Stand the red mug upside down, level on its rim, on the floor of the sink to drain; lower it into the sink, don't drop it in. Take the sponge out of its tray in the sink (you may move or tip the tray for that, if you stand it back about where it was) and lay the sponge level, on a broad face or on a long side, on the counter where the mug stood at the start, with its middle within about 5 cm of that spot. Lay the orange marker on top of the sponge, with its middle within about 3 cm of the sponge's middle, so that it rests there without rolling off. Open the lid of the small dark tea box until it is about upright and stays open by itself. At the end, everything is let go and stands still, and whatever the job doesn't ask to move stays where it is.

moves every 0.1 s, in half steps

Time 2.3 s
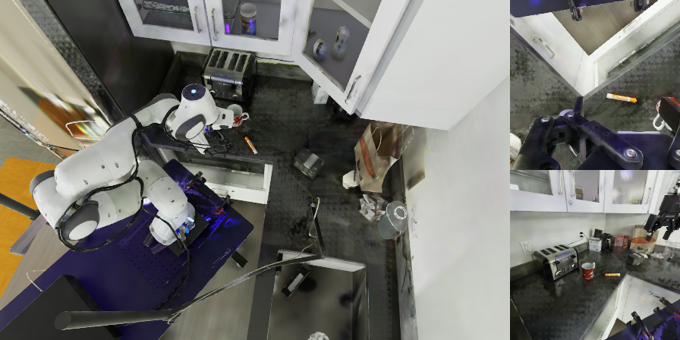C563 R466741404512599510435501576087e372672313

R505516525498508504460
R510532550498514508460
R516546574497520510460
R515542571497518510465
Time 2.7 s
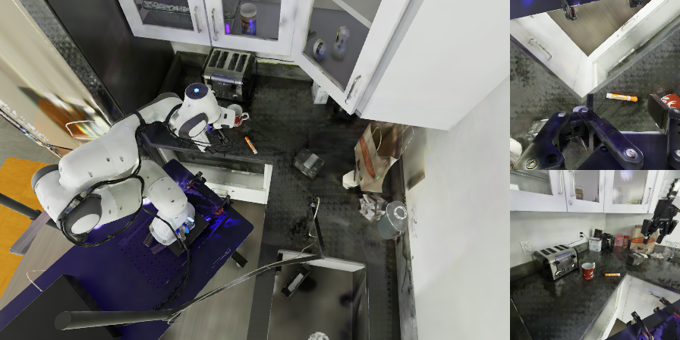C563 R466746409511599509440500580061e375668317

R519542577496520512474
R519540584497522514483
R521542594497526514493
R519534580498520512500
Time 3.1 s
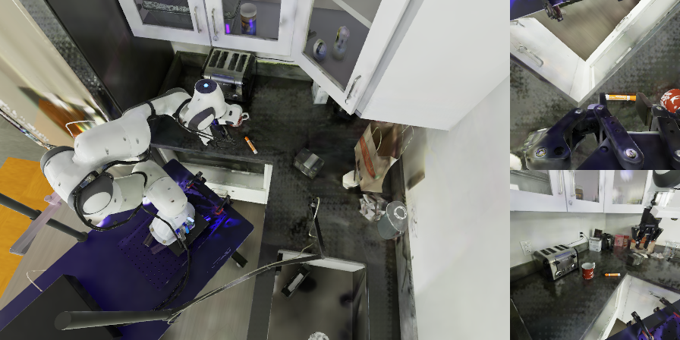C563 R468752419507600507448498585040e384660327

R520536583495520513500
R523540586497522514500
R525544596497526514500
R521536581498522512500
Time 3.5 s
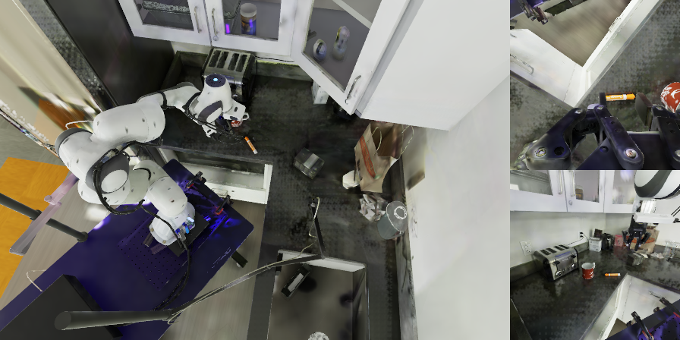C563 R470758429502600505457496590040e395654338

R522540584498522512500
R525542587498524512500
R525546594498526512500
R522538579498522512500
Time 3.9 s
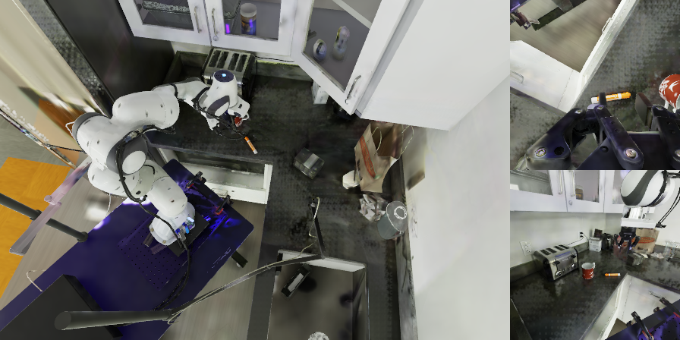C563 R472764439497600504467495594040e405652350

R525540583498522512500
R526542585498524512500
R528546593498526512500
R524538580499522511500
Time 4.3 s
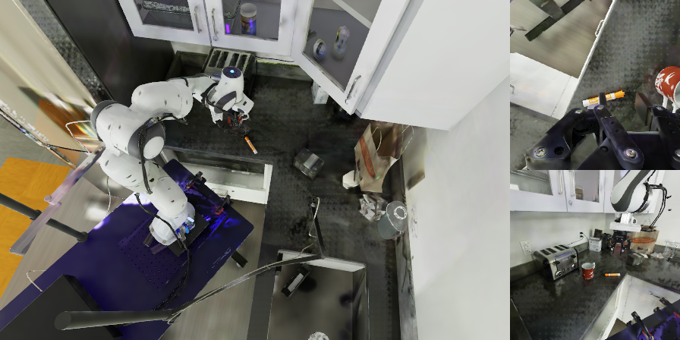C563 R474770449493600503477496597040e415652360

R525542583498522512500
R525544587500524513500
R525548596499526515500
R523540582500522513500
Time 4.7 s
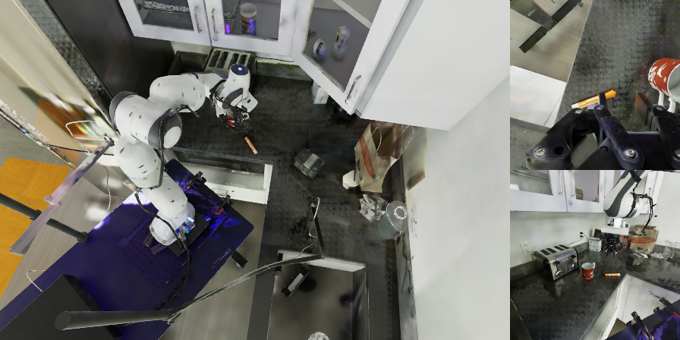C563 R476777459488599503487496599040e424655370

R521542585498522512500
R522544588498524512500
R522546597500526513500
R516538583500522513500
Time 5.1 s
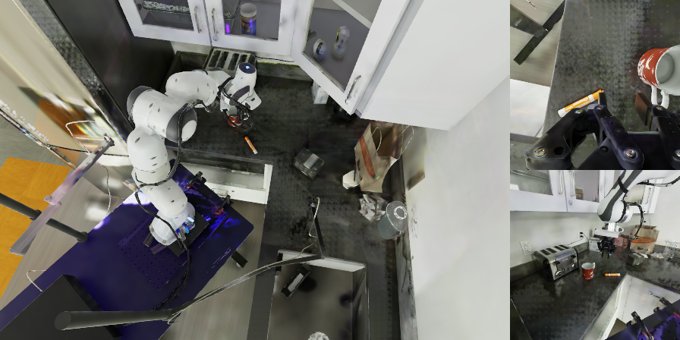C563 R479783469483599503497496600040e433660379

R517542585500522513500
R517544590498524512500
R516544596497526514500
R513538583498522512500
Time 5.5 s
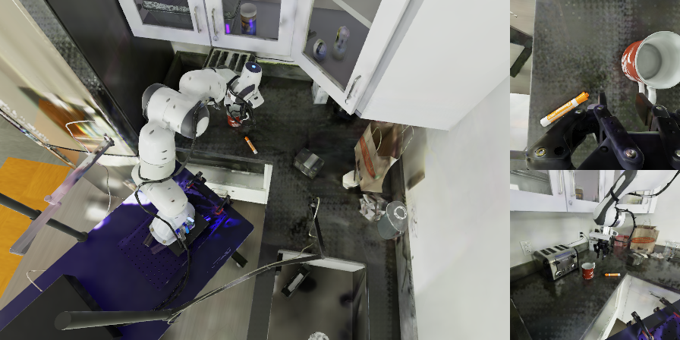C563 R481789478480598505507496600040e439665386

R511536575498520512500
R512530565496518512500
R511524557496516512500
R507518551496514512500
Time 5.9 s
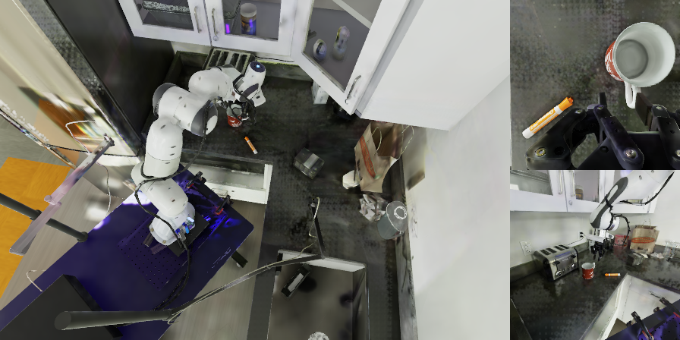C563 R483795487476597507516497599040e445672393

R507514544497512510500
R506510537497510510500
R503508533496508507500
R503506529496508507500
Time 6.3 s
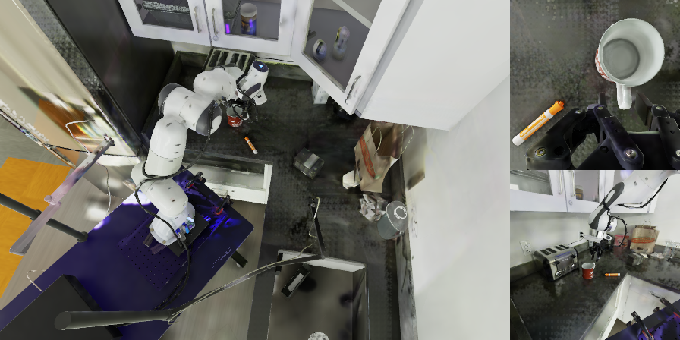C563 R484797491474596507520498598040e447675396

R501506528496508507500
R502508526496508507500
R501506523496506507500
R502502519497506505500
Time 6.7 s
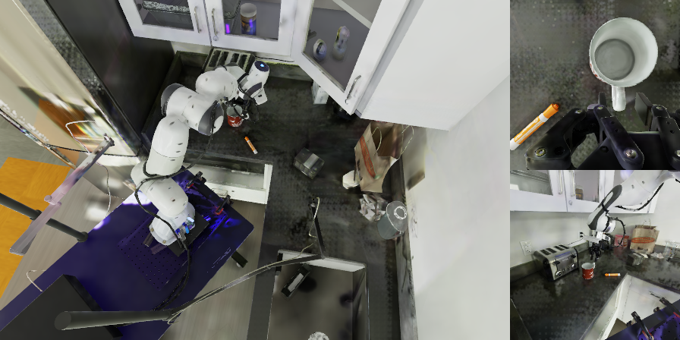C563 R484798494473596507522499598040e449678398

R500500513497504505500
R500496509498504504500
R498496508
R498494508
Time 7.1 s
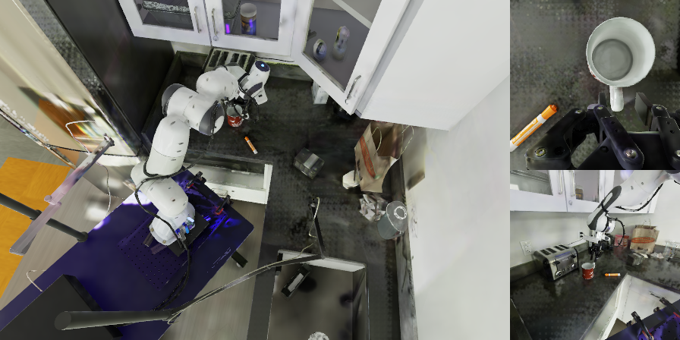C563 R485799494473596508523499597040e449678398

R499496506
R500498504
hold
hold
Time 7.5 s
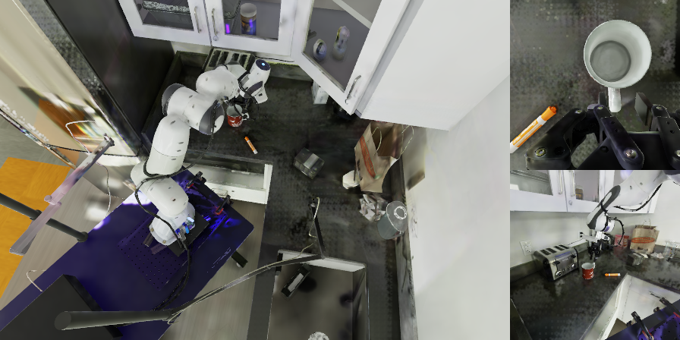C563 R484798495472596507524500597040e449679399

hold
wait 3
R503520499498496499500
R505538498498494499500
R507544499499492497500
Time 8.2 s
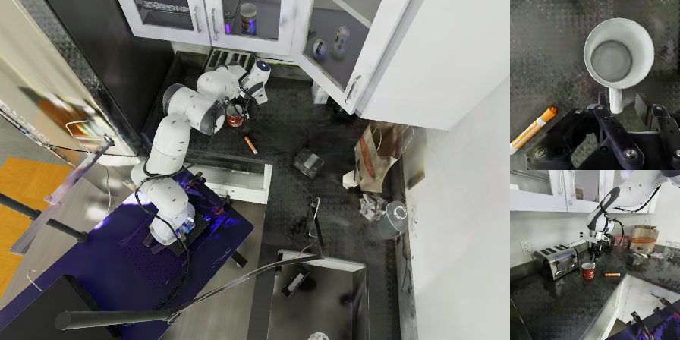C563 R484800495471595506523501597040e449680400

R511548501500490496500
R514544503501490494500
R518538505504490493500
R518532505504490493500
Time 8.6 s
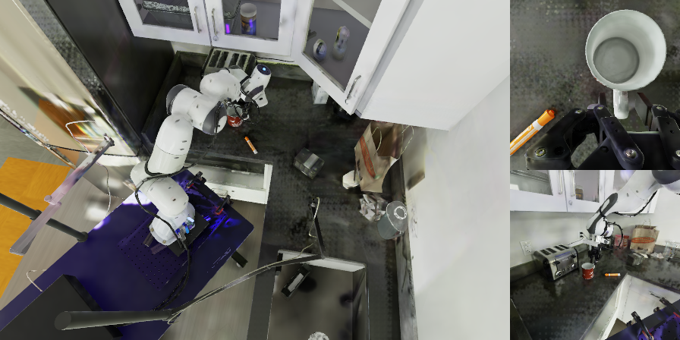C563 R484806494470595505522502598040e451683402

R518528505504490493500
R518524505502490492500
R516524504502492492500
R515524506502492492500
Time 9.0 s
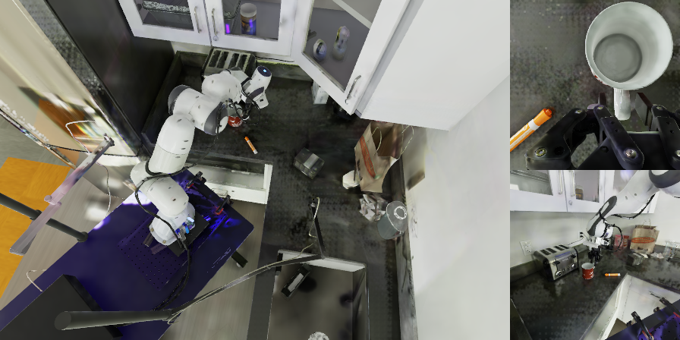C563 R484809494470595504520502598040e452685403

R513524505504492493500
R513518505504494493500
R514514503504494493500
R514508503504494493500
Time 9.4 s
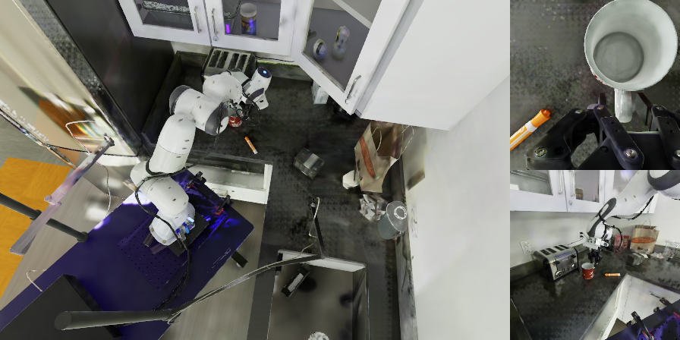C563 R484811494470595504520502598040e452686404

R514506503505494491500
R514506503504494493500
R512506502504494493500
R509506500503494495500
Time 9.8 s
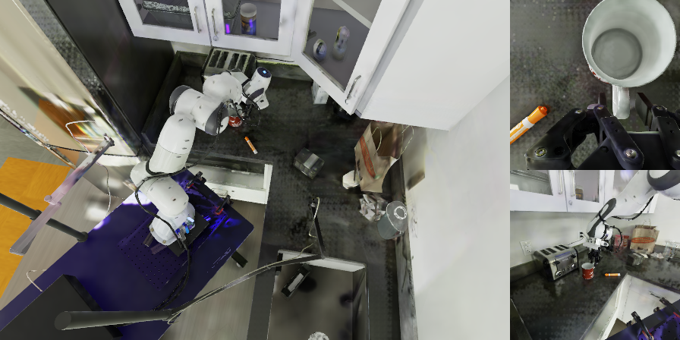C563 R486811495471596504519501598040e452686404

R504504500
R501502498
hold
hold
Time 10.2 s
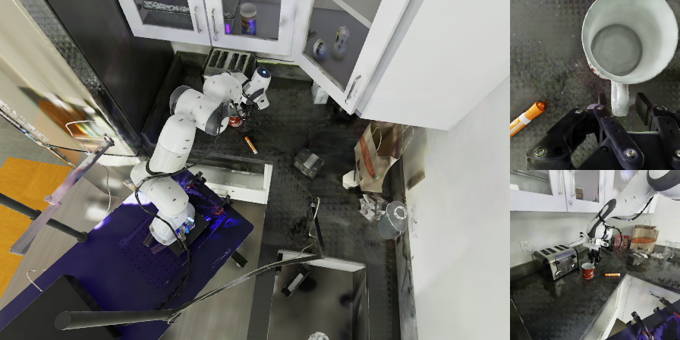C563 R486812495473596505517500599040e452686404

hold
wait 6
R501498498500502500460
R501498498500502500460
R501498498500502500463
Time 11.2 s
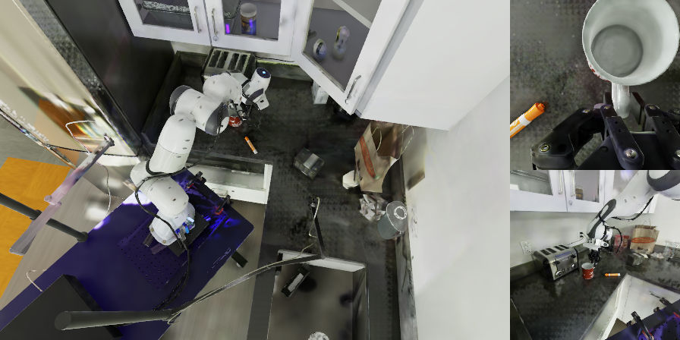C563 R486812495473596505517500599023e452686404

R501496498500502500473
R501496498500502500482
R501496498500502500487
R501496498500502500487
R501496498500500500487
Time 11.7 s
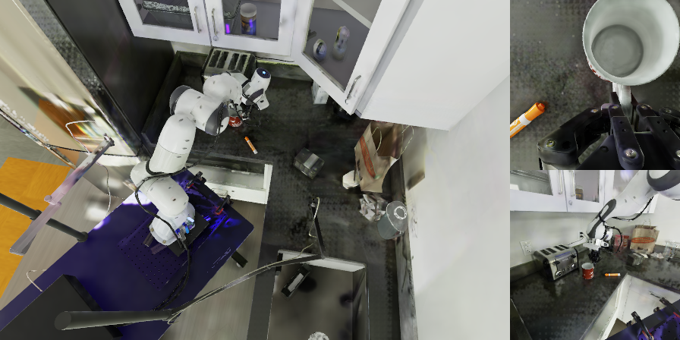C563 R486812495473596505517500599013e452686404

hold
hold
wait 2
R492476489494504486490
R486452475489506469490
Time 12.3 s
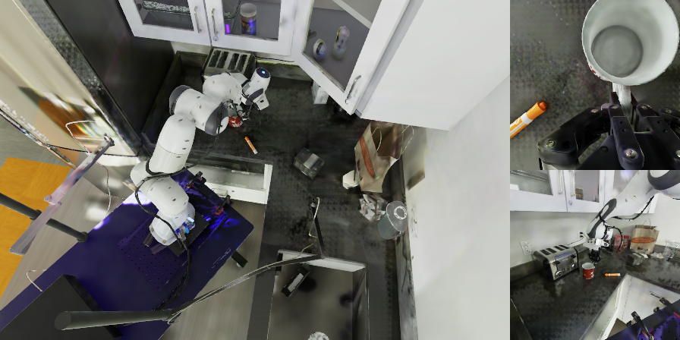C563 R487811494476597504518500598013e451684403

R476438463483508455490
R469430455481508450490
R465432450480510447490
R468438449482510448490
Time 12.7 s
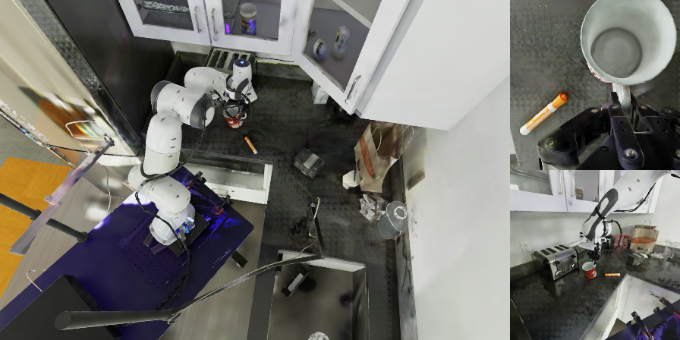C563 R482803490500600495522505597013e439675401

R472446449483512446490
R475452453485512447490
R476458456485510447490
R475460458482510448490
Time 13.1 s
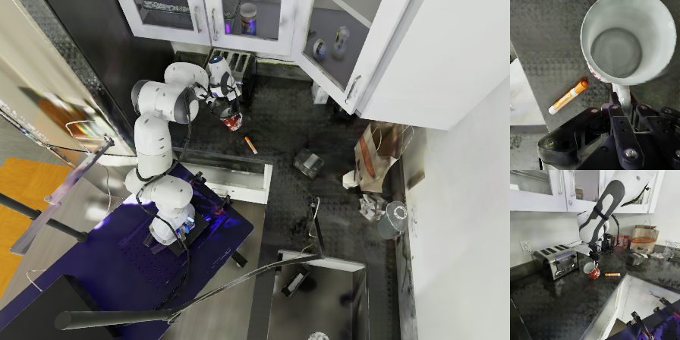C563 R477797483526595486528506596013e427669399

R473464457479512449490
R474464459480512447490
R476468463480512447490
R477472466481510445490
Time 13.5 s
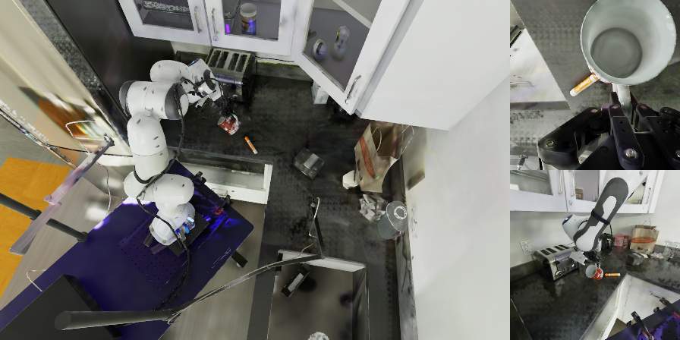C563 R471794477549584475535507593013e419667399

R478478468481510445490
R479484471481510445490
R479494476479510444490
R479502480478510443490
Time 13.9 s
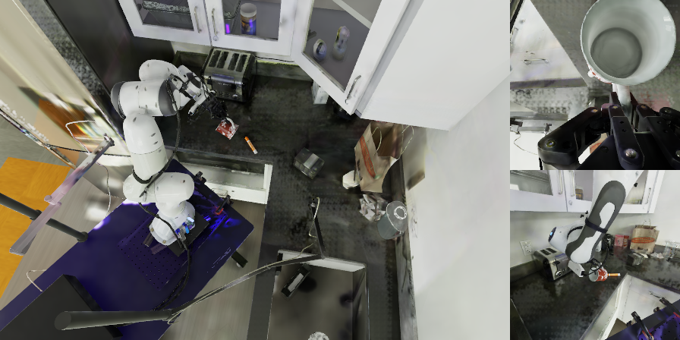C563 R465792469566567465542506591013e412669402

R480510487478510442490
R482514495480510442490
R491510509485508456490
R495510513486506461490
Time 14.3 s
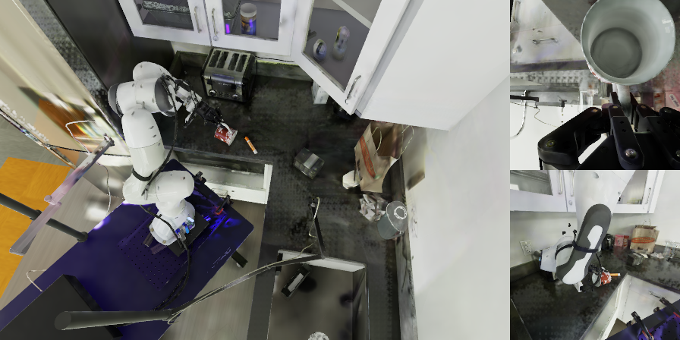C563 R460796464577547458547503588013e405677410

R501506516486506466490
R502502514487506469490
R499502515488504471490
R500498518491502478490
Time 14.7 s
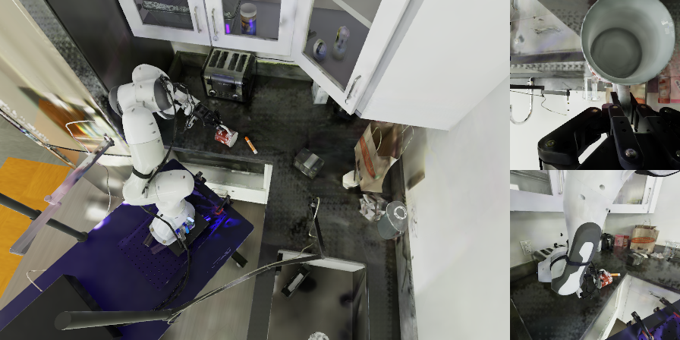C563 R459798463581537454549501587013e401683415

R502500519493502483490
R502504519494502486490
R502508517494502486490e464546526
R503514515494502486490e461550527
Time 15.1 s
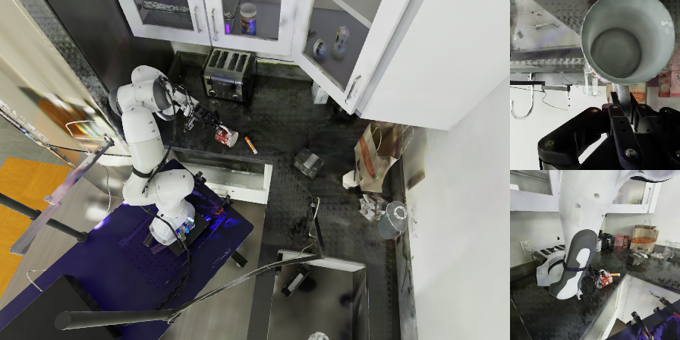C563 R459799463583532454549500587013e400686417

R501512516493502487490
R496510516496502491490
R494510515497504494490
R497510514497504496490
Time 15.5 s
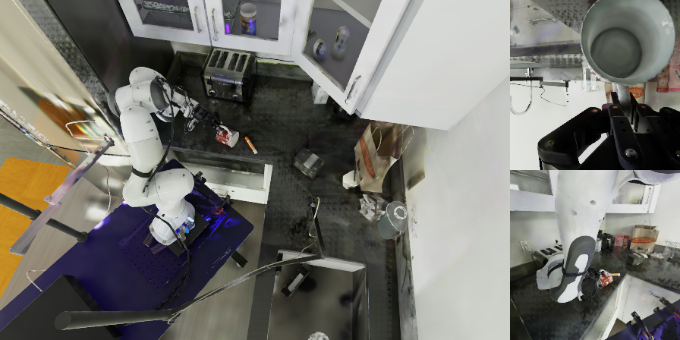C563 R459799463584529454548500588013e397688418

R497510514497504496490
R495510513497504496490
R495510513
R495510513
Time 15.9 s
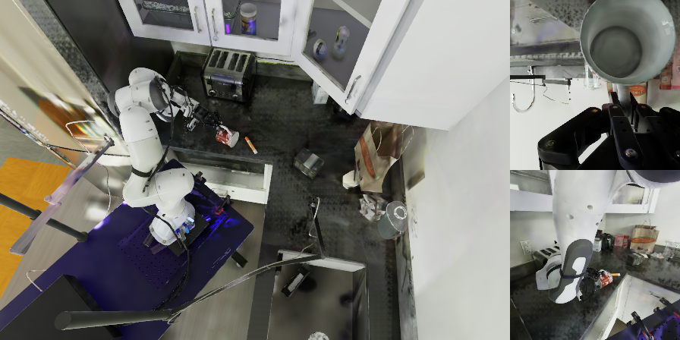C563 R459799464584527452550499587013e396689419

R495510513
R497512510
R499512506
R498512504
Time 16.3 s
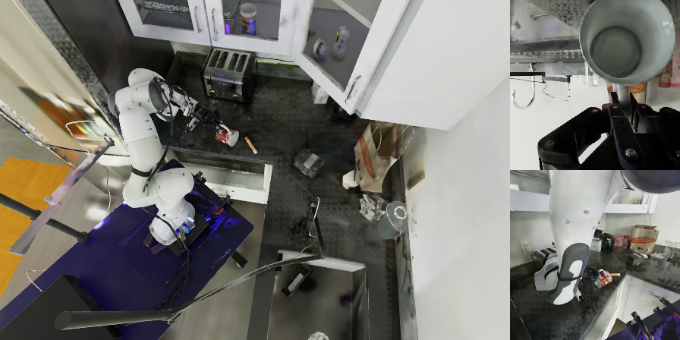C563 R459799465584525452550500587013e395691420

R499512502
R499512502
R499512502
R499512502
R497512501
R497512501
R497512501
R497512501
R497512501502500505514
R497512501502500505508
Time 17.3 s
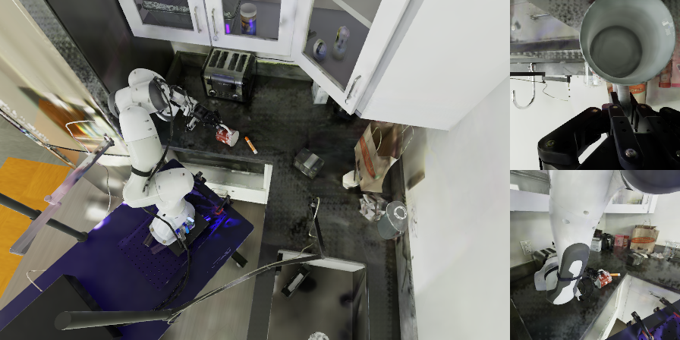C563 R459799465584525452550500587017e395692420

R497512501502500505508
R500506500
hold
R501492498
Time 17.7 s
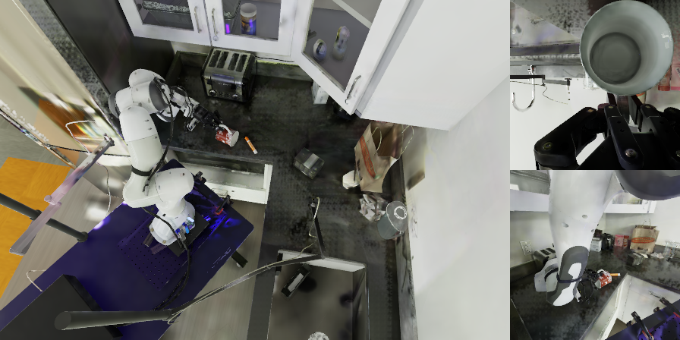C563 R459801466584526452550500587021e395693420

R502492496
R502492496
R502492496
R502492496
R501494494510500516500
R499496493517500529500
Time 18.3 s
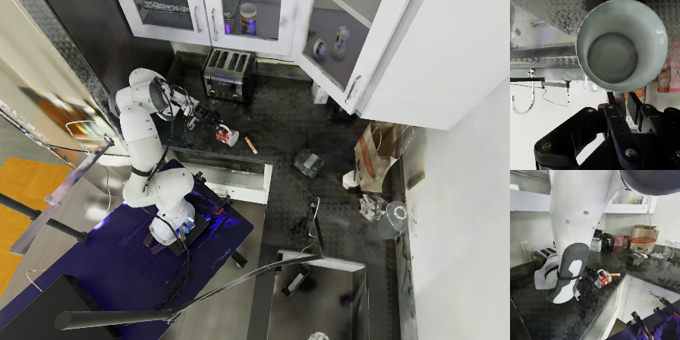C563 R459801466583528452550499587021e395692420

R499494488522500541500
R498490486525500547500
R497488480526500550500
R491488478526500550500
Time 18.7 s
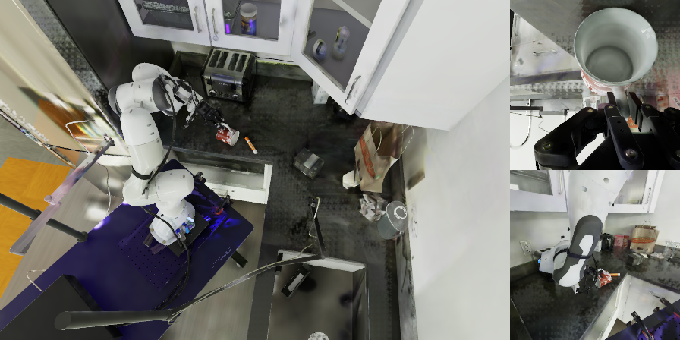C563 R460800468573554458550499587021e403679412

R489492474526500550500
R487494473526500550500
R486498475524498549500
R488498476524498549500
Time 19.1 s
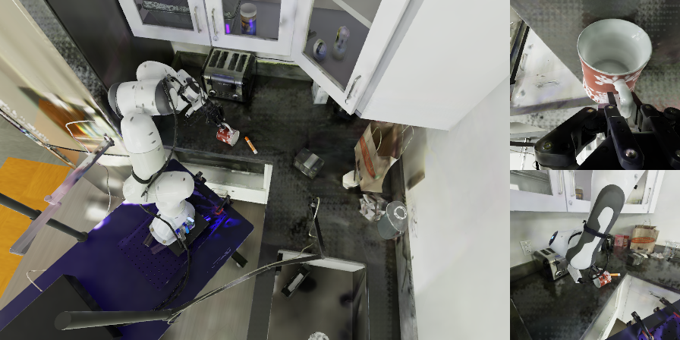C563 R460799468557576468550498586021e411668401

R487500477524498549500
R487502477524498549500
R486502479524498549500
R484504478523500548500
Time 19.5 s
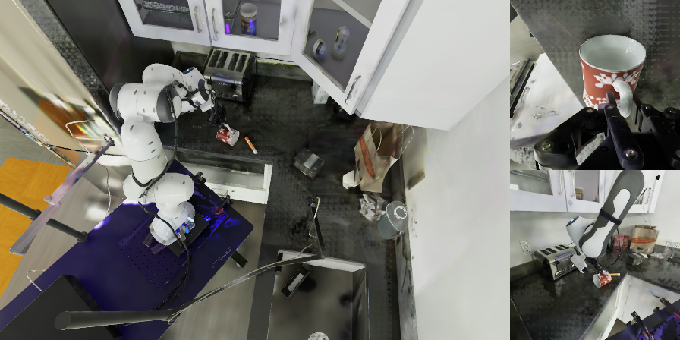C563 R459799468535592481550499586021e417662391

R483504480523500546500
R484504483523498546500
R484506483523498546500
R484506483523498546500
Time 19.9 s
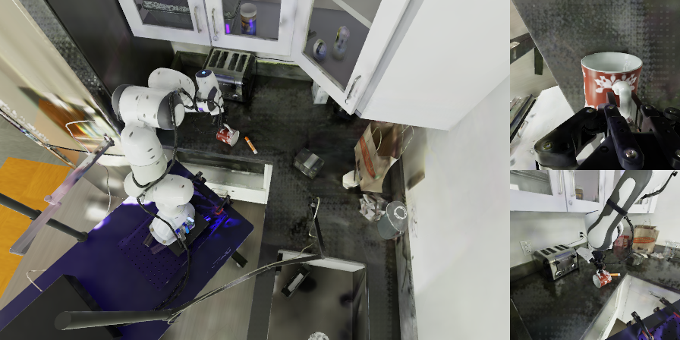C563 R458799468511599495551499586021e421659385

R486508484523498546500
R485508485523498546500
R484508487523498546500
R483510489523498546500
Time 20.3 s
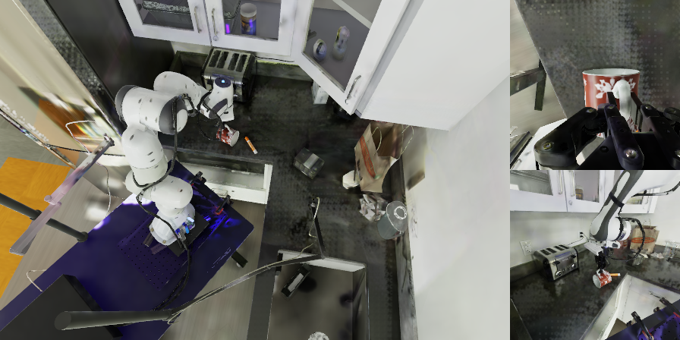C563 R458798468487599510551499586021e424658382

R482510491523496546500
R480510490523496548500
R477510493522496550500
R479512498522496552500
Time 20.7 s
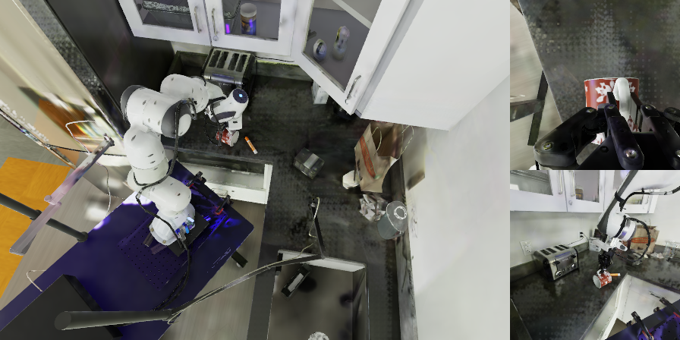C563 R457797466466591523551497586021e428659380

R479512505522496552500
R483516511524496553500
R484518514524496553500
R485520515523496555500
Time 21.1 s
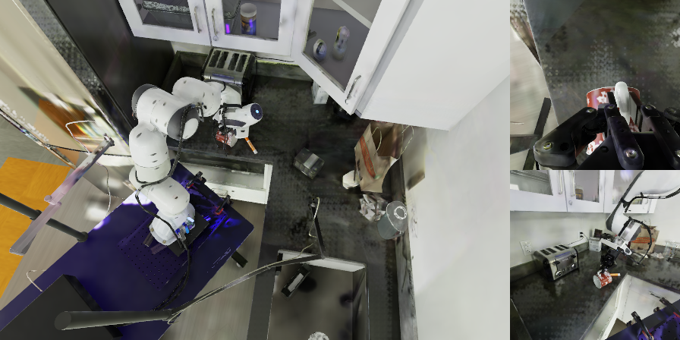C563 R456796465445576535551497586021e434661382

R487520516523496555500
R489520517523498555500
R490520515523498555500
R490520515525498556500
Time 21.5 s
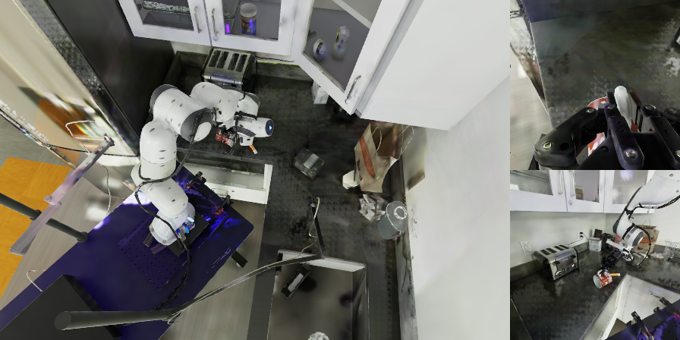C563 R455796465429555544551497586021e445667385

R491518513525496556500
R493518514525496556500
R493518514525496556500
R493520514524496558500
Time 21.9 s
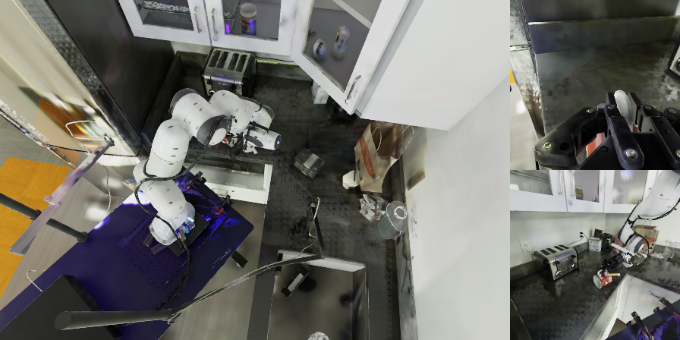C563 R455796466419530550551497586021e456677389

R494520512516496542500
R494522511508496529500
R493516510502496519500
R491508509498496512500
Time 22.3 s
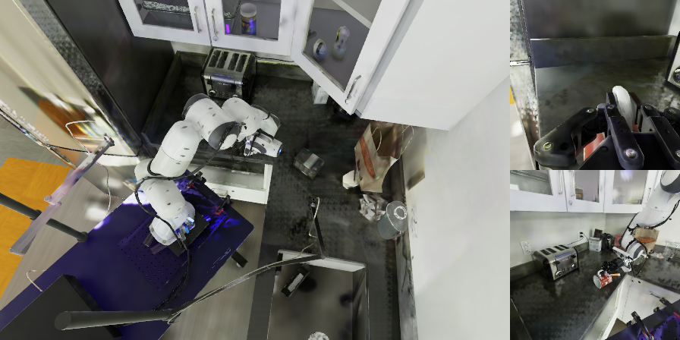C563 R455798466416517551552497586021e463685390

R489504508497496510500
R489506503497496510500
R490510502495496509500
R494512499494498508500
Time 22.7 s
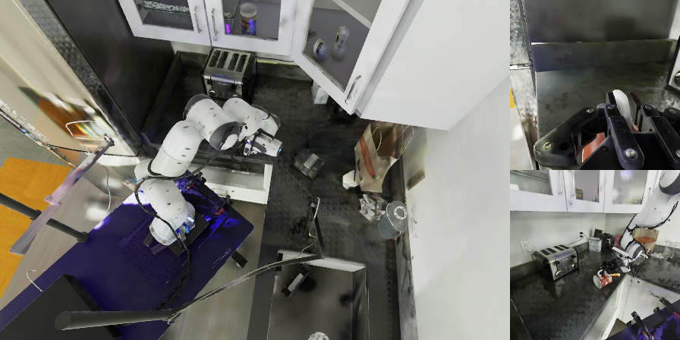C563 R455797467415514551551498586021e464686391

R496510500495498504500
R498506499
hold
hold
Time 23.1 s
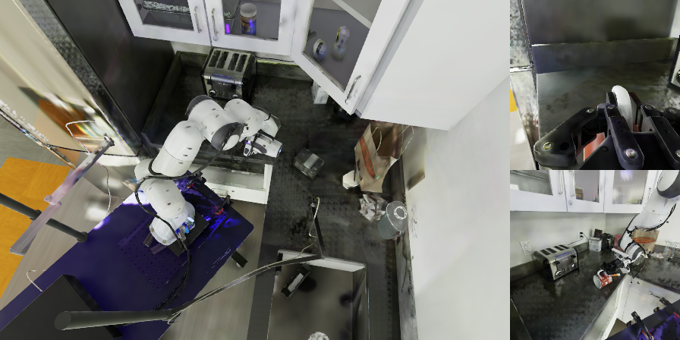C563 R454799468415513550551500586021e465688392

R499496497
R497498496
R498498495
R498498495
R501498494
R501498494
R498498495
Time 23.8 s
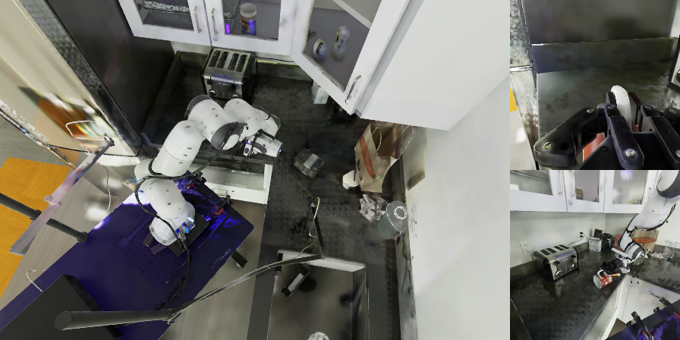C563 R454799468414514550550500586021e465688392

R497496496
R497496496
R496496498
R497498496
R497498496
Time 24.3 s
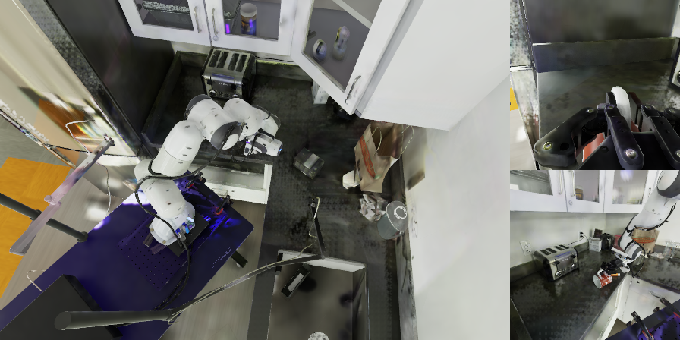C563 R454798467414514549550500587021e465687392

hold
hold
hold
hold
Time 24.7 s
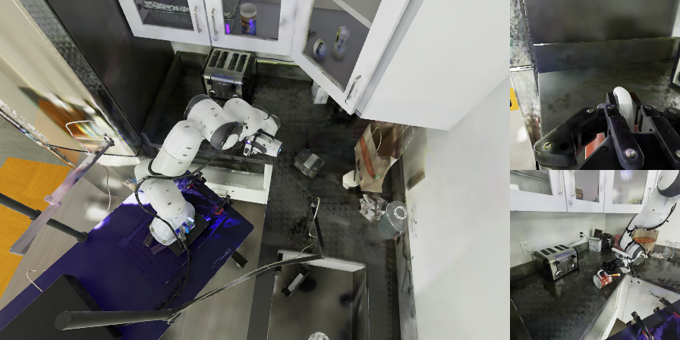C563 R454798467414514549550500587021e464687392

hold
hold
hold
R501500503500500500479
R502500501500500500479
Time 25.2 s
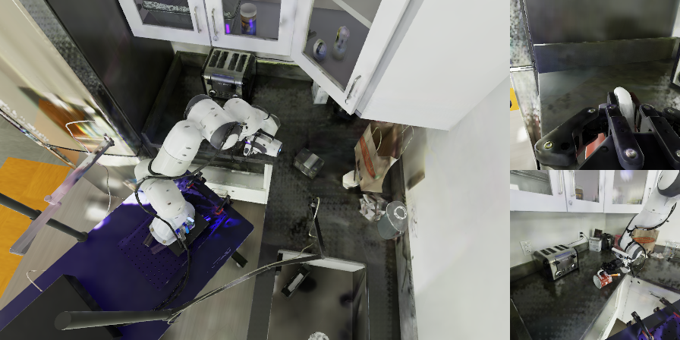C563 R454798467414514549550500587015e464687392

R502500501500500500482
R501500503500500500488
R501500503500500500488
R501500503500500500488
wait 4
R502476501
R504452500
R528424481494506499490
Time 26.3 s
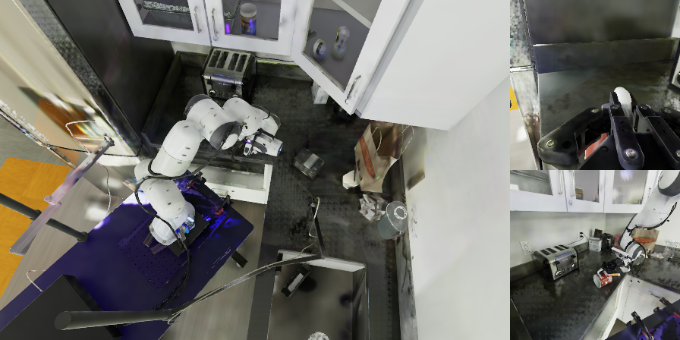C563 R455796467414515550550500587012e463685391

R549402458488510496490
R573394429480514494490
R586392412479516493490
R581408409479516496490
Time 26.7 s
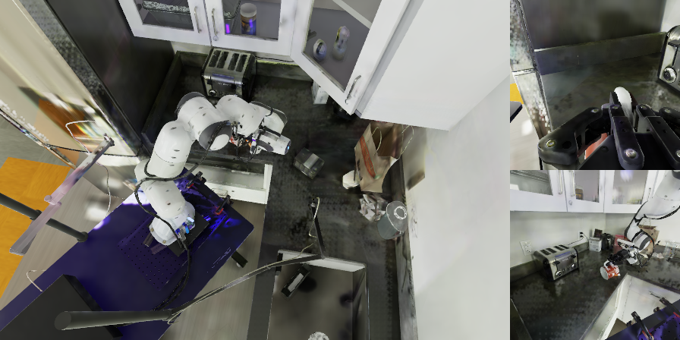C563 R467784459418523553555505583012e459676384

R569428414481516497490
R558448419483514498490
R534468443487510500490
R535474446488508501490
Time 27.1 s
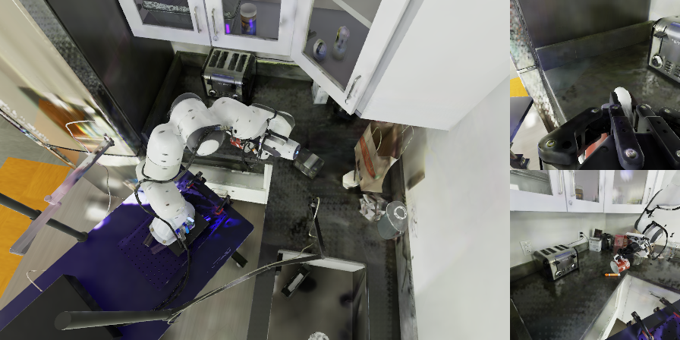C563 R477777448423530556561510578012e455669376

R540476444487508500490
R552476435485510499490
R544476446488508501490
R547474443489510499490
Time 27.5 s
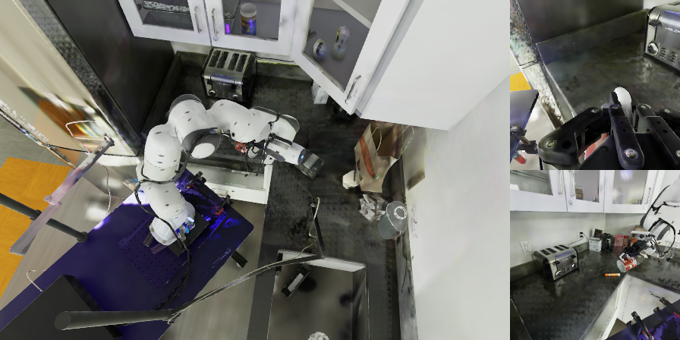C563 R484776440426536557565514575012e454667373

R552476439488508501490
R560476432487510500490
R548478446489508499490
R551478445489508499490
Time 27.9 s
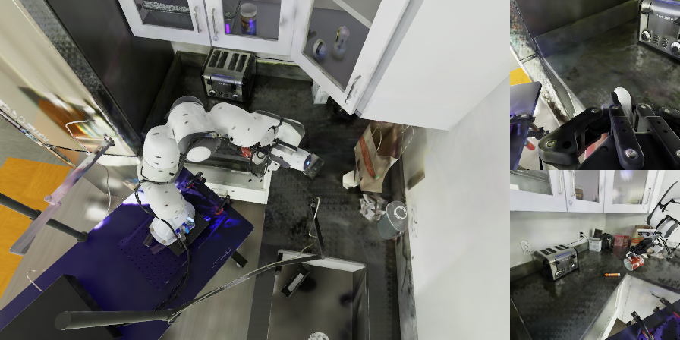C563 R491775431430541559569517570012e453666370

R555480443488508498490
R561480435485508499490
R552482448489506499490
R552482444489506499490
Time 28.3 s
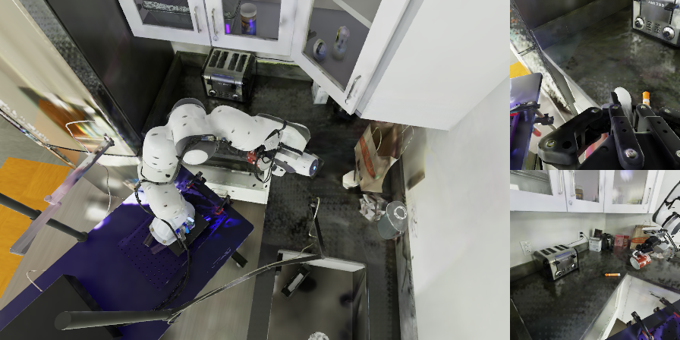C563 R499774423434547559573520566012e453665368

R553484437488508501490
R559484429487508500490
R548484442488508501490
R547484439489508499490
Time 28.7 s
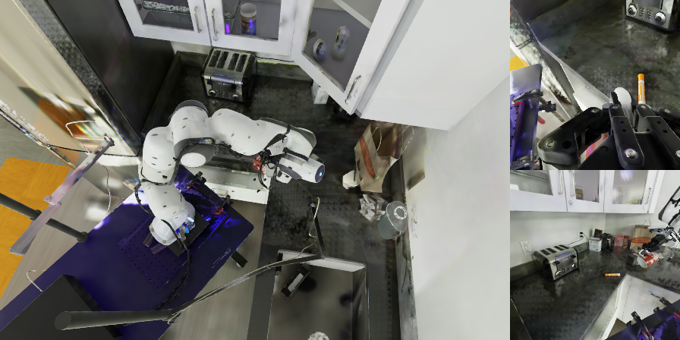C563 R506773413438552559576522561012e454665365

R546486434487508500490
R549486422485508499490
R541486438489506499490
R540486435489508499490
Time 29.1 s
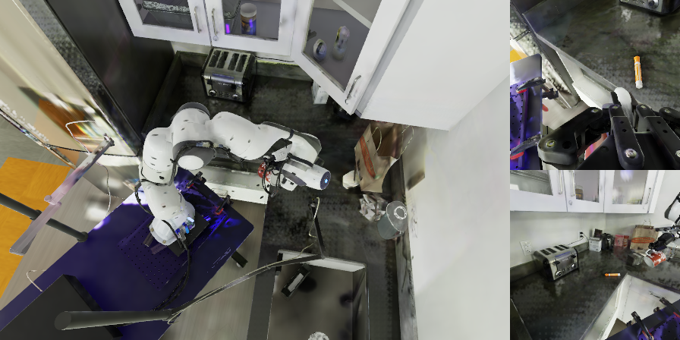C563 R513773403442557558579524556012e454665363

R539488430488508498490
R542488418485510499490
R534488434489508499490
R533488432488508498490
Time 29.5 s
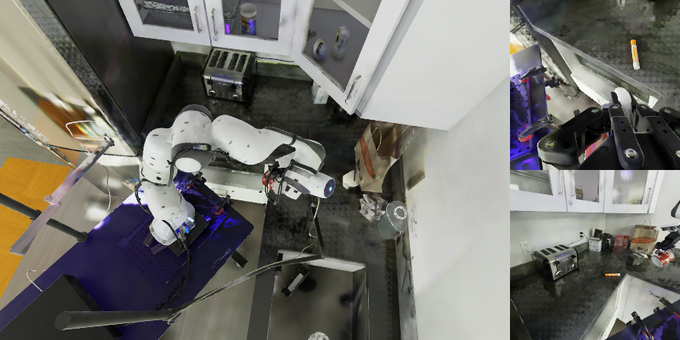C563 R517772394445561557582526551012e455665361

R531490426488508498490
R535490415484510496490e503498472
R531490432488508498490e502498474
R531490428488508496490
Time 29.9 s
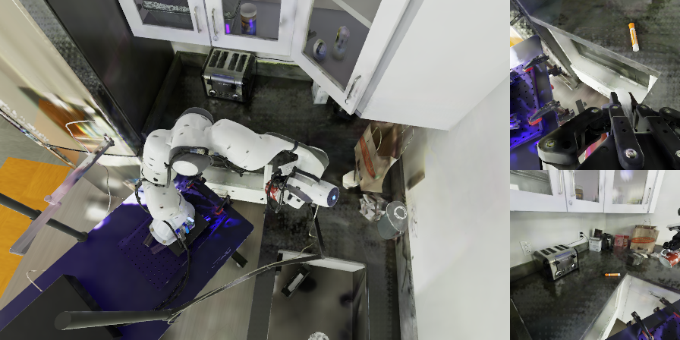C563 R521772382448565555584528546012e455665359

R530492425487510495490
R532494417483510493490
R527494435487508495490
R525492430487508495490
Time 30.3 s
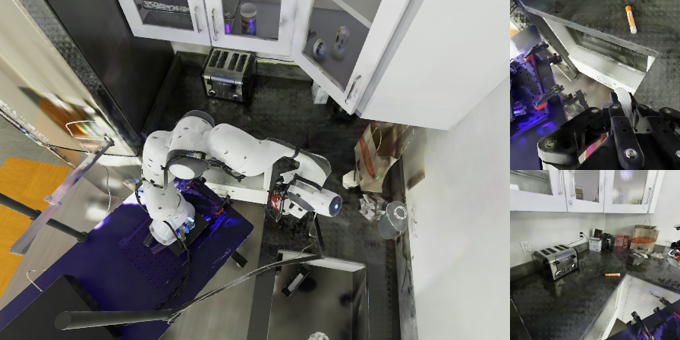C563 R524772370452570553587529540012e455664355

R526494423485510494490
R526496410483512493490
R523496426488510494490
R521494425488508494490
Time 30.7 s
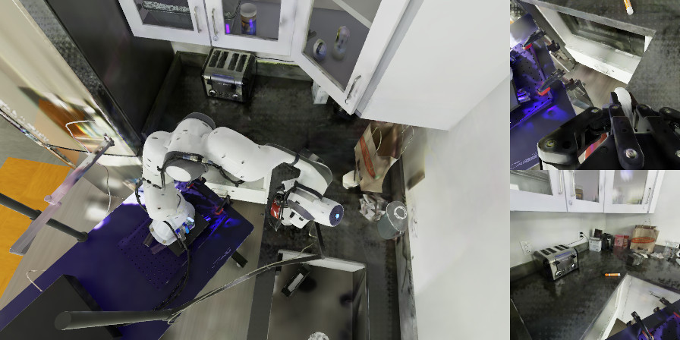C563 R526772359456574550589530534012e454664353

R519494420485508494490
R520496409483510493490
R517496428488508494490
R517494423488508494490
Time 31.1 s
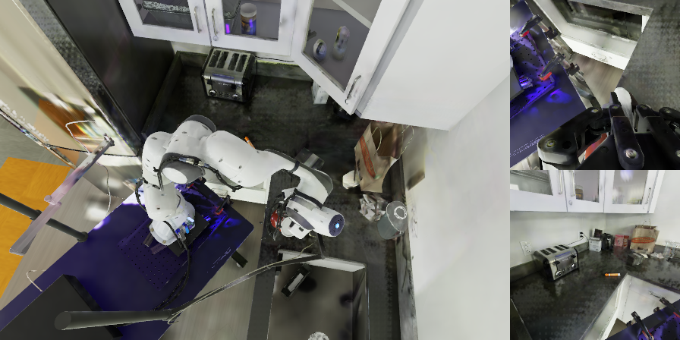C563 R527772347460579547591530528012e454664351

R516494418485508494490
R517496405483510493490
R516494425488508494490
R515496422488508494490
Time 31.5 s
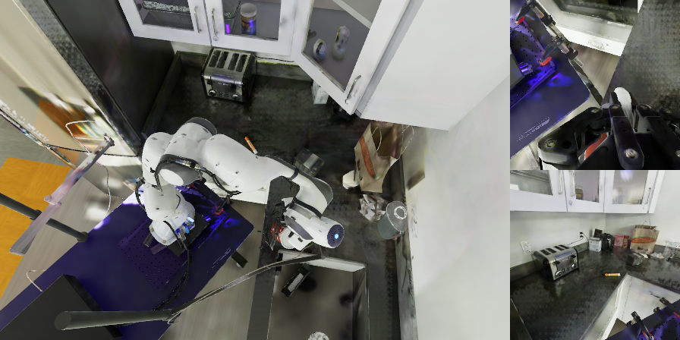C563 R528772335464582544593529521012e454664349

R516496418485508494490
R517496407483508493490
R516496425487506495490
R516498421487508495490
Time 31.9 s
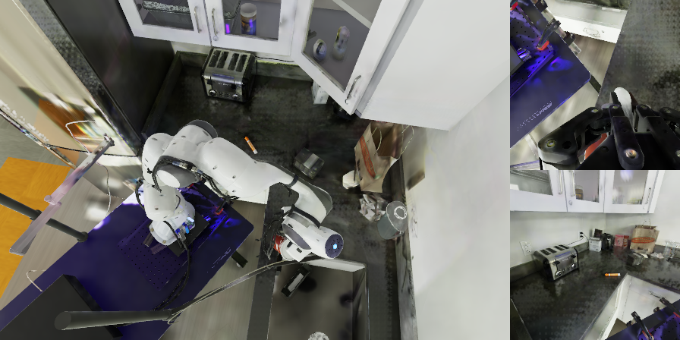C563 R529771324468586540595528516012e453663348

R517502414485508494490
R519504402483510493490
R517504419487506495490
R519508415486506497490
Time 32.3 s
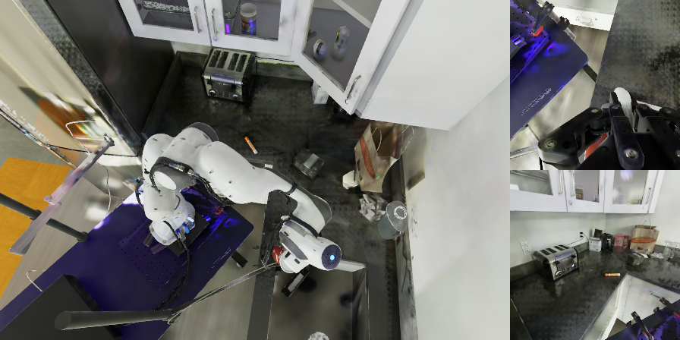C563 R529771313473589537596525509012e453664346

R520514409484506496490
R522518397481508497490
R519516415485506499490
R521518412483506498490
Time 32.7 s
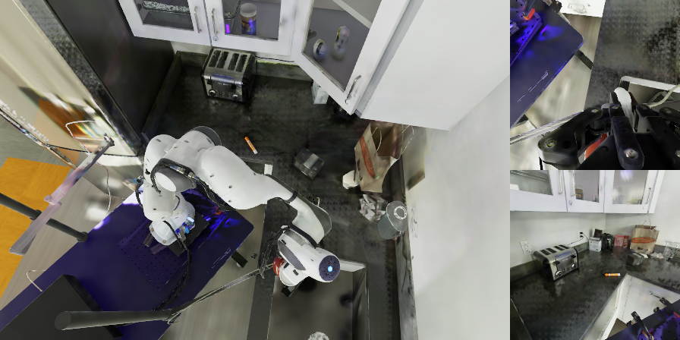C563 R530772301477592532597524502012e455665344

R522520406483506498490
R523524395481506497490
R520520414486504497490
R520524409484504496490
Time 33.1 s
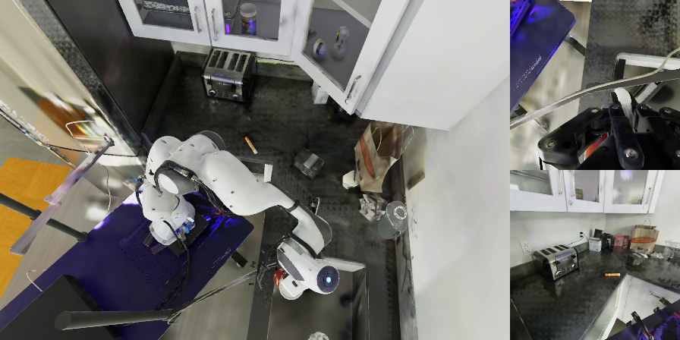C563 R531774290480594527598522496012e457667342

R522528406482504495490
R522532397482506495490
R519528415486502497490
R520534414486504497490
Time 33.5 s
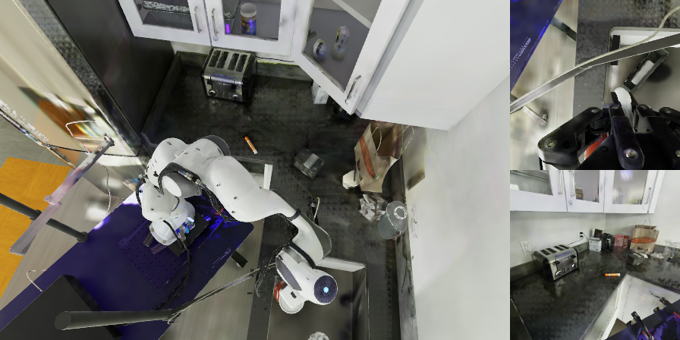C563 R532777278483596521598519489012e460669340

R525538409484504496490
R527544399482506495490
R526538419487504495490
R526544419487506495490
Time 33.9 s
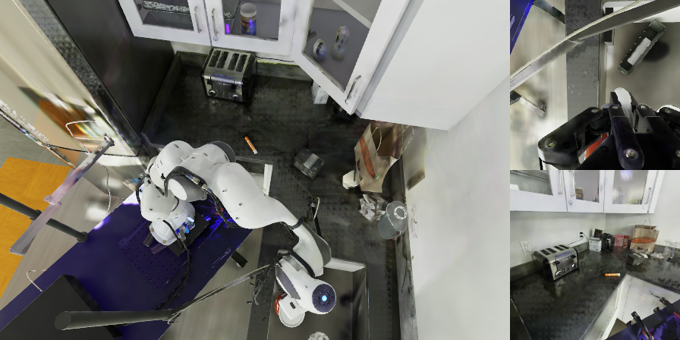C563 R532781268485598514597517485012e463672339

R529550418488506494490
R532558408486506493490
R526550423488504494490
R526556423487504495490
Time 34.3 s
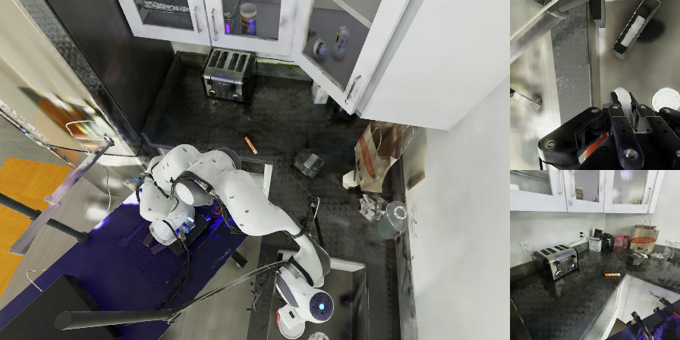C563 R534788257488599508597513479012e468677336

R528562424487504495490
R532570417486506493490
R527560431489504494490
R528566429489506494490
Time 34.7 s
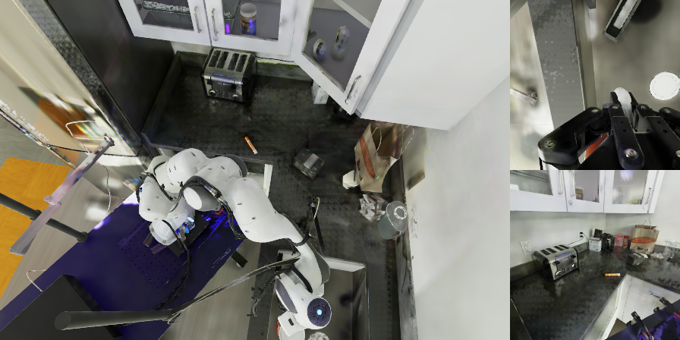C563 R535795248490600501596510474012e472683334

R530570425488506494490
R532574422486508493490
R528564433489506494490
R527562440489506494490
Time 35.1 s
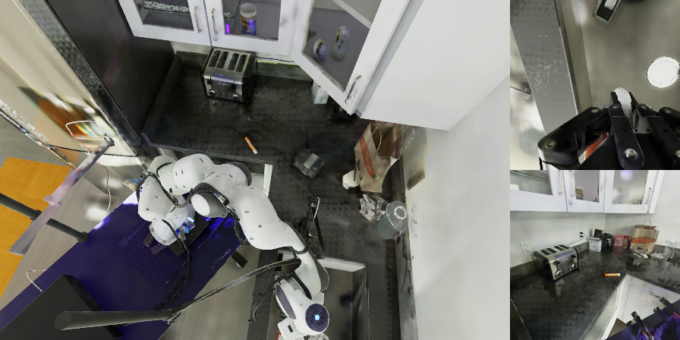C563 R536803240492600496595506470012e476689331

R529554445492504494490
R527548449492504494490
R524544454494504495490
R522540457494504495490
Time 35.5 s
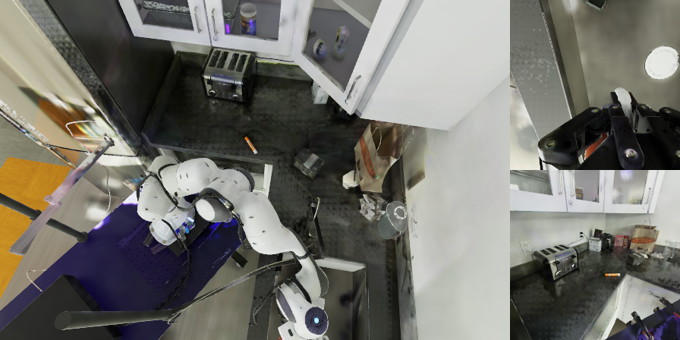C563 R538808234493599492595504468012e478693329

R521536464496502495490
R522534466497502494490
R521532468497502494490
R520532470497502494490
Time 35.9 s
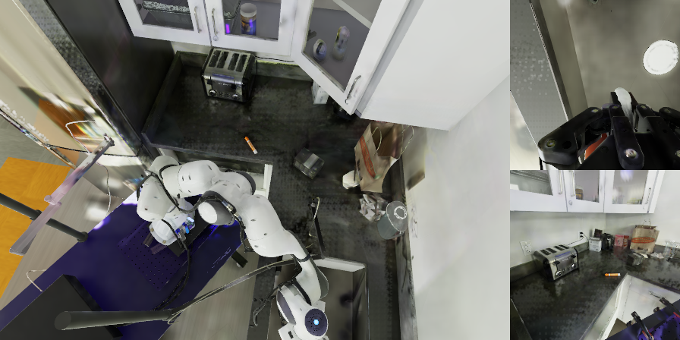C563 R538810232494599490594502466012e479696328

R518532469497502494490
R517528475
R516524479
R516522481
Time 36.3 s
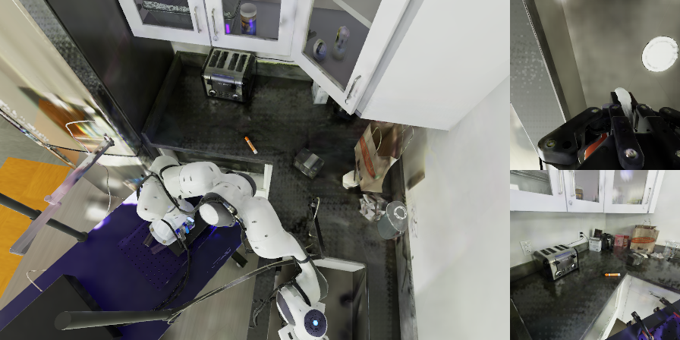C563 R539811230494599488594501466012e480698327

R515518483
R515518485
R512516486
R507512490
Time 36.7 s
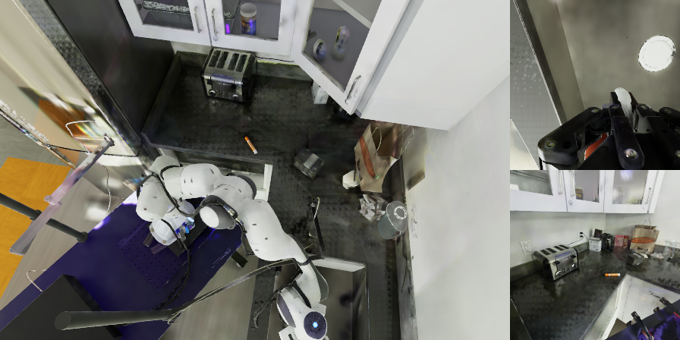C563 R540813229496599489594500465012e480699326

R505508494
R503502499
hold
R501496503
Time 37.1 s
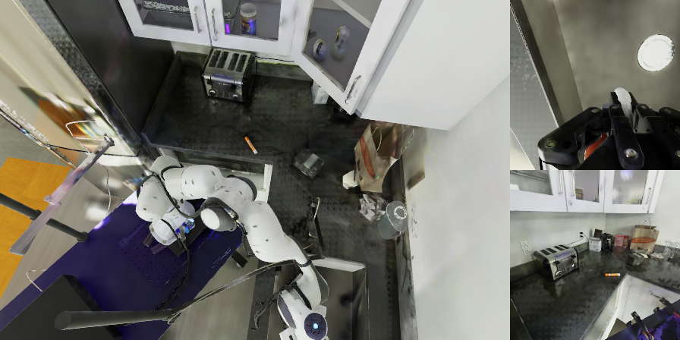C563 R541814228496599488594499465012e481700325

R499496502
R496498503
R496498503
R496498503
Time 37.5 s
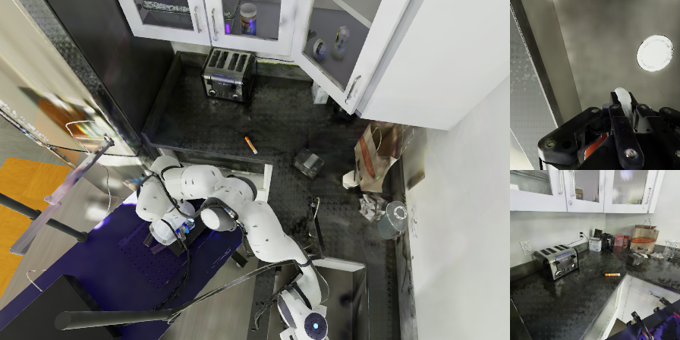C563 R541814228496599488594499466012e481701325

R496498503
R496498503
R496498503
R496528503
R496558503
R496586503
R496578498
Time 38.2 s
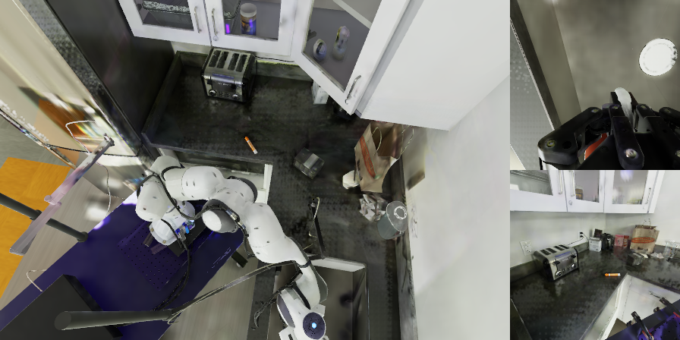C563 R541820229496599489594500466012e481703324

R498584495
R502586492
R507592490
R510572489
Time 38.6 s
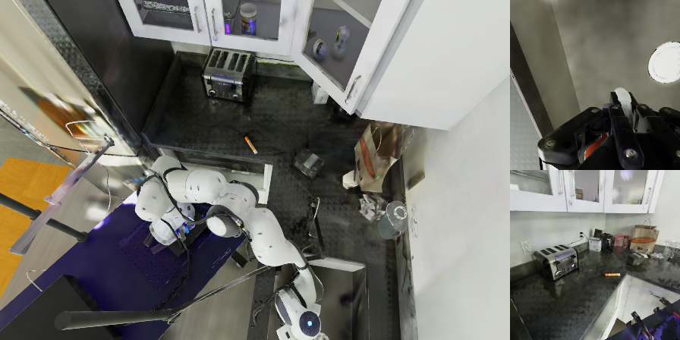C563 R539832230496599489594500465012e483710322

R511578488
R511584488
R513594489
R511576488
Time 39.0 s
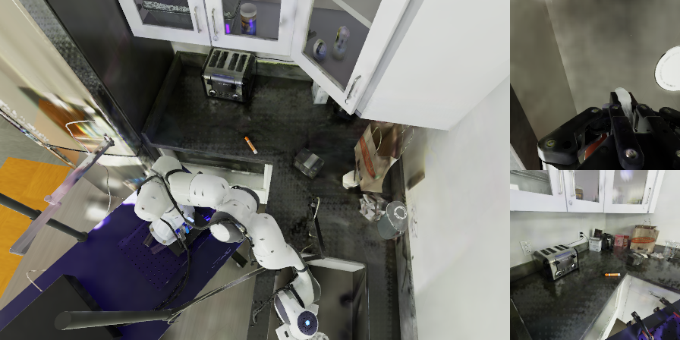C563 R539844230496599489594500465012e484717320

R512582486
R512586486
R513596489
R511578488
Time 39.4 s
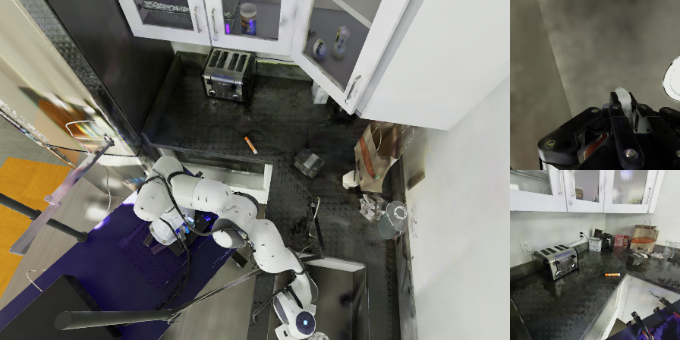C563 R539855230496599490594501466012e485726318

R511584488
R513584489
R514582489
R514578489
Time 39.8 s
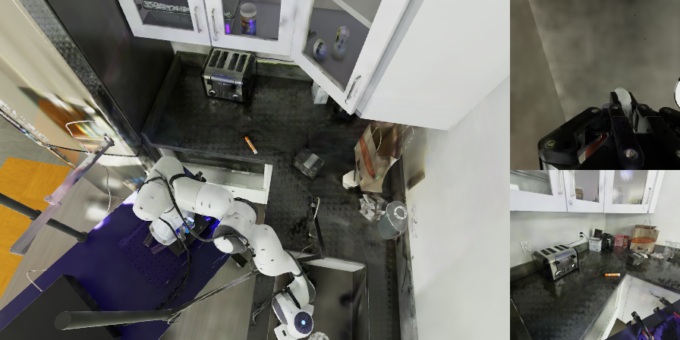C563 R539865229495599490594501467012e484734316

R513560489
R514550489
R514544491
R513540493
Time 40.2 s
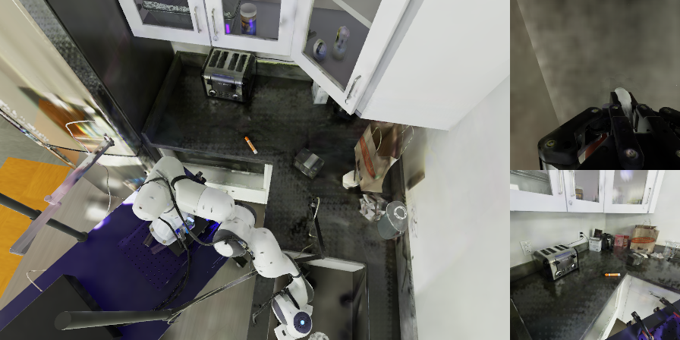C563 R539872229496599489594501467012e483741314

R510534494e484536478
R510532494e484534478
R506530492
R506530489
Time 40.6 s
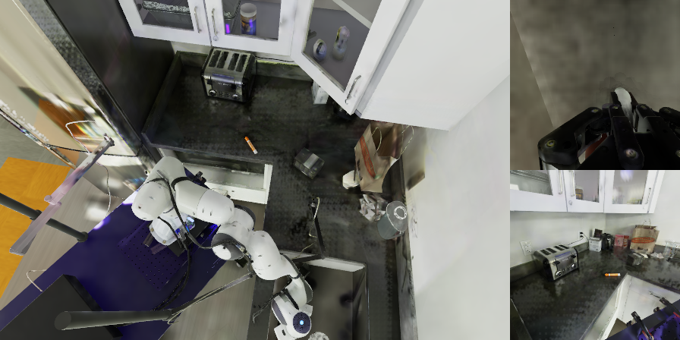C563 R540875229497599490594500466012e481744312

R505530491
R504528493
R503524495
R503518495
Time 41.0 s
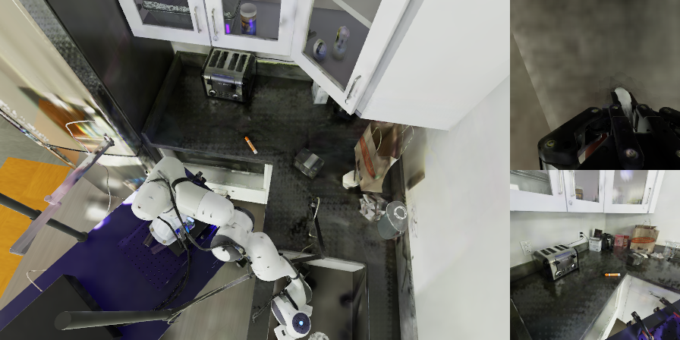C563 R540877229497599490594499466012e481746312

R503514495
R500514496
R500514496
R499512497
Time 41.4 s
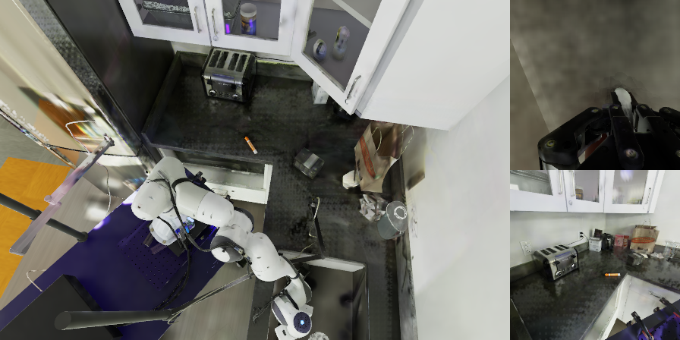C563 R541878228496599488594499466012e480747311

R498510499
R497508501
R496506503
R495506504
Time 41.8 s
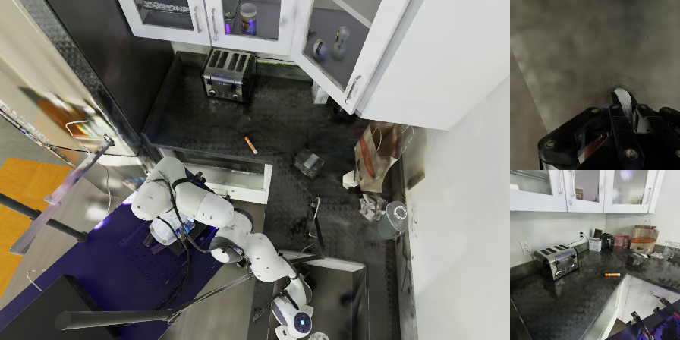C563 R541878228497599488594499465012e480748311

R495506504
R495506504
R495506504
R495506504
R495506504
R495506504
R495506504501500503528
R495506504501500503528
R495506504501500503527
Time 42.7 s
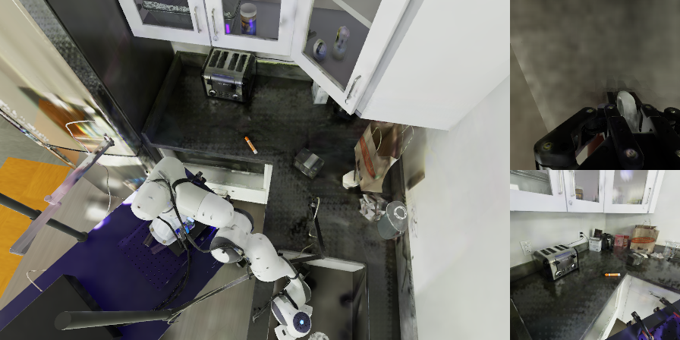C563 R540880229496599489594500466025e480749311

R503496499500500500519
R510484494498500499510
R510482494
R505484494
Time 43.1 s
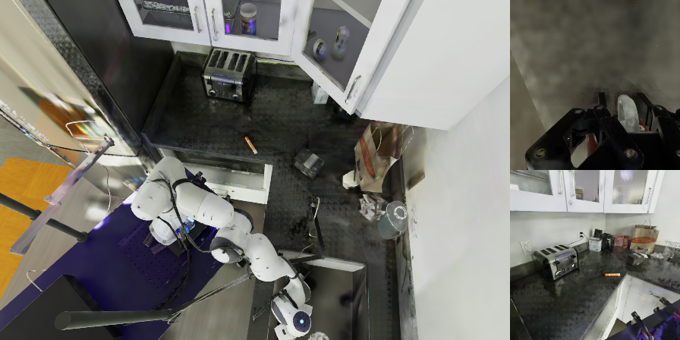C563 R541880229496599489594500466040e480750311

R500486496
R497488496
R496490498
R497494501
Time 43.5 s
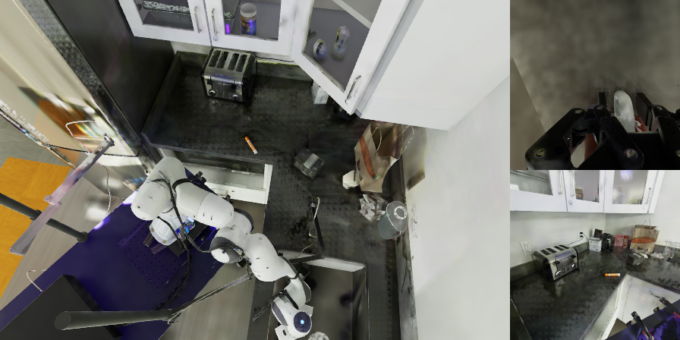C563 R541879228496599488594499466040e480749311

R496496503
R495498504
R493498505
R493500505
R495498504
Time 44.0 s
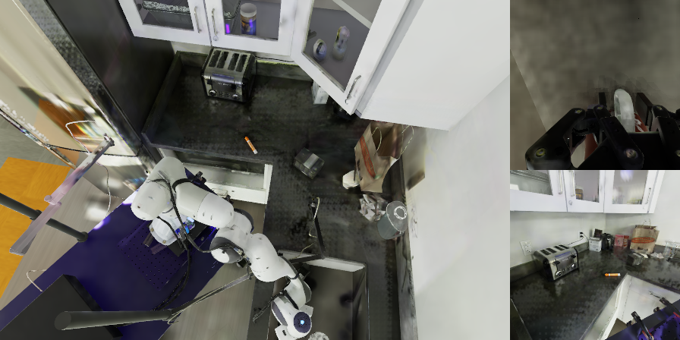C563 R541879228496599488594499466040e480749311

R497498505
R499498506
R499500506
R500500504
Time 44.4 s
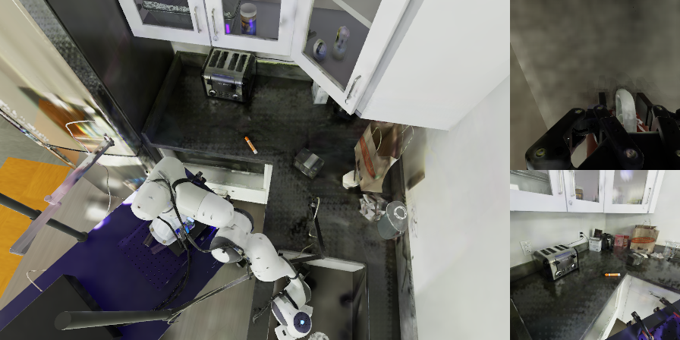C563 R540879228496599488594500465040e480749311

hold
hold
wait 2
R502456501
R502412501503498499500
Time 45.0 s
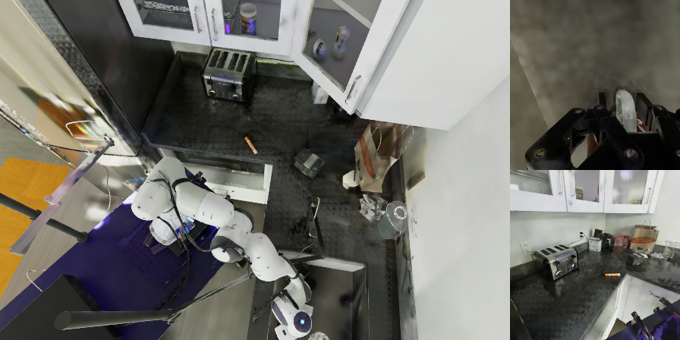C563 R541877228496599488594500465040e480746311

R510382516512492495535
R517368533522484489535
R520384553532478485532
R522406566540474480524
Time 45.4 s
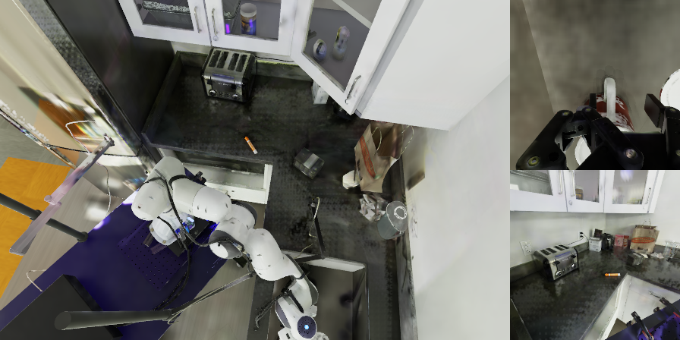C563 R543861230498600494596500471060e482732312

R525422569543474477515
R526432563542474475506
R530434559542474475500
R535434554541474474500
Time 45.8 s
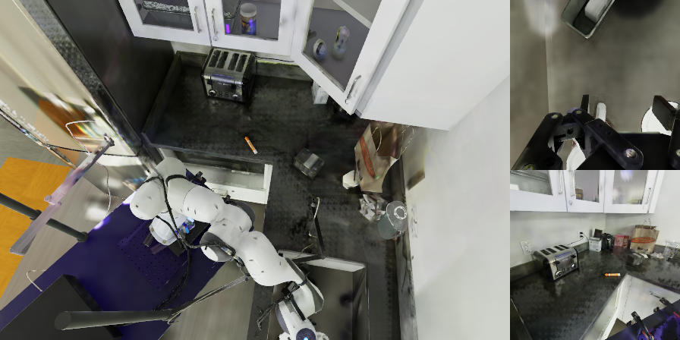C563 R547850240505599515599497484075e479721308

R527452534529482479500
R522472514517490484500
R518492500508496488500
R515504497506498489500
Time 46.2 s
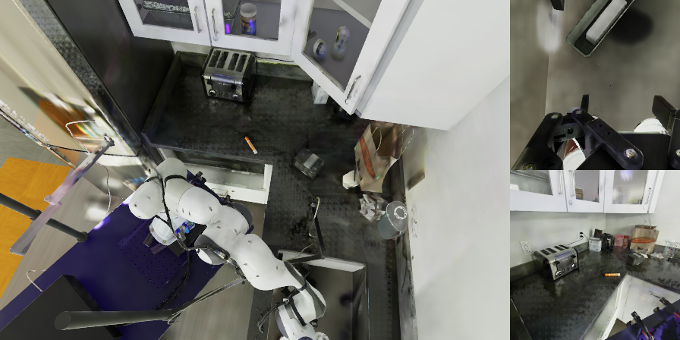C563 R548843246508596527599494491075e476717305

R516506495503500490500
R514506489503502490500
R511506488501502494500
R509506487
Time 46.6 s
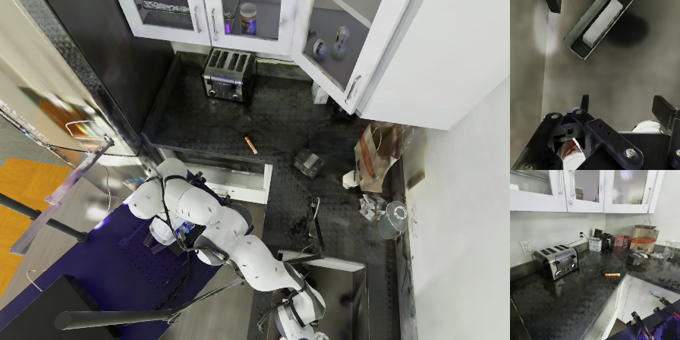C563 R549843246511595529599491491075e476717305

R508506488
R508508493
R506508497
R505506498
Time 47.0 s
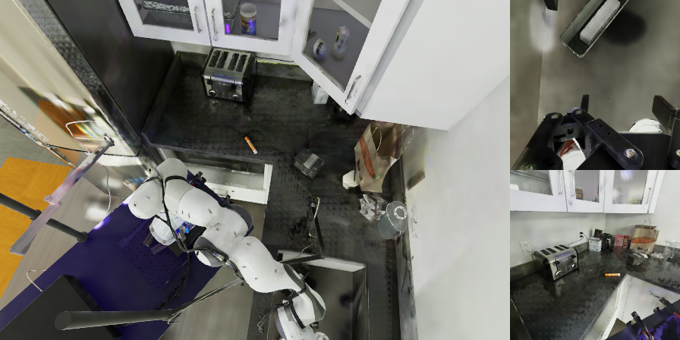C563 R550844245512595529599490491075e475718304

R503504499
hold
hold
hold
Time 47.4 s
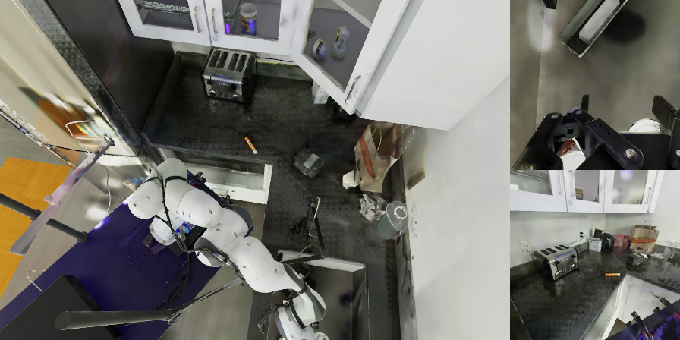C563 R550844245512595529599490491075e475719304

hold
R491508513500514509493
R483518527500526518493
R477528540500536527494
R471532548500540531500
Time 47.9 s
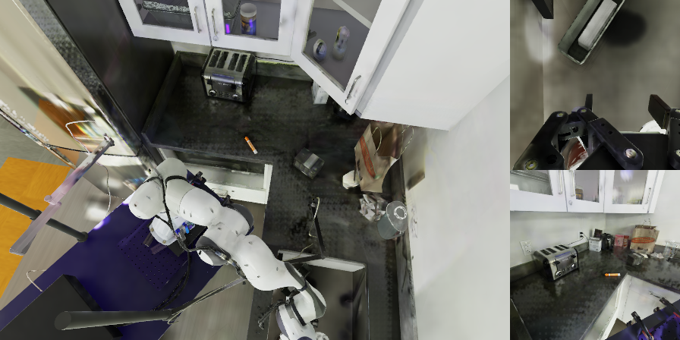C563 R550847248509595529598497479068e477720305

R465534550498542535500
R462532548498542535500
R459530544498544535500
R457528543498544535500
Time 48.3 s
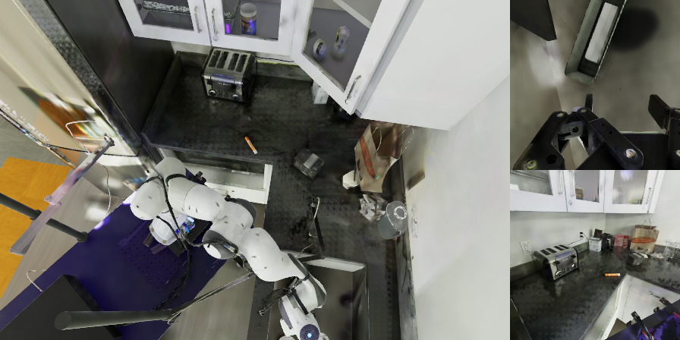C563 R547852255501596528591511459068e480721311

R456526545499544536500
R456524545499544536500
R458534546500542534500
R459540544500538531500
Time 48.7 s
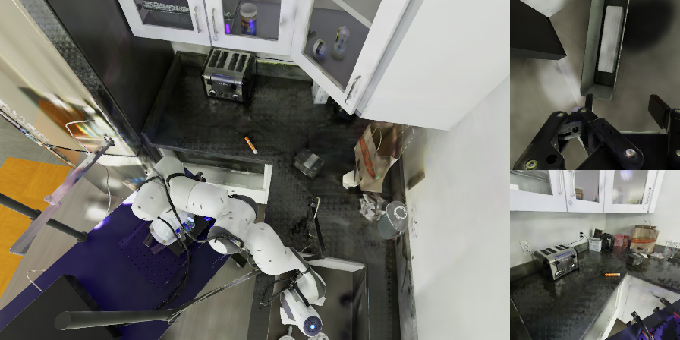C563 R543858262492595529577524441068e483724314

R466534532499526524500
R470534523501516516500
R477530515499510511500
R481526510501508507500
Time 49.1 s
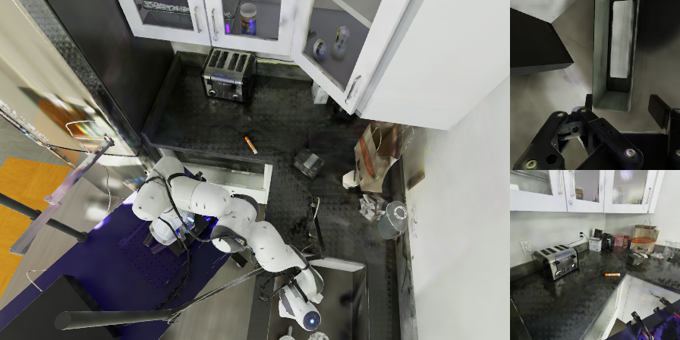C563 R540863266488595530570530436068e484727316

R487518504499506506500
R492518503
R495516502
R496516503
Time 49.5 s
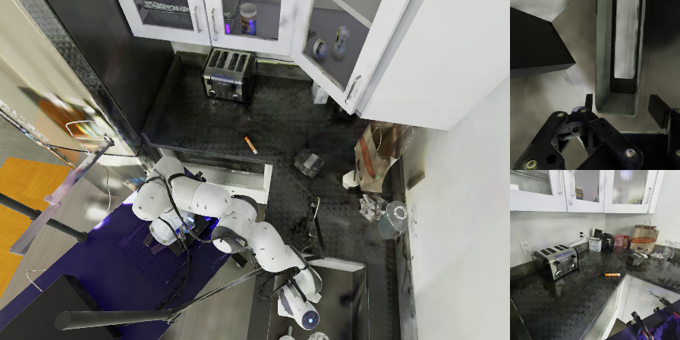C563 R539867268487594531569531435068e484729316

R496518503
R496518503
R497520501
R500514500
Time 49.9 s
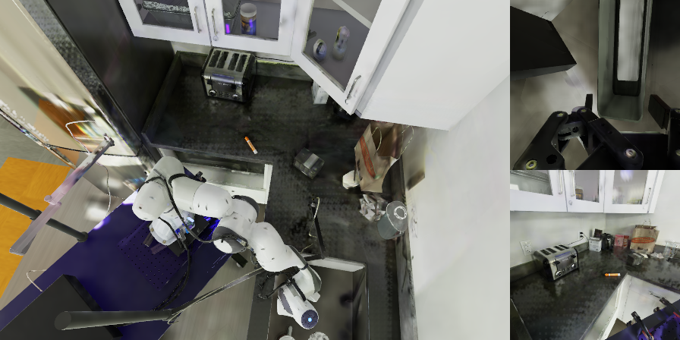C563 R538869269486594531569532435068e484731316

R501510498
R502504496
R503502495
R503500495
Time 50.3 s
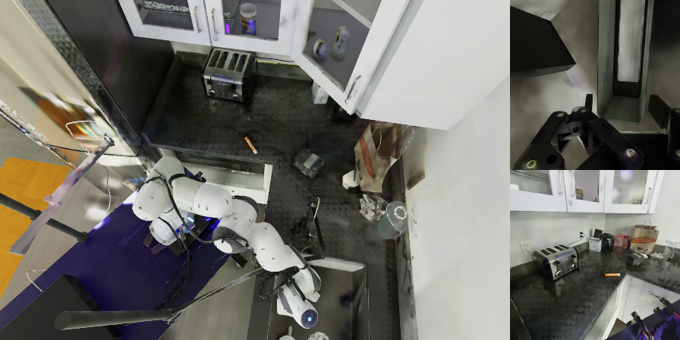C563 R538870269486594531569532435068e484731316

R502500496
hold
hold
hold
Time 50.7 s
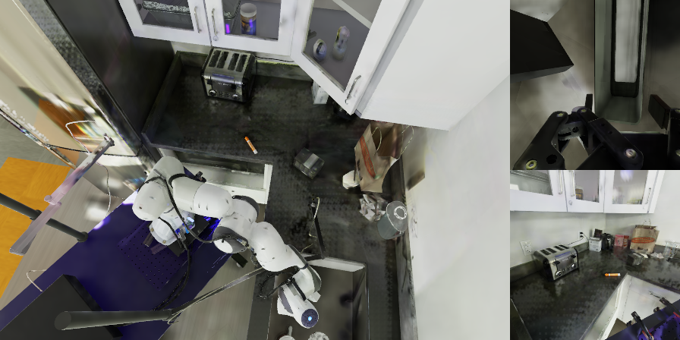C563 R538870269486594530568531434068e484731317

hold
R496500498
R496500498
hold
hold
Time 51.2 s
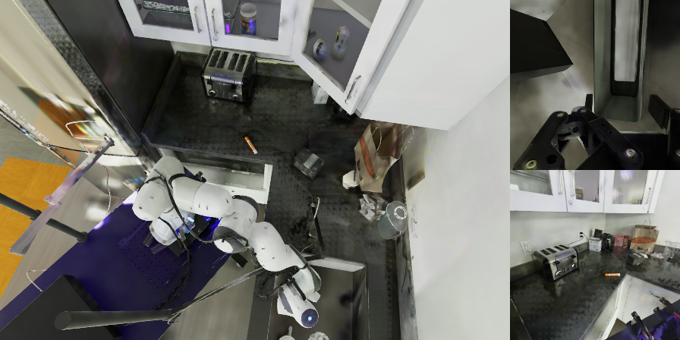C563 R538870268486594530568531433068e485731317

hold
hold
R497500501500500500460
R497500501500500500460
R497500501500500500460
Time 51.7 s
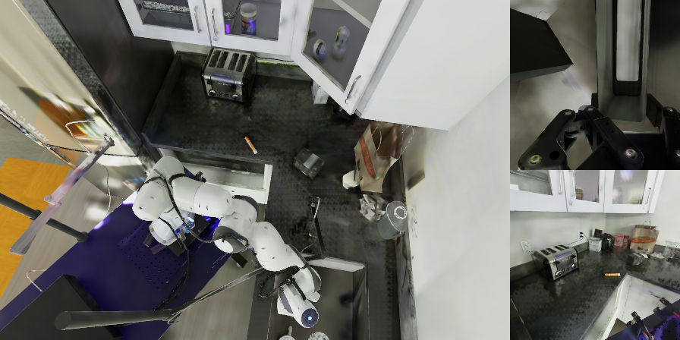C563 R538870268486594530568531433056e485731317

R497498501500500500460
R499494502501500498460
R499494502501500498460
R499494502
R499494502
R499494502
R499494502
R499454475497492496490
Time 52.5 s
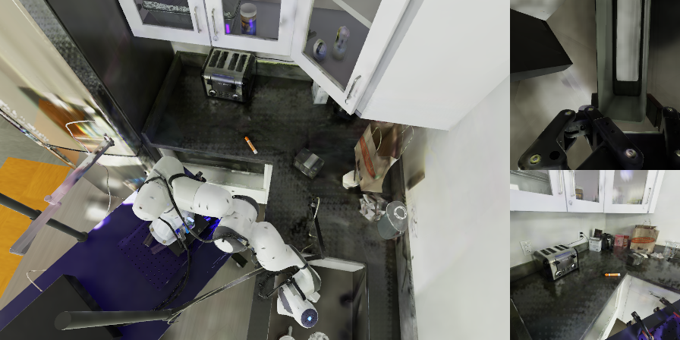C563 R538870268487595530568530433056e484730317

R501412446495486493490
R503376425494482490490
R503352416495480488490
R496342421496478491490
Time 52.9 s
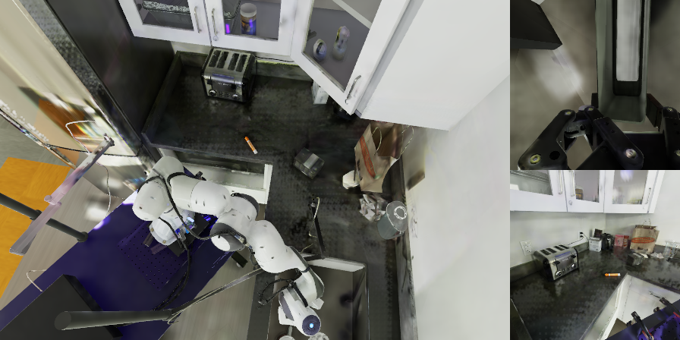C563 R541856256491597523574522437056e483723316

R488340431499476493490
R482338448503470495490
R478336459505466496490
R476334476508462497490
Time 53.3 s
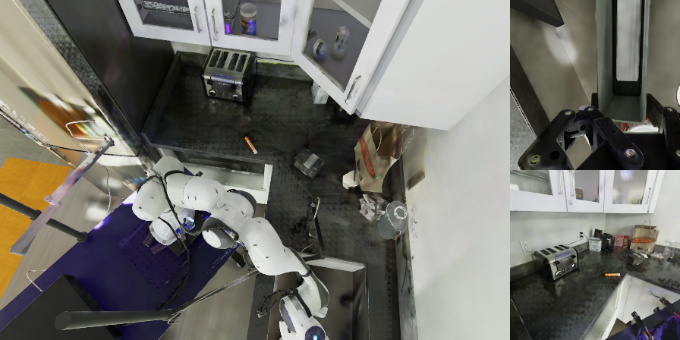C563 R541833245493598519583516447056e480710315

R474330489509458500490
R470328500511456501490
R469326508512454502490
R465326511512452502490
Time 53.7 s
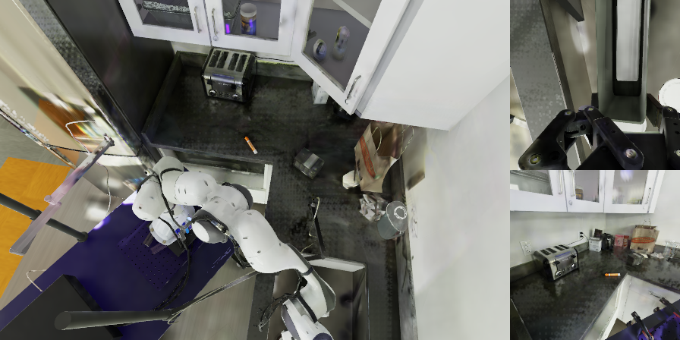C563 R539809243490598520593516466056e475698316

R465328511512452504490
R464328508512452504490
R465328507510452503490
R470326502510450503490
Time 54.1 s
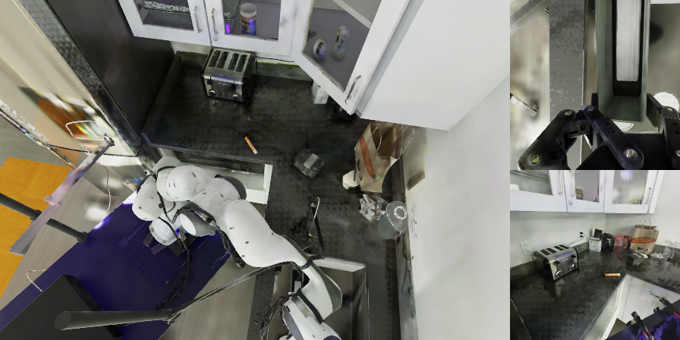C563 R536785245487597522598516490056e470687318

R470326498507450504490
R476374494504466505490
R480424492502480505490
R482468491501490507490
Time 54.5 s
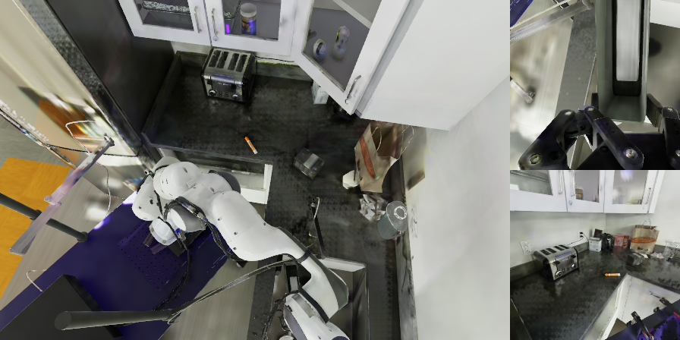C563 R535767246485597521599514506056e466682319

R483490489501494507490
R486492488501494507490
R486492488501496507490
R492492489501496507490
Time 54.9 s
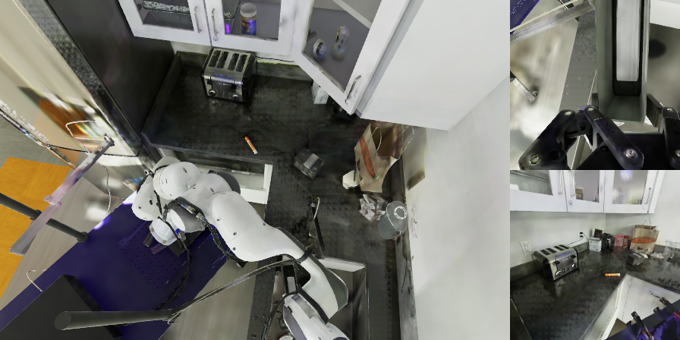C563 R533766246482596522598516508056e466682319

R498494490
R504498493
R505500496
hold
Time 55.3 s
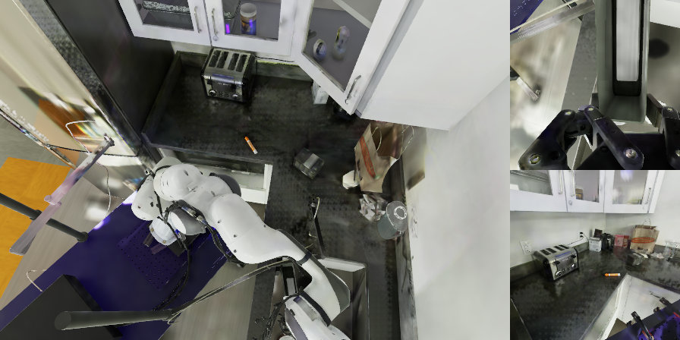C563 R533766245481596522598518509056e466683318

hold
hold
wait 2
R504496531
R509492561499498497490
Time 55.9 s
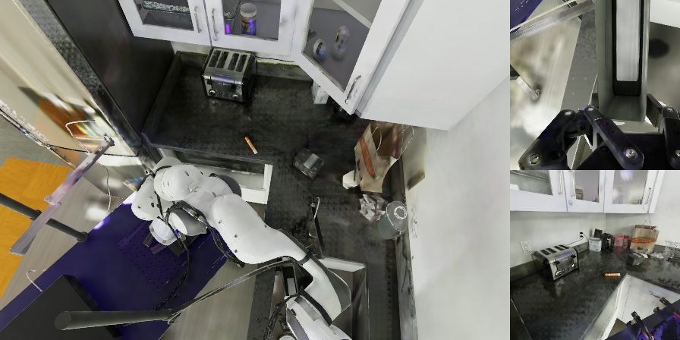C563 R534766245480596522598518509056e466684318

R513488588
R509486583
R507486591497500496490
R503486594497500496490
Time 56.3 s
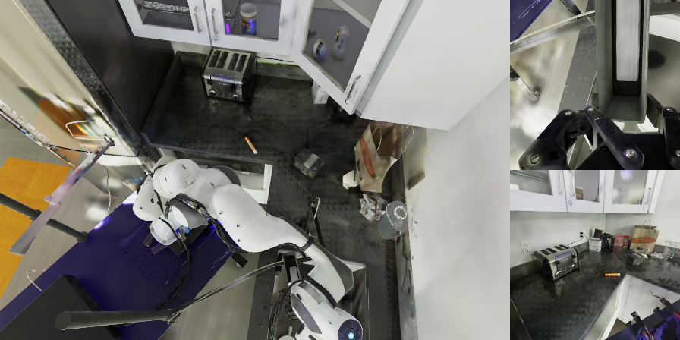C563 R537764256479595521597519512056e466680323

R503488603496500495490
R500492588
R498492591497500494490
R499494594498500495490
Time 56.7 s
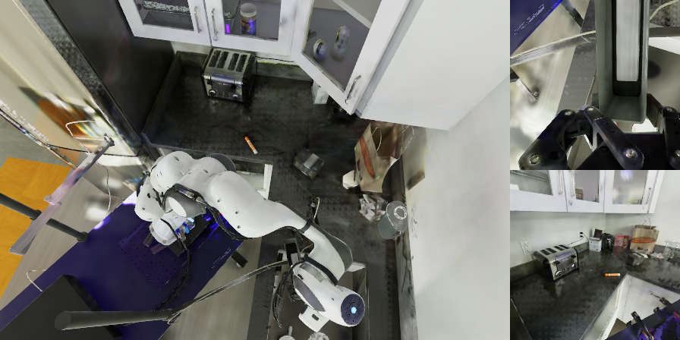C563 R539763266478596520597519514056e464675329

R498492603498500495490
R496494586
R497494589498500495490
R498494591497500494490
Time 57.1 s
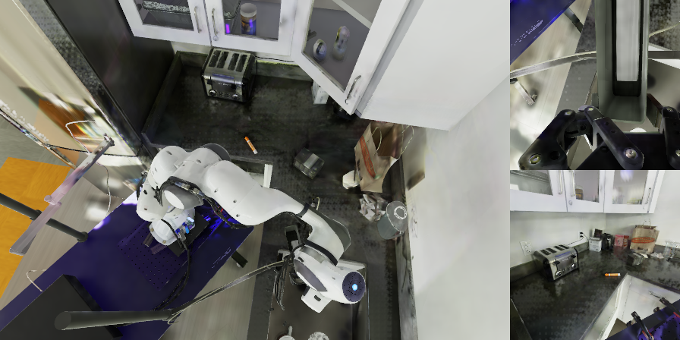C563 R541761279478596519597519517056e460671334

R499494601497500494490
R498496587498500495490
R497496589
R498496591498500495490
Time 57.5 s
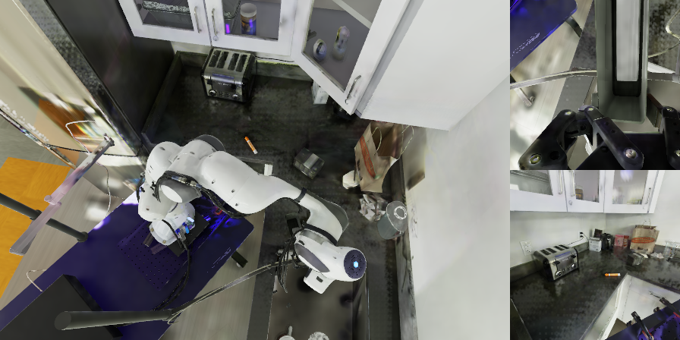C563 R544759291478596518596518519056e457667339

R499496598497500494490
R498496582497500494490
R496496586497500494490
R496496590498502495490
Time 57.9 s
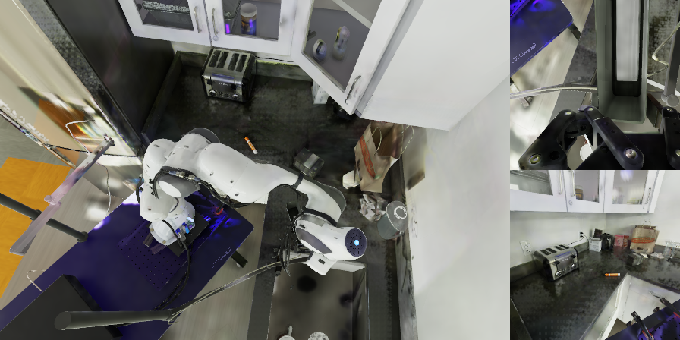C563 R546758303478596517596518521056e455665342

R499496598498500495490
R496498581
R497498584498500495490
R498496587498500495490
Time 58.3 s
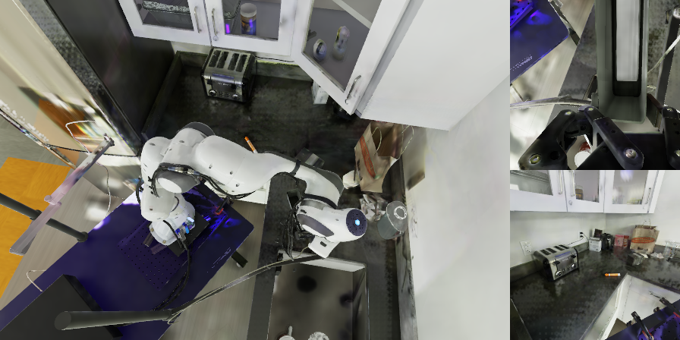C563 R548756315478596516596518523056e453663345

R498496596498500495490
R495498579498502495490
R495498583497500494490
R496498586497500494490
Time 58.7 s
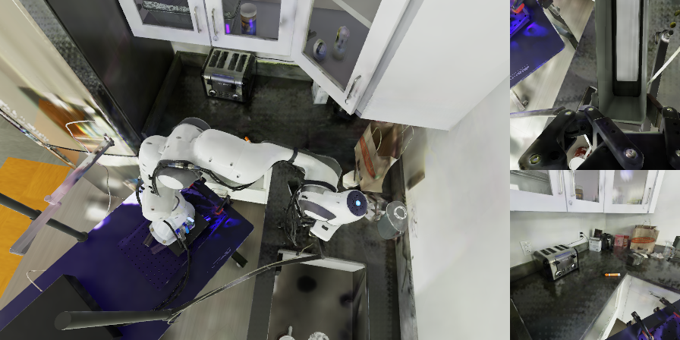C563 R550755327479596515595517525056e451662348

R498498596498500495490
R494500580
R494500580498500495490
R493500584497498492490
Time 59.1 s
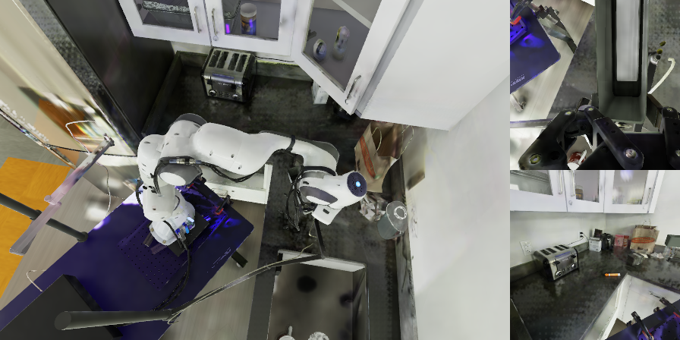C563 R552753339479597514595517527056e450662350

R494500594497498492490
R491500579497498494490
R487502581497498494490
R488502584497496492490
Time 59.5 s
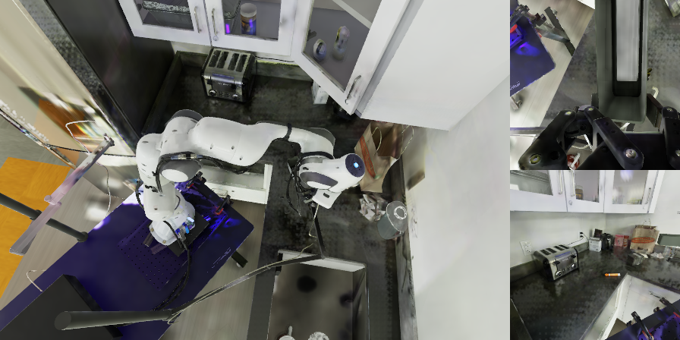C563 R553752351480597512594516530056e449661353

R488502593497496492490
R485504576497496492490
R484504579496496491490
R482506583496494491490
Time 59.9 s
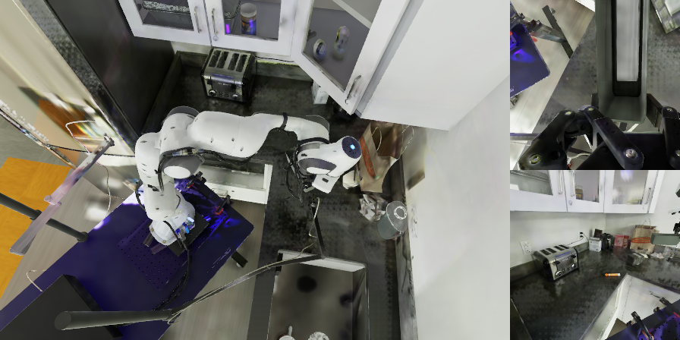C563 R553752363481598509593515534056e448661356

R479506593496492491490
R478506577496494491490
R476508577496494491490
R475508579495492488490
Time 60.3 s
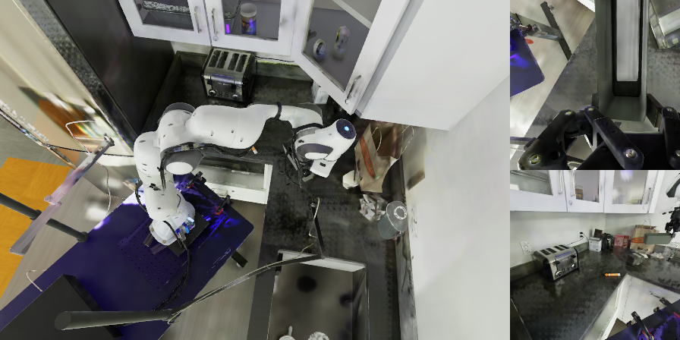C563 R553752375483598506591513539056e447660358

R472508589495490488490
R473508574497492489490
R468510576495490488490
R465512576493488487490
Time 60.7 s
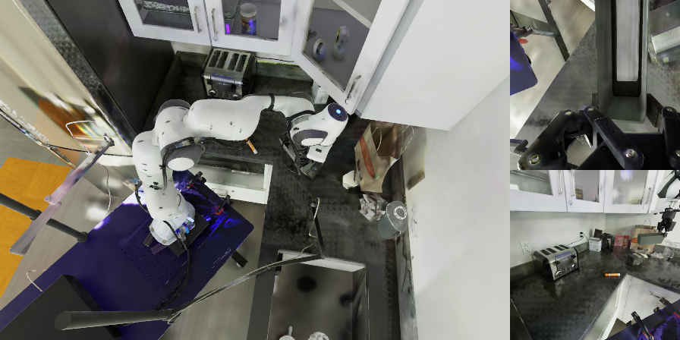C563 R552752385486599502589512545056e446660361

R460514585491486486490
R463514571495490488490
R458514573494488486490
R454516571494484486490
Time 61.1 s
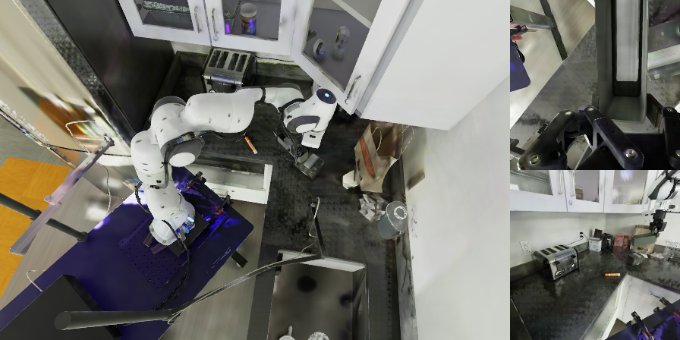C563 R549753398491600496585510552056e443659364

R448518579492480485490
R453516566494484486490
R448520565492484485490
R444522565491480482490
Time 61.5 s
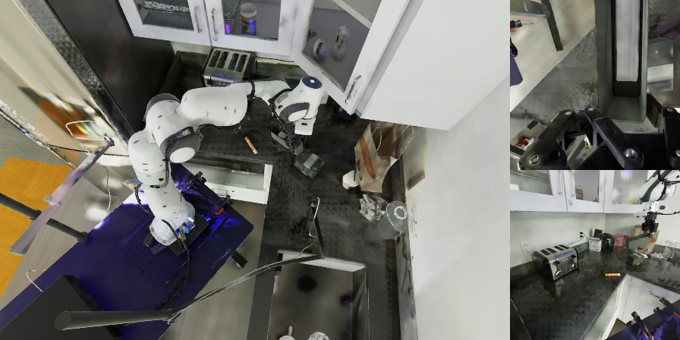C563 R545754409498599490579508560056e440658366

R436524571490476481490
R426528577490474481490
R422528577490472479490
R424528569490474479490
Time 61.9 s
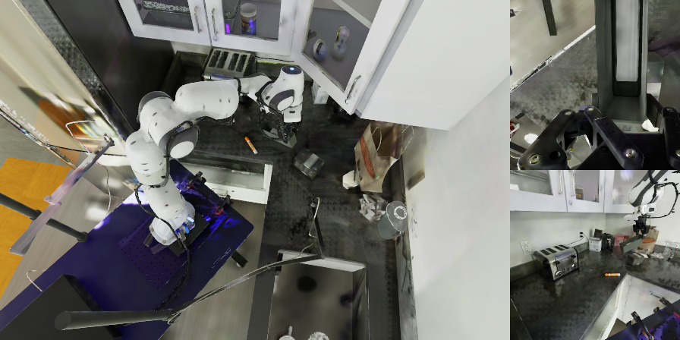C563 R539757420507598483572507569056e437658368

R424528564490474479490
R424528564489474478490
R427528563490474479490
R427528568490474479490
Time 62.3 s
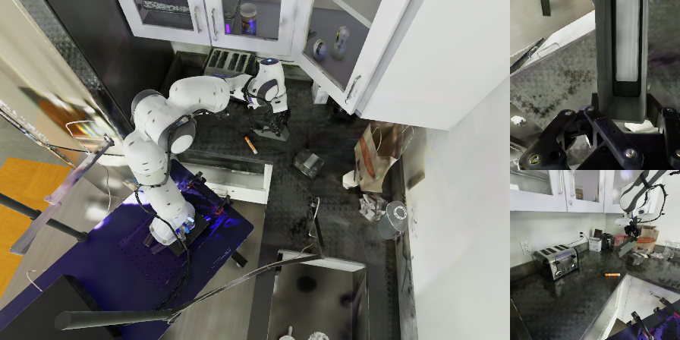C563 R530760432521595477561506579056e434657370

R426530570491474478490
R428530569491474478490
R429532571490474477490
R430534574490476477490
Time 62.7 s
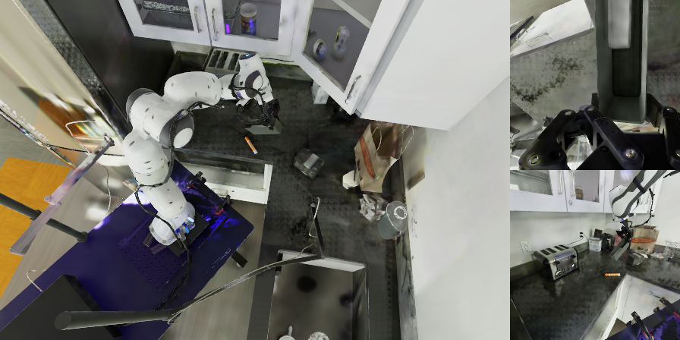C563 R522762443535590473551506586056e431657373

R433538578490476477490
R446536556494484486490
R449536555492486485490
R452534558491486482490
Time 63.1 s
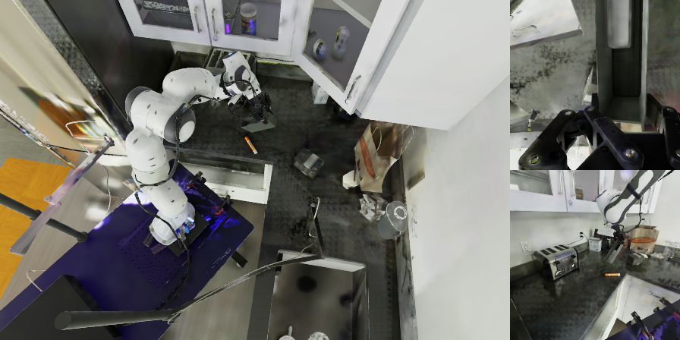C563 R516765454547584473543505590056e431658377

R446534569487484477490
R452530558490488484490
R453530566490490481490
R457530570489490478490
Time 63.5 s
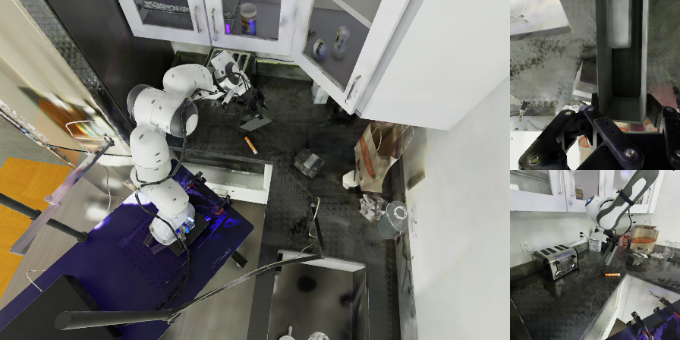C563 R511767462557578472539505592056e431660382

R454532580489490474490
R449536590488490471490
R449538595489490469490
R453538595489492469490
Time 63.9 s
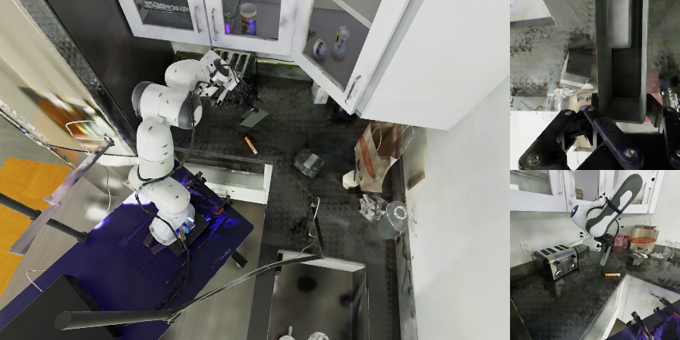C563 R506768475571564471535504594056e432667393

R454540593487492469490e482568601
R456540594488494467490e473576603
R457538588488494467490
R453542582489494465490
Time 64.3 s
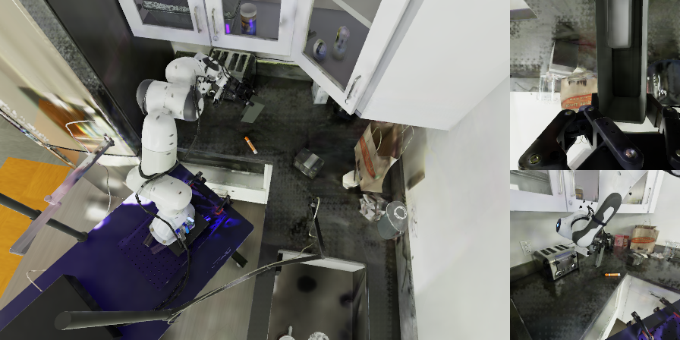C563 R500771488582549470533503594056e430676406

R454544571491494466490
R456544558492494467490
R467536542492496476490
R468534526495496479490
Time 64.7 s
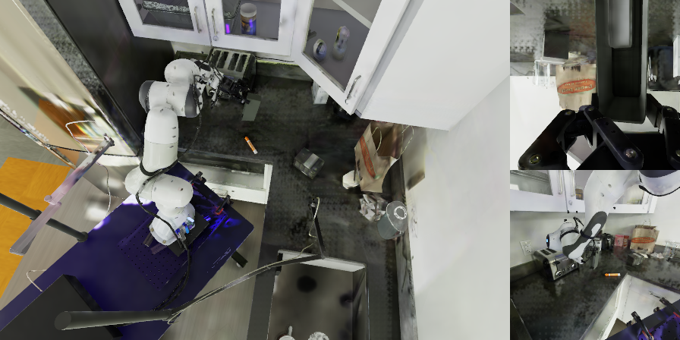C563 R495776495588535469533501595056e426686416

R468530517496496482490
R468528510496496482490
R467526508497496485490
R468524506496496487490
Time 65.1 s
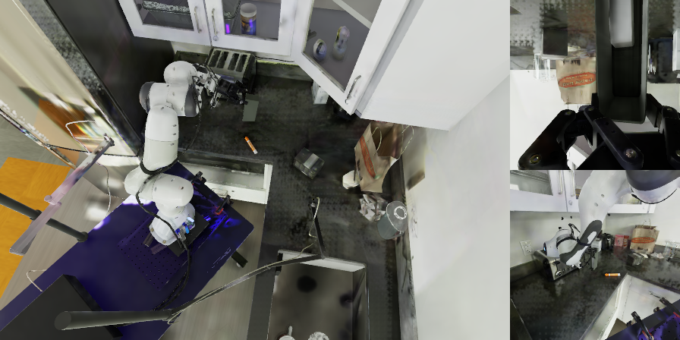C563 R493779496591528469533498594056e424691420

R469524507495496488490
R470522505495496488490
R470522505495496488490
R473520504497494489490
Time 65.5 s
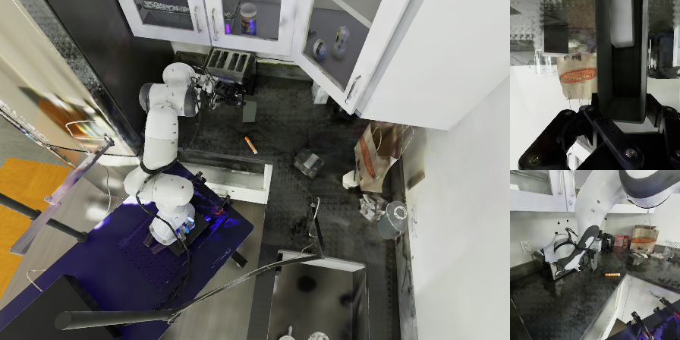C563 R491780497592523468533497594056e422694422

R478518504497494494490
R482514504496494495490
R485510503495496497490
R486508502496496498490
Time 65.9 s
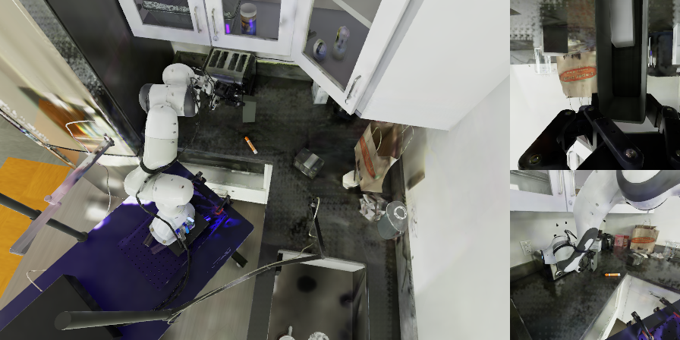C563 R490781497592521468533496594056e421695423

R485508503496494498490
R486510502496496500490
R488510501
R495508497
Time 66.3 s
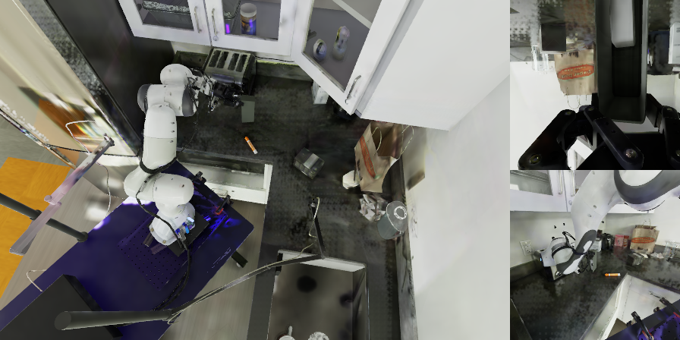C563 R488782498593519470531496595056e420696423

R500504496
R503502495
R503502495
R500502496
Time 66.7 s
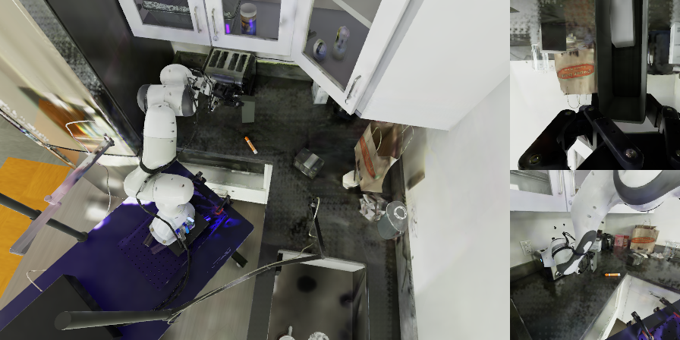C563 R488782497593519470531497595056e419696424

R499502497
hold
hold
hold
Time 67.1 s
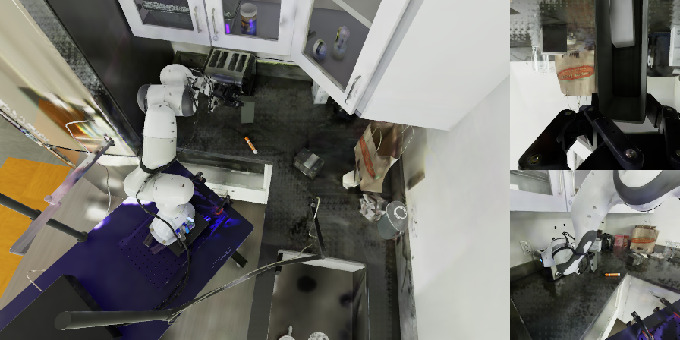C563 R488783497593520470531498595056e419696424

R501496498
R501496498
hold
hold
hold
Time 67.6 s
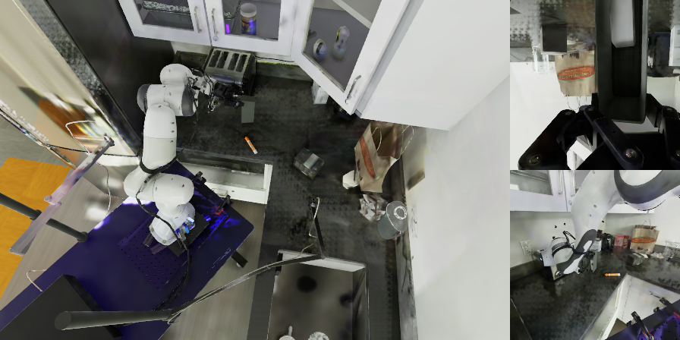C563 R488782497593520470532497595056e419696423

R486500497500498491490
R474498498500498482490
R463496501501498476490
R455492504501500467490
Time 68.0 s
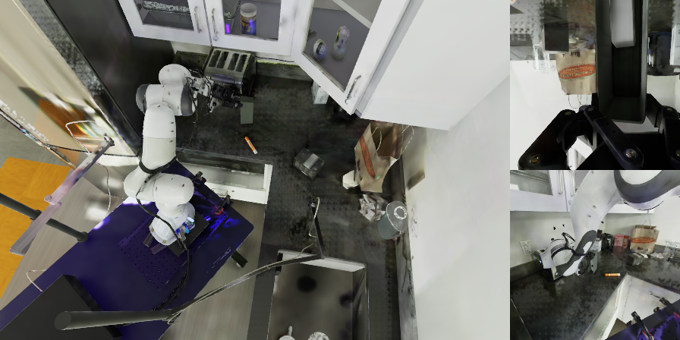C563 R486783496593519470531498595056e418695423

R467492508501500471490
R472494510502498470490
R477494513502500470490
R481494515502500470490
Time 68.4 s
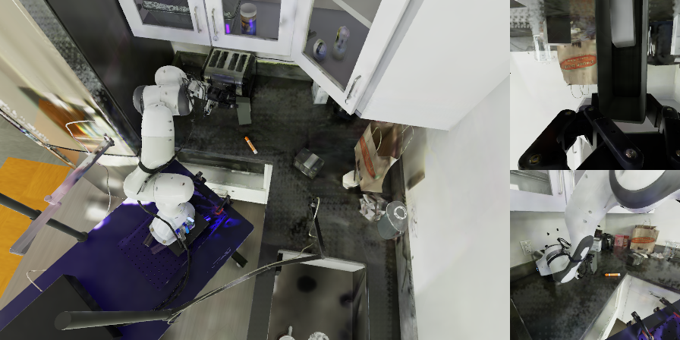C563 R481782495595510470531495595056e414698425

R485494517502500474490
R484496519502500474490
R484494519505500473490
R481494519503500472490
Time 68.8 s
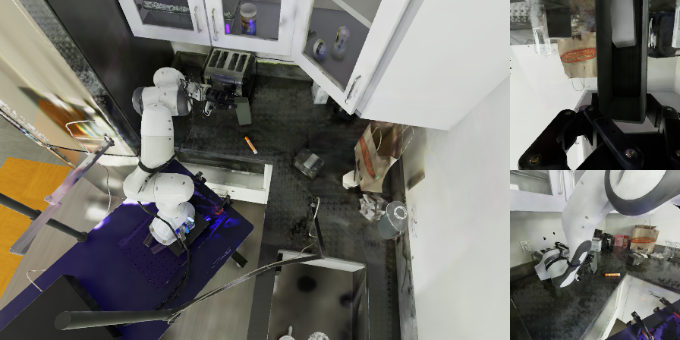C563 R479782495595504470531494595056e412701426

R476494519503498472490
R481494519504498475490
R485494519504498479490
R493494519505500482490
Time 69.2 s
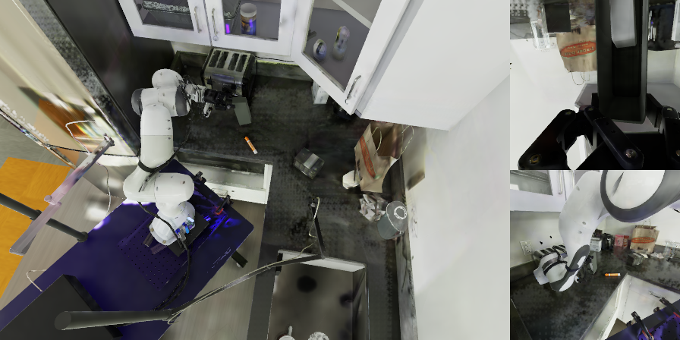C563 R477783495595500470530493595056e411703427

R495494518504500484490
R495494518504500484490
R496494516504500484490
R494498515504500488490
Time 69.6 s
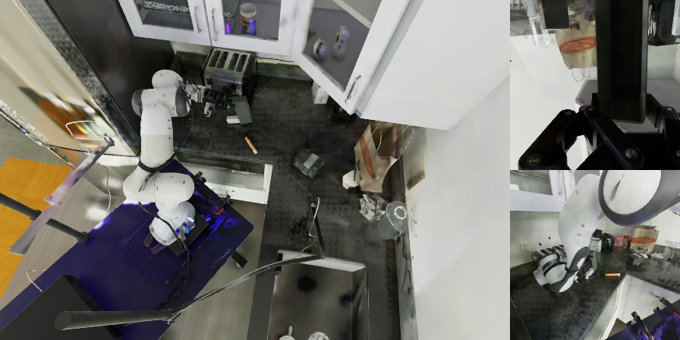C563 R477782496595496470530491595056e410705428

R495500513502500492490
R497500510
R499496506
R502496501
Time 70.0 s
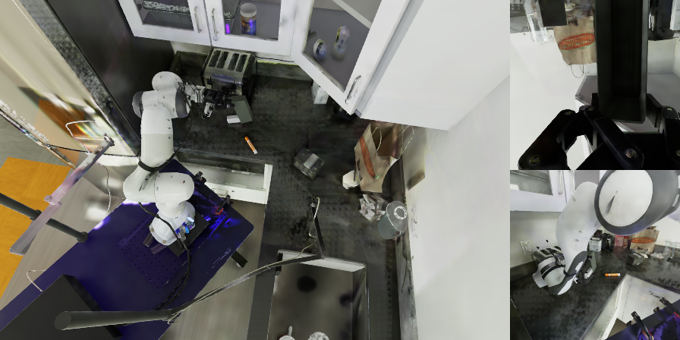C563 R476782497595493470529489595056e409709429

R503496499
R502498496
R502498496
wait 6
R520498497500500504490
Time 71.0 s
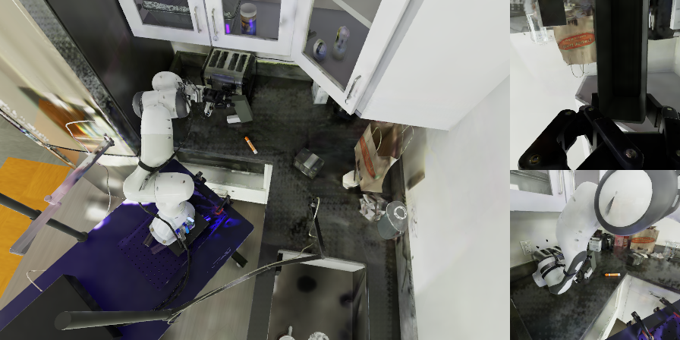C563 R476782497595493470529489595056e409708429

R540496496500500509490
R562490498500498513490
R574488500502498519490
R585464501501496532490
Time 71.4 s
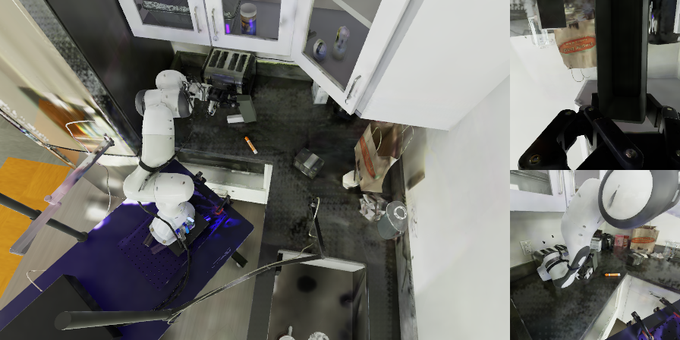C563 R484781497595498468531490594056e414705428

R587440502501496546490
R582426490502496553490
R571422476504498558490
R552442448506498562490
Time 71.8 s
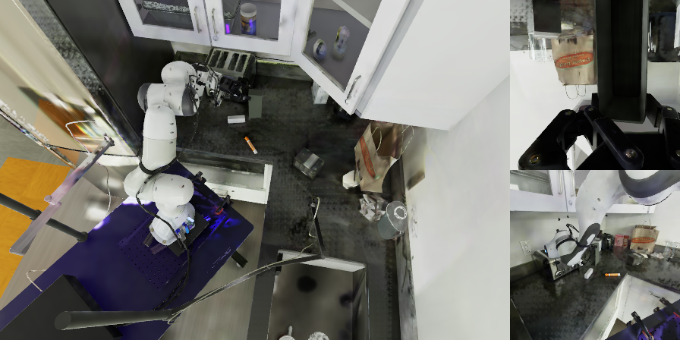C563 R498771498593516468533497594056e421693421

R535462428509498561490
R513484437508498545490
R500498426510500541490
R493510418510500541490
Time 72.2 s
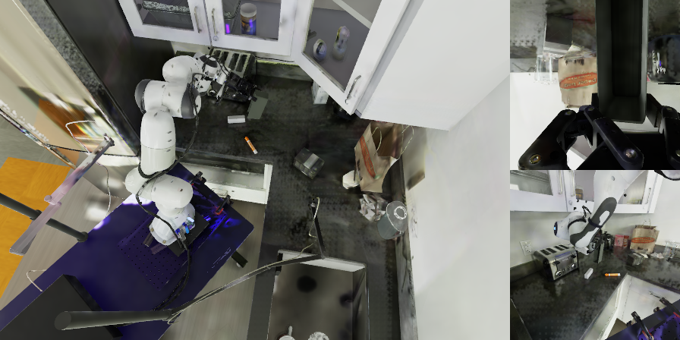C563 R505764487585541468534502594056e427676407

R491516421509500539490
R498510413511502540490
R500504410514502543490
R499502416513502540490
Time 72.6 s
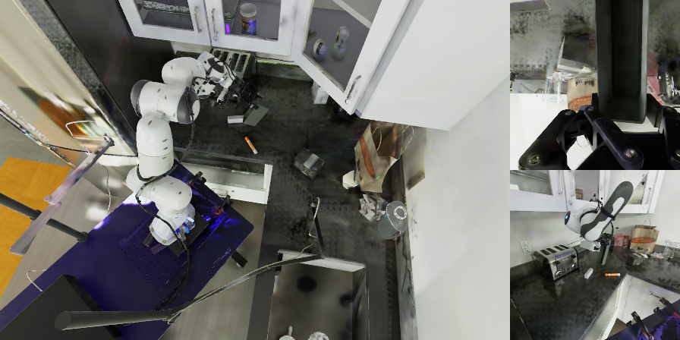C563 R507766475576557468536505593056e429668396

R502498413516504540490
R503496411516506540490
R502498418516506538490
R507496416517508536490
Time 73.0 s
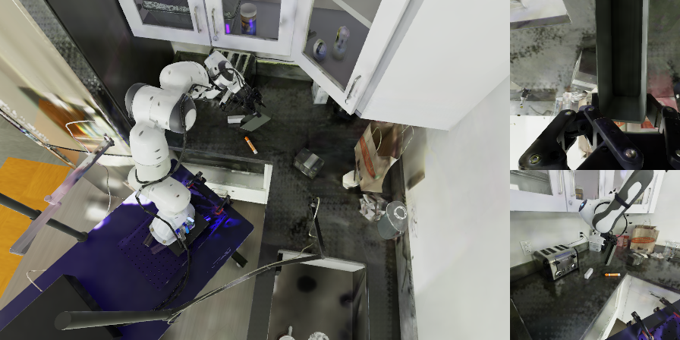C563 R510765462562572469538507592056e429661385

R514494417520510535490
R516492421519512532490
R523490422520516531490
R527488422523518530490
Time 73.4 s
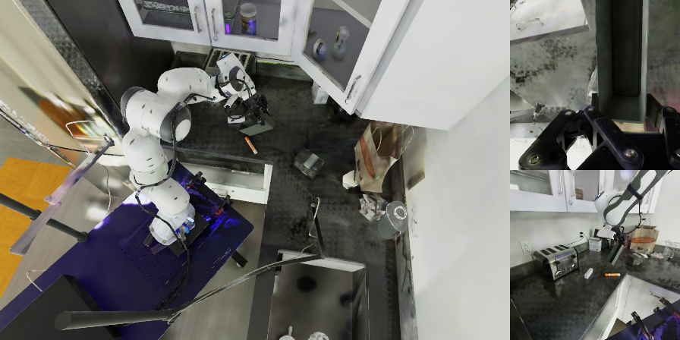C563 R514764449548583470544507590056e428657375

R528488429521518529490
R534486430522520527490
R538484432523522525490
R538486436524522524490
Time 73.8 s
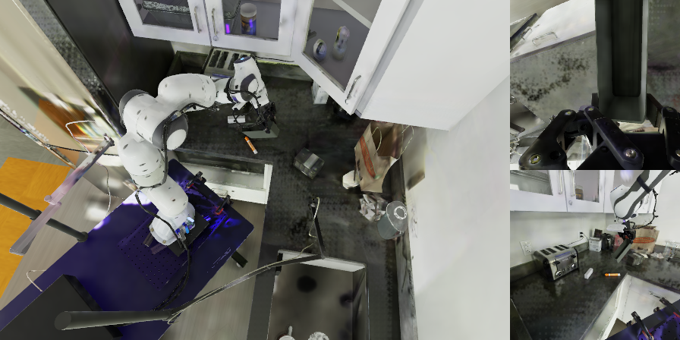C563 R520762436533591473553507585056e428655369

R541484438525524522490
R545482440523526521490
R545482444521526520490
R552478448522528518490
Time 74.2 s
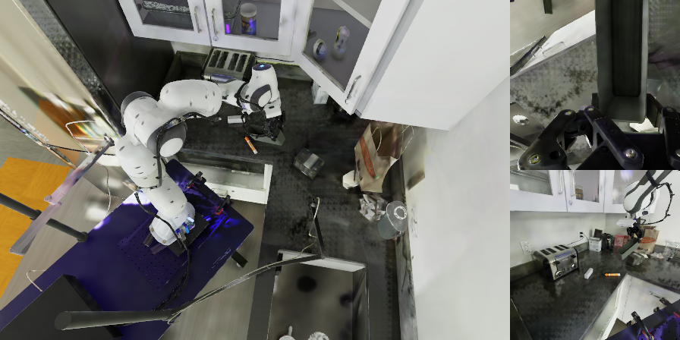C563 R527760424520596478562505578056e428655365

R556476448521530520490
R554474452519530519490
R556474448518530518490
R557478446517530520490
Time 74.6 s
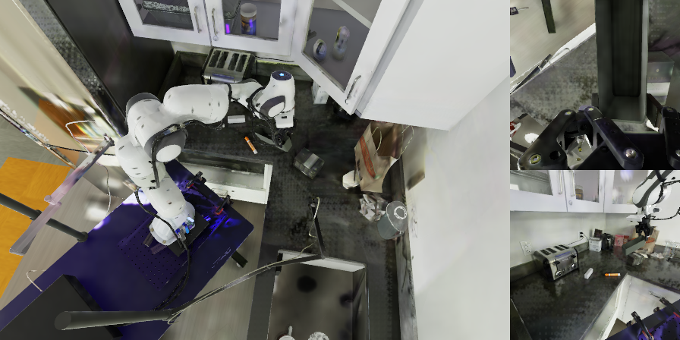C563 R534757414509599485572504569056e430655363

R559482447517532520490
R559486443515530519490
R558488440515530519490
R557488437515530519490
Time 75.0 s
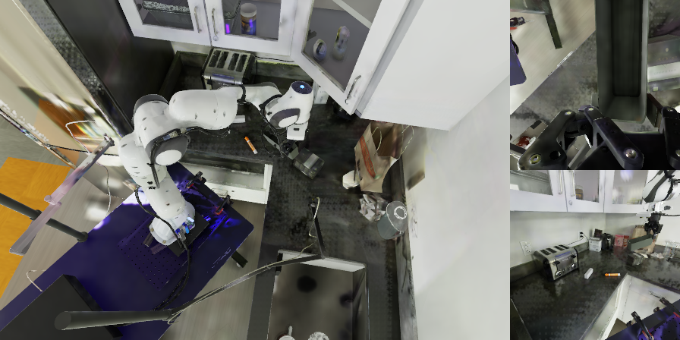C563 R540754403500600491580505560056e433655362

R546492459512524515490
R542492454511522513490
R539494450511522513490
R539494437511522514490
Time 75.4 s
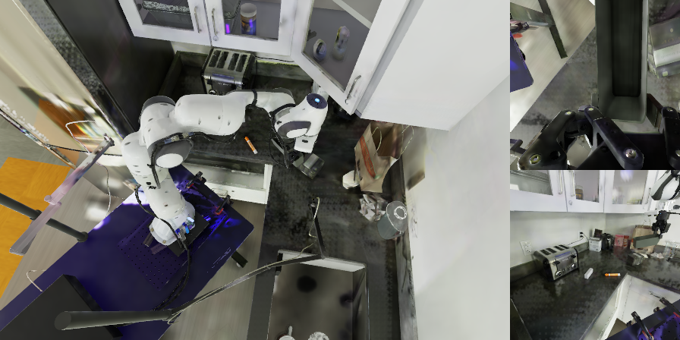C563 R545753391493600498586507550056e437656361

R536494449510518512490
R534494443510518512490
R530496441510520512490
R531496432510520512490
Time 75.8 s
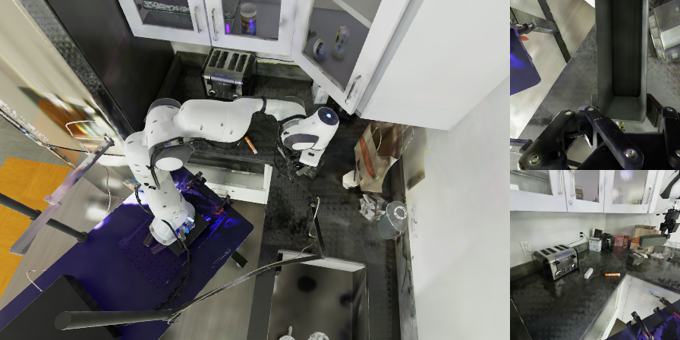C563 R547753380489599502590510543056e439657359

R529498445509516509490
R526500441509516509490
R523500438509516509490
R522500428509516509490
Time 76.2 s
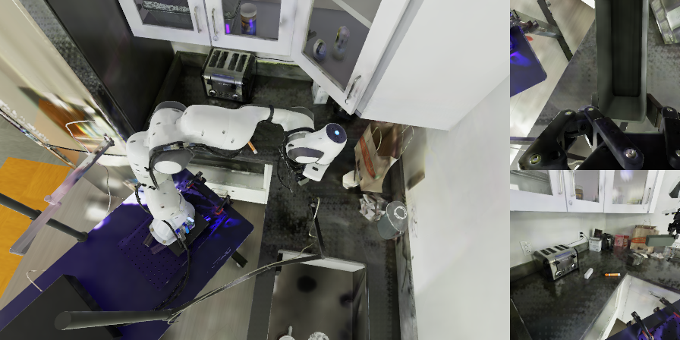C563 R549753368486599506592511537056e441658357

R521500443507514508490
R518500439508514506490
R517502437508514506490
R515502427507514508490
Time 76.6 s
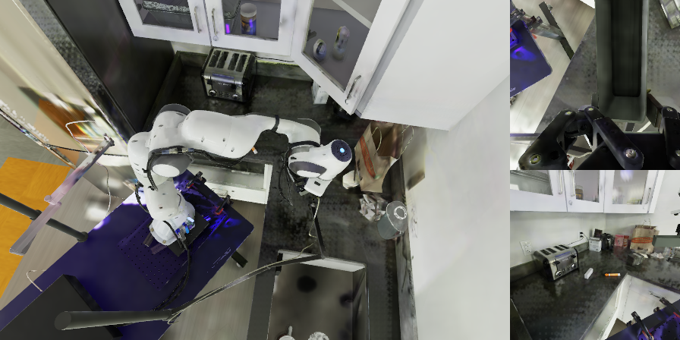C563 R549753357484598509594513532056e443658355

R515502440506512505490
R514504438506510505490
R512504434506510505490
R510506424506512505490
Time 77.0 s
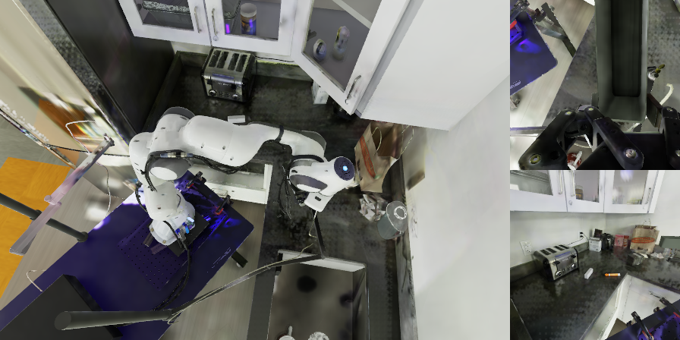C563 R548754345483598511595514529056e444658353

R512504438504510505490
R511504436504510505490
R510504433504510505490
R507506425504510505490
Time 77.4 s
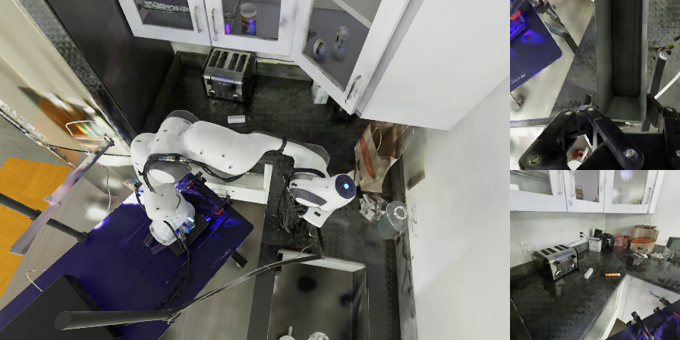C563 R546755333482598513596514526056e445659350

R510506438504508505490
R507506434505508503490
R506508431505508503490
R505508421504508502490
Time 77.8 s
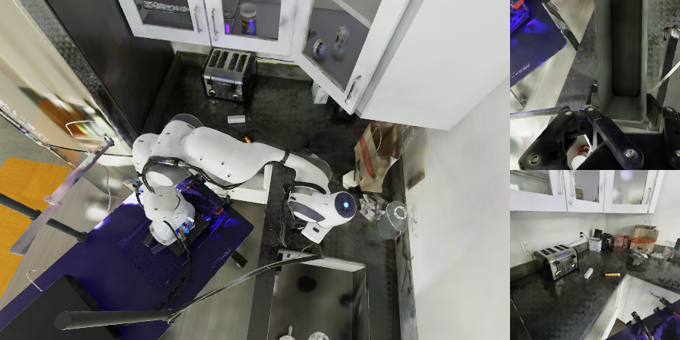C563 R544757322482597514596515523056e446660348

R506506436503508504490
R507506434503508504490
R507506429504508502490
R507508418504508502490
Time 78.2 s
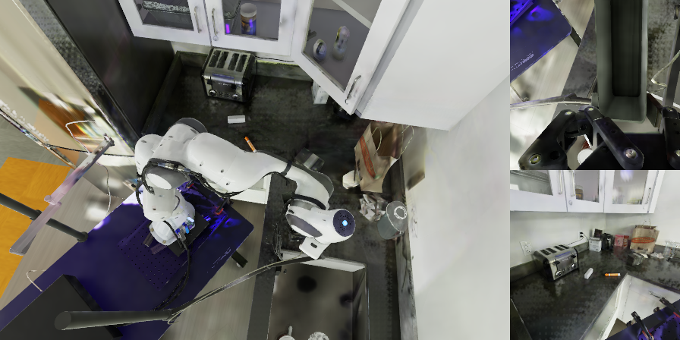C563 R542758310482597515597515521056e448660346

R508508432505508503490
R507508429504508505490
R509508426503508504490
R509508417503508504490
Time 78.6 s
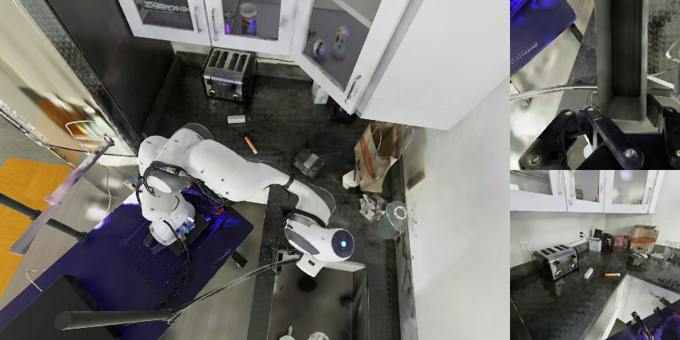C563 R540759299481597516597516519056e450662343

R510508433504508502490
R510508429504508502490
R508508423504508502490
R508510414503508504490
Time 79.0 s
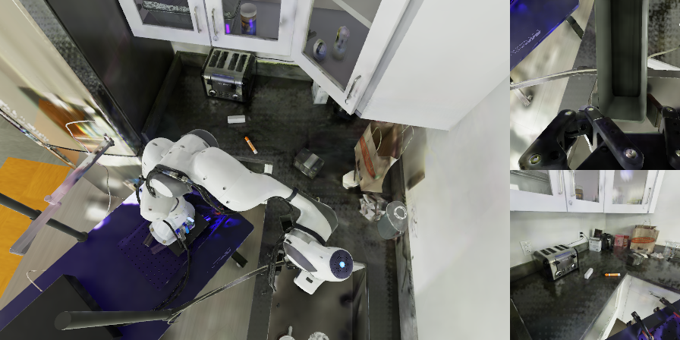C563 R538760289482597517597515517056e453664340

R510508429503506504490
R511510427503506504490
R511510422504508502490
R509510412504508502490
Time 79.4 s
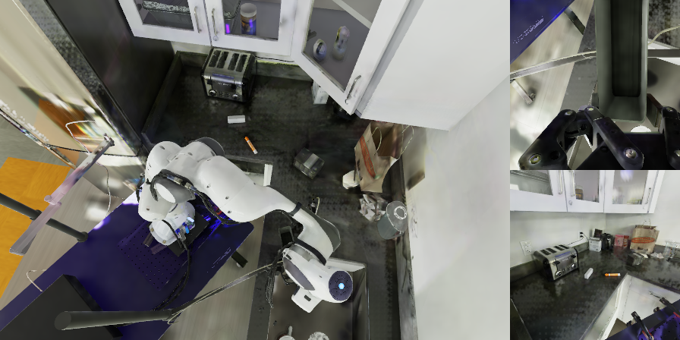C563 R536762276481597518598516515056e457667336

R511508427504508502490
R508510423503508504490
R510510420503506504490
R510512415503506504490
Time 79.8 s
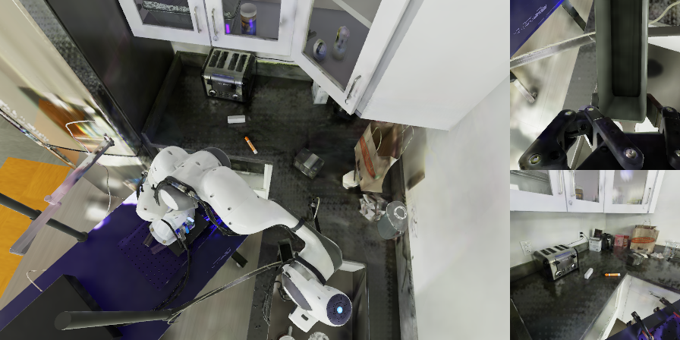C563 R533763264481596519598517513056e460671331

R512510425502506501490
R514512430502506501490
R514510442502506501490
R515508449503506504490
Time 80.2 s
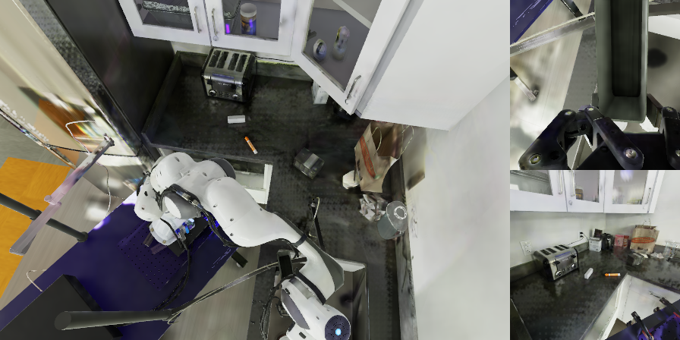C563 R532764254482596520598517511056e463676326

R517506455
R518506462
R519506467
R518506473
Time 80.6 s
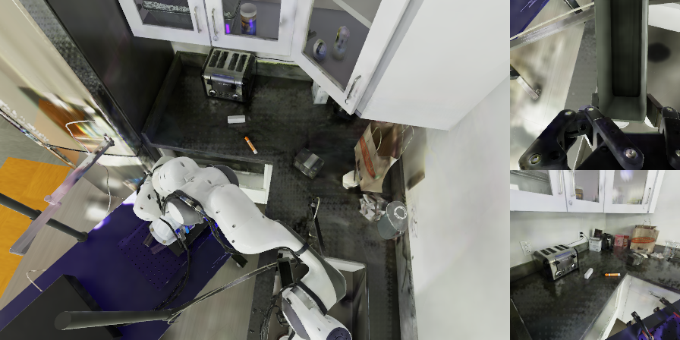C563 R531765249481596520598518510056e465679323

R517506475
R516506477
R516506477
R518506482
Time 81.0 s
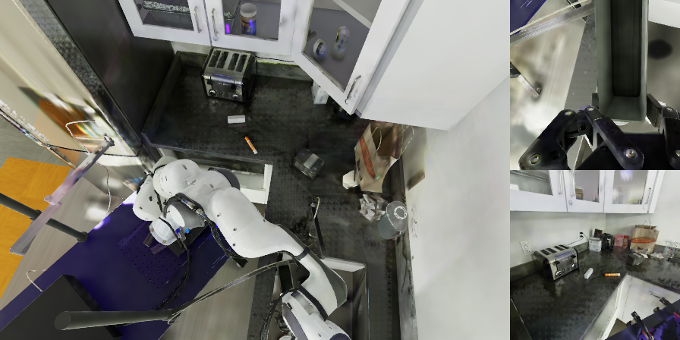C563 R531765246480596520598518510056e465681321

R518504487
R520504492
R520504497
R519504498
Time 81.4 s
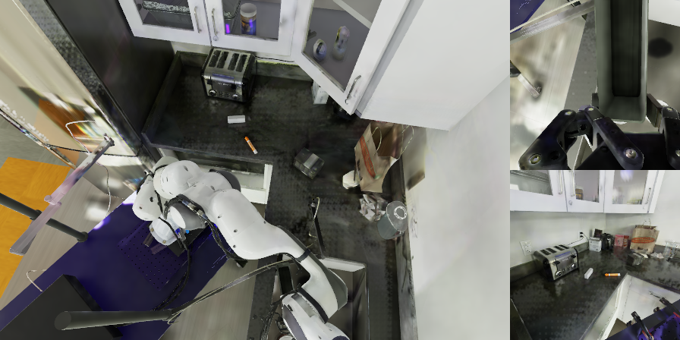C563 R531765245480596520598518510056e466682320

R519504498
R518502496
R513500496
R511498497
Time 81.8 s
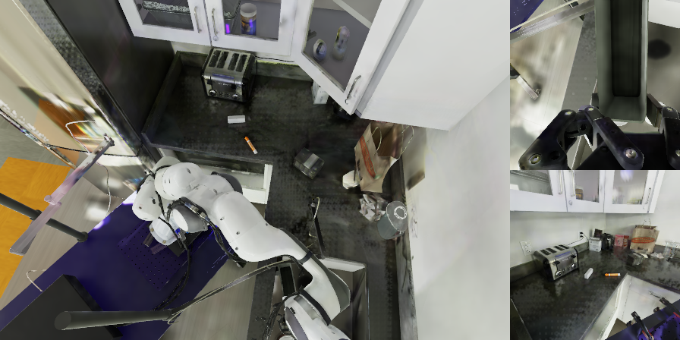C563 R532766245480596521598518510056e467684319

R507496499
R504494502
R501496503
hold
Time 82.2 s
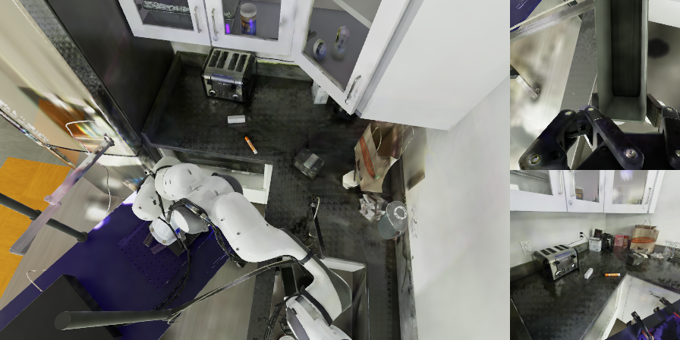C563 R533766244480596521598518509056e467684318

hold
hold
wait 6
R499530502498510499490
R502560501498518499490
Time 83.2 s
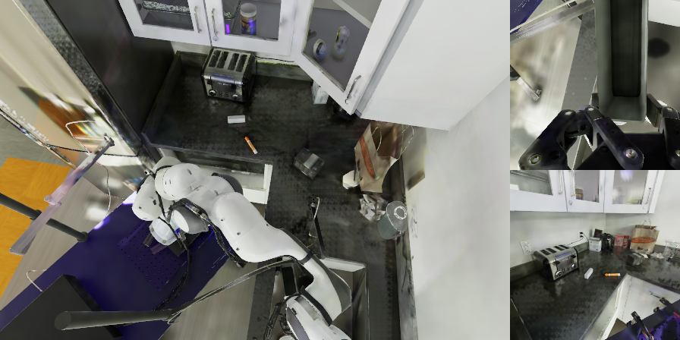C563 R533767245481596522598518507056e468685318

R507586499496524500490
R509572496496518500490
R511580492494520499490
R514584491492522498490
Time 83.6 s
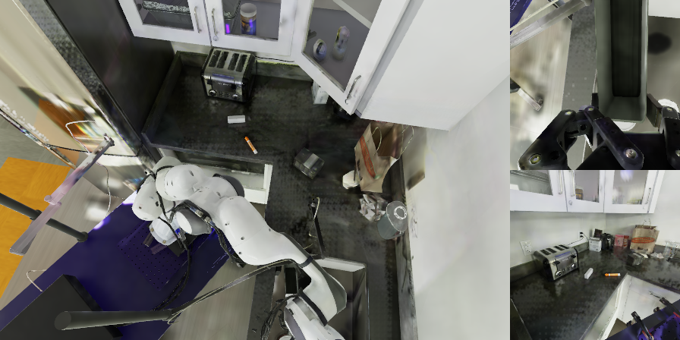C563 R533777246482595523598519498056e469686318

R516594490492526498490
R514574491494518499490
R512578490494520499490
R514582489492522498490
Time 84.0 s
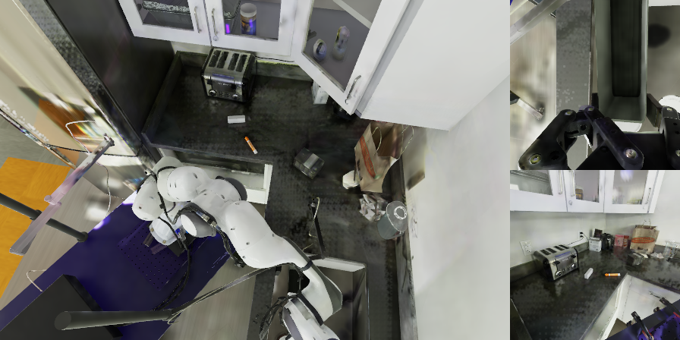C563 R535789246484596524597520485056e471690318

R514592489491526500490
R510574489491518500490
R511578488491520500490
R514582487492522498490
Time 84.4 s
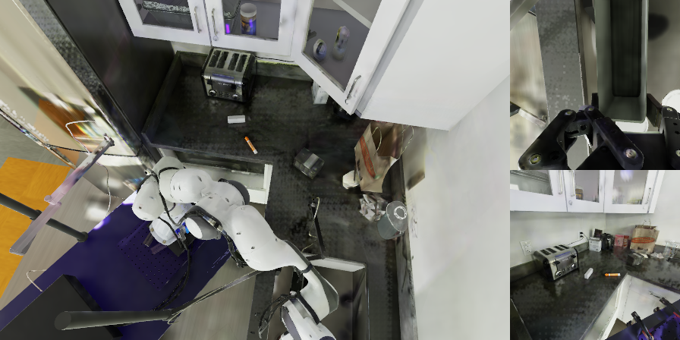C563 R536801246486596524594520474056e473694317

R514592487492524498490
R509574487492518498490
R509578487493518501490
R510582489493522501490
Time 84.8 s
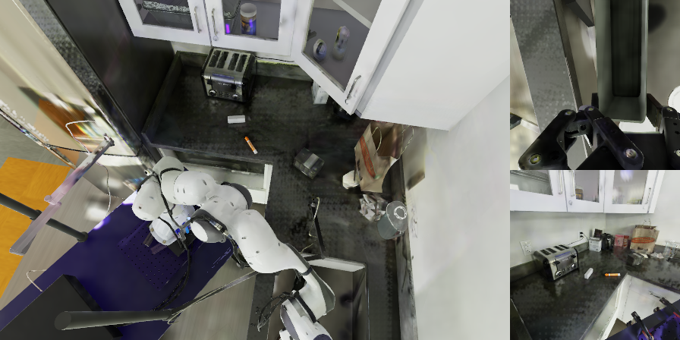C563 R537812246488596523591520463056e476699316

R514592489491524500490
R511574488492518498490
R511578492493518501490
R510580498495520502490
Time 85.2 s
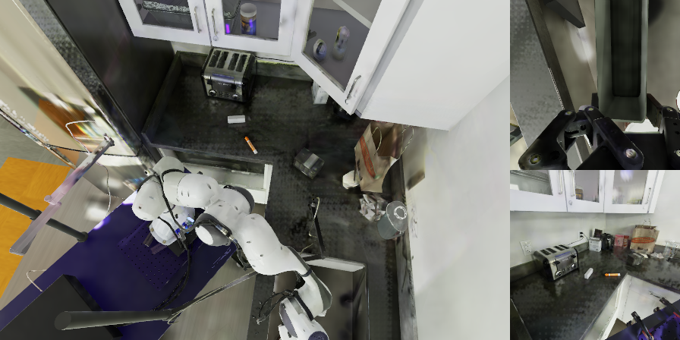C563 R537824247489597523586521453056e478704315

R512590502495522502490
R511570497493516501490
R510574503495514502490
R512576511496514503490
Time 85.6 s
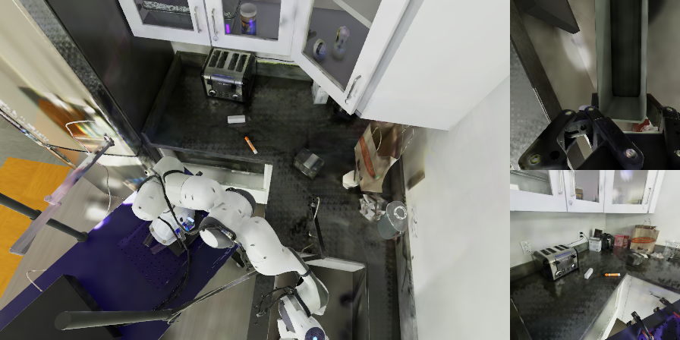C563 R538834251490596525581523446056e480709315

R513584518498516504490
R514566507496512503490e519550507
R511568513496510503490e520552510
R510570519497510505490
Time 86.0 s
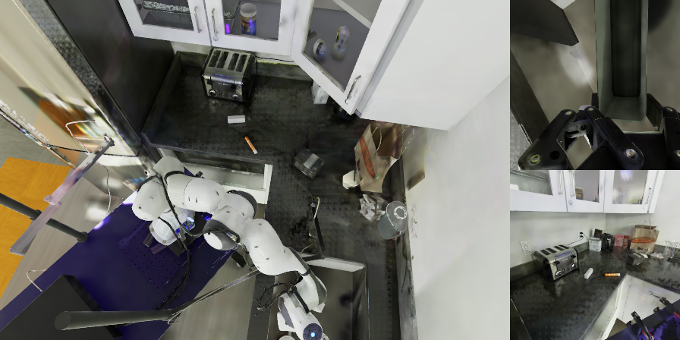C563 R538844256490595528576526440056e481714315

R509578530496510507490
R509562518495508506490
R510566521495506506490
R510566521495508504490
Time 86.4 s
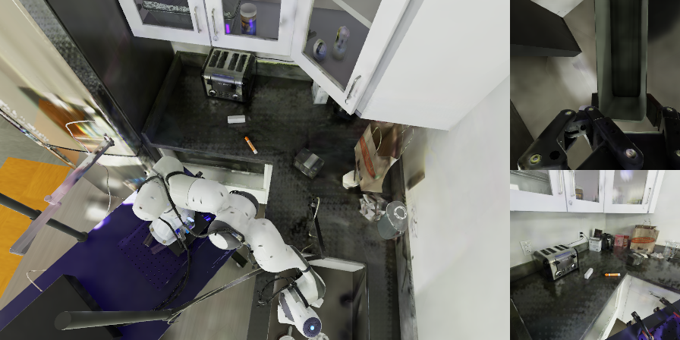C563 R538853263487594531571530437056e483720317

R510566521495508504490
R509558514495506504490
R506554505495502502490
R507548499493500501490
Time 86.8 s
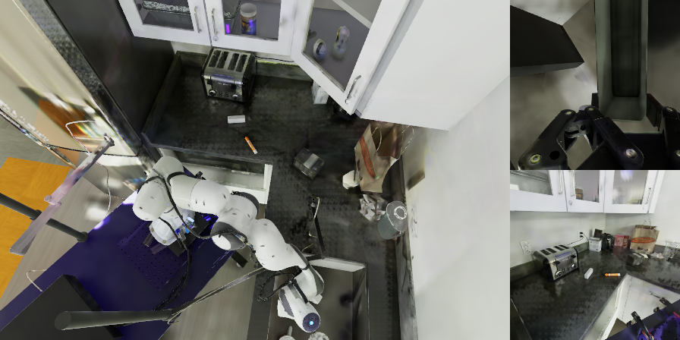C563 R538860268486593533568533435056e484724317

R507544495493500501490
R506538492493500501490
R507534490494498499490
R506532489492498498490
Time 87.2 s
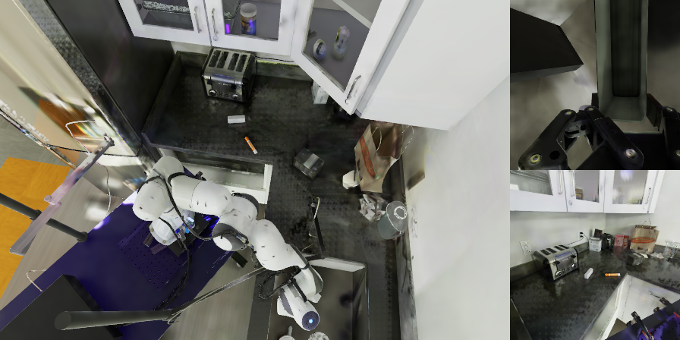C563 R537864269486593533567534434056e485727317

R507530490492498498490
R506532492492498498490
R505532494494498499490
R506526492494496499490
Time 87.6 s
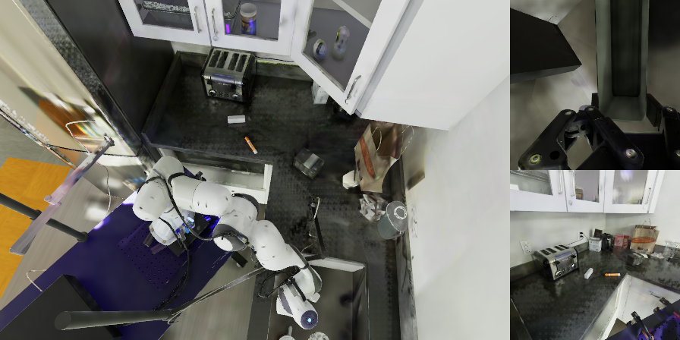C563 R537867270486593533567533434056e485728317

R506522492494496499490
R509518491495496497490
R509516491495496497490
R509514491495496497490
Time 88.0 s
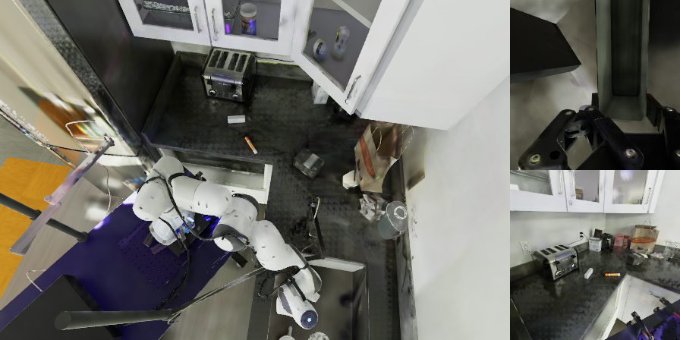C563 R537867270486593533567533434055e485729318

R509514491495496497490
R506514492495496497490
R504510493
R499506493
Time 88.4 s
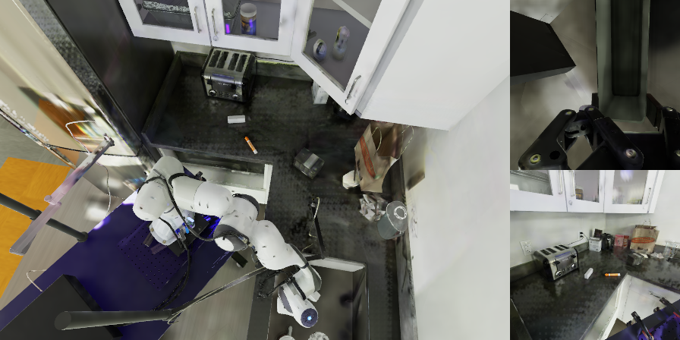C563 R538869269487594531568531433055e485730318

R498500495
R497496494
R497496494
R497496496
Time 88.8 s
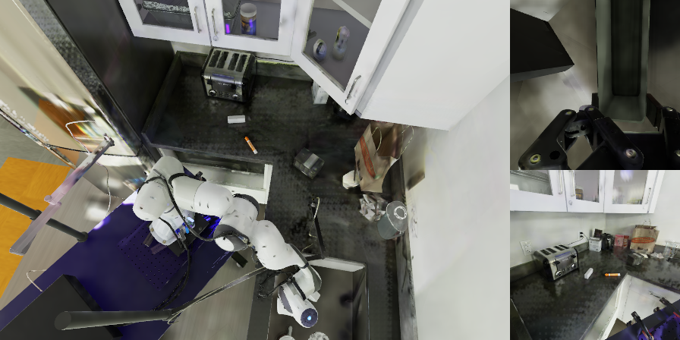C563 R538869269487594530569531434055e485731318

R496498498
hold
hold
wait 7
R499498502502502501514
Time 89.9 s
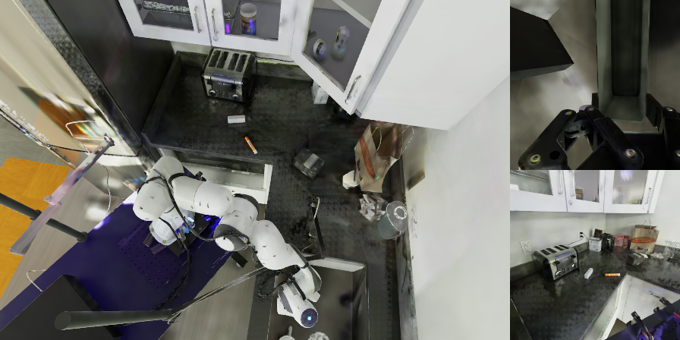C563 R538869268487595530569530434055e485731318

R499498502502502501513
R499498502501502503513
R499498502501500503507
hold
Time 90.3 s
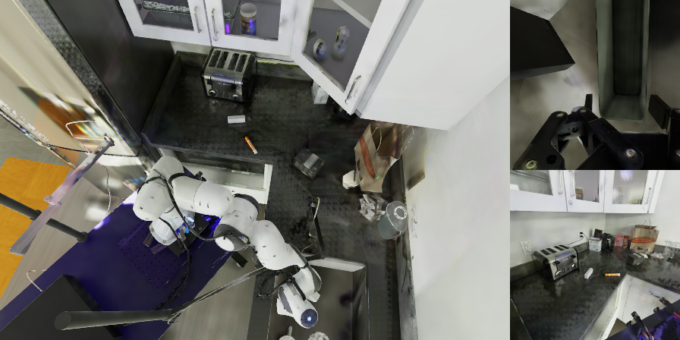C563 R538869269486594530568531434068e485731318

hold
hold
hold
hold
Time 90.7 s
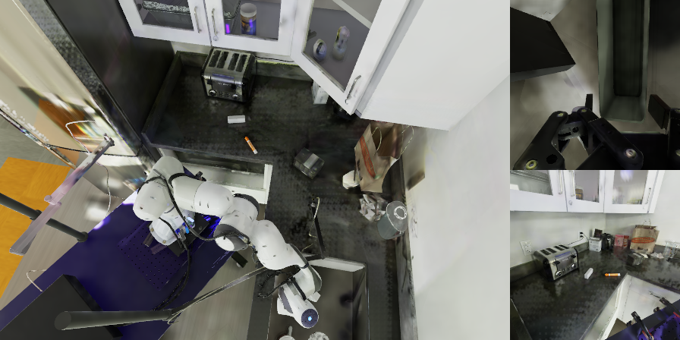C563 R538869269486594531569531434068e485731318

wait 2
R496502498
R496502498
R496502498
R496502498
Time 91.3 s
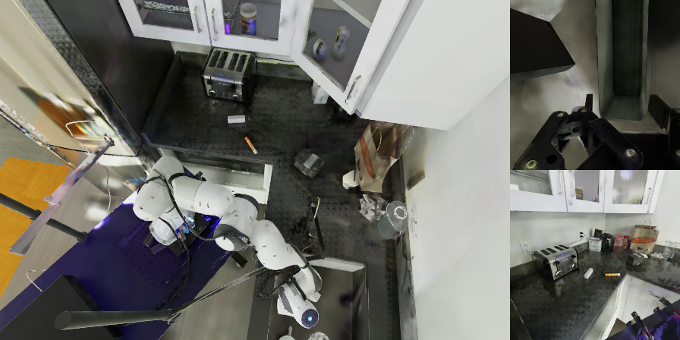C563 R538869269486594530568531434068e485731318

hold
hold
hold
hold
R510456480499498497500
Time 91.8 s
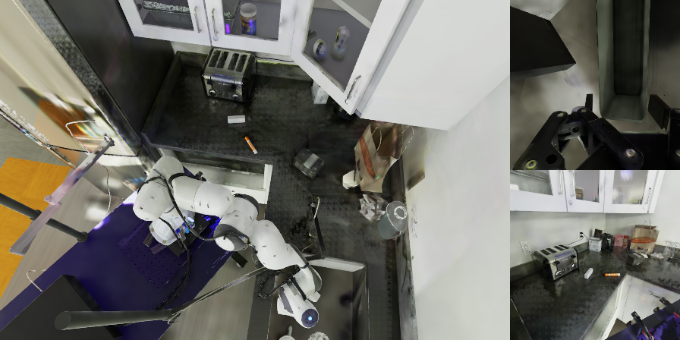C563 R538869268486594530568531434068e485730318

R519414463500496496500
R534388434500486487500
R546374416502474479500
R548376408505462473500
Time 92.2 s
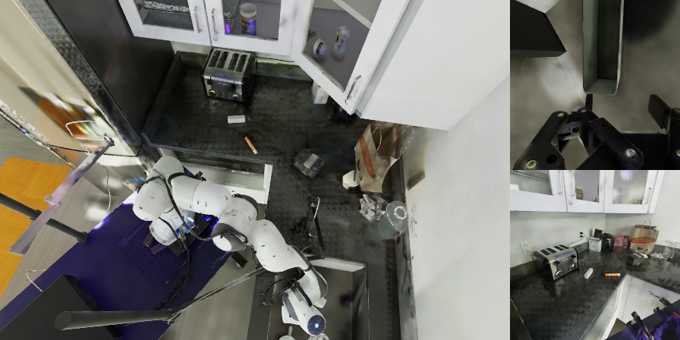C563 R543856258488596526575526439068e484727316

R543384408504456471500
R529388427503452472477
R517386450499448475477
R504378484497446480480
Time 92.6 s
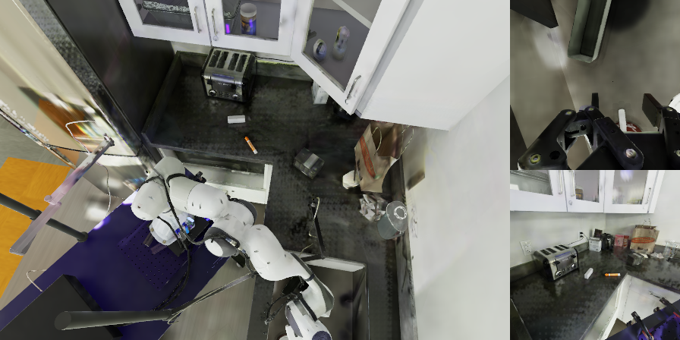C563 R548840245493597522589516458051e481721311

R492368507495444484489
R477362527494444486500
R468358535493444487500
R461360541490444488500
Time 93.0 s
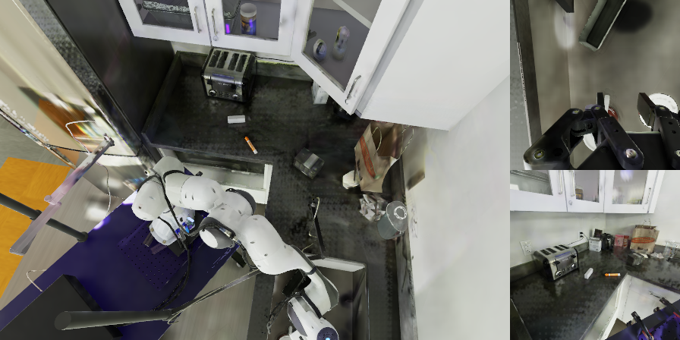C563 R548820244493599515598509483044e479707316

R457364543490444488500
R455374551491442486500
R455382556491442486500
R455392565493442487500
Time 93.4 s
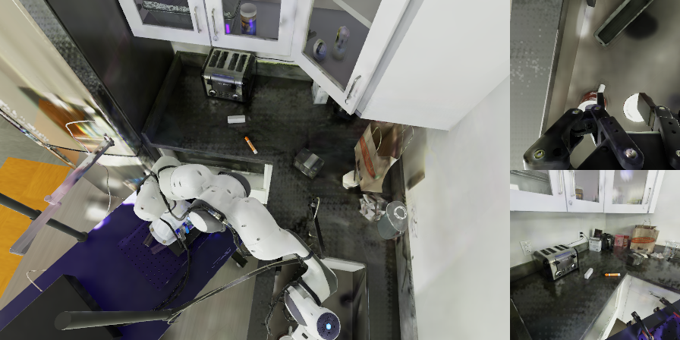C563 R545802246493600507599506510044e474690323

R456400572493442487500
R459412583495440488500
R460420590497440487500
R464432601497438487500
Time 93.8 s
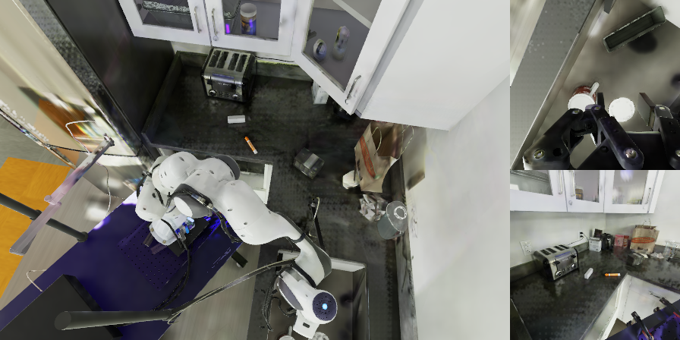C563 R542788254495600502593504537044e465676330

R465440606499438488500
R468452614498440490500
R470460619500440491500
R476474598500454491500
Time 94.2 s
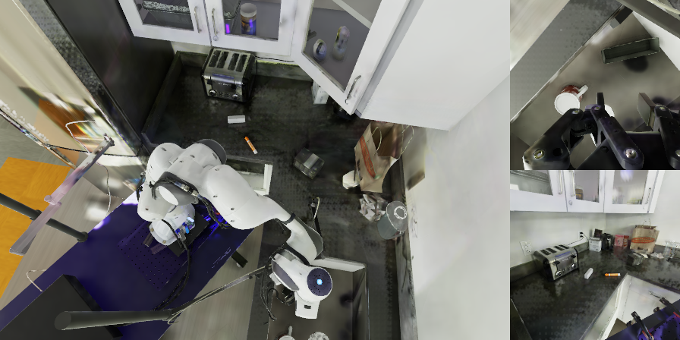C563 R540781267496600499580504560044e457667336

R477482601503454490500
R478488603502452492500
R481492594502458492500
R483492602502456492500
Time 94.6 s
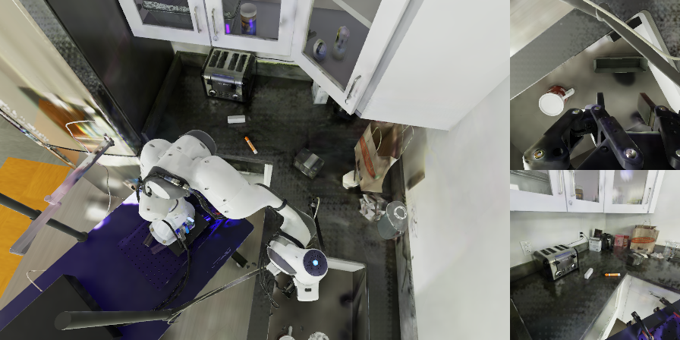C563 R539779278497600499567503574044e450663339

R482490608504452493500
R482490599504456493500
R482490604502454492500
R483490606502452492500
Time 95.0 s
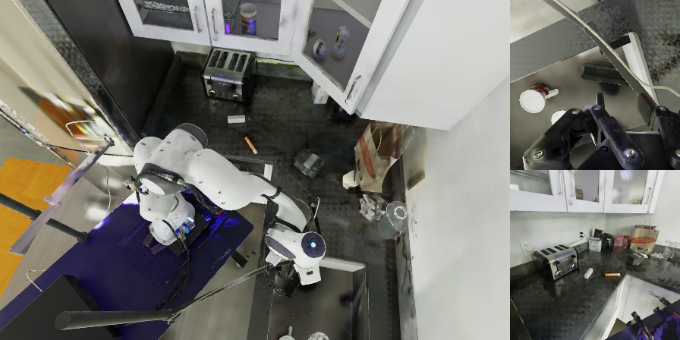C563 R538779290497600499552502586044e446660342

R482492596502456492500
R481490603502454492500
R481490605502452492500
R482490596502456492500
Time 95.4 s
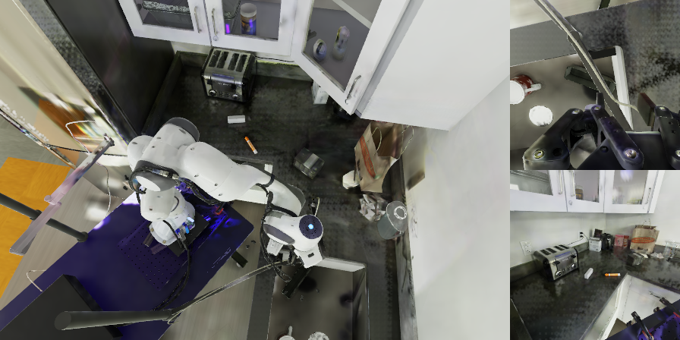C563 R538778303497600499534502594044e441658344

R482490601504454493500
R480490604504452493500
R481492594504456493500
R481492598502454492500
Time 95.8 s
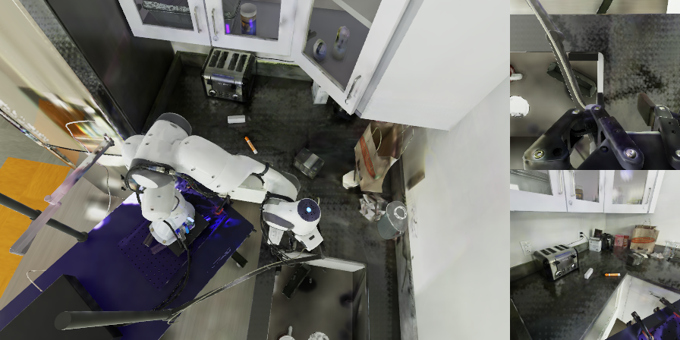C563 R537777315497600500516501599044e437656346

R479492602502452492500
R480492591501456494500
R479492597501454494500
R480492600502452492500
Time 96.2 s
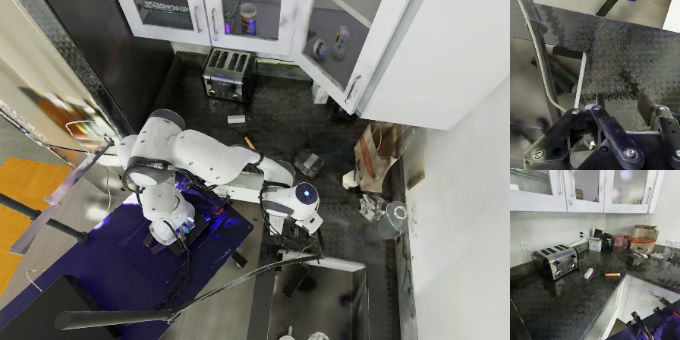C563 R536776328497600499496501600044e434655348

R478494590504456493500
R476496594504454493500
R474498597504452493500
R475500588501456494500
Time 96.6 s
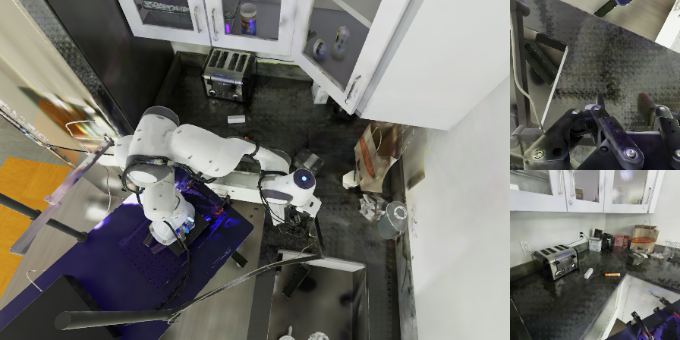C563 R535776339497600500479500598044e432654349

R472502594501454494500
R470504597502452492500
R471504586504456493500
R467506589504454493500
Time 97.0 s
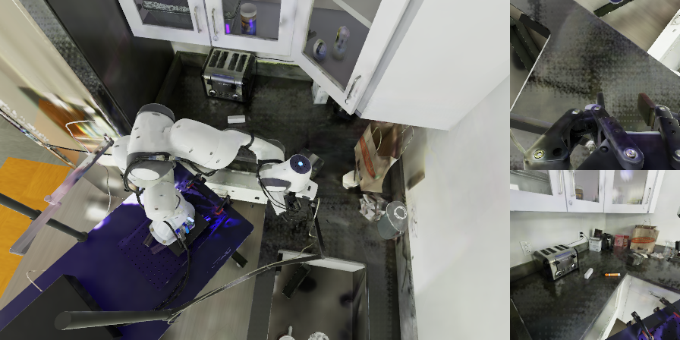C563 R533777353497600499459500591044e430654351

R466508593504452493500
R467508585504456493500
R465510590504456493500
R464512592504454493500
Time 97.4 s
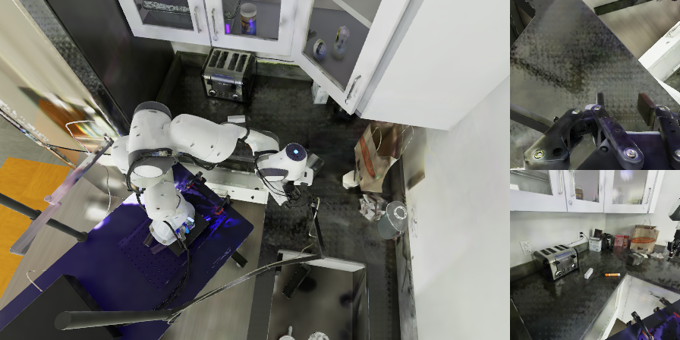C563 R531779365497600499442499582044e430654353

R465510585504456493500
R461514588504456493500
R458516589503454495500
R459518583505456496500
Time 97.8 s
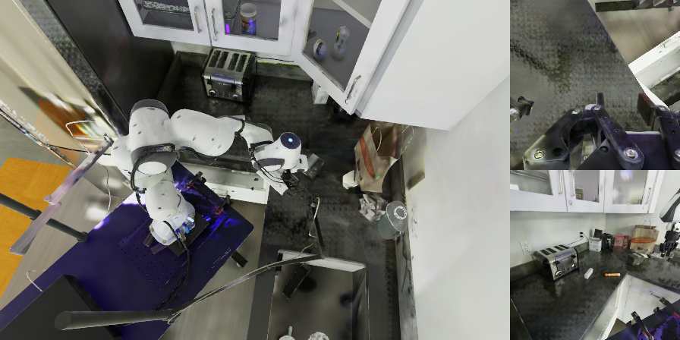C563 R527781377497600498428499569044e429654355

R458522586505454496500
R459526587505454494500
R461528584505456494500
R459532587505456496500
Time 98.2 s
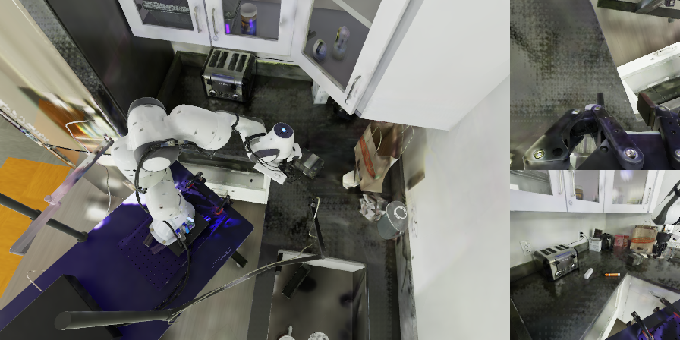C563 R523783387498600498417499556044e429654357

R458536589505454496500
R460536585505456496500
R458540586505456496500
R456540585504456497500
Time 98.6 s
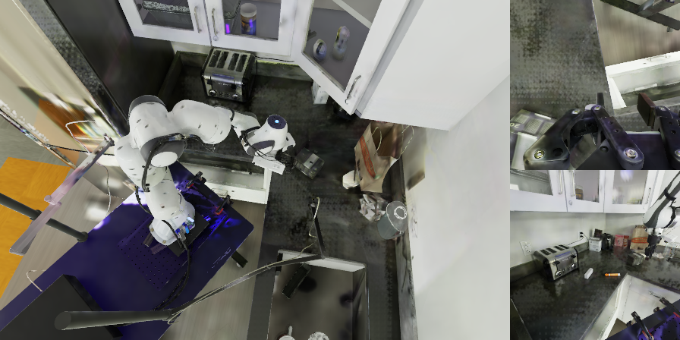C563 R518788401499600498407499537044e431654361

R457540583504456497500
R457540583504456497500
R458540586505454496500
R461540584505456496500
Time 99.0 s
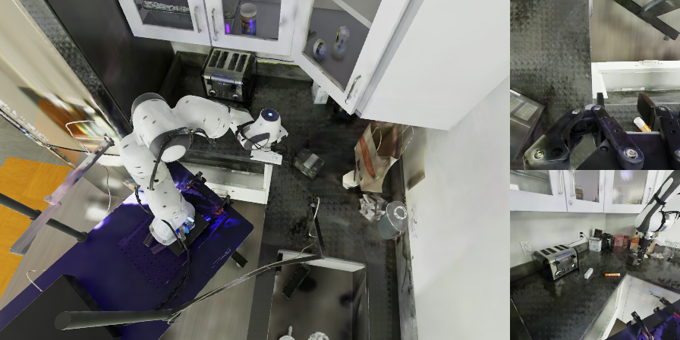C563 R512793413498600498402499518044e434656364

R461540584504454497500
R464538583504456497500
R468536580504458497500
R477526562504466497500
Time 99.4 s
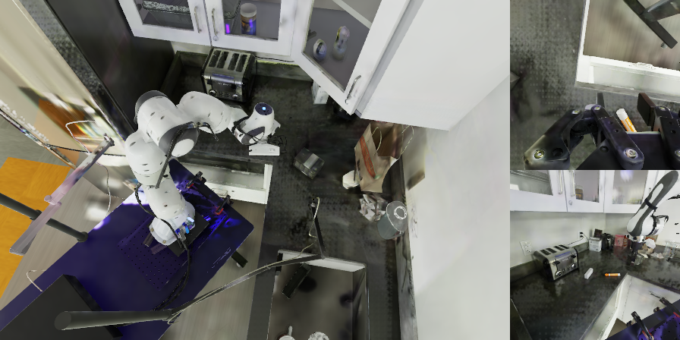C563 R507798424498600498400498500044e436658369

R480524555504470497500
R484520548505472496500
R485518546505474496500
R484516544505476498500
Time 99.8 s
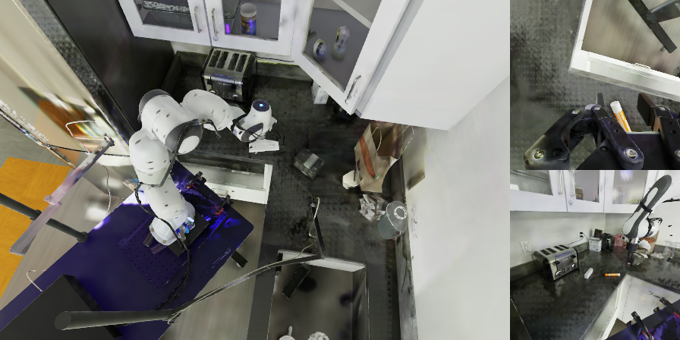C563 R505801430499600498400498490044e439659371

R484514539505478498500
R487512534504480497500
R488512532504482497500
R486510531505482496500
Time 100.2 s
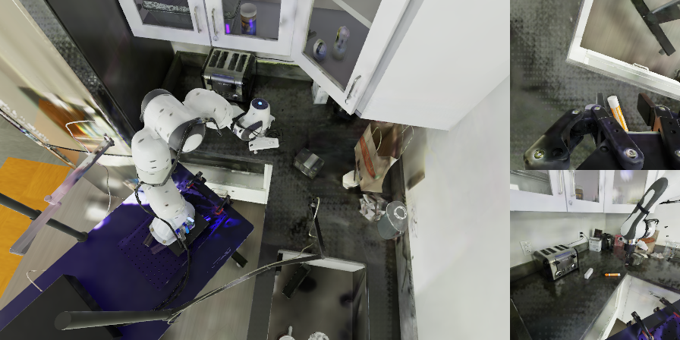C563 R503802433498600498401498485044e440660373

R486510531506484497500
R488510528505484498500
R489506521504486497500
R493504519504488497500
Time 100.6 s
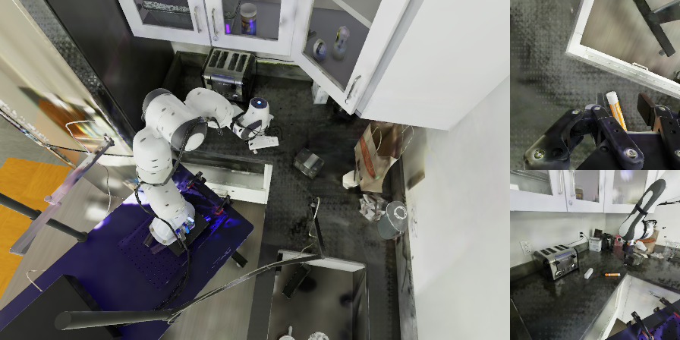C563 R503803435499600498402498482044e441661374

R492504516504490497500
R491502513504490497500
R492502512504492497500
R492502512505492498500
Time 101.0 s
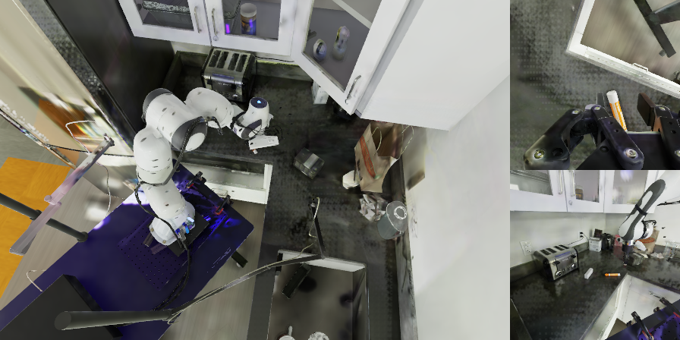C563 R503803436499600498402499480044e441661374

R493502510504492497500
R493502505503496499500
R493502501
R495502497
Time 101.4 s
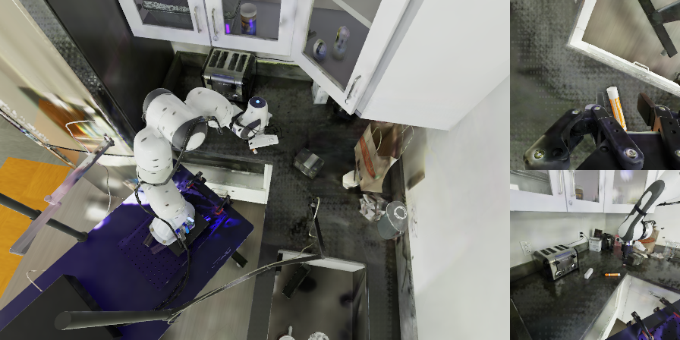C563 R502804437500600499403500478044e441661375

R496500495
R497498496
R499498497
R499496497
R498496499
R498496499
R498496499
R499496497
R498496499
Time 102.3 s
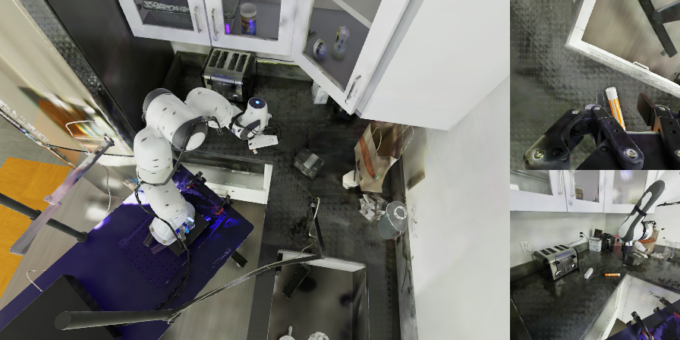C563 R502804437500600499403499478044e441661375

R499496497
R490514520500490500500
R479534541500478500500
R473548556500472500500
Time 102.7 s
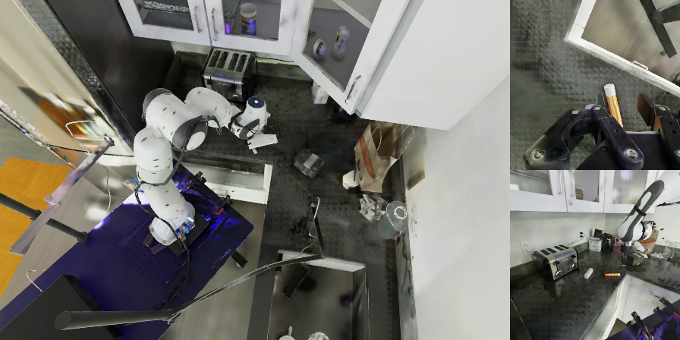C563 R500805439500600500404500473044e441661375

R471566568500468500500
R475572570498468499500
R484572570498468499500
R495560558498476499500
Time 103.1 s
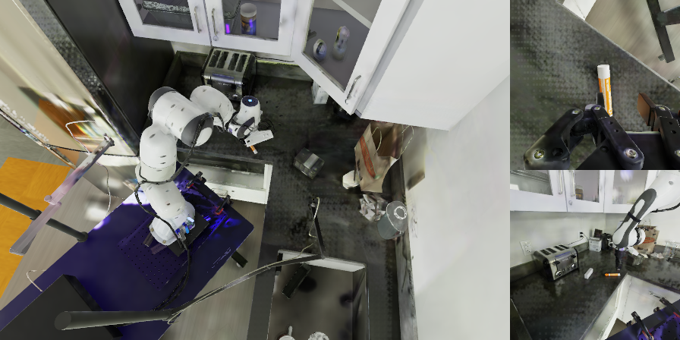C563 R494812447500600501409500459044e444665380

R502556548498480499500
R507552539498484499500
R508550533498486499500
R508546531498488499500
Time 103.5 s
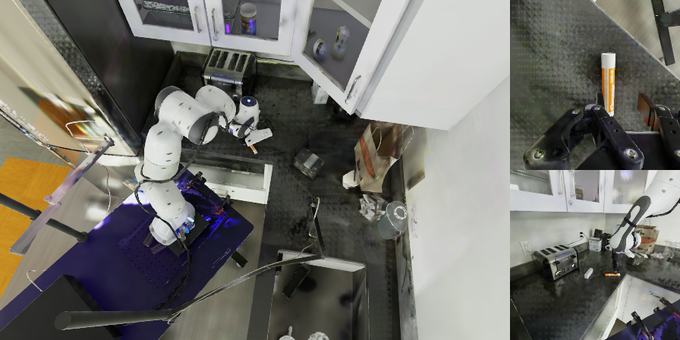C563 R492817451499600501411500454044e448668384

R509540527498490499500
R510538523498492499500
R510536519
R512538515
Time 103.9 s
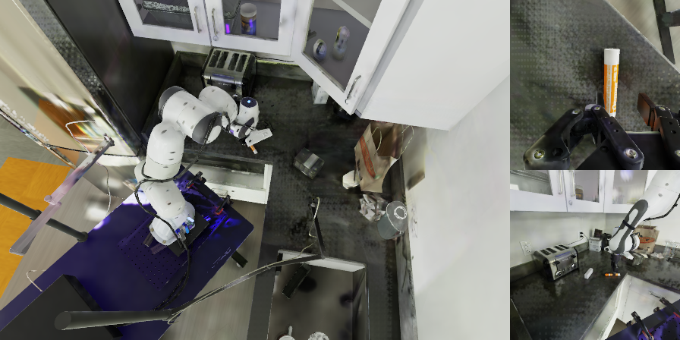C563 R492820453499600501412499452044e450670386

R513538514
R513536514
R514530512
R514526512
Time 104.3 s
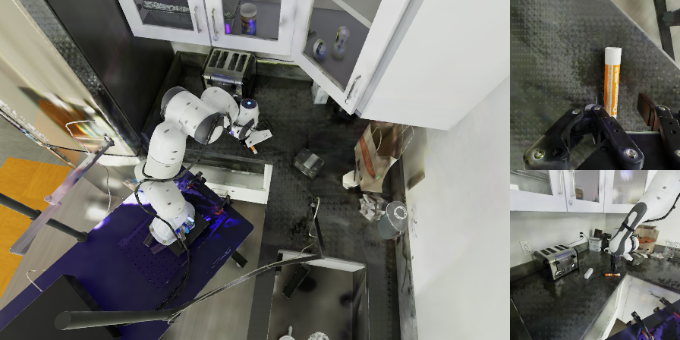C563 R492822453498600501413499451044e451672387

R515522510
R515520510
R515520510
R515520510
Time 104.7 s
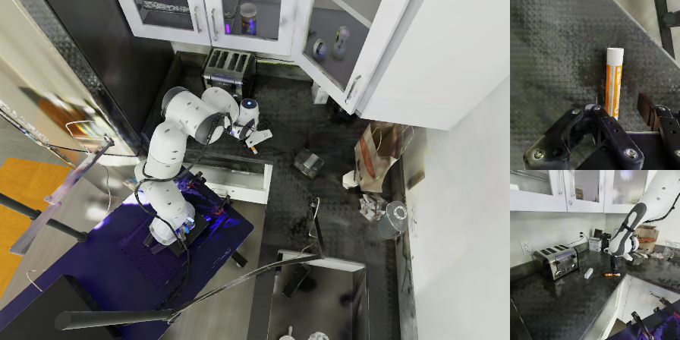C563 R492823453499600501413499450044e451672387

R512518508
R507514508
R503508506
hold
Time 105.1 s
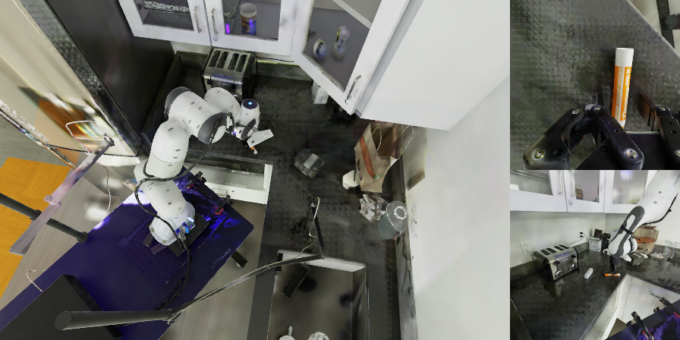C563 R494826455499600500414499450044e453674389

hold
R499494497
R499494497
R498496495
R497496496
R497494496
R497494496
R497496496
R497496496
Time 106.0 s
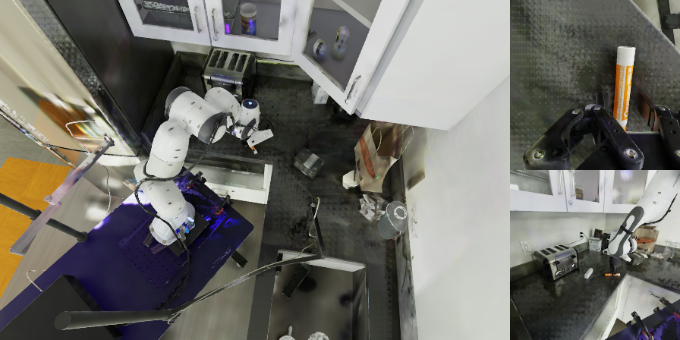C563 R494826455500600500413500450044e453674389

R497496496500500500460
R497496496500500500460
R497496496500500500460
R497496496500500500468
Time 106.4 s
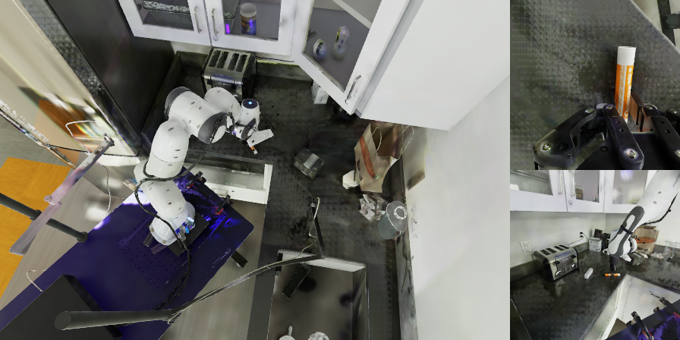C563 R494825455500600500413500450020e453674389

R497498496500500500477
R497498496500500500484
R499500497500500500484
R500500500500502500484
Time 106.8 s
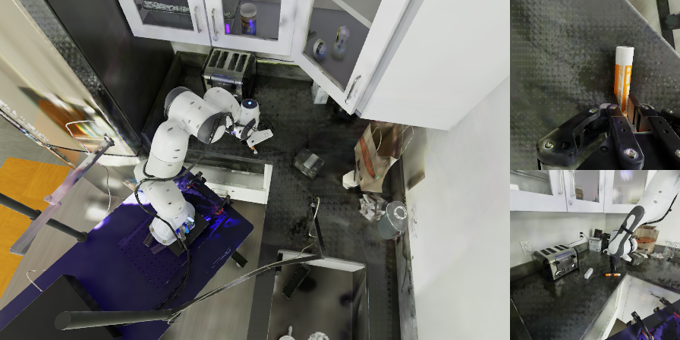C563 R493825454500600500413500450016e453674389

hold
hold
hold
hold
R502456501
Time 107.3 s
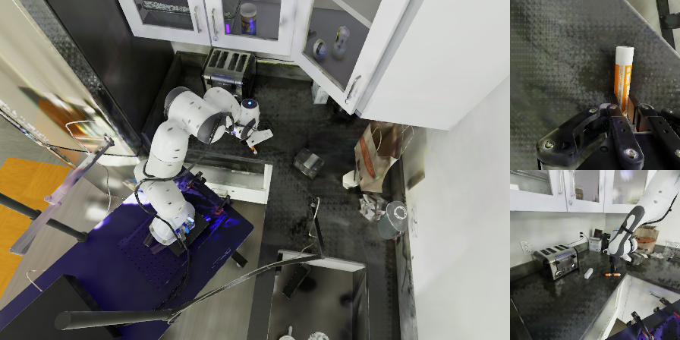C563 R493825454500600500413500451016e452674389

R502410501
R491376513500496500490
R479358523498492504490
R462394543498484504490
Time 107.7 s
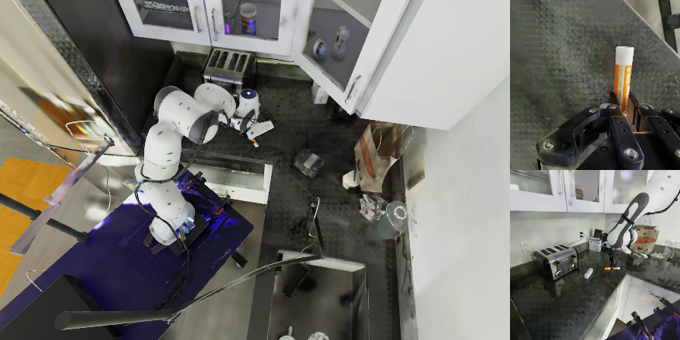C563 R494809458503600501414502449016e446667384

R452436558497476505490
R448476570498474508490
R450506582498472508490
R456520590498472508490
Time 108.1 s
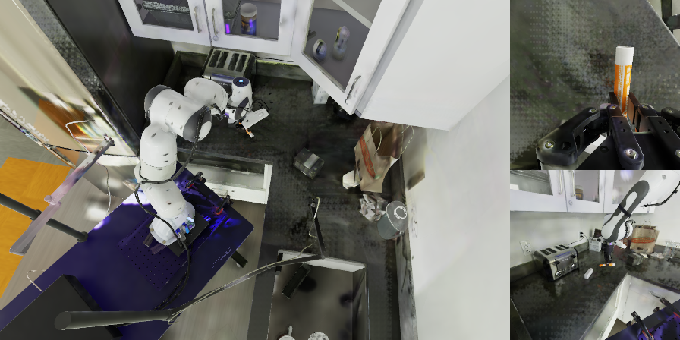C563 R486802467503600501420503440016e442665384

R459528596496472507490
R464534601496470507490
R465534603496470507490
R469534599496472507490
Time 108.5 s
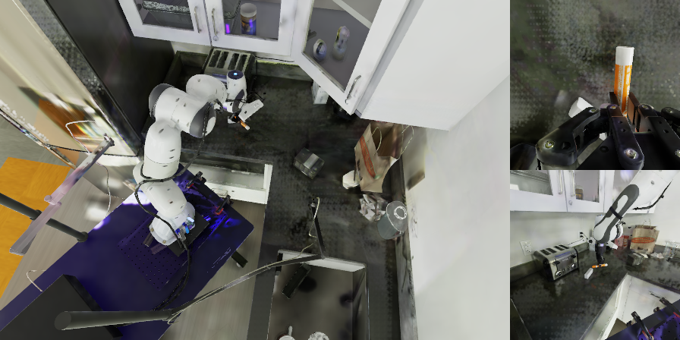C563 R480804479502600501428503430016e444669390

R477530578497478505490
R483528568495480504490
R485526560495482504490
R485522555495484504490
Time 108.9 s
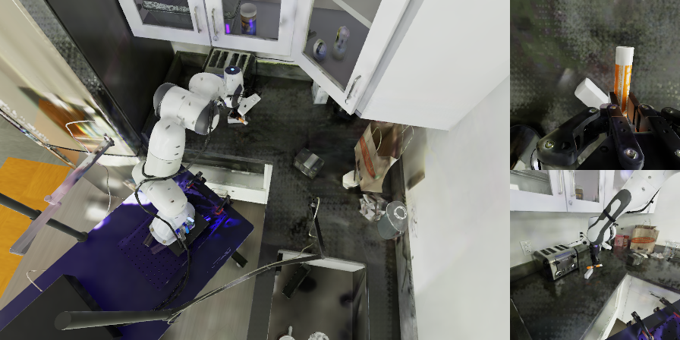C563 R477806487502600501434503425016e445673394

R487520552497486505490
R488520545497486505490
R490520540495488504490
R491518536495488504490
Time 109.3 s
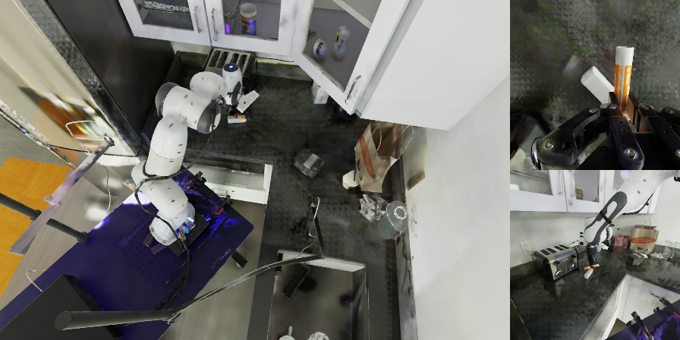C563 R475807492502600502438503422016e446675397

R491518534495490504490
R490518533497490505490
R491518531497490505490
R493518526495492504490
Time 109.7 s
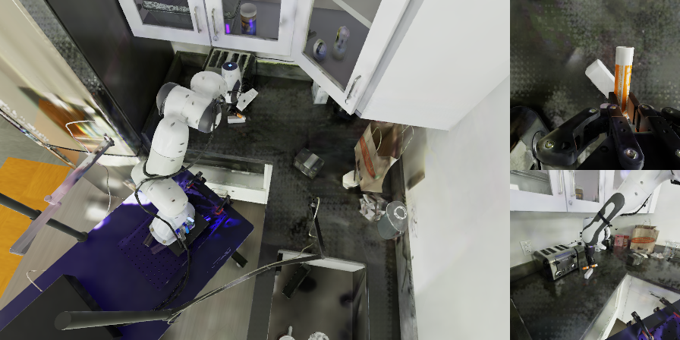C563 R473808495502600502440503420016e446677399

R496516521495492504490
R498514517495494504490
R497514514495494504490
R498514512497494505490
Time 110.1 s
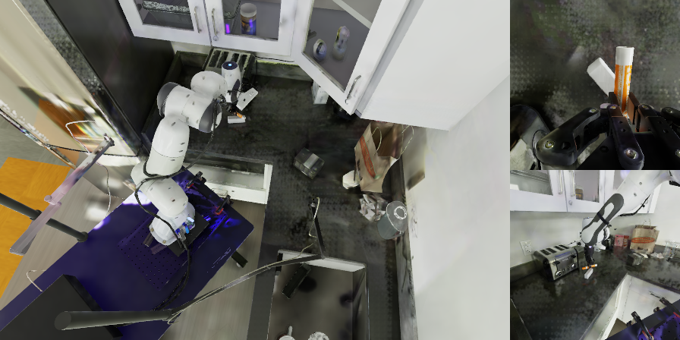C563 R473808496502600501440502420016e446678399

R498514512497494505490
R498512512497496505490
R499510511
R498504508
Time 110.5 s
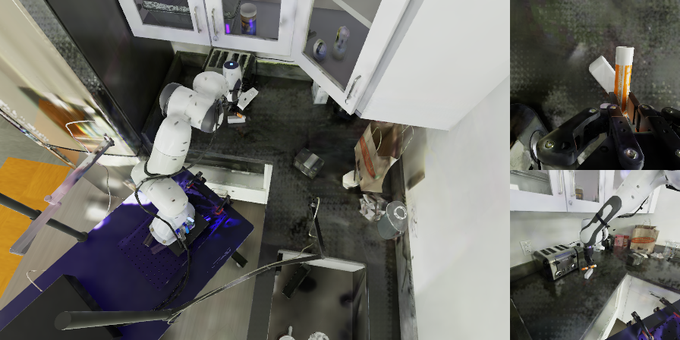C563 R473809497501600500442500419016e447679401

R498500504
hold
R497496496
R497496496
R497496496
R497496496
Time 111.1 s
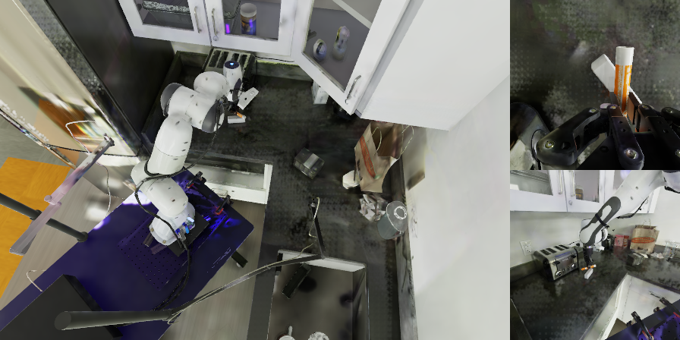C563 R473810498500600500442500418016e448680401

R498496495
R500496496
R500496496
R500496496
R498506495
R497514494
R496520491
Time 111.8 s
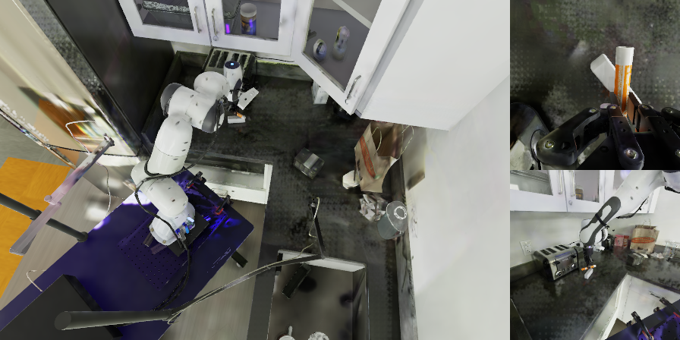C563 R473810498500600500442500419016e448680401

R495526493
R497524494
R498526499
R502530501
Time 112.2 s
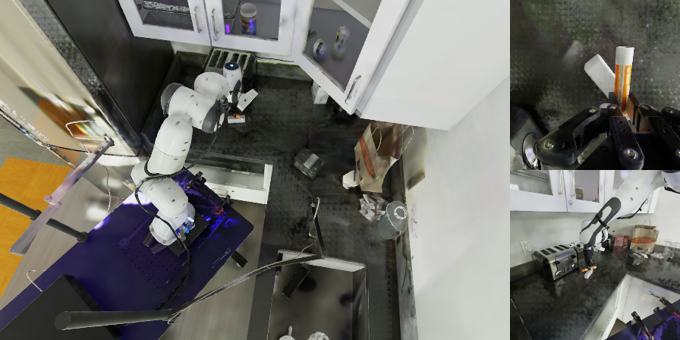C563 R472812496499600498442498418016e448681401

R503534504
R504530505
R505526507
R509520509505500496490
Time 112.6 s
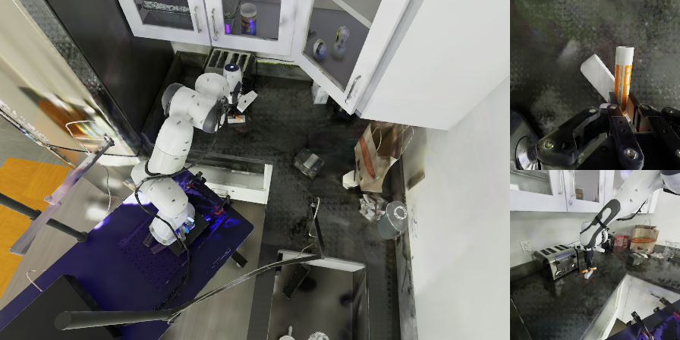C563 R471814496498600498442497418016e449681402

R509516509505500496490
R509516509505500496490
R509516509505500496490
R508514506
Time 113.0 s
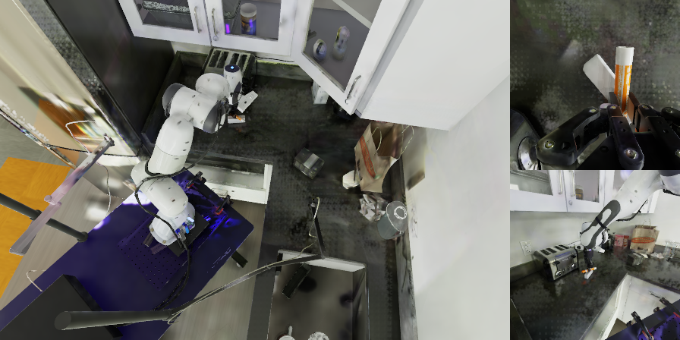C563 R472814496498600499442498418016e449682402

R505512503
R503506504
hold
hold
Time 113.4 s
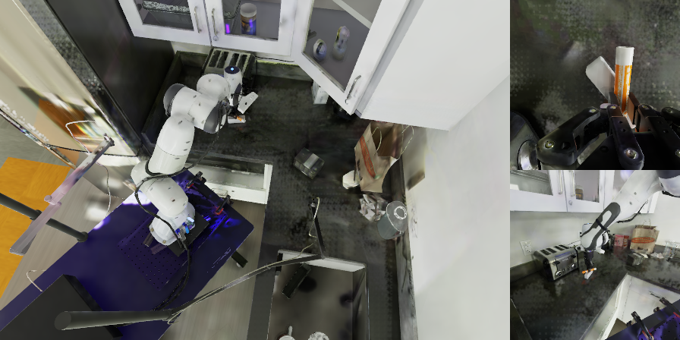C563 R472816497499600500443499418016e449683403

hold
R500498500500502500524
R500496500500502500524
R503496499500500500524
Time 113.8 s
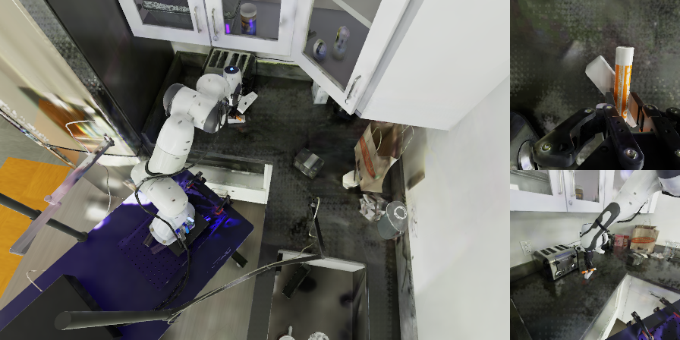C563 R472816497500600500442500419028e449683403

R501496498500500500516
R501496498500500500507
hold
hold
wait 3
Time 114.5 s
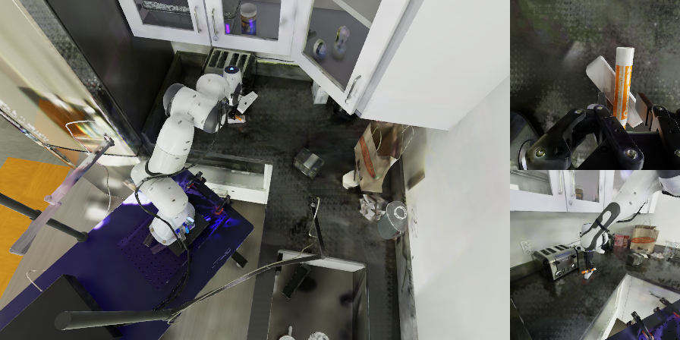C563 R472816497500600500442500419040e449683403

hold
hold
hold
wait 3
R518474482500500500540
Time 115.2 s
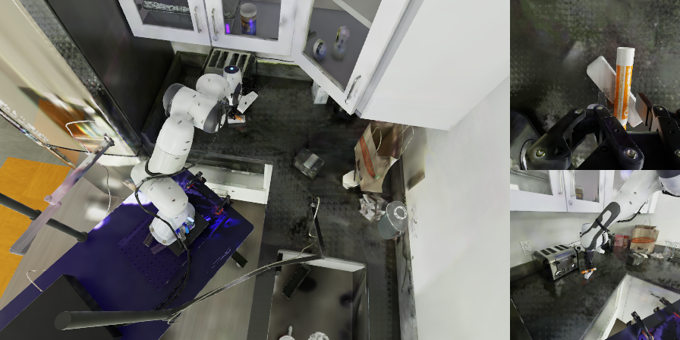C563 R473815497500600500442500419041e449682402

R537446467500500500540
R558444449500500500540
R566452433499498502536
R566466424497498505527
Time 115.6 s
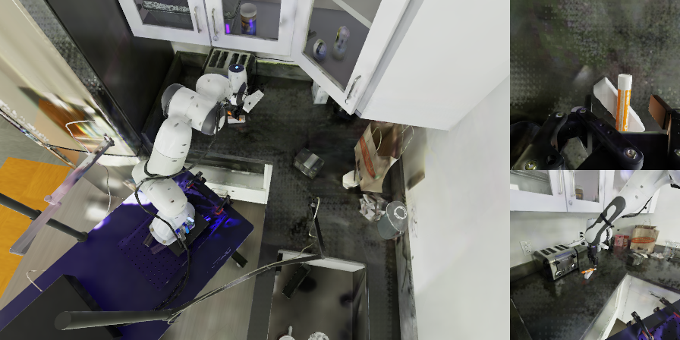C563 R483809492502600501441502419073e449678398

R540482440497498505518
R536488444497498505509
R537488445497496505500
R546486441499496506500
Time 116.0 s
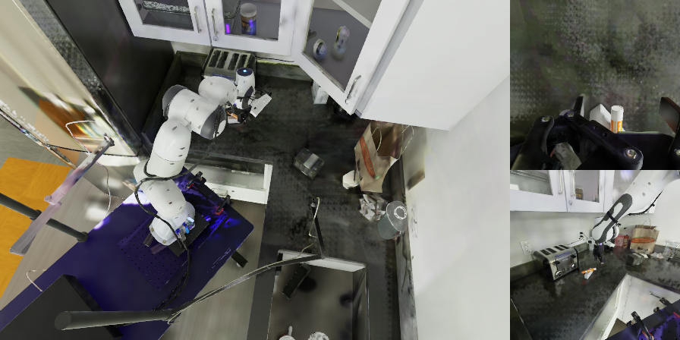C563 R492807484503600500441502419087e451676393

R536486453499498506500
R540486449499498506500
R543484448499498506500
R550484443499496506500
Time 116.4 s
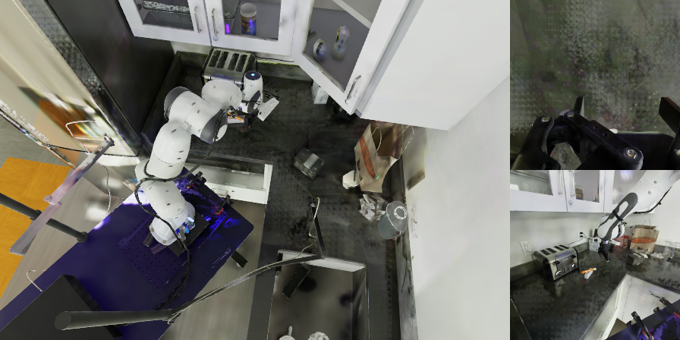C563 R501805476502600500441502419087e453674389

R536486453499496506500
R539486450499498506500
R542484450499498506500
R550484443499498506500
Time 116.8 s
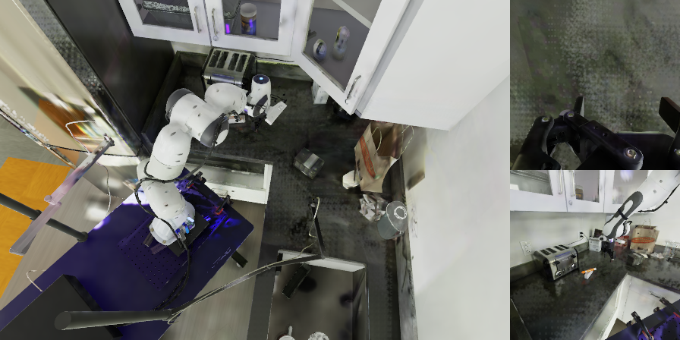C563 R508804470502600500441501419087e455673386

R537486454499496506500
R541486451499496506500
R544486451499496506500
R553484446499498506500
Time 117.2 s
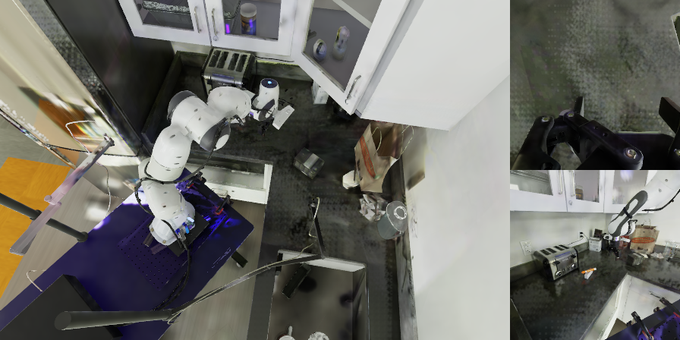C563 R517802462502600500441501419087e456673382

R542486459502498505500
R546484459
R552484457502498505500
R562484451500498504500
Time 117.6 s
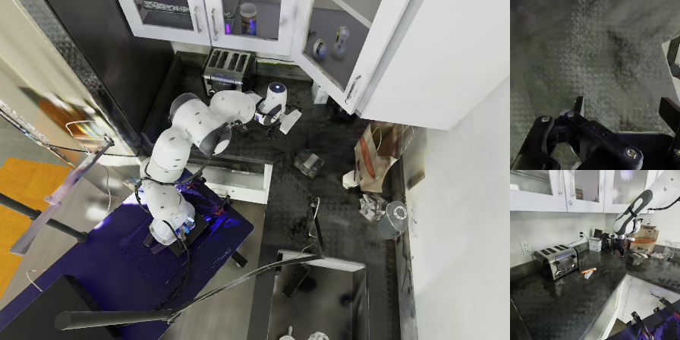C563 R526800454502600500441501419087e458672378

R549486462499498506500
R552488461502498505500
R554488461502498505500
R565490453e518510487
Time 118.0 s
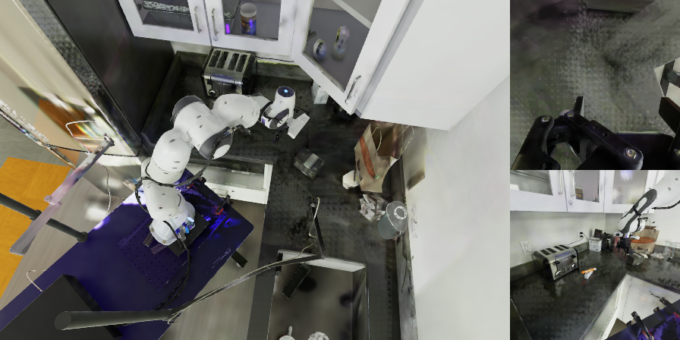C563 R535798446503600500441502420087e459672375

R551494463502498505500
R554496465504498505500
R557498464505500503500
R568498456508500502500
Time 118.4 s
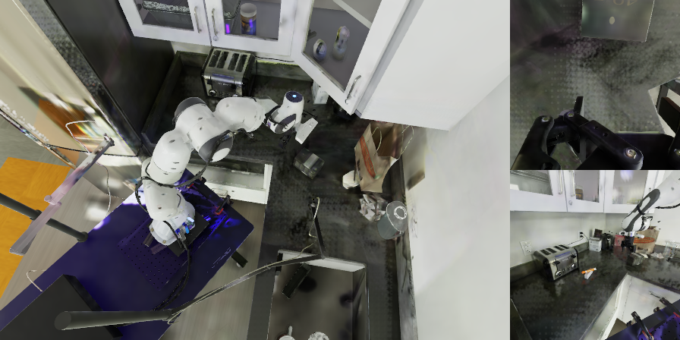C563 R543797438504600501440503420087e461672373

R555502468508500502500
R560504468508500502500
R566508469511500501500
R577508465512500499500
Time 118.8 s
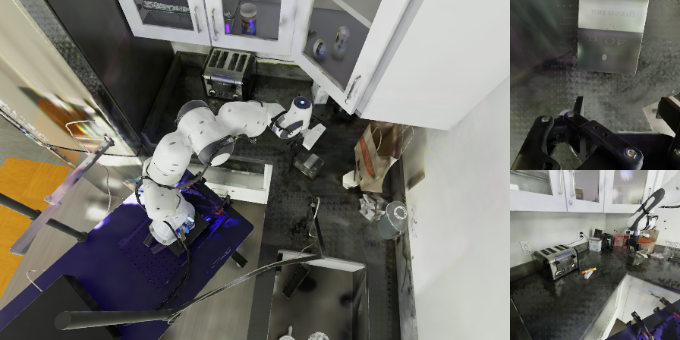C563 R551795430505600502439505421087e462673370

R565512475512500499500
R567516476512500499500
R562518480512500499500
R561518482512500499500
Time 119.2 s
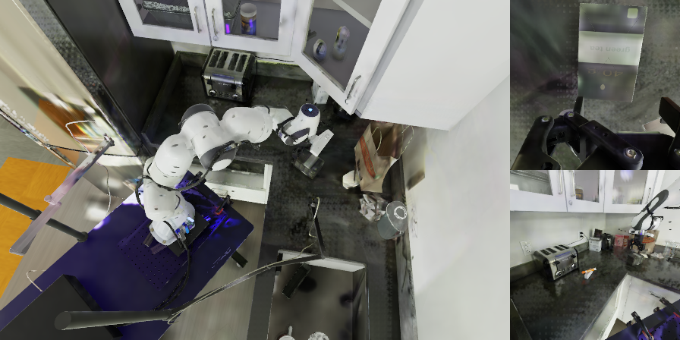C563 R559795424507600505438508422087e465674367

R557518485510500498500
R550518490510500498500
R538526500509500500500
R530532507509498500500
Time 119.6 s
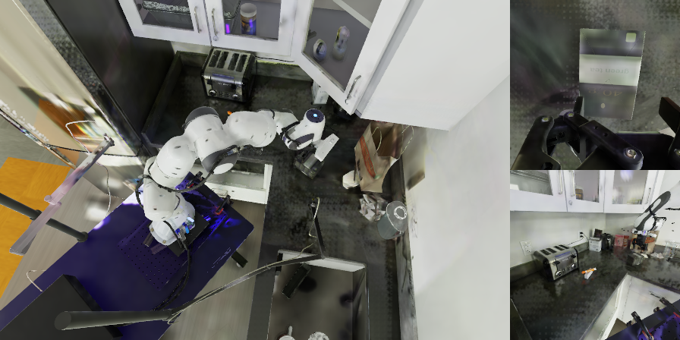C563 R564796420508599506437510423087e467675366

R524536510508498502500
R521536511506498501500
R521534511506498501500
R522534509506498501500
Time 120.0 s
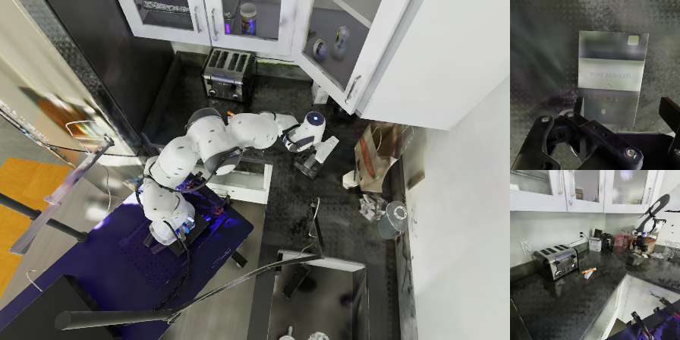C563 R565799420508599507437511423087e468677366

R522532509506498501500
R522526509506498501500
R520522510506498501500
R519516512506498501500
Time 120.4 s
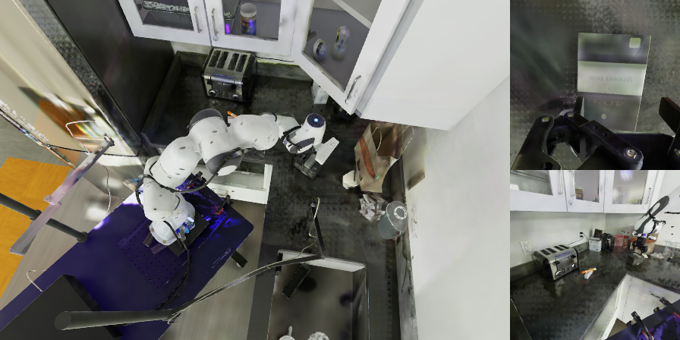C563 R566801419508599507437511423087e469678366

R517514511506498501500
R517514511506498501500
R517514511506498501500
R515514510
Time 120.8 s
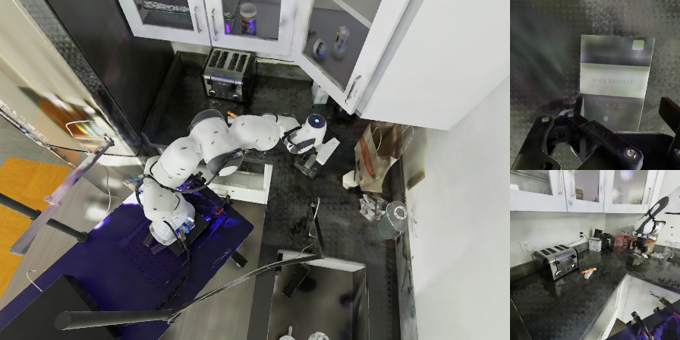C563 R567801420508599508437511423087e470679366

R511510510
R504506509
R501500507
R498496504
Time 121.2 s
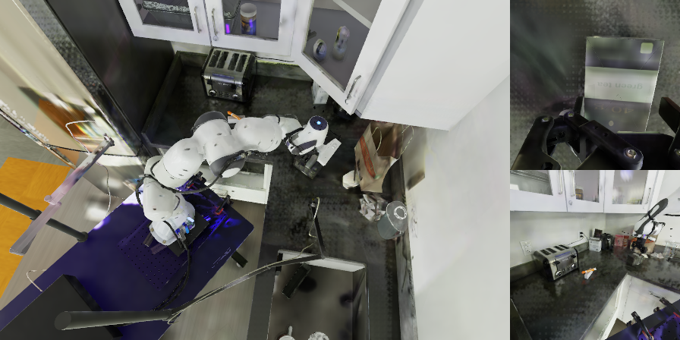C563 R568803421507599510438513423087e472681366

R497496501
R496496498
R495498497
R495498497
R495498497
R495498497
R495498497
R495498497
R498506495501504498500
R499512493502506496500
R502518492505508496500
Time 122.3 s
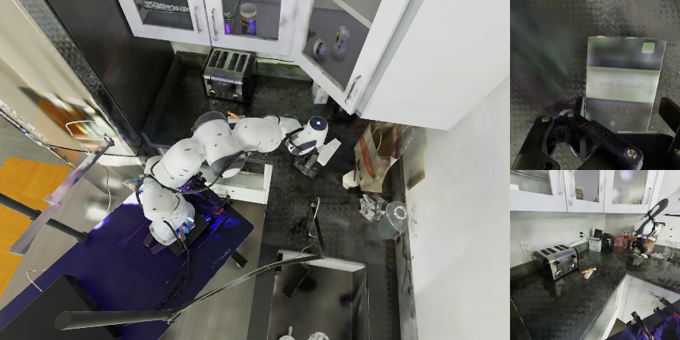C563 R568803421508599511437514423087e472681365

R502516492505508496500
R501518494502506496500
R502520496
R502518501
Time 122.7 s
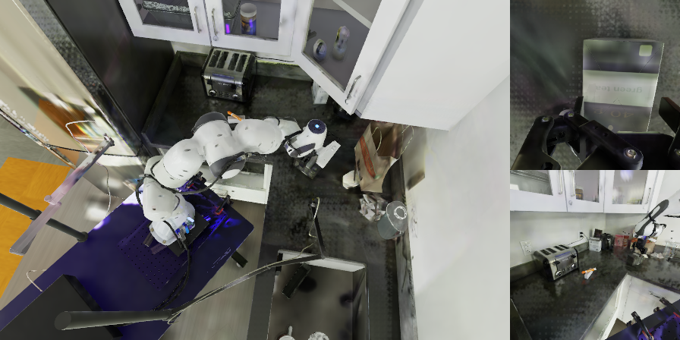C563 R568805420509599512437515424087e472681365

R505518503
R508516506498504499500
R509514505
R509512505
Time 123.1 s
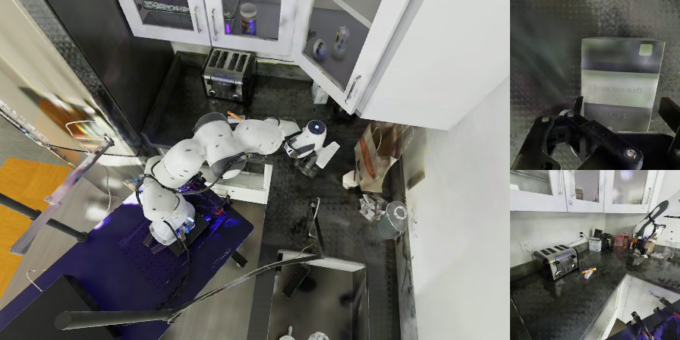C563 R568806420509599513436515424087e472681365

R509510505
R511508506
R511508506
R511508506
R511508506
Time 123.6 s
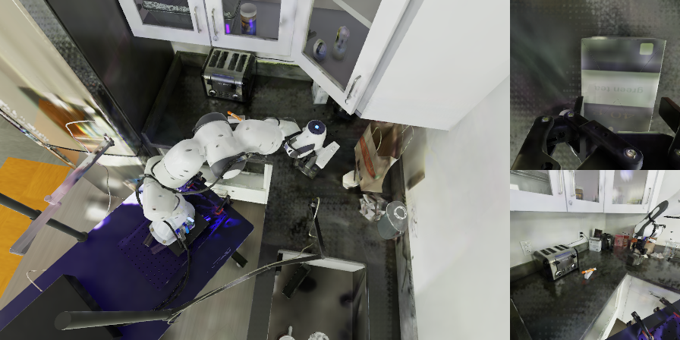C563 R568806421509599513436515425087e473682365

R510508503
R509506500
R506502497
R505500496
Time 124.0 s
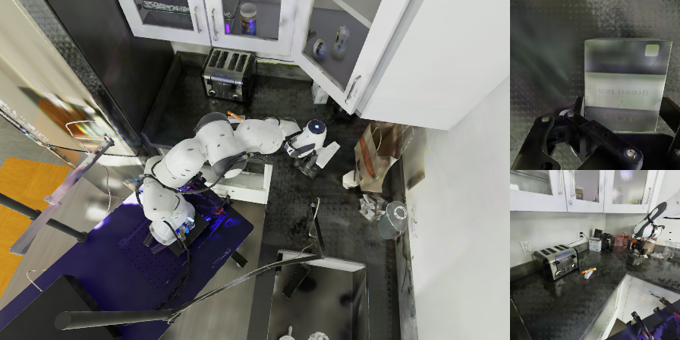C563 R569807421510599512435515425087e473683366

R502498496
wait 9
R497502501498500504500
R499504502
R499506502495500506500
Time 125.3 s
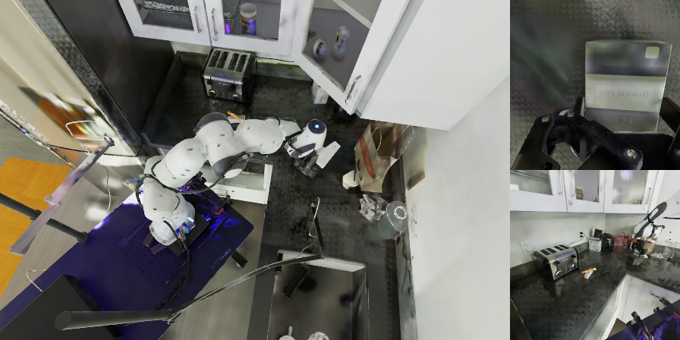C563 R570807421510599512435515425087e473683366

R500506500491500509500
R502506501488500510500
R503506499488500510500
R503506499490500511500
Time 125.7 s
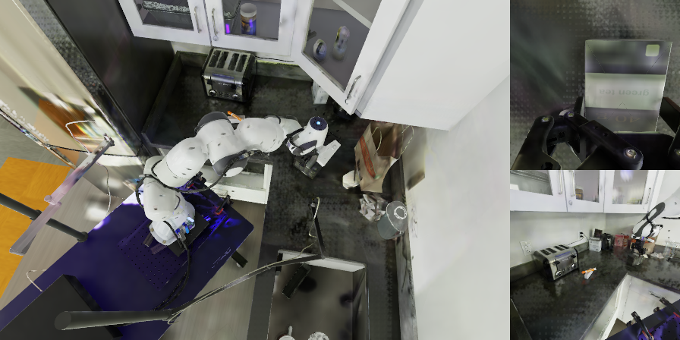C563 R569808421507600507435510425087e474684368

R503508499490500511500
R502508496490500511500
R501506494489500512500
R502506496491500509500
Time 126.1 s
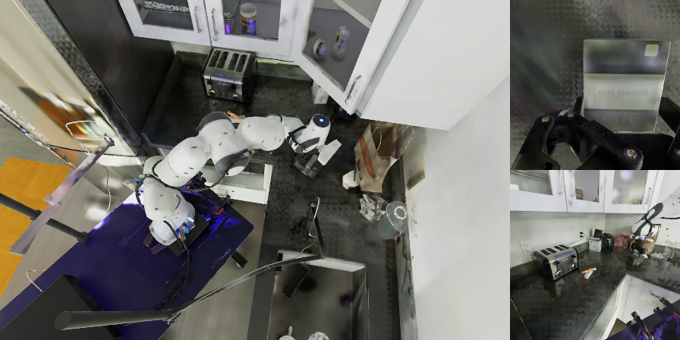C563 R569808421503600503435504424087e475686369

R504504497495500506500
R503504499495500504500
R501504498
hold
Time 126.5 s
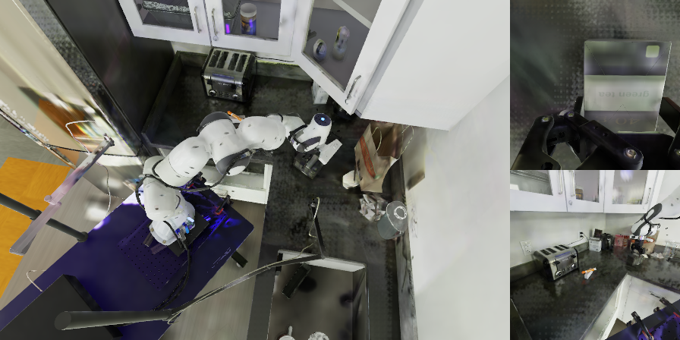C563 R569809421502600501435502424087e475687370

hold
hold
hold
hold
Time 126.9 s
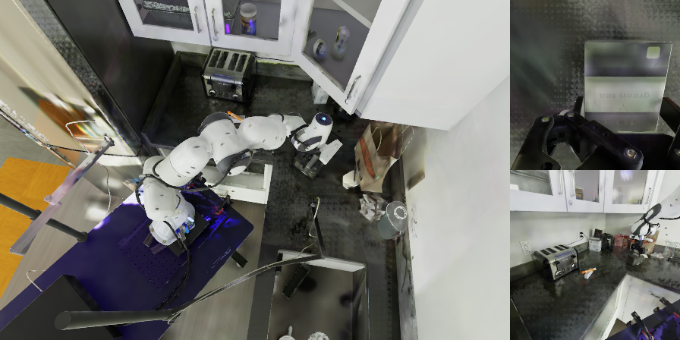C563 R569809421501600500435501424087e476688370

hold
hold
hold
R498498499
R498496499
R498496499
R498496499
R498496499
R498496499
R498496499
R498496499
R498496499
R498496499
R498496499
R498496499
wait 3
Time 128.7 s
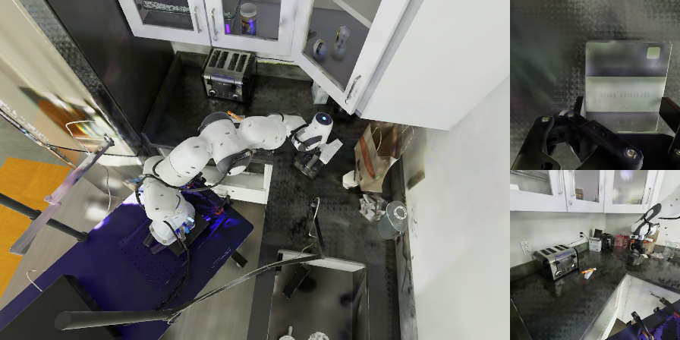C563 R569809421501600500435501424087e476688370

R496502498
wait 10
R500500500502500501492
R500500500502500501492
R500500500502500501494
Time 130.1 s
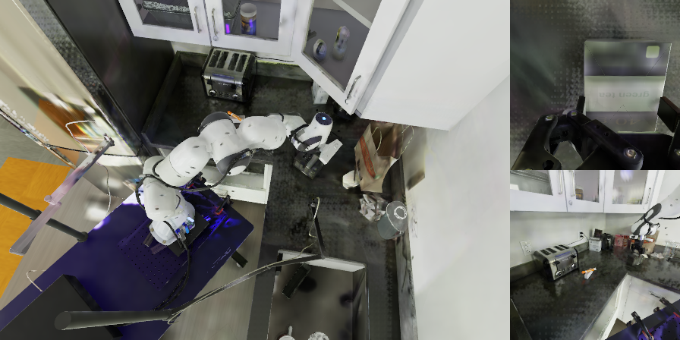C563 R569809421500600500435500424083e476687370

hold
hold
hold
hold
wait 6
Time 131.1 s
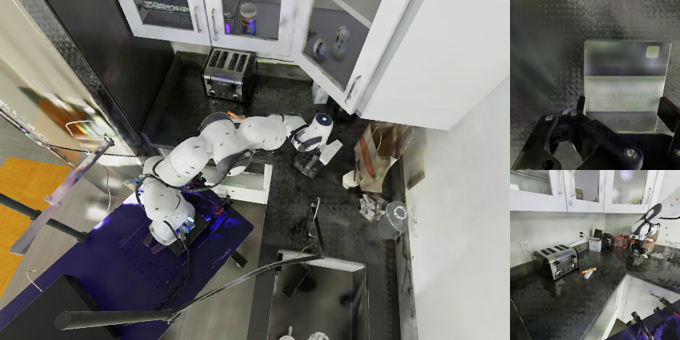C563 R569809420500600500435500424083e476687370

hold
hold
hold
hold
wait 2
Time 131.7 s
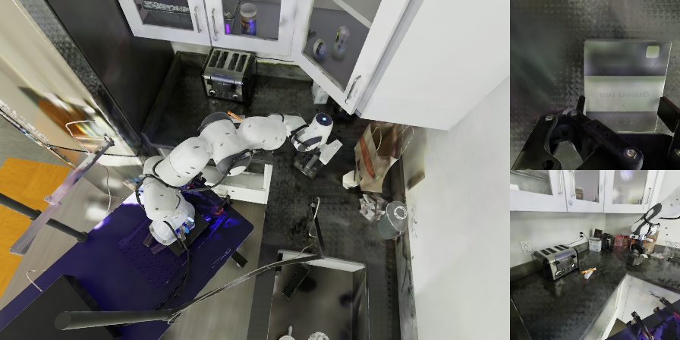C563 R569809421500600501435501424083e476688370

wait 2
R503510499
R503520499
R501522498493500505490
R501524498486500509490
R502520496481500515490
R504518497477500518490
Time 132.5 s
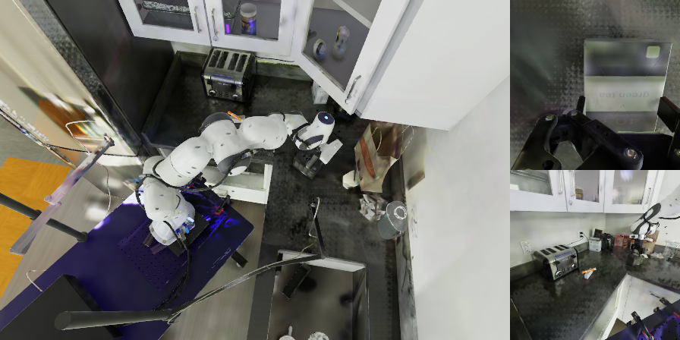C563 R568808420495600498435496424083e476689371

R507518499474500516490
R510516498472500515490
R513516497470502514490
R514514498470502514490
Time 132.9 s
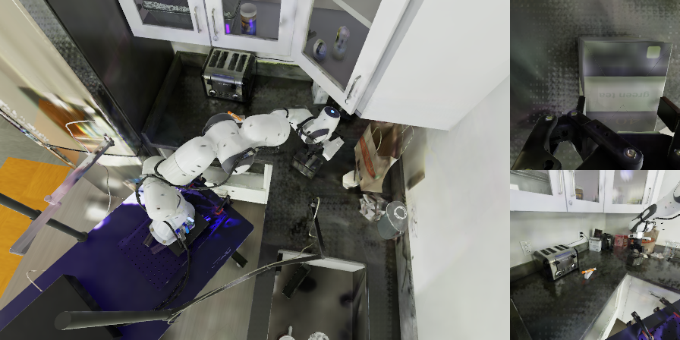C563 R567807420486598489437483424083e479695375

R517514498470502514490
R517512498470502514490
R519504498476502508490
R519496498481502502490
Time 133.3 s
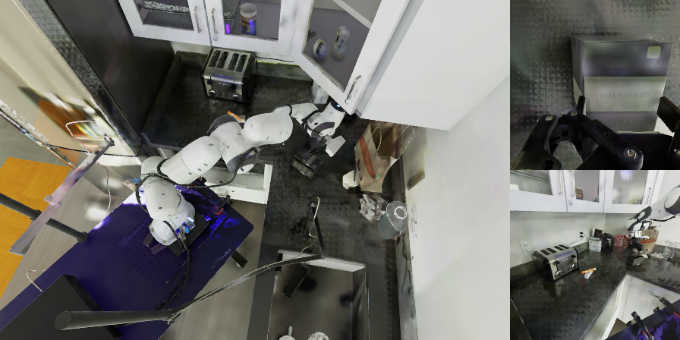C563 R566805420478596481439472426083e481702379

R519498498486502497490
R518500496488502496490
R516500495488502496490
R516500495488502496490
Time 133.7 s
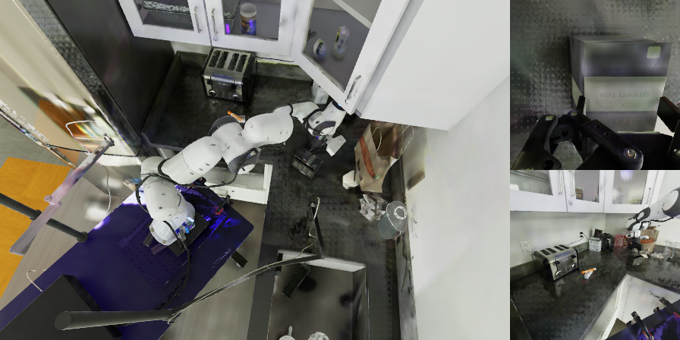C563 R567805421477595480439470426083e482705380

R516500495489502494490
R516500495489502494490
R516500495489502494490
R513502497493502496490
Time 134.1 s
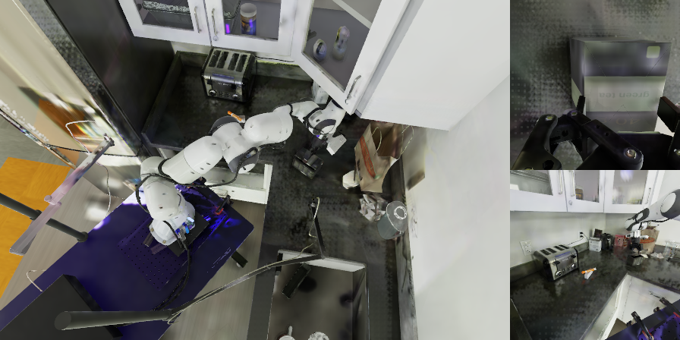C563 R568805420478595477439468428083e482706381

R510502498
R508502497
R505502496
R502502496
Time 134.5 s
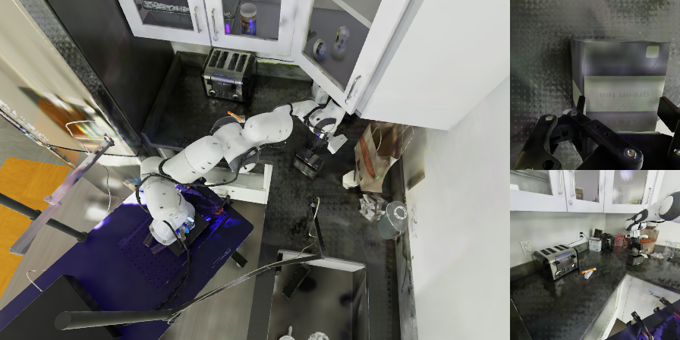C563 R569805420479595476438468429083e482708382

hold
R496502498
R496502498
R496502498
R496502498
R496502498
R496502498
R496502498
R496502498500500500514
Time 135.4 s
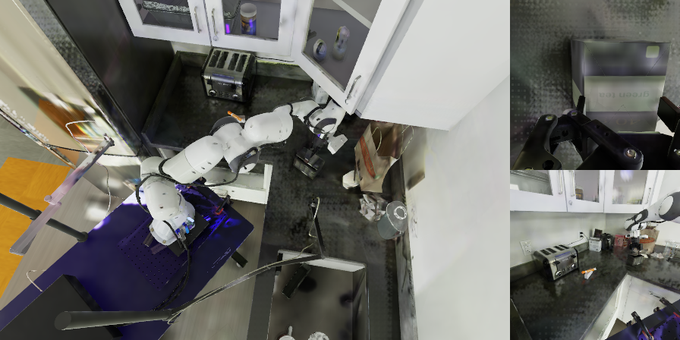C563 R569805420479595476438468429083e482708382

R496502498500500500505
R496502498500500500505
hold
R502494505
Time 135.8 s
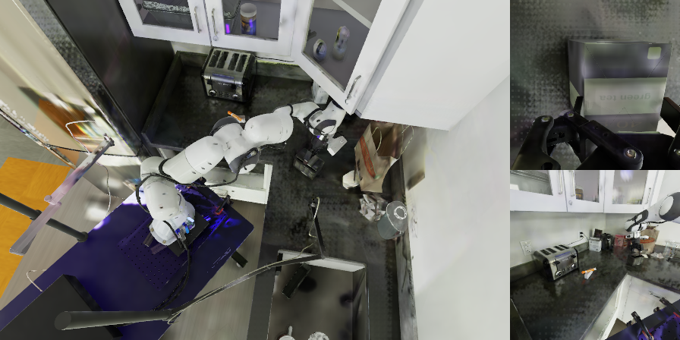C563 R568807419478594475438467429087e482708382

R503490508
R503490508
R503490508
R502490505
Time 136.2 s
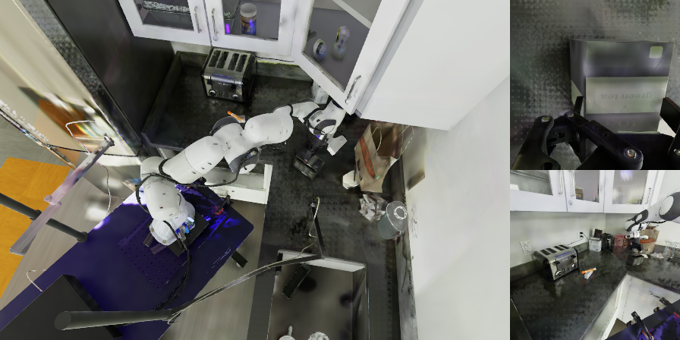C563 R569806420478595476438468429087e482708382

R501492503
R494484495
R487478486501500498500
R475478474508500493500
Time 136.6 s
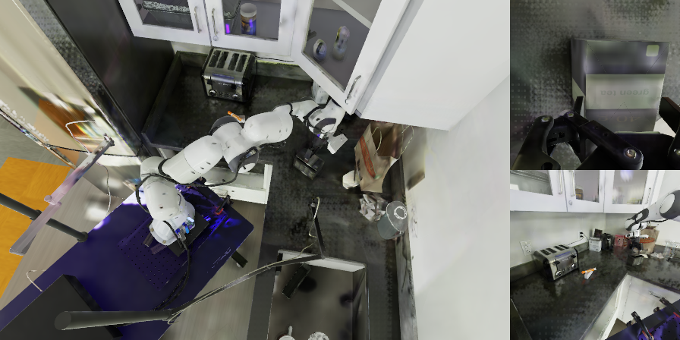C563 R569804420480595477438470428087e481705381

R467480463514500489500
R462484460514500491500
R459484465521502486500
R463488476528500481500
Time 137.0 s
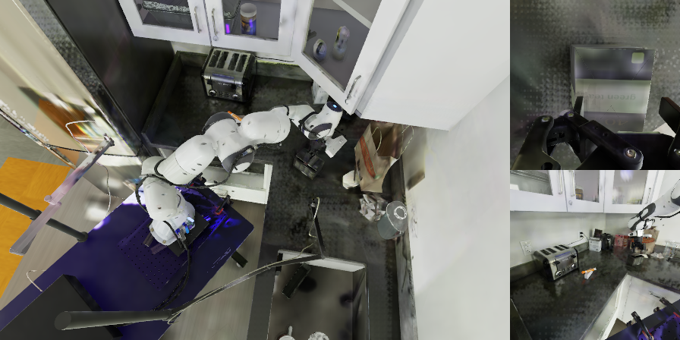C563 R569802417489598484436481426087e477693375

R464490483535500475500
R462490482538500475500
R462486482541500474500
R466480483541500474500
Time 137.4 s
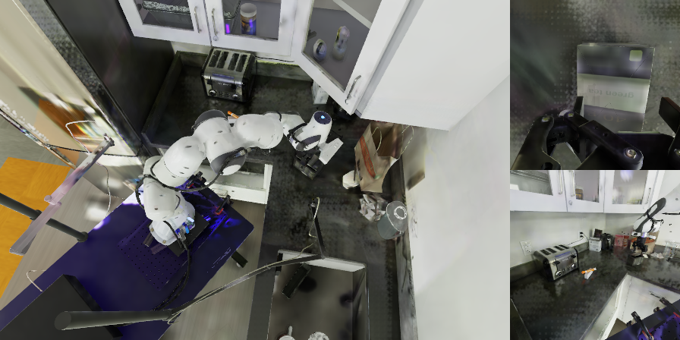C563 R568801417505600504435506425087e471681367

R470476484540500471500
R476474485538500470500
R480478487537500472500
R483482489533500475500
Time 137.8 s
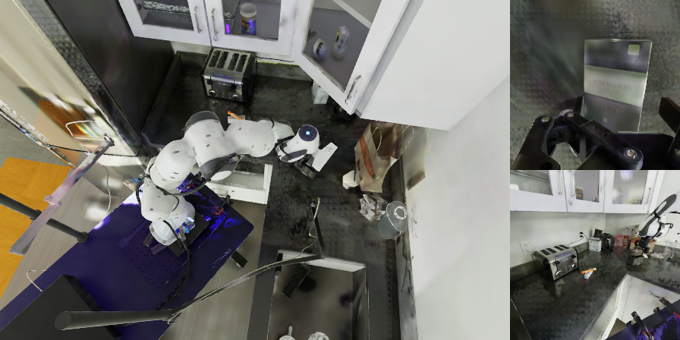C563 R567798418521595524438532428087e466674359

R489488490531500475500
R496492491528500476500
R499496493527500478500
R505500496527500478500
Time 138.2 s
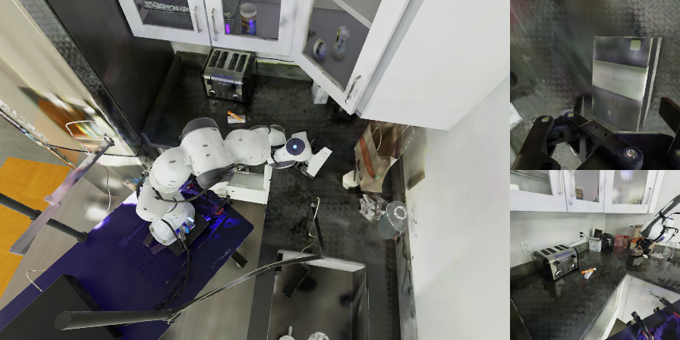C563 R566795418533587537444550434087e466673352

R506506497521500486500
R509510496513500493500
R511512497508502497500
R511508501507502499500
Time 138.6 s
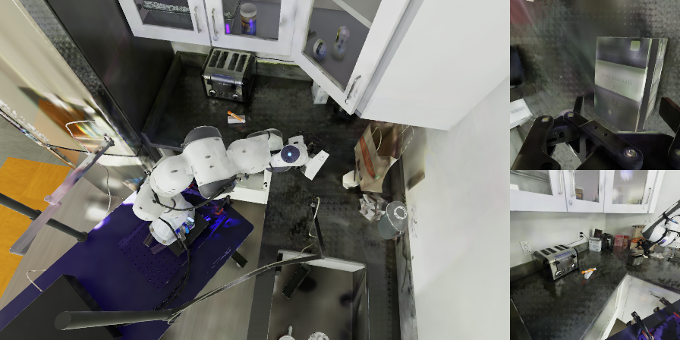C563 R566795418537583542447556437087e467675346

R509506500
R508508497
R510508494
R509508496
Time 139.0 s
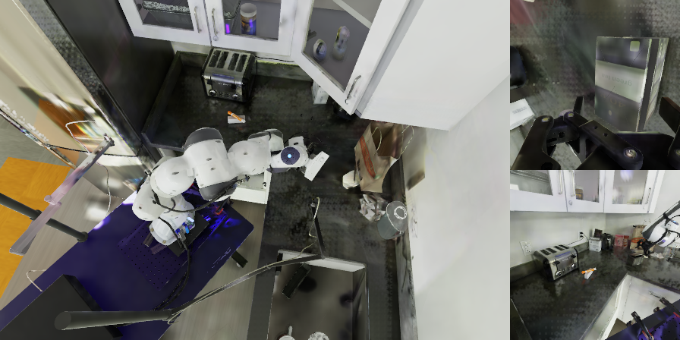C563 R566796417538582543446557438087e468675345

R509504500
R507500504
R506496505
R504496505
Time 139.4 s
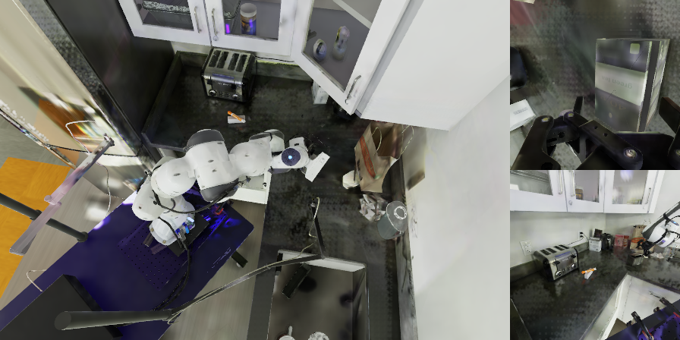C563 R567796418538582544446558439087e469676344

hold
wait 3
R502512505
R507522508
R509522509
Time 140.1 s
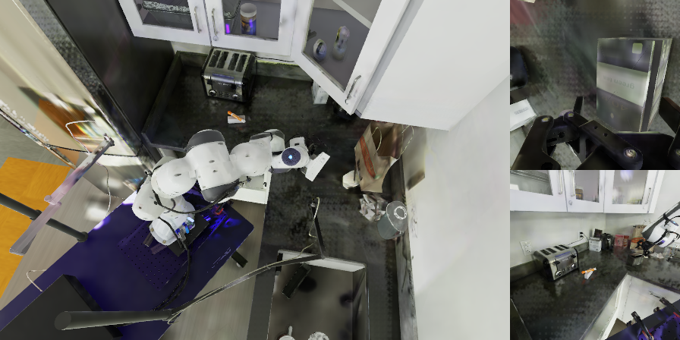C563 R567797418537581544446558439087e470677344

R514524512497502501500
R516520513
R515514510
R516508513
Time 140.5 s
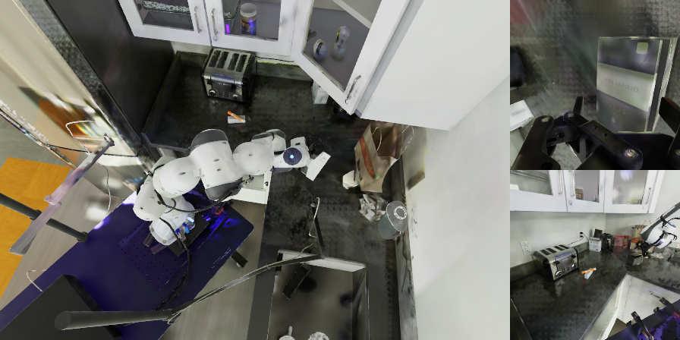C563 R568800420537582544446557438087e472679346

R517506511
R514504507
R514506507
R515506510
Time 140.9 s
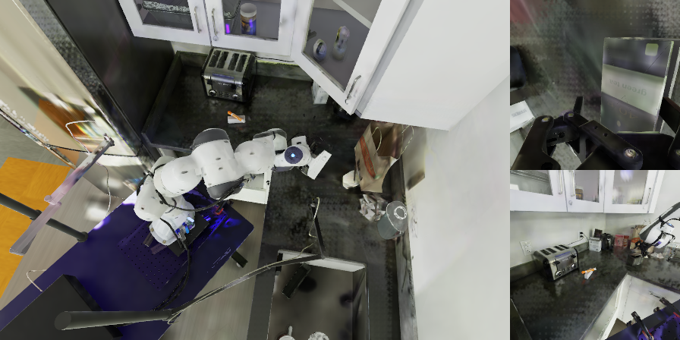C563 R570800422537582544447558438087e473680348

R514504507
R511504506
R506504501
R504504500
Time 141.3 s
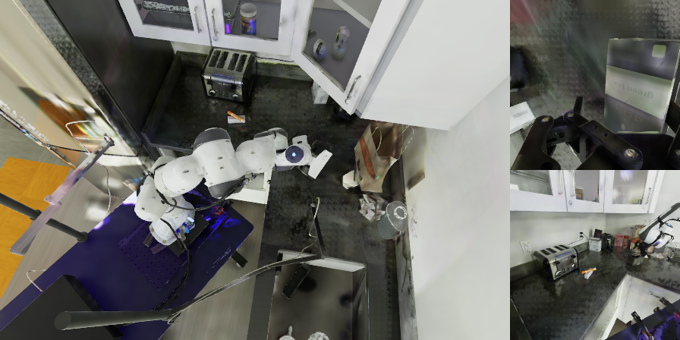C563 R571800423538581544447558438087e473681348

R504502497
hold
hold
hold
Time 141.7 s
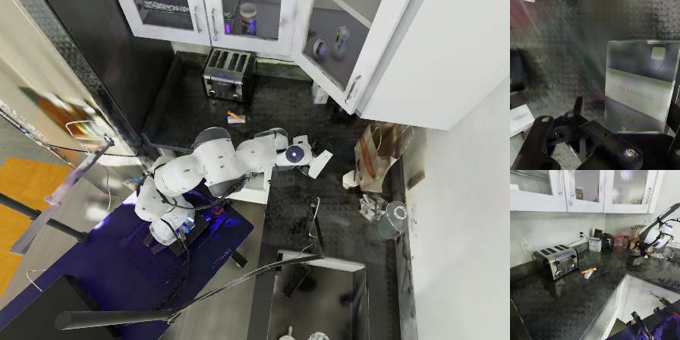C563 R572801423538582543446558439087e474681349

hold
hold
R496498498
R496498498
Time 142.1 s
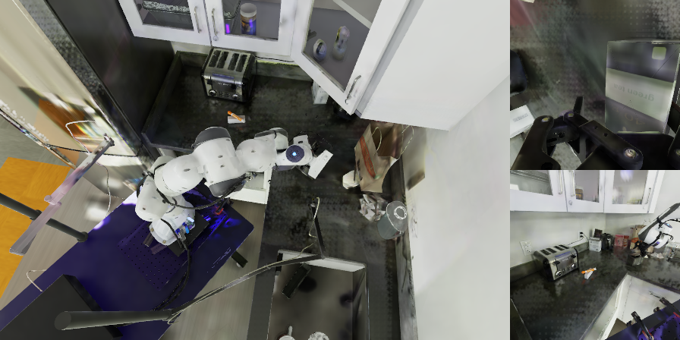C563 R572801423538582543445557439087e473681350

R496498498
R496498498
R498488499
R500478500
R503464504
R505452507
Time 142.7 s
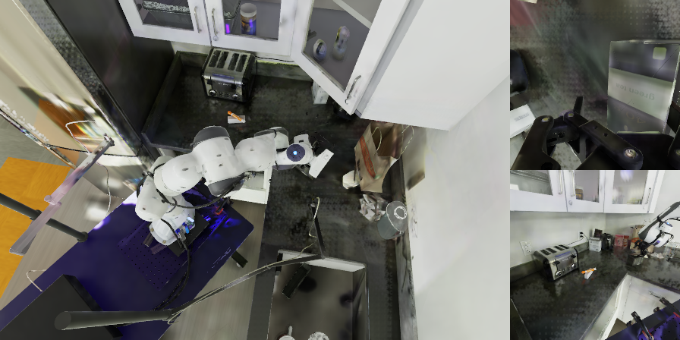C563 R572799423538582543445557439087e472680350

R508446511
R510444516
R512446520
R513448523
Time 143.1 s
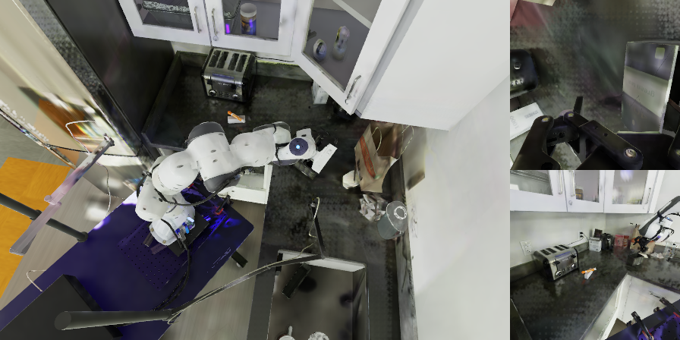C563 R574791425538582543445557439087e470677351

R510468519
R508488511
R504504505
R504514502
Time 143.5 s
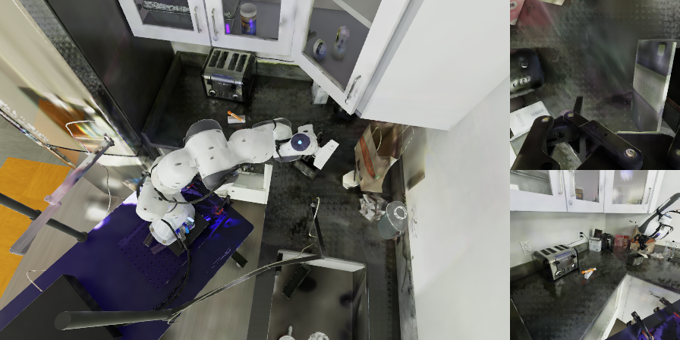C563 R575788427538582543445557439087e468675353

R509506509
R514496516
R520488522
R523484525
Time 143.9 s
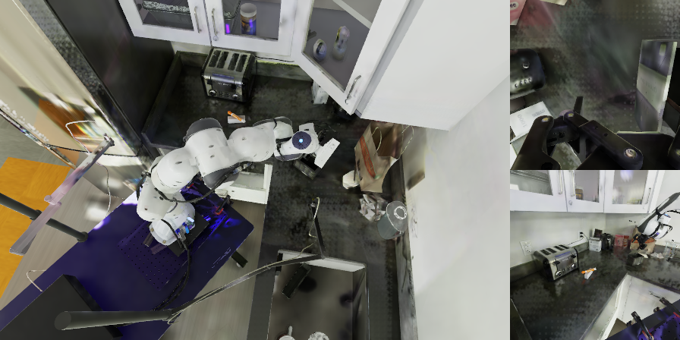C563 R577786429538582543445557439087e469676354

R524484524
R524486524
R522490523
R521494520
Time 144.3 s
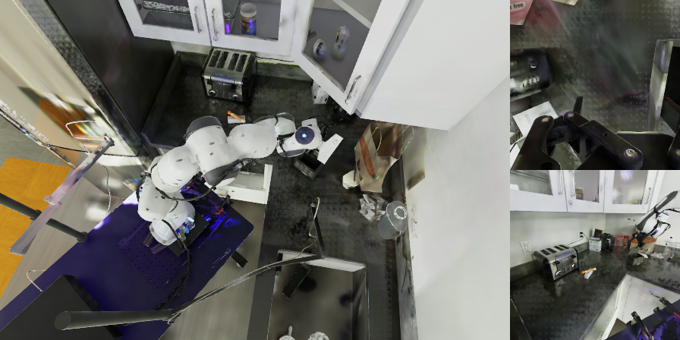C563 R579783432538582543445557439087e469676356

R517500515
R517502515
R518504514
R516506513
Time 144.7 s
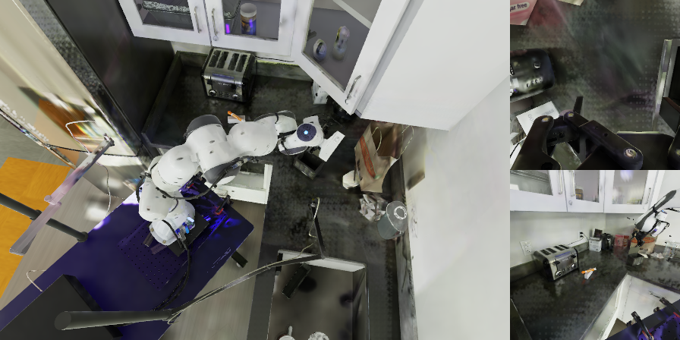C563 R581781434538582542445557439087e469676358

R517506515
R519508516
R519510516
R516512513
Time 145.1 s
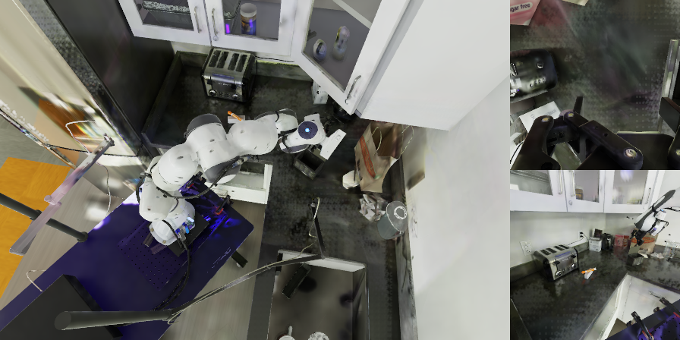C563 R582780435538582542445557438087e469676359

R513516509
R512518508
R511518506
R510516507
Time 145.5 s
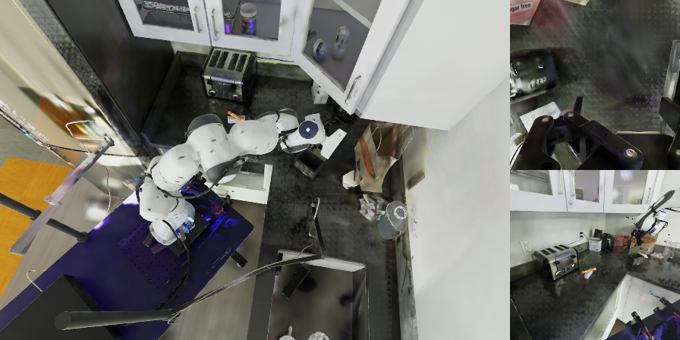C563 R582781436538582542445557438087e469677359

R508514506
R504510505
R504506502
hold
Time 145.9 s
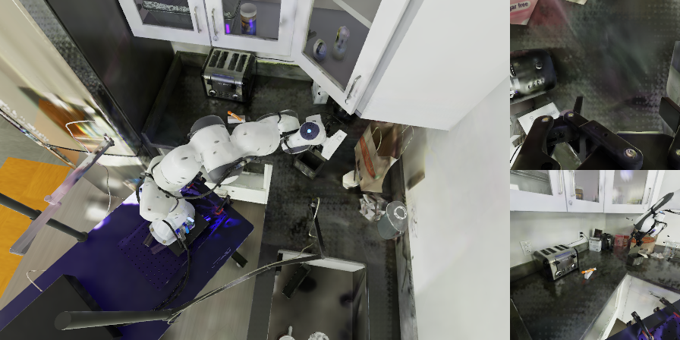C563 R583783436537582543445557439087e471678359

R502496501
R500494500
R499496502
R497496501
R497496501
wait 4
R489502490
R483506480
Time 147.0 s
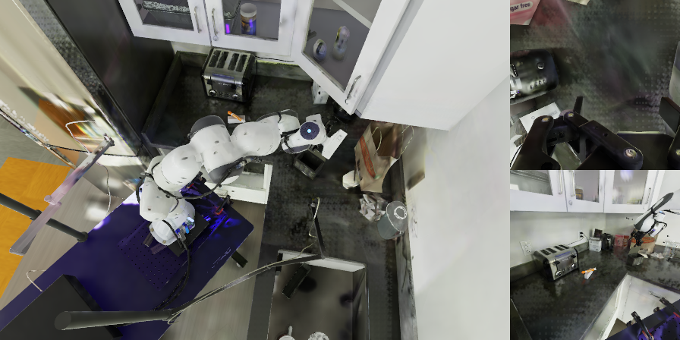C563 R584782436538582543445557439087e471678359

R466504462497500501500
R454500449495500504500
R454496449494498503500
R452488448493498505500
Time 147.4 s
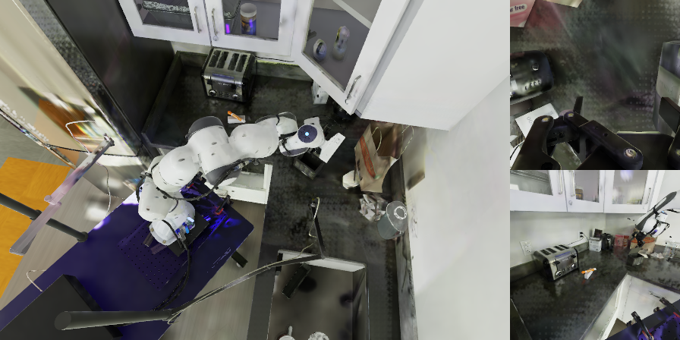C563 R581783432537583542444556439087e469677357

R453486455493498505500
R453486460492498507500
R454488463492496507500
R457490466494496508500
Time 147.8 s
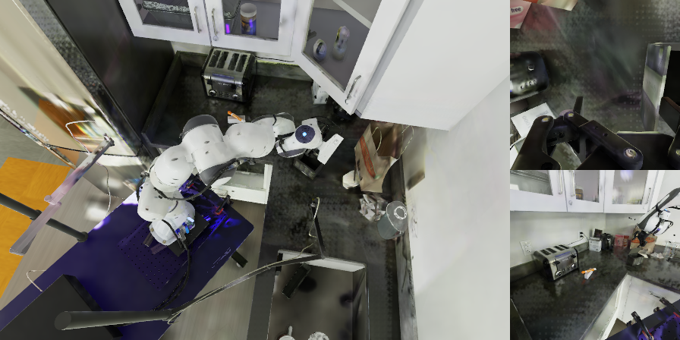C563 R578781428537584540444554437087e466673356

R460492468494498508500
R464492470494498508500
R463494472495498509500
R465494473495498509500
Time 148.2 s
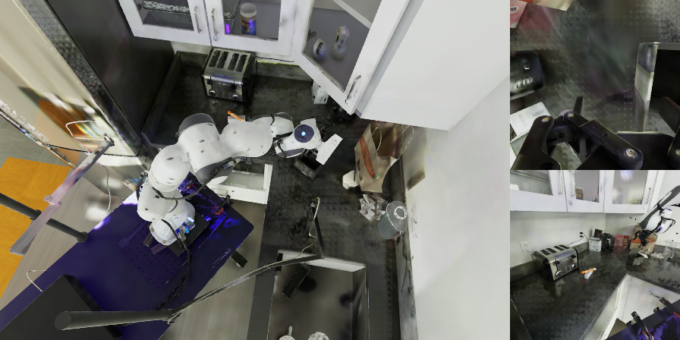C563 R575780426536585538444552436087e464671355

R470496475496498507500
R472496481496498507500
R474498484499498506500
R477500488499498506500
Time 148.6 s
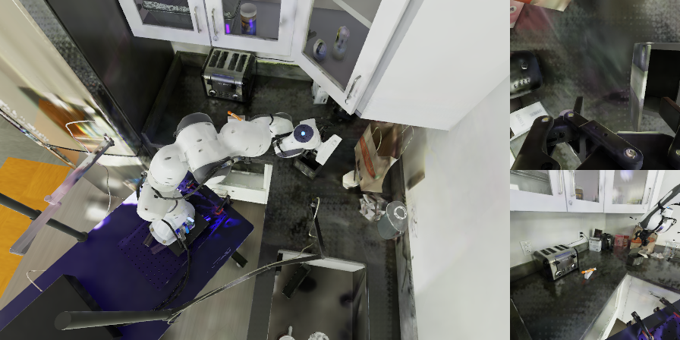C563 R574779425535586538443552436087e462670355

R478500486499498506500
R480500487499498506500
R483498489
R488496494
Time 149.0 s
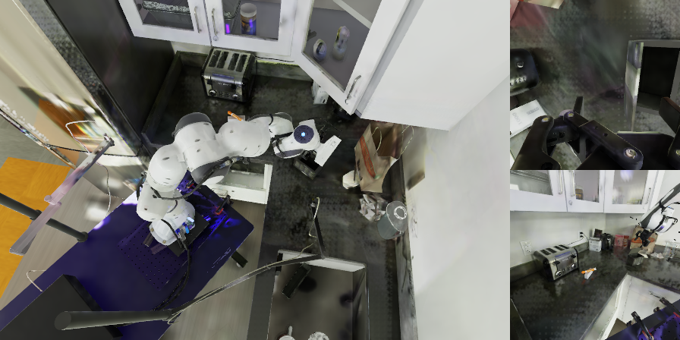C563 R572779423533587538443550435087e461669354

R493498496
hold
hold
hold
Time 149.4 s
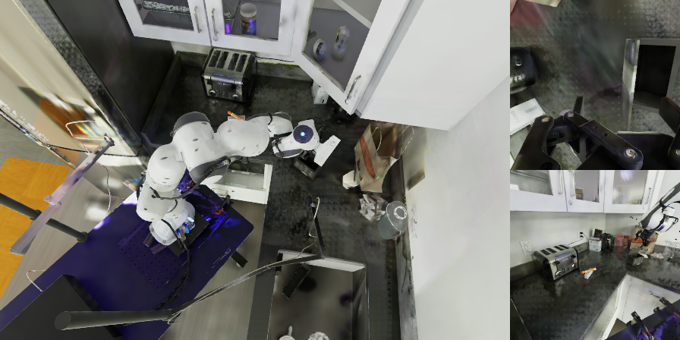C563 R571779423532587537443550435087e461669354

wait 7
R511516510504500497500
R516526517505500494500
R521534524508500493500
R522532523508500493500
R524530524508500493500
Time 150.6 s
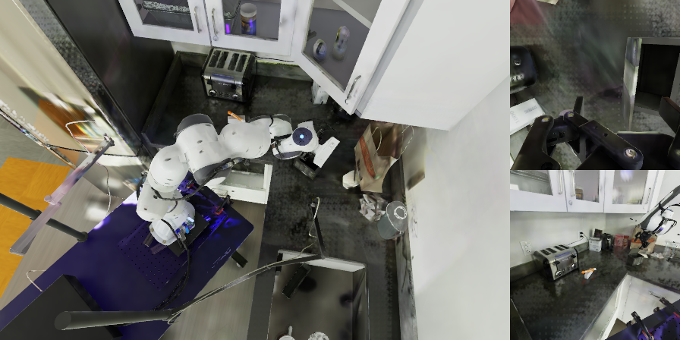C563 R572783424533586539443551435087e463670354

R525524522508502493500
R527520523508502493500
R527518523506502492500
R527518523506500492500
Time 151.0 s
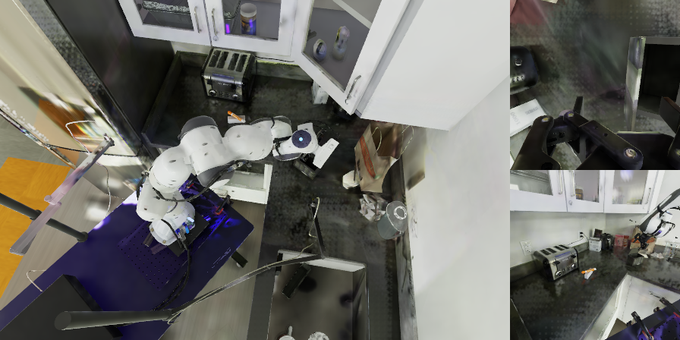C563 R573786426535585541444553437087e466673354

R528518524506500492500
R527518525506500492500
R525514522505500494500
R522510518505500494500
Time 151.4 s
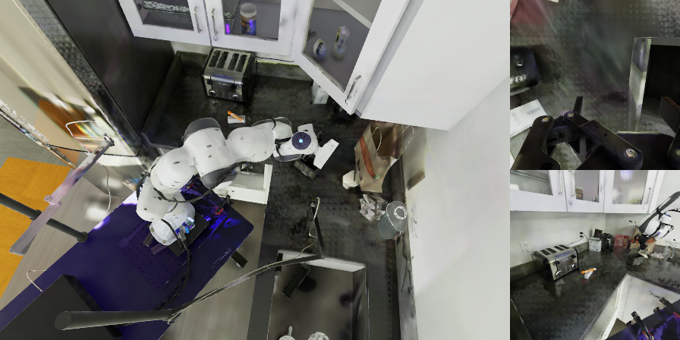C563 R574788427535584542445555437087e468675353

R519506516505500496500
R518502514505502496500
R518502514503502495500
R517502511
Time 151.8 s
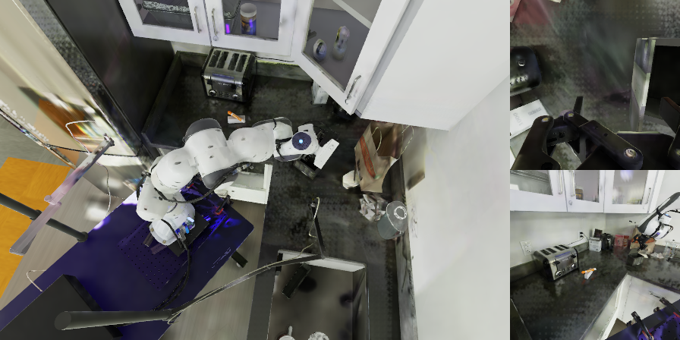C563 R575788428536583542445556438087e468675353

R512504511
R509504509
R505504507
R503502504
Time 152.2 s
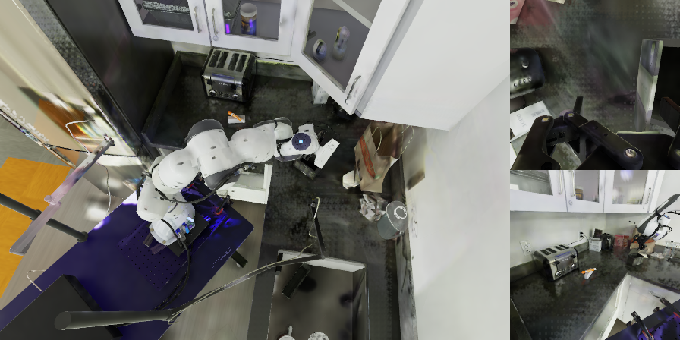C563 R576788429538582543446557439087e470677354

hold
hold
R500498496
R500500496
R500500496
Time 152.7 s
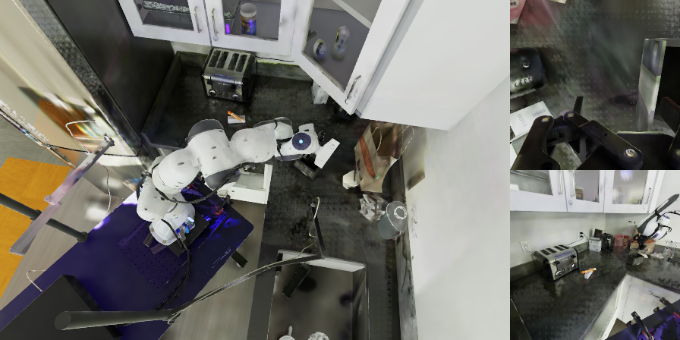C563 R577788429538582543446558439087e470677354

R500500496
hold
hold
hold
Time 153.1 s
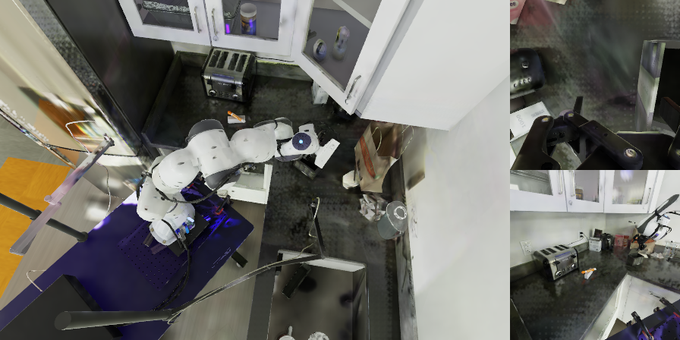C563 R577788429538582543446557438087e470677354

R503490506
R509484514
R515480519
R516478522
R514482521
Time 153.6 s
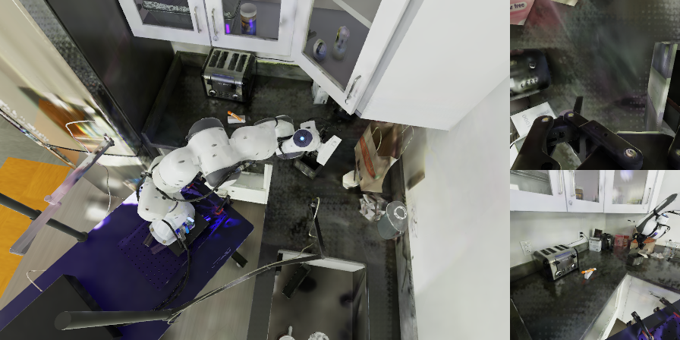C563 R579786432540581543447558438087e470677356

R512484520
R507490513501500507500
R507494513501500507500
R508496511501500507500
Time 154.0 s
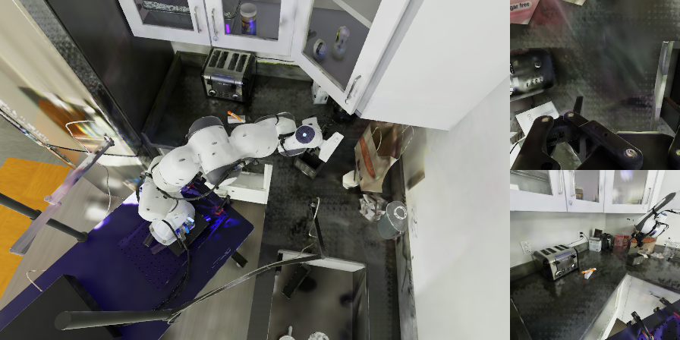C563 R581783434539581543448558438087e470677357

R508498511
R509500514
R511502514
R509502514
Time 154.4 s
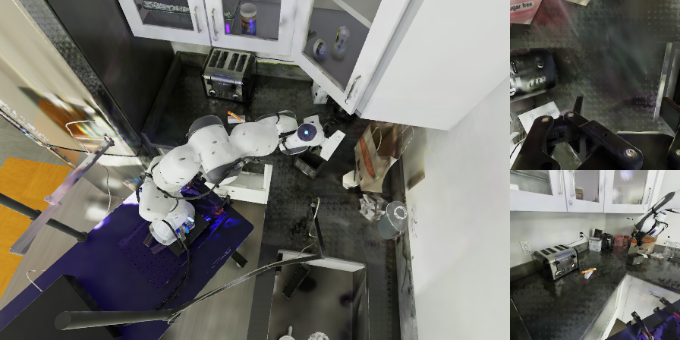C563 R582782435539581543448558438087e470677358

R508506511
R503508508
R502508505
R500508504
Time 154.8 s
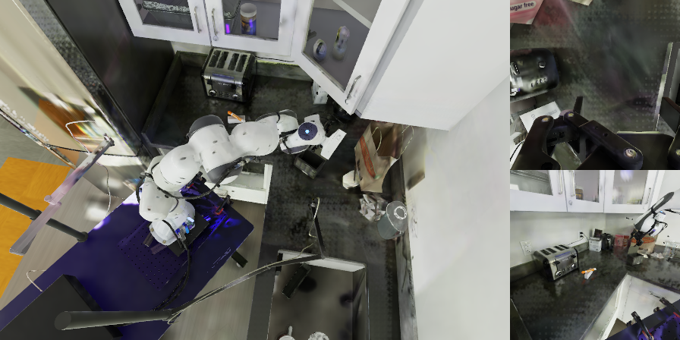C563 R583782436539581543448558438087e470678359

R501508503
R501508503
R501508503
R501506503
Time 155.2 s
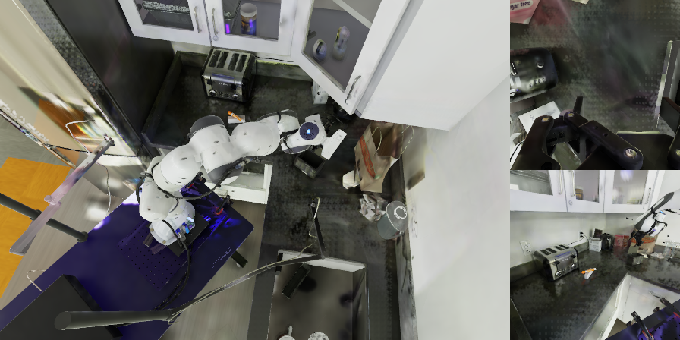C563 R583782436537582543446557438087e471678359

hold
hold
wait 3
R490500493
R483504485
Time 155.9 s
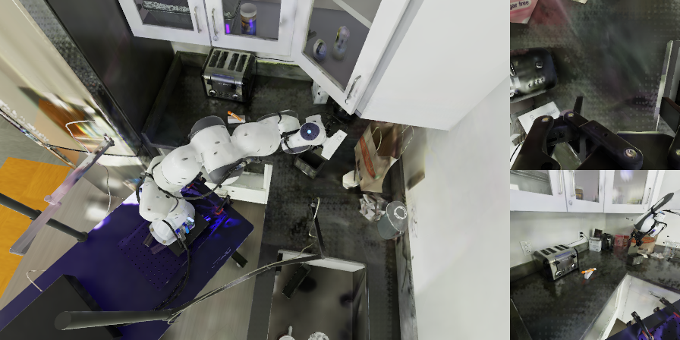C563 R583783436537582543446557438087e471679359

R470500466497500501500
R457496453495500502500
R453490451494500503500
R450480449494500503500
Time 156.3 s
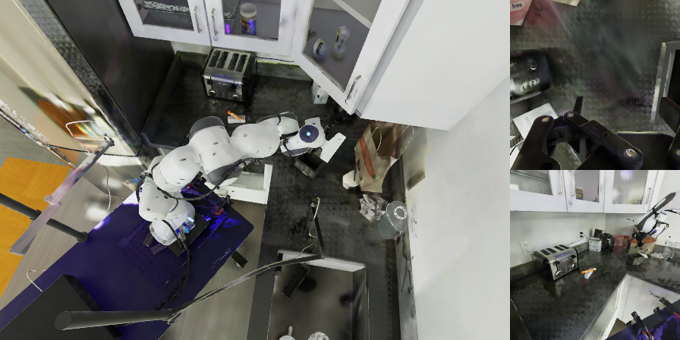C563 R581784433536583542444555438087e470677357

R449476455494498503500
R448476457494498503500
R450480461494498503500
R453484464494498503500
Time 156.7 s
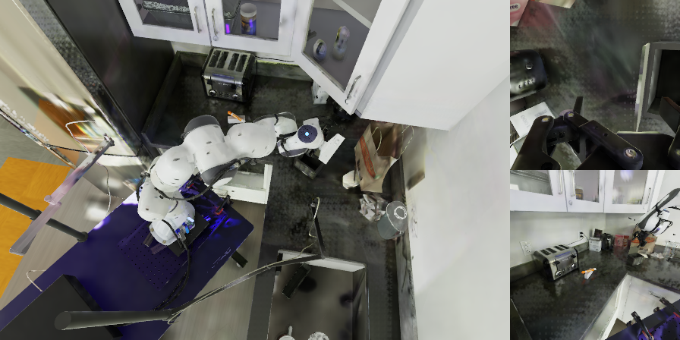C563 R578782429535585540444553437087e467674356

R456486468494498503500
R459486470495498504500
R459486470495500504500
R463486472
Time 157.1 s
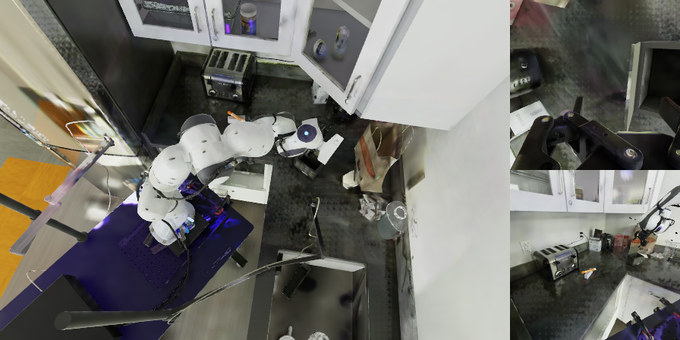C563 R576781426533586539443551435087e465672355

R465488475
R470490480
R473492483
R473494486
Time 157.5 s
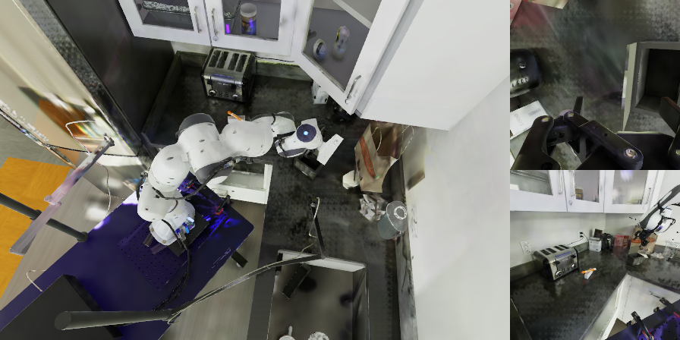C563 R575780426533586538443551435087e463671355

R473494486
R473494486
R478492486
R485492490
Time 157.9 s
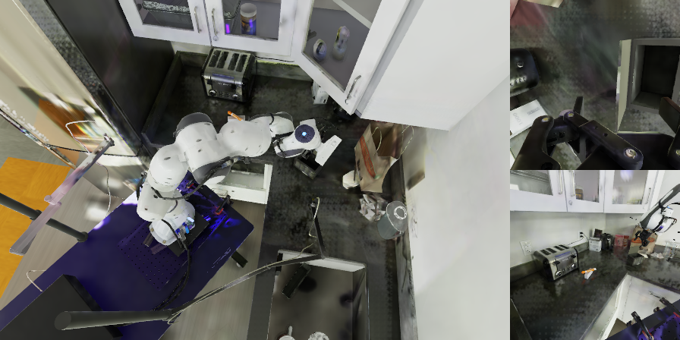C563 R573780424533587538442550436087e462670355

R492496494
R496498498
hold
R504502502
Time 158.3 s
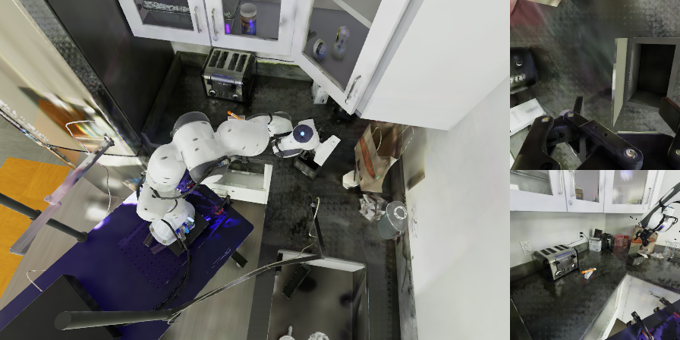C563 R571779423533587538442550435087e460668355

R505502503
R505502503
R505502503
R505502503
R505502503
R505502503
R505502503
R505502503
R505502503
R505502503
R505502503
R505502503
R505500503
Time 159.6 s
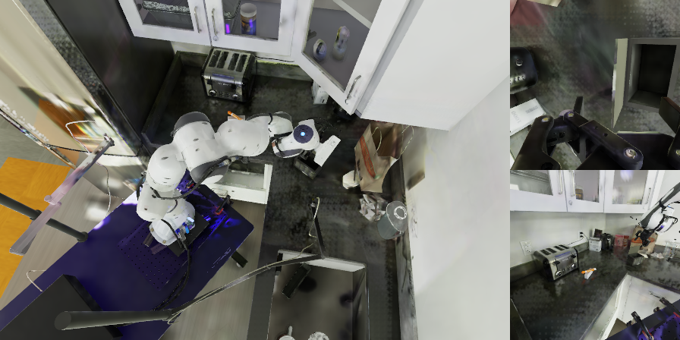C563 R572779424533587538442550435087e461669355

hold
hold
hold
hold
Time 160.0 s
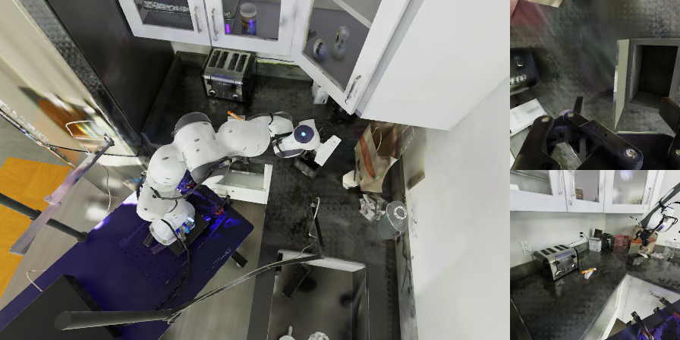C563 R572779424533587538442550435087e461669355

done
